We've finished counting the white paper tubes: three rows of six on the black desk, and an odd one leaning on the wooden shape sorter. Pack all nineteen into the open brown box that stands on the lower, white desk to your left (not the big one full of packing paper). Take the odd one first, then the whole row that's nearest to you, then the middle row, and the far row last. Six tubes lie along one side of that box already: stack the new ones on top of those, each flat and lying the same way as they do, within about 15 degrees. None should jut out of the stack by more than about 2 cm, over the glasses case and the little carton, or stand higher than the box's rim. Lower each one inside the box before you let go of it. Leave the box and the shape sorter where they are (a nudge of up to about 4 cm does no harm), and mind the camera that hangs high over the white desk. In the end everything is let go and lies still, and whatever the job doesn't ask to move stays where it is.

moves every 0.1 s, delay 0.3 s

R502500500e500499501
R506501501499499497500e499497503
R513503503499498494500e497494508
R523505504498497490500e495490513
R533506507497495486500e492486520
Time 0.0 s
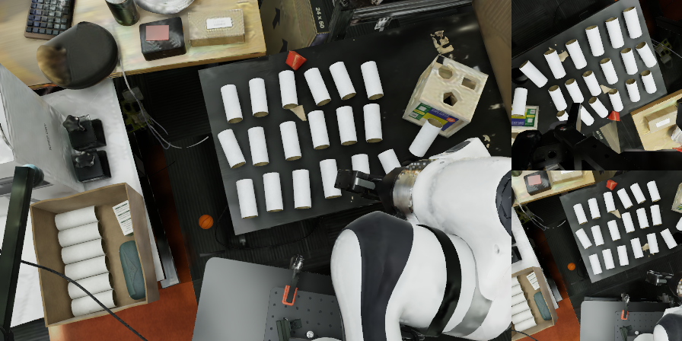C577 R545682282485597521404480522089e533607150

R542507510495494483500e489481527
R550506512493492480500e487477535
R557505515491489477500e487474543
R562505517490487475500e488472549
R566505520488485474500e490472555
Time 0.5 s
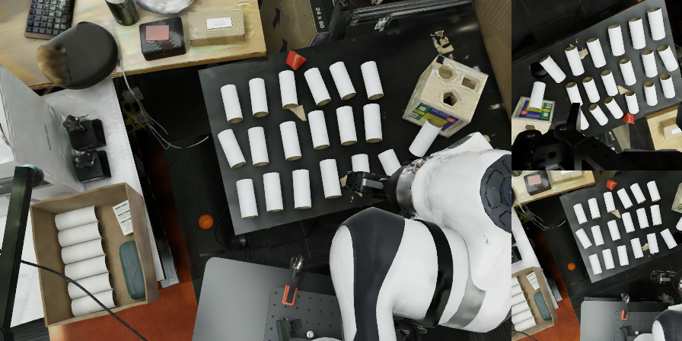C577 R554685283499598517402496518089e531604155

R568505522486482474500e493472561
R570505524483480474500e497473566
R570506528481477474500e501475571
R570508531479475475500e506478575
R569511535478472476500e512481578
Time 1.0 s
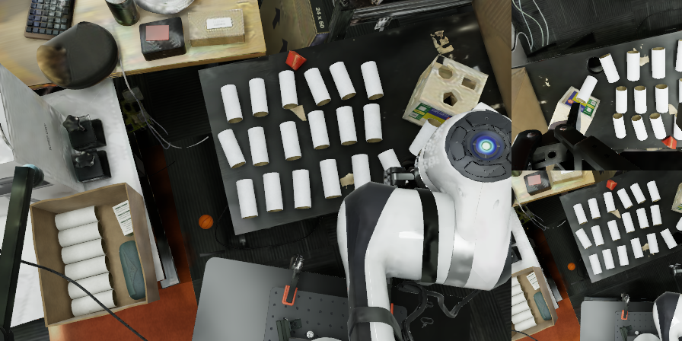C577 R577688287529595507404529498089e529596170

R567516539476470478500e518486579
R564521542475468480500e524490580
R560527546474466482500e530496580
R556534549473465485500e537501579
R551542550473463488500e543507576
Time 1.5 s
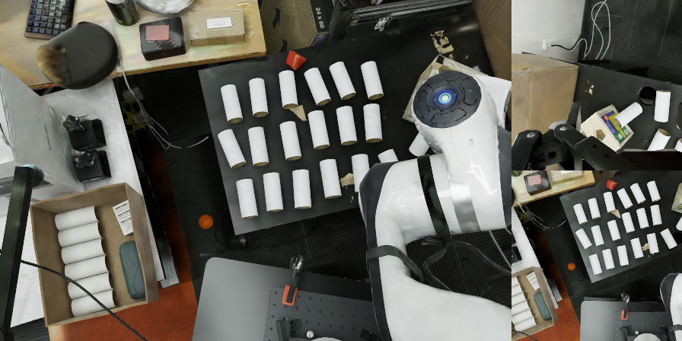C577 R601692296557582497426551456089e532590193

R546549551473462490500e549513573
R541556551474461493500e553519568
R535563549475461495500e557524563
R530568547476461497500e561529556
R523572545478461499500e565534549
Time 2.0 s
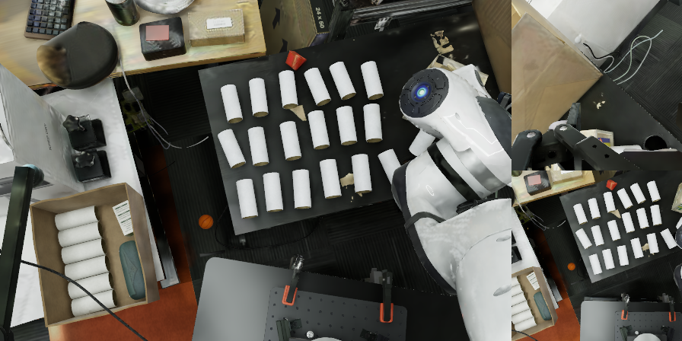C577 R618708310571570502466538414089e545592217

R515575543481461501500e566539542
R509576540483461503500e566543535
R503576537485462504500e566546528
R499573533487463504500e565549521
R495570530490464505500e563551514
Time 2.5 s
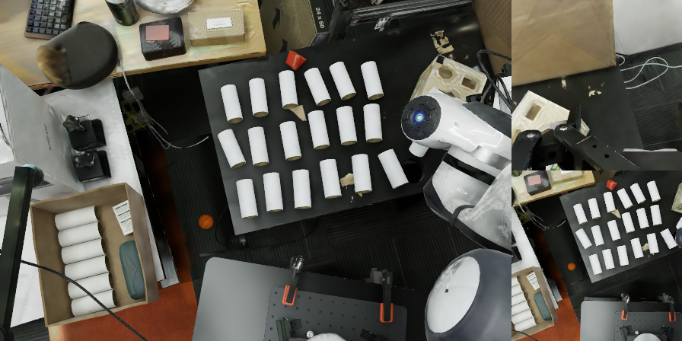C577 R625734321569570518514511402089e565602234

R491566527492466505500e560552509
R489561524494467505500e556553503
R488556522496469505500e552553499
R487550520498471504500e548552495
R487545518499473504500e544550492
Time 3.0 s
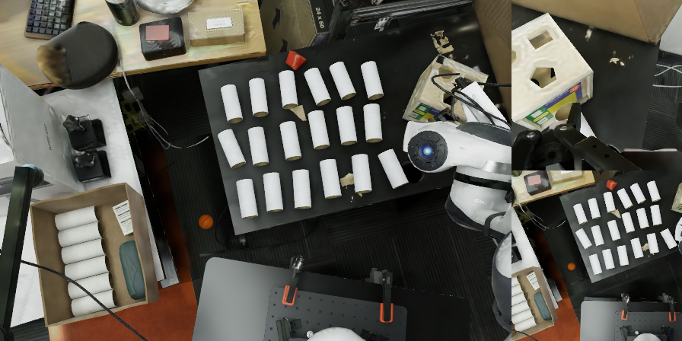C577 R622760328554577534556498417089e585618240

R487540516500476503500e539548490
R488534514501478503500e534545488
R489529513502480502500e530542488
R491524512502483502500e526538487
R493519510502485502500e521533488
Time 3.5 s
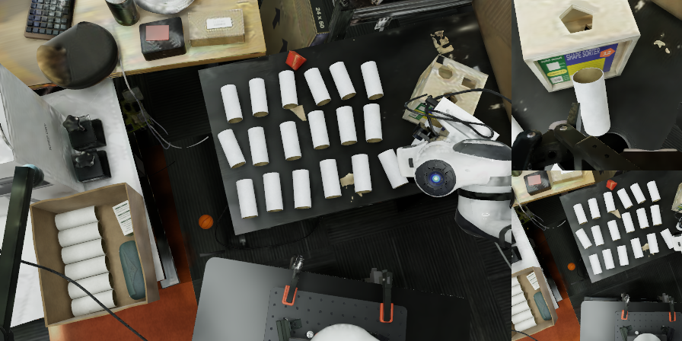C577 R616777331538580547580497439089e599633238

R494514509502488502500e517528489
R496510509502490501500e513522491
R498506508502493501500e510516493
R499502507502495501500e507511495
R500499506502496501500
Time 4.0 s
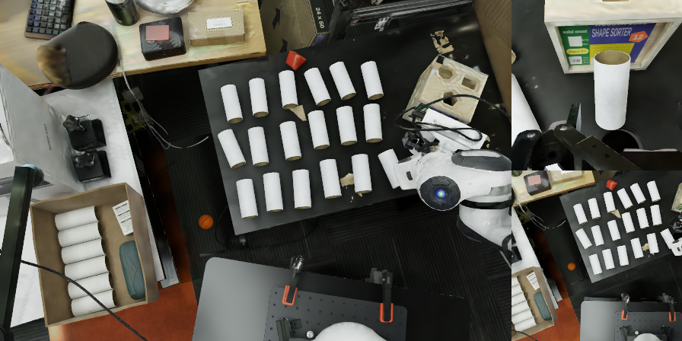C577 R613785333529579553588499453089e606643235

R500498505501497501500
R501497504
R501497504
R501498503
R501500502
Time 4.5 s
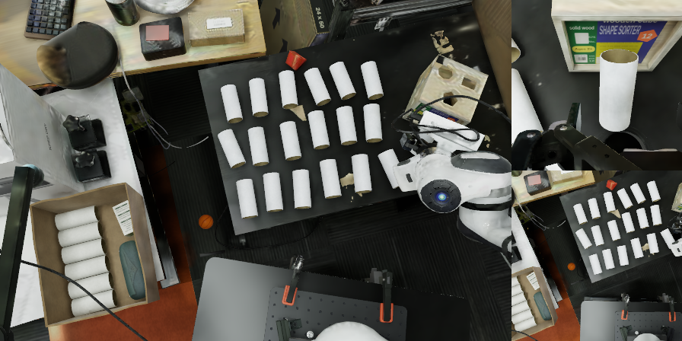C577 R612786334527579555590499456089e608646234

hold
hold
hold
hold
hold
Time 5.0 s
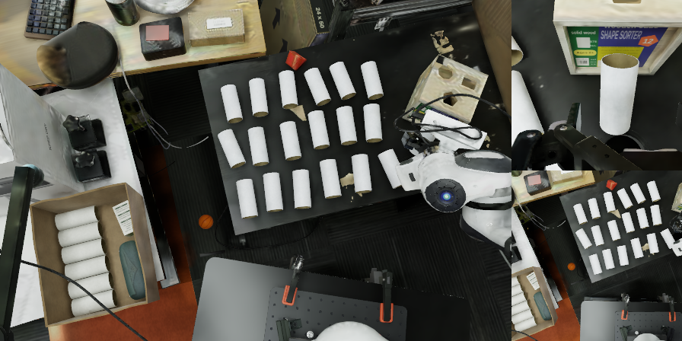C577 R613785334526579556590500457089e608647234

hold
hold
R501510502500500500477
R502521504500500500477
R505534511500500500481
R507544517500500500491e508551507
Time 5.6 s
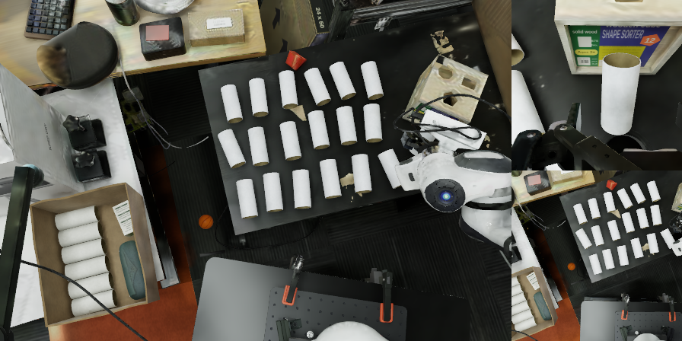C577 R612785335526579556591500458085e609649234

R508545520e506553509
R508542522
R506532520
R504522518
R501512514500500500460e500520503
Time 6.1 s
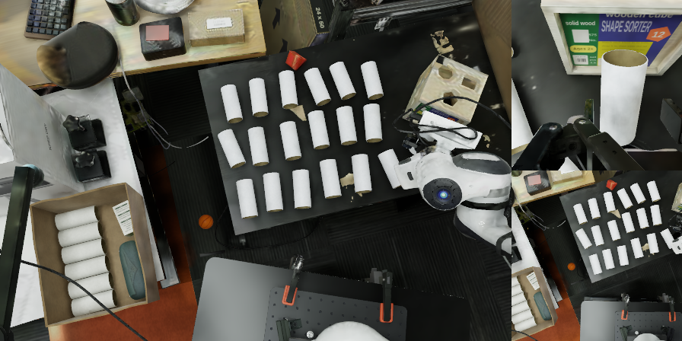C577 R615797338526579556591501458066e611659235

R500505509499500500460e501513499
R499501505499501500460
R499500500499501500460
R499489497499502500460
R498477494499502500460
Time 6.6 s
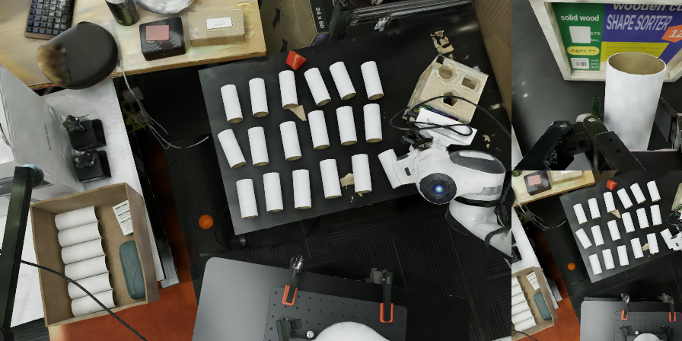C577 R616801343525578557591500459045e611667235

R492453488498502500460e503457481
R488431480e500434476
R473421470497502500490
R459421459496503500490
R438441451494505501490
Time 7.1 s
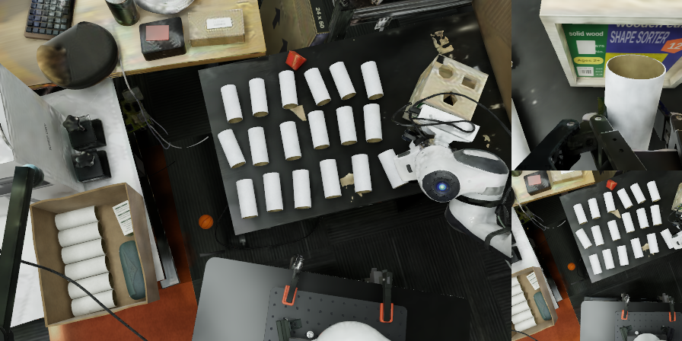C577 R614793344523578559591504459044e612663232

R424460446492507502490
R415480445491510504490
R412491446491511506490
R414497448491513507490
R416499450491514508490
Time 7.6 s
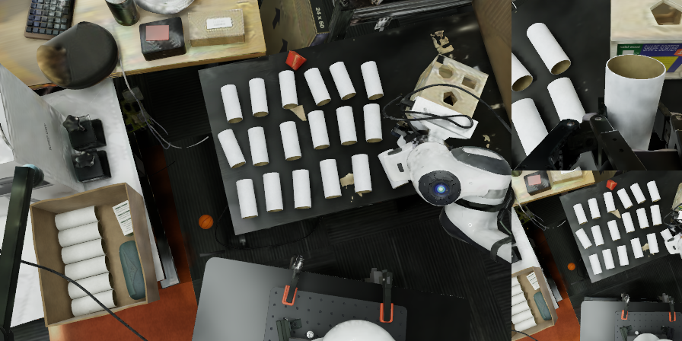C577 R592771336518580558590510458044e610644225

R418500453491514509490
R418500455491514509490
R419501456490515508490
R418502457490515508490
R416503458490514508490
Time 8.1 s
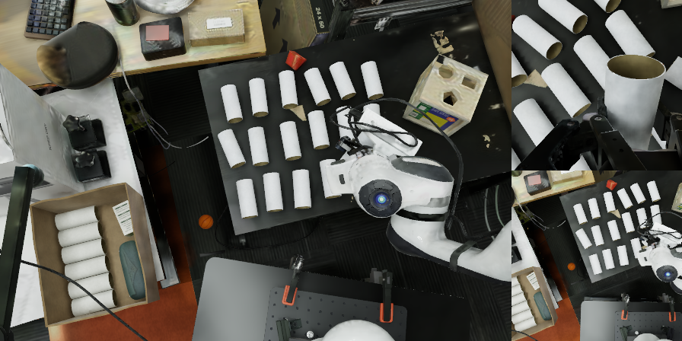C577 R557770323510586549583520448044e607639228

R415505459490514508490
R415506459490514508490
R415507459490515509490
R415508459490515509490
R415508459489515508490e474529549
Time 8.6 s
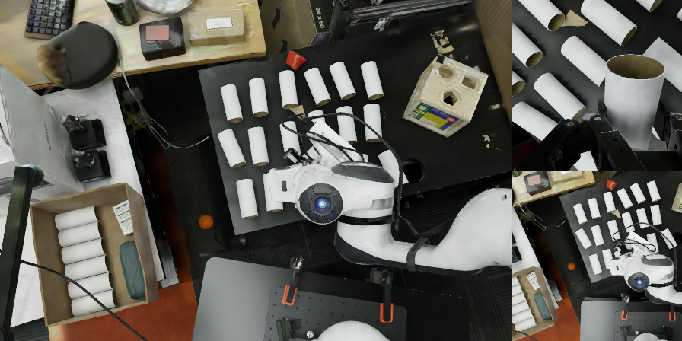C577 R523769312502592540572526435044e603641239

R415508459488514508490e468532551
R415508460488514507490
R415508463489514506490
R415509464489514506490
R414509464488514506490
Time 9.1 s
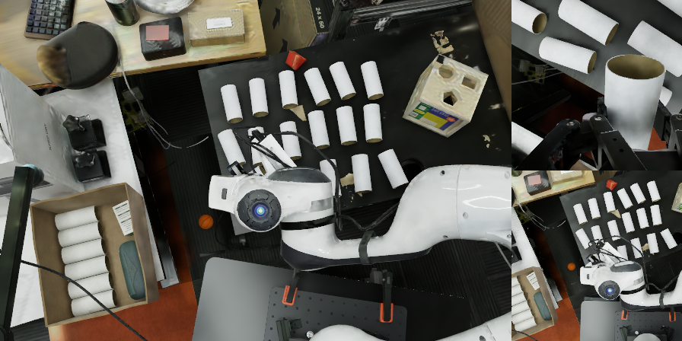C577 R489769300492595530557529423044e595652255

R415510464487514506490
R415510464487514505490
R415511464487514505490e431530536
R414511463489512507490e428523531
R414511463491511508490
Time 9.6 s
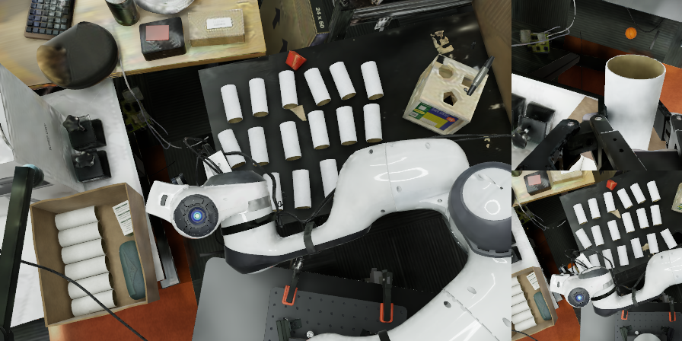C577 R455768290482596521541527413044e578665271

R413509464494510510490
R413508465496508512490e425510516
R411509467498507512490e421506512
R412511468500505511490
R416514470502504507490
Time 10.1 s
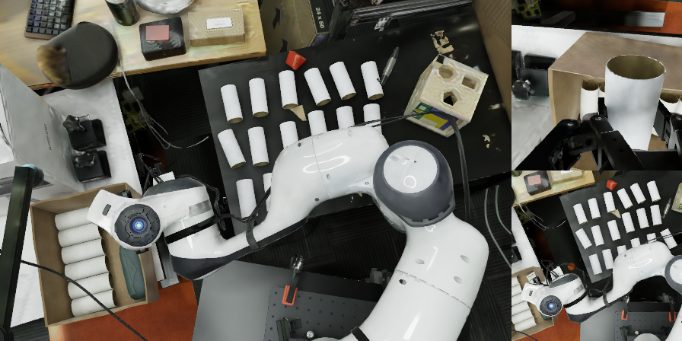C577 R421768278469594514527523406044e555675280

R419516470502503504490e411498496
R434520474496502490490e406487489
R447521480492501478490
R467515489493501479490
R482507497498500485490e450480487
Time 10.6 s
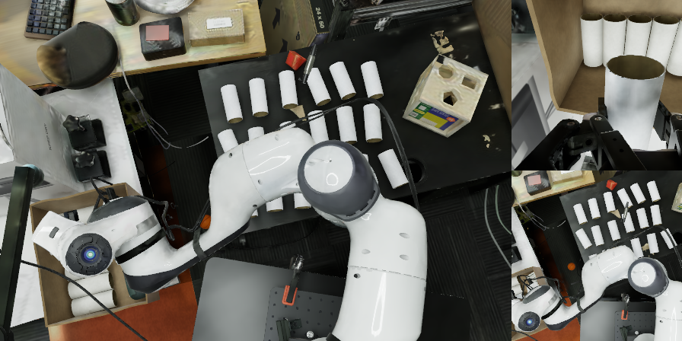C577 R390770267459590513521523405044e529679281

R497503499501499490490e473481492
R508504501502499492490
R513505501503498493490
R513506499503498493490
R511504497503498494490
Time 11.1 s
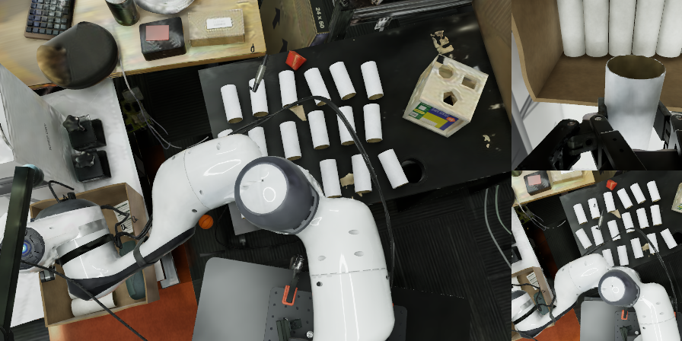C577 R379773265471595506521513403044e511677278

R507501496503499495490
R503498497503499497490
R502498498
hold
R502501499
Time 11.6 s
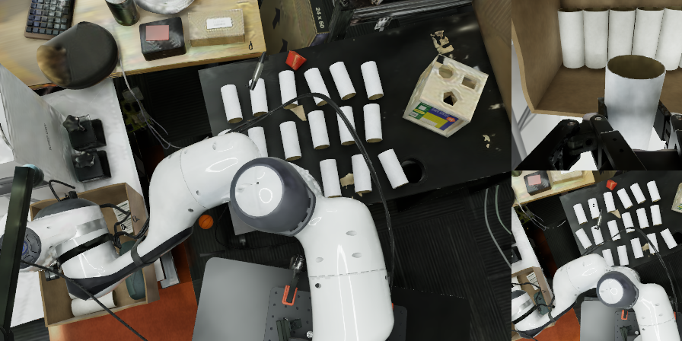C577 R382774265476597507524513404044e510675278

R501502499
R500502498
R500501498
hold
hold
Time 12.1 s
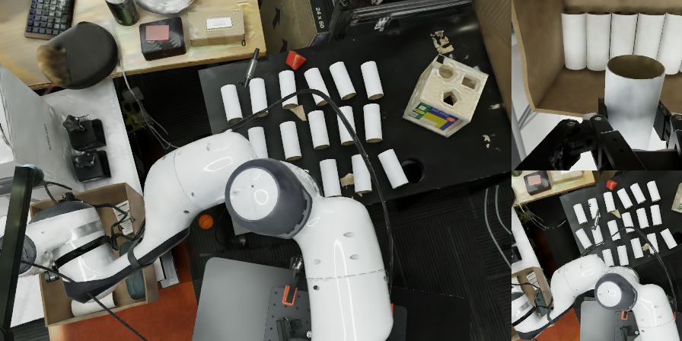C577 R382774265478597509525515404044e508673277

hold
hold
hold
R497511508
R496522517501500502490
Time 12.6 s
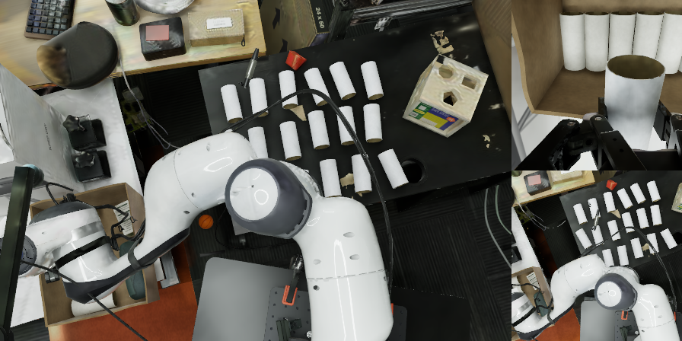C577 R382774265478597509524514404044e508673277

R493541530506499503490e486511494
R488555541511499505490e478516490
R484567544514498505490
R481570542517498505490
R478574530513498505490
R478578519509499504490e456545469
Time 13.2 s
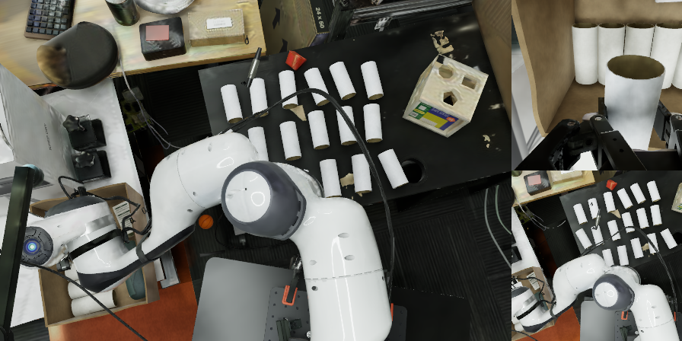C577 R385787275476596516523522405044e506677276

R477571511504499503490e457543466
R476561508503499502490
R476542506503499502490
R479531504
R484521502e475512478
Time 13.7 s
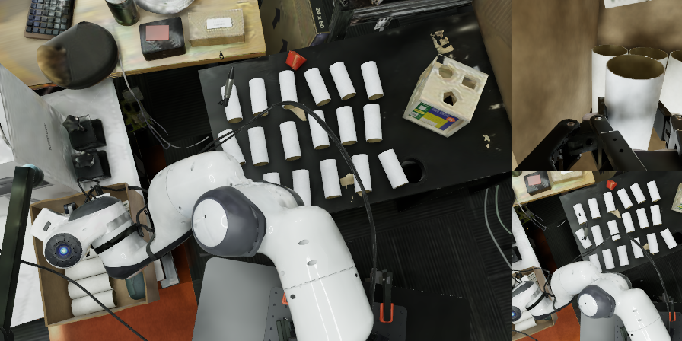C577 R382812283473593526523532408044e497687270

R489515502e477503481
R492510502501498501514
R492503503502498500509
R496488501502498500509
R501476498e491465502
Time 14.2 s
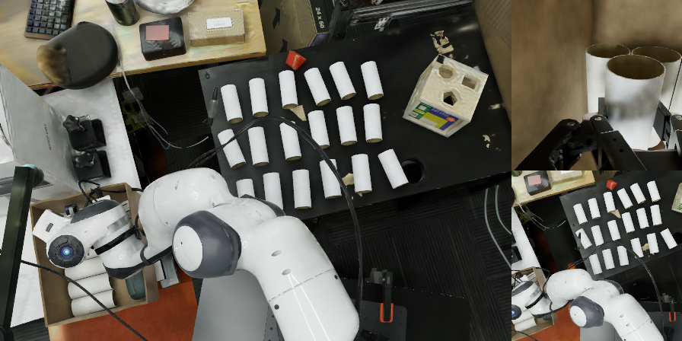C577 R379819284472592526522533408044e490692264

R514455498e501440513
R528438498
R546426500
R562422501
R582430502496504497500
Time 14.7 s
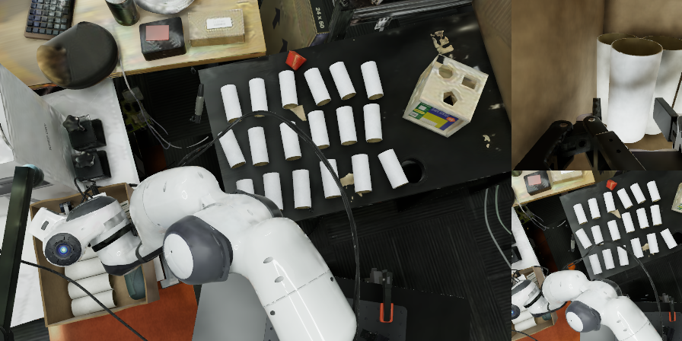C577 R377812285470592527522534409053e489685265

R594438501492509497500
R601453499483520497507e574429519
R602464496476530497507e578444516
R597475494472537497506
R591484492471541496500
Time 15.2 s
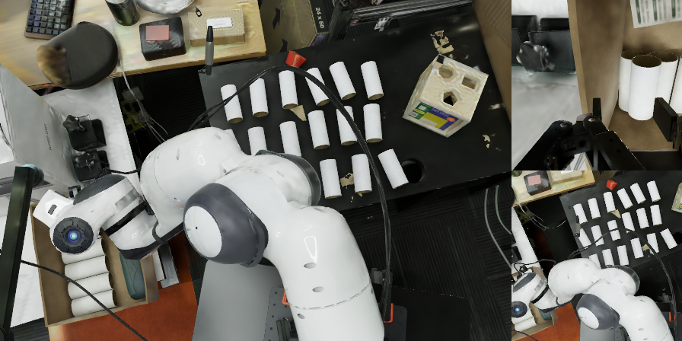C577 R399786292473593525513530405055e505656274

R585489492472544495500
R580492493473545493500
R578493495475545489500
R577493496476545486500
R576494497477545483500e547492495
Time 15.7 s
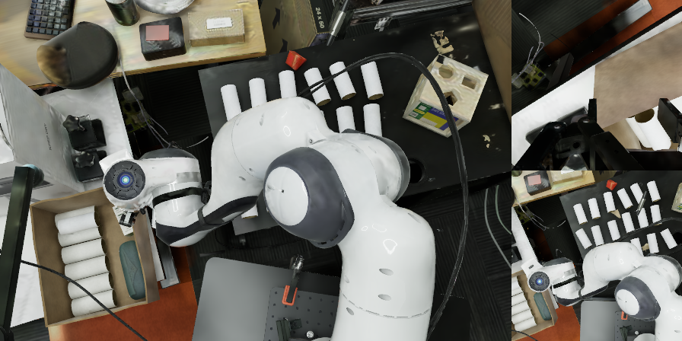C577 R434781295485599502459495409061e530644277

R575495498478545482500e542495495
R576500499480543480500
R576505501481542479500
R573515503486532482500
R570524507490524486500
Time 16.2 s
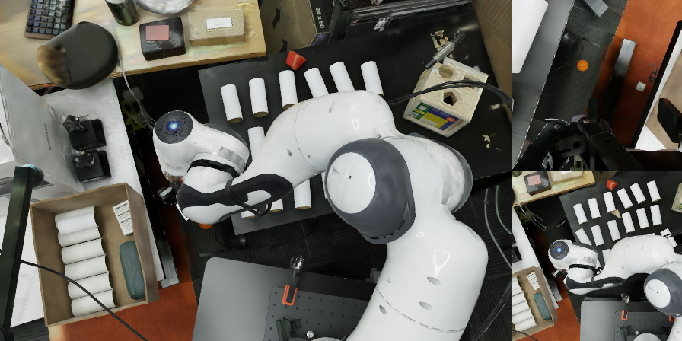C577 R466783298498597477412488454061e547642277

R554529505493513491500
R539531502495506495500
R516522498496502498500
R501514496497499500500
R492507497498497501500
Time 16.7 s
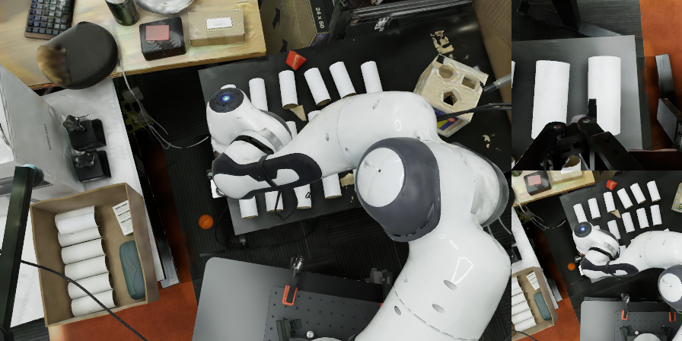C577 R494791301506594465401501486061e556643276

R491504498499497501500
R492503499499497501500
R492503499499497501500
R492503499499497501500
R495503499499497501500
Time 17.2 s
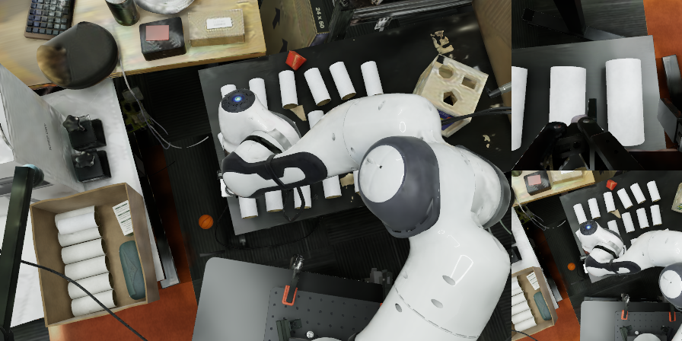C577 R496793300506593464401501488061e557646276

R498502500
hold
hold
hold
hold
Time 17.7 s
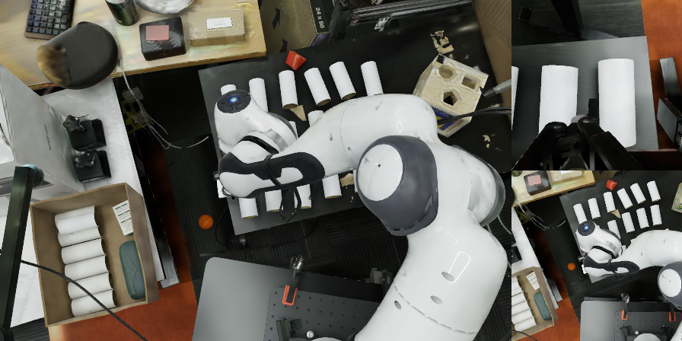C577 R493794300505593463401500486061e557647277

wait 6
R502513499
R502527499500499500500
R502541499
R500551501
R497547503
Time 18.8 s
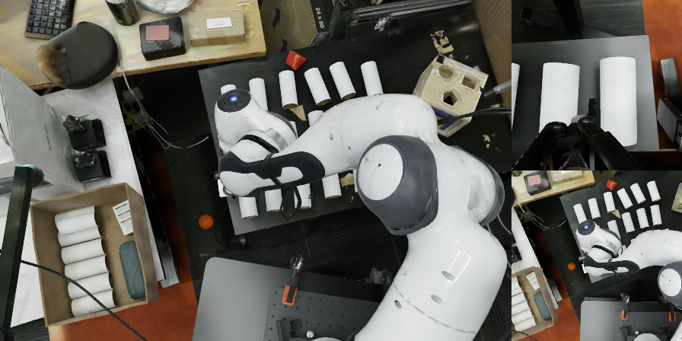C577 R494796300506593463401500484061e557650277

R494539504
R493526506502500501460
R494515507502500501460
R495508508503500500460
R497505507503500500460
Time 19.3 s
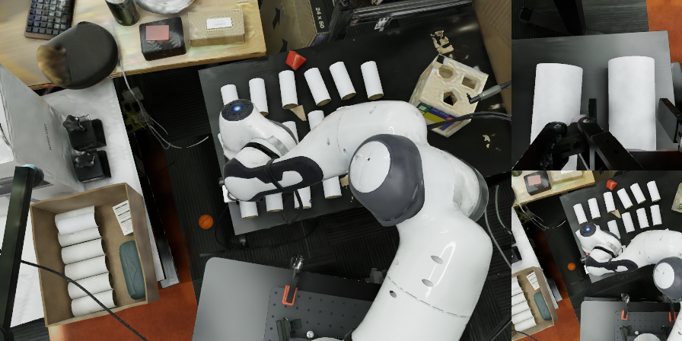C577 R495808298506592461401500484058e557658279

R497493505503499500460
R497481504502499500460
R496455503502500500460
R496432500502501500490
R488417489501507498490
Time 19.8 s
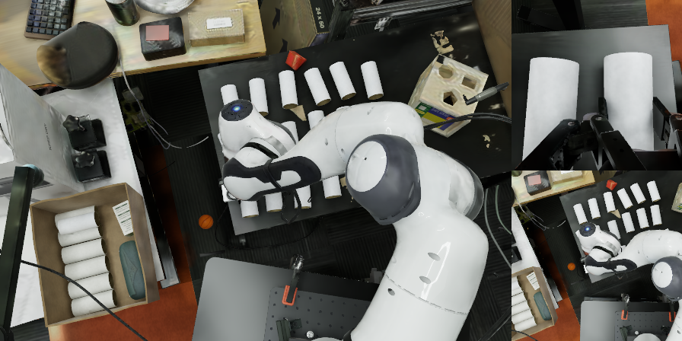C577 R495808300506592461401500484043e557657279

R481413478500513496490
R464430463500523493490e493442481
R449449451499530492490e482455486
R437471444498537491490
R429487443498541491490
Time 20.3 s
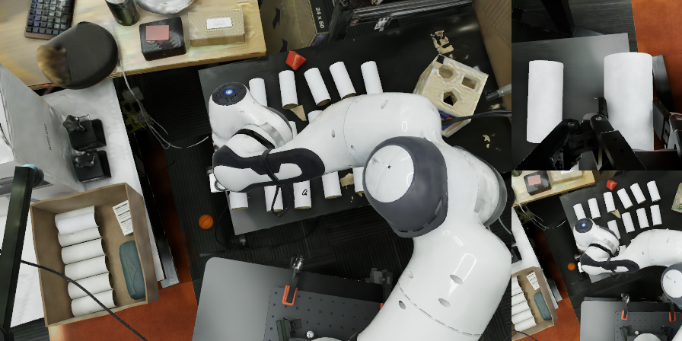C577 R485784300501593463400498493043e557645276

R425496446497543491490
R423499449497543491490
R424501453496544491490
R424502455495544490490
R424503456494544490490
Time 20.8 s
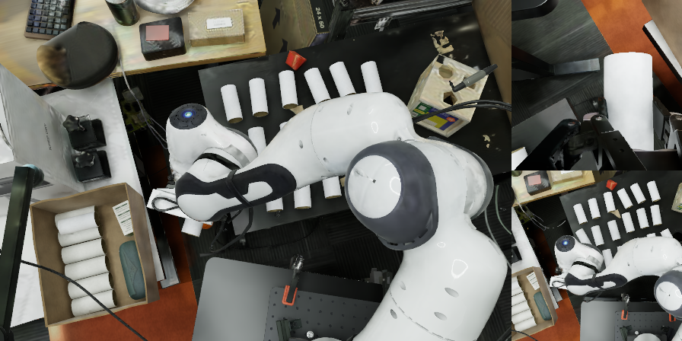C577 R458776280492591460408508537043e547638275

R423504456493544491490
R422505458492544491490
R421506459491544491490
R421515462492539492490
R421524463492534492490
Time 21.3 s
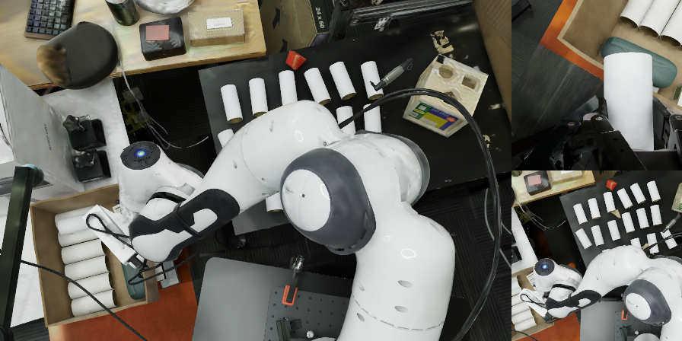C577 R429775261481589459439522576043e527640275

R428544468495525494490e431545489
R433561472496518496490e433559487
R446578481498513498490
R455590487499509499490
R465585493500508500490
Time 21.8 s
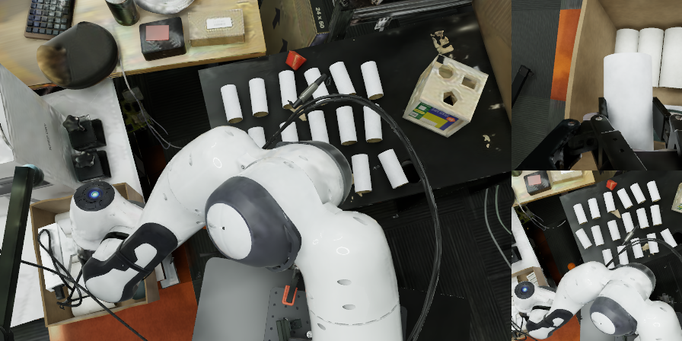C577 R403781244475587458469533589043e505648271

R471575497500507501490
R478550502501506501490
R484529506502505501490
R488514509502503501490
R491507509503502501490
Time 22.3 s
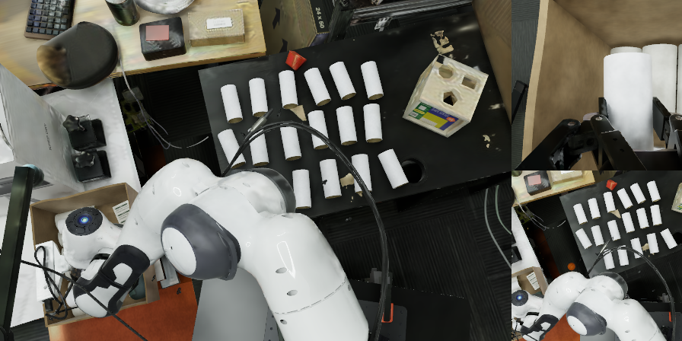C577 R392807238474587457475537590043e491668268

R493505507503502501490
R495506504
R497506502
R498505501
R499504501
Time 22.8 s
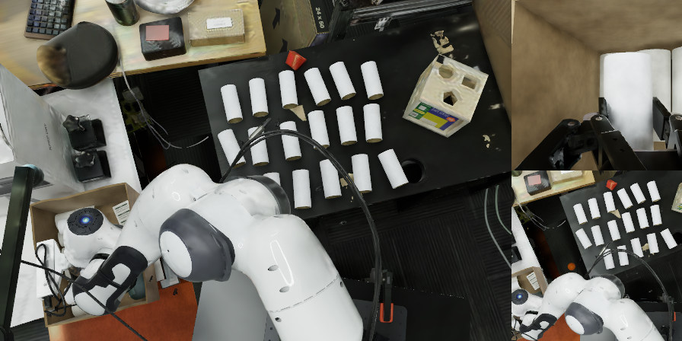C577 R390809240472587458476536590043e489673267

hold
hold
hold
hold
hold
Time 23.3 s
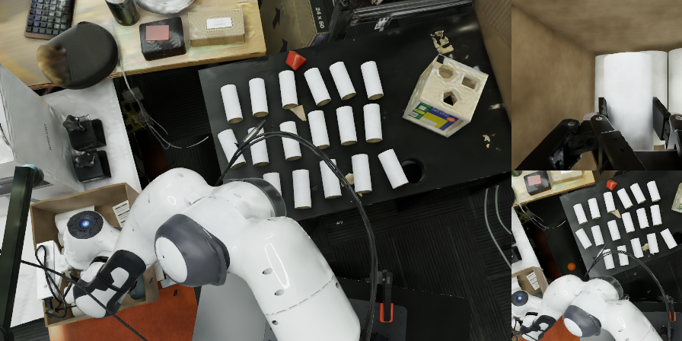C577 R389811240472587460476534591043e488674266

hold
hold
hold
hold
hold
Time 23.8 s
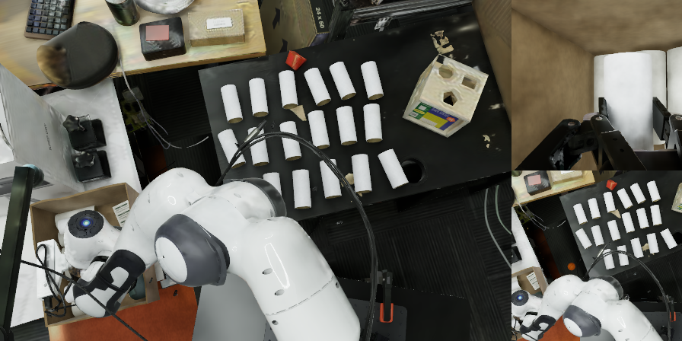C577 R389811240472587460477534591043e487675265

R499507497
R497516495
R495522494
R493527494
R493524496
R493520499
R495513501
R496508503
R497504503501498501514
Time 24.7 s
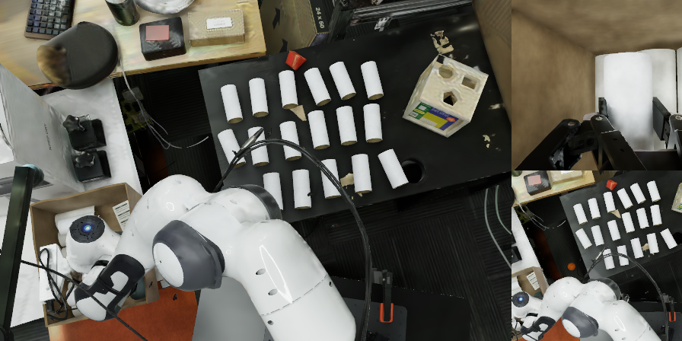C577 R388818237472587460478535591043e486679264

R498503503501498501510
R501489505501498501510
R504476507e502475505
R511451510e511451512
R520428512
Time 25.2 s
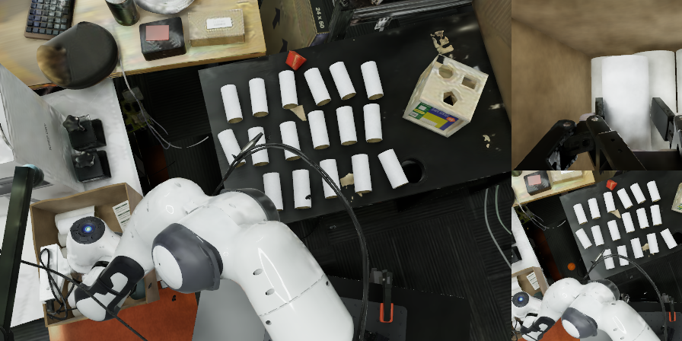C577 R388819238472587460479535591053e486679264

R535411515500497500500
R548403517499497499500
R569413522501494498500
R585425525504490498500
R599449529509481499513
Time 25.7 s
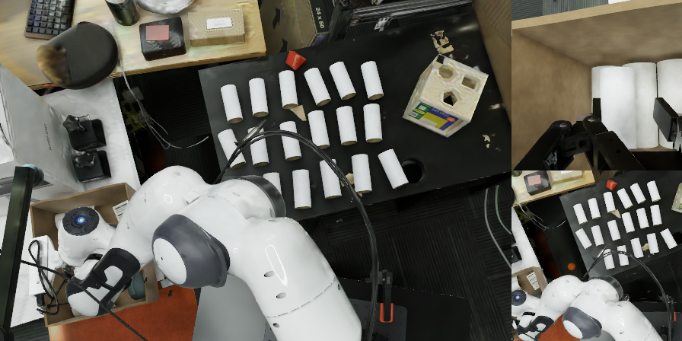C577 R388799244468587461478533592053e491665267

R606467531513473500513
R607481532516467501509
R605488532518463501500
R604491534519460501500
R602492536520458500500
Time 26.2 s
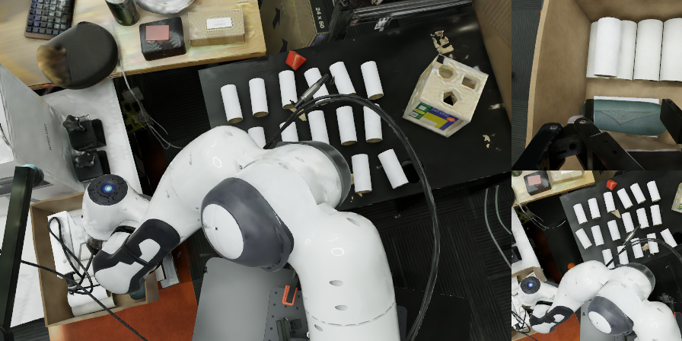C577 R411782258471589466464523590066e509644272

R601492537520457499500
R600492537519457498500
R600492537518457497500
R599492537517457496500
R598494536516456494500
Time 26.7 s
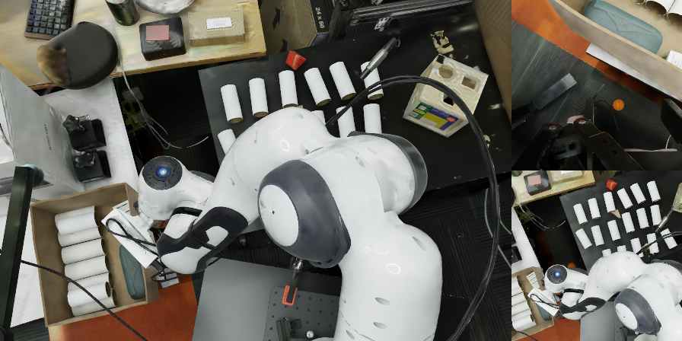C577 R448782276482596479423500564066e528632272

R597496536515456493500
R594502535513459493500e536486489
R592507534511463493500e536494493
R587518532507471494500
R581528531505478495500
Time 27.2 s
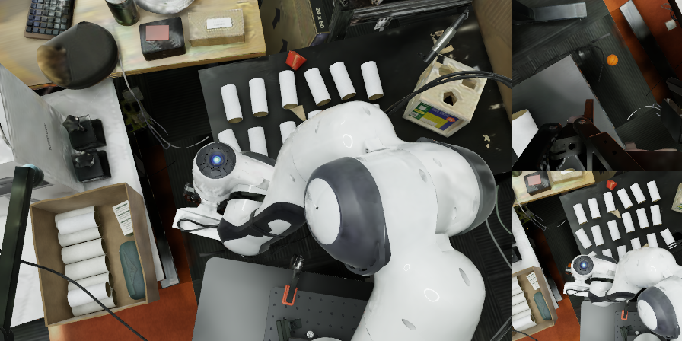C577 R481782293493600493402494518066e541626269

R561534525503485497500
R541539518501490500500
R519531508500493501500
R505521502499494502500
R499511500500495502500
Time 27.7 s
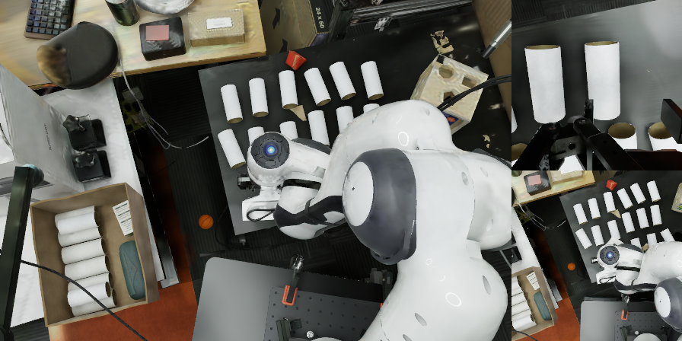C577 R510790305502600500400502495066e551628269

R499505499500495502500
R500502499500496501500
R500502498500496501500
R500502497500497501500
R500502497
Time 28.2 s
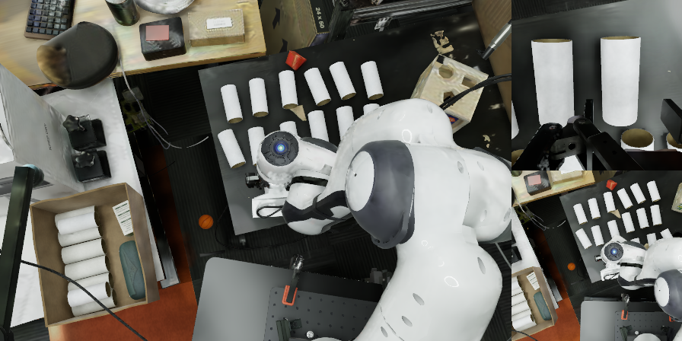C577 R512795307501600500400501493066e553633272

R501501498
hold
hold
hold
hold
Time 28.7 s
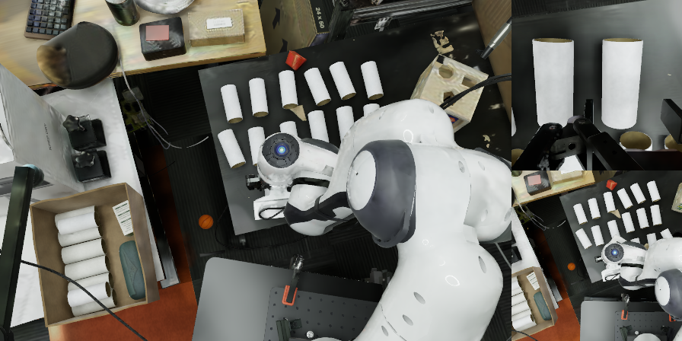C577 R512795306500600500400500490066e553634272

hold
hold
hold
hold
R501513499
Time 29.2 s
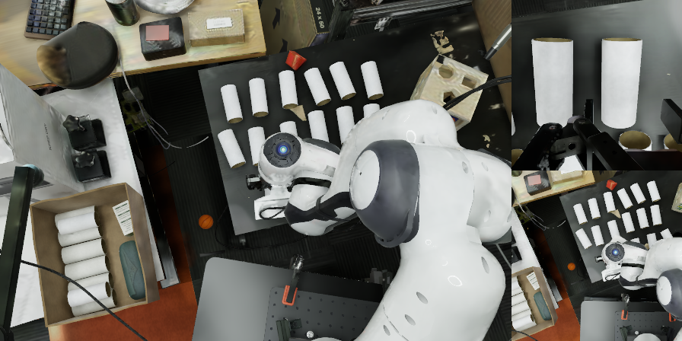C577 R512795306500600500400500490066e554634272

R501527499
R501539500
R501548501
R499543502
R497534504
R497521506501501499460
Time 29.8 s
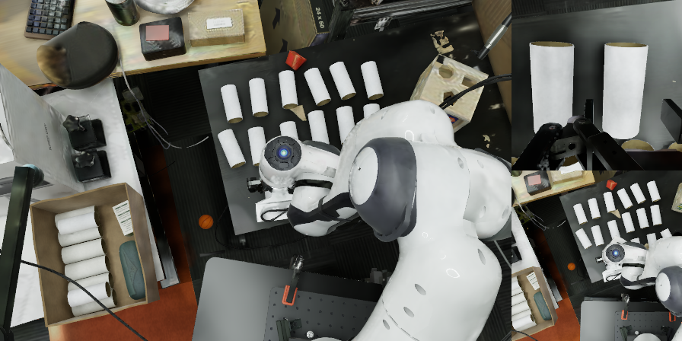C577 R513802305500600499401499489066e555639274

R498510507502501499460
R500503506502501499460
R501499505502501499460
R501487504501502498460
R501476504501502498460
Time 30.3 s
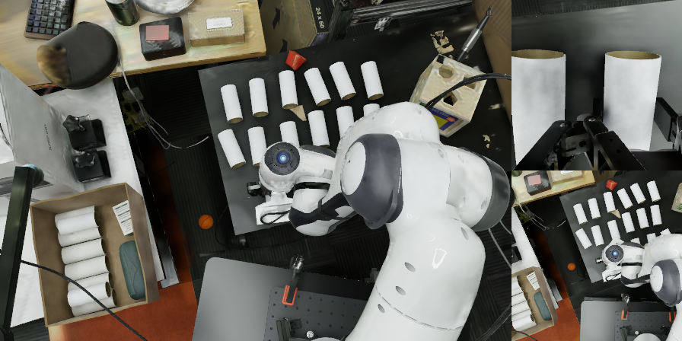C577 R512810305499600498401498488045e554647277

R500450503501501498460
R499427500501500498490
R490411493502494498490
R485404485503488497490e499415451
R468417474505479495490e485427457
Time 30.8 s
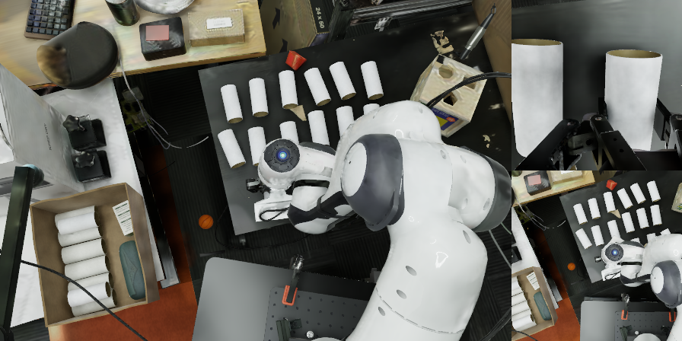C577 R509803308497600500401497489044e554641275

R454434467506471494490
R441459463508465493490
R433477464510461492490
R427489468512460491490
R424495473513460491490
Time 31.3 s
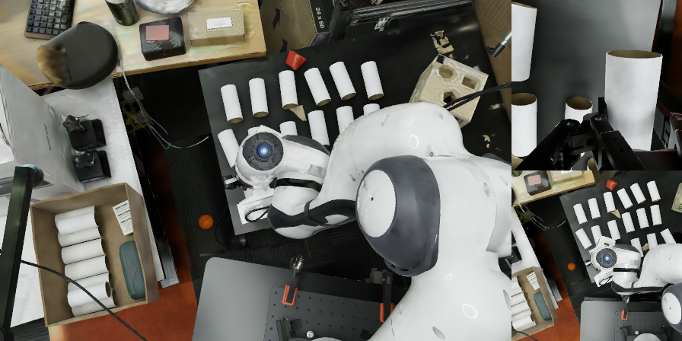C577 R491776303493599507408496462044e550623265

R421496479514461491490
R418498484515461492490e450511505
R415500485515461491490e450517506
R414503485515460491490
R413505484514460490490
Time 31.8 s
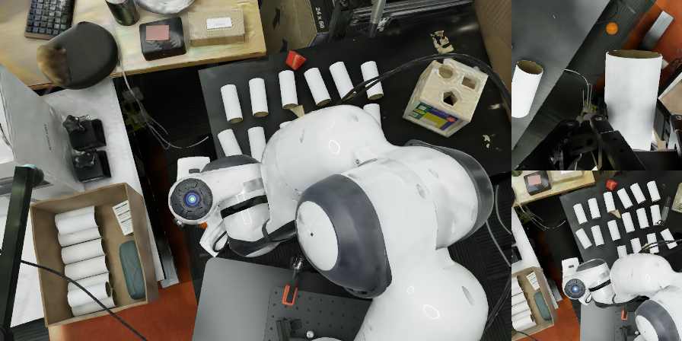C577 R461772291493598518440510420044e532621265

R412506483514460489490
R411510483514462488490
R410514482514463488490
R412526483512470489490
R414537483510476491490e438562498
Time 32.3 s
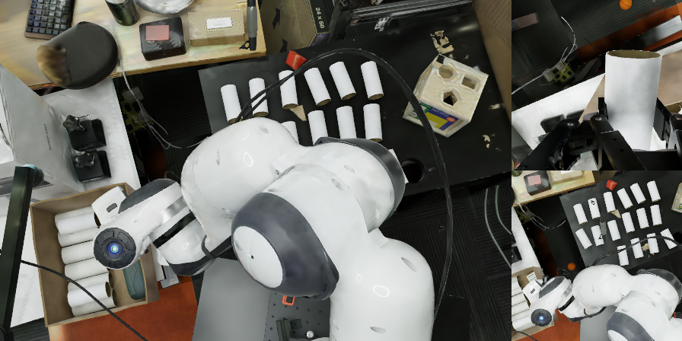C577 R428772282491595531489530405044e513628265

R422554485507485493490e441575498
R429568487504491495490
R439580489502496496490
R447588492502498497490
R458581496502499498490
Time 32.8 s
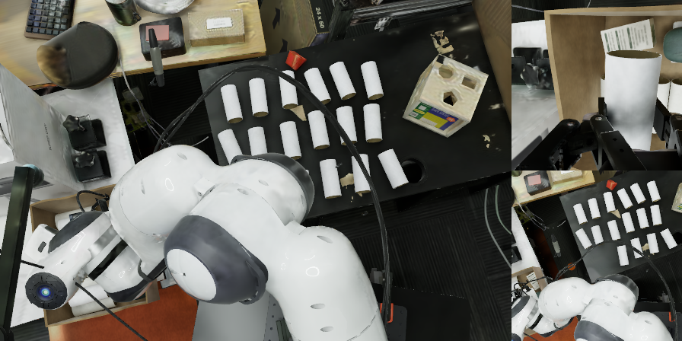C577 R398781274488592538520540411044e493645263

R465570497
R475546501503500498490
R482525503503500499490
R488510505503500499490
R491502505504499499490
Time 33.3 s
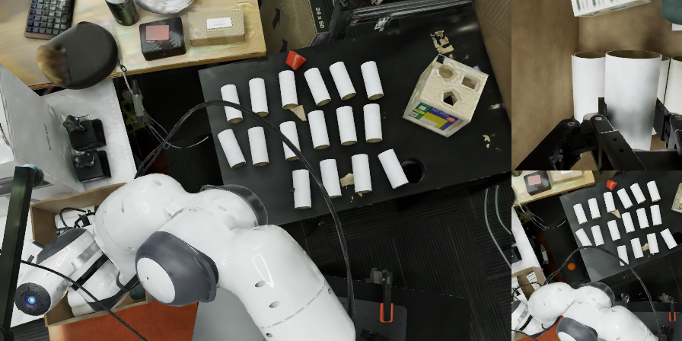C577 R385807270489592537522538410044e481669260

R493499503503499499490
R495500500503499499490
R497501499503499498490
R499502499
R501502500
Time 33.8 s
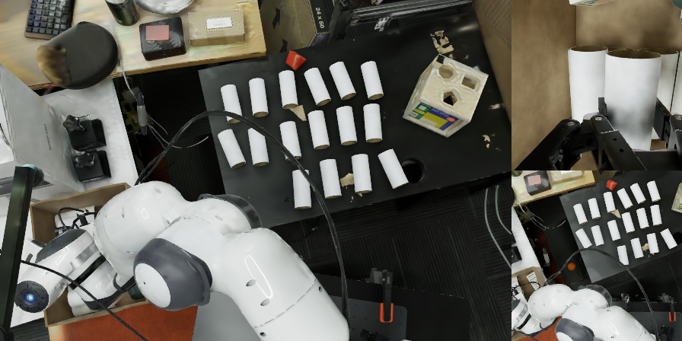C577 R382809272489592538522539411044e479675258

R502501500
R503501501
R503500501
hold
hold
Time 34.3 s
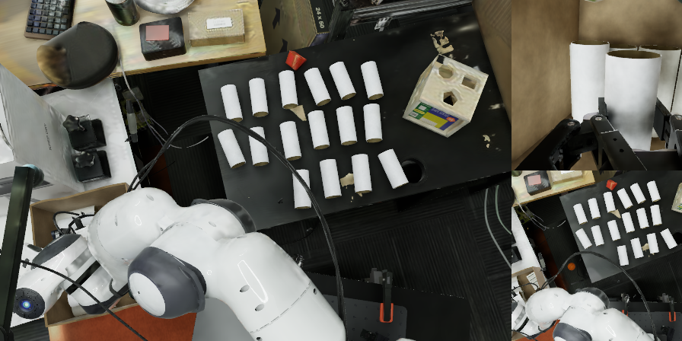C577 R381810271490591540523542412044e477675256

hold
hold
hold
R498508500
R496517502
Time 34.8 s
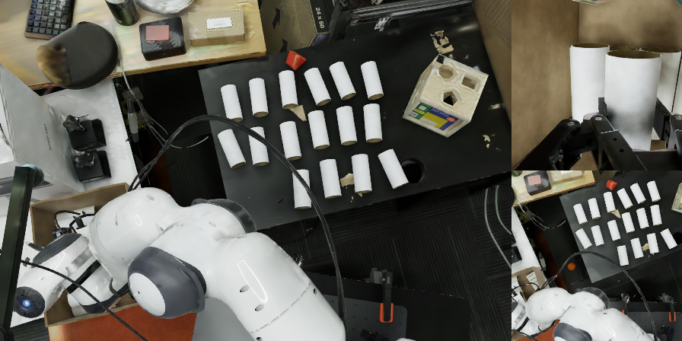C577 R382810272491591540523541412044e477676256

R494523502
R492527502
R490524501
R489520501
R490513500e491511487
R491508500e491504488
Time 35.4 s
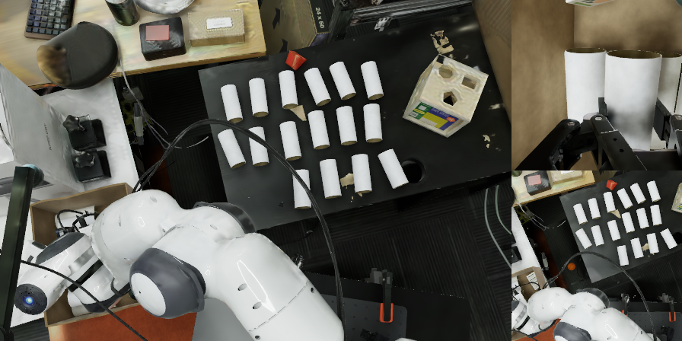C577 R382815272492592539522540411044e477680255

R491503500500498502514
R491500500500498502509
R495487499500498502509
R500475498
R512453499
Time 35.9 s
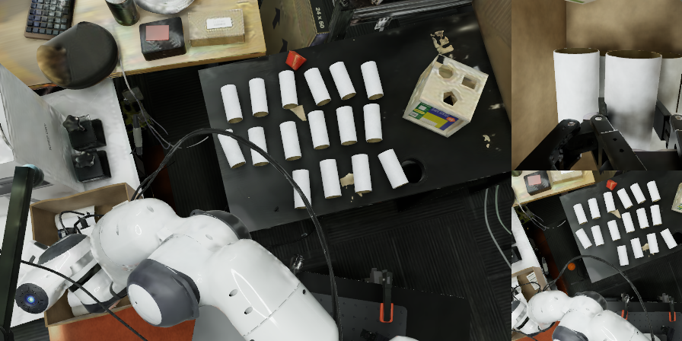C577 R381819272493592539522540411049e475682253

R524434499e515424520
R539420503
R551412506
R566414507499502500500
R577419506498503501500
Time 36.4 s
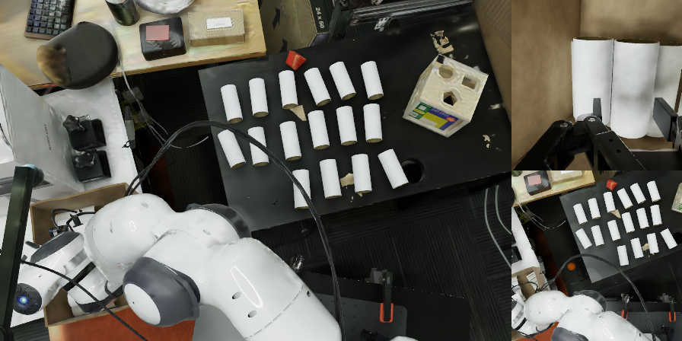C577 R380806273490591540524541412053e478671255

R589432506496508502500
R597443506495512504500
R603459506492521506513e571431510
R605470506490527508513e572442508
R604481506488533510510
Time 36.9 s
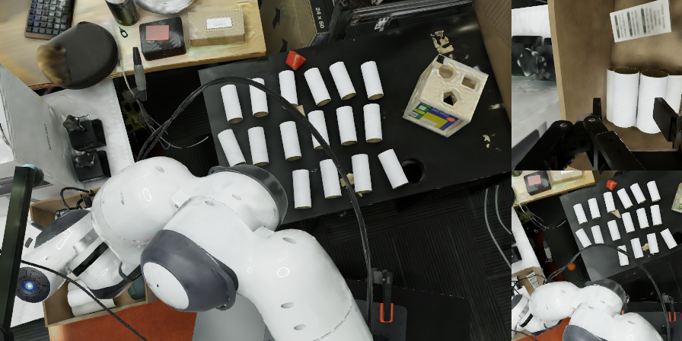C577 R400780281490592539517540410053e493643263

R601488506488536511500
R598491506488538511500
R594492506489539510500
R593493507490539509500
R592493508490540508500e561477492
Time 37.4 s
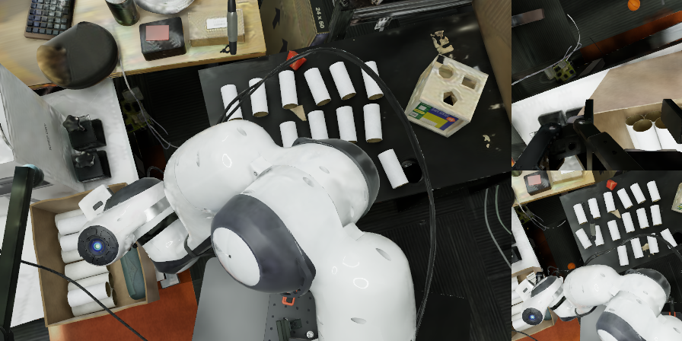C577 R432775288494595529480527406066e514629267

R591493508490540507500e560479489
R590493507489541507500
R589496506489541506500
R587498506489542505500
R585503506490541503500
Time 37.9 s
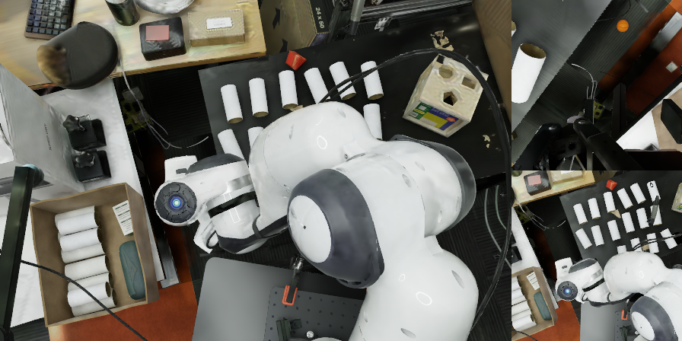C577 R470776297497599517430510429066e538623267

R582507506491541502500
R578515505492536501500
R575521505493532501500e543513496
R567531505495524502500e542524502
R560540507496517503500
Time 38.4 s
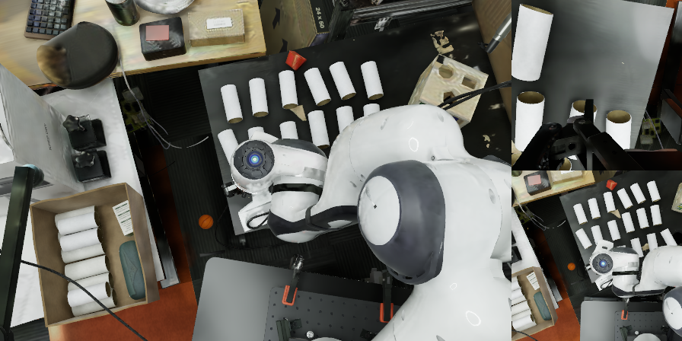C577 R505779304501600505404502473066e556623264

R544543506497510503500
R529542506499504504500
R510530503500500504500
R499519501500499503500
R493509500501498503500
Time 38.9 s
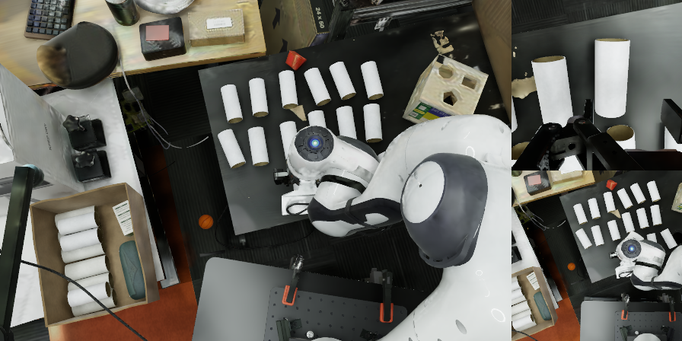C577 R532790308503600499400503497066e567628264

R493503499501497502500
R493501498501497502500
R493501498501497502500
R494501497501498502500
R495501497
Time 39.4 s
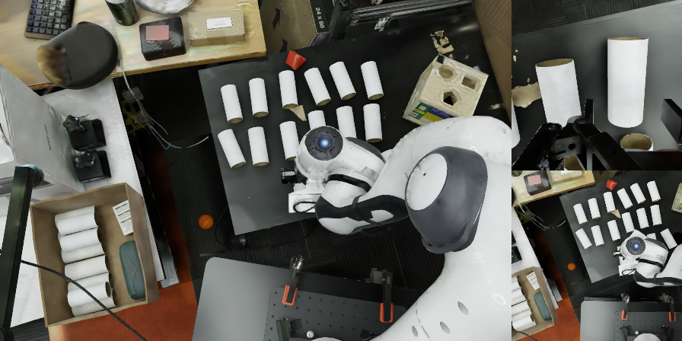C577 R533795309502600499400502497066e570634266

R497500498
R498500499
R500499499
hold
hold
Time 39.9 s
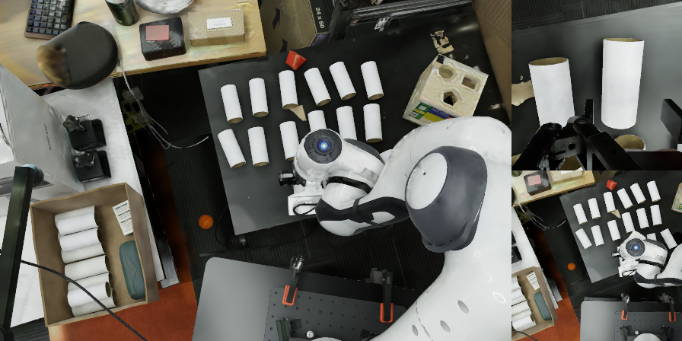C577 R531795308500600500400500494066e570635266

hold
hold
hold
hold
hold
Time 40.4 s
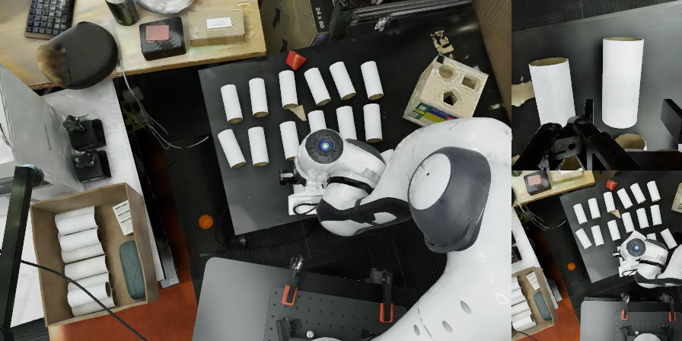C577 R532795308500600500400500495066e571635266

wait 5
R501513500
R501527500
R501539500
R501549503
R500545506
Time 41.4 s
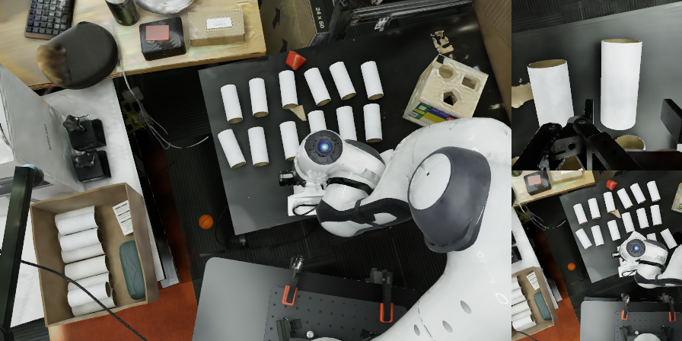C577 R531796307500600500400500495066e571636267

R499537508
R499524509501499500460
R500514509501499499460
R501507509501499499460
R501503508501499499460
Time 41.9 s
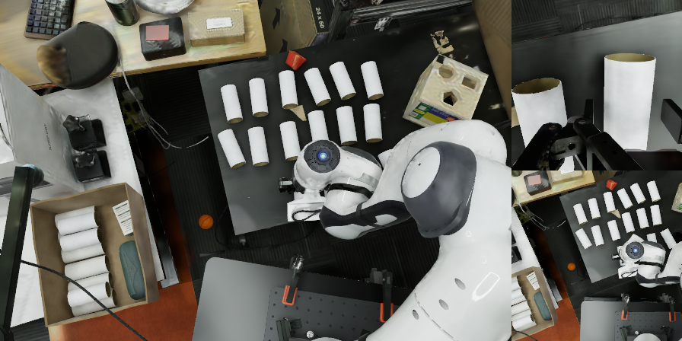C577 R531808306499600499400499496063e572646270

R501491507501499499460
R501479506501499498460
R501453505500498498460
R499429502e496436471
R487416493499493498490
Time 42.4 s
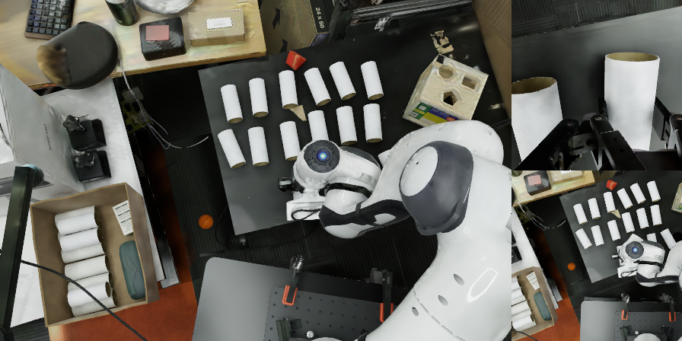C577 R531808307498600500400498496044e572644270

R480412481498488496490
R463431466497480494490
R447450457496474493490
R435472454495468494490
R428486456494464494490
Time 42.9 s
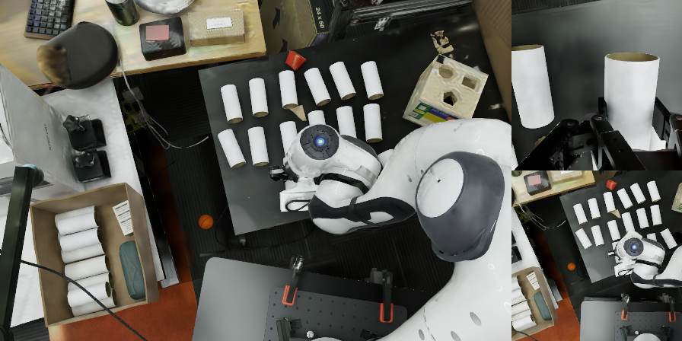C577 R521784308495600502401495488044e569630264

R426495460494462495490
R424498464495461496490
R421501465495461497490
R419503466494461498490e466526526
R417505469494461499490e466533528
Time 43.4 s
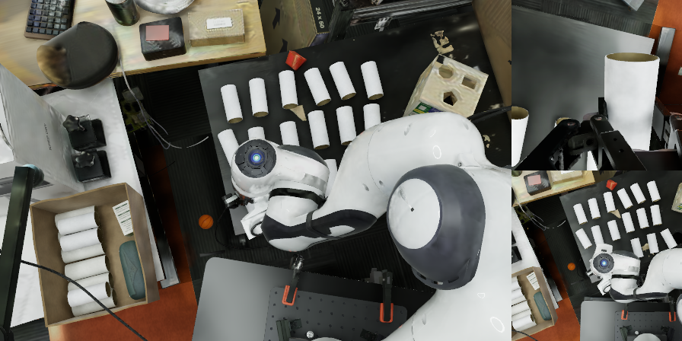C577 R491776292499600497415497448044e557623264

R415506471493461500490
R414508471493461501490
R413509470492461501490
R412509469492460501490
R411508468492460501490
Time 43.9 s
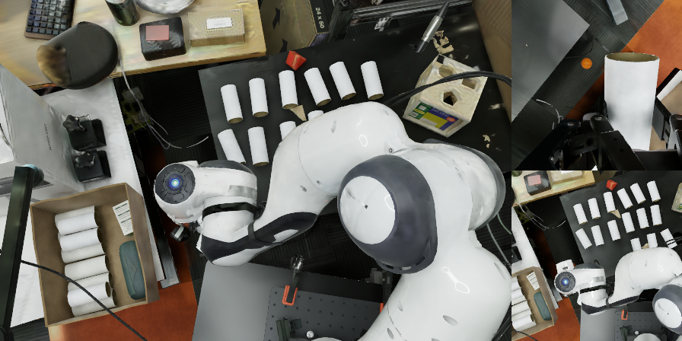C577 R460775278501600493449494414044e543630271

R410508468492461501490
R410508467492462501490
R410512467493467500490
R411516466493471500490
R417533468494479499490e428563488
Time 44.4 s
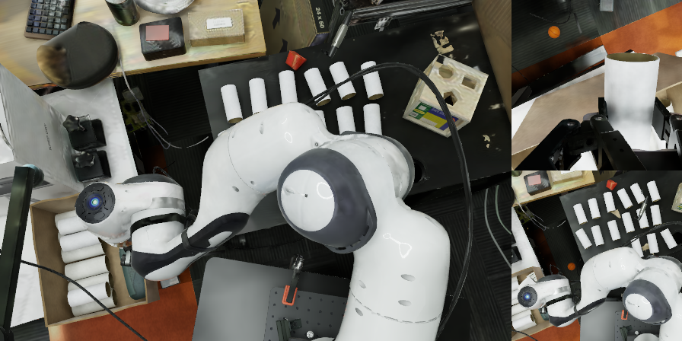C577 R427775266501599489496489401044e524644276

R422549469494484498490e427570481
R437569475494490498490
R450585481495494497490
R465585489497496497490
R474578494498497497490
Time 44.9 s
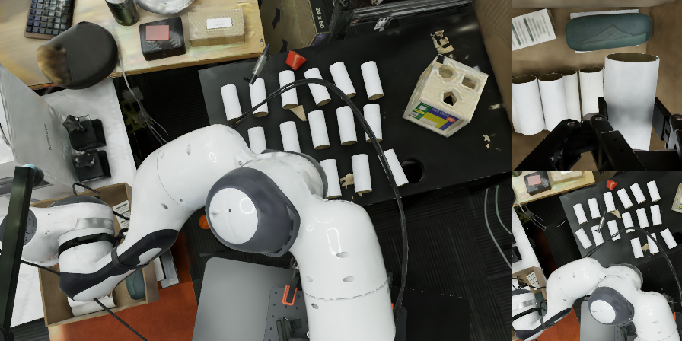C577 R400780255501599486521486403044e504658274

R482553498499497498490
R487532502500497499490e479522482
R491516504501497500490e486509488
R494508505501497500490
R496505503500497499490
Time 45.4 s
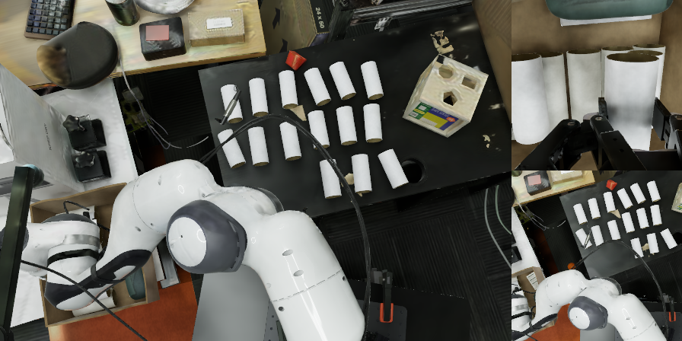C577 R389805249504598482522482404044e489679267

R497505501500496499490
R498505498500497499490
R499504497
R500502498
hold
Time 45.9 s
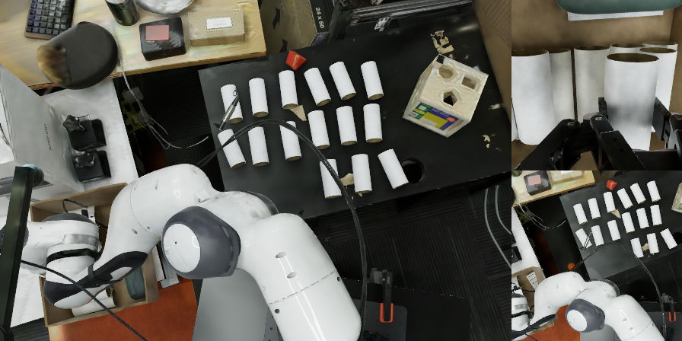C577 R387806251504599483524483404044e487681265

R501499502
R502499502
R502499501
R502499500
R502498499
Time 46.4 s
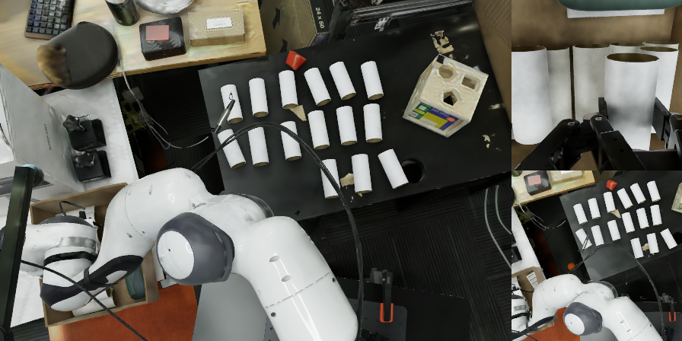C577 R387807251505599484524483405044e486681264

R502498499
R502498499
R502498499
R501507498
R500516497
R499522496
R496527495
R494525495e485513484
R492523496e483510483
R491517498
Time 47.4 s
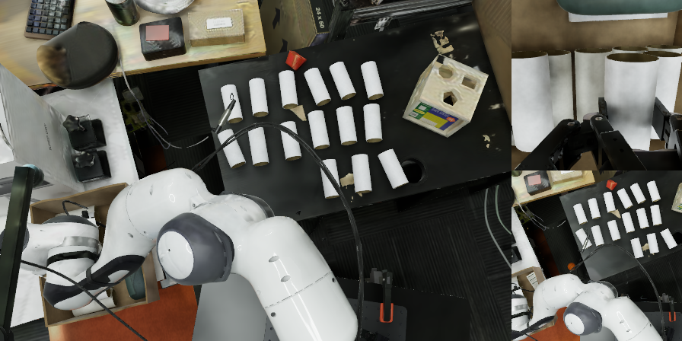C577 R388810251505599484524483405044e485682263

R492510499
R493505500501499500514
R494503500501499500508
R498492502501500500508e493486496
R501480503e496474501
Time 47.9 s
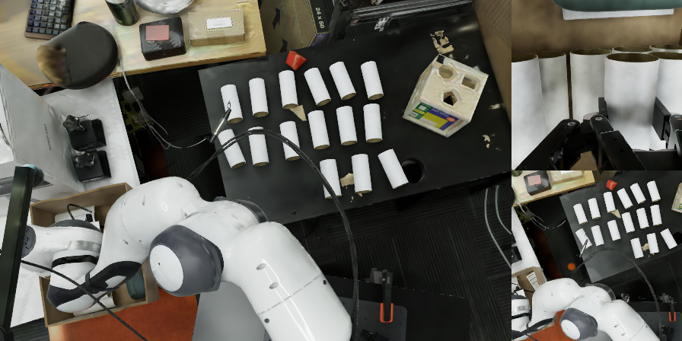C577 R387815249504598483524482405044e483683261

R512458508
R524438510
R541427514
R557422516
R572428517500502497500
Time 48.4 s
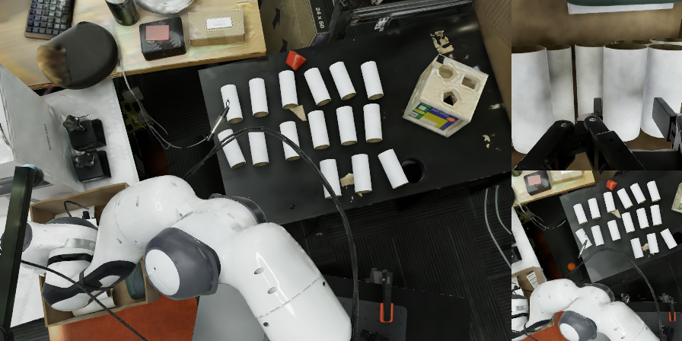C577 R386807252502599483524483404052e485675262

R582434516499504497500
R590448516500509496514e573434522
R592459516501514496514e573440515
R593472516503521496511
R591482518505526496500
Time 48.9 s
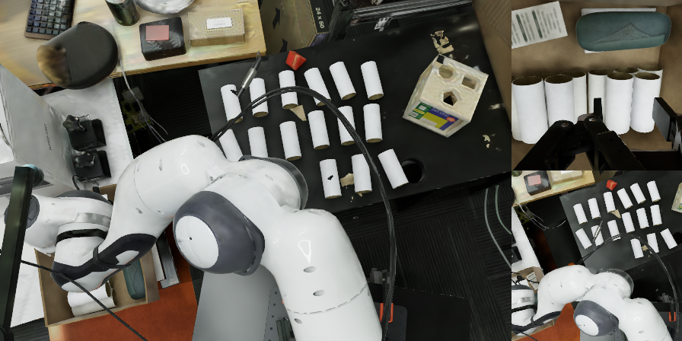C577 R406784264504599483522483404055e501653271

R589488519506530496500
R588492521507532496500
R587493523508533496500
R586492523508533497500
R584492524508534497500e545465482
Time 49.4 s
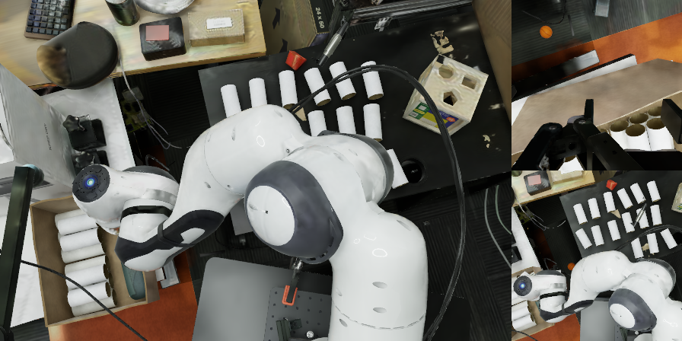C577 R439779274504599484487484402066e524636273

R583492523507534497500e544469481
R582492523507534497500
R581494522506534498500
R579494522506534498500
R578494522506533498500
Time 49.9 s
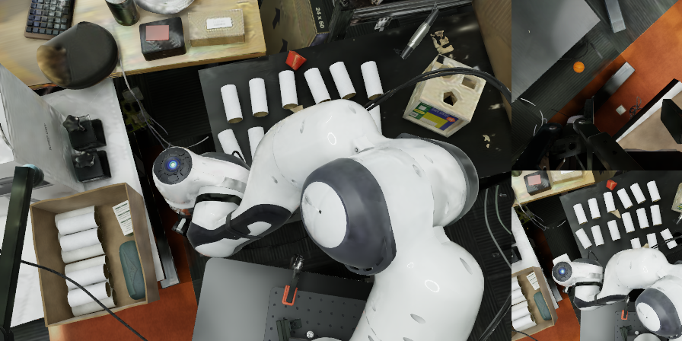C577 R473779287502599489445492417066e540626269

R576496522506533499500
R575499522506533499500
R574504522505532500500e535498489
R573508522504531500500e537505492
R571515522503527501500
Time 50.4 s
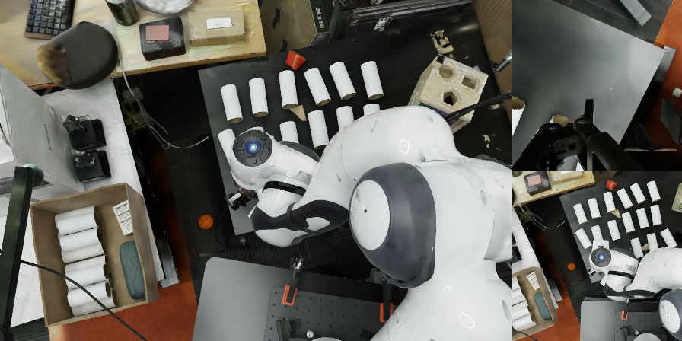C577 R506779299501600495413499450066e553620263

R569522525503523501500
R562532526502516502500
R555542525501510502500
R539545521500505503500
R526546517500500503500
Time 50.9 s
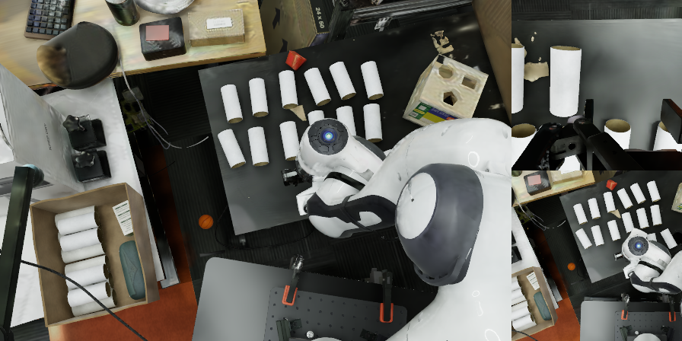C577 R539782309502600499401502484066e565622260

R508536511500498503500
R496525507500496503500
R489516503500496503500
R488511502500496502500
R488509500500496502500
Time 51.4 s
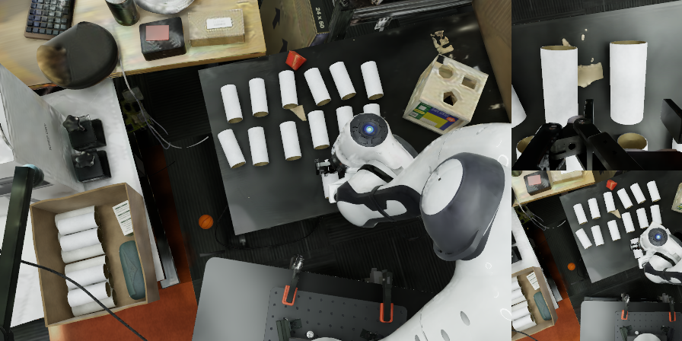C577 R554792315502600499400502492066e573630262

R488508500500496502500
R489508499500497502500
R492506500
R497504500
hold
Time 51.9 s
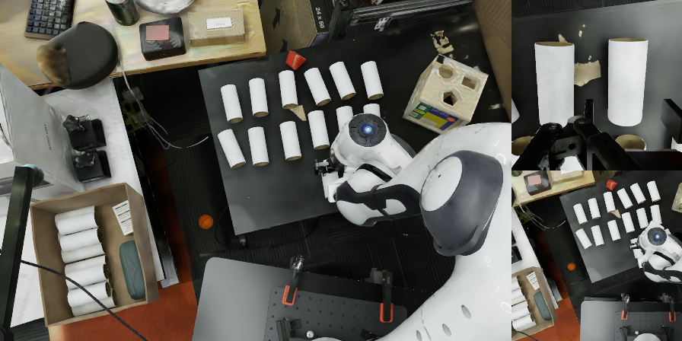C577 R552794315501600500401501488066e574633263

hold
R501498499
R500498499
R500498499
R500498499
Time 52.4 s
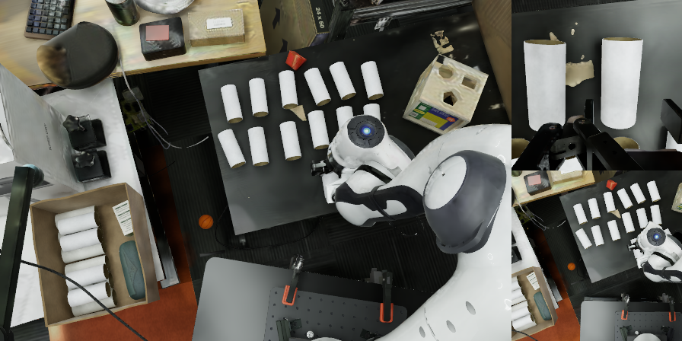C577 R551796315499600500401499488066e575635264

R501498498
R501498498
R501498498
R501498498
R501512498
R501526498
R501538499
R500548501
R498545505
R497538507
R497525507502499501460
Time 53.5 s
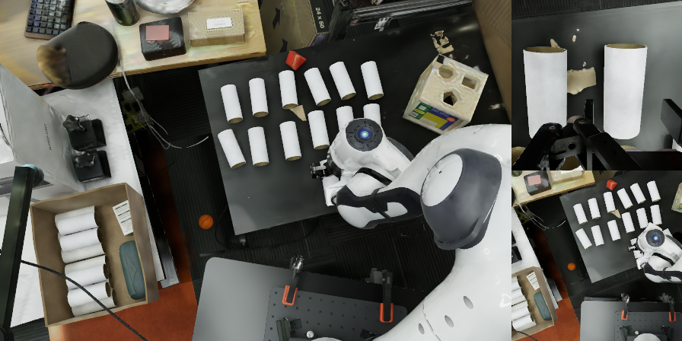C577 R552801314501600499401501488066e575639266

R498515508502499501460
R499507507502499501460
R499504506502499501460
R499492505502499501460
R499481504502499501460
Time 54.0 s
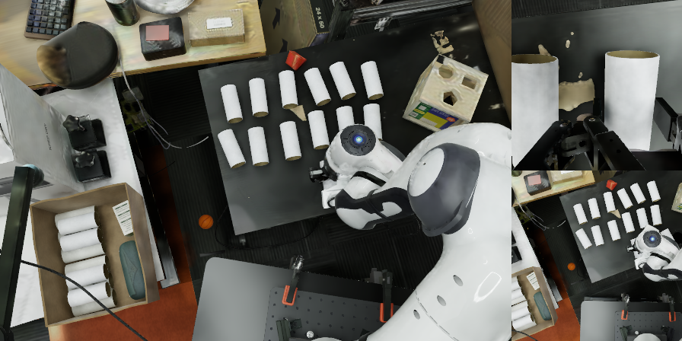C577 R551809314501600498401500488044e575646269

R498457503501499501460
R496434500
R485420491500495500490
R477415481499492499490
R457430469498486498490e481436466
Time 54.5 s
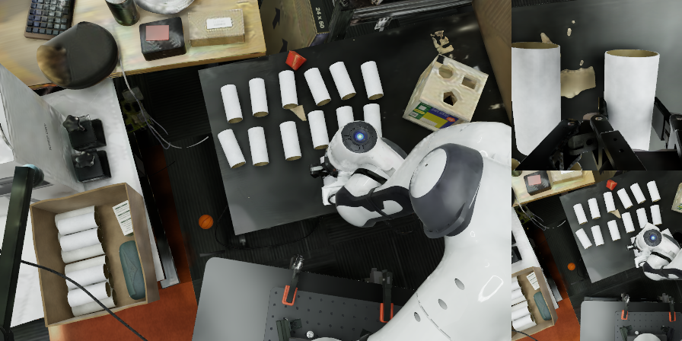C577 R550802318499600501401499489044e574640266

R441446462497482498490e473449475
R429468458497477498490
R424483459497473499490
R423493462498470498490
R422497466499468498490
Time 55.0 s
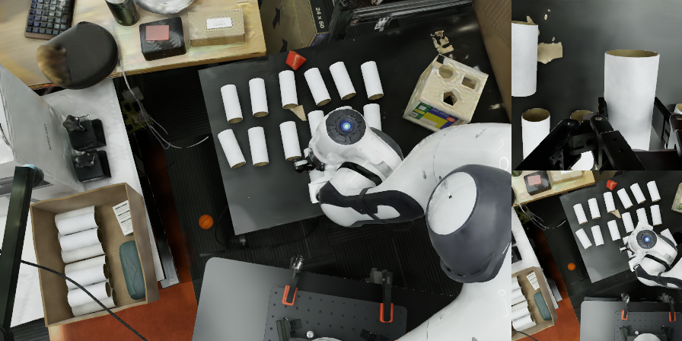C577 R532779312499600502403499474044e569623259

R422498470500467498490
R421498472500467498490
R420500473500467498490
R418502473500467499490
R417504474500466500490e468521521
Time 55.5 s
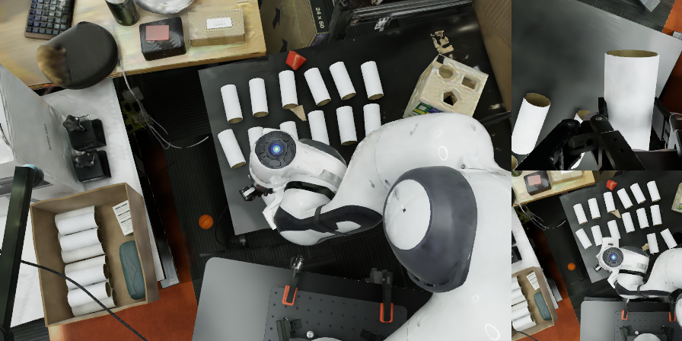C577 R503777300499600500417499444044e558620261

R416505477500466500490e468526523
R414507479499466500490
R413508479498467500490
R411509478498467500490
R410509476498467500490
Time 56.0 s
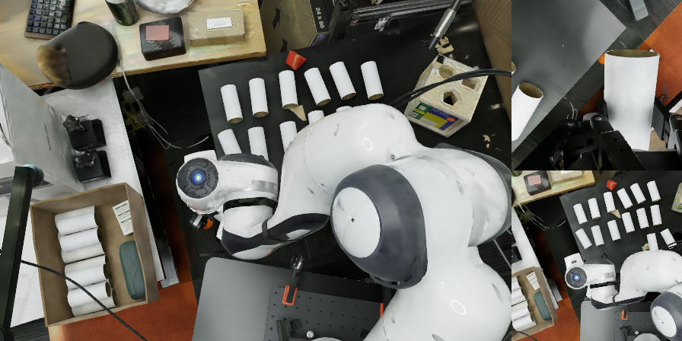C577 R470775287501600501450502413044e542624267

R409509475497467500490
R409509474497467500490
R409509473496469500490
R409510472496471499490e446548508
R409514472496475499490
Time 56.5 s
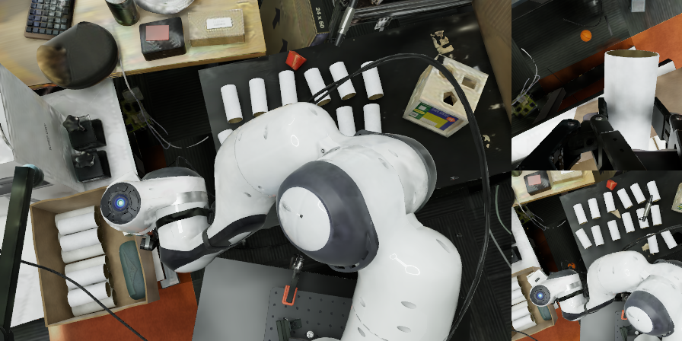C577 R438774278500600504489504401044e526633272

R409518471495479499490
R414535472495484499490
R420549473495489498490
R434568478495493498490
R447583482495496498490
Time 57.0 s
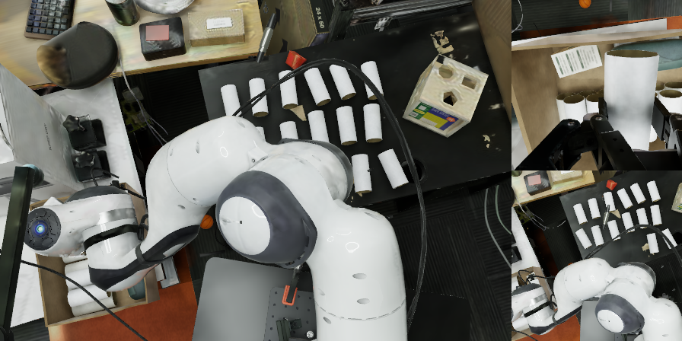C577 R406775269499600504519505402044e506647272

R462583489496497498490
R472576493497497499490
R480553498497497500490
R485532501498497500490
R488517503499497501490
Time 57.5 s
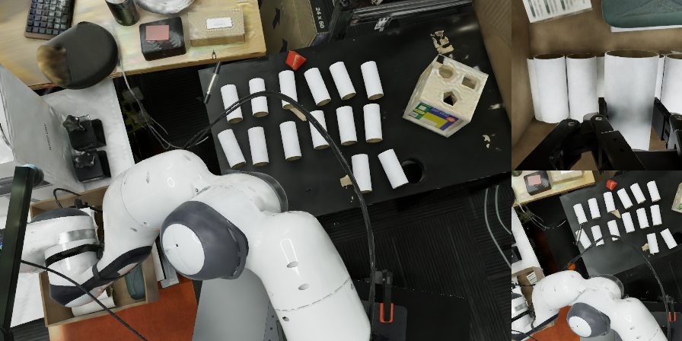C577 R388797261501600501522501403044e489667267

R491509503500497501490
R493507500500497501490
R494507497500496500490
R496508496499497500490
R497507497
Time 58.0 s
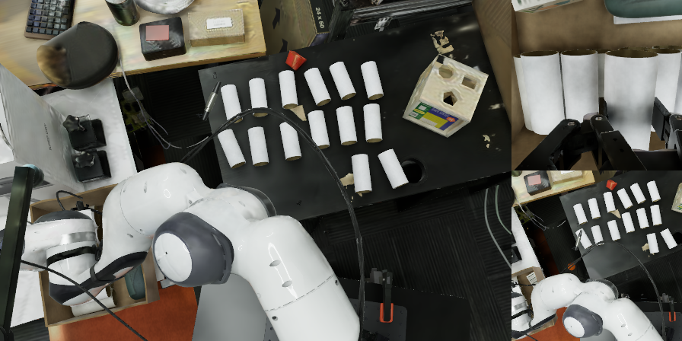C577 R385803263500600501522500403044e486675264

R499505499
R500502500
hold
hold
hold
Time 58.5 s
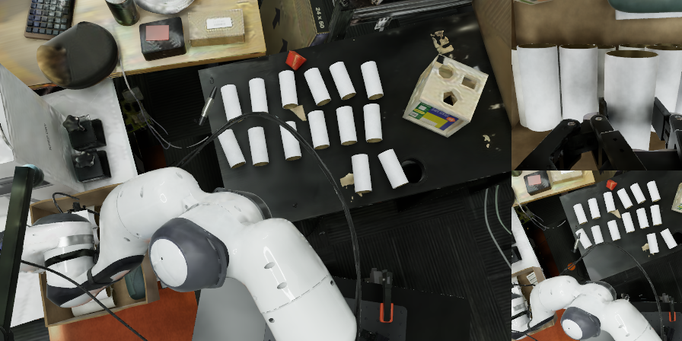C577 R384806262501600500525500403044e484677263

hold
R501499499
R502499500
R502499500
R502499500
R502499500
R500507499
R498516499
R496522498
R493526497
R491524497e486517485
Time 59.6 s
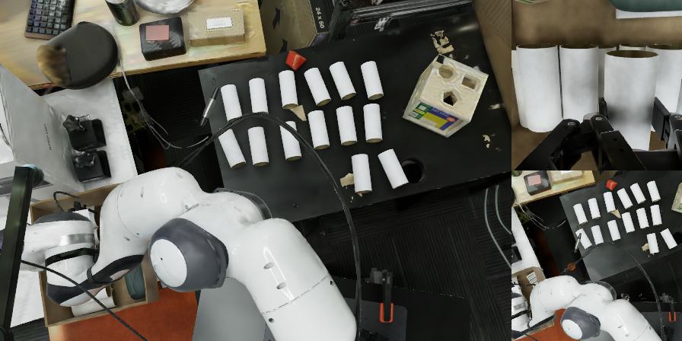C577 R384806262501600500525500403044e484678262

R491521499e486513485
R492514501
R492508501
R494504501501500500514
R496504501501500500509
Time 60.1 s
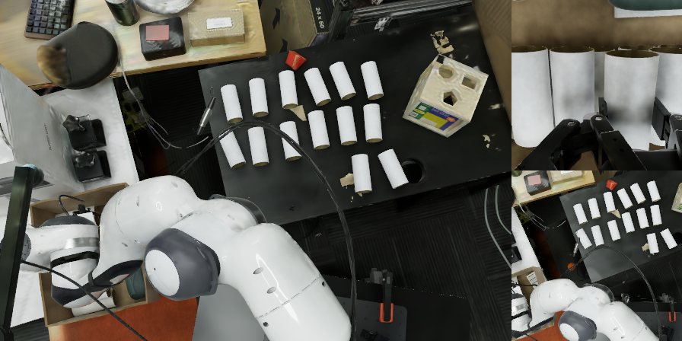C577 R384813261501600499525499403043e482681260

R500492501500500500509
R504480502e501476504
R516458505e513454516
R531439509
R551428513
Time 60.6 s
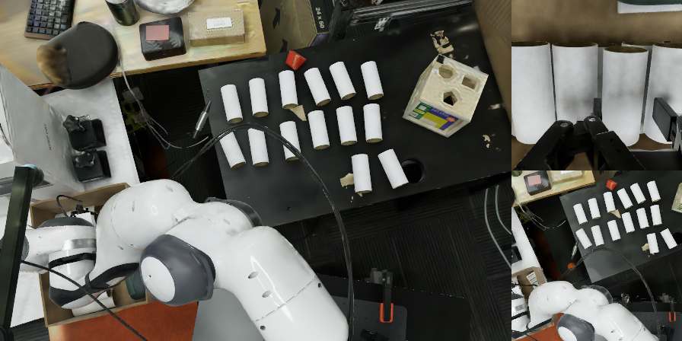C577 R382812261500600499524499403053e482678260

R569425515
R586433515500504498500
R596442513500507498500
R603456512500512498513
R605466510500515498513e574437513
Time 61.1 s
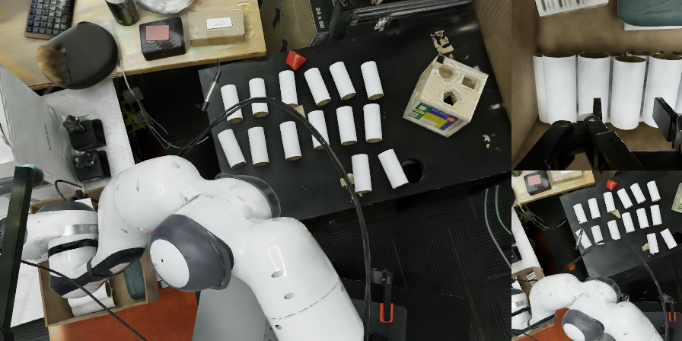C577 R392792269499600500525501403053e491661266

R604477510500521499511e570446508
R601484511501525499500
R598488512501529500500
R596490513502531499500
R594490514503532499500
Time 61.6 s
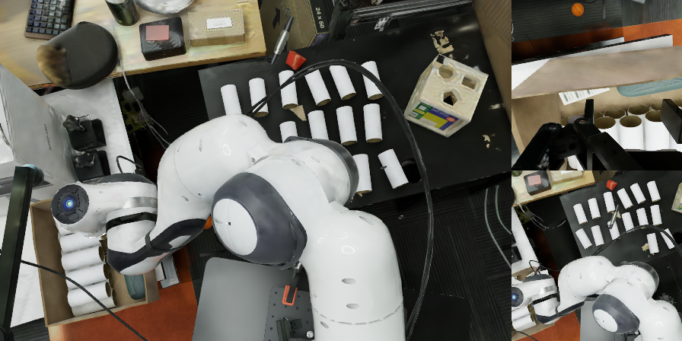C577 R423783278500600498508498400066e512642273

R593490515503532499500
R592489515503532499500e551468485
R591490515502532499500e551471483
R589490514502533500500
R588492514502533500500
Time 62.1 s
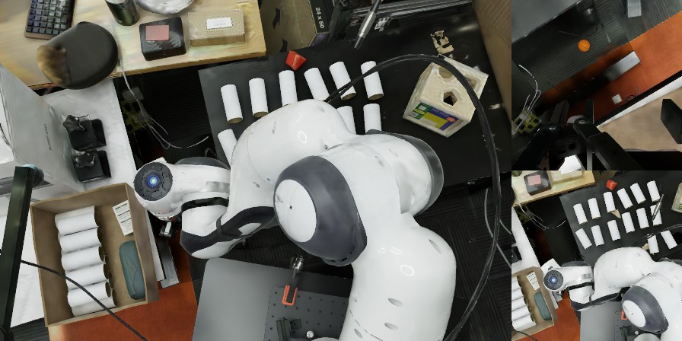C577 R462783289500600498464498407066e534631272

R587492513502532500500
R585492512501532499500
R584493512501532499500
R583493512501532500500e543488478
R581495512500533500500e543492479
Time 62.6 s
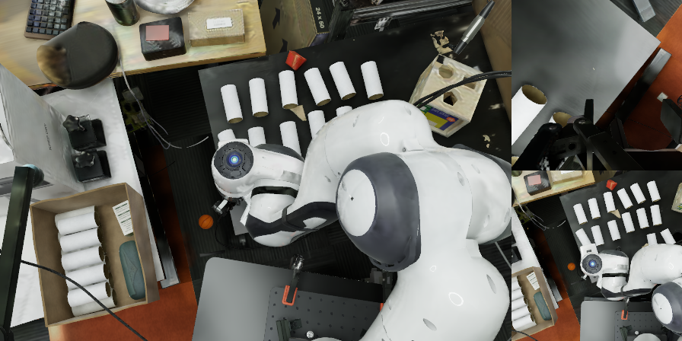C577 R496783299500600499428499431066e551625267

R580497512500533501500
R579501512499532501500
R577504515500530501500
R575510518500525500500
R573515520500521501500
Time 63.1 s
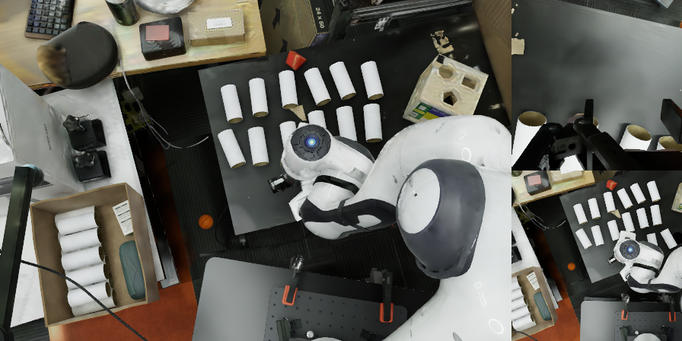C577 R527783307500600500407500462066e565623261

R567524520499514502500
R563533519499509503500
R549537514498504503500
R537538511498501503500
R516530505498499502500
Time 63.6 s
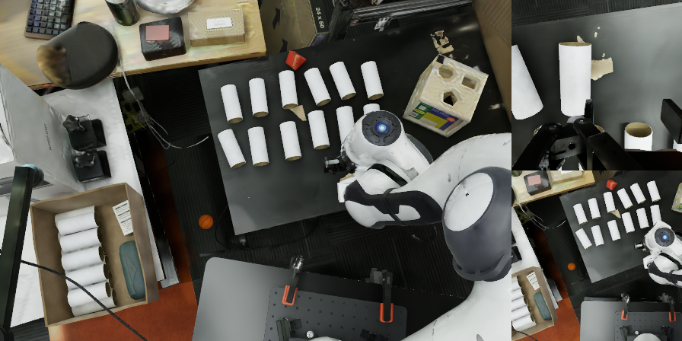C577 R560785315502600502400502492066e577626256

R502521502497498502500
R493513499497498501500e510514500
R492507498497498501500
R492504497
R493504496
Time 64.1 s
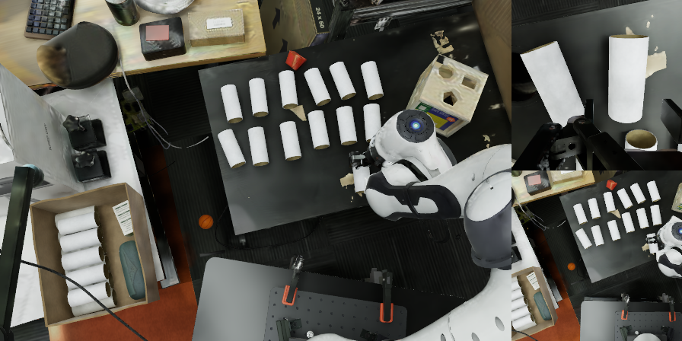C577 R574794319500600502400500496066e586636256

R494503496
R497503497
R499502498
hold
hold
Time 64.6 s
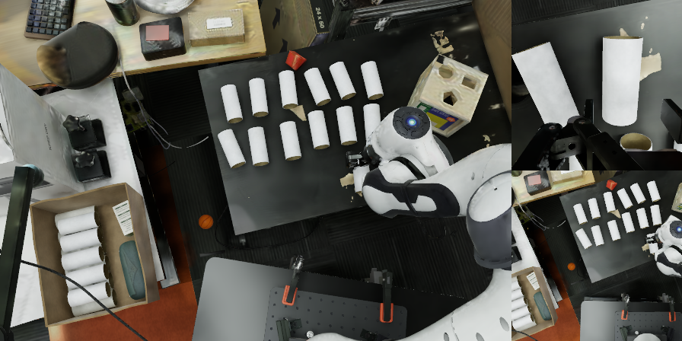C577 R572795319500600499400500495066e587637256

hold
hold
hold
hold
hold
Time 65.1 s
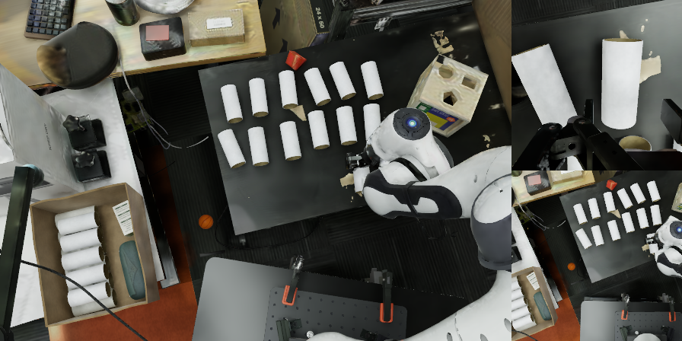C577 R572795319499600499400499494066e588639256

hold
R501513499
R501527499
R501539499
R500548501
R498542504
R497533506502502500500
R498520508503502500460
R499509508503502500460
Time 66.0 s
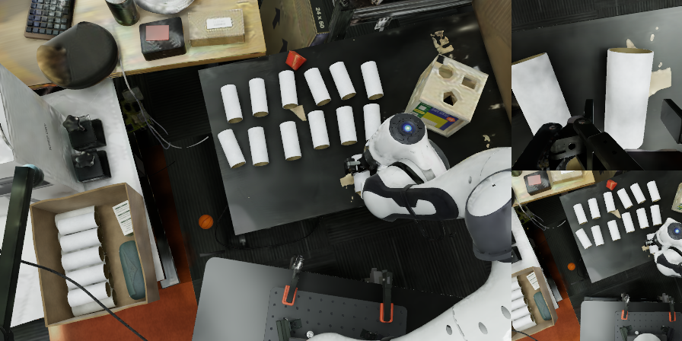C577 R573805317500600497400500492066e589645258

R500502507503502500460
R500499505503502500460
R499487504503502500460
R498476503503502500460
R497450502502502500460
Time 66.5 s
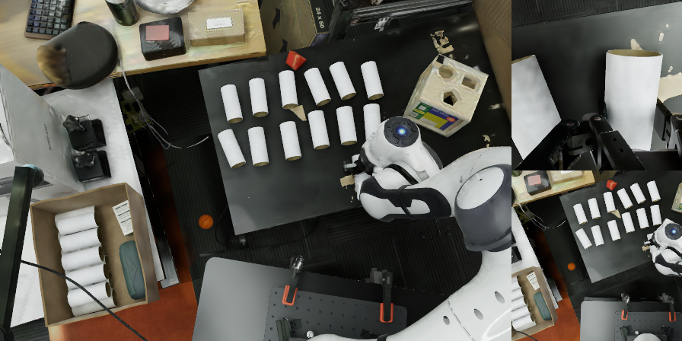C577 R573810318500600497400500492044e589649260

R495427499
R483411492502499501490
R474405482501495500490
R452419472501489500490
R435435465501485499490e467435474
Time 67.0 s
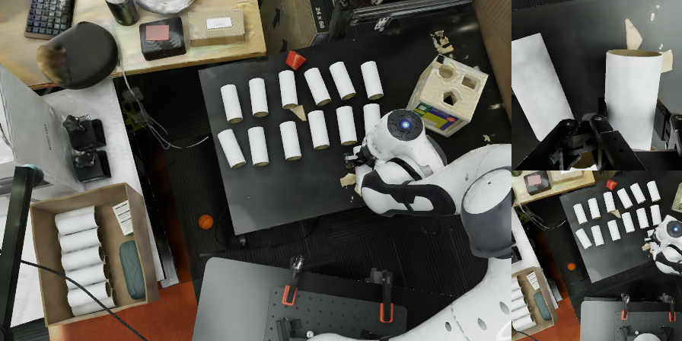C577 R571797323499600502400499493044e588641257

R421458462502480499490e463453489
R415475464504477499490
R414487467507476499490
R411491472509475499490
R411493476510474499490
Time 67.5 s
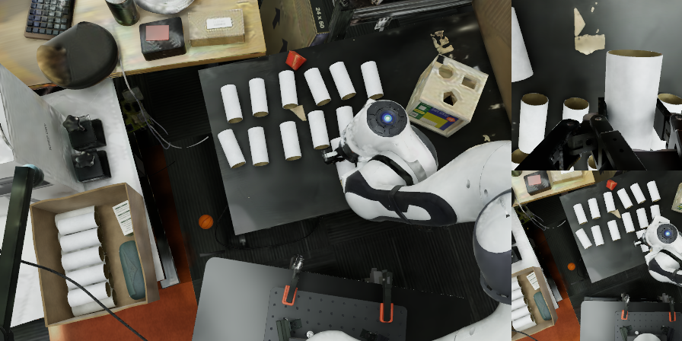C577 R548775317498600506404500471044e579623252

R412492478510474499490
R413492479510474499490
R413492479510474498490
R412493479510474497490
R412496479510474496490e463505516
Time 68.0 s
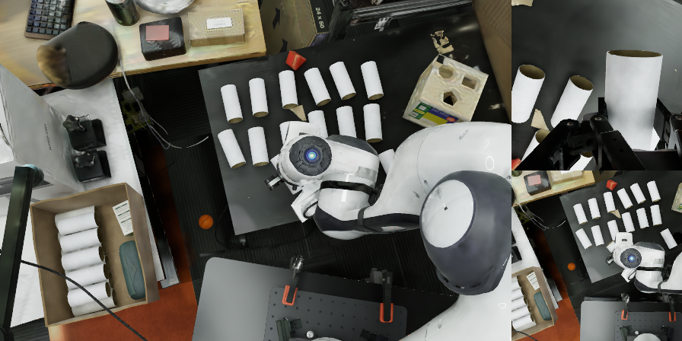C577 R513775310496598517422508438044e566621259

R410498478509474495490e462510518
R409501479509474495490
R409503480509473495490
R408505480509472494490
R408505480509472493490
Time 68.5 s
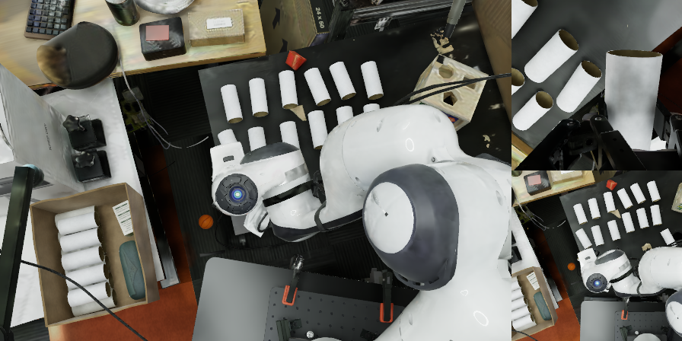C577 R480772304494595529450522416044e550622265

R408506480509472492490
R408506481510472491490
R409507480509472490490e442531510
R409509480508474490490e442536507
R409511479507477490490
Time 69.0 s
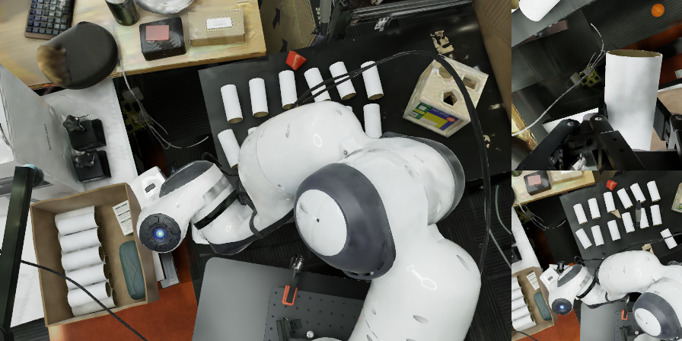C577 R445771298491591541484539409044e530628270

R411521479504482491490
R412529478502485492490
R415542479500490493490
R419554480499493494490
R427568483498496495490
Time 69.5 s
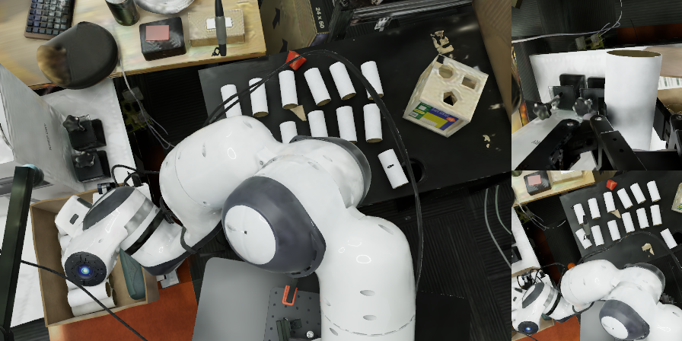C577 R411771293486586550514552416044e509641270

R434578485497498496490e443590479
R447576488496499497490e453583476
R458570490497500498490
R473550495498499498490
R482530496
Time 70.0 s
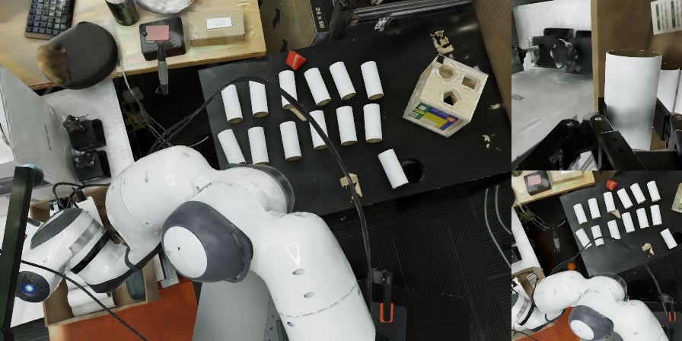C577 R384788288487585550520552417044e490661267

R488514497
R491506497
R492503495
R493504492
R494505491
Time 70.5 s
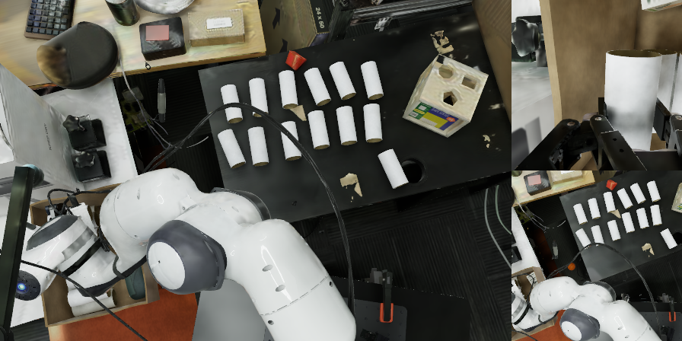C577 R379800288489586549520551416044e483676262

R496505492
R499504496
R501502499
hold
hold
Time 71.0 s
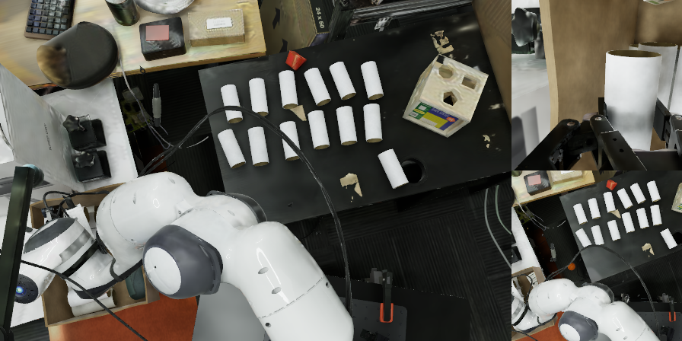C577 R377801286488586549522551417044e482676261

hold
hold
hold
hold
hold
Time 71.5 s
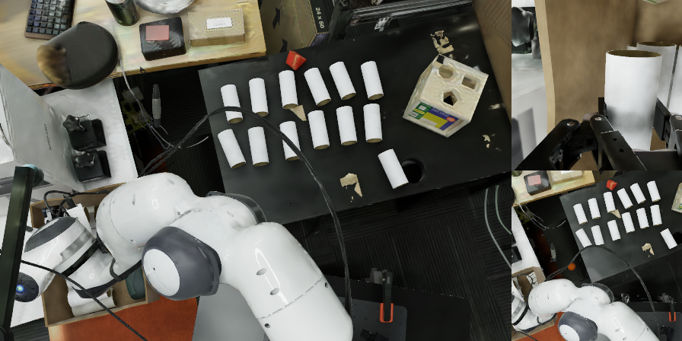C577 R377801286488586549522550416044e482678260

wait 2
R498507502
R496516504
R494522505
R491528506
R491526504
R490522503e486519482
R491516503e486511483
R492509503
R492504503502500500514
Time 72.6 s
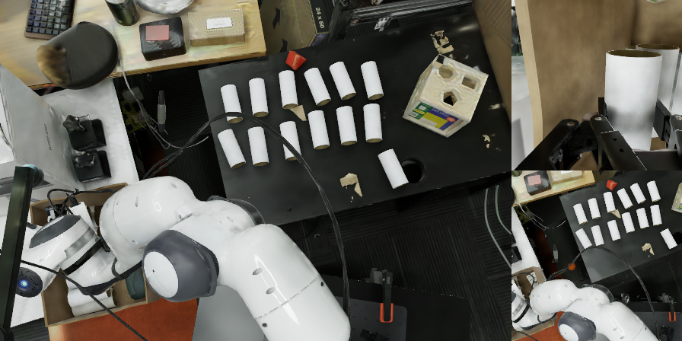C577 R377807288488587547522549416044e481681259

R494502502501500500506
R500489499501500500506
R506478496e499470504
R521456496e510443515
R536436496
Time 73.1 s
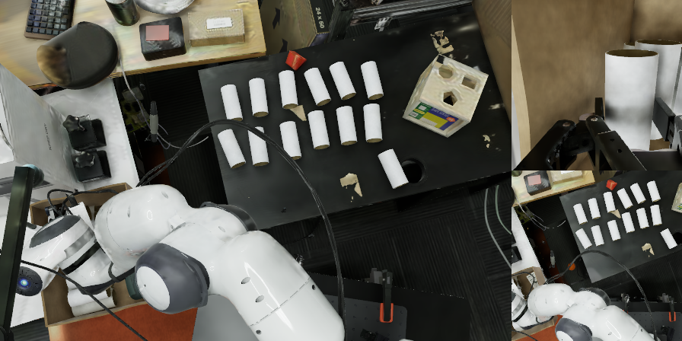C577 R375809288488587548522549416050e479680257

R557427501
R578425505
R597436507499504500500
R608447506498506500500
R614461504496509502516
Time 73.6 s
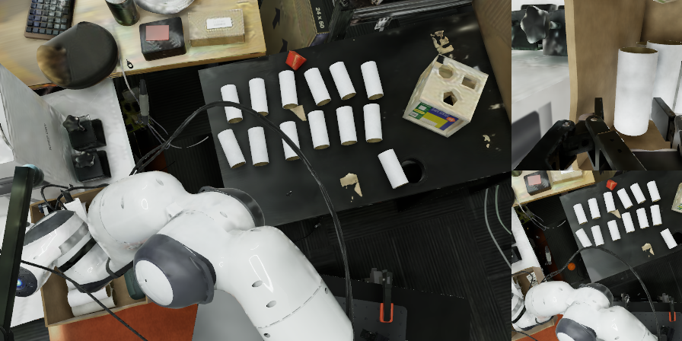C577 R381791289486587548523550416050e485664262

R614472503496511504516e573435513
R611481502495514506513e573447510
R607487502493516507500
R602490501491519508500
R598490502491520509500
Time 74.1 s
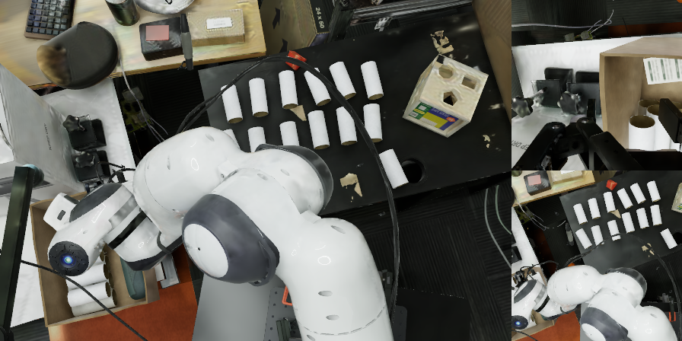C577 R418779297490589544511545412066e507640269

R596490503492522509500
R595490504492522508500
R594491504492523507500e565476488
R593491505492523507500e564479485
R592492505492523506500
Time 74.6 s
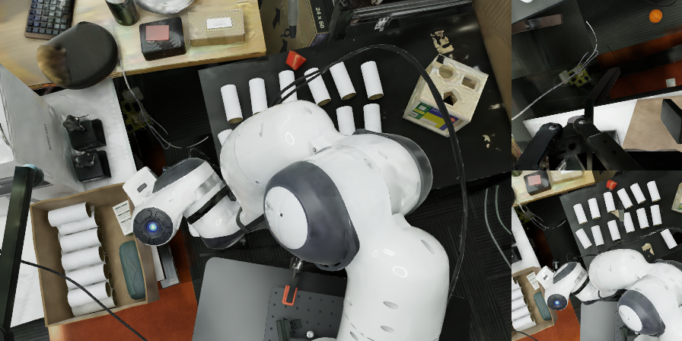C577 R455779302492594534483532407066e532631271

R592493505491523506500
R591493505491523505500
R589493504491524504500
R588493504491523503500
R587493504491522502500e539487474
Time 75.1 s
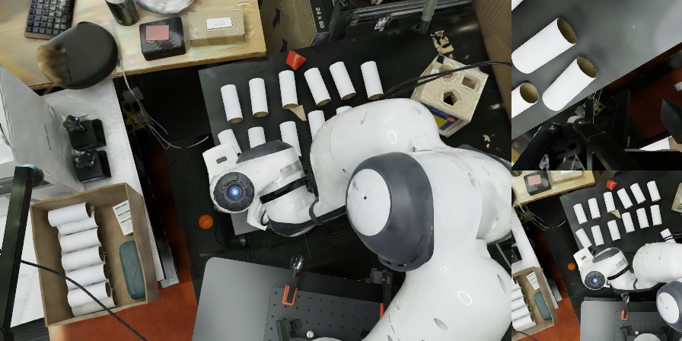C577 R492779308494597524452518414066e554626267

R587494504491521502500e538489474
R586495503491521502500
R586498502491521501500
R584499502491521501500
R582503503491519500500
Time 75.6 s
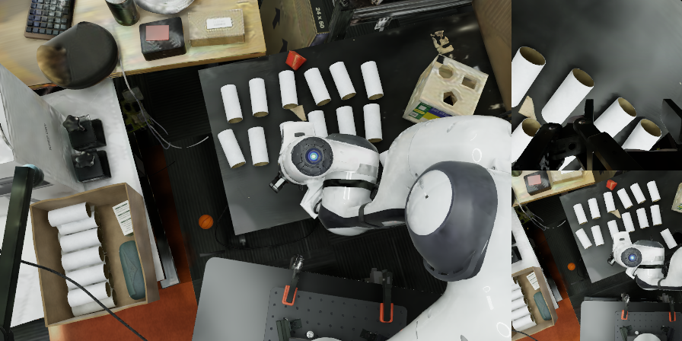C577 R528779314497599514426507433066e569623259

R583508505491518499500
R581516506491514499500
R577524509492512500500
R570535510494507501500
R565544511495505502500
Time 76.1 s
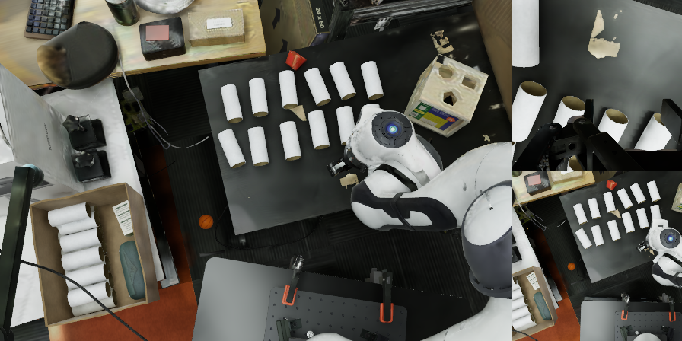C577 R565779318500600506410503457066e582624251

R551547509496502502500e539554499
R538547507496500502500e533553500
R518535505497498502500
R504523503497498501500
R496513502497497501500
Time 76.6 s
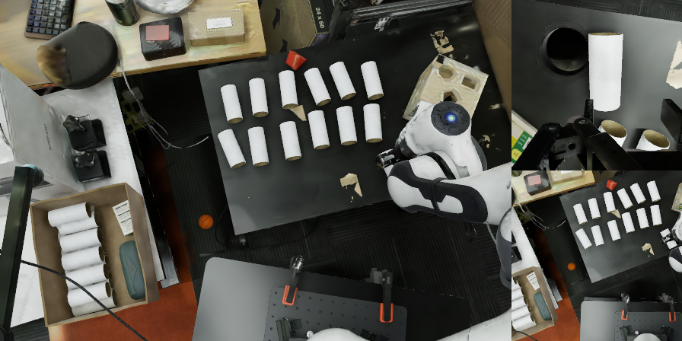C577 R593789321501600502406502466066e593634248

R494507500497497500500
R494504499497497500500
R493504498497497500500
R494504498498498500500
R496503498
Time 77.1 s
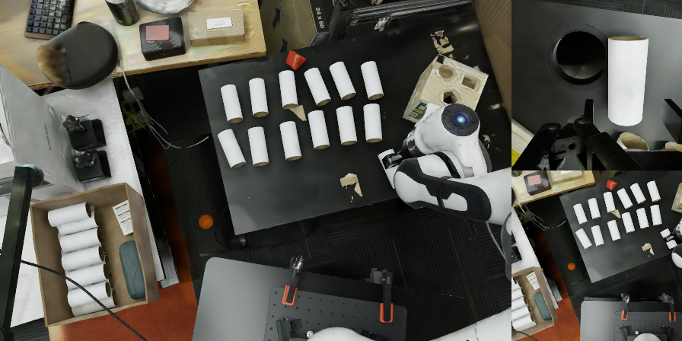C577 R595794323500600502406500466066e597641248

R499502498
R501501498
hold
hold
hold
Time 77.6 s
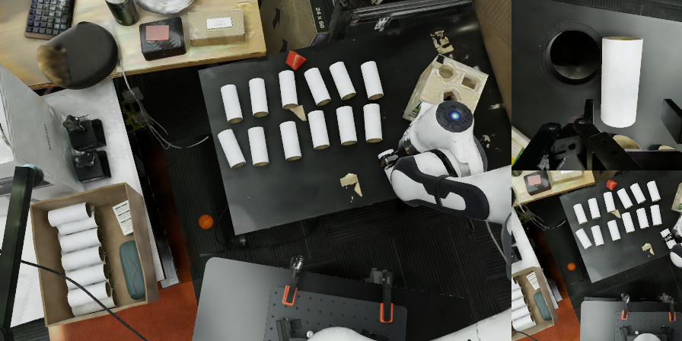C577 R594795322500600500407500464066e597642248

R498499501
hold
hold
hold
hold
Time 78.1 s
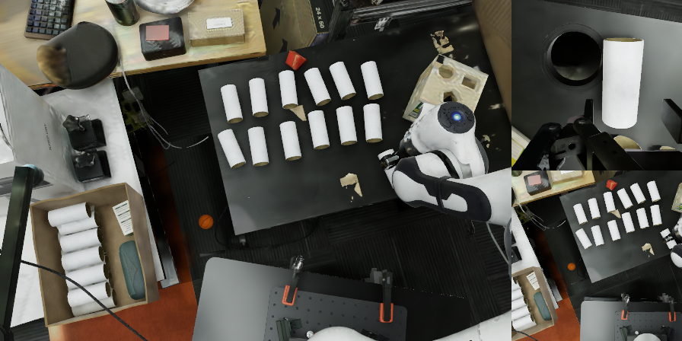C577 R594795322499600500407500464066e598643248

R500514499
R500527499
R501539500
R501547502
R501541505
R501533507
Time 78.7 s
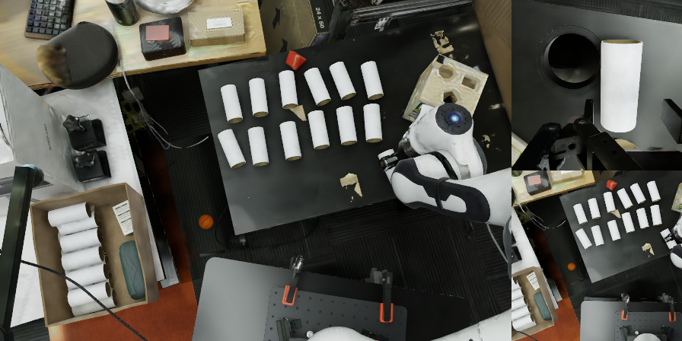C577 R593799321500600499407499465066e598646249

R502520508503499500460
R504510508503499499460
R504503507503499499460
R504499506502499499460
R502488505502499499460
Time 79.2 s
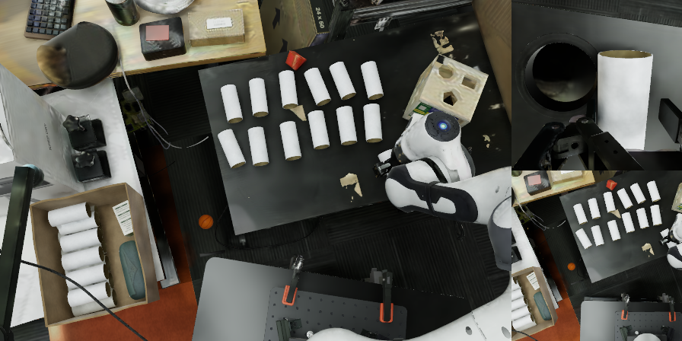C577 R593810320499600498407498465053e599654252

R502476505502499499460
R500451503502499500460
R498428500
R484415489499498500490
R472411476497495500490
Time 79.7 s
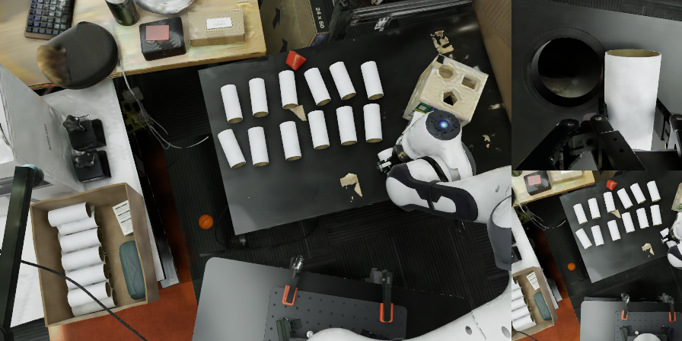C577 R594807323500600500407500464044e598651251

R450428462495491499490e476426475
R433445453494489499490
R421467447493487499490
R417481447492485499490
R418489449492482498490
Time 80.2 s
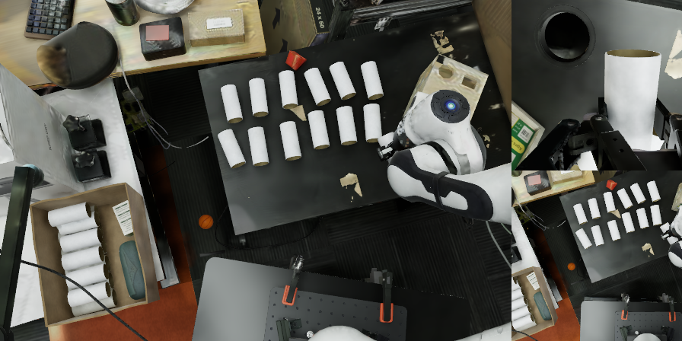C577 R582782323500600500409500459044e594634246

R420492453491480497490
R422492457492479496490
R423492459492479496490
R424492461492479497490
R425493461492479498490e471496519
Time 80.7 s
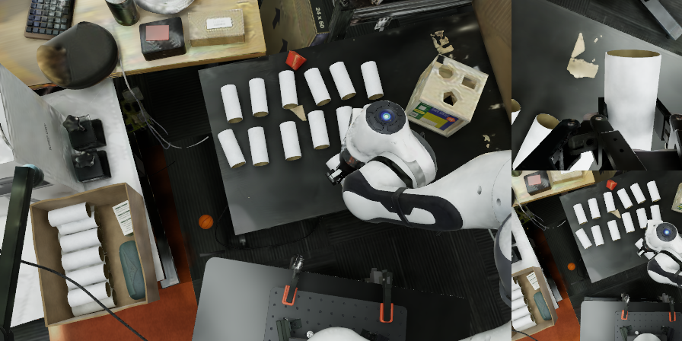C577 R548779307499599490420493440044e585625249

R424494462492479499490
R422496462492479500490
R419499462491480502490
R417500462490480503490
R416501462489481503490
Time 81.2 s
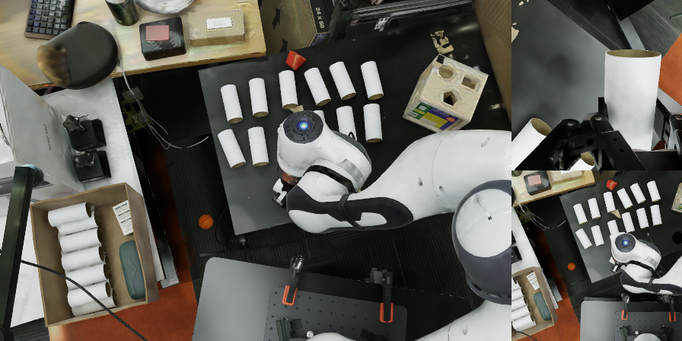C577 R517777294505598482440488421044e574625258

R416501464489480504490
R415502466488480505490
R414503466488479505490e461540533
R413503467487479506490
R412503466486479506490
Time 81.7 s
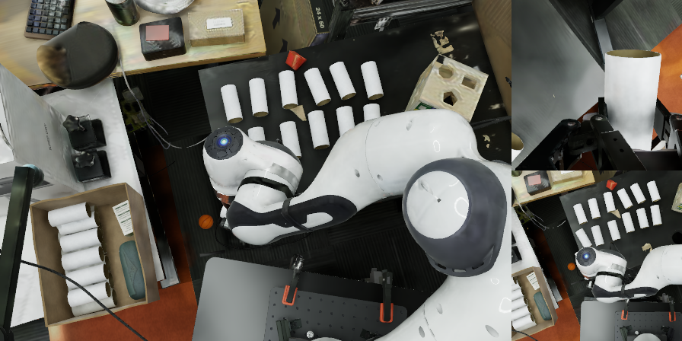C577 R486776281508596474462479410044e562632268

R412504465485479507490
R412504465485479507490
R411504465485479508490
R411504465485479508490
R411504465486481507490
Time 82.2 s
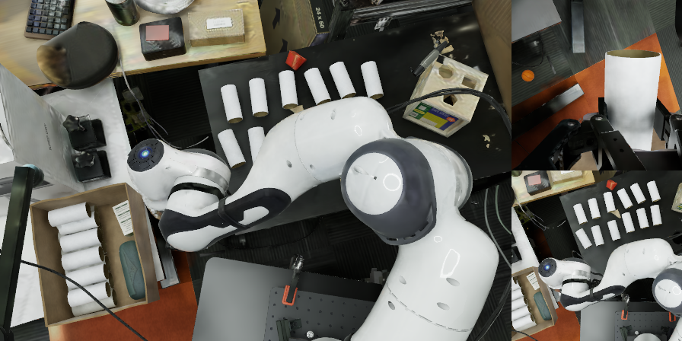C577 R454776269510593466487467406044e544646278

R411503465487482507490
R410504465488485506490
R410504465489487505490
R415515464491490504490
R419525462492492503490
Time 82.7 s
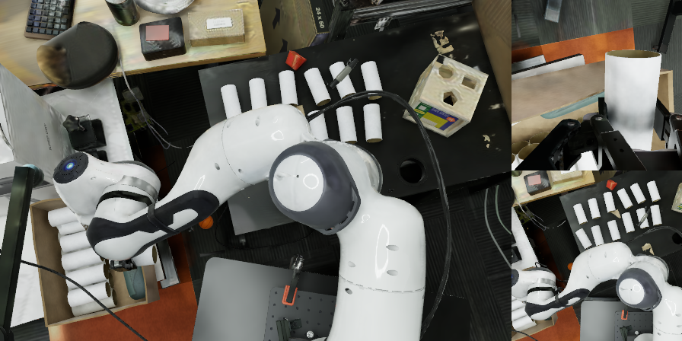C577 R422776256511590458511457410044e520660279

R437546463493494502490
R452563464494496501490
R471567472494497501490
R482564480495498502490e465535471
R487543491496498503490e477520480
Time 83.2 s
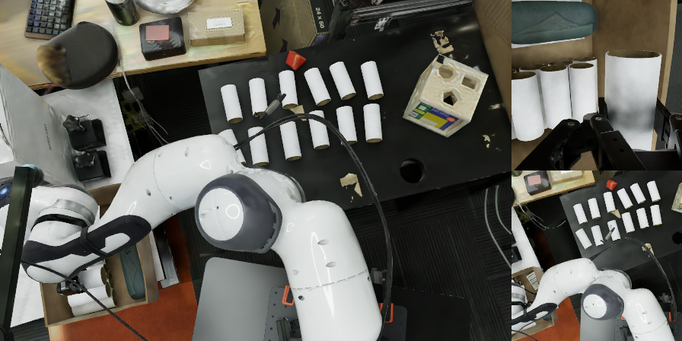C577 R395785242513588455519453414044e497674272

R489522499498499503490
R488505503499498504490
R489498503499498504490
R490498502499498504490
R492498500499498503490
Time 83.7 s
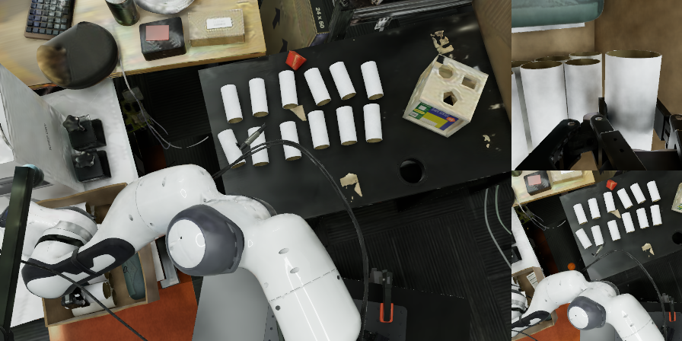C577 R393801237515586452518450415044e488685265

R494499500500498502490
R497500500
hold
hold
R502500502
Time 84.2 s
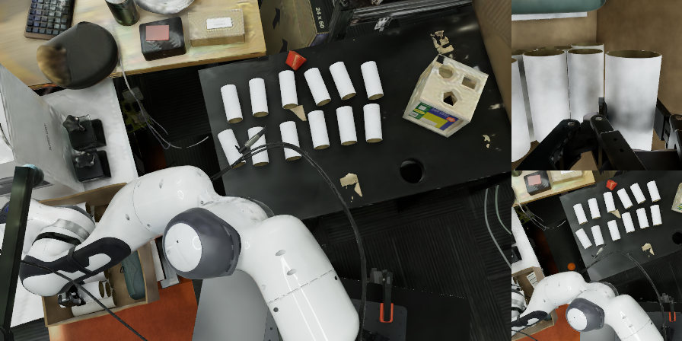C577 R391801237512586451521449416044e487684264

R502500501
R502500500
R502500499
R501500498
R501500498
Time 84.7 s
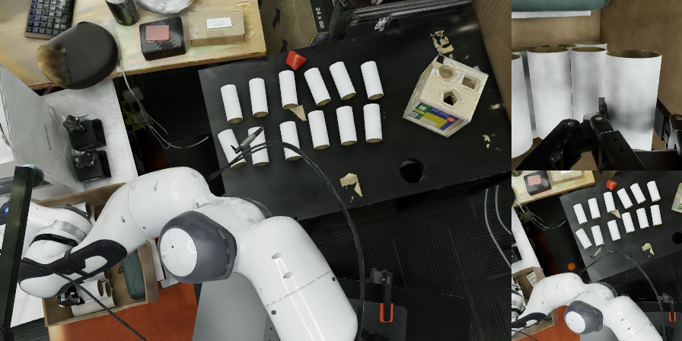C577 R391801238513587452521450416044e486684263

R501500498
R500508495
R499517492
R498523490
R495527488e486512485
R493525491e485509484
R492521494
R492513498
R493507499
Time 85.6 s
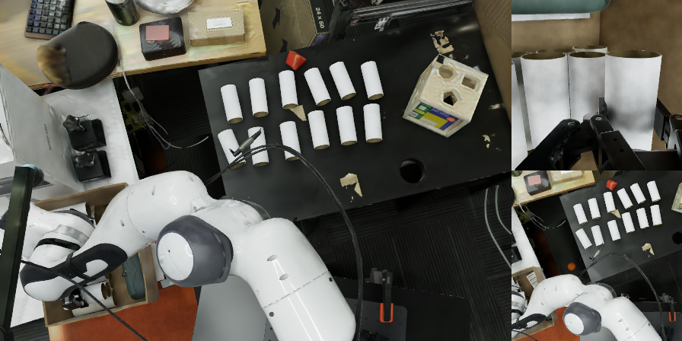C577 R392806235513586451521449416044e485685262

R495505500500500501514e491497492
R496504500499500501506e491495493
R499493505500500501506
R501479509
R510457518
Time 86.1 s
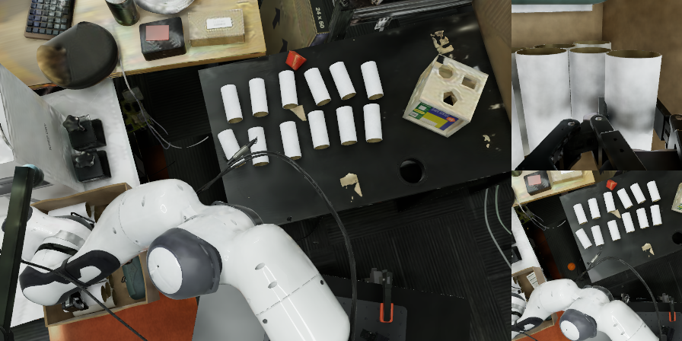C577 R390809234512586450521449417049e482684259

R521441524
R538432533
R552429538
R564436543500502495500
R571444545502505494500
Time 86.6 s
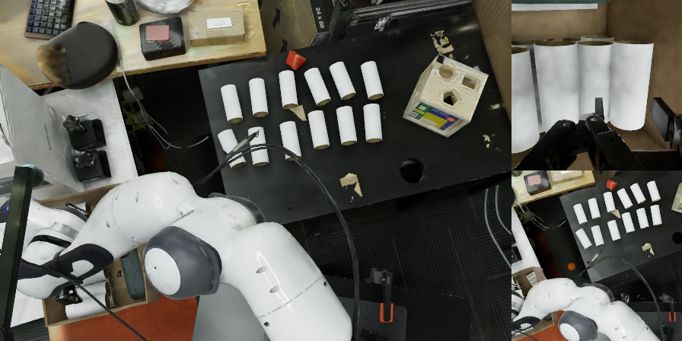C577 R390797242510588453522452415050e485675263

R574458547505513491511
R575467547509520489511
R574478548512528487508
R573487550515532487500
R571493551517535488500e544452499
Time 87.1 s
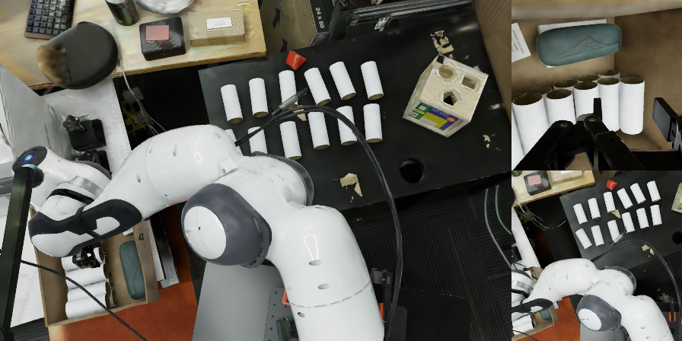C577 R410779265510589456509455411060e502655272

R570495551518536489500e540456496
R569495552518537490500
R569495553517537491500
R567496553517537493500
R566497553517537494500
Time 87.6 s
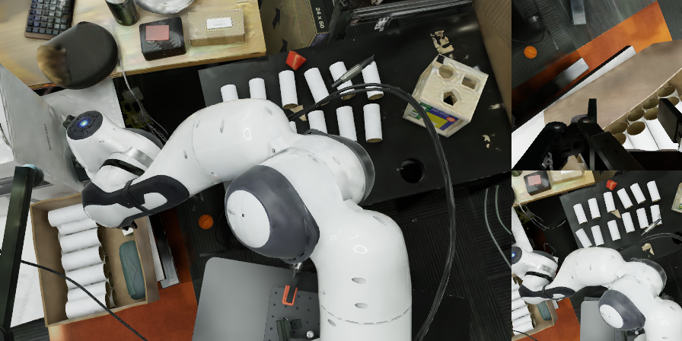C577 R435777289506595470464474410061e517641274

R564501551516537496500
R563505550515538497500
R561513548513535499500
R558521546511531500500e522508507
R552533541508523500500e522523514
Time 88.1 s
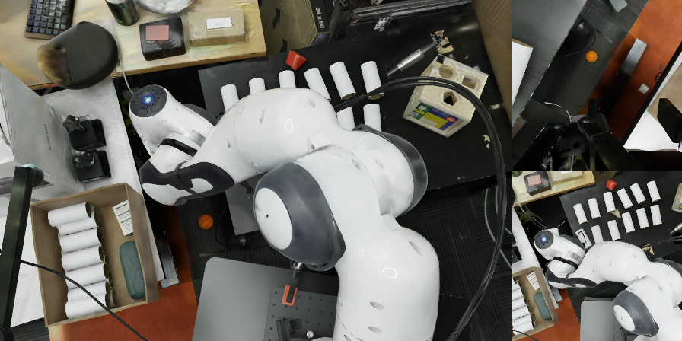C577 R460777315502599489424494436061e526632272

R545544537505517501500
R529550527502510502500
R515553519500505502500
R501542508499502502500
R493530501
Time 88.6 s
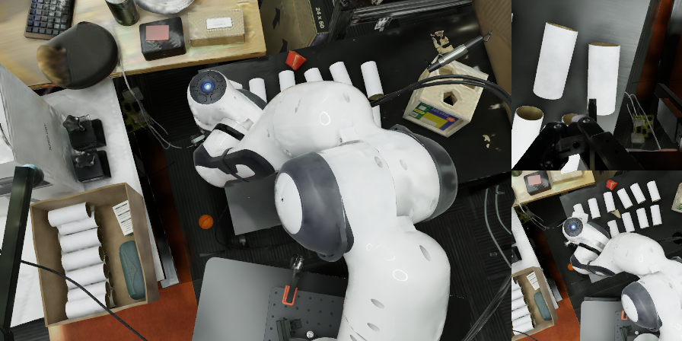C577 R483785334502600501408502460061e532634274

R490519498
R491513496
R492511495
R492510494
R494507495
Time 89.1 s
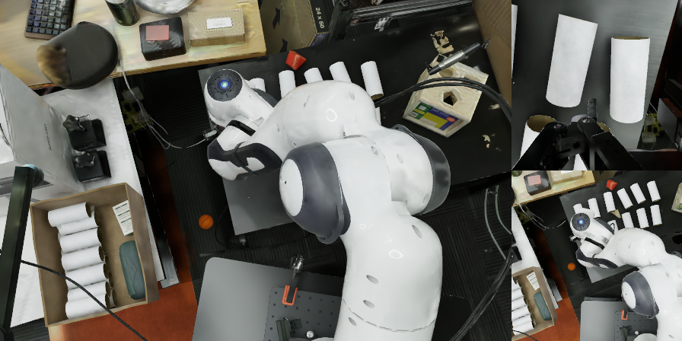C577 R485793338501600500407501462061e534642277

R497504497
hold
R502499500
R503498500
R502498499
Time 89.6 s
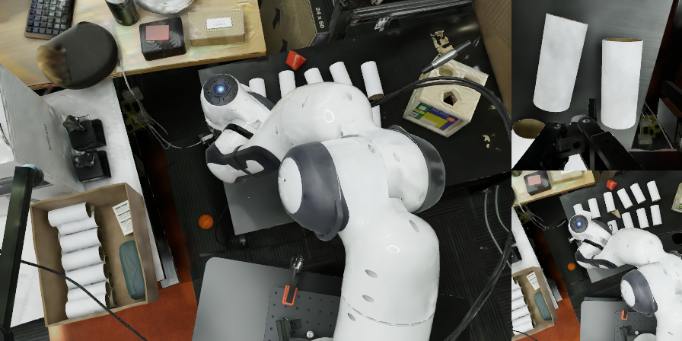C577 R483796336500600500408500462061e534645278

R501499499
R500499498
R500499498
R500499498
R501500498
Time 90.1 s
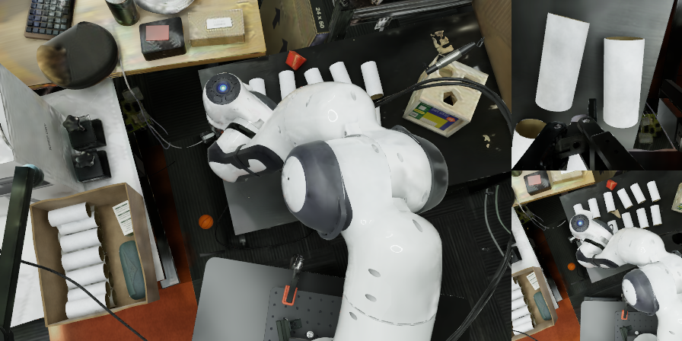C577 R483795337499600500407499462061e534646279

R501500498
R501513498
R501527498
R500539499
R500547503
R498541507
R497533509
R496520510503499500460
R497510511503499500460
R498503511503500499460
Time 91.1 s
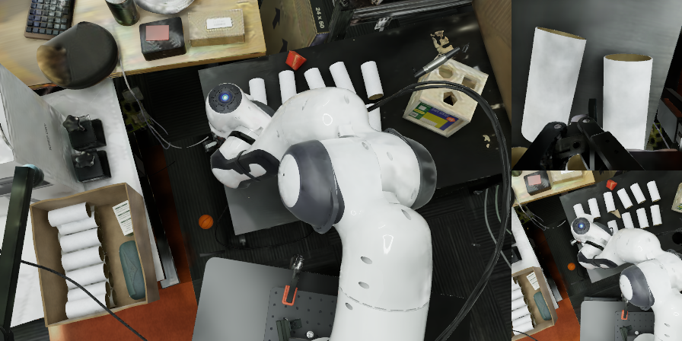C577 R484808334500600497408499462061e534653281

R499500510503500499460
R499489509503500499460
R499478507502500499460
R499453505502499499460
R498431501
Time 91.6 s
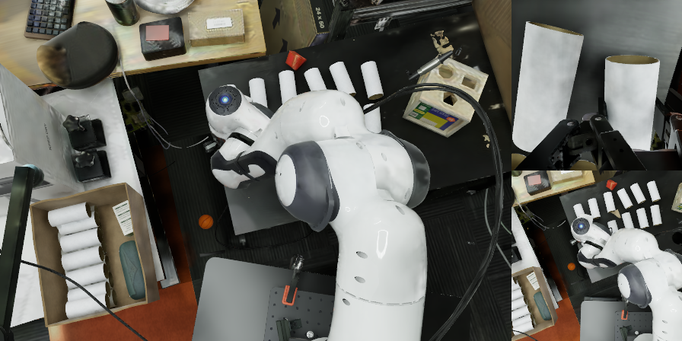C577 R483809335499600498408499462044e533655281

R491417486499494498490
R486412472496490497490e514430475
R472428452492481497490e507443477
R461447438490473497490
R453471429488467498490
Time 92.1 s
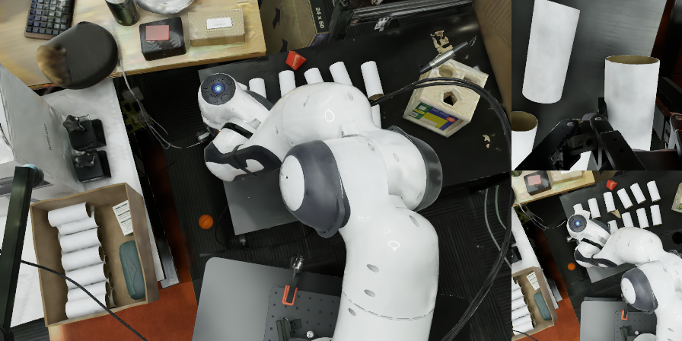C577 R478790337499600501409499458044e534645278

R447487426487464499490
R444495428487463500490
R441498431486462502490
R439501433486462503490e476522507
R437502435485463504490
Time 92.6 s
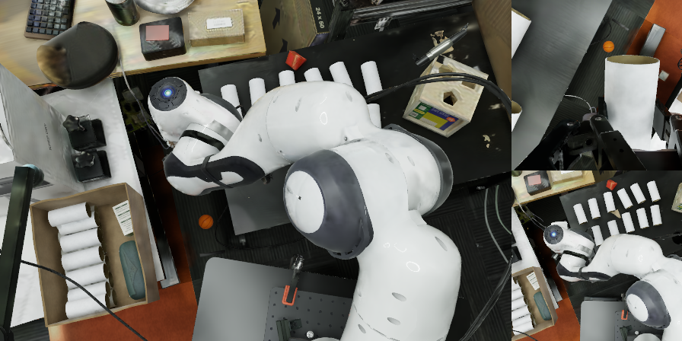C577 R458777314503599490431494427044e532635274

R435503439485463505490
R433505441485463507490
R432506441484463508490
R431506440483464508490
R430511439484467508490
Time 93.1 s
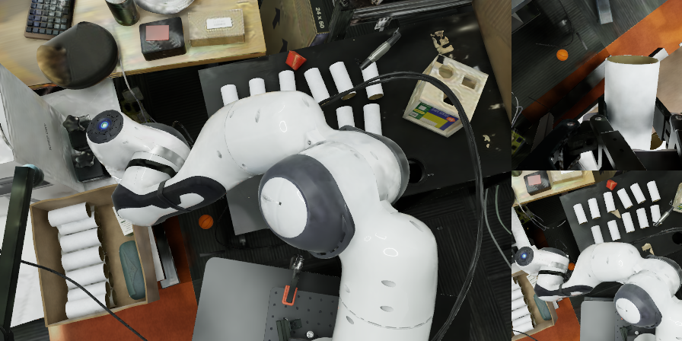C577 R435775289507597477472480406044e522642275

R429515439484470508490
R431527441487477507490e446558489
R433536442489483505490e444561483
R439549448492490503490
R444559453495494501490
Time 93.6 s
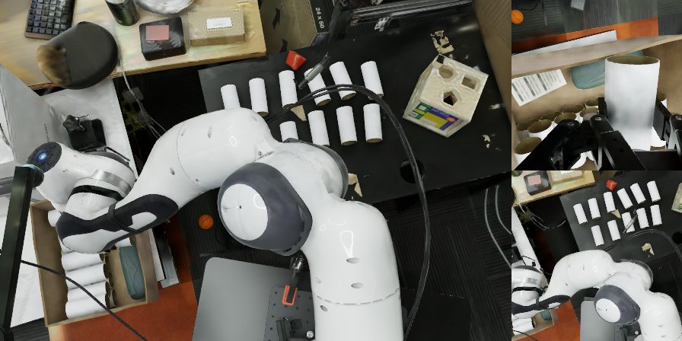C577 R410778266509594466513465407044e507656274

R455559466497496501490
R465556476498497500490
R477540490
R485524500
R492512506e488507489
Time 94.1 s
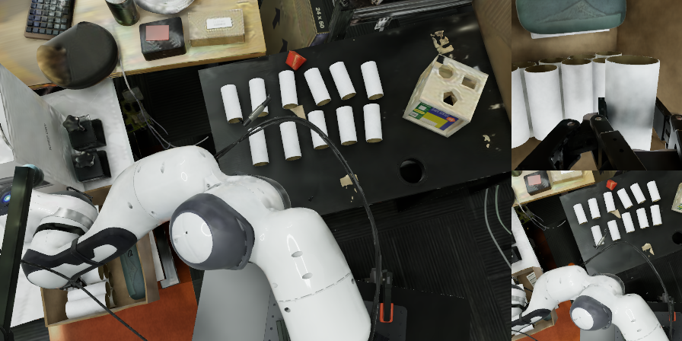C577 R392794246510591460521459411044e491673268

R495505508501497501490
R497503506501497500490
R497501501
R498500498
R500499498
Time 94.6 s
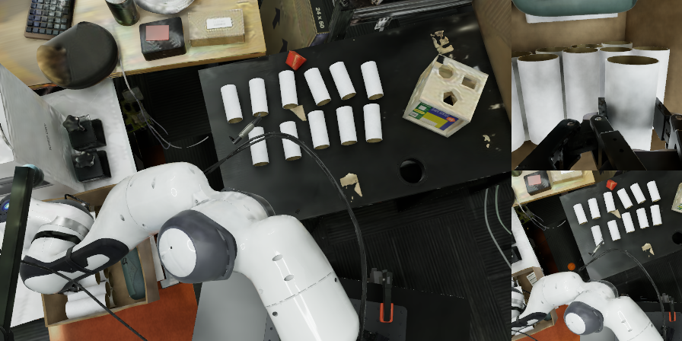C577 R389800247509591460521459411044e486680264

R502499500
R503498501
R504498502
R503498501
R503499499
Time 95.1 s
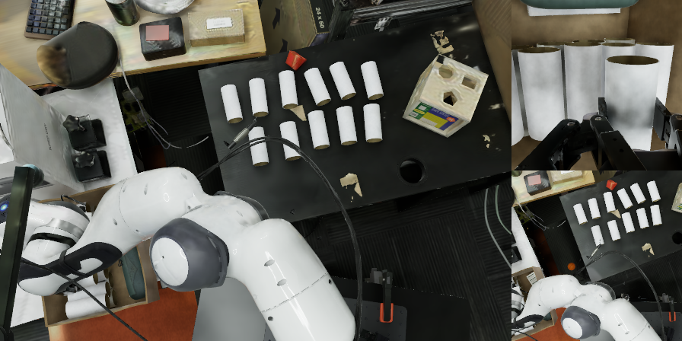C577 R388801246510591461522459411044e484680262

R503500498
R502500498
R502500498
R502500498
R501500498
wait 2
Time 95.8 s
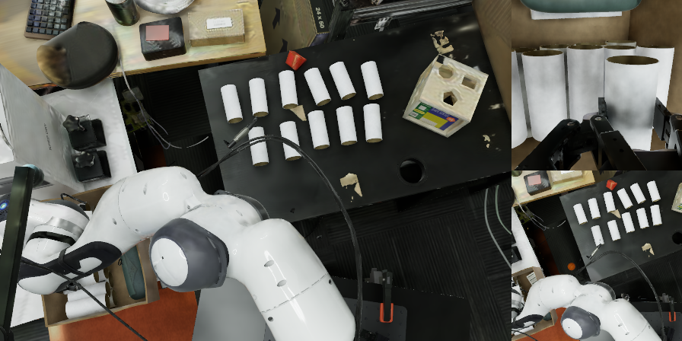C577 R388801246511591461522460411044e484679262

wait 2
R500508499
R499516497
R498522495
R496527493
R493526494
R489524496e487512485
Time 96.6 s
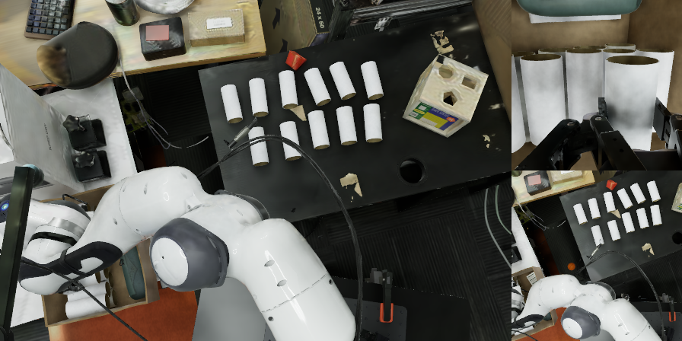C577 R390802246512591461522459411044e484680262

R487519499501500503490e486508485
R486514500501500503490
R487508502502500503514
R487505503502500503509
R491491506502500502509
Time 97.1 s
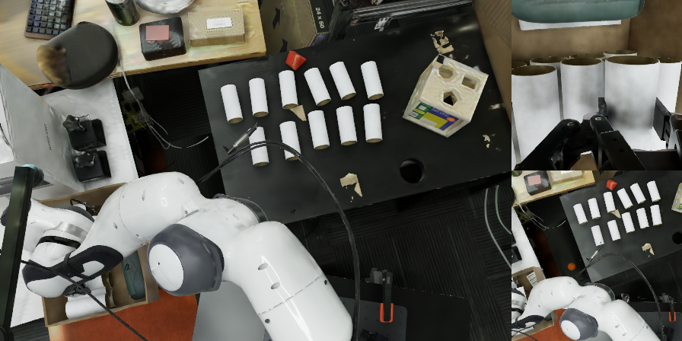C577 R391808244513590459522457412044e483682261

R495479509e498477502
R507458517e510457513
R520441523
R538433532
R554431537
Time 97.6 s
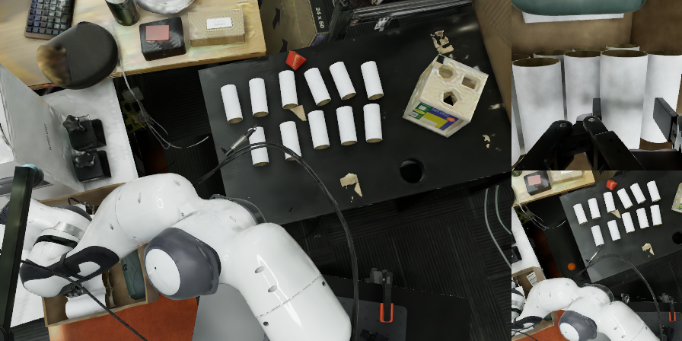C577 R389804246511591459522458412053e484677262

R568441542501505498500
R576450542502510496500
R580465543505519493513
R578475542509527491513
R575485542512534491510e553451505
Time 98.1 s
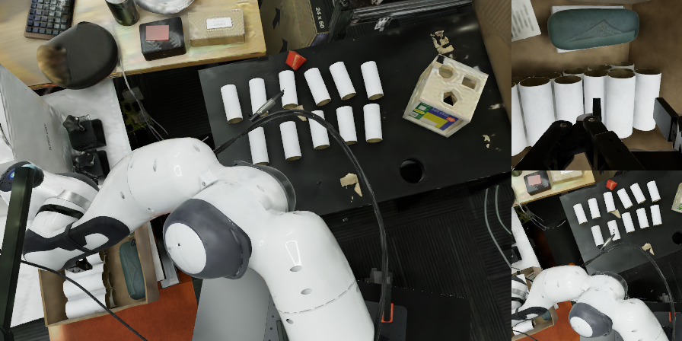C577 R404783264510592462518461410053e496657269

R573492544514539490500e547455500
R572495546515541490500
R571497549516541491500
R570497550517542492500
R568497550517542493500
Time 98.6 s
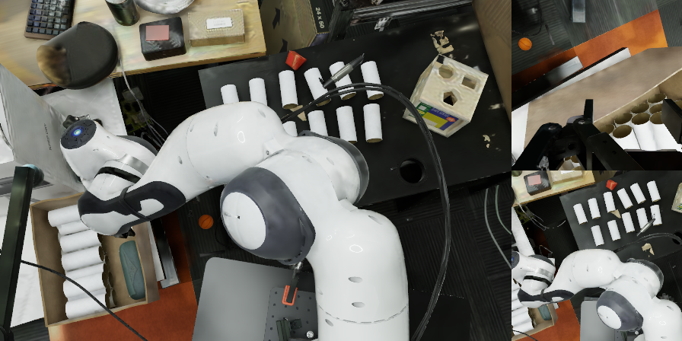C577 R434778285507595469474472408066e516641274

R567497549516542494500
R566498548515542495500
R564503548514542497500e525486495
R563507547513542498500e524494499
R561515546512539500500
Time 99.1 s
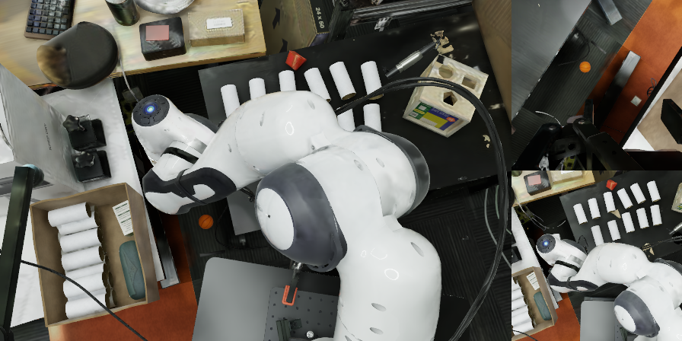C577 R463779308504599484426492433066e527631271

R559522546510535501500
R553530543507526502500
R546538541505518502500
R531542535503510503500
R519545529502505503500
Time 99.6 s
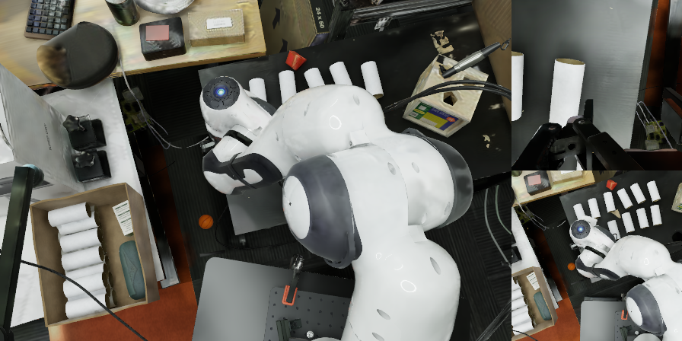C577 R492782328503600497403502476066e535630272

R503537518501501503500
R492527510501498503500
R485518505500497502500
R484513502501497502500
R485511501500496502500
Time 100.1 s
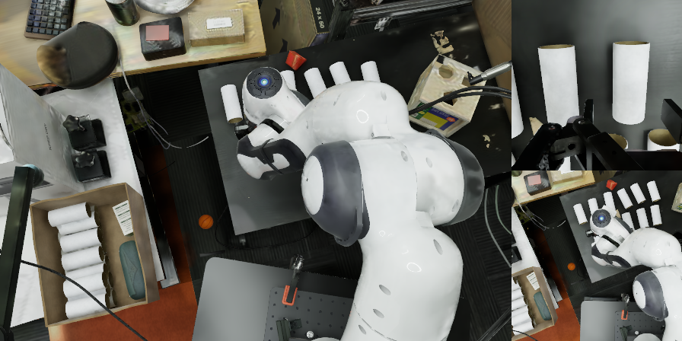C577 R506792338502600499401502488066e540637275

R485511499500496502500
R486510499500497502500
R491508499
R496505500
hold
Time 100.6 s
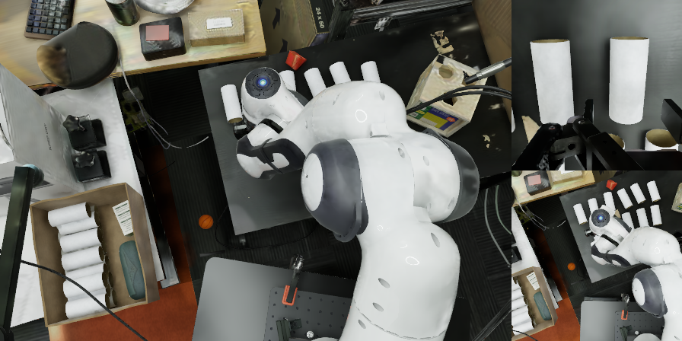C577 R503794338501600500401501485066e541640276

hold
R501497500
R501497500
R501498499
R500498498
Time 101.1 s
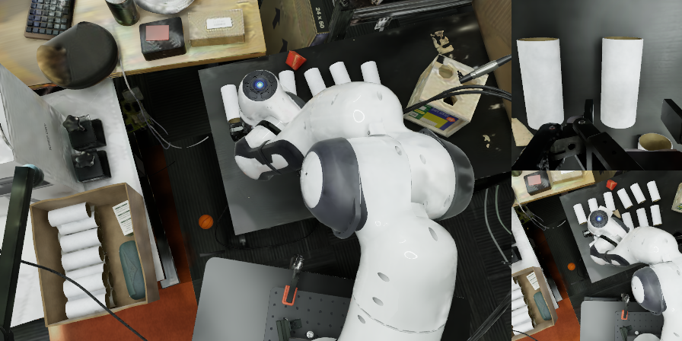C577 R502796339500600500401500484066e541642277

R500498498
R500498498
R501498498
R501499498
R501499498
R501512498
R501526498
R502538498
R501548501
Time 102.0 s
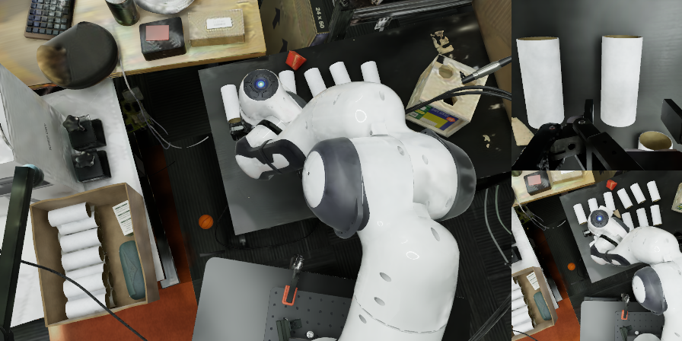C577 R502795339500600500401500485066e541643278

R500544504
R499537507
R498524509502500498460
R499514510502500498460
R499507510502499498460
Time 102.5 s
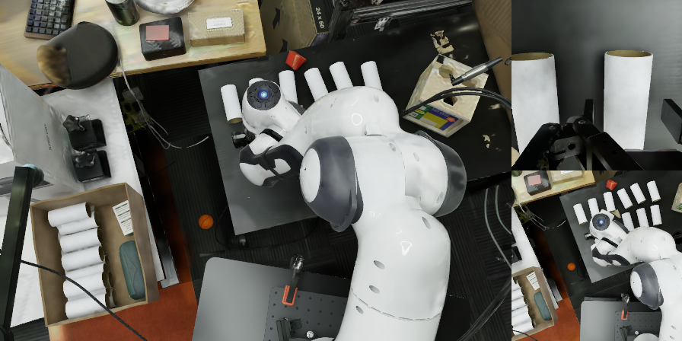C577 R502807336498600498401498485066e541649280

R500504509501499498460
R501493508501499498460
R501482506501499498460
R500458504501499498460
R499436501
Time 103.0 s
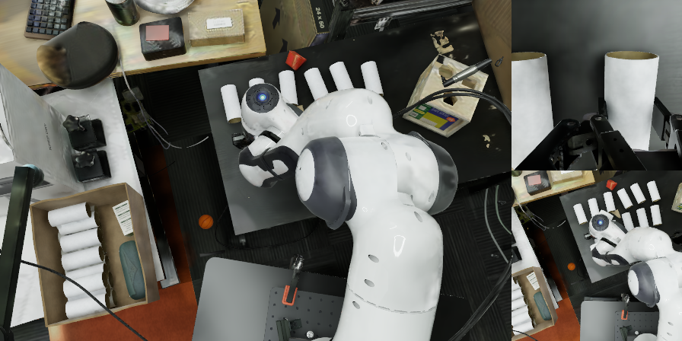C577 R502809337499600499401498485044e540651280

R490422490500494498490e509436476
R482416479500490498490e507430470
R465431465502482497490
R453448455503475497490
R441471448505468496490
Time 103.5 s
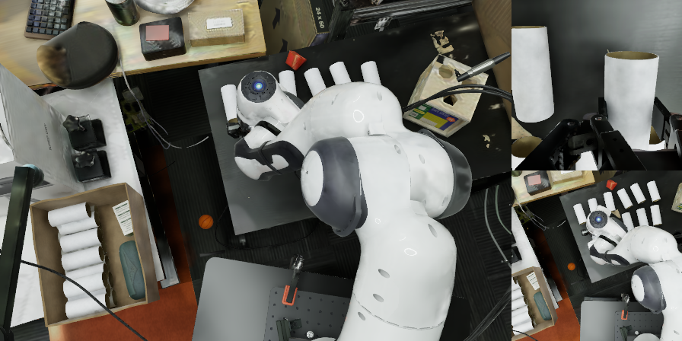C577 R496790341497600503402497482044e540641276

R434486448507464496490
R429494452509462496490
R428497456510462496490
R429497461511462495490e451497489
R429496464512463494490e452499488
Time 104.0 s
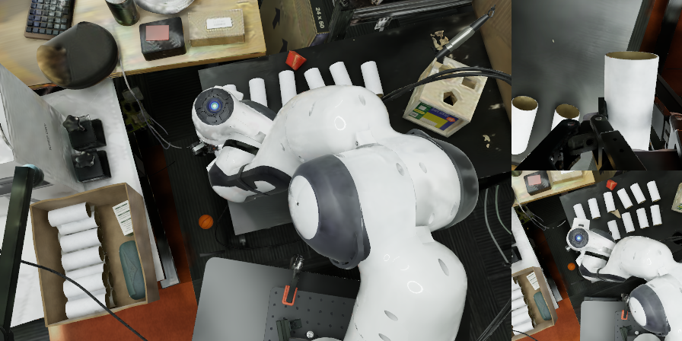C577 R472778324496599510416502446044e532628270

R428496467513463494490
R426497470514463493490
R424498472514464492490
R423500473515464490490
R421503473515464489490
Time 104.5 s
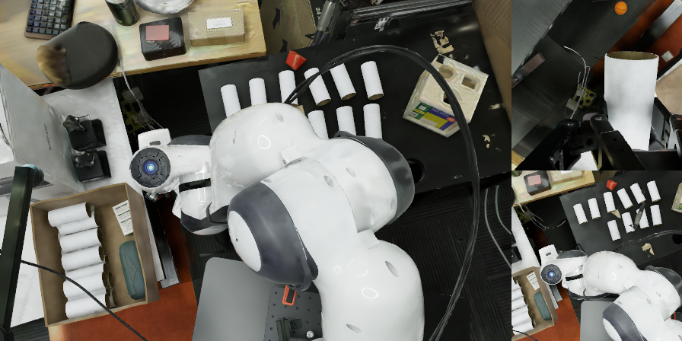C577 R443777306492598520453514413044e515628266

R419505472515463488490
R418508471514466489490e455531490
R417510471512469489490e456536491
R420523473509476491490
R422535474507481492490
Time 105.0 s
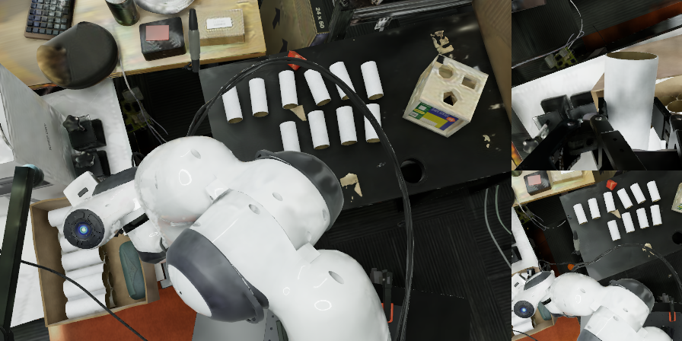C577 R414775291490594533497533406044e497631259

R432555479505488494490
R441571482503493495490
R456573490502496496490
R468570498502497497490
R480550505502497497490
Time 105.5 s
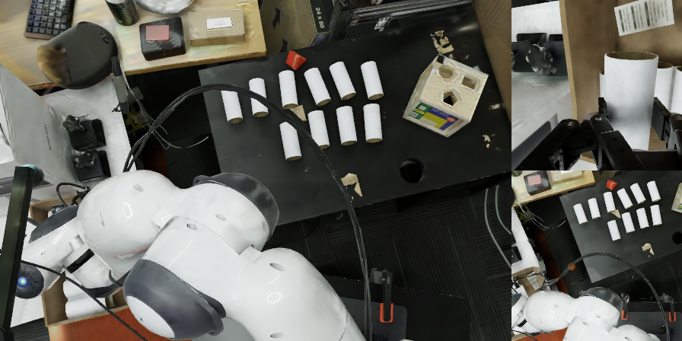C577 R388783278489592538519540410044e483645255

R487530509502498498490e491538497
R490515510503498498490e495523498
R492506509503498498490
R494504505502498497490
R496504503501498497490
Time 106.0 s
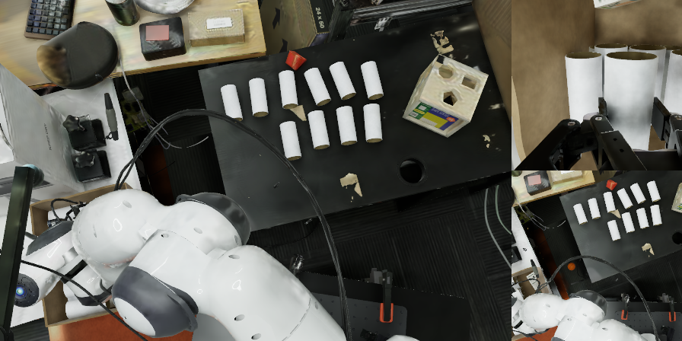C577 R382800276489592538520540410044e476662254

R498506501501498497490
R499506500
R500505499
R500502499
hold
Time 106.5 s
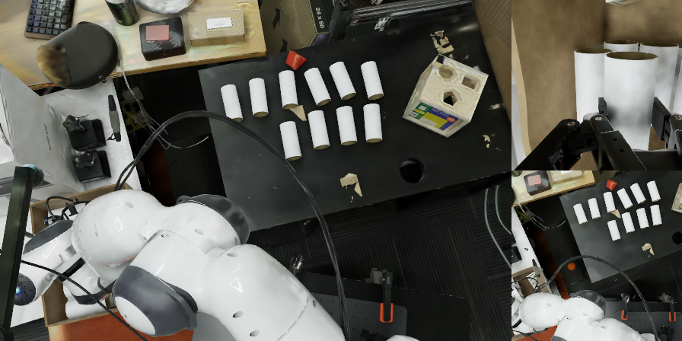C577 R380800278490591540523541412044e475664254

R500498499
R500498499
R501498499
R501498500
R502498500
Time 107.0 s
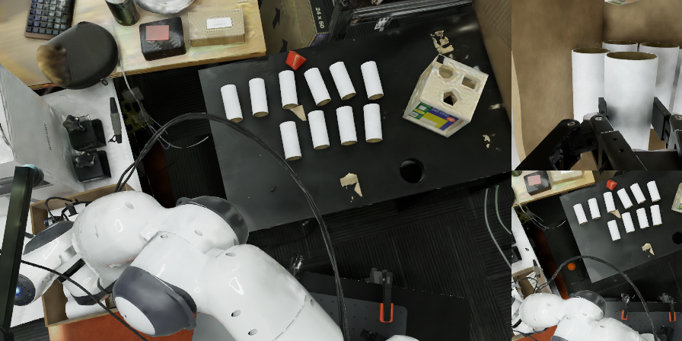C577 R380801277490591540523541412044e475665253

R502498501
R501498501
R501498501
R499509502
R497520503
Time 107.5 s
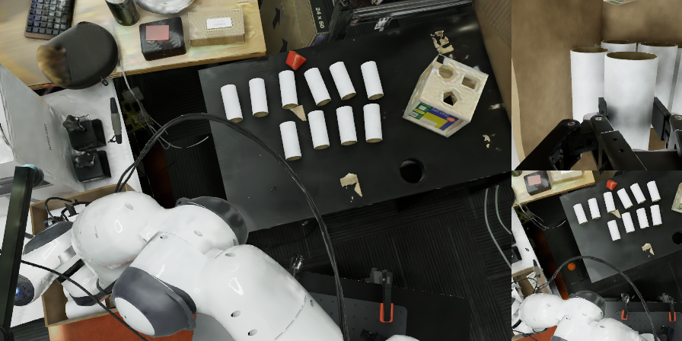C577 R380801277490591539523541412044e475666253

R496524503
R494527502
R494522501
R494516501
R495510502500500501514
R496506502500500501509
R501492500500500501509
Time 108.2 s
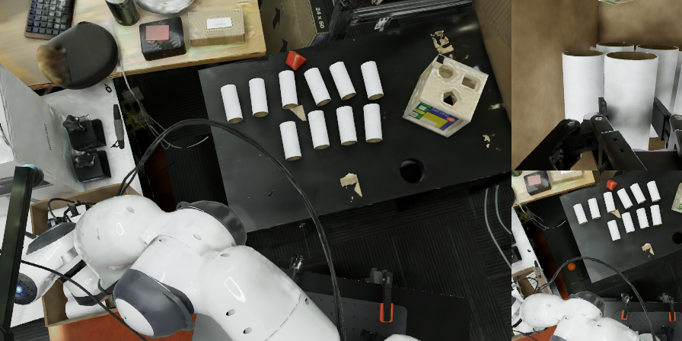C577 R380807277491591539523540412044e474670252

R505479498
R518456502
R532436505
R553426513
R571423518498502501500
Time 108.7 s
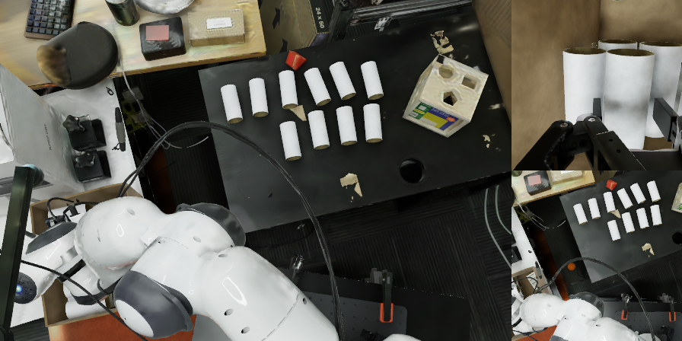C577 R378805279490591540523541412053e475668253

R589434522495507502500e564410529
R600446522493511504500e571419527
R605462521491518506513
R606474520489523509513
R603483518488529510510
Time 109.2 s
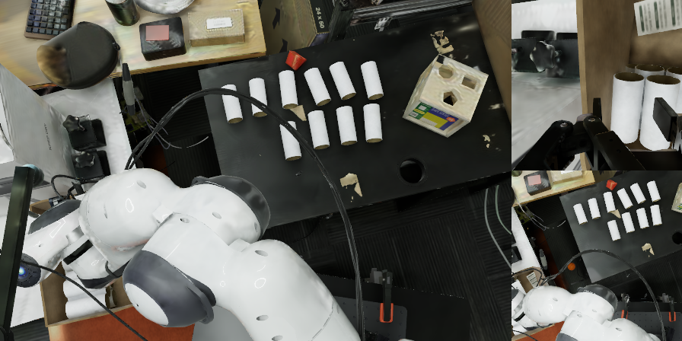C577 R394783291491591540519541411053e487648260

R600488517487533511500
R598491518487536511500
R596492518487538510500
R594492518487539509500e564477506
R591492517487539508500e564480504
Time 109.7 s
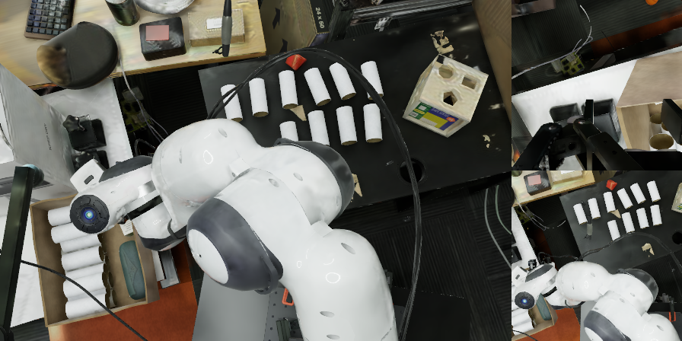C577 R426779304494595531486530406066e507635268

R589492517487540508500
R586491516487540508500
R584492516488540507500
R581493516489540506500
R579497516489539504500
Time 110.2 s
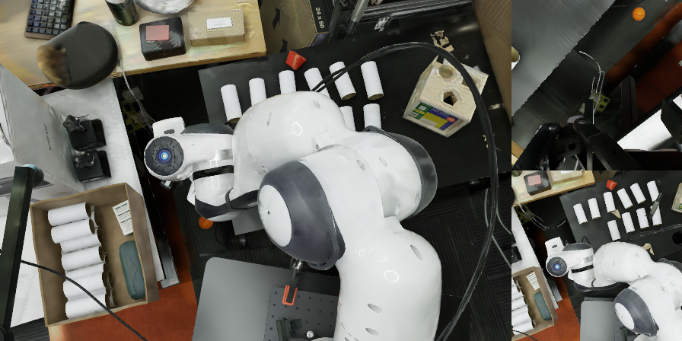C577 R464780321498598518436512424066e530631272

R578501516489538503500
R578509518490533502500
R577516521491529501500e547518501
R571527522493521500500
R566536523495515501500
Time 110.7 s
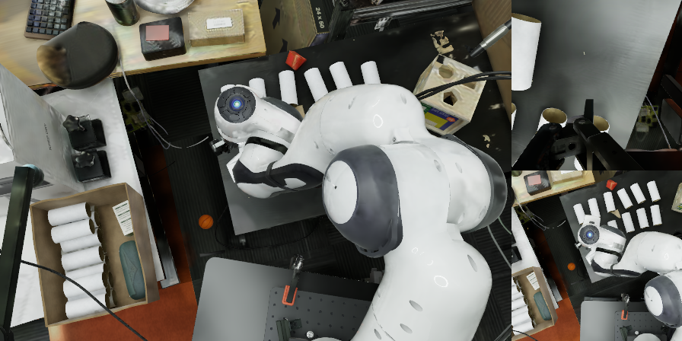C577 R497781333500600506406502465066e548633272

R550538518496508501500
R538537513497504501500
R520526506497501501500
R507514501
R500505497
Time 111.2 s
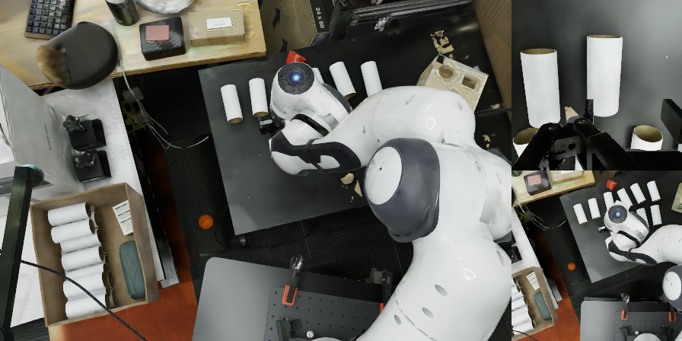C577 R522792342501600502401501484066e560640273

R499499495
R499497494
R498497494
R499497495
R501497496
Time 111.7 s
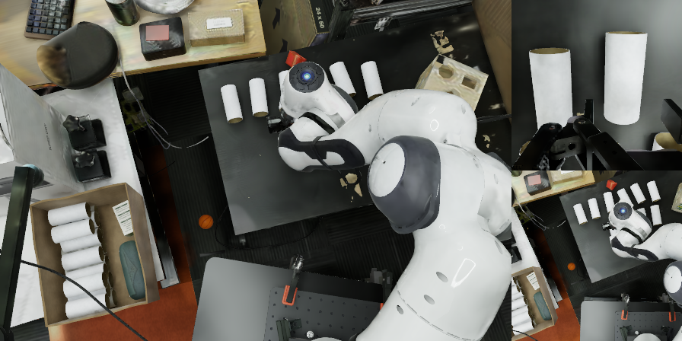C577 R524796344501600500401501484066e562646275

R502498496
R502498496
R501499496
R499499496
R499499498
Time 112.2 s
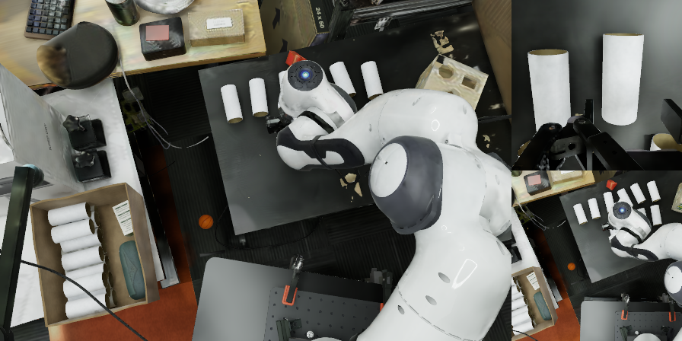C577 R524795343500600500401500484066e562646275

hold
hold
R501498501
hold
hold
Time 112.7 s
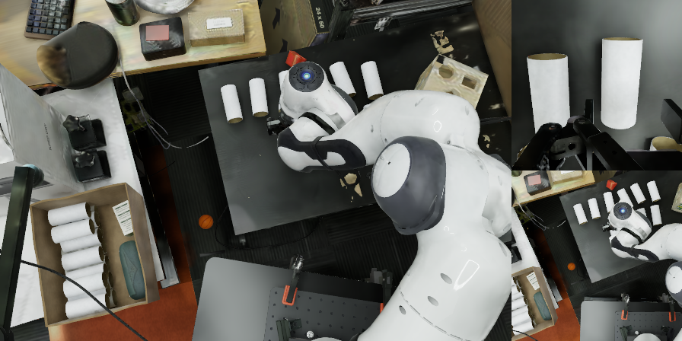C577 R524795343500600499401500484066e563646274

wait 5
R500514500
R501528500
R500540500
R498550503
R496547508
R495540511503499500500
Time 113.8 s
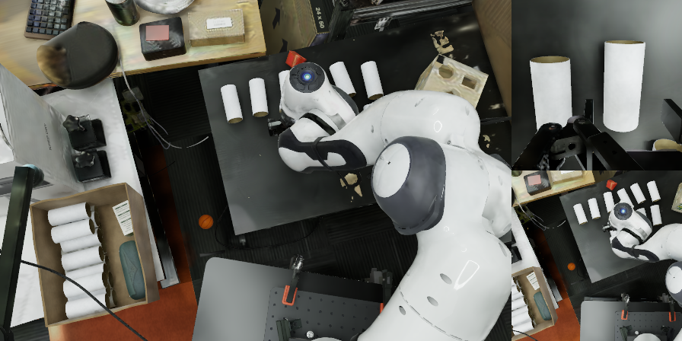C577 R525798341501600498401500485066e563647275

R496528513503499500460
R497518514504500500460
R497511514504500500460
R498508512503499499460
R498496510503499499460
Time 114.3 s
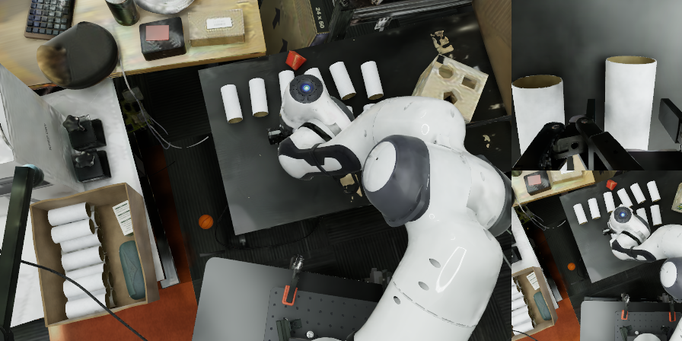C577 R525808339499600497401499485053e562654277

R498485509503499499460
R496458508503499499460
R494434504502498499490
R482422491502495499490
R473418478501492499490e503433472
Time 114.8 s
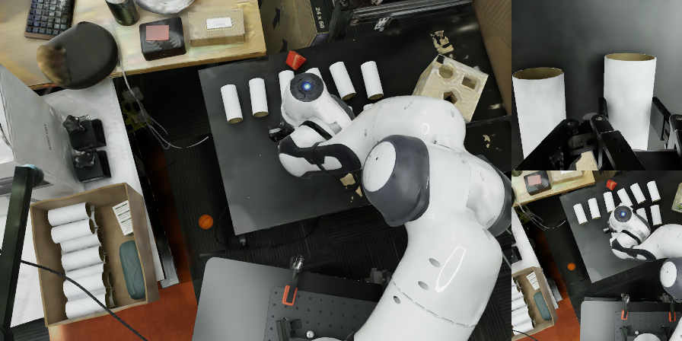C577 R524805342499600499401499484043e562651276

R455437462502485499490e492443476
R441456452503479499490
R432478447506473498490
R425491448508469498490
R421497452510468498490
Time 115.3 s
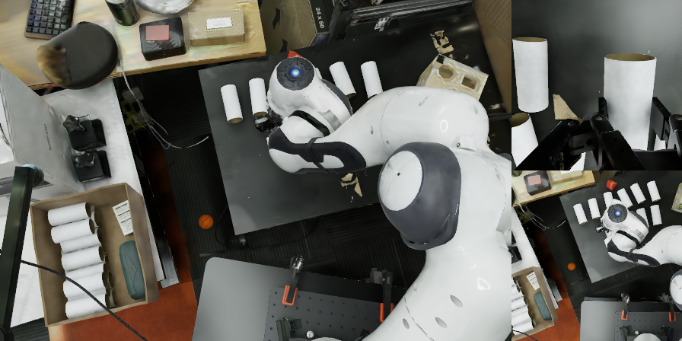C577 R511779338498600503404499472043e560635271

R419498456511468498490
R420497460512468498490
R420496462512469498490e452497502
R420496463513469498490e452500501
R420496463513469497490
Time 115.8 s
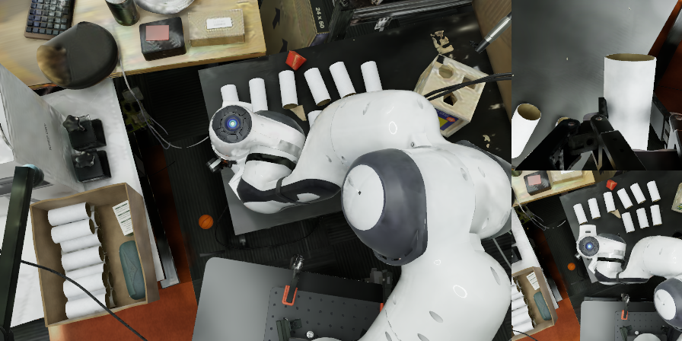C577 R480778317497599511426505433043e546628270

R419497463513469496490
R417499463513469495490
R414500464513469494490
R411502466513469494490
R408504467513468494490
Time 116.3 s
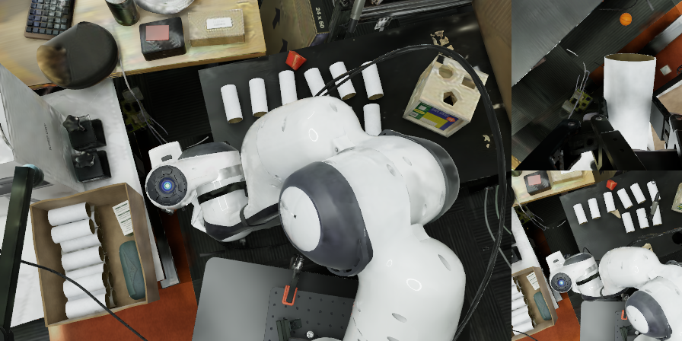C577 R451776299494597522461518410043e528628269

R407506467513468493490e445532498
R407508466512471493490e445538497
R406510465510474494490
R407522466507480496490
R409533467505485497490
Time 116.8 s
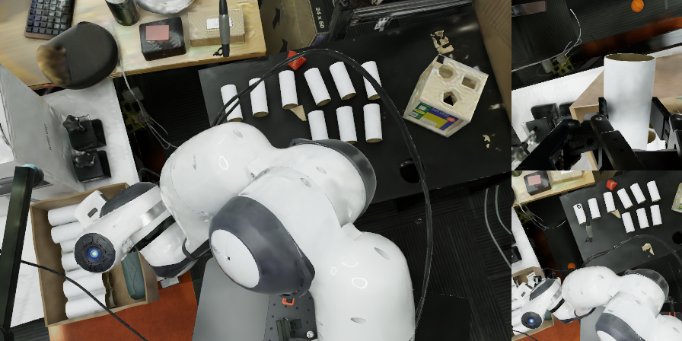C577 R421774282493594534502534406043e507632265

R420554472503491498490
R430572476501496499490
R447577486
R460577494
R473557503
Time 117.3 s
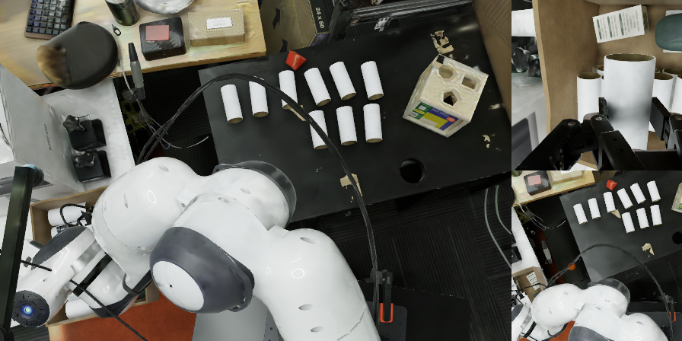C577 R393781267490592539523540411043e489645261

R481537508
R485520510
R487510509503500502490
R489506507
R492503504e498509499
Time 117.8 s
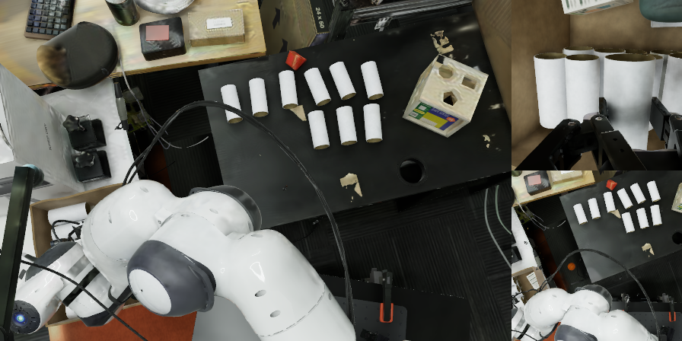C577 R386799264491592537523538411043e480663258

R496502502
hold
hold
R501498499
R501497499
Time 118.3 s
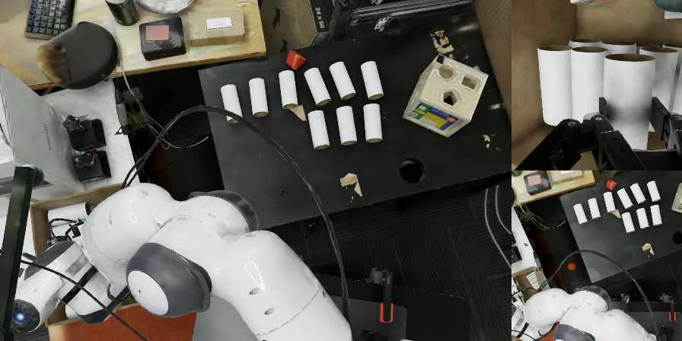C577 R383801266490591540524541412043e479666258

R501498499
R502499499
R503499500
R503500500
R503500499
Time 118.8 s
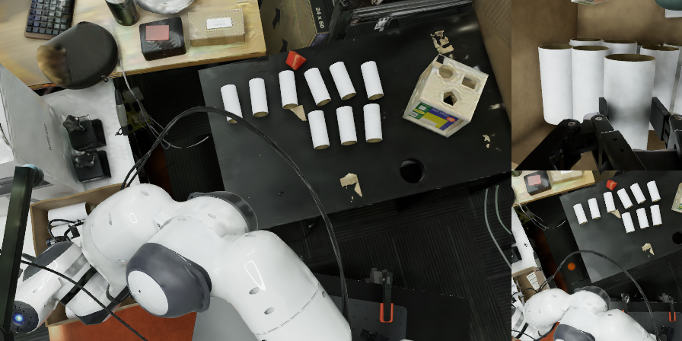C577 R382801266490591540523541412043e479667258

R503500499
R503500498
R502500498
R501499498
hold
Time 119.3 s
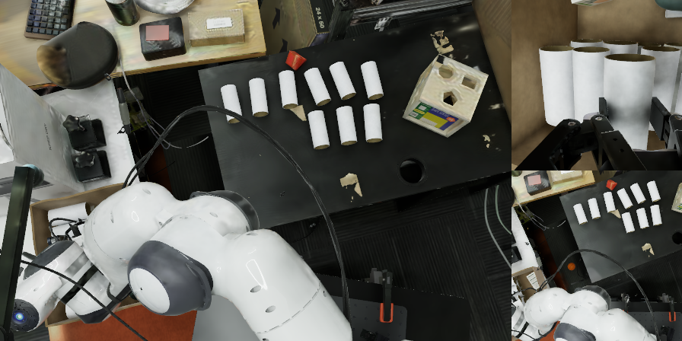C577 R383801266490591540522541412043e479667258

hold
hold
hold
hold
hold
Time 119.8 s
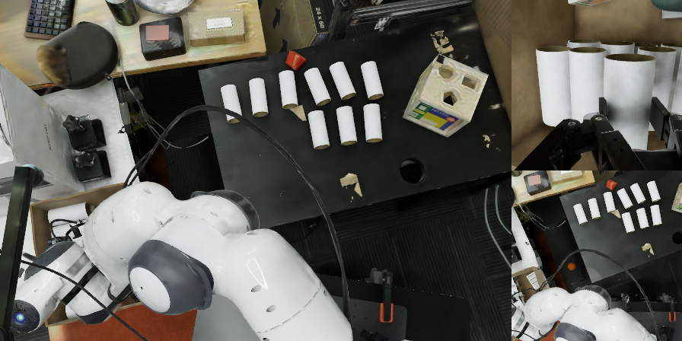C577 R383801265490591539523541411043e479667258

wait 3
R499509502
R498518502
R497522503
R496526503
R494522502
R492517502
R491512501500500500514
R491509501500500501510
R494496500500499501510
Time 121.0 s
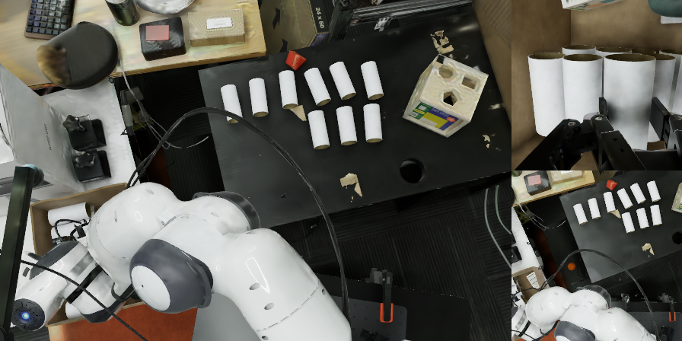C577 R385805266491591539523540411043e479670258

R498484498
R510463502
R523442507
R544432517
R562429526
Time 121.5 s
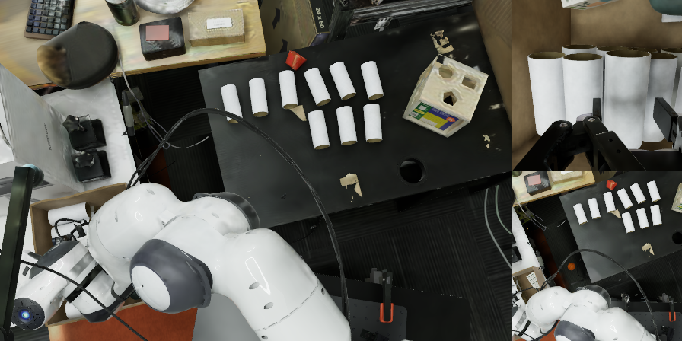C577 R384803266490591540522541412053e481666260

R579440532497504499500
R588451532495507500500
R593466532493513502513
R593476530491517504513
R591485530490522506510e569463513
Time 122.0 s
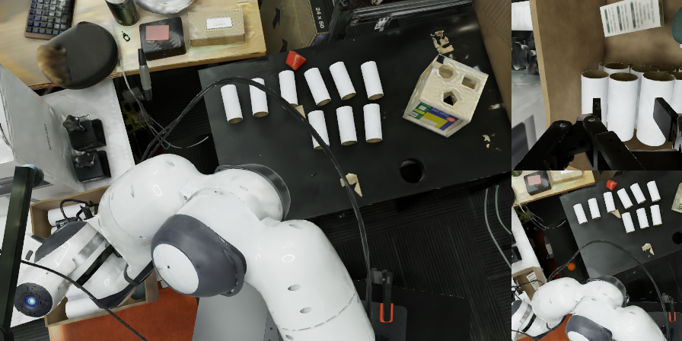C577 R396784276489591541521542412053e492650265

R588490531489526508500e568471511
R585493532488529509500
R581494532488530510500
R579494533489531509500
R578494533489531508500
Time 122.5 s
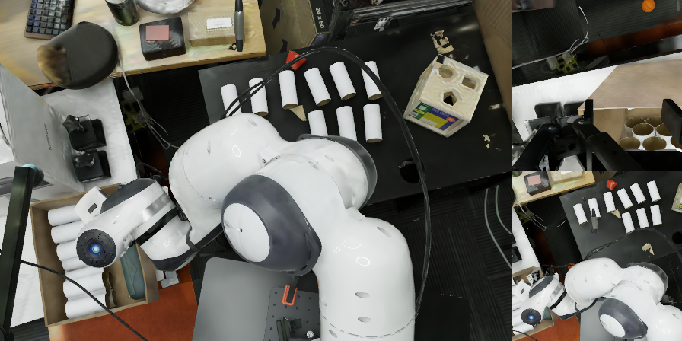C577 R433778293494594533490532406066e519636272

R577494534489532507500
R576493534489532507500
R576493535490533507500e552491490
R575494536490533506500e551494489
R575495536490533506500
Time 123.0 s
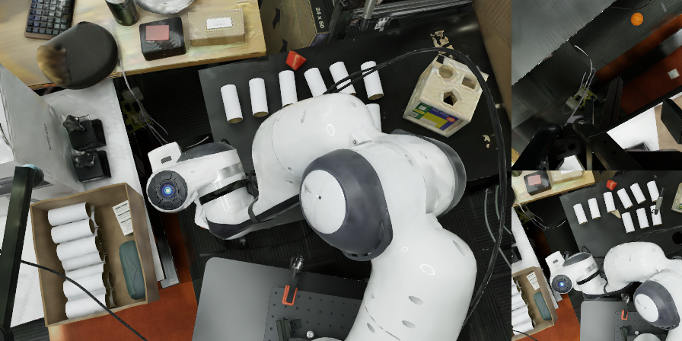C577 R464779309496597522451518415066e541633273

R573495536490533505500
R572497539491531505500
R571498543491531504500
R572504545492529503500
R572509545492528502500
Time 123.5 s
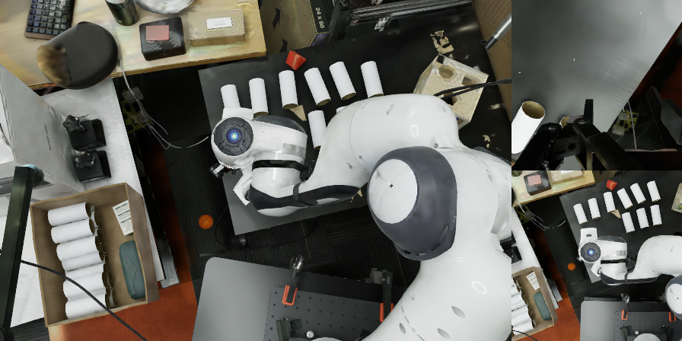C577 R495779323499599511417506444066e560632269

R570518544493524501500
R568526544493520501500
R563535542494514502500
R560542541495509503500e526555509
R547543535497505503500
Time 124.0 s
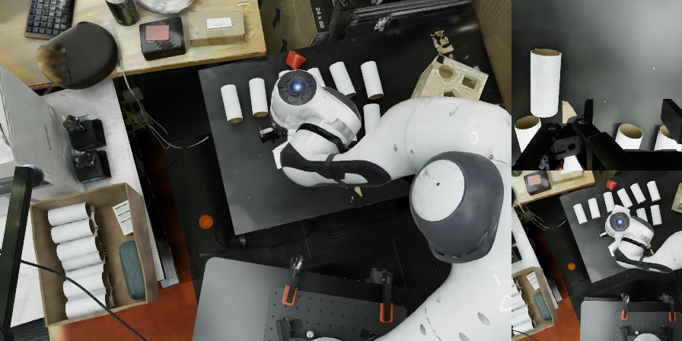C577 R525780338502600504403503478066e571636267

R536542529497502503500
R519531520498500503500
R507519514498499503500
R501509509
R500504507
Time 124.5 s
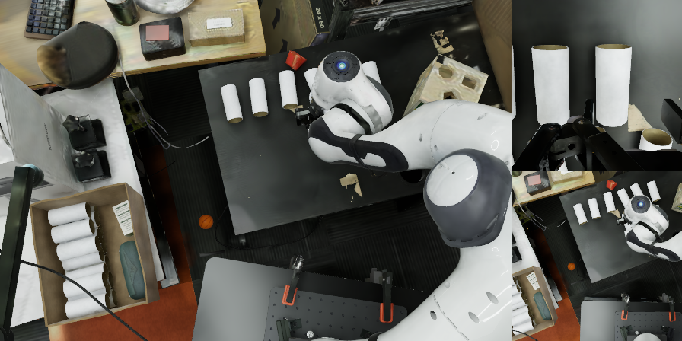C577 R544793348502600501401502487066e578648268

R499502505
R499501505
R498502504
R498502503
R498502501
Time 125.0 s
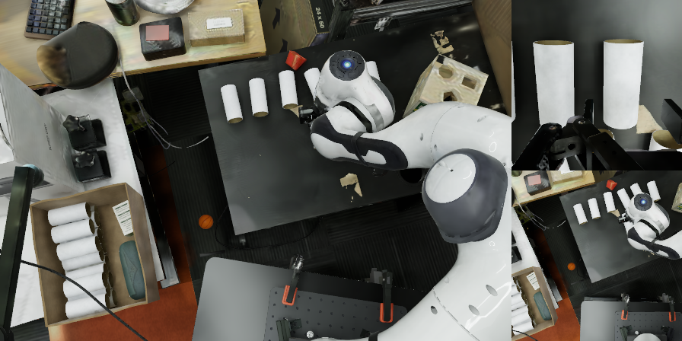C577 R545795350500600500401501486066e579653269

hold
hold
hold
hold
hold
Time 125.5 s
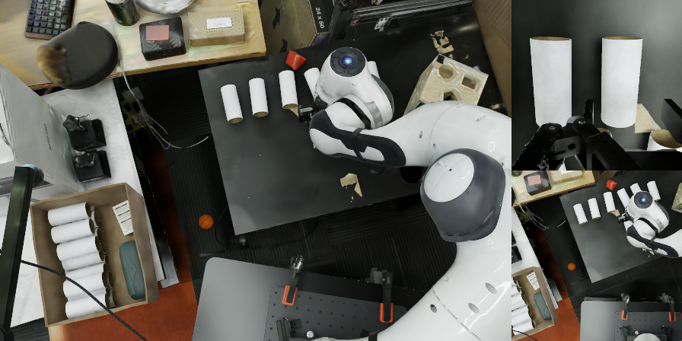C577 R544795351499600499401499485066e579655269

R501513500
R501526500
R501538500
R502547501
R502541503
R502532506503499499500
R502519508504498499460
R503509509505498499460
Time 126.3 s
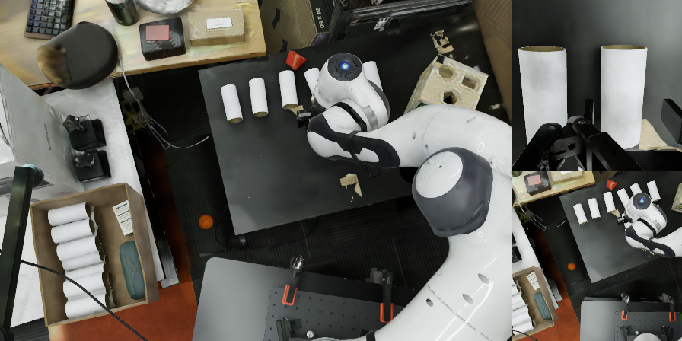C577 R544806349499600496401499487066e578660271

R503503508505498499460
R503500507504499499460
R503489505504499499460
R502478505504499499460
R501453503504498500460
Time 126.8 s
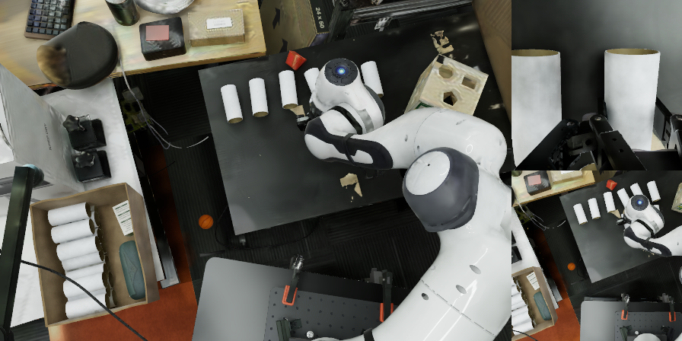C577 R544810349499600496401499486044e577664272

R500431500503498500490
R490418487502496500490
R482413473500493499490
R464429456499488498490
R450447443498485497490
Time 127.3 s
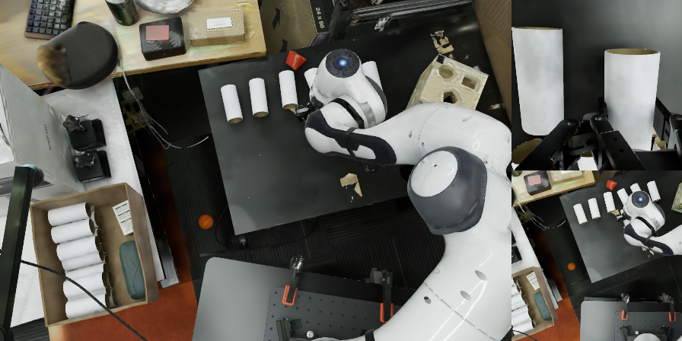C577 R542800354499600500401499485044e577659271

R439469435498480497490e489456487
R435484433498476497490e486468493
R435492437500473497490
R435495441501472497490
R435495445502471497490
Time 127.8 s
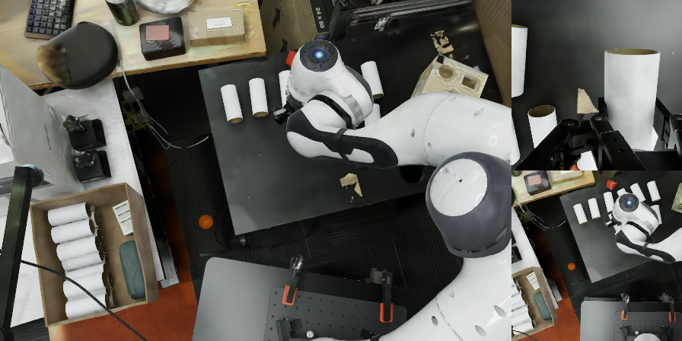C577 R520778341498600498406497465044e574641267

R435494448502470498490
R435493450502469498490
R436493451502469498490
R436494452503469498490
R434495452503469498490
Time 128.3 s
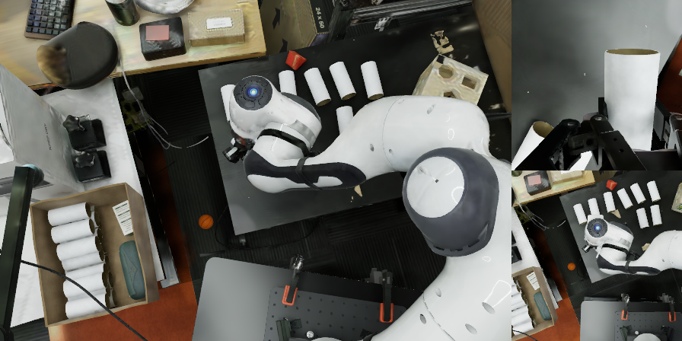C577 R493779322498600496422496437044e566639270

R433497453503468499490
R431498453502468500490e463511512
R430500454501469501490e462516512
R429501456501469501490
R427503459501470502490
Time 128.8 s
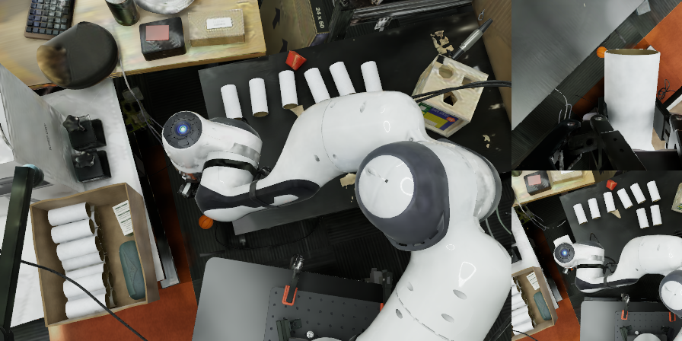C577 R463777302501600496456497410044e550639275

R425503460501470502490
R423503461501471502490
R422503461501471502490
R422506461501475502490
R421509461501478502490
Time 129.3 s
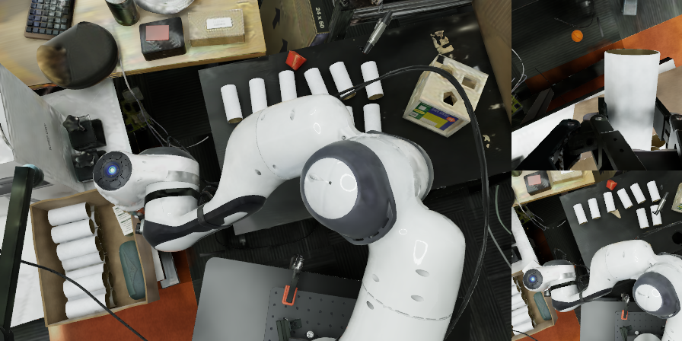C577 R435776283502600495494495400044e532645278

R422518462501484502490
R423525463501488502490
R428538466501493501490
R433549470501496501490e440558477
R446552480e450555476
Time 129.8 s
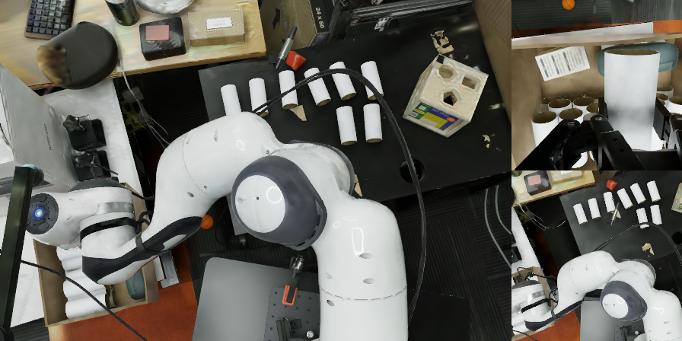C577 R406778266502600495521495402044e510656275

R457552488
R472537499
R483522508502500502490
R490509512503500502490
R493502513504499502490
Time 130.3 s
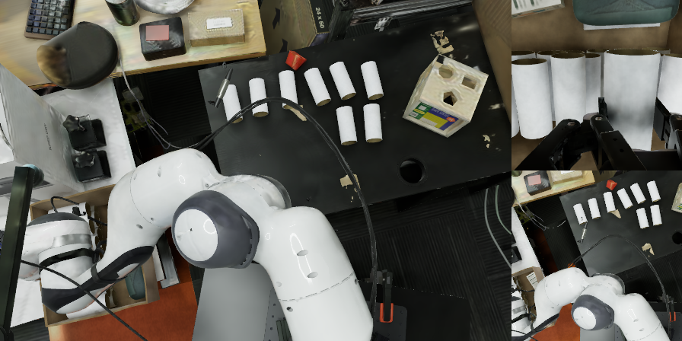C577 R388794253503600493524493403044e492670269

R495499511504499502490
R495499508504499502490
R496499505503499502490
R497499503
R498499501
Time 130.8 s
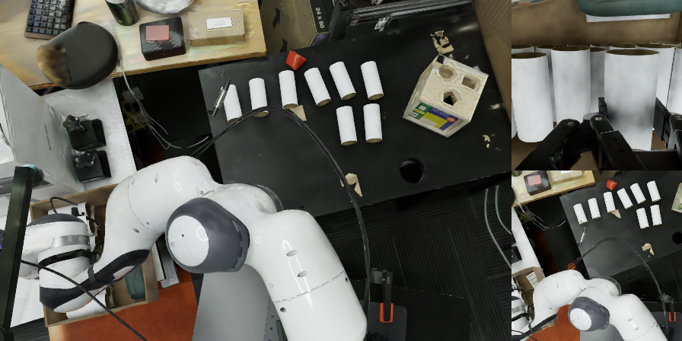C577 R387796255503600494524494403044e490674267

R498499500
R498499499
hold
hold
hold
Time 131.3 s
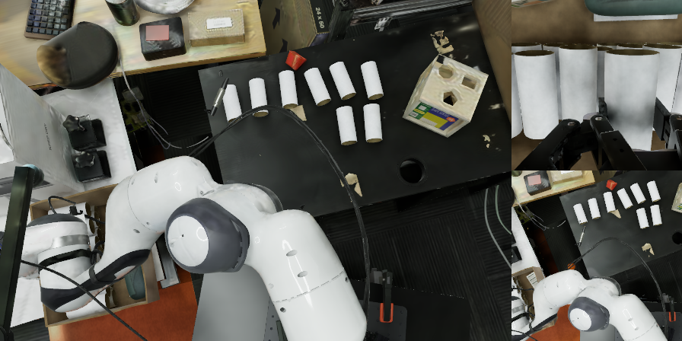C577 R386796256502600496526496403044e490674267

hold
hold
hold
hold
R500509500
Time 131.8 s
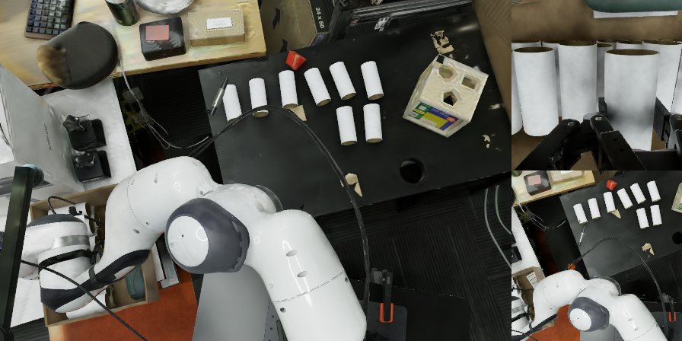C577 R385796256501600496525496403044e490674267

R498518499
R496523499
R494526498
R493524497e486512488
R493521498e486510488
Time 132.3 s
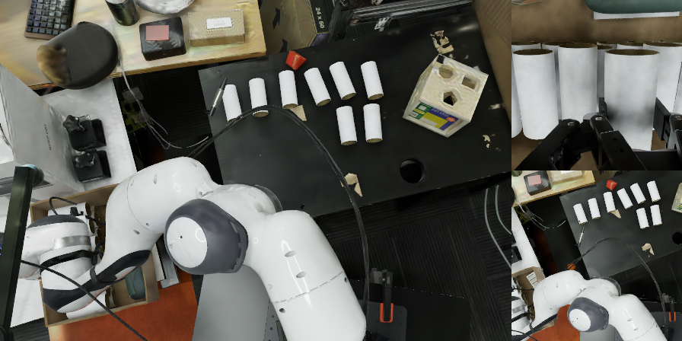C577 R386798256501600497525497403044e489675266

R494515498
R495508498
R497504498497501499514
R498503498497501499508
R502491498497501499508e498487499
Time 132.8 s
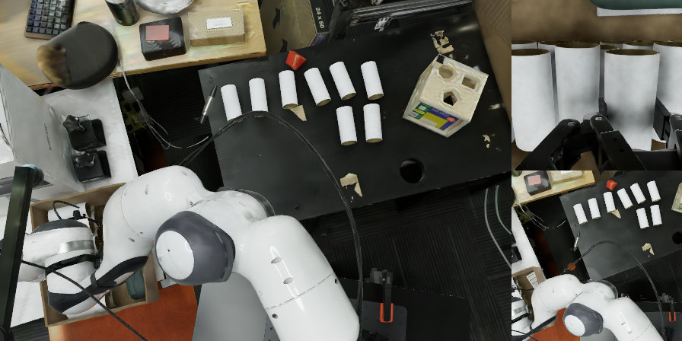C577 R384804256500600499525499403044e486677264

R506479499e502477503
R518458507
R532440514500497499500
R555437524500498499500
R575440531499499498500
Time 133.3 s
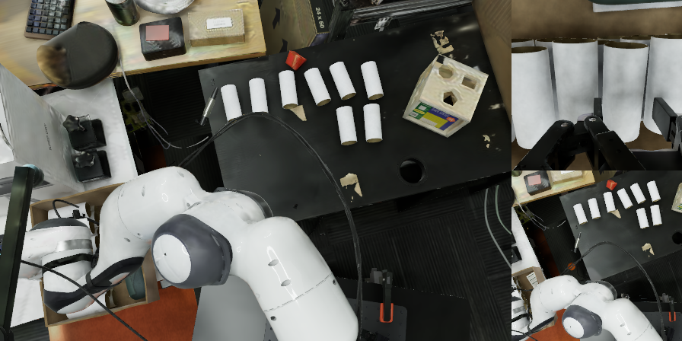C577 R383801256500600496522496403052e488673265

R591454535499503498511
R598466533498507498511
R599478530498512498508
R597485528498517499500
R594490528499522499500e571464509
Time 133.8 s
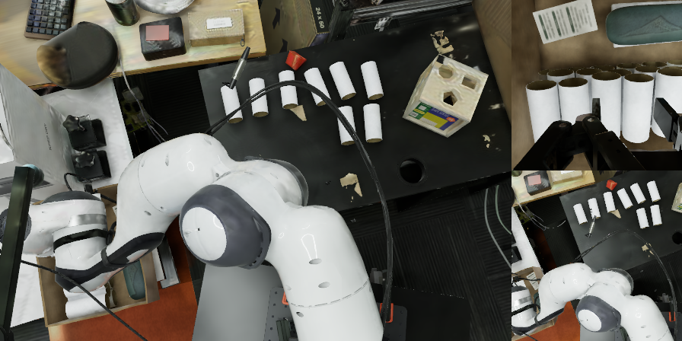C577 R402784272500600498519498402063e503656273

R592492529501526499500e568467504
R590492530502527499500
R588493531502528499500
R586492531502528499500
R585492532503529499500
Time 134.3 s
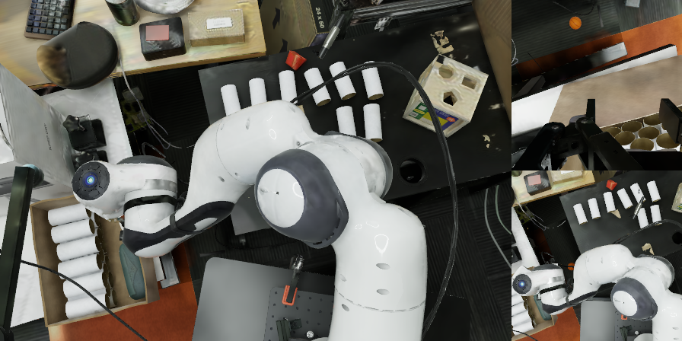C577 R436782287501600495489496401063e527646277

R584492532503529499500
R583492532503529499500
R582493531502528499500
R581493531502528499500
R579494530501529500500
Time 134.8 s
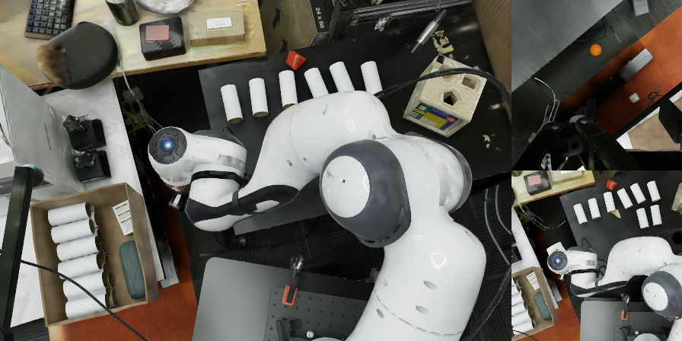C577 R467783304501600497451497413063e547639275

R578494529501530500500e544490482
R576495528500530500500e542494482
R575495530500530501500
R574498533500530501500
R573500535500530501500
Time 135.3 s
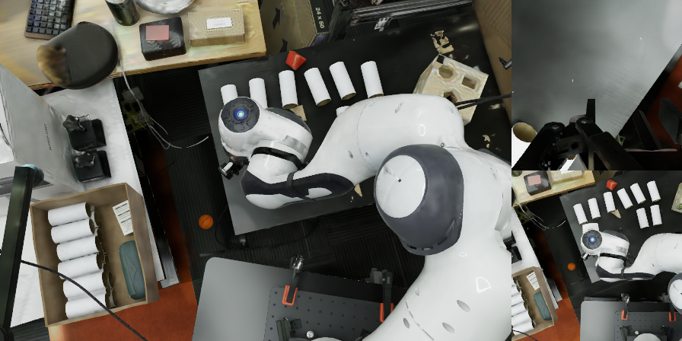C577 R500782321502600499422501438063e562635270

R571503536500528501500
R570507536500526502500
R568513537500522502500
R566521537499519503500
R562530535498513503500
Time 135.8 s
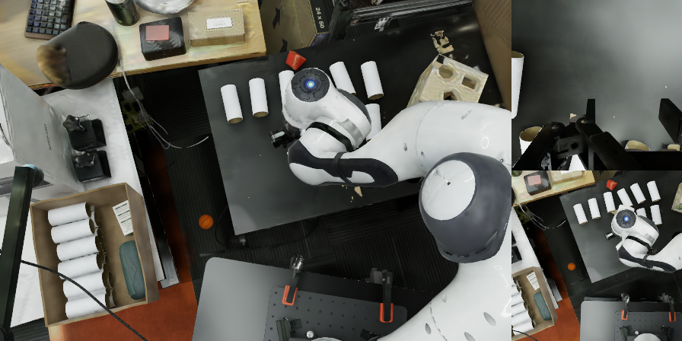C577 R532781336502600501404502472063e574637265

R559538534497508503500
R547540526497503503500
R536540520496500503500
R518531510496499503500
R505522502496498503500
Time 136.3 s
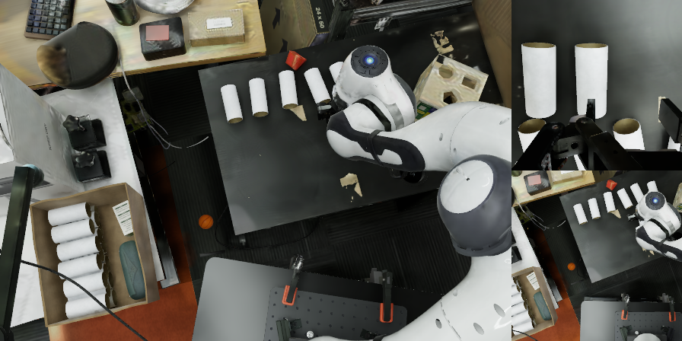C577 R559787351503600503400503491063e581645265

R498514497496498502500
R495508494496498502500
R495506493496498502500
R495505493496497502500
R495505494497498502500
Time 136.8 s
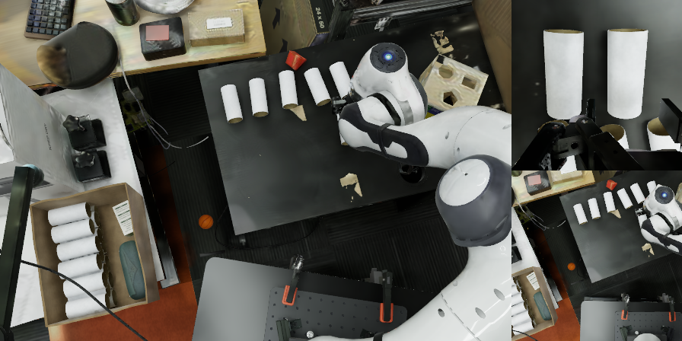C577 R565794355501600503400502492063e583653266

R496504496498499502500
R498503497
hold
hold
hold
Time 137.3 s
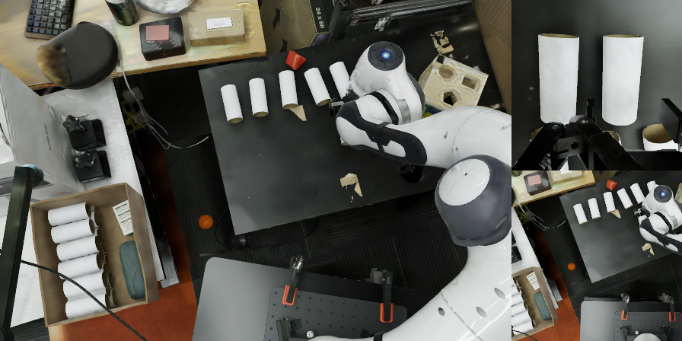C577 R564795354500600500400500490063e584655266

hold
hold
hold
hold
hold
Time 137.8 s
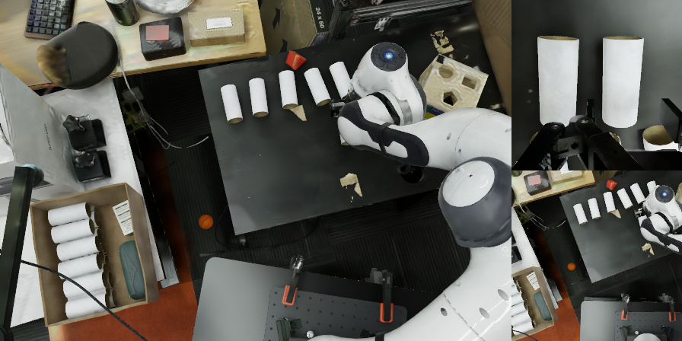C577 R564795354499600500400499490063e585657266

hold
R500513499
R500526499
R501539500
R503547502
R503541506
R503533509503498498500
R503520511504498498460
R504510512504498498460
R504503511504498498460
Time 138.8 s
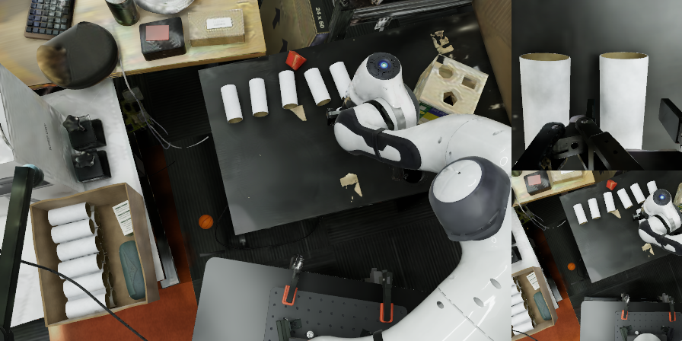C577 R563808351498600496400497491063e584664267

R504500510504498497460
R503488509504498498460
R503476508503498498460
R501450506503498498460
R499427502503498498490
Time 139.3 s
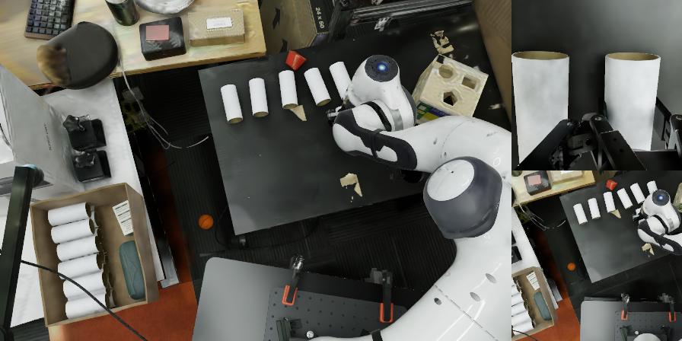C577 R563809352498600497400498491044e584665268

R485415489502495498490
R472413476501493498490
R450432461500489498490
R434453451501485498490e488441484
R423474446502481498490e484456491
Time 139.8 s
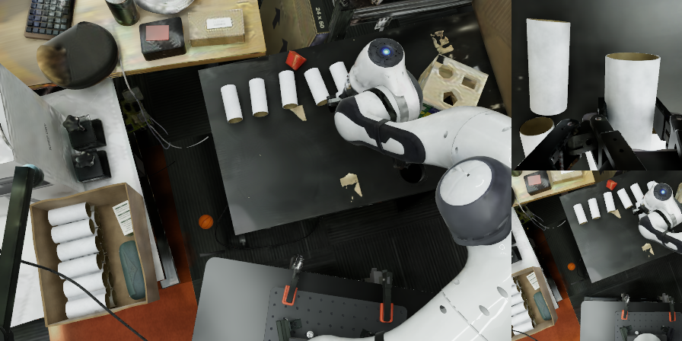C577 R559789357498600503401498487044e584654266

R419487447504478497490
R418494452507475498490
R418495456508474498490
R418494459509473498490
R418492461510473498490
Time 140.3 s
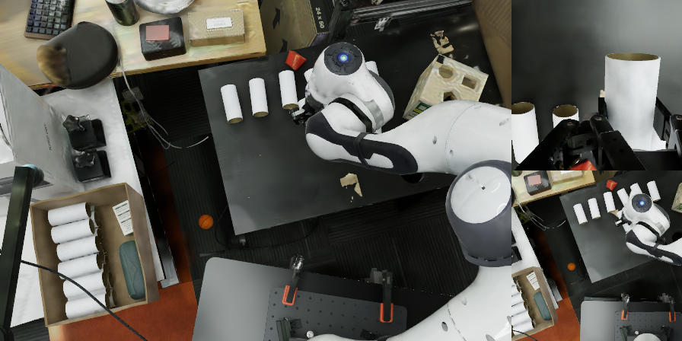C577 R529778343497600503408498460044e579640264

R418491463510473497490
R418490464510472497490
R417490465510472497490e456489511
R417491465511472497490e455493511
R418492465510473497490
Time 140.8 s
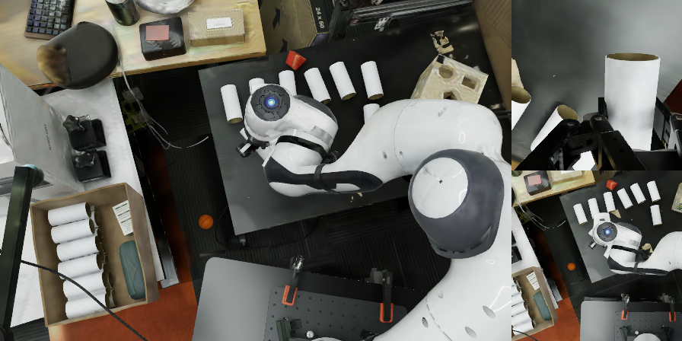C577 R496779328496599510429504429044e566638269

R418495464510473496490
R417497465510473495490
R415500465510473495490
R413501468510473495490
R411502470509473496490
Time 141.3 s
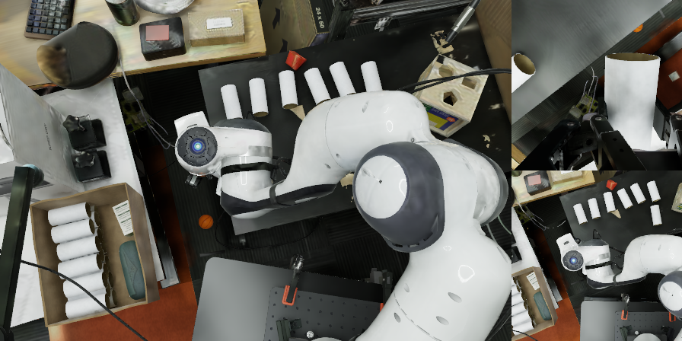C577 R463777315495598519462515409044e549637274

R410502471509472495490
R410503472509471495490
R409505472509474495490e439531500
R408506472508477496490e439535496
R408513472506481497490
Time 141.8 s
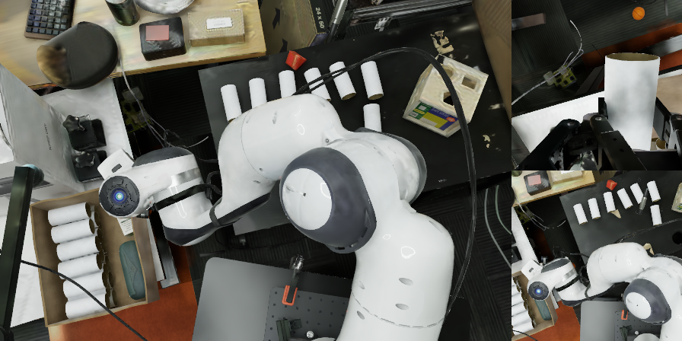C577 R431775301494596527497527404044e526641276

R408519472505485498490
R412533475503490498490
R415543476502494499490
R430549483501497500490
R444552489
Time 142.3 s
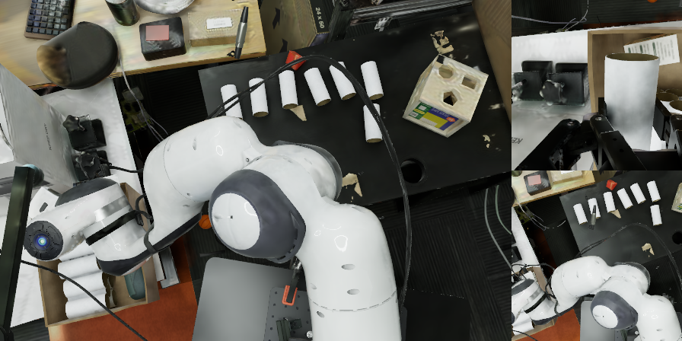C577 R398777288492594533521534408044e504653272

R465540498
R480526504
R488513508
R492504509
R492500506
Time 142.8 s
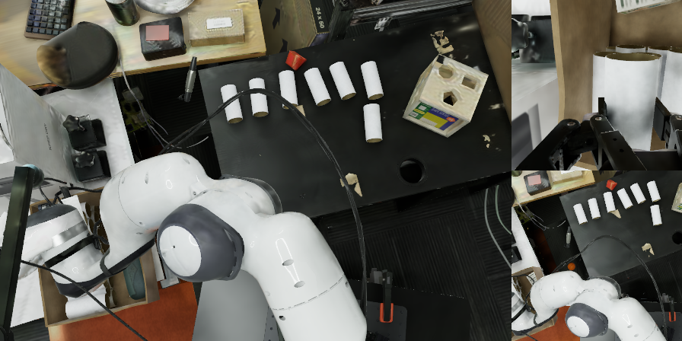C577 R380792281493595532523532408044e488668266

R493500503
R494501500
R495502499
R497502500
R498502500
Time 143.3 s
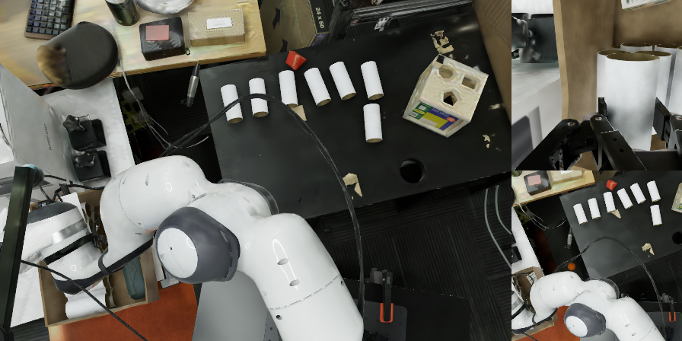C577 R379792284493594533523533409044e487671265

hold
hold
hold
hold
hold
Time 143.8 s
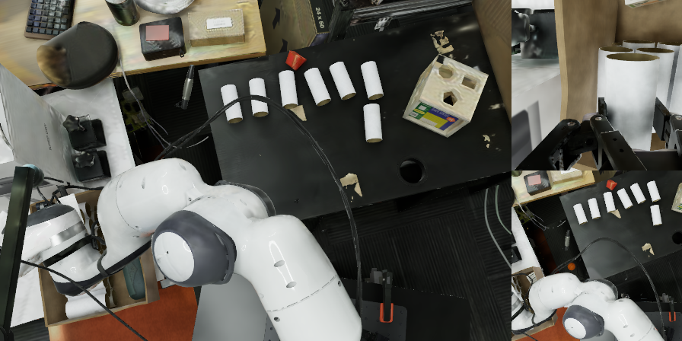C577 R378793284492594534524535409044e486672265

hold
R499508501
R498516501
R497521502
R496523502
R495519501
R495515501
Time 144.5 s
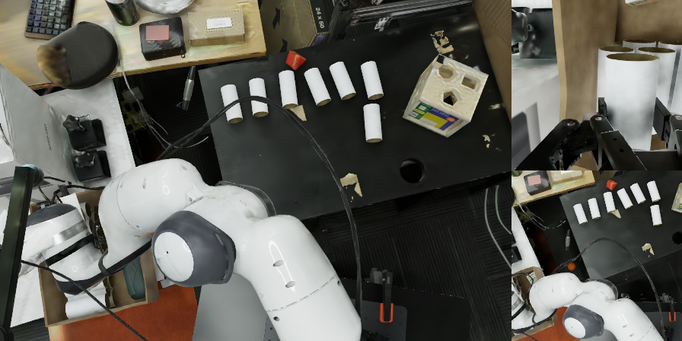C577 R378795284492594533524534409044e486673264

R495508502e490503491
R496504502e491498492
R497501501500500499514
R499497500499500499509
R503483498499501499509
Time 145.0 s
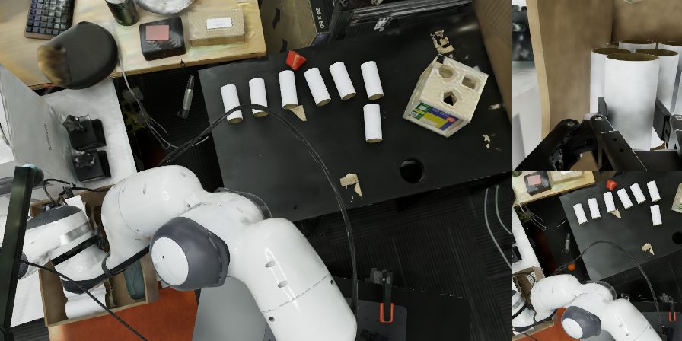C577 R377801284491594534523535409044e484678263

R508471498
R522452501
R537438503
R562436510
R583440516498502497500
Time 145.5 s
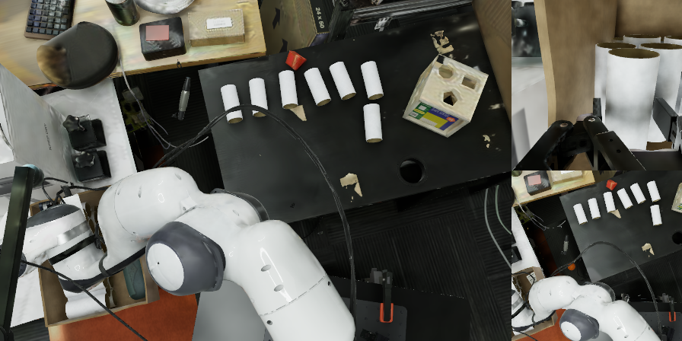C577 R376797285490594534523535409053e486673263

R600455519497506498513
R607467518495508500513
R609479515494513501510
R607486514494516503500
R604490514494520504500
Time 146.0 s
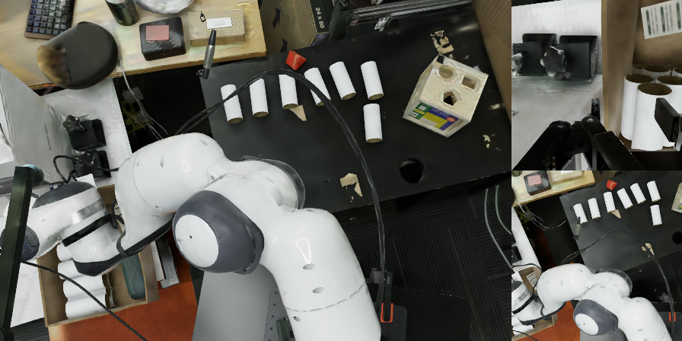C577 R396780295490594533518535408065e501655271

R600491515494523505500
R598491517494525505500
R596491518494526505500
R594491518494527505500
R593491517494528505500e564477489
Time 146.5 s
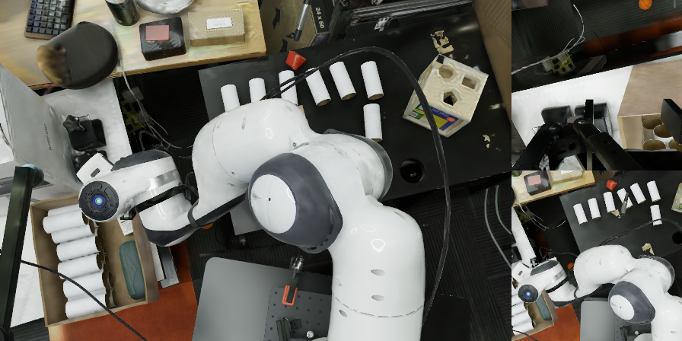C577 R432779306493596526490525404066e526643276

R591491516493528504500e562479486
R590492515493528504500
R588492515492529504500
R587493515492529504500
R585492515492529503500
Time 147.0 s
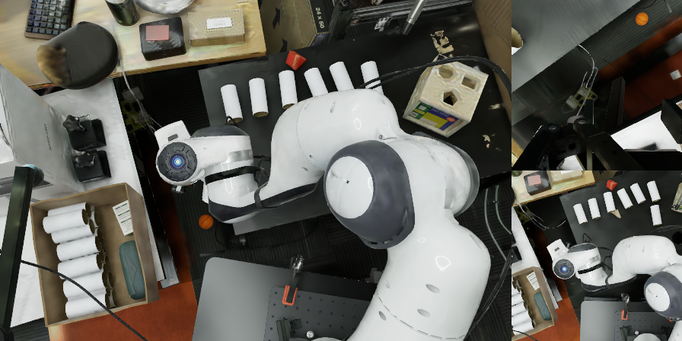C577 R467779319495598521455516412066e549638274

R584492515493529503500
R583493515493528502500
R583493516493528502500
R582494518492527502500e539498478
R581495521493526502500e537502479
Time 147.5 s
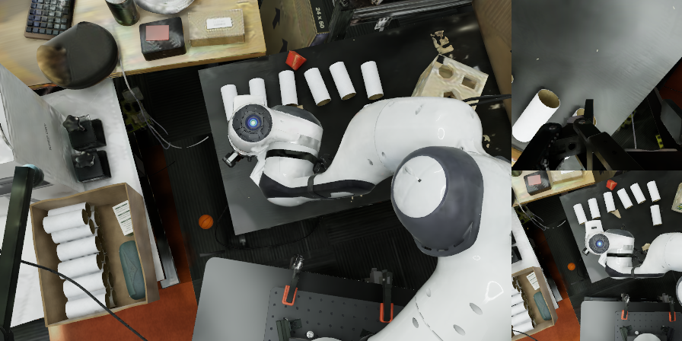C577 R501779329497599514423507436066e567636268

R581498522492526501500
R581502521492526500500
R578508521491524500500
R576514522492522500500
R574522522492517501500
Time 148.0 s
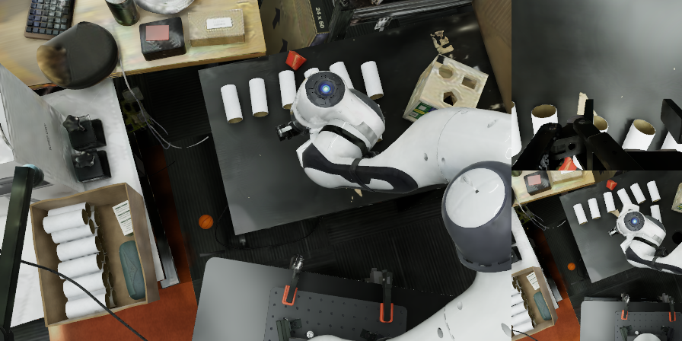C577 R535777340499600509404502471066e580636261

R573528523493514502500
R569536522494509502500
R565542522494506503500
R550543517495502503500
R537541513496500503500
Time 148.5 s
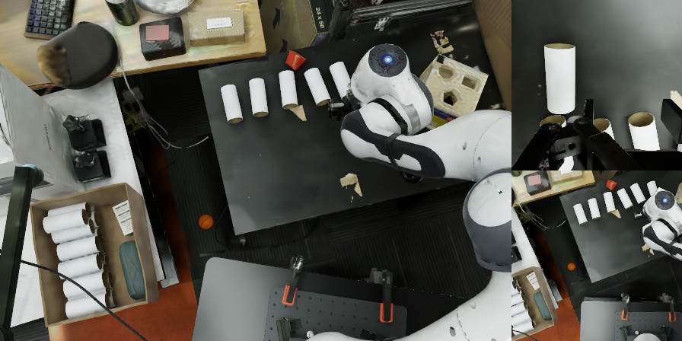C577 R567782351503600504400503496066e587644260

R518530506496499503500
R505519501496498503500
R498510498496498503500
R495504496495498502500
R494501495495498502500
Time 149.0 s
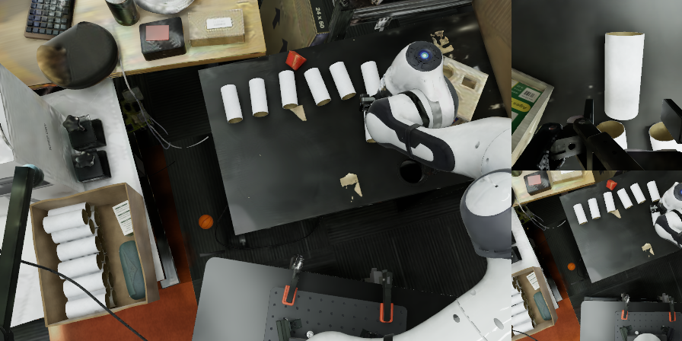C577 R584794356502600504400502500066e591657261

R493501495495498502500
R493501496497498502500
R496502497
R498502497
R500501498
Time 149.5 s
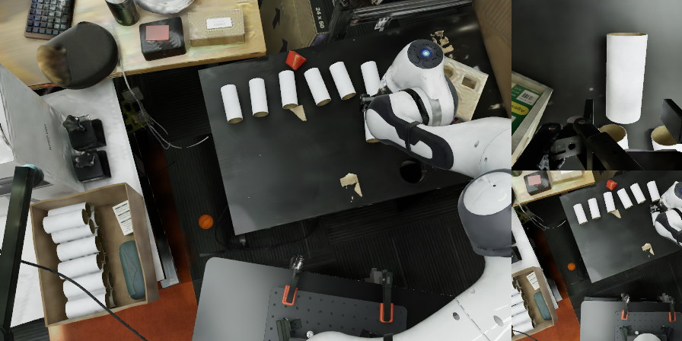C577 R583795356501600501400501498066e591659261

hold
hold
hold
hold
hold
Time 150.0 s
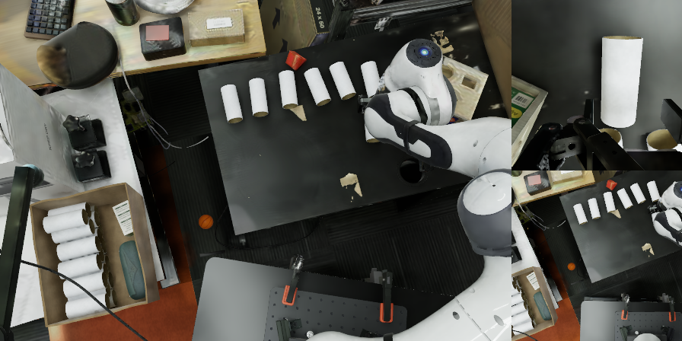C577 R582795356500600500400500498066e591660261

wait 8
R500514499
R500527499
R501539500
R504546503
R506541507
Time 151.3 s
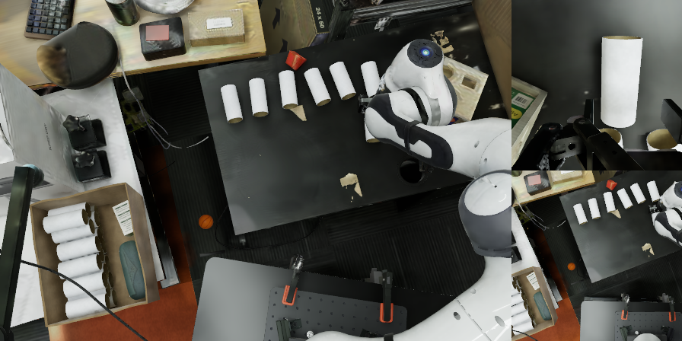C577 R581797355499600499400499498066e591662261

R506533512503499497500
R506520514503499496460
R507510515503499496460
R508504515503499495460
R508501513503499495460
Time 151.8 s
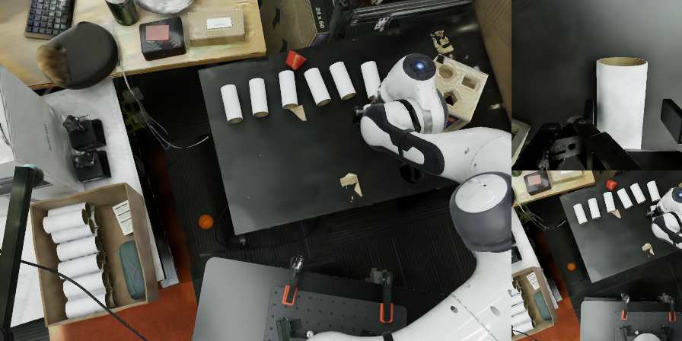C577 R580809352496600497400496499063e591669262

R507490511503499495460
R507478509503499496460
R505452508503498496460
R503429504502498496490
R489417490500496496490
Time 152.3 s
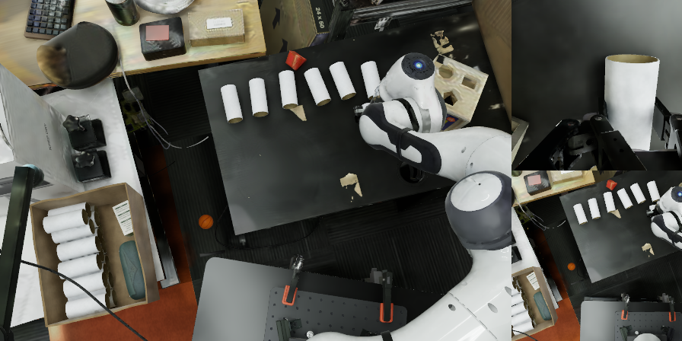C577 R581808354496600498400496499044e591668262

R477414475498495496490
R455433457497492496490
R440453445496490496490e492434482
R430474436495486496490e488448488
R428487435495483495490
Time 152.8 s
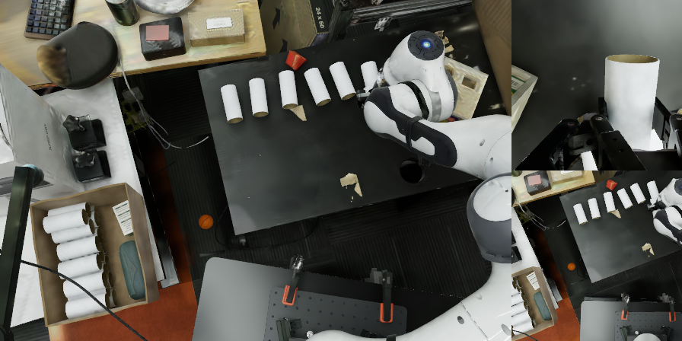C577 R575784356497600501400497491044e592654259

R429493437495479495490
R431494441496477495490
R432494446496476495490
R432493449497475495490
R432493451497473495490
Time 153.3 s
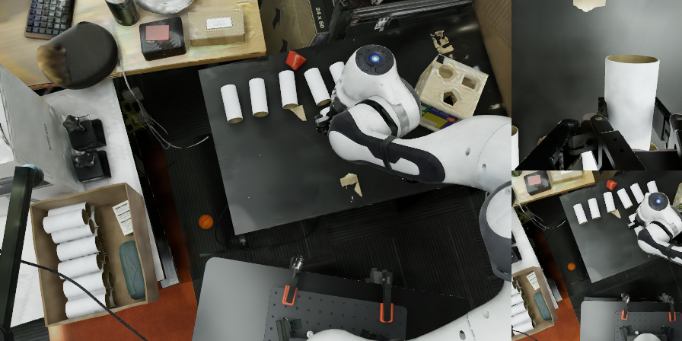C577 R544779334496600493406494467044e588641257

R433493453497472496490
R434494454497472497490
R434495456498472498490
R433497457498472498490
R431498457498472499490
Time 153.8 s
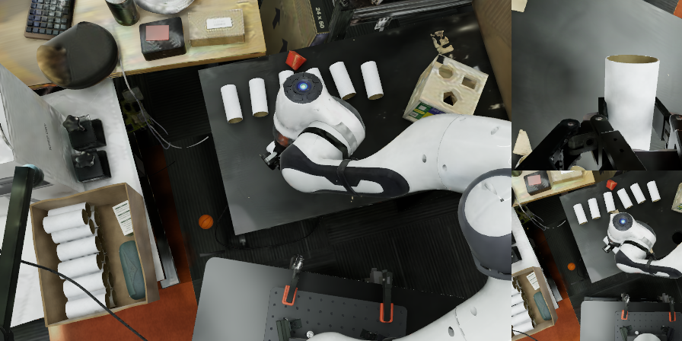C577 R513778314499599485422489438044e580638262

R429500458497472500490e465512523
R426501458497472502490e464519525
R425503459496473503490
R424505459496473504490
R422506461495474504490
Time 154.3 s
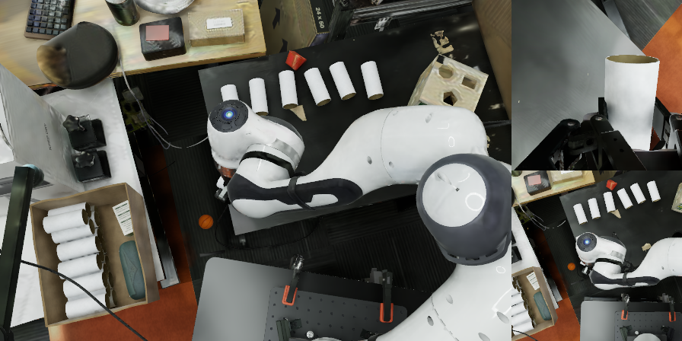C577 R484775295504598479449484416044e567639270

R420507462495474504490
R418507463495474505490
R416507461494474505490
R416507460493476505490
R416507460493477505490
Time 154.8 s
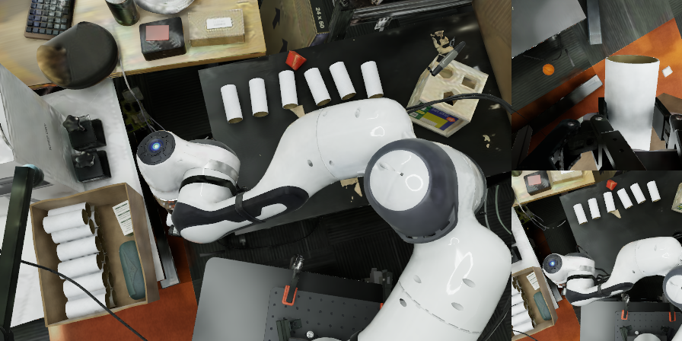C577 R456775277506596474483476405044e551648277

R415508460494481505490
R415509459494483504490
R415514459495487503490
R415520459496490502490
R419533461498494500490
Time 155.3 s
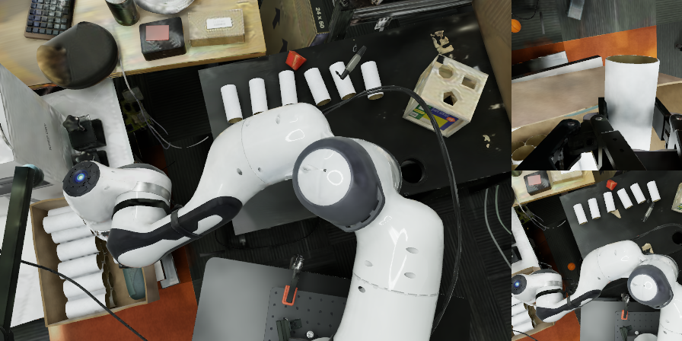C577 R426775259507595469514468406044e528659280

R423543463499497499490
R437549472
R451552481
R470540494e460522475
R483527503e475511484
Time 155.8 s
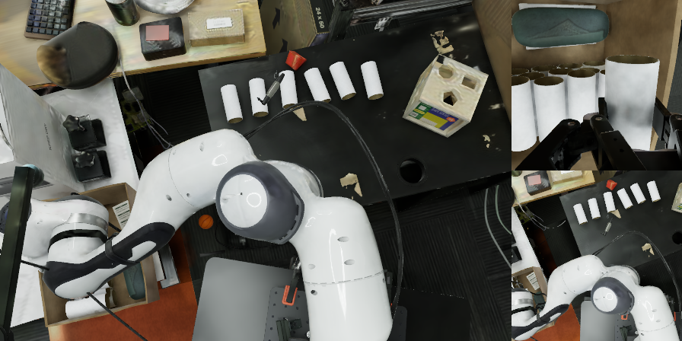C577 R398782242508594467525466409044e504670275

R489515509
R491507511
R492506509
R493506506
R494506503
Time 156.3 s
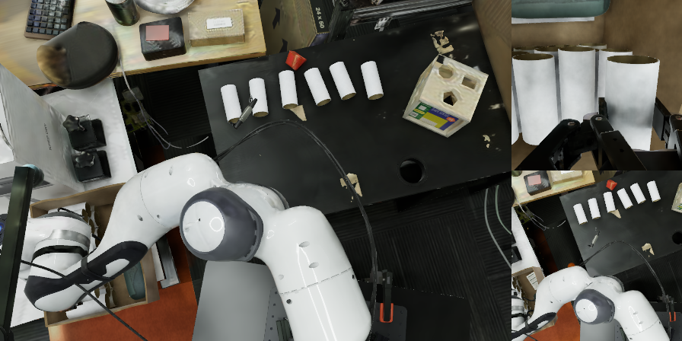C577 R392791239510593465524464410044e493678269

R495504502
R497502501
R499499502
R501498503
R502498503
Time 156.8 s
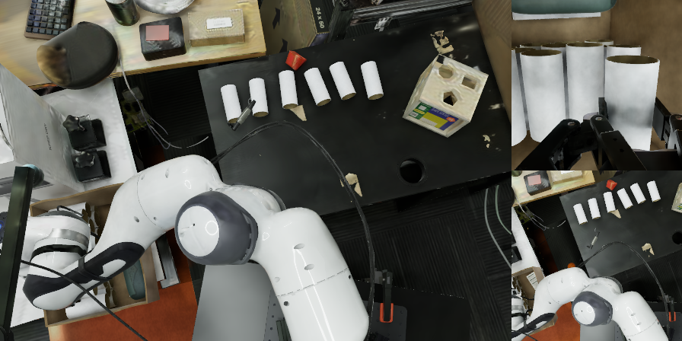C577 R390793239509594466523465409044e492678268

R502499502
R502499500
R502500498
R502500497
R502500497
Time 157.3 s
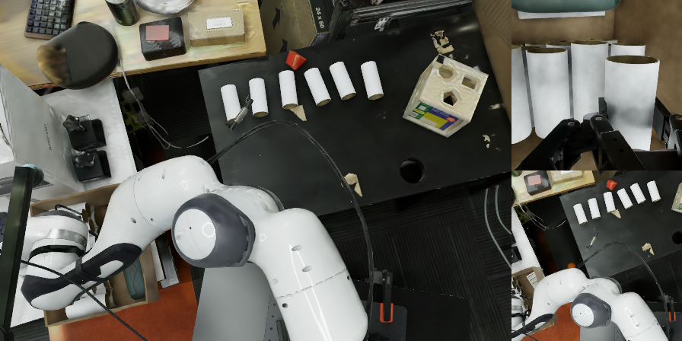C577 R389792241509594467523466409044e491677268

R502500497
R502500498
R502500499
hold
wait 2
R500507499
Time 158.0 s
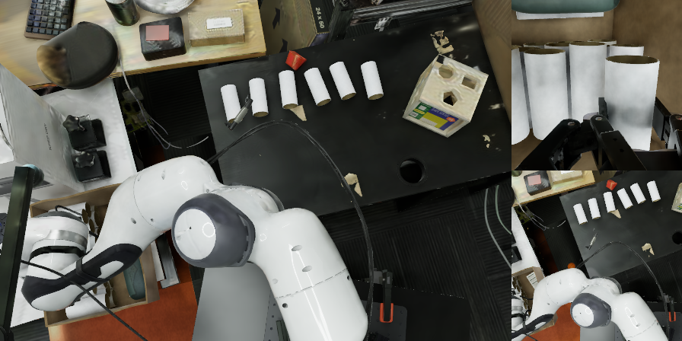C577 R390793240509594467523466409044e491677268

R500516498
R499521497
R496524495e489507491
R494522494e487505489
R492519495
R492511499
R491506501
R492503502500499501514e488494492
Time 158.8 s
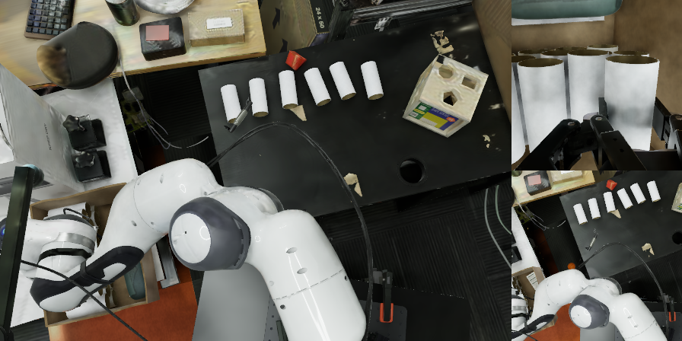C577 R392800239509594466522465409044e490678267

R493502502500499501509e488492492
R496490505501499500510
R498476508
R507457517
R519442525
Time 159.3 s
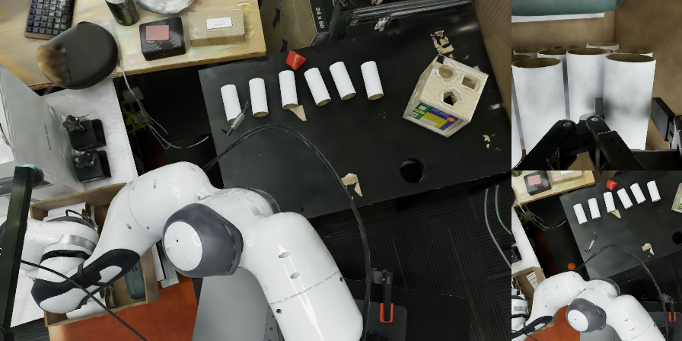C577 R391800239508593465522464409053e489676266

R536441540500500498500
R551444551500501497500
R561458561501506496513
R565470563502511495513
R565483562504519493510
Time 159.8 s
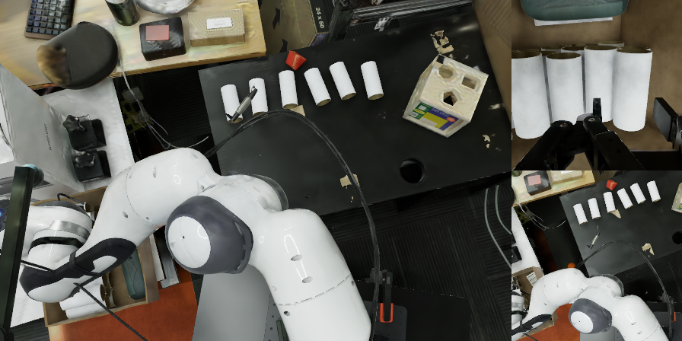C577 R394784251507595469521468408053e495665270

R563490560505525492500
R560495560507531491500e543477509
R556497561509534492500
R553498562510535493500
R552499564511535493500
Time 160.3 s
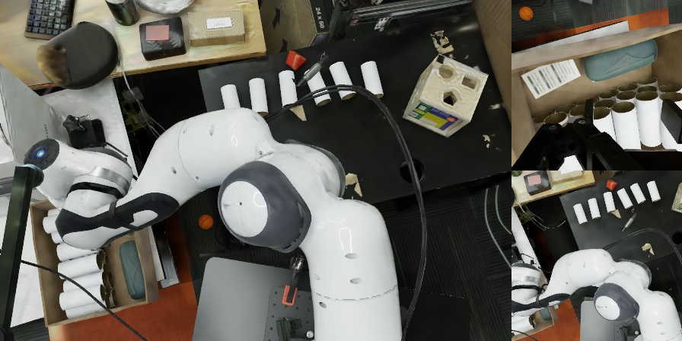C577 R417778280507596472495473404066e513653277

R552499565511536494500
R551499566511536495500
R551500565510536496500
R551500565509536496500e527496502
R549503565509537497500e525501503
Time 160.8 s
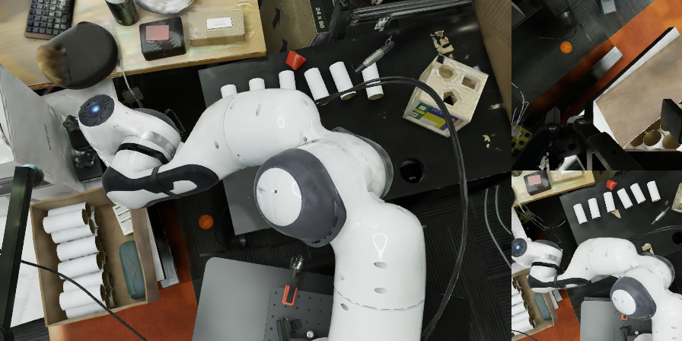C577 R437778307504598482451486414066e525647278

R547505568509537498500
R546511569509537499500
R545515570509536499500
R544522569507532500500
R541529568506528501500
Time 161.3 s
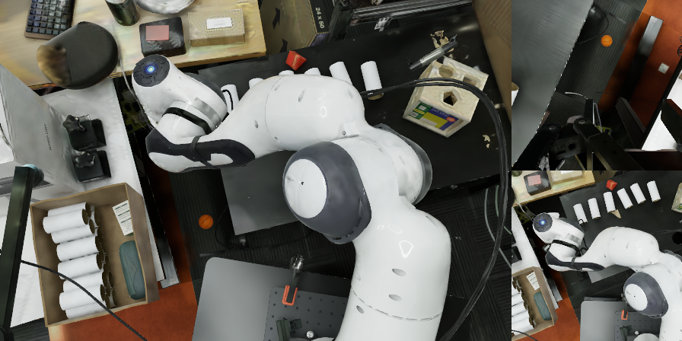C577 R459777334502600492416497445066e534646279

R536540563503521502500
R533549559501516502500
R523552547499510503500
R516552537498506503500e497569509
R506542521497502502500
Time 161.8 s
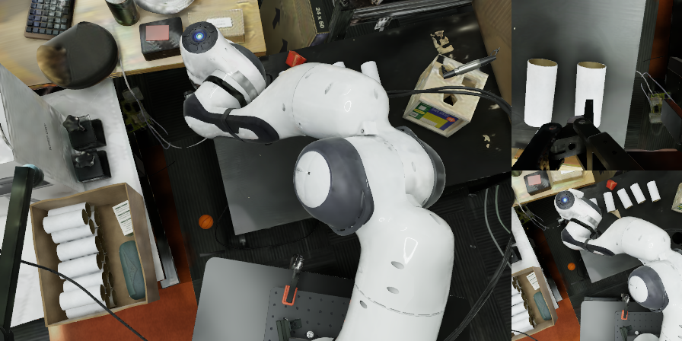C577 R479782361502600502403503474066e538652280

R500532509496501501500
R496522500496500500500
R494516497496500500500
R494514495496500499500
R496514493496499499500
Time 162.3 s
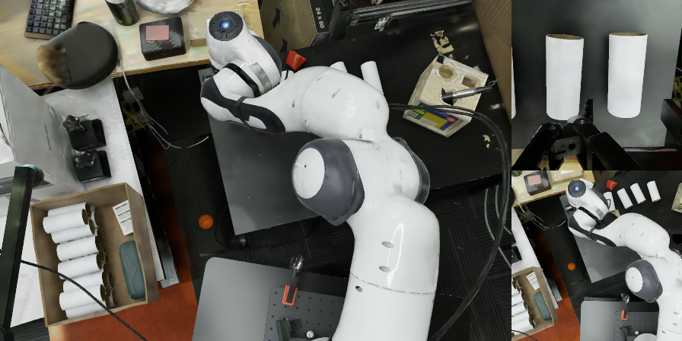C577 R485792371500600503402500480066e538665282

R498514494497499500500
R500511497
R502507500
R502502501
R501498501
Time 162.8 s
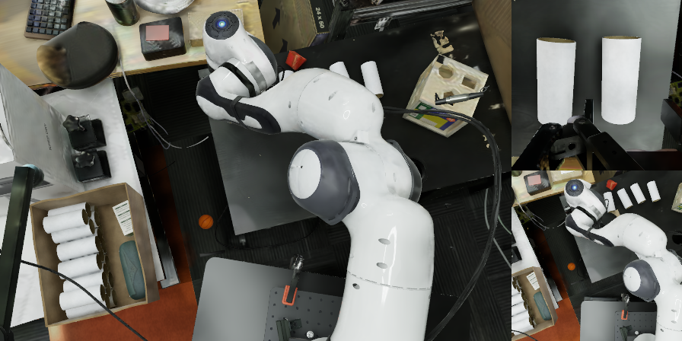C577 R483795370500600500402500479066e537668283

R501496500
R501496499
R501497498
R502498498
R501499497
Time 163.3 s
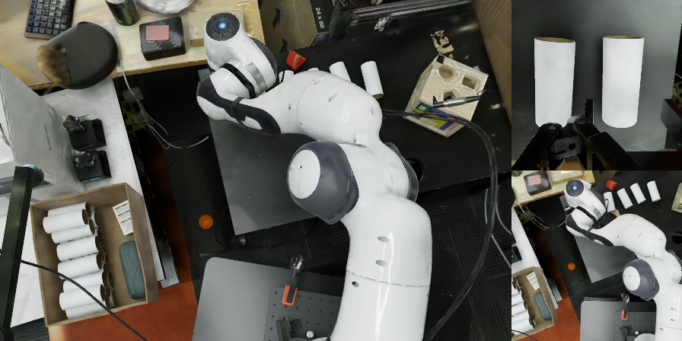C577 R483796370500600500402500479066e537670283

R501499497
R501499497
R500499497
R500512497
R500525498
R500537500
R500547502
R499543507
R497536511503500500500
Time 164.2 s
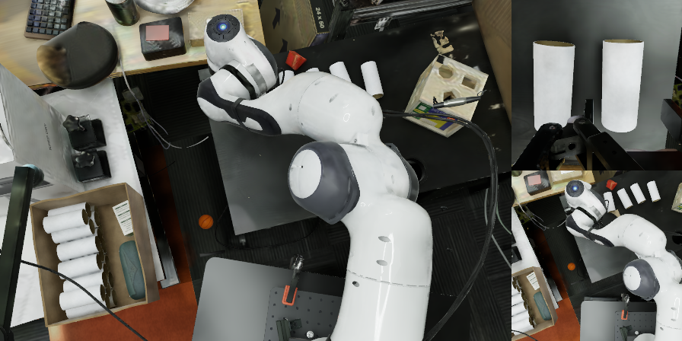C577 R483799368500600498402499478066e537673283

R495523514504500500460
R495513515504500500460
R496506515505500499460
R497504514504500499460
R497493512504500499460
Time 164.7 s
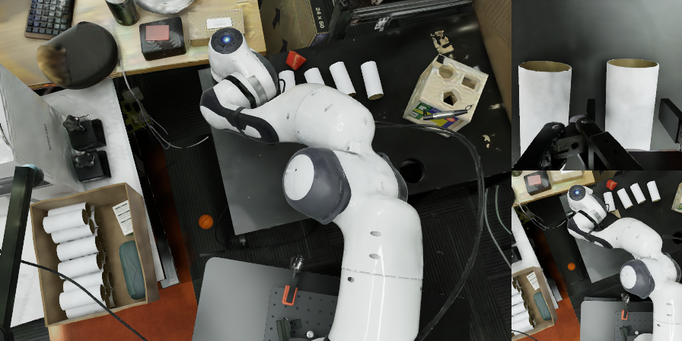C577 R484809366500600496402499478053e536680282

R497482511504500500460
R496457509504500500460
R495434505503499500490e508442501
R486422491503495500490e512426498
R480418475503492500490
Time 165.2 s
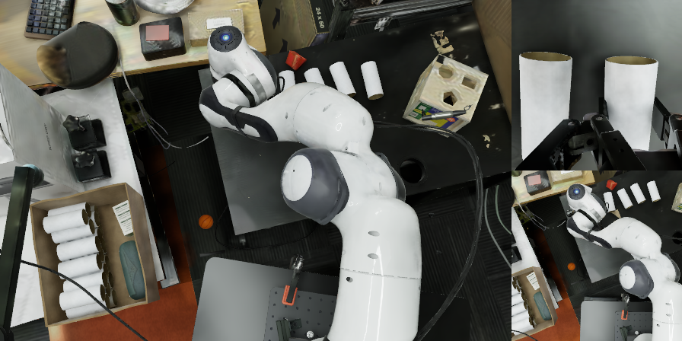C577 R483805369500600498403499478043e536676282

R466436453504486500490
R457455437505480500490
R450476427507474500490
R446490424509470500490
R444496426510468499490
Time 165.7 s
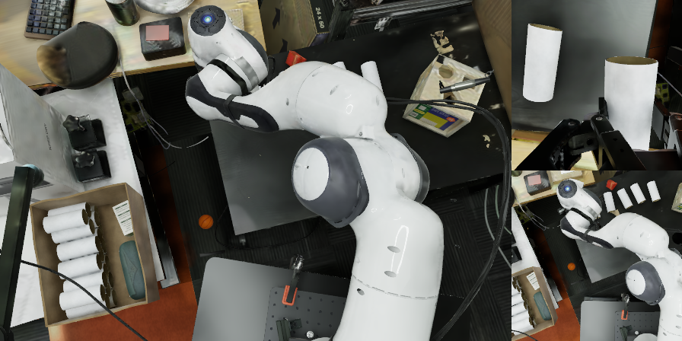C577 R472780364499600503408500462043e537657281

R442497429511468499490
R441495433512468498490e470476489
R440493436513468498490e465478488
R440493438513468497490
R438492438513467497490
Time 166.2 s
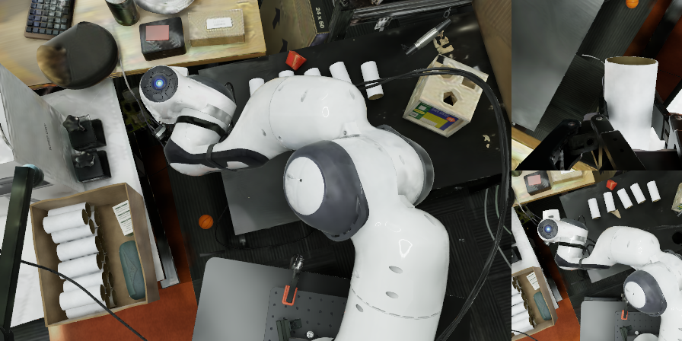C577 R449779336497599513434508426043e531645278

R437492439513467496490
R436492439513468496490
R436493441513468494490
R438494442514468493490
R437495444514471492490
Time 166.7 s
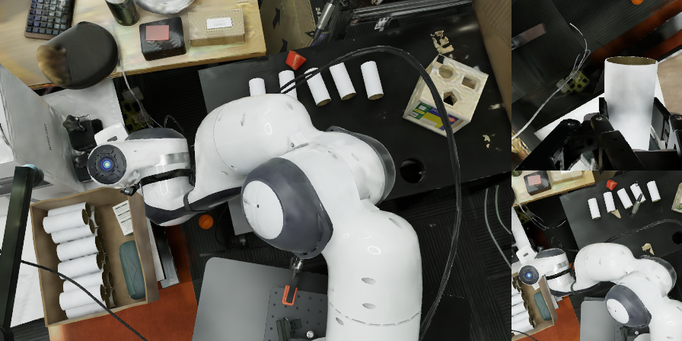C577 R425778310493597525475523406043e517642274

R436496445513473492490e449507476
R436497453510479493490e453514479
R436500460508484496490
R439521466504490498490
R443541469502495499490
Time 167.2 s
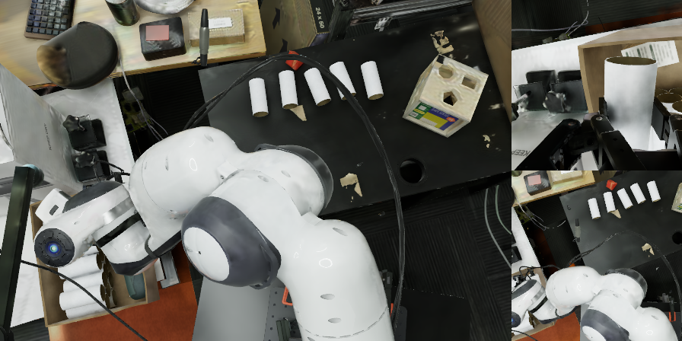C577 R403776286492593537514538408043e499642267

R452553474
R460558478
R471545489
R480530497
R485516503
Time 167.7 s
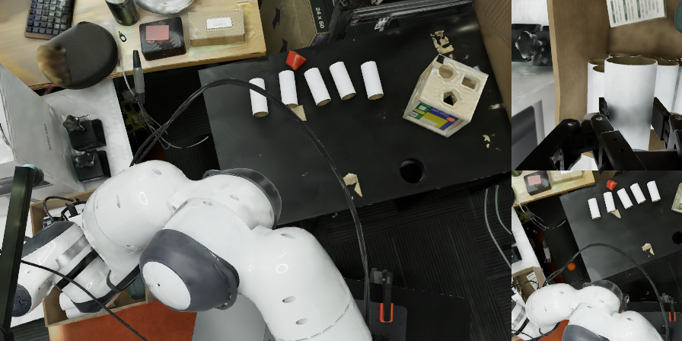C577 R387784272491591540524541412043e486650261

R488508505
R489505504
R491505502
R492506500
R494506498
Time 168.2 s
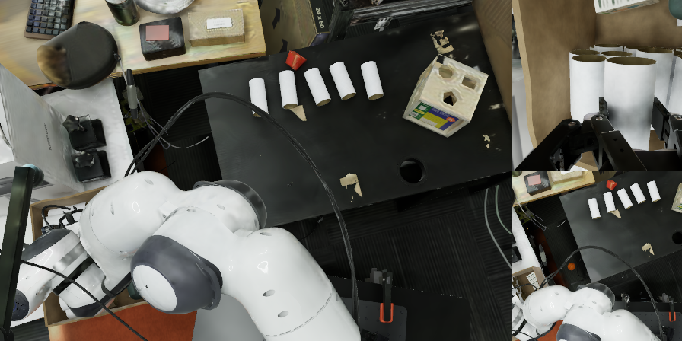C577 R384790271491592539523540411043e482658260

R496505498
R498502499
hold
hold
hold
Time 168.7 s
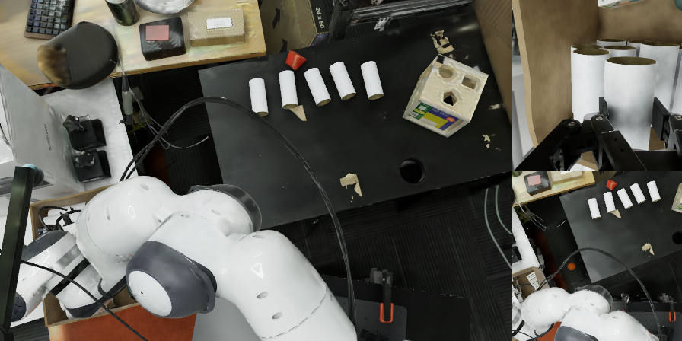C577 R381792271491591540523541412043e480660258

R502499499
R502499499
R502499499
R502499499
R502499499
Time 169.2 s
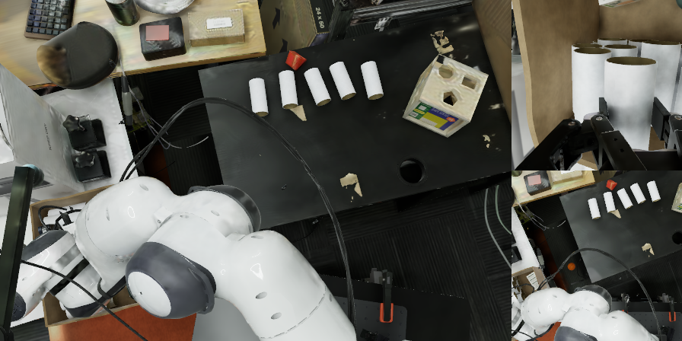C577 R381792272490591540523541412043e480660258

R502499499
R502510501
R502520502
R501524502
R498525501
R494518501
R492512501
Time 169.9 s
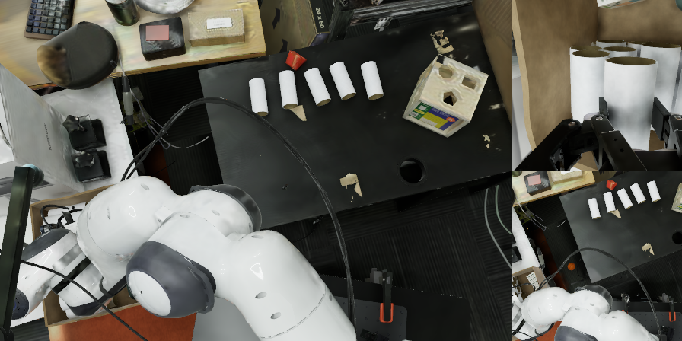C577 R383794272491591539523540411043e480661258

R491506501501499501514
R491503501502498501510
R495489500502498501510
R500477498
R510457505
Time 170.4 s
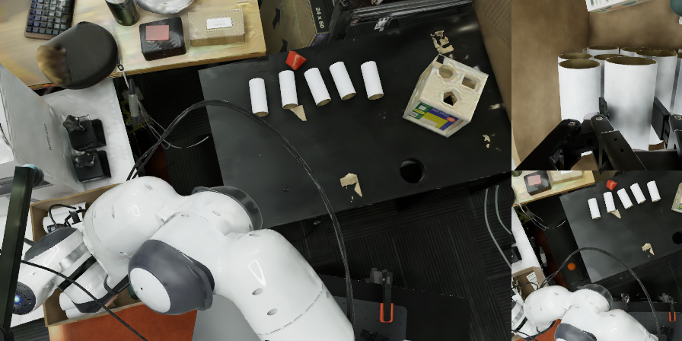C577 R383798272491592538522539410048e480663259

R521440511
R537435522501501500500
R550437529
R563457537497506500513e554449524
R571475540495510501513e557462525
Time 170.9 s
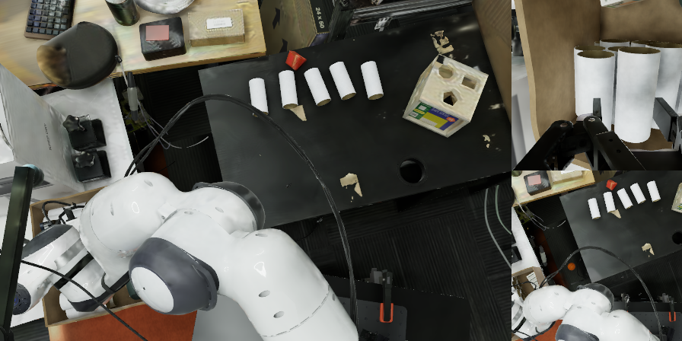C577 R383787276488591539521541411053e485657261

R577489544492518504510
R580496546489525507500
R579497548488531509500
R578495549488535510500
R576494549488538509500
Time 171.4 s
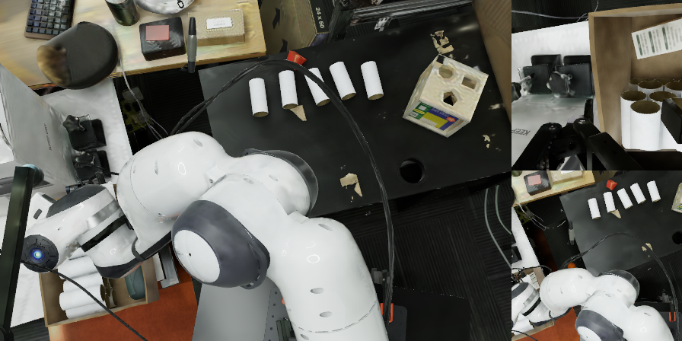C577 R405778295491593536506537407066e502644269

R574494549488539508500
R573494549488540507500e555495509
R571495549488540507500e553498507
R570496550489540506500
R567496551489541506500
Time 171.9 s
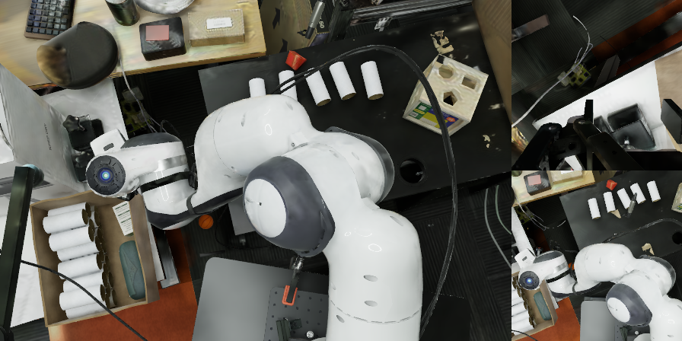C577 R434779319494597524460520411066e524643276

R563497553489541505500
R561500554489541504500
R561507554489541502500
R562514554488541500500
R561522554489537500500
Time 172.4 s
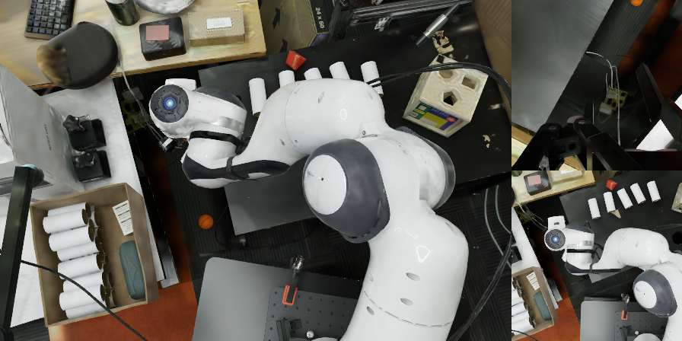C577 R463777341496599514420505440066e541644278

R560529555490533499500e514550510
R557538552491525499500
R554545550493519499500
R542546540494512500500
R532544531495506500500
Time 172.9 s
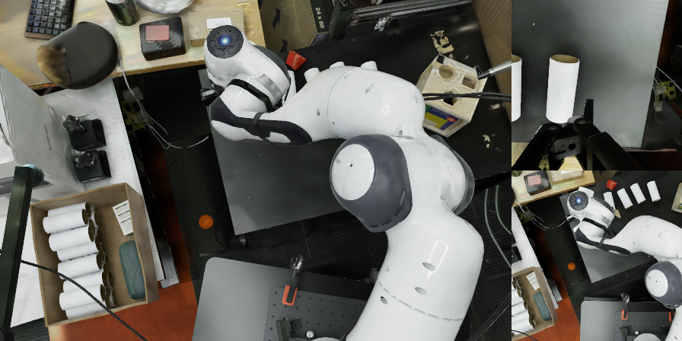C577 R490782363500600505402501479066e549654280

R517532518495503500500
R507519508496501500500
R500509502496500499500
R497503499496500498500
R497501497496500498500
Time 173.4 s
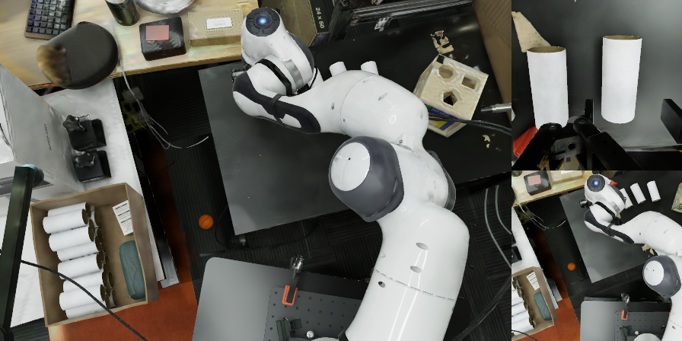C577 R503795375499600503401499489066e551669281

R498501496496500499500
R498502496496500499500
R500503497
R500503498
R500502499
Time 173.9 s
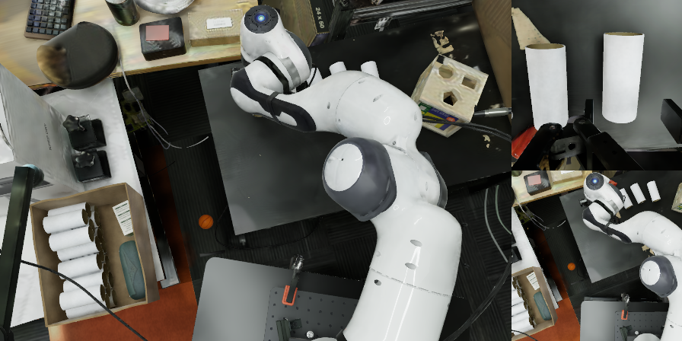C577 R502795375500600501401500488066e549671282

hold
hold
hold
hold
hold
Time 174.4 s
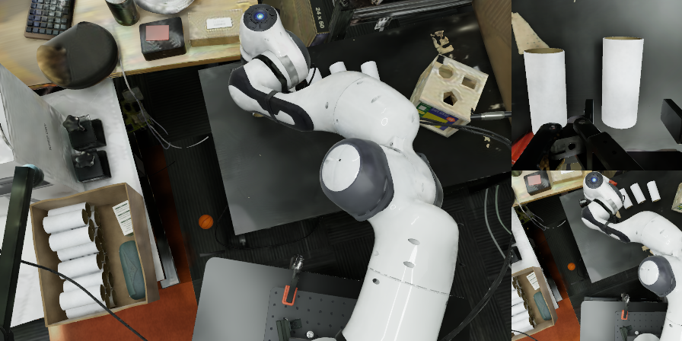C577 R502796375500600499401500488066e548673282

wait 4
R501513499
R502526499
R502538500
R501546502
R500541505
R499533507503500500500
R499520510504500500460
R499510511505500499460
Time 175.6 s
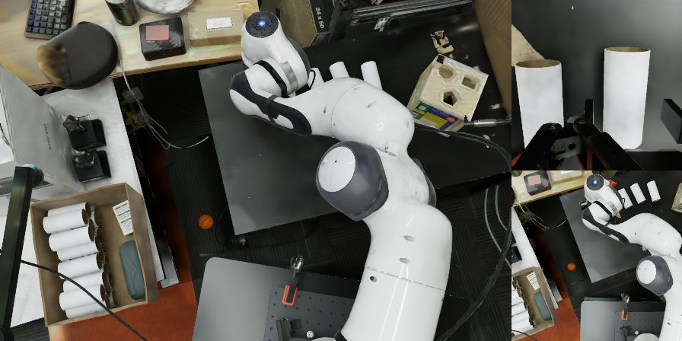C577 R503805372500600496401499489066e547679282

R500503511505499499460e489500501
R500500510504499499460e490497501
R500488509504499499460
R500476508504499499460
R500452505504499499460
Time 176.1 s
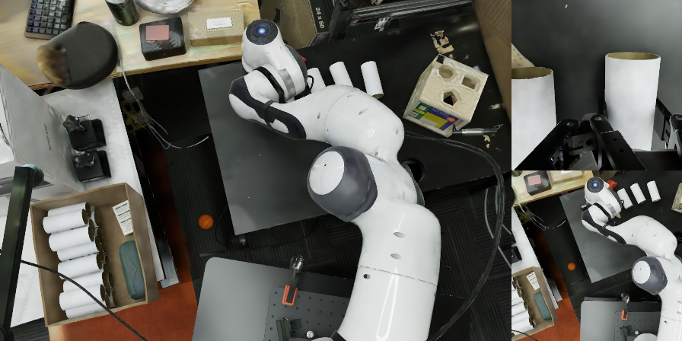C577 R502810373499600496401499489044e545682281

R500431500503499499490
R490420485503496499490
R483417469502493499490
R469435446503487499490
R459454429504482498490
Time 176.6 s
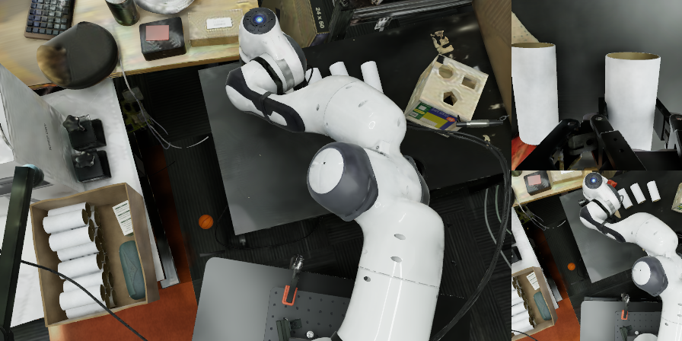C577 R499795378499600501401499486043e545673282

R451476420506476498490
R447490417508472498490
R446496418510470499490
R446497421511469499490
R445494424512468498490
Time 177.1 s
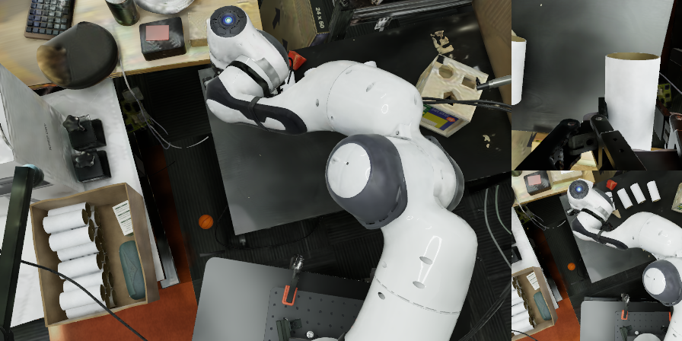C577 R480778360498600504408500460043e547652280

R445492426512468497490e476470491
R444491428513468497490e470472491
R443491429513468497490
R441491430512468497490
R440491430512467496490
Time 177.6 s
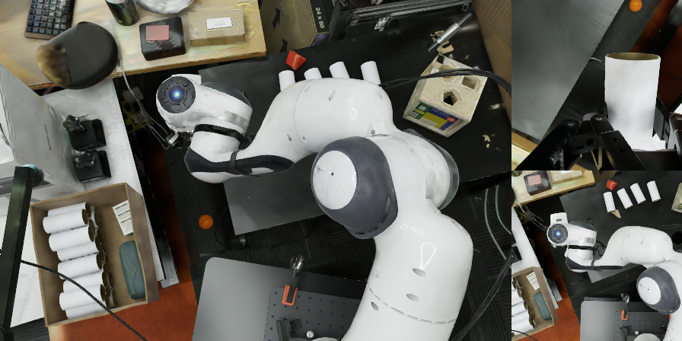C577 R456779333497599515434509426043e539645278

R440491431512467496490
R441491431513468495490
R443492433514468493490
R443493433514468492490
R442493434513470492490e450498482
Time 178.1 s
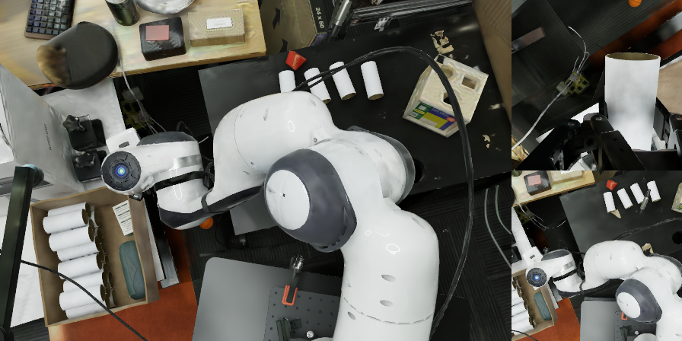C577 R431779308493597525472522406043e523642275

R441494435512471492490e450503481
R439501437510476494490
R437510438508480496490
R438526441505486498490
R439538443503491499490
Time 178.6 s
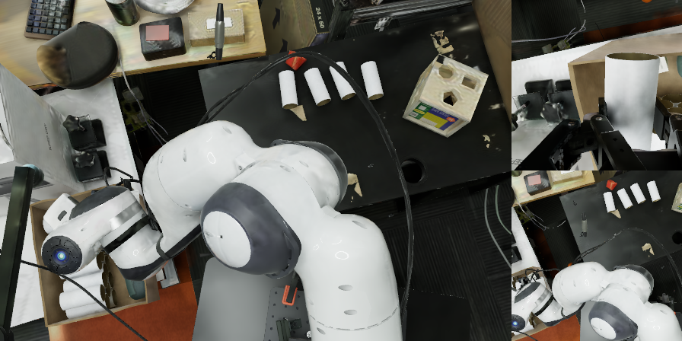C577 R408776282493593536511537408043e503643269

R449545455501495500490
R459549466
R474538483
R485526495
R491513502
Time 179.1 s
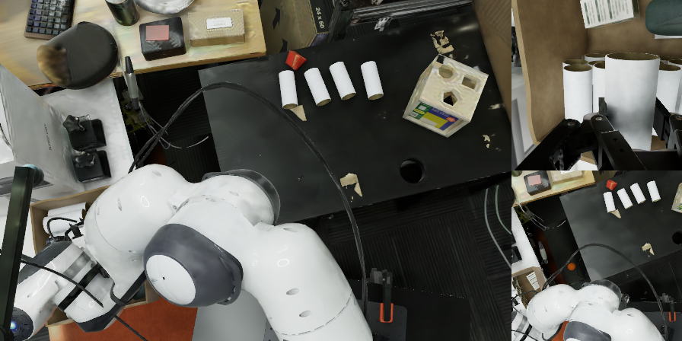C577 R389785261492592539523540411043e486652262

R494505503501499503490
R495502500
R497501496
R498501494
R499501495
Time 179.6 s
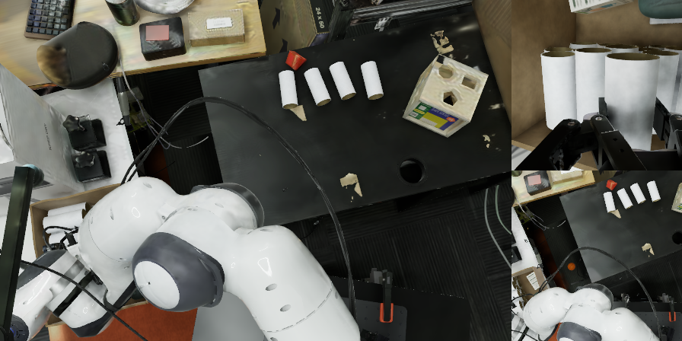C577 R385791261492591540523541412043e482660260

R500501496
R501500498
hold
hold
R502499500
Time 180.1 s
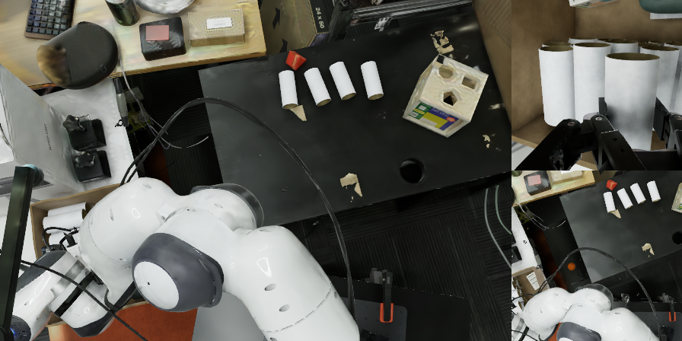C577 R384792260490591540523541412043e482660260

R502499500
R502498500
R501498500
R501498500
R501498500
R501498500
R499506501
R497514503
R496520503
R494525503
R492524502
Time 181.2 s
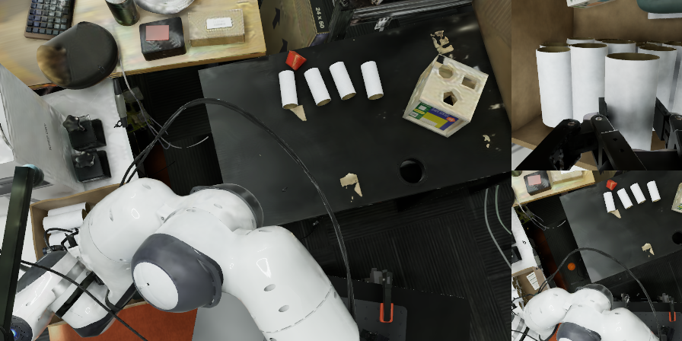C577 R385792260490591540523541412043e481661259

R490522502
R490517501
R491513501
R492510501499501500514
R493508501499500500510
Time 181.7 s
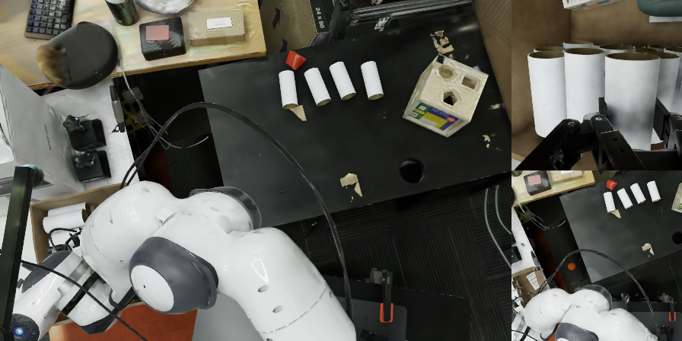C577 R385797261490591540523541412043e480663259

R498495499499500500510
R503481497
R513461503
R524444510
R546438527499501499500
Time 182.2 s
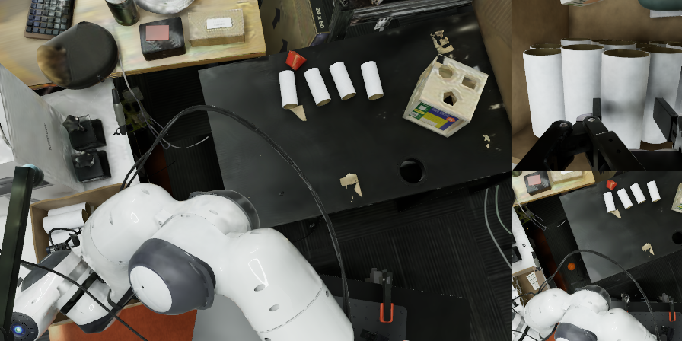C577 R384798261490591540522541412053e481663259

R565438540498502498500
R581451550496506499513e570440532
R589464552494509500513e575448530
R591477551492514502509
R589485548491519504500
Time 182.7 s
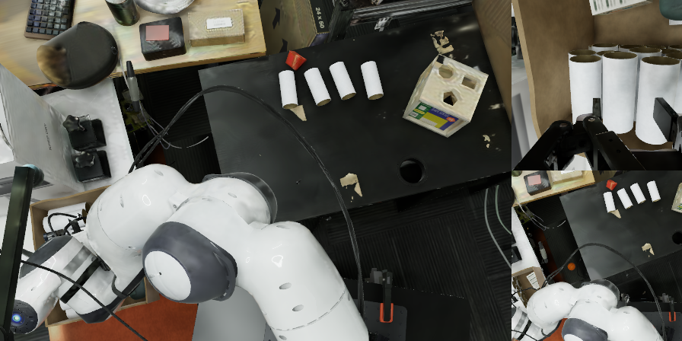C577 R391782272488591541518542411056e491653265

R585489546490524505500
R581491545489527506500
R579492545489530506500
R579492545489531506500
R578492546489532506500e562488503
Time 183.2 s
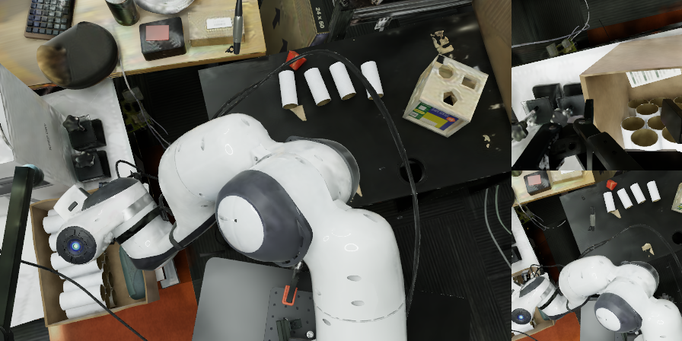C577 R420779296491594533493533406066e516643274

R577492545489533506500e560491501
R575493545489533505500
R572493544488533505500
R569493546489533505500
R566494548489533504500
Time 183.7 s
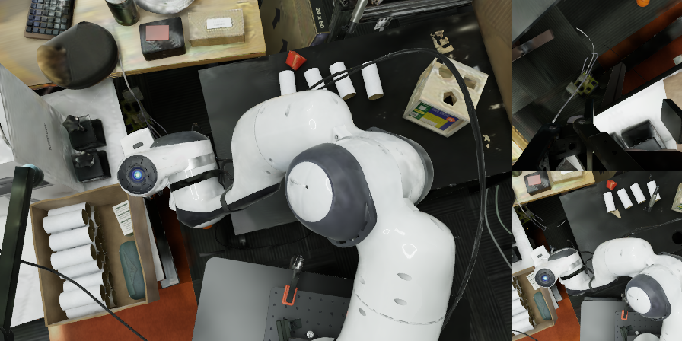C577 R448779319494597524453519414066e537642277

R565495549489532504500
R565498550489532503500
R565503550489531502500
R566507549488531501500
R564512549488529501500
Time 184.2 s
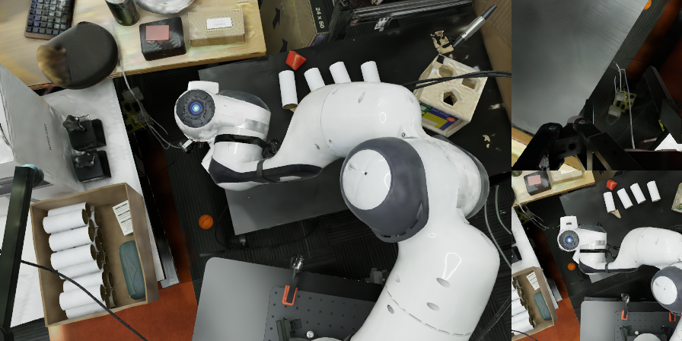C577 R475777340497599516419507442066e552644276

R563516549488528501500
R562522549489523501500
R561527549490520501500
R557535547491514501500
R553541545492509502500
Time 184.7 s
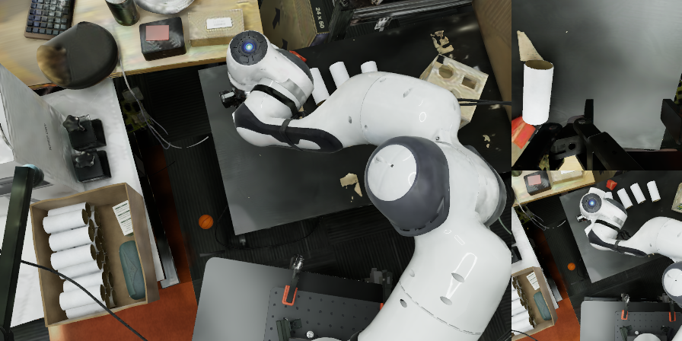C577 R501779362501600508403502477066e560652277

R541542535493504502500
R530540527494502502500
R515529515495500501500
R505517506495499501500
R499506500495499501500
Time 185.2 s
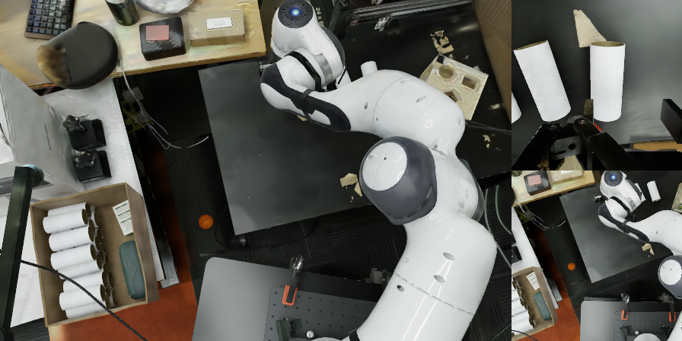C577 R522791379501600504400501491066e560667279

R499500497495499500500
R500498495495499500500
R501499493494499501500
R501499494495499501500
R501500495497499501500
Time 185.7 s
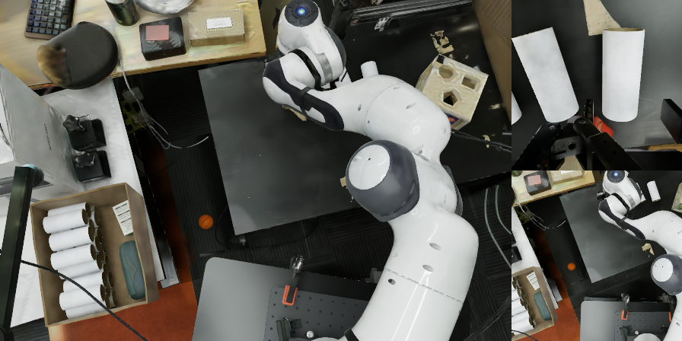C577 R523796382501600504400501491066e557675280

R500500497
R498501498
R498501499
hold
hold
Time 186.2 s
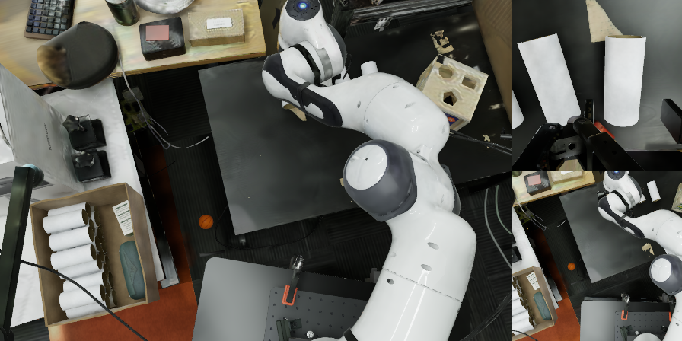C577 R524795381501600500400501490066e557675280

hold
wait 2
R501513499
R501526499
R501538499
R500544501
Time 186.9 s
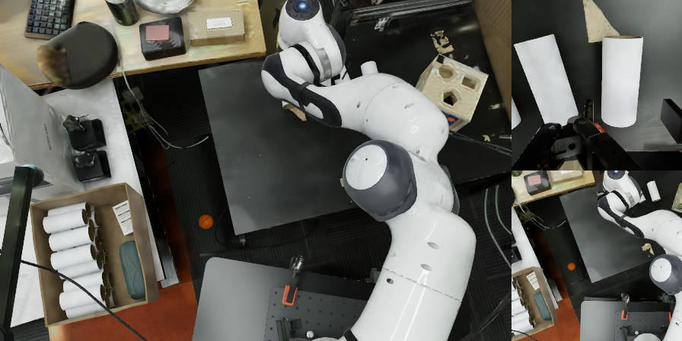C577 R523796381500600499400500490066e556677280

R499538504
R499529508503499498500
R499516510504499498460
R500506512504499498460
R501500512504499497460e487497503
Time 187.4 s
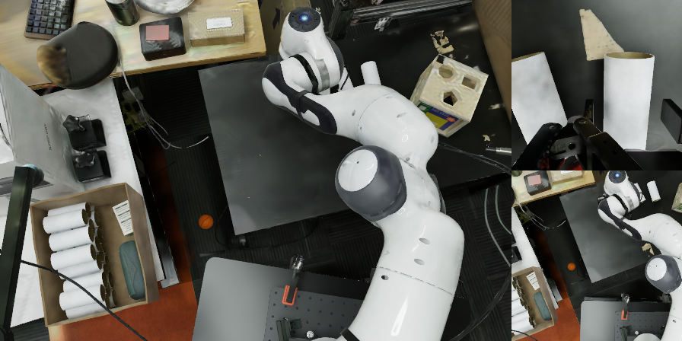C577 R523809378498600496400498491066e554684280

R501497511504499498460e489493503
R501486509504499497460
R501475508504499497460
R502451505503499497460
R502431500502499497490
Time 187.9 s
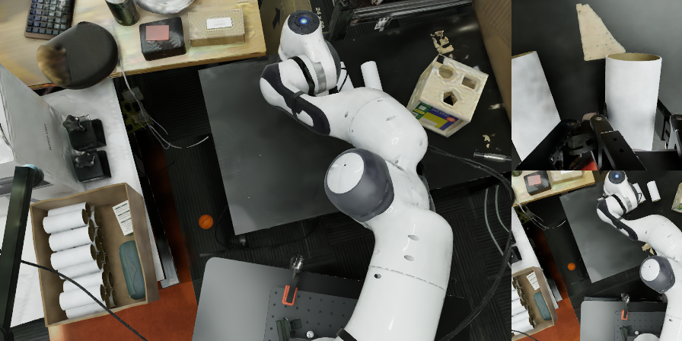C577 R523810379497600497400497491044e552685280

R494419486501497497490
R486416471500496497490
R471432447498492497490
R460450430497488497490
R453472417497483496490
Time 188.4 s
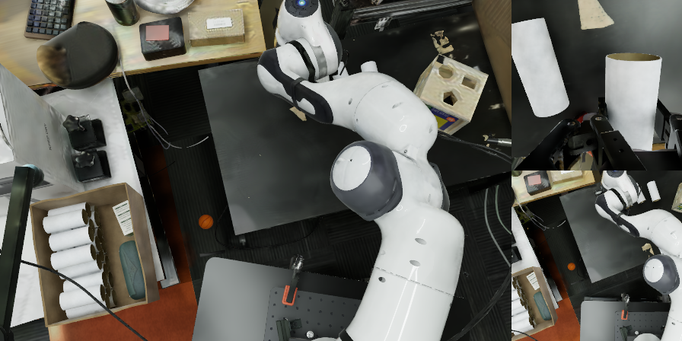C577 R519790384497600502401498486044e553673280

R450487414498479496490
R449495416500476496490
R449497420501474497490
R449496424502473498490
R449495428503472498490
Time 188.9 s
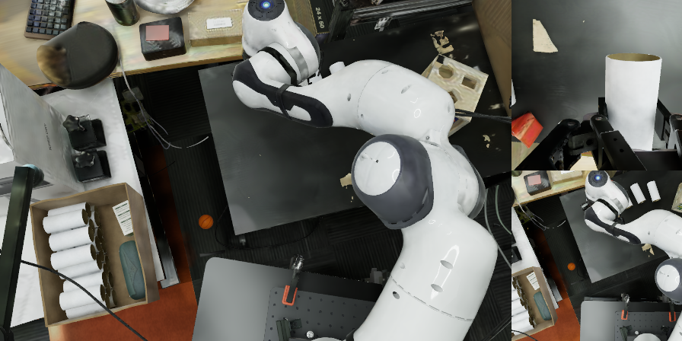C577 R497778362498600496407496463044e555654279

R449494430503470498490
R448494431503470498490e484479496
R448494433503469499490e482483497
R448494433503469499490
R449496434502469499490
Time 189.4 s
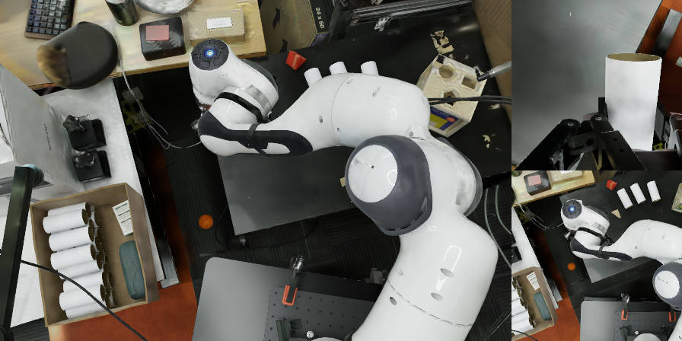C577 R473778336499600493426495433044e551648278

R448497434502469499490
R447498435502469499490
R447498435502470499490
R446500436501470499490
R445501436501470500490
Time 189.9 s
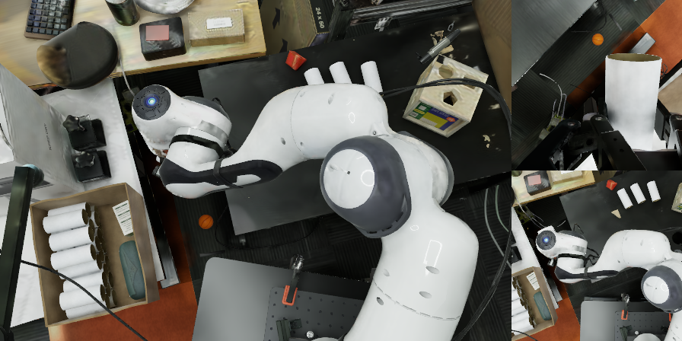C577 R448777311499600493457493410044e541647279

R444502437501469501490
R443503439501470501490
R442504441501472501490
R440505443501475501490e453523494
R438508443501479501490e449526491
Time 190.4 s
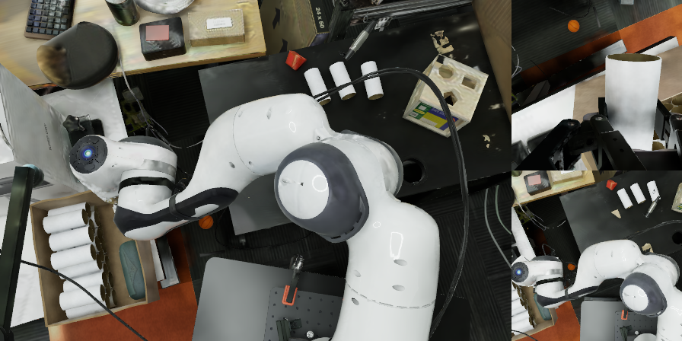C577 R427776289501600491490491401044e527649279

R437510443501483501490
R438519445501488501490
R440525447502491501490
R450532459503495500490
R461536470503498500490
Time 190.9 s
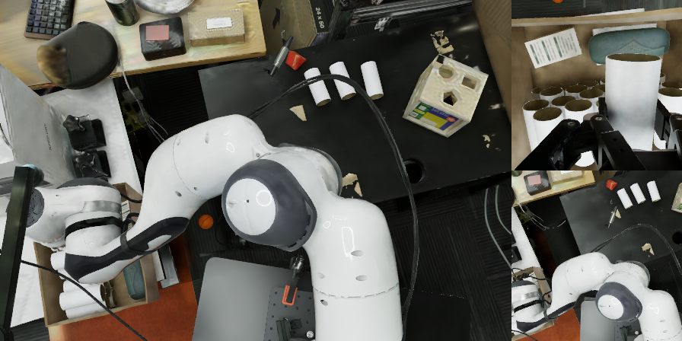C577 R402777262502599490520489403044e507657275

R476529487503500500490
R488520499503502500490
R495511506504502501490
R498505508504502501490
R499502506504501501490
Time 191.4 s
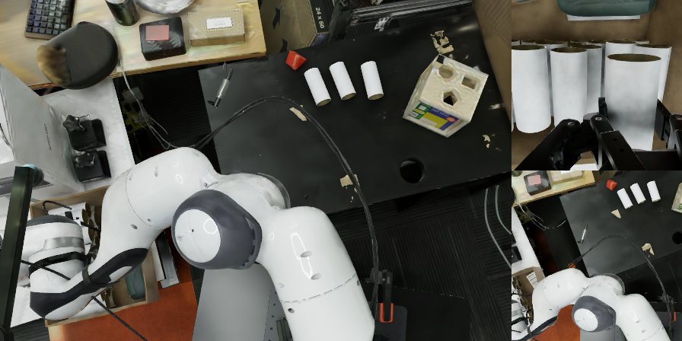C577 R388786248503599488526488404044e493666269

R500502504504501501490
R501502502504501500490
hold
hold
hold
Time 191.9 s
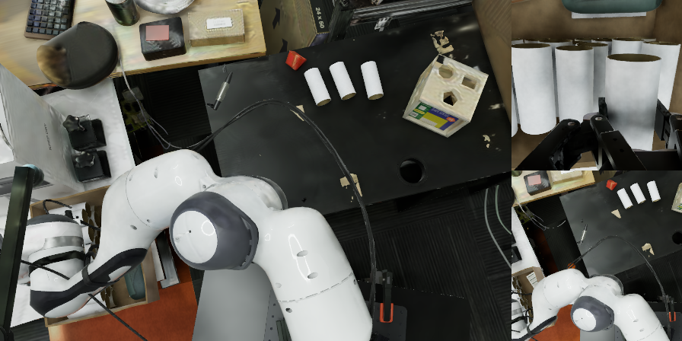C577 R387787250503599490525489404044e492668269

hold
R500498501
R500497502
R500497502
R500498500
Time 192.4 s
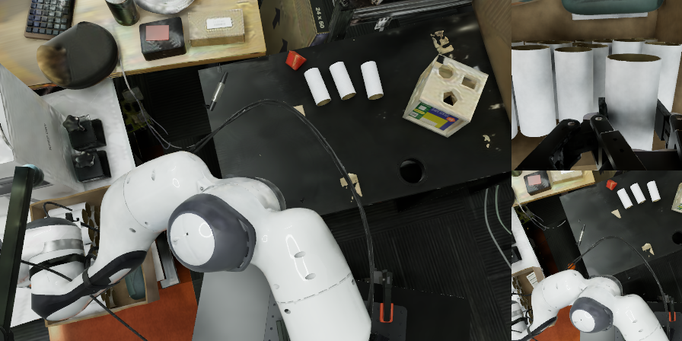C577 R387788250503600492524491403044e491668268

hold
R501500498
hold
hold
hold
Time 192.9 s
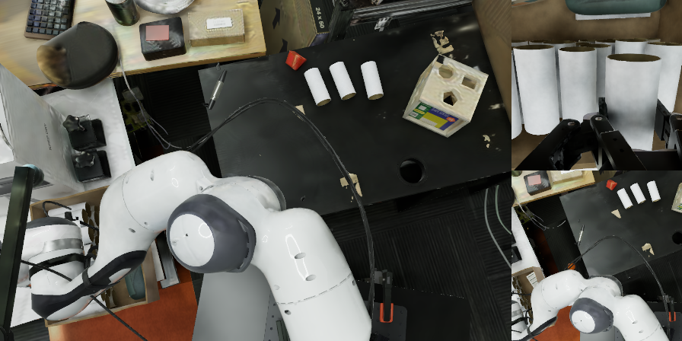C577 R387787250503600493524492403044e491667268

hold
R499509499
R497517498
R496523498
R494526497
R491524498
R490521498
R491516499
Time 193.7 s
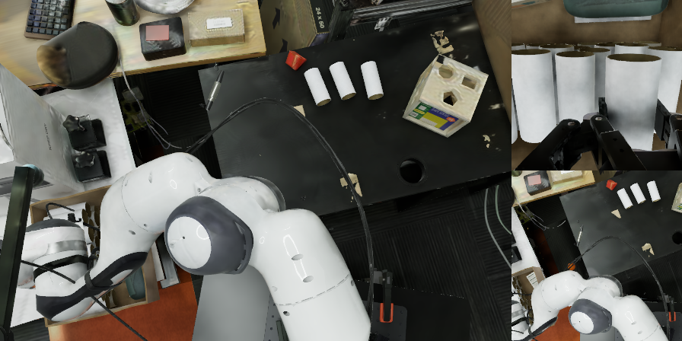C577 R388791250503600493525493403044e490668268

R491513499e493510495
R492510500498500501514e494507495
R493508499498500501508
R498493500498500500508
R501478502
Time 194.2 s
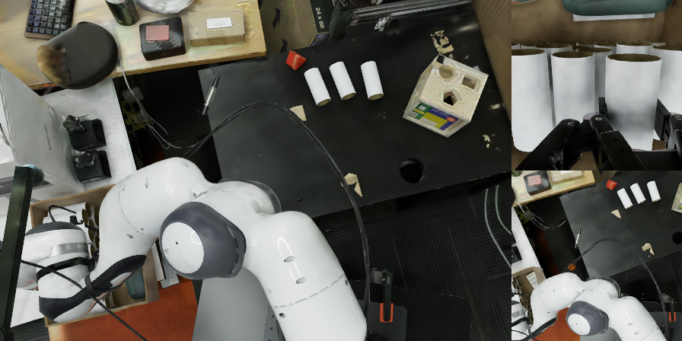C577 R387794250503600493524493403044e489669266

R510465509
R520456514
R543459528498500499500
R563466540499501498500
R578478549499504498512
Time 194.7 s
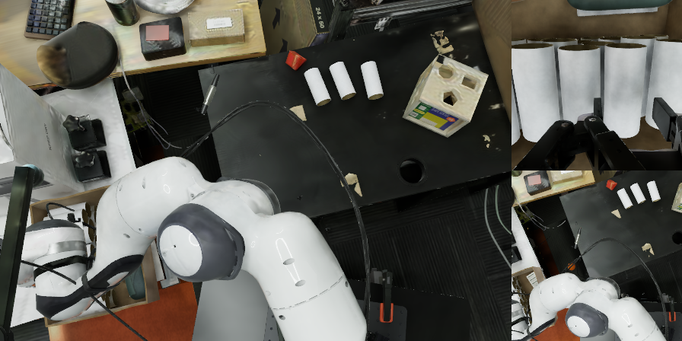C577 R386789252501600494523494403052e491665268

R584485551499507498512
R582490551500511500509
R579493550501514501500
R576495550503518501500
R574495550505521501500
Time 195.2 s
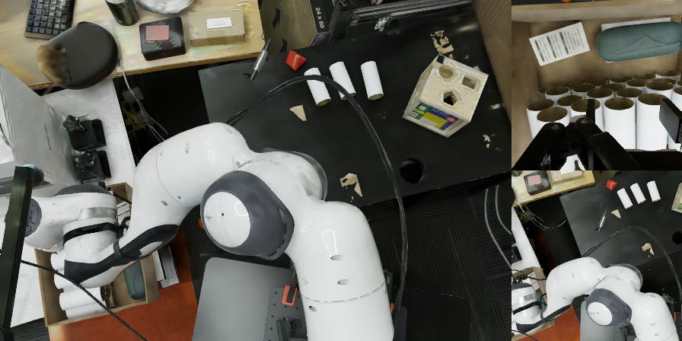C577 R409781272502600494513494401064e509654275

R572495550506523502500e558478502
R571495551506523502500e556480499
R571495551506524503500
R570495551505524503500
R569495551505524503500
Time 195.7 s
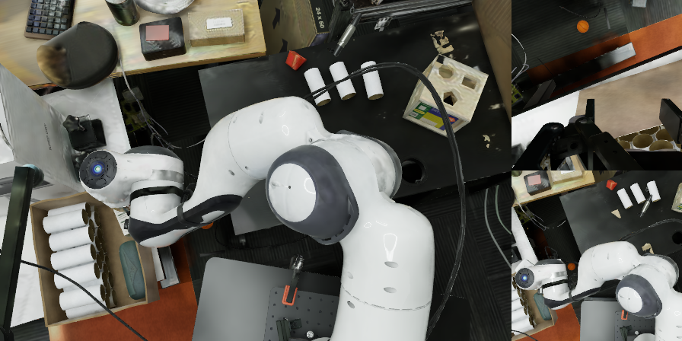C577 R438782295501600499484499401064e530647278

R567495551505524503500
R566495551505524504500
R565496551505524504500
R565497552505524504500
R564498554505524505500
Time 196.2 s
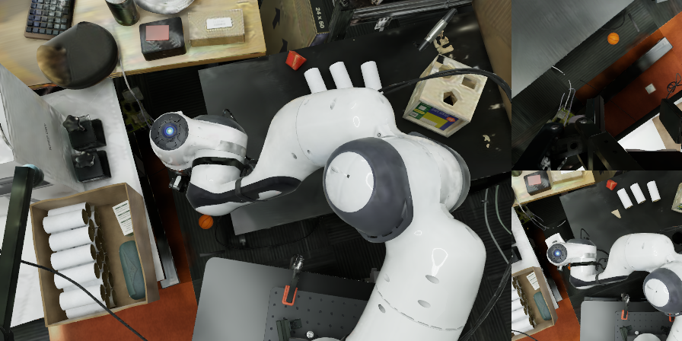C577 R466782318499600505452503412064e548642277

R563499556505524505500e539510493
R562500557505524506500e538515494
R561503558504524506500
R559506559504524507500
R557512559503523508500
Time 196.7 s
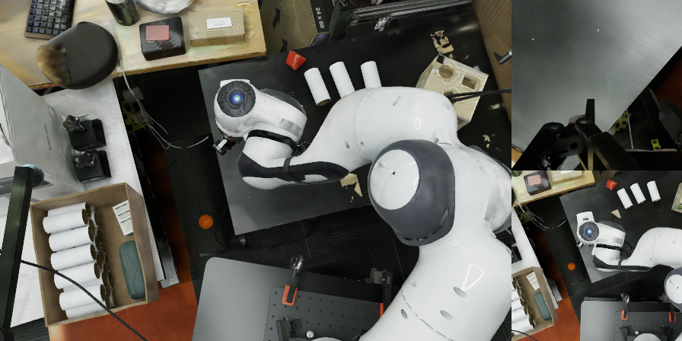C577 R494780339498599512426506433064e561641273

R555517558502522509500
R555524558501519509500
R555529559500515509500
R552537558500510507500
R551543556499506506500
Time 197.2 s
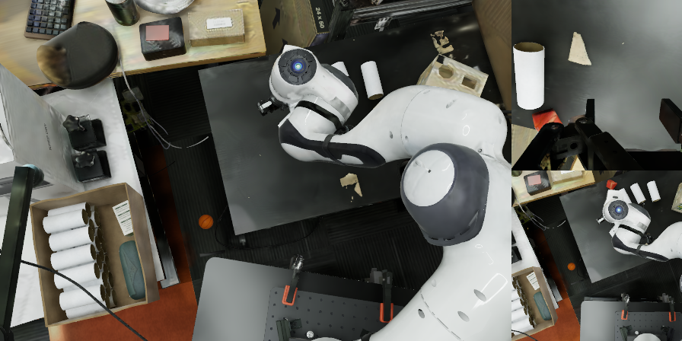C577 R522780361498598519409506458064e571647271

R541546546498502505500
R533547536497500504500
R517538521497499503500
R504529511497499503500
R496520504496499502500
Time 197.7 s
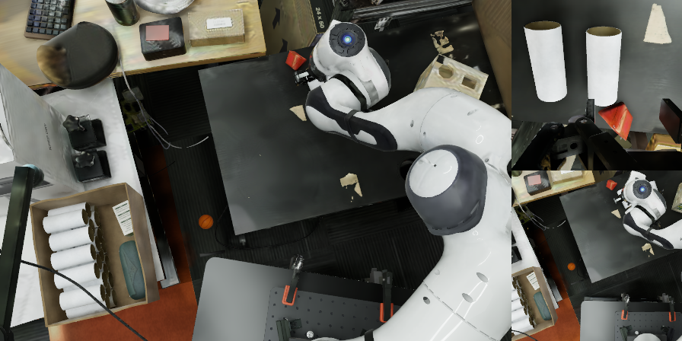C577 R543788381496597522405503468064e575661273

R494514500496499502500
R495512499496499502500
R497511497496499502500
R498511497497499502500
R499509497
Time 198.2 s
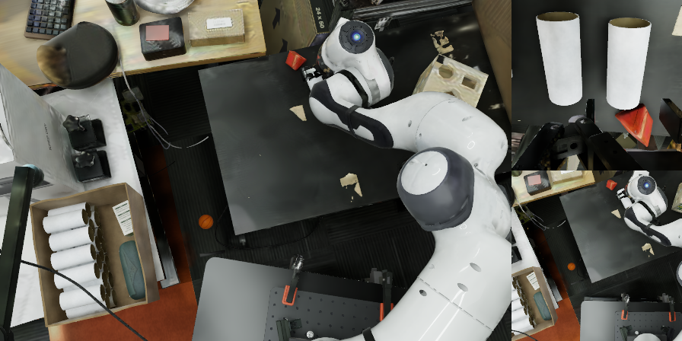C577 R544793384495597522405502468064e575670274

R500506498
R501502499
R501498499
R501496499
R501497499
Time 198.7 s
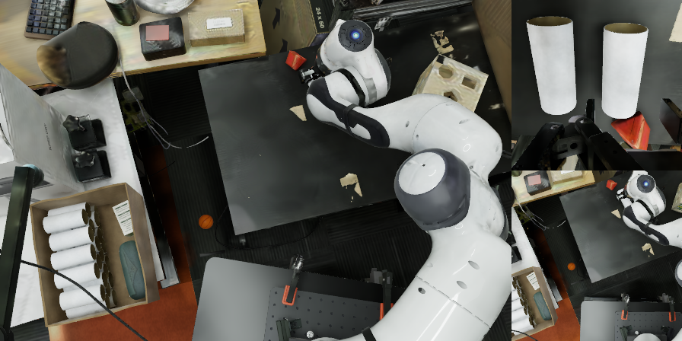C577 R543796383493598519406500467064e574673274

R500498498
R500499498
R500499497
R500499497
R500499497
R500499497
R500512497
R501525498
R501537499
R501545501
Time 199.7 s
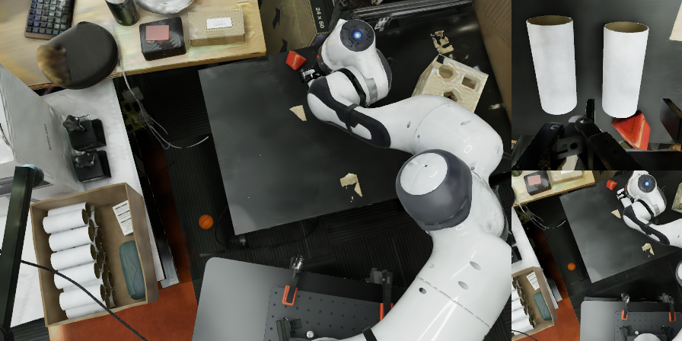C577 R543796384492598519406499467064e575674274

R501540506
R500533511503499498500
R500521514504499498460
R501511516504500498460
R502505515504500498460e484505506
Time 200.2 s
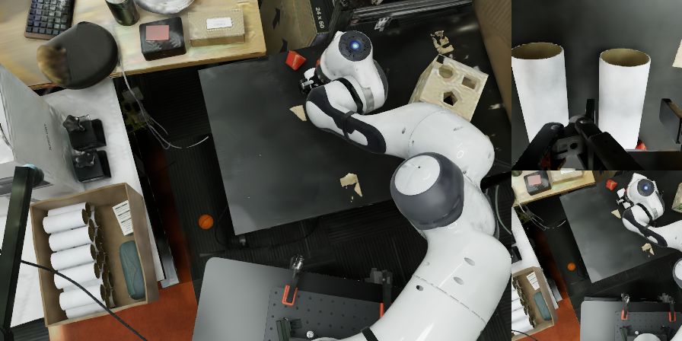C577 R544807379491598516406497467064e574680274

R502503514504500498460e486501506
R502491512504500498460
R502479512504500498460
R501453509504500498460
R499431505503499498490
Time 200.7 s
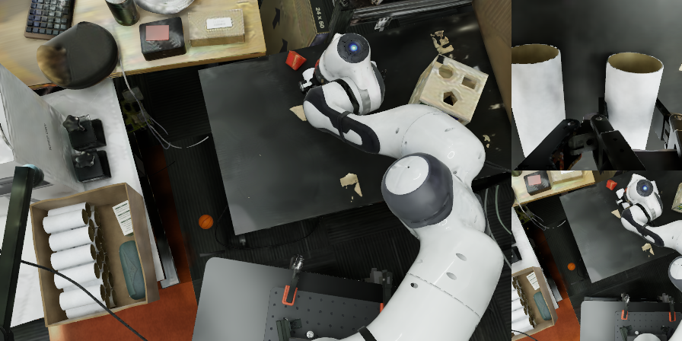C577 R543809381491598516406497467043e572680274

R486420491502498498490
R475417476500497499490
R457437455498493498490
R443457441497491497490
R434478432496486497490
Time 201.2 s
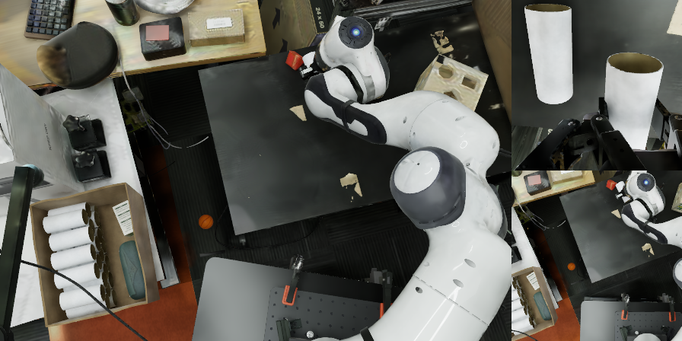C577 R540788385491597521407500463043e573668274

R431489432497483496490
R430494436499480496490
R430495441501479497490
R429494446502479497490
R428493448502478498490
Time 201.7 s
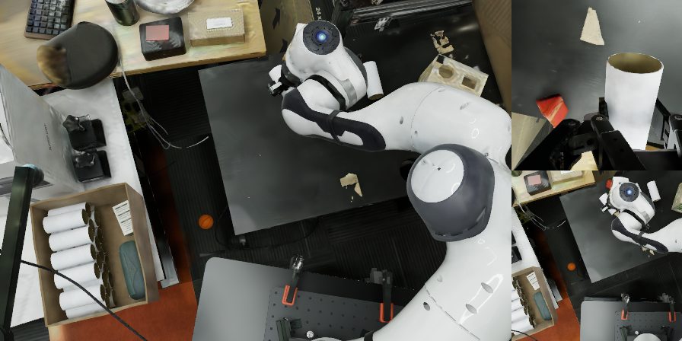C577 R514779363489599512417498444043e572650272

R427492450503478499490e477487504
R427492452503477499490e476490505
R428492452503477499490
R429494452503476499490
R428495453503475499490
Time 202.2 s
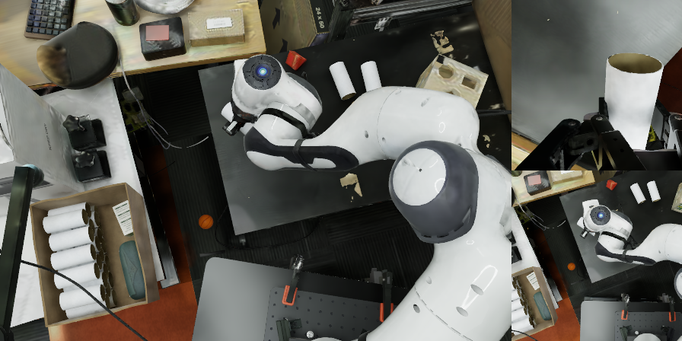C577 R485778340487599507438497422043e564646274

R427496453503475499490
R426496454503475500490
R425497455503475501490
R423499455503475502490
R422501455503475503490
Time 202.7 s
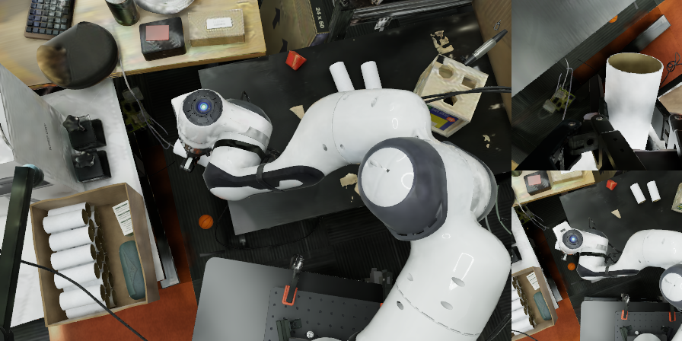C577 R458777319485599502465497406043e553645277

R421502455502475503490
R419503457502475504490
R417503459503477504490e452533506
R415504460503479504490
R413506459502482504490
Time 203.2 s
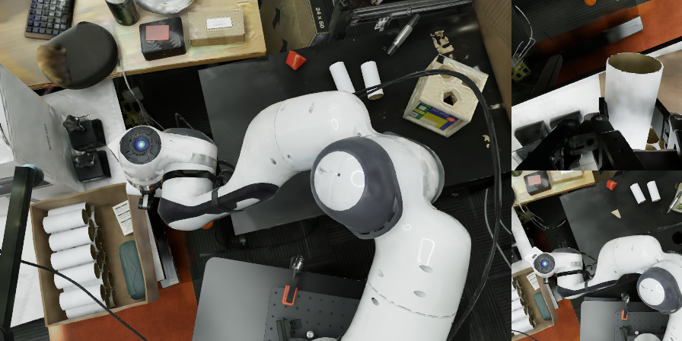C577 R431776297484599497498497400043e537648279

R412508459502485504490
R414514460502490504490
R415519461502493503490
R428526470502497502490
R439531478
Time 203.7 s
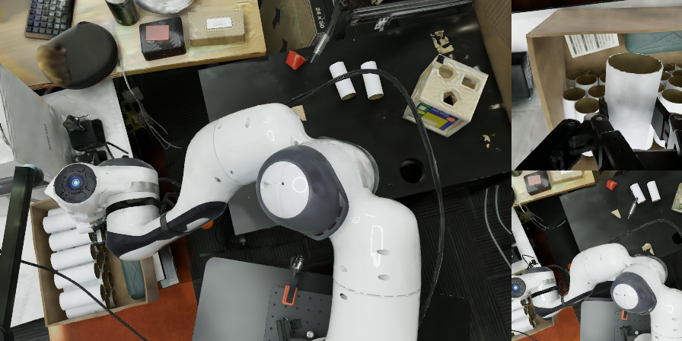C577 R403776277482598493522497402043e519657279

R459526493502502502490
R475520504502504502490
R485513511502504502490
R490508514503504502490
R491506512503503502490
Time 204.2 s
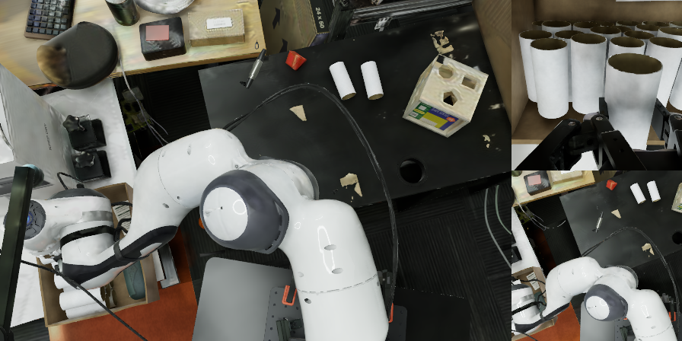C577 R385782264482598492528497404043e503665275

R491505509503503502490
R492505506502503501490
R493504502
R494503500
R496501499
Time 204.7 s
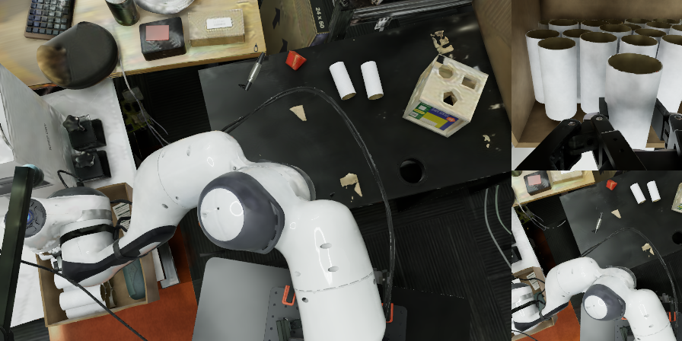C577 R384784268481598494526499403043e501668274

R498500500
hold
hold
hold
hold
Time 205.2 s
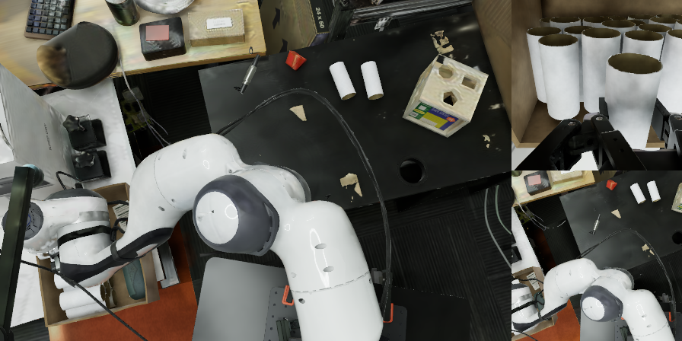C577 R382785267481598495525500403043e500669274

hold
hold
R501498500
R501498500
R501499500
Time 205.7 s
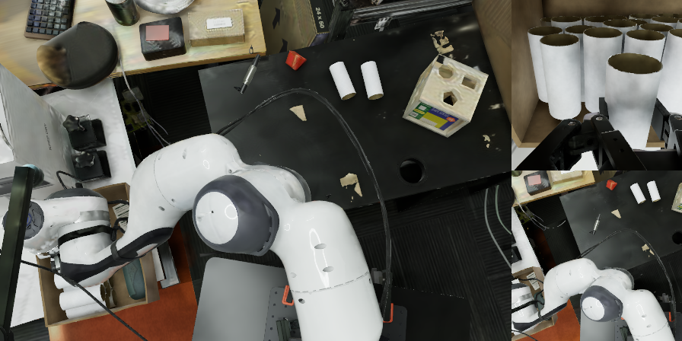C577 R382785268480598495524500403043e500669274

R501510499
R501521499
R500525499
R497526498
R494519498
R493512498
R493507499500500501514e491502495
R494504500500499501511e491499495
R498491500500499500511
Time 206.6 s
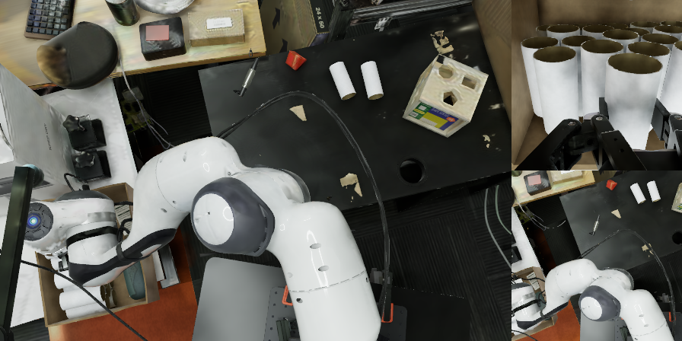C577 R383792268481598495524500403043e499672273

R502476501500500499505
R510466505
R518460508
R539466517
R558474526498501497500
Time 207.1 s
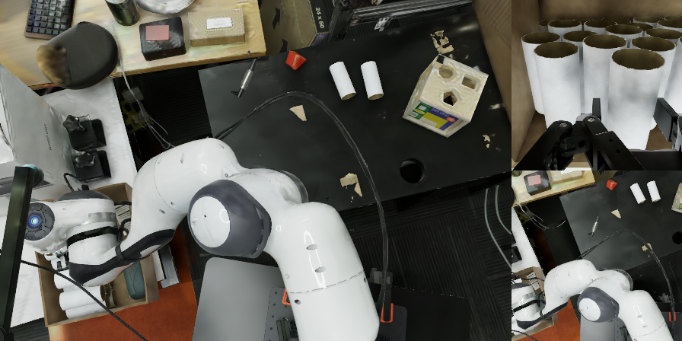C577 R382789269479598496524501403054e500670274

R577484535497504497512
R586489539497506497512
R589492540497510498509
R588493539497512498500
R586494538498516497500
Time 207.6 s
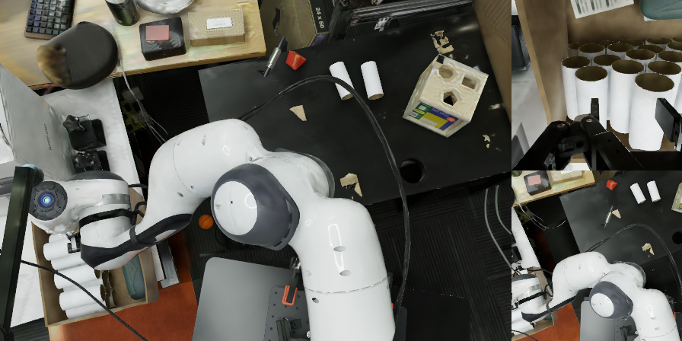C577 R397782282480598498518502402065e512661277

R584494538498519497500
R581493538499522497500e554474497
R580493538499523497500e552476494
R579493539500524498500
R579494539500524498500
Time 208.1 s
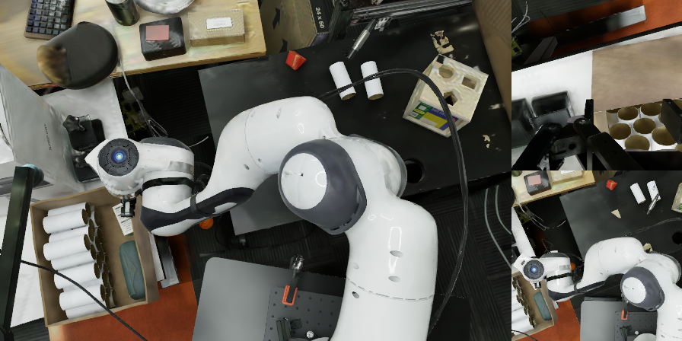C577 R429782302482598500496499400066e534654280

R578494539500524498500
R577494540500524498500
R576494540500524499500
R575495539500524500500
R574495539500525500500
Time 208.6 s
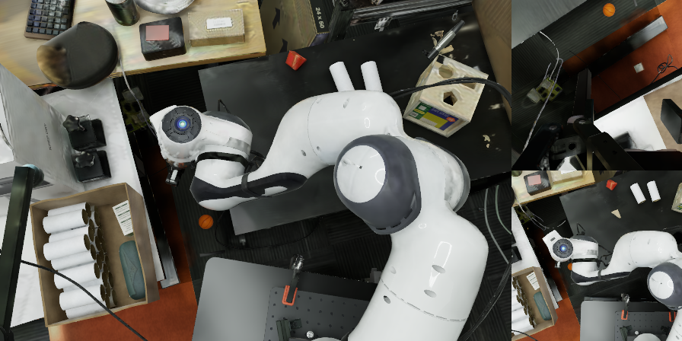C577 R459782322485599505465500406066e552649278

R573496540500525500500
R572496543500525501500e532499488
R570497545500525501500e530503489
R570498545500525502500
R569500545499525503500
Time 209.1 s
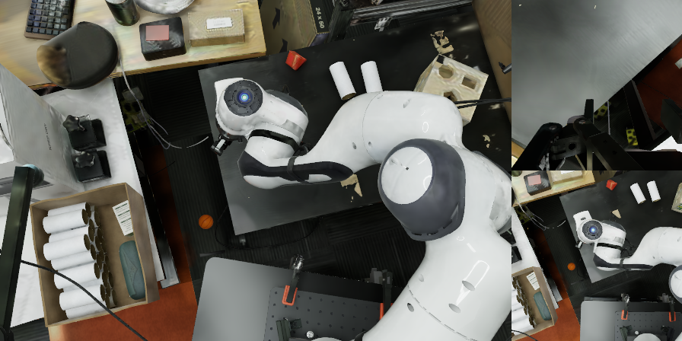C577 R489782340489599512438502422066e565646274

R568503546499525503500
R566506547500525504500
R565512547500524504500
R564516547500522505500
R563522548499518505500
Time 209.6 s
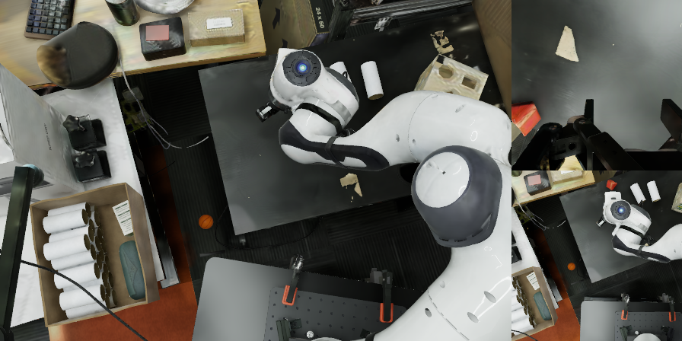C577 R520779359494598517417504445066e574648270

R564527548499515505500
R562535546498510504500
R561541544497506504500
R549543536497503504500
R538543529496501504500
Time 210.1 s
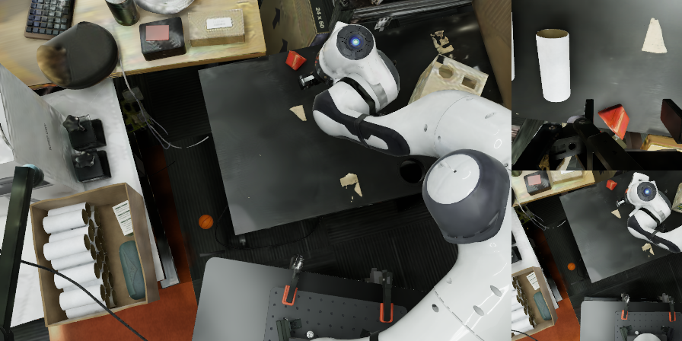C577 R547782377496597522406504467066e579657270

R518535517496500503500
R504525509496499503500
R495517503496499503500
R494512499496499503500
R495509497495499503500
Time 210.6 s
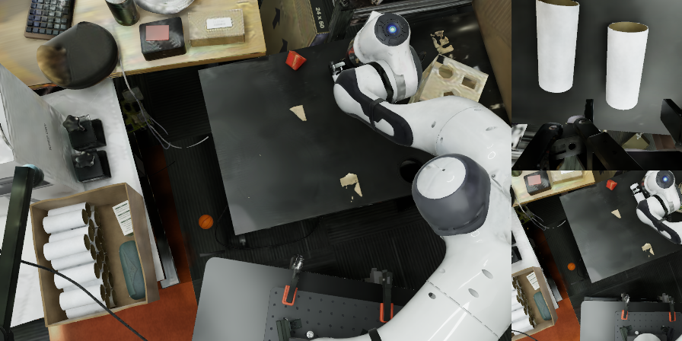C577 R563792388496597523405503470066e579672271

R496509495495499502500
R497509496496499502500
R498507497
R498505498
hold
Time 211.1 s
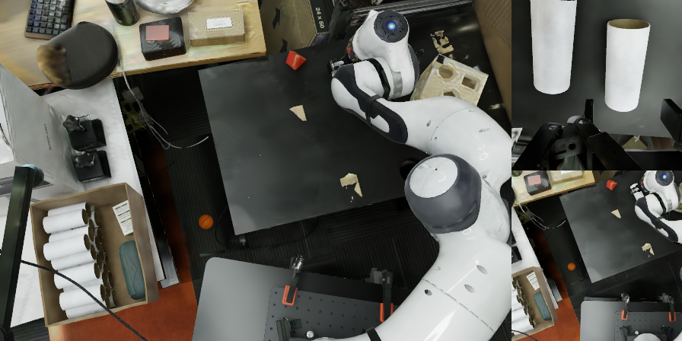C577 R562794388494598520405501469066e578676272

hold
R500498500
R501497500
R501498499
R501498499
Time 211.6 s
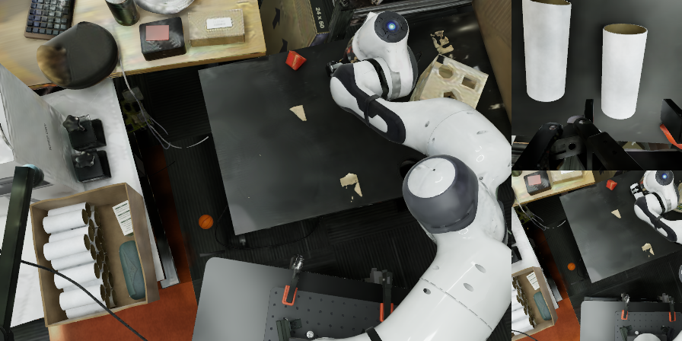C577 R562795388493598519405499469066e577678272

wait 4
R501512499
R501526498
R501538499
R501548501
R500543503
R500535505
R501522507503501500460
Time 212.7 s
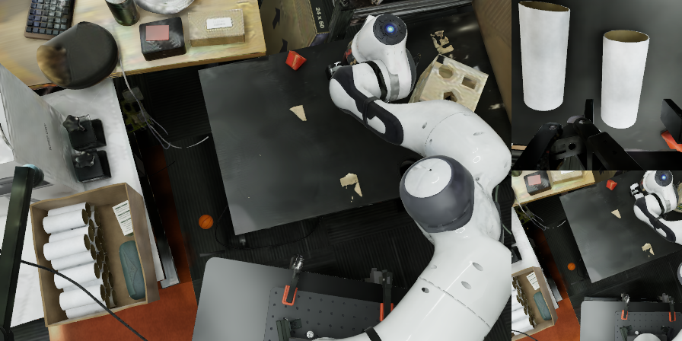C577 R562801386493598517405499468066e576681272

R503512508503501500460e487509504
R503505508504501500460e489502505
R503502508504500499460
R503488507503500498460
R503477505503500498460
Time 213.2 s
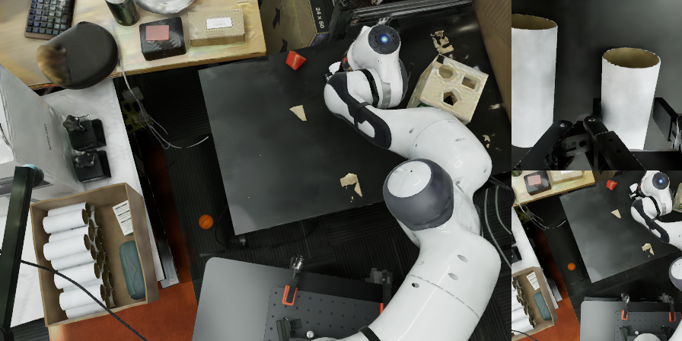C577 R561810386492598517405497469044e573687273

R502454503502500499460
R500434498
R488424484501498499490
R478422469500497500490
R459439449500494500490
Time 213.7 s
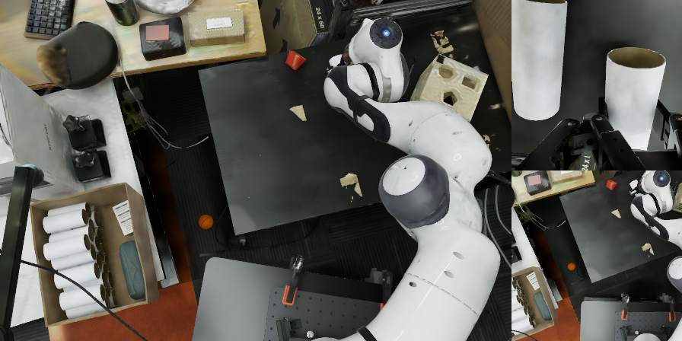C577 R561800391493598520406500467043e573680273

R445457434500492500490
R435478425501488499490
R430491421503485499490
R429496422504482499490
R431497424505480499490
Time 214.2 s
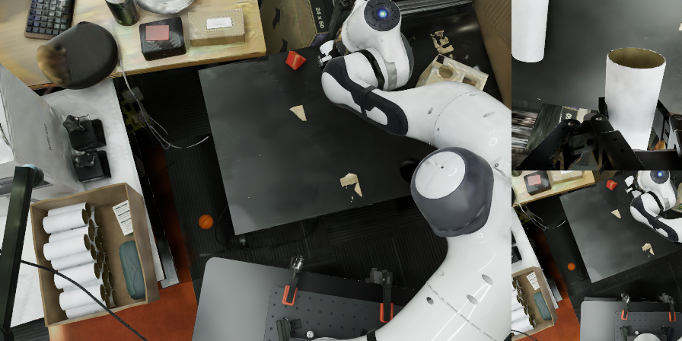C577 R546778382492598520409501458043e577658271

R433495427506479499490
R433493430507479498490
R432492432507478498490
R430491434507478498490e469467500
R430490435508478498490
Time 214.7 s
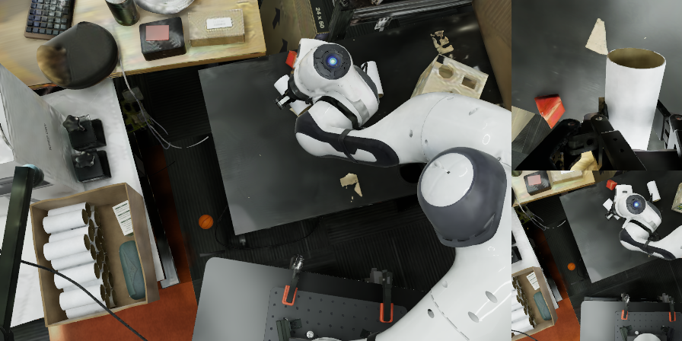C577 R518779358487597522425504435043e573646270

R429490436508478499490
R429491435507479500490
R429491435507478500490
R429492434507478500490
R428491434507478500490
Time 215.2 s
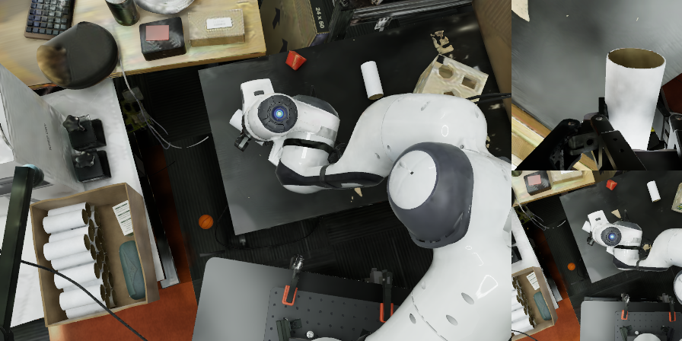C577 R491779337484595526448514416043e562639272

R428492434507478499490
R428492435508479498490e470496504
R428493435508479498490e468500504
R427494435508478499490
R426497435507478500490
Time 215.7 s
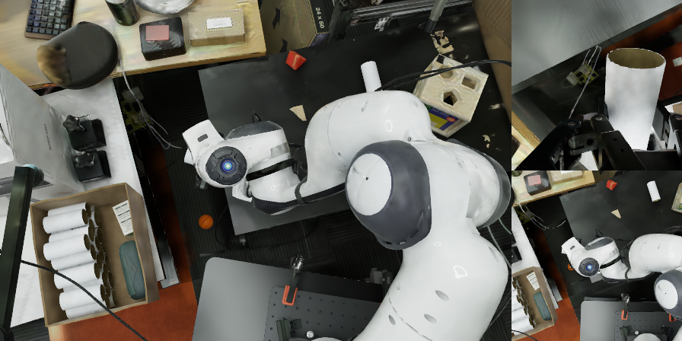C577 R463778316479594529476524406043e549637274

R426500435507478500490
R425501435506480500490
R424501434506481500490
R423500436505483500490
R421500438505485501490
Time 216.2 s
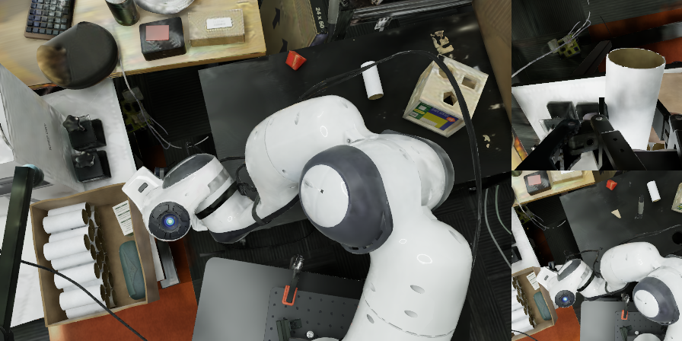C577 R437777295476592532504534406043e533638275

R421501439503489501490e449529498
R421503439501492501490e449533496
R424508438499495501490
R426514439497497502490
R438521447496498502490
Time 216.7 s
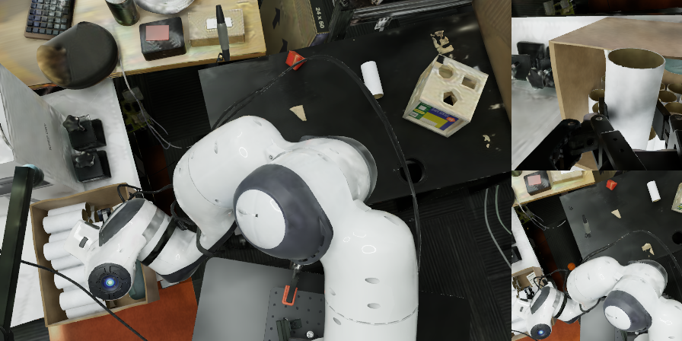C577 R409775273472589536521542412043e513643273

R449526455496499502490
R468522471496500502490
R482517483496501501490
R491510491496501502490
R494505495497500502490
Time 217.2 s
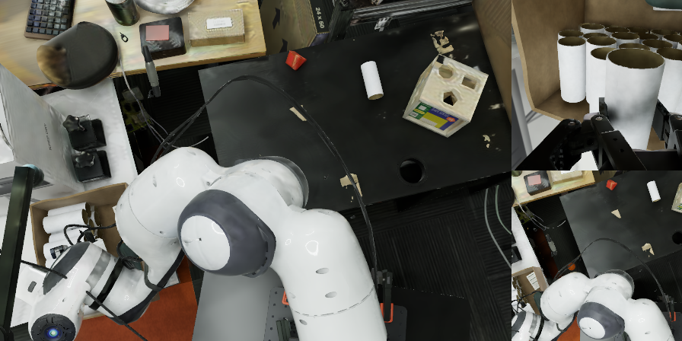C577 R388780256471589536524543413043e497652269

R495502494497500502490
R496502493497499502490
R496502492497499502490
R496501493497499502490
R496500494
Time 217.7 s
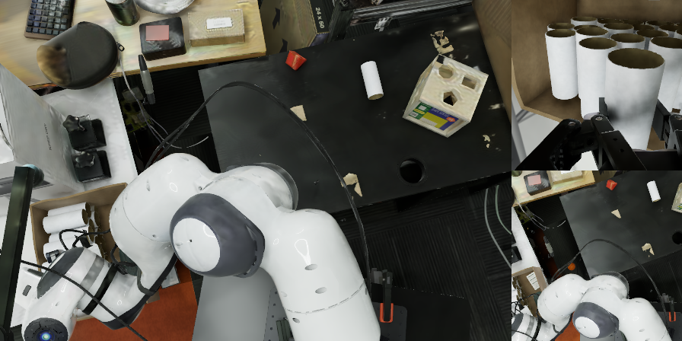C577 R387782256472589536523542412043e494656269

R497499497
R498499499
hold
hold
hold
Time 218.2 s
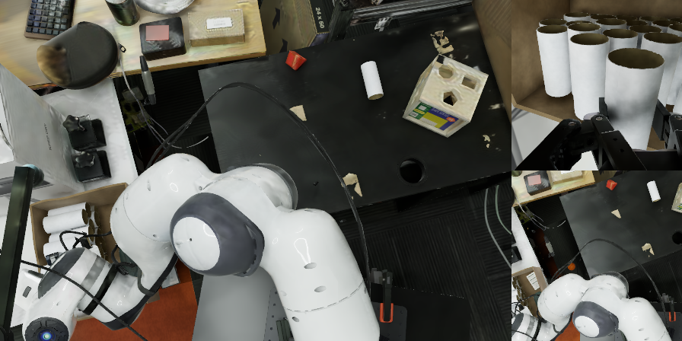C577 R386782253471590533523540411043e494657269

hold
hold
hold
hold
hold
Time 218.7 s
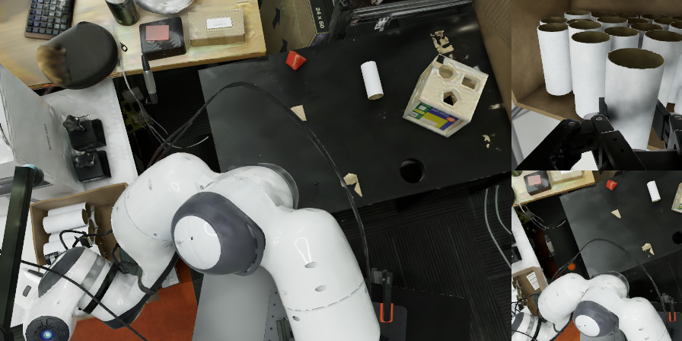C577 R386782254470589533523540411043e494658269

hold
R499508501
R497516502
R496522503
R495527504
R494524504
R493520503
R493514502
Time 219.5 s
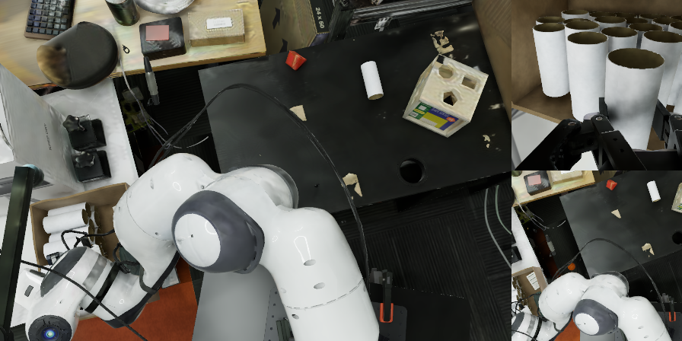C577 R386786254470590533523540411043e494660270

R494509502
R494505502502499499514
R495503502502499499510
R499489501502499499510
R504476500
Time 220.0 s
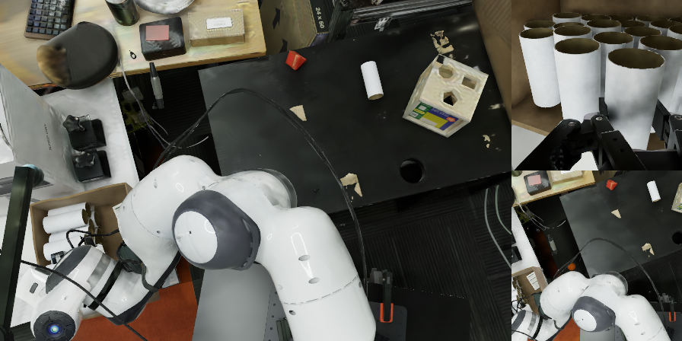C577 R385790254470590532522539410043e494664270

R513463506
R523453513
R547455530499503498500
R567462544496507497500
R584473554490514496513e574458522
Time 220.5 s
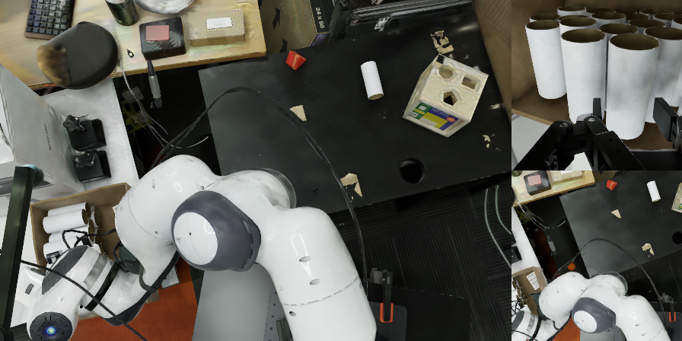C577 R384784255468589532521540411053e497661271

R592481557486519495513e580466520
R593486554483522494510
R591488550482524494500
R587488547482525494500
R584487546483526493500
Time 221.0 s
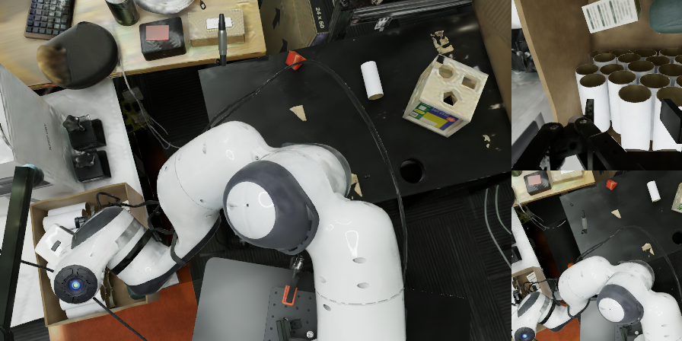C577 R404776274474592528508531405065e515650276

R582486546484526492500
R581486546485527491500
R581486547487526490500
R582487547487525489500
R580488547490519490500
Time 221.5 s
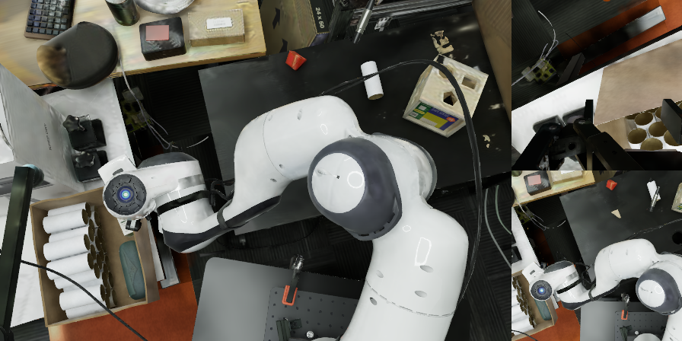C577 R438774298488599511471507404066e542646278

R577489548492514491500
R565491539495508493500
R554492530496504494500
R534494514497501495500
R519494502497499496500e506496496
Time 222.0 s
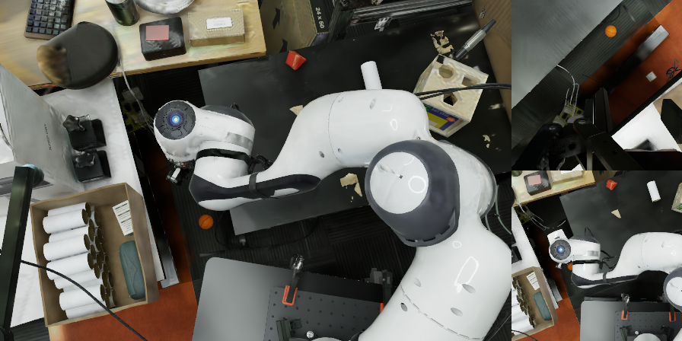C577 R466771319496600502448500415066e557642275

R509495495497499496500
R505495493497499496500
R505496492497499496500
R506497493497499496500
R505497494498500497500
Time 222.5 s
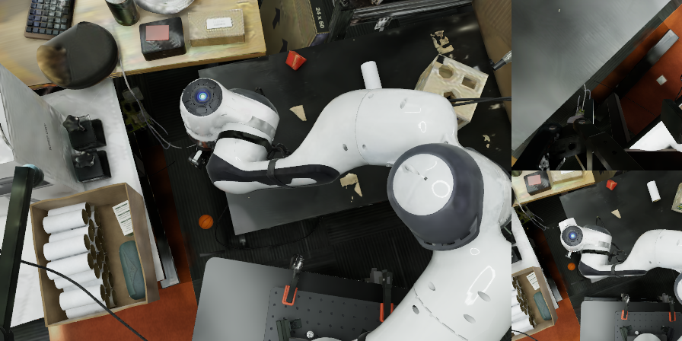C577 R473771324497600502447500415066e562642273

R504498496
R503498498
R503498499
R502498499
R502498499
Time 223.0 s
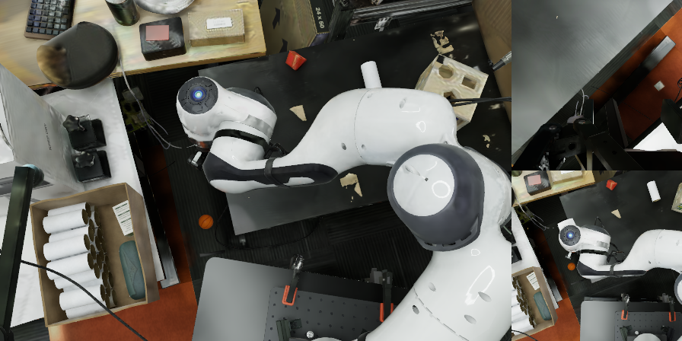C577 R474770323499600500447499415066e562642273

R501499499
hold
hold
hold
hold
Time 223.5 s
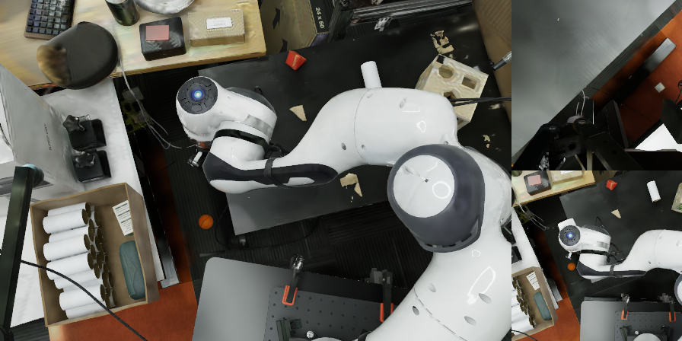C577 R475770322500600500447500415066e562641273

hold
R512502507500501500494
R523503514500501500494
R546506528501504499500
R563508539502507499500
R575509548504513499500
R579510551506517499500
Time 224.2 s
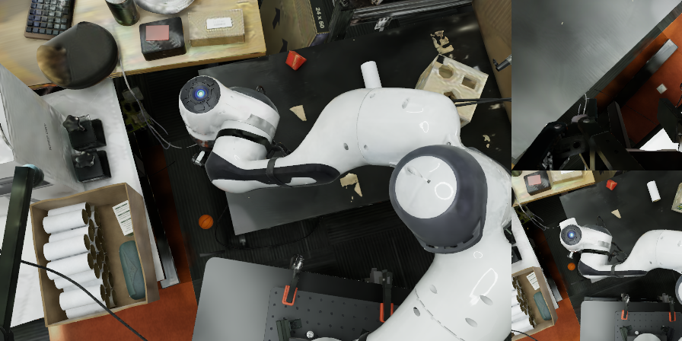C577 R478770324501600500447501415060e564641272

R578510553508520499500
R576511553510521499500
R575511554511523499500
R574512554512524499500
R575514554512524499500
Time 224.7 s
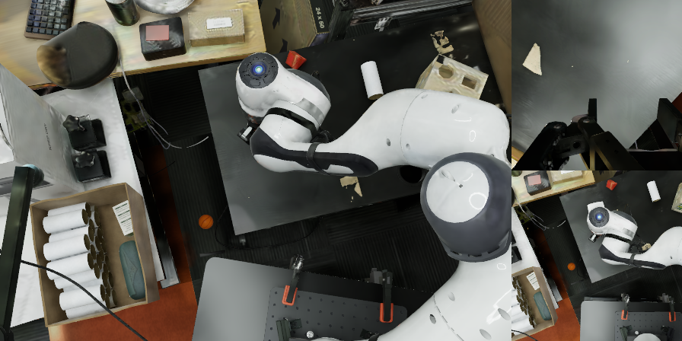C577 R511773341506600504430507429060e573640268

R575516555512524499500
R575521555512524500500
R573526555513524501500
R572535554512522502500
R571543553511521503500e516562508
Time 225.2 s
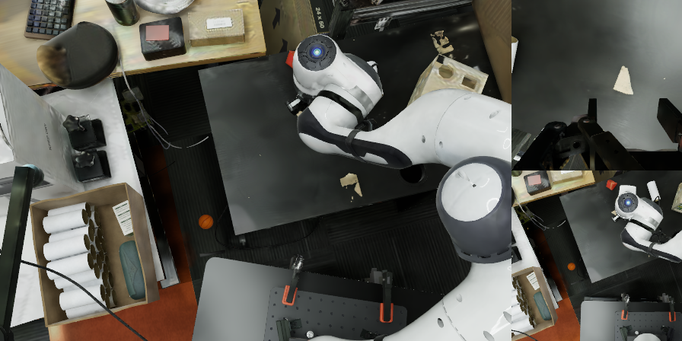C577 R542774359513598514412518455060e579643265

R567552550509516503500e514573510
R565559549508512503500
R552561541506507503500
R542559534504503502500
R524548524
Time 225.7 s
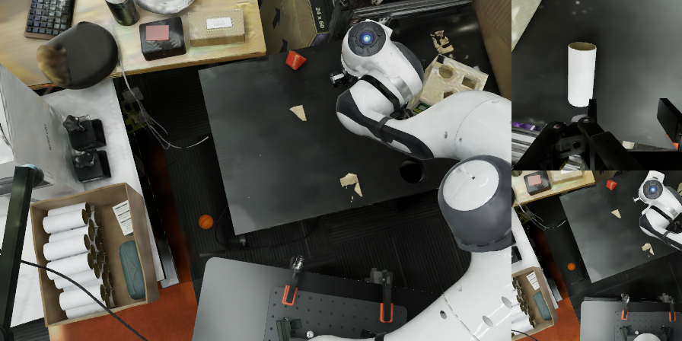C577 R571780376518596521405522480060e583654266

R511537516
R501527510
R498521507
R498519504
R500518502
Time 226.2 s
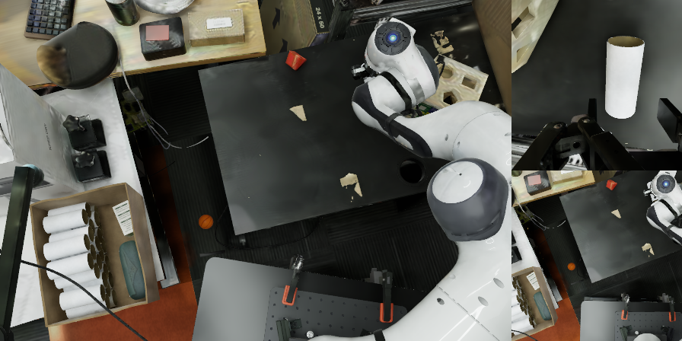C577 R582790383517596523404521484060e583669268

R501515500
R502509500
R502503500
R501499500
R500496500
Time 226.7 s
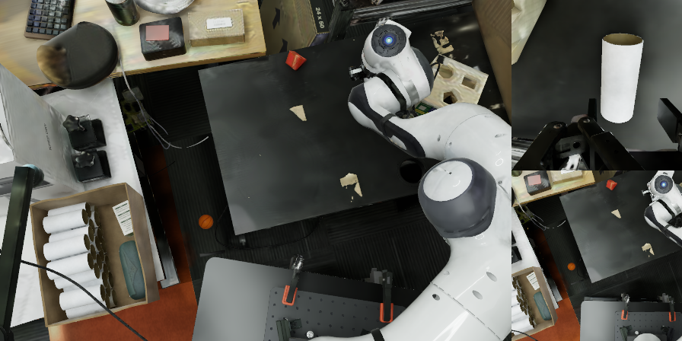C577 R581795384517596524404521483060e582673269

R500496499
R499497499
R499497499
R500497498
R500498498
R500498498
R500498498
R503511500499500500495
R505525503499500500495
R507537506
R508547509
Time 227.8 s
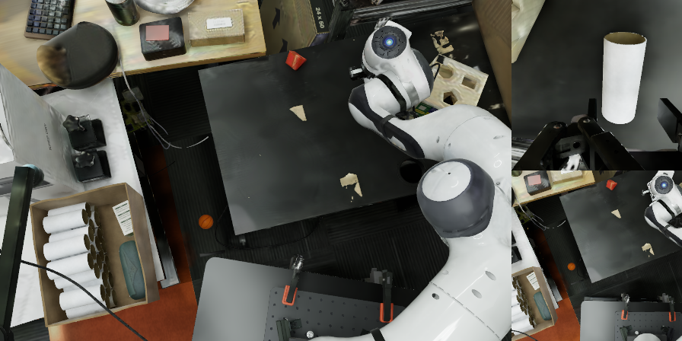C577 R581795385517596525404521483059e582676269

R506545510
R505538510
R504526509500502501460
R503516507500502501460e482516506
R502509505500502501460e486507506
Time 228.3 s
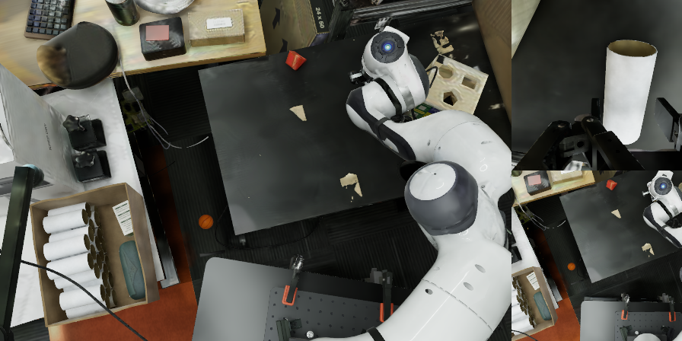C577 R583806386517596524404522482056e579683270

R502505504501501501460
R501492502501501500460
R500481499500501501460
R498456495
R495436489
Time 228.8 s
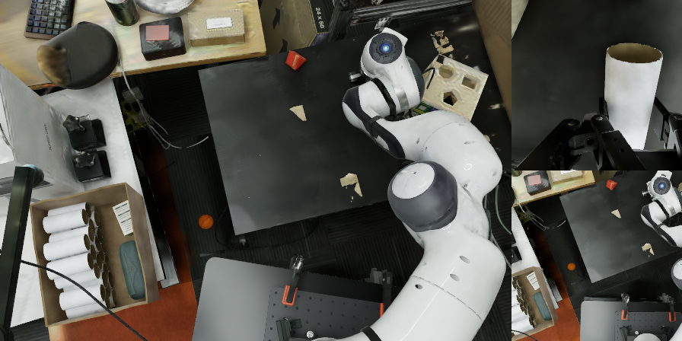C577 R583808388517596524404521483043e576685271

R487421477498500501490
R480415465497499502490
R466421449495496502490
R456429437494494502490
R445447426493491501490
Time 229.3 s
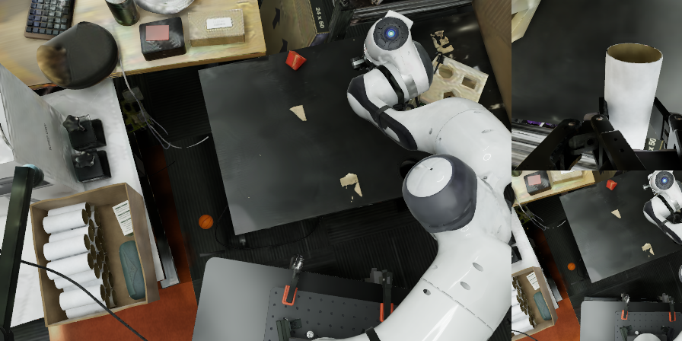C577 R581786392517594529405523480043e579670270

R437460420493489500490
R432475418494486500490
R430485420496483500490
R431491424498481500490
R431494427499480501490
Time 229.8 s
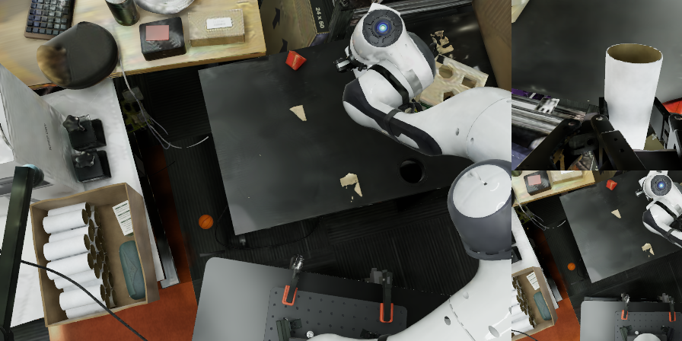C577 R560765374511596526409520464043e583644263

R432494430500480501490
R432492433500480501490
R431491436501481500490
R431490438502481500490
R430491440503480500490
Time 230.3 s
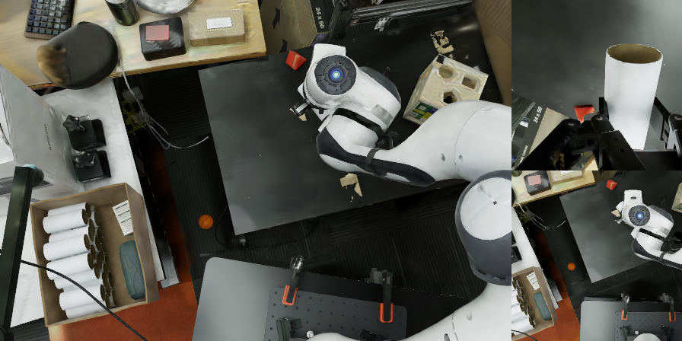C577 R531765350502596526423518439043e579631259

R429491442503480500490
R429491444504480500490
R429491445504480500490
R429491446505480500490
R428491447505480500490
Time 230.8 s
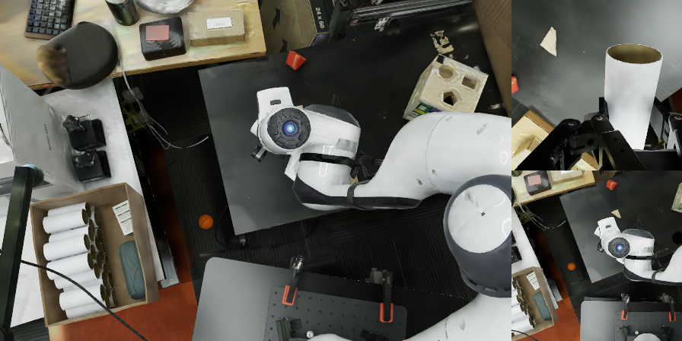C577 R503765327494596527444519419042e573626259

R428492448506481500490
R429493449506481499490
R429494449507481498490
R427495450507481499490e466508517
R425496450508481499490e464513519
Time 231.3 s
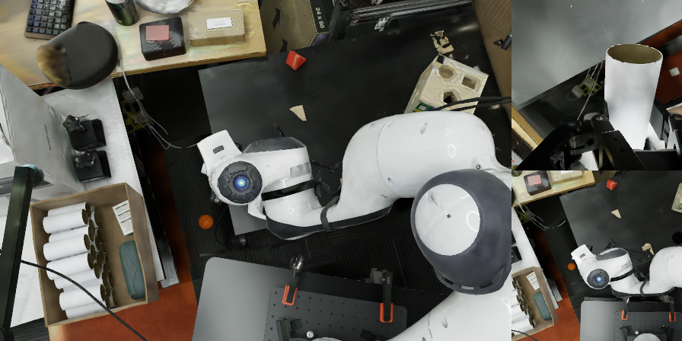C577 R475764305485595528470523407042e563625263

R423498450507481500490
R422499449507482501490
R421500448506483501490
R420499450506484501490
R417499452506486502490
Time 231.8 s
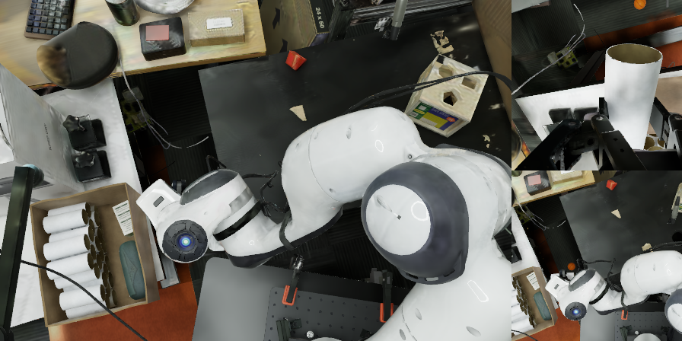C577 R449763284479593531499532405042e548626268

R416501453506489502490
R415503452505491502490
R416513451503494502490
R418522451501497502490e431553504
R424537454e431563501
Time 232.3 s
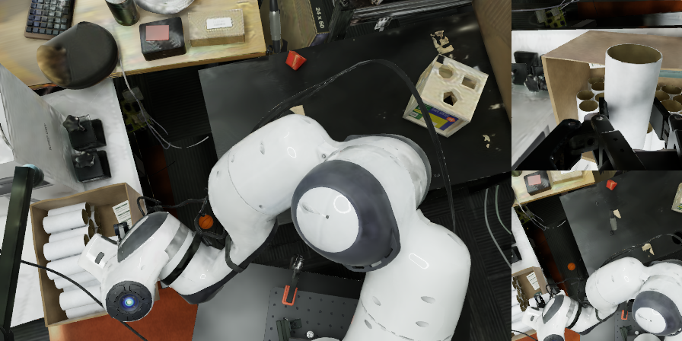C577 R422763263473590533521539410042e527634272

R430550457
R443556467498503501490
R454556475498504501490
R470541487498504501490
R481525496498504501490
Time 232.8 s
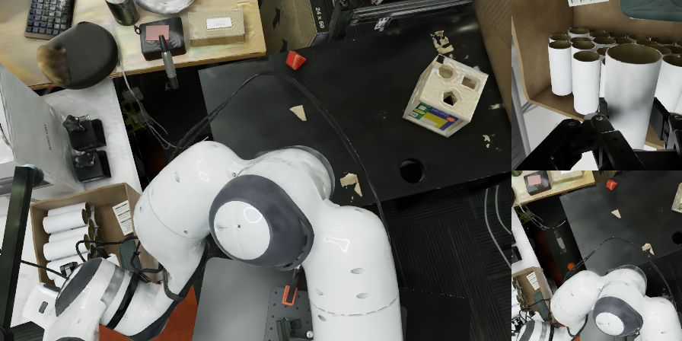C577 R397772245470589534526542413042e504647271

R488512502498504501490
R492504505499504501490
R493502504
R494502502
R496502500
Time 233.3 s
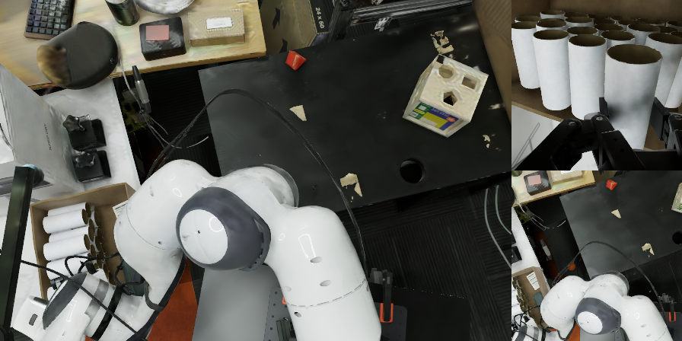C577 R390782241470590533525541412042e495658270

R497502498
R497501497
R498500498
R498499499
hold
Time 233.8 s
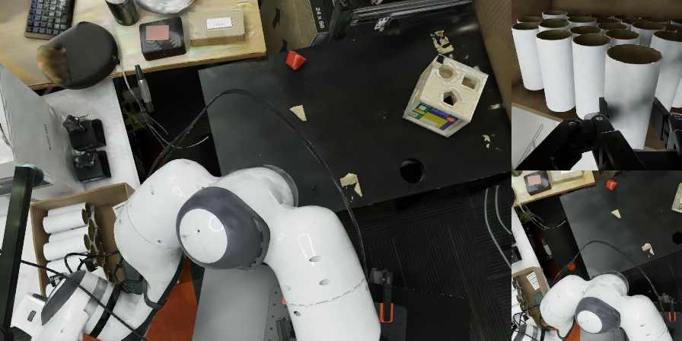C577 R389782242470590533523540411042e495659270

hold
hold
hold
hold
hold
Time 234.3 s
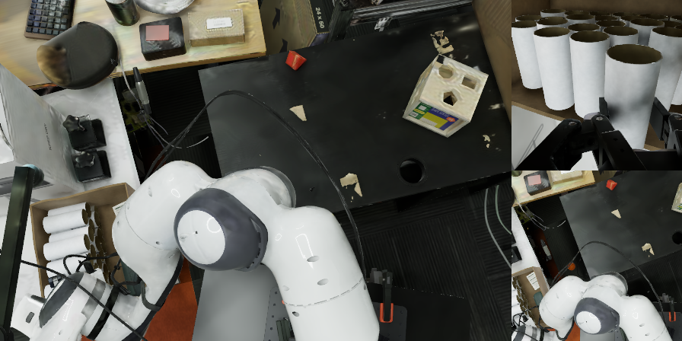C577 R389782242470589533522540411042e494661270

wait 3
R499510501
R496520501
R494524501
R493525501
R493519499
R494513499
R495507500501498501514
R496504501501498501510
R501491500501498501510
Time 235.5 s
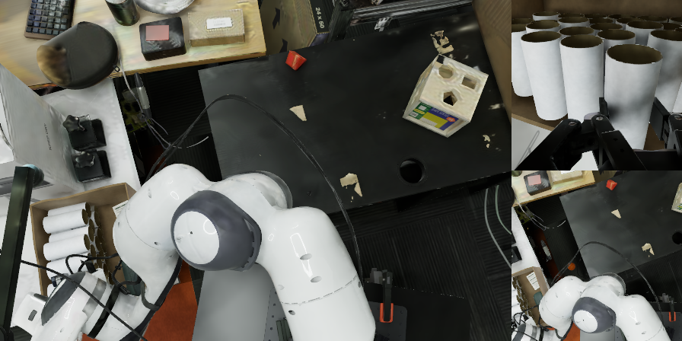C577 R388788242472590533521540411042e493664269

R505478498501498501505
R512469501
R520462504
R542465520498502499500
R562471533496505498500
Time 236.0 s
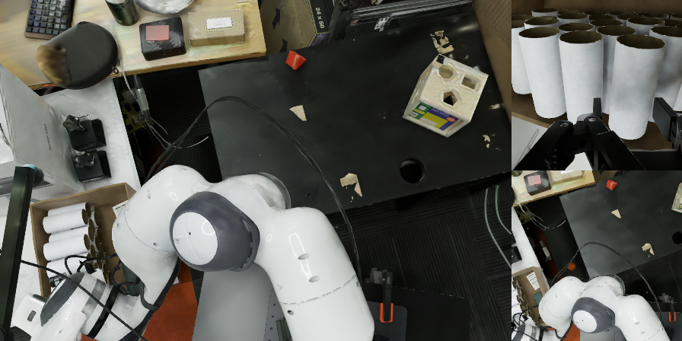C577 R386786241470589533522540411053e495663270

R581478544491511497535
R592483548485516497535e588467526
R596484548482521497532e594470522
R595484546480524497523
R592484542480524496514
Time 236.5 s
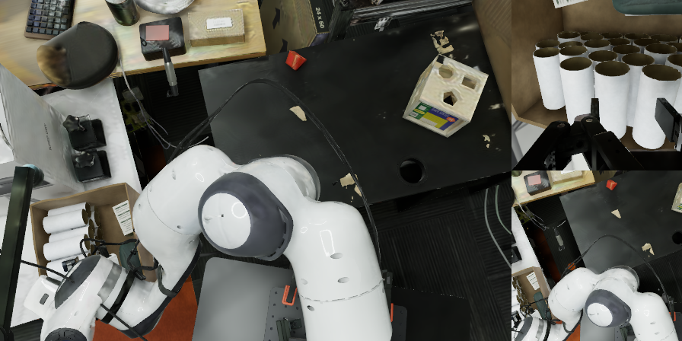C577 R403779255474591532515536408065e509655275

R589484540481524495505
R586484540483524494500
R584483540484524494500
R582483541485523493500
R582483541486522493500
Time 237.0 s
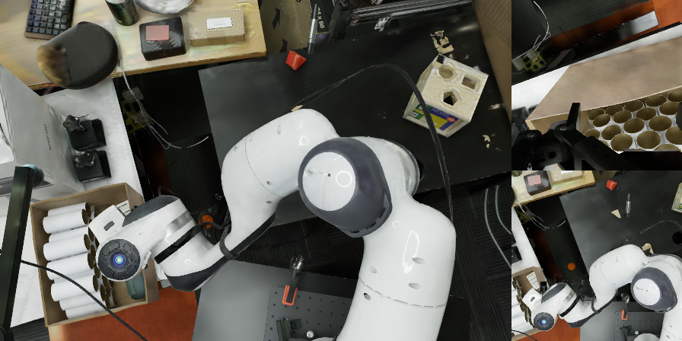C577 R436778276488598516482514403089e540649279

R579484541489517495500
R578485541492512496500
R566487533495506498500
R554489526497502499500
R532490512
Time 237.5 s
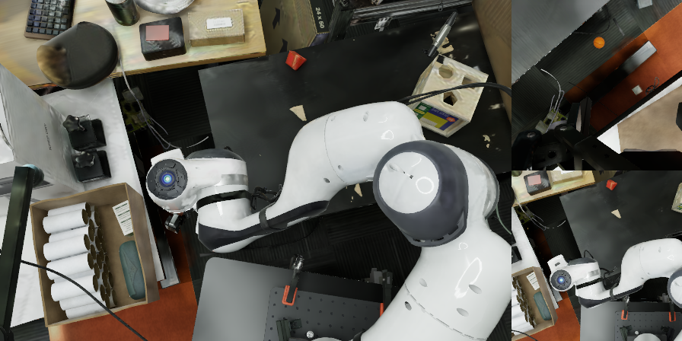C577 R463775294499600504456503410089e559643275

R515491501
R504491495498497501500
R500491493498497501500
R500491493498498501500
R502493495
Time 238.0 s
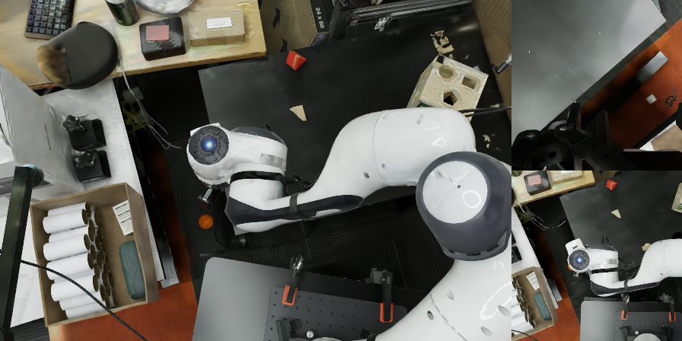C577 R480774303501600501451501413089e570641269

R503494497
R504497498
R503498499
hold
hold
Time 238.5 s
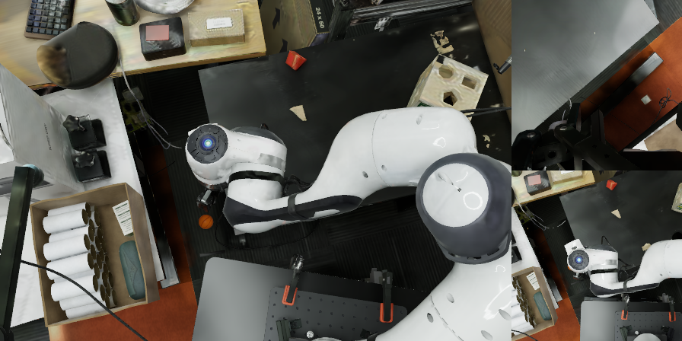C577 R479772302500600500453500412089e569639269

hold
R498501500
R497501500
R498501500
R498501500
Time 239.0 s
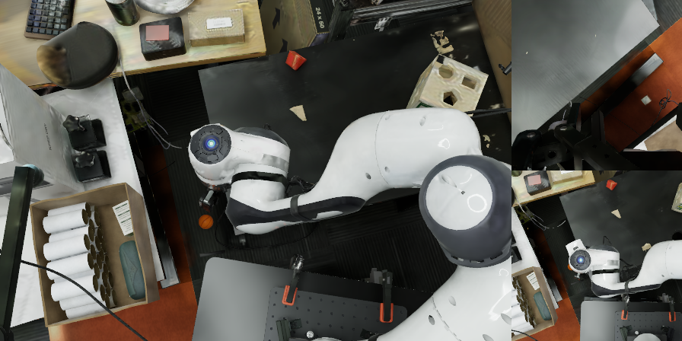C577 R480772302500600500453500412089e570638268

R498502500
R498502500
R498502500
R498502500
R498502500
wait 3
R500500502
R501500503
R501500502
hold
hold
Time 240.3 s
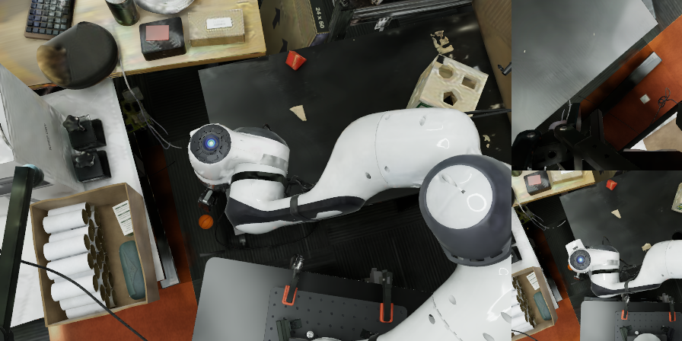C577 R480772302499600499452499412089e570638268

done
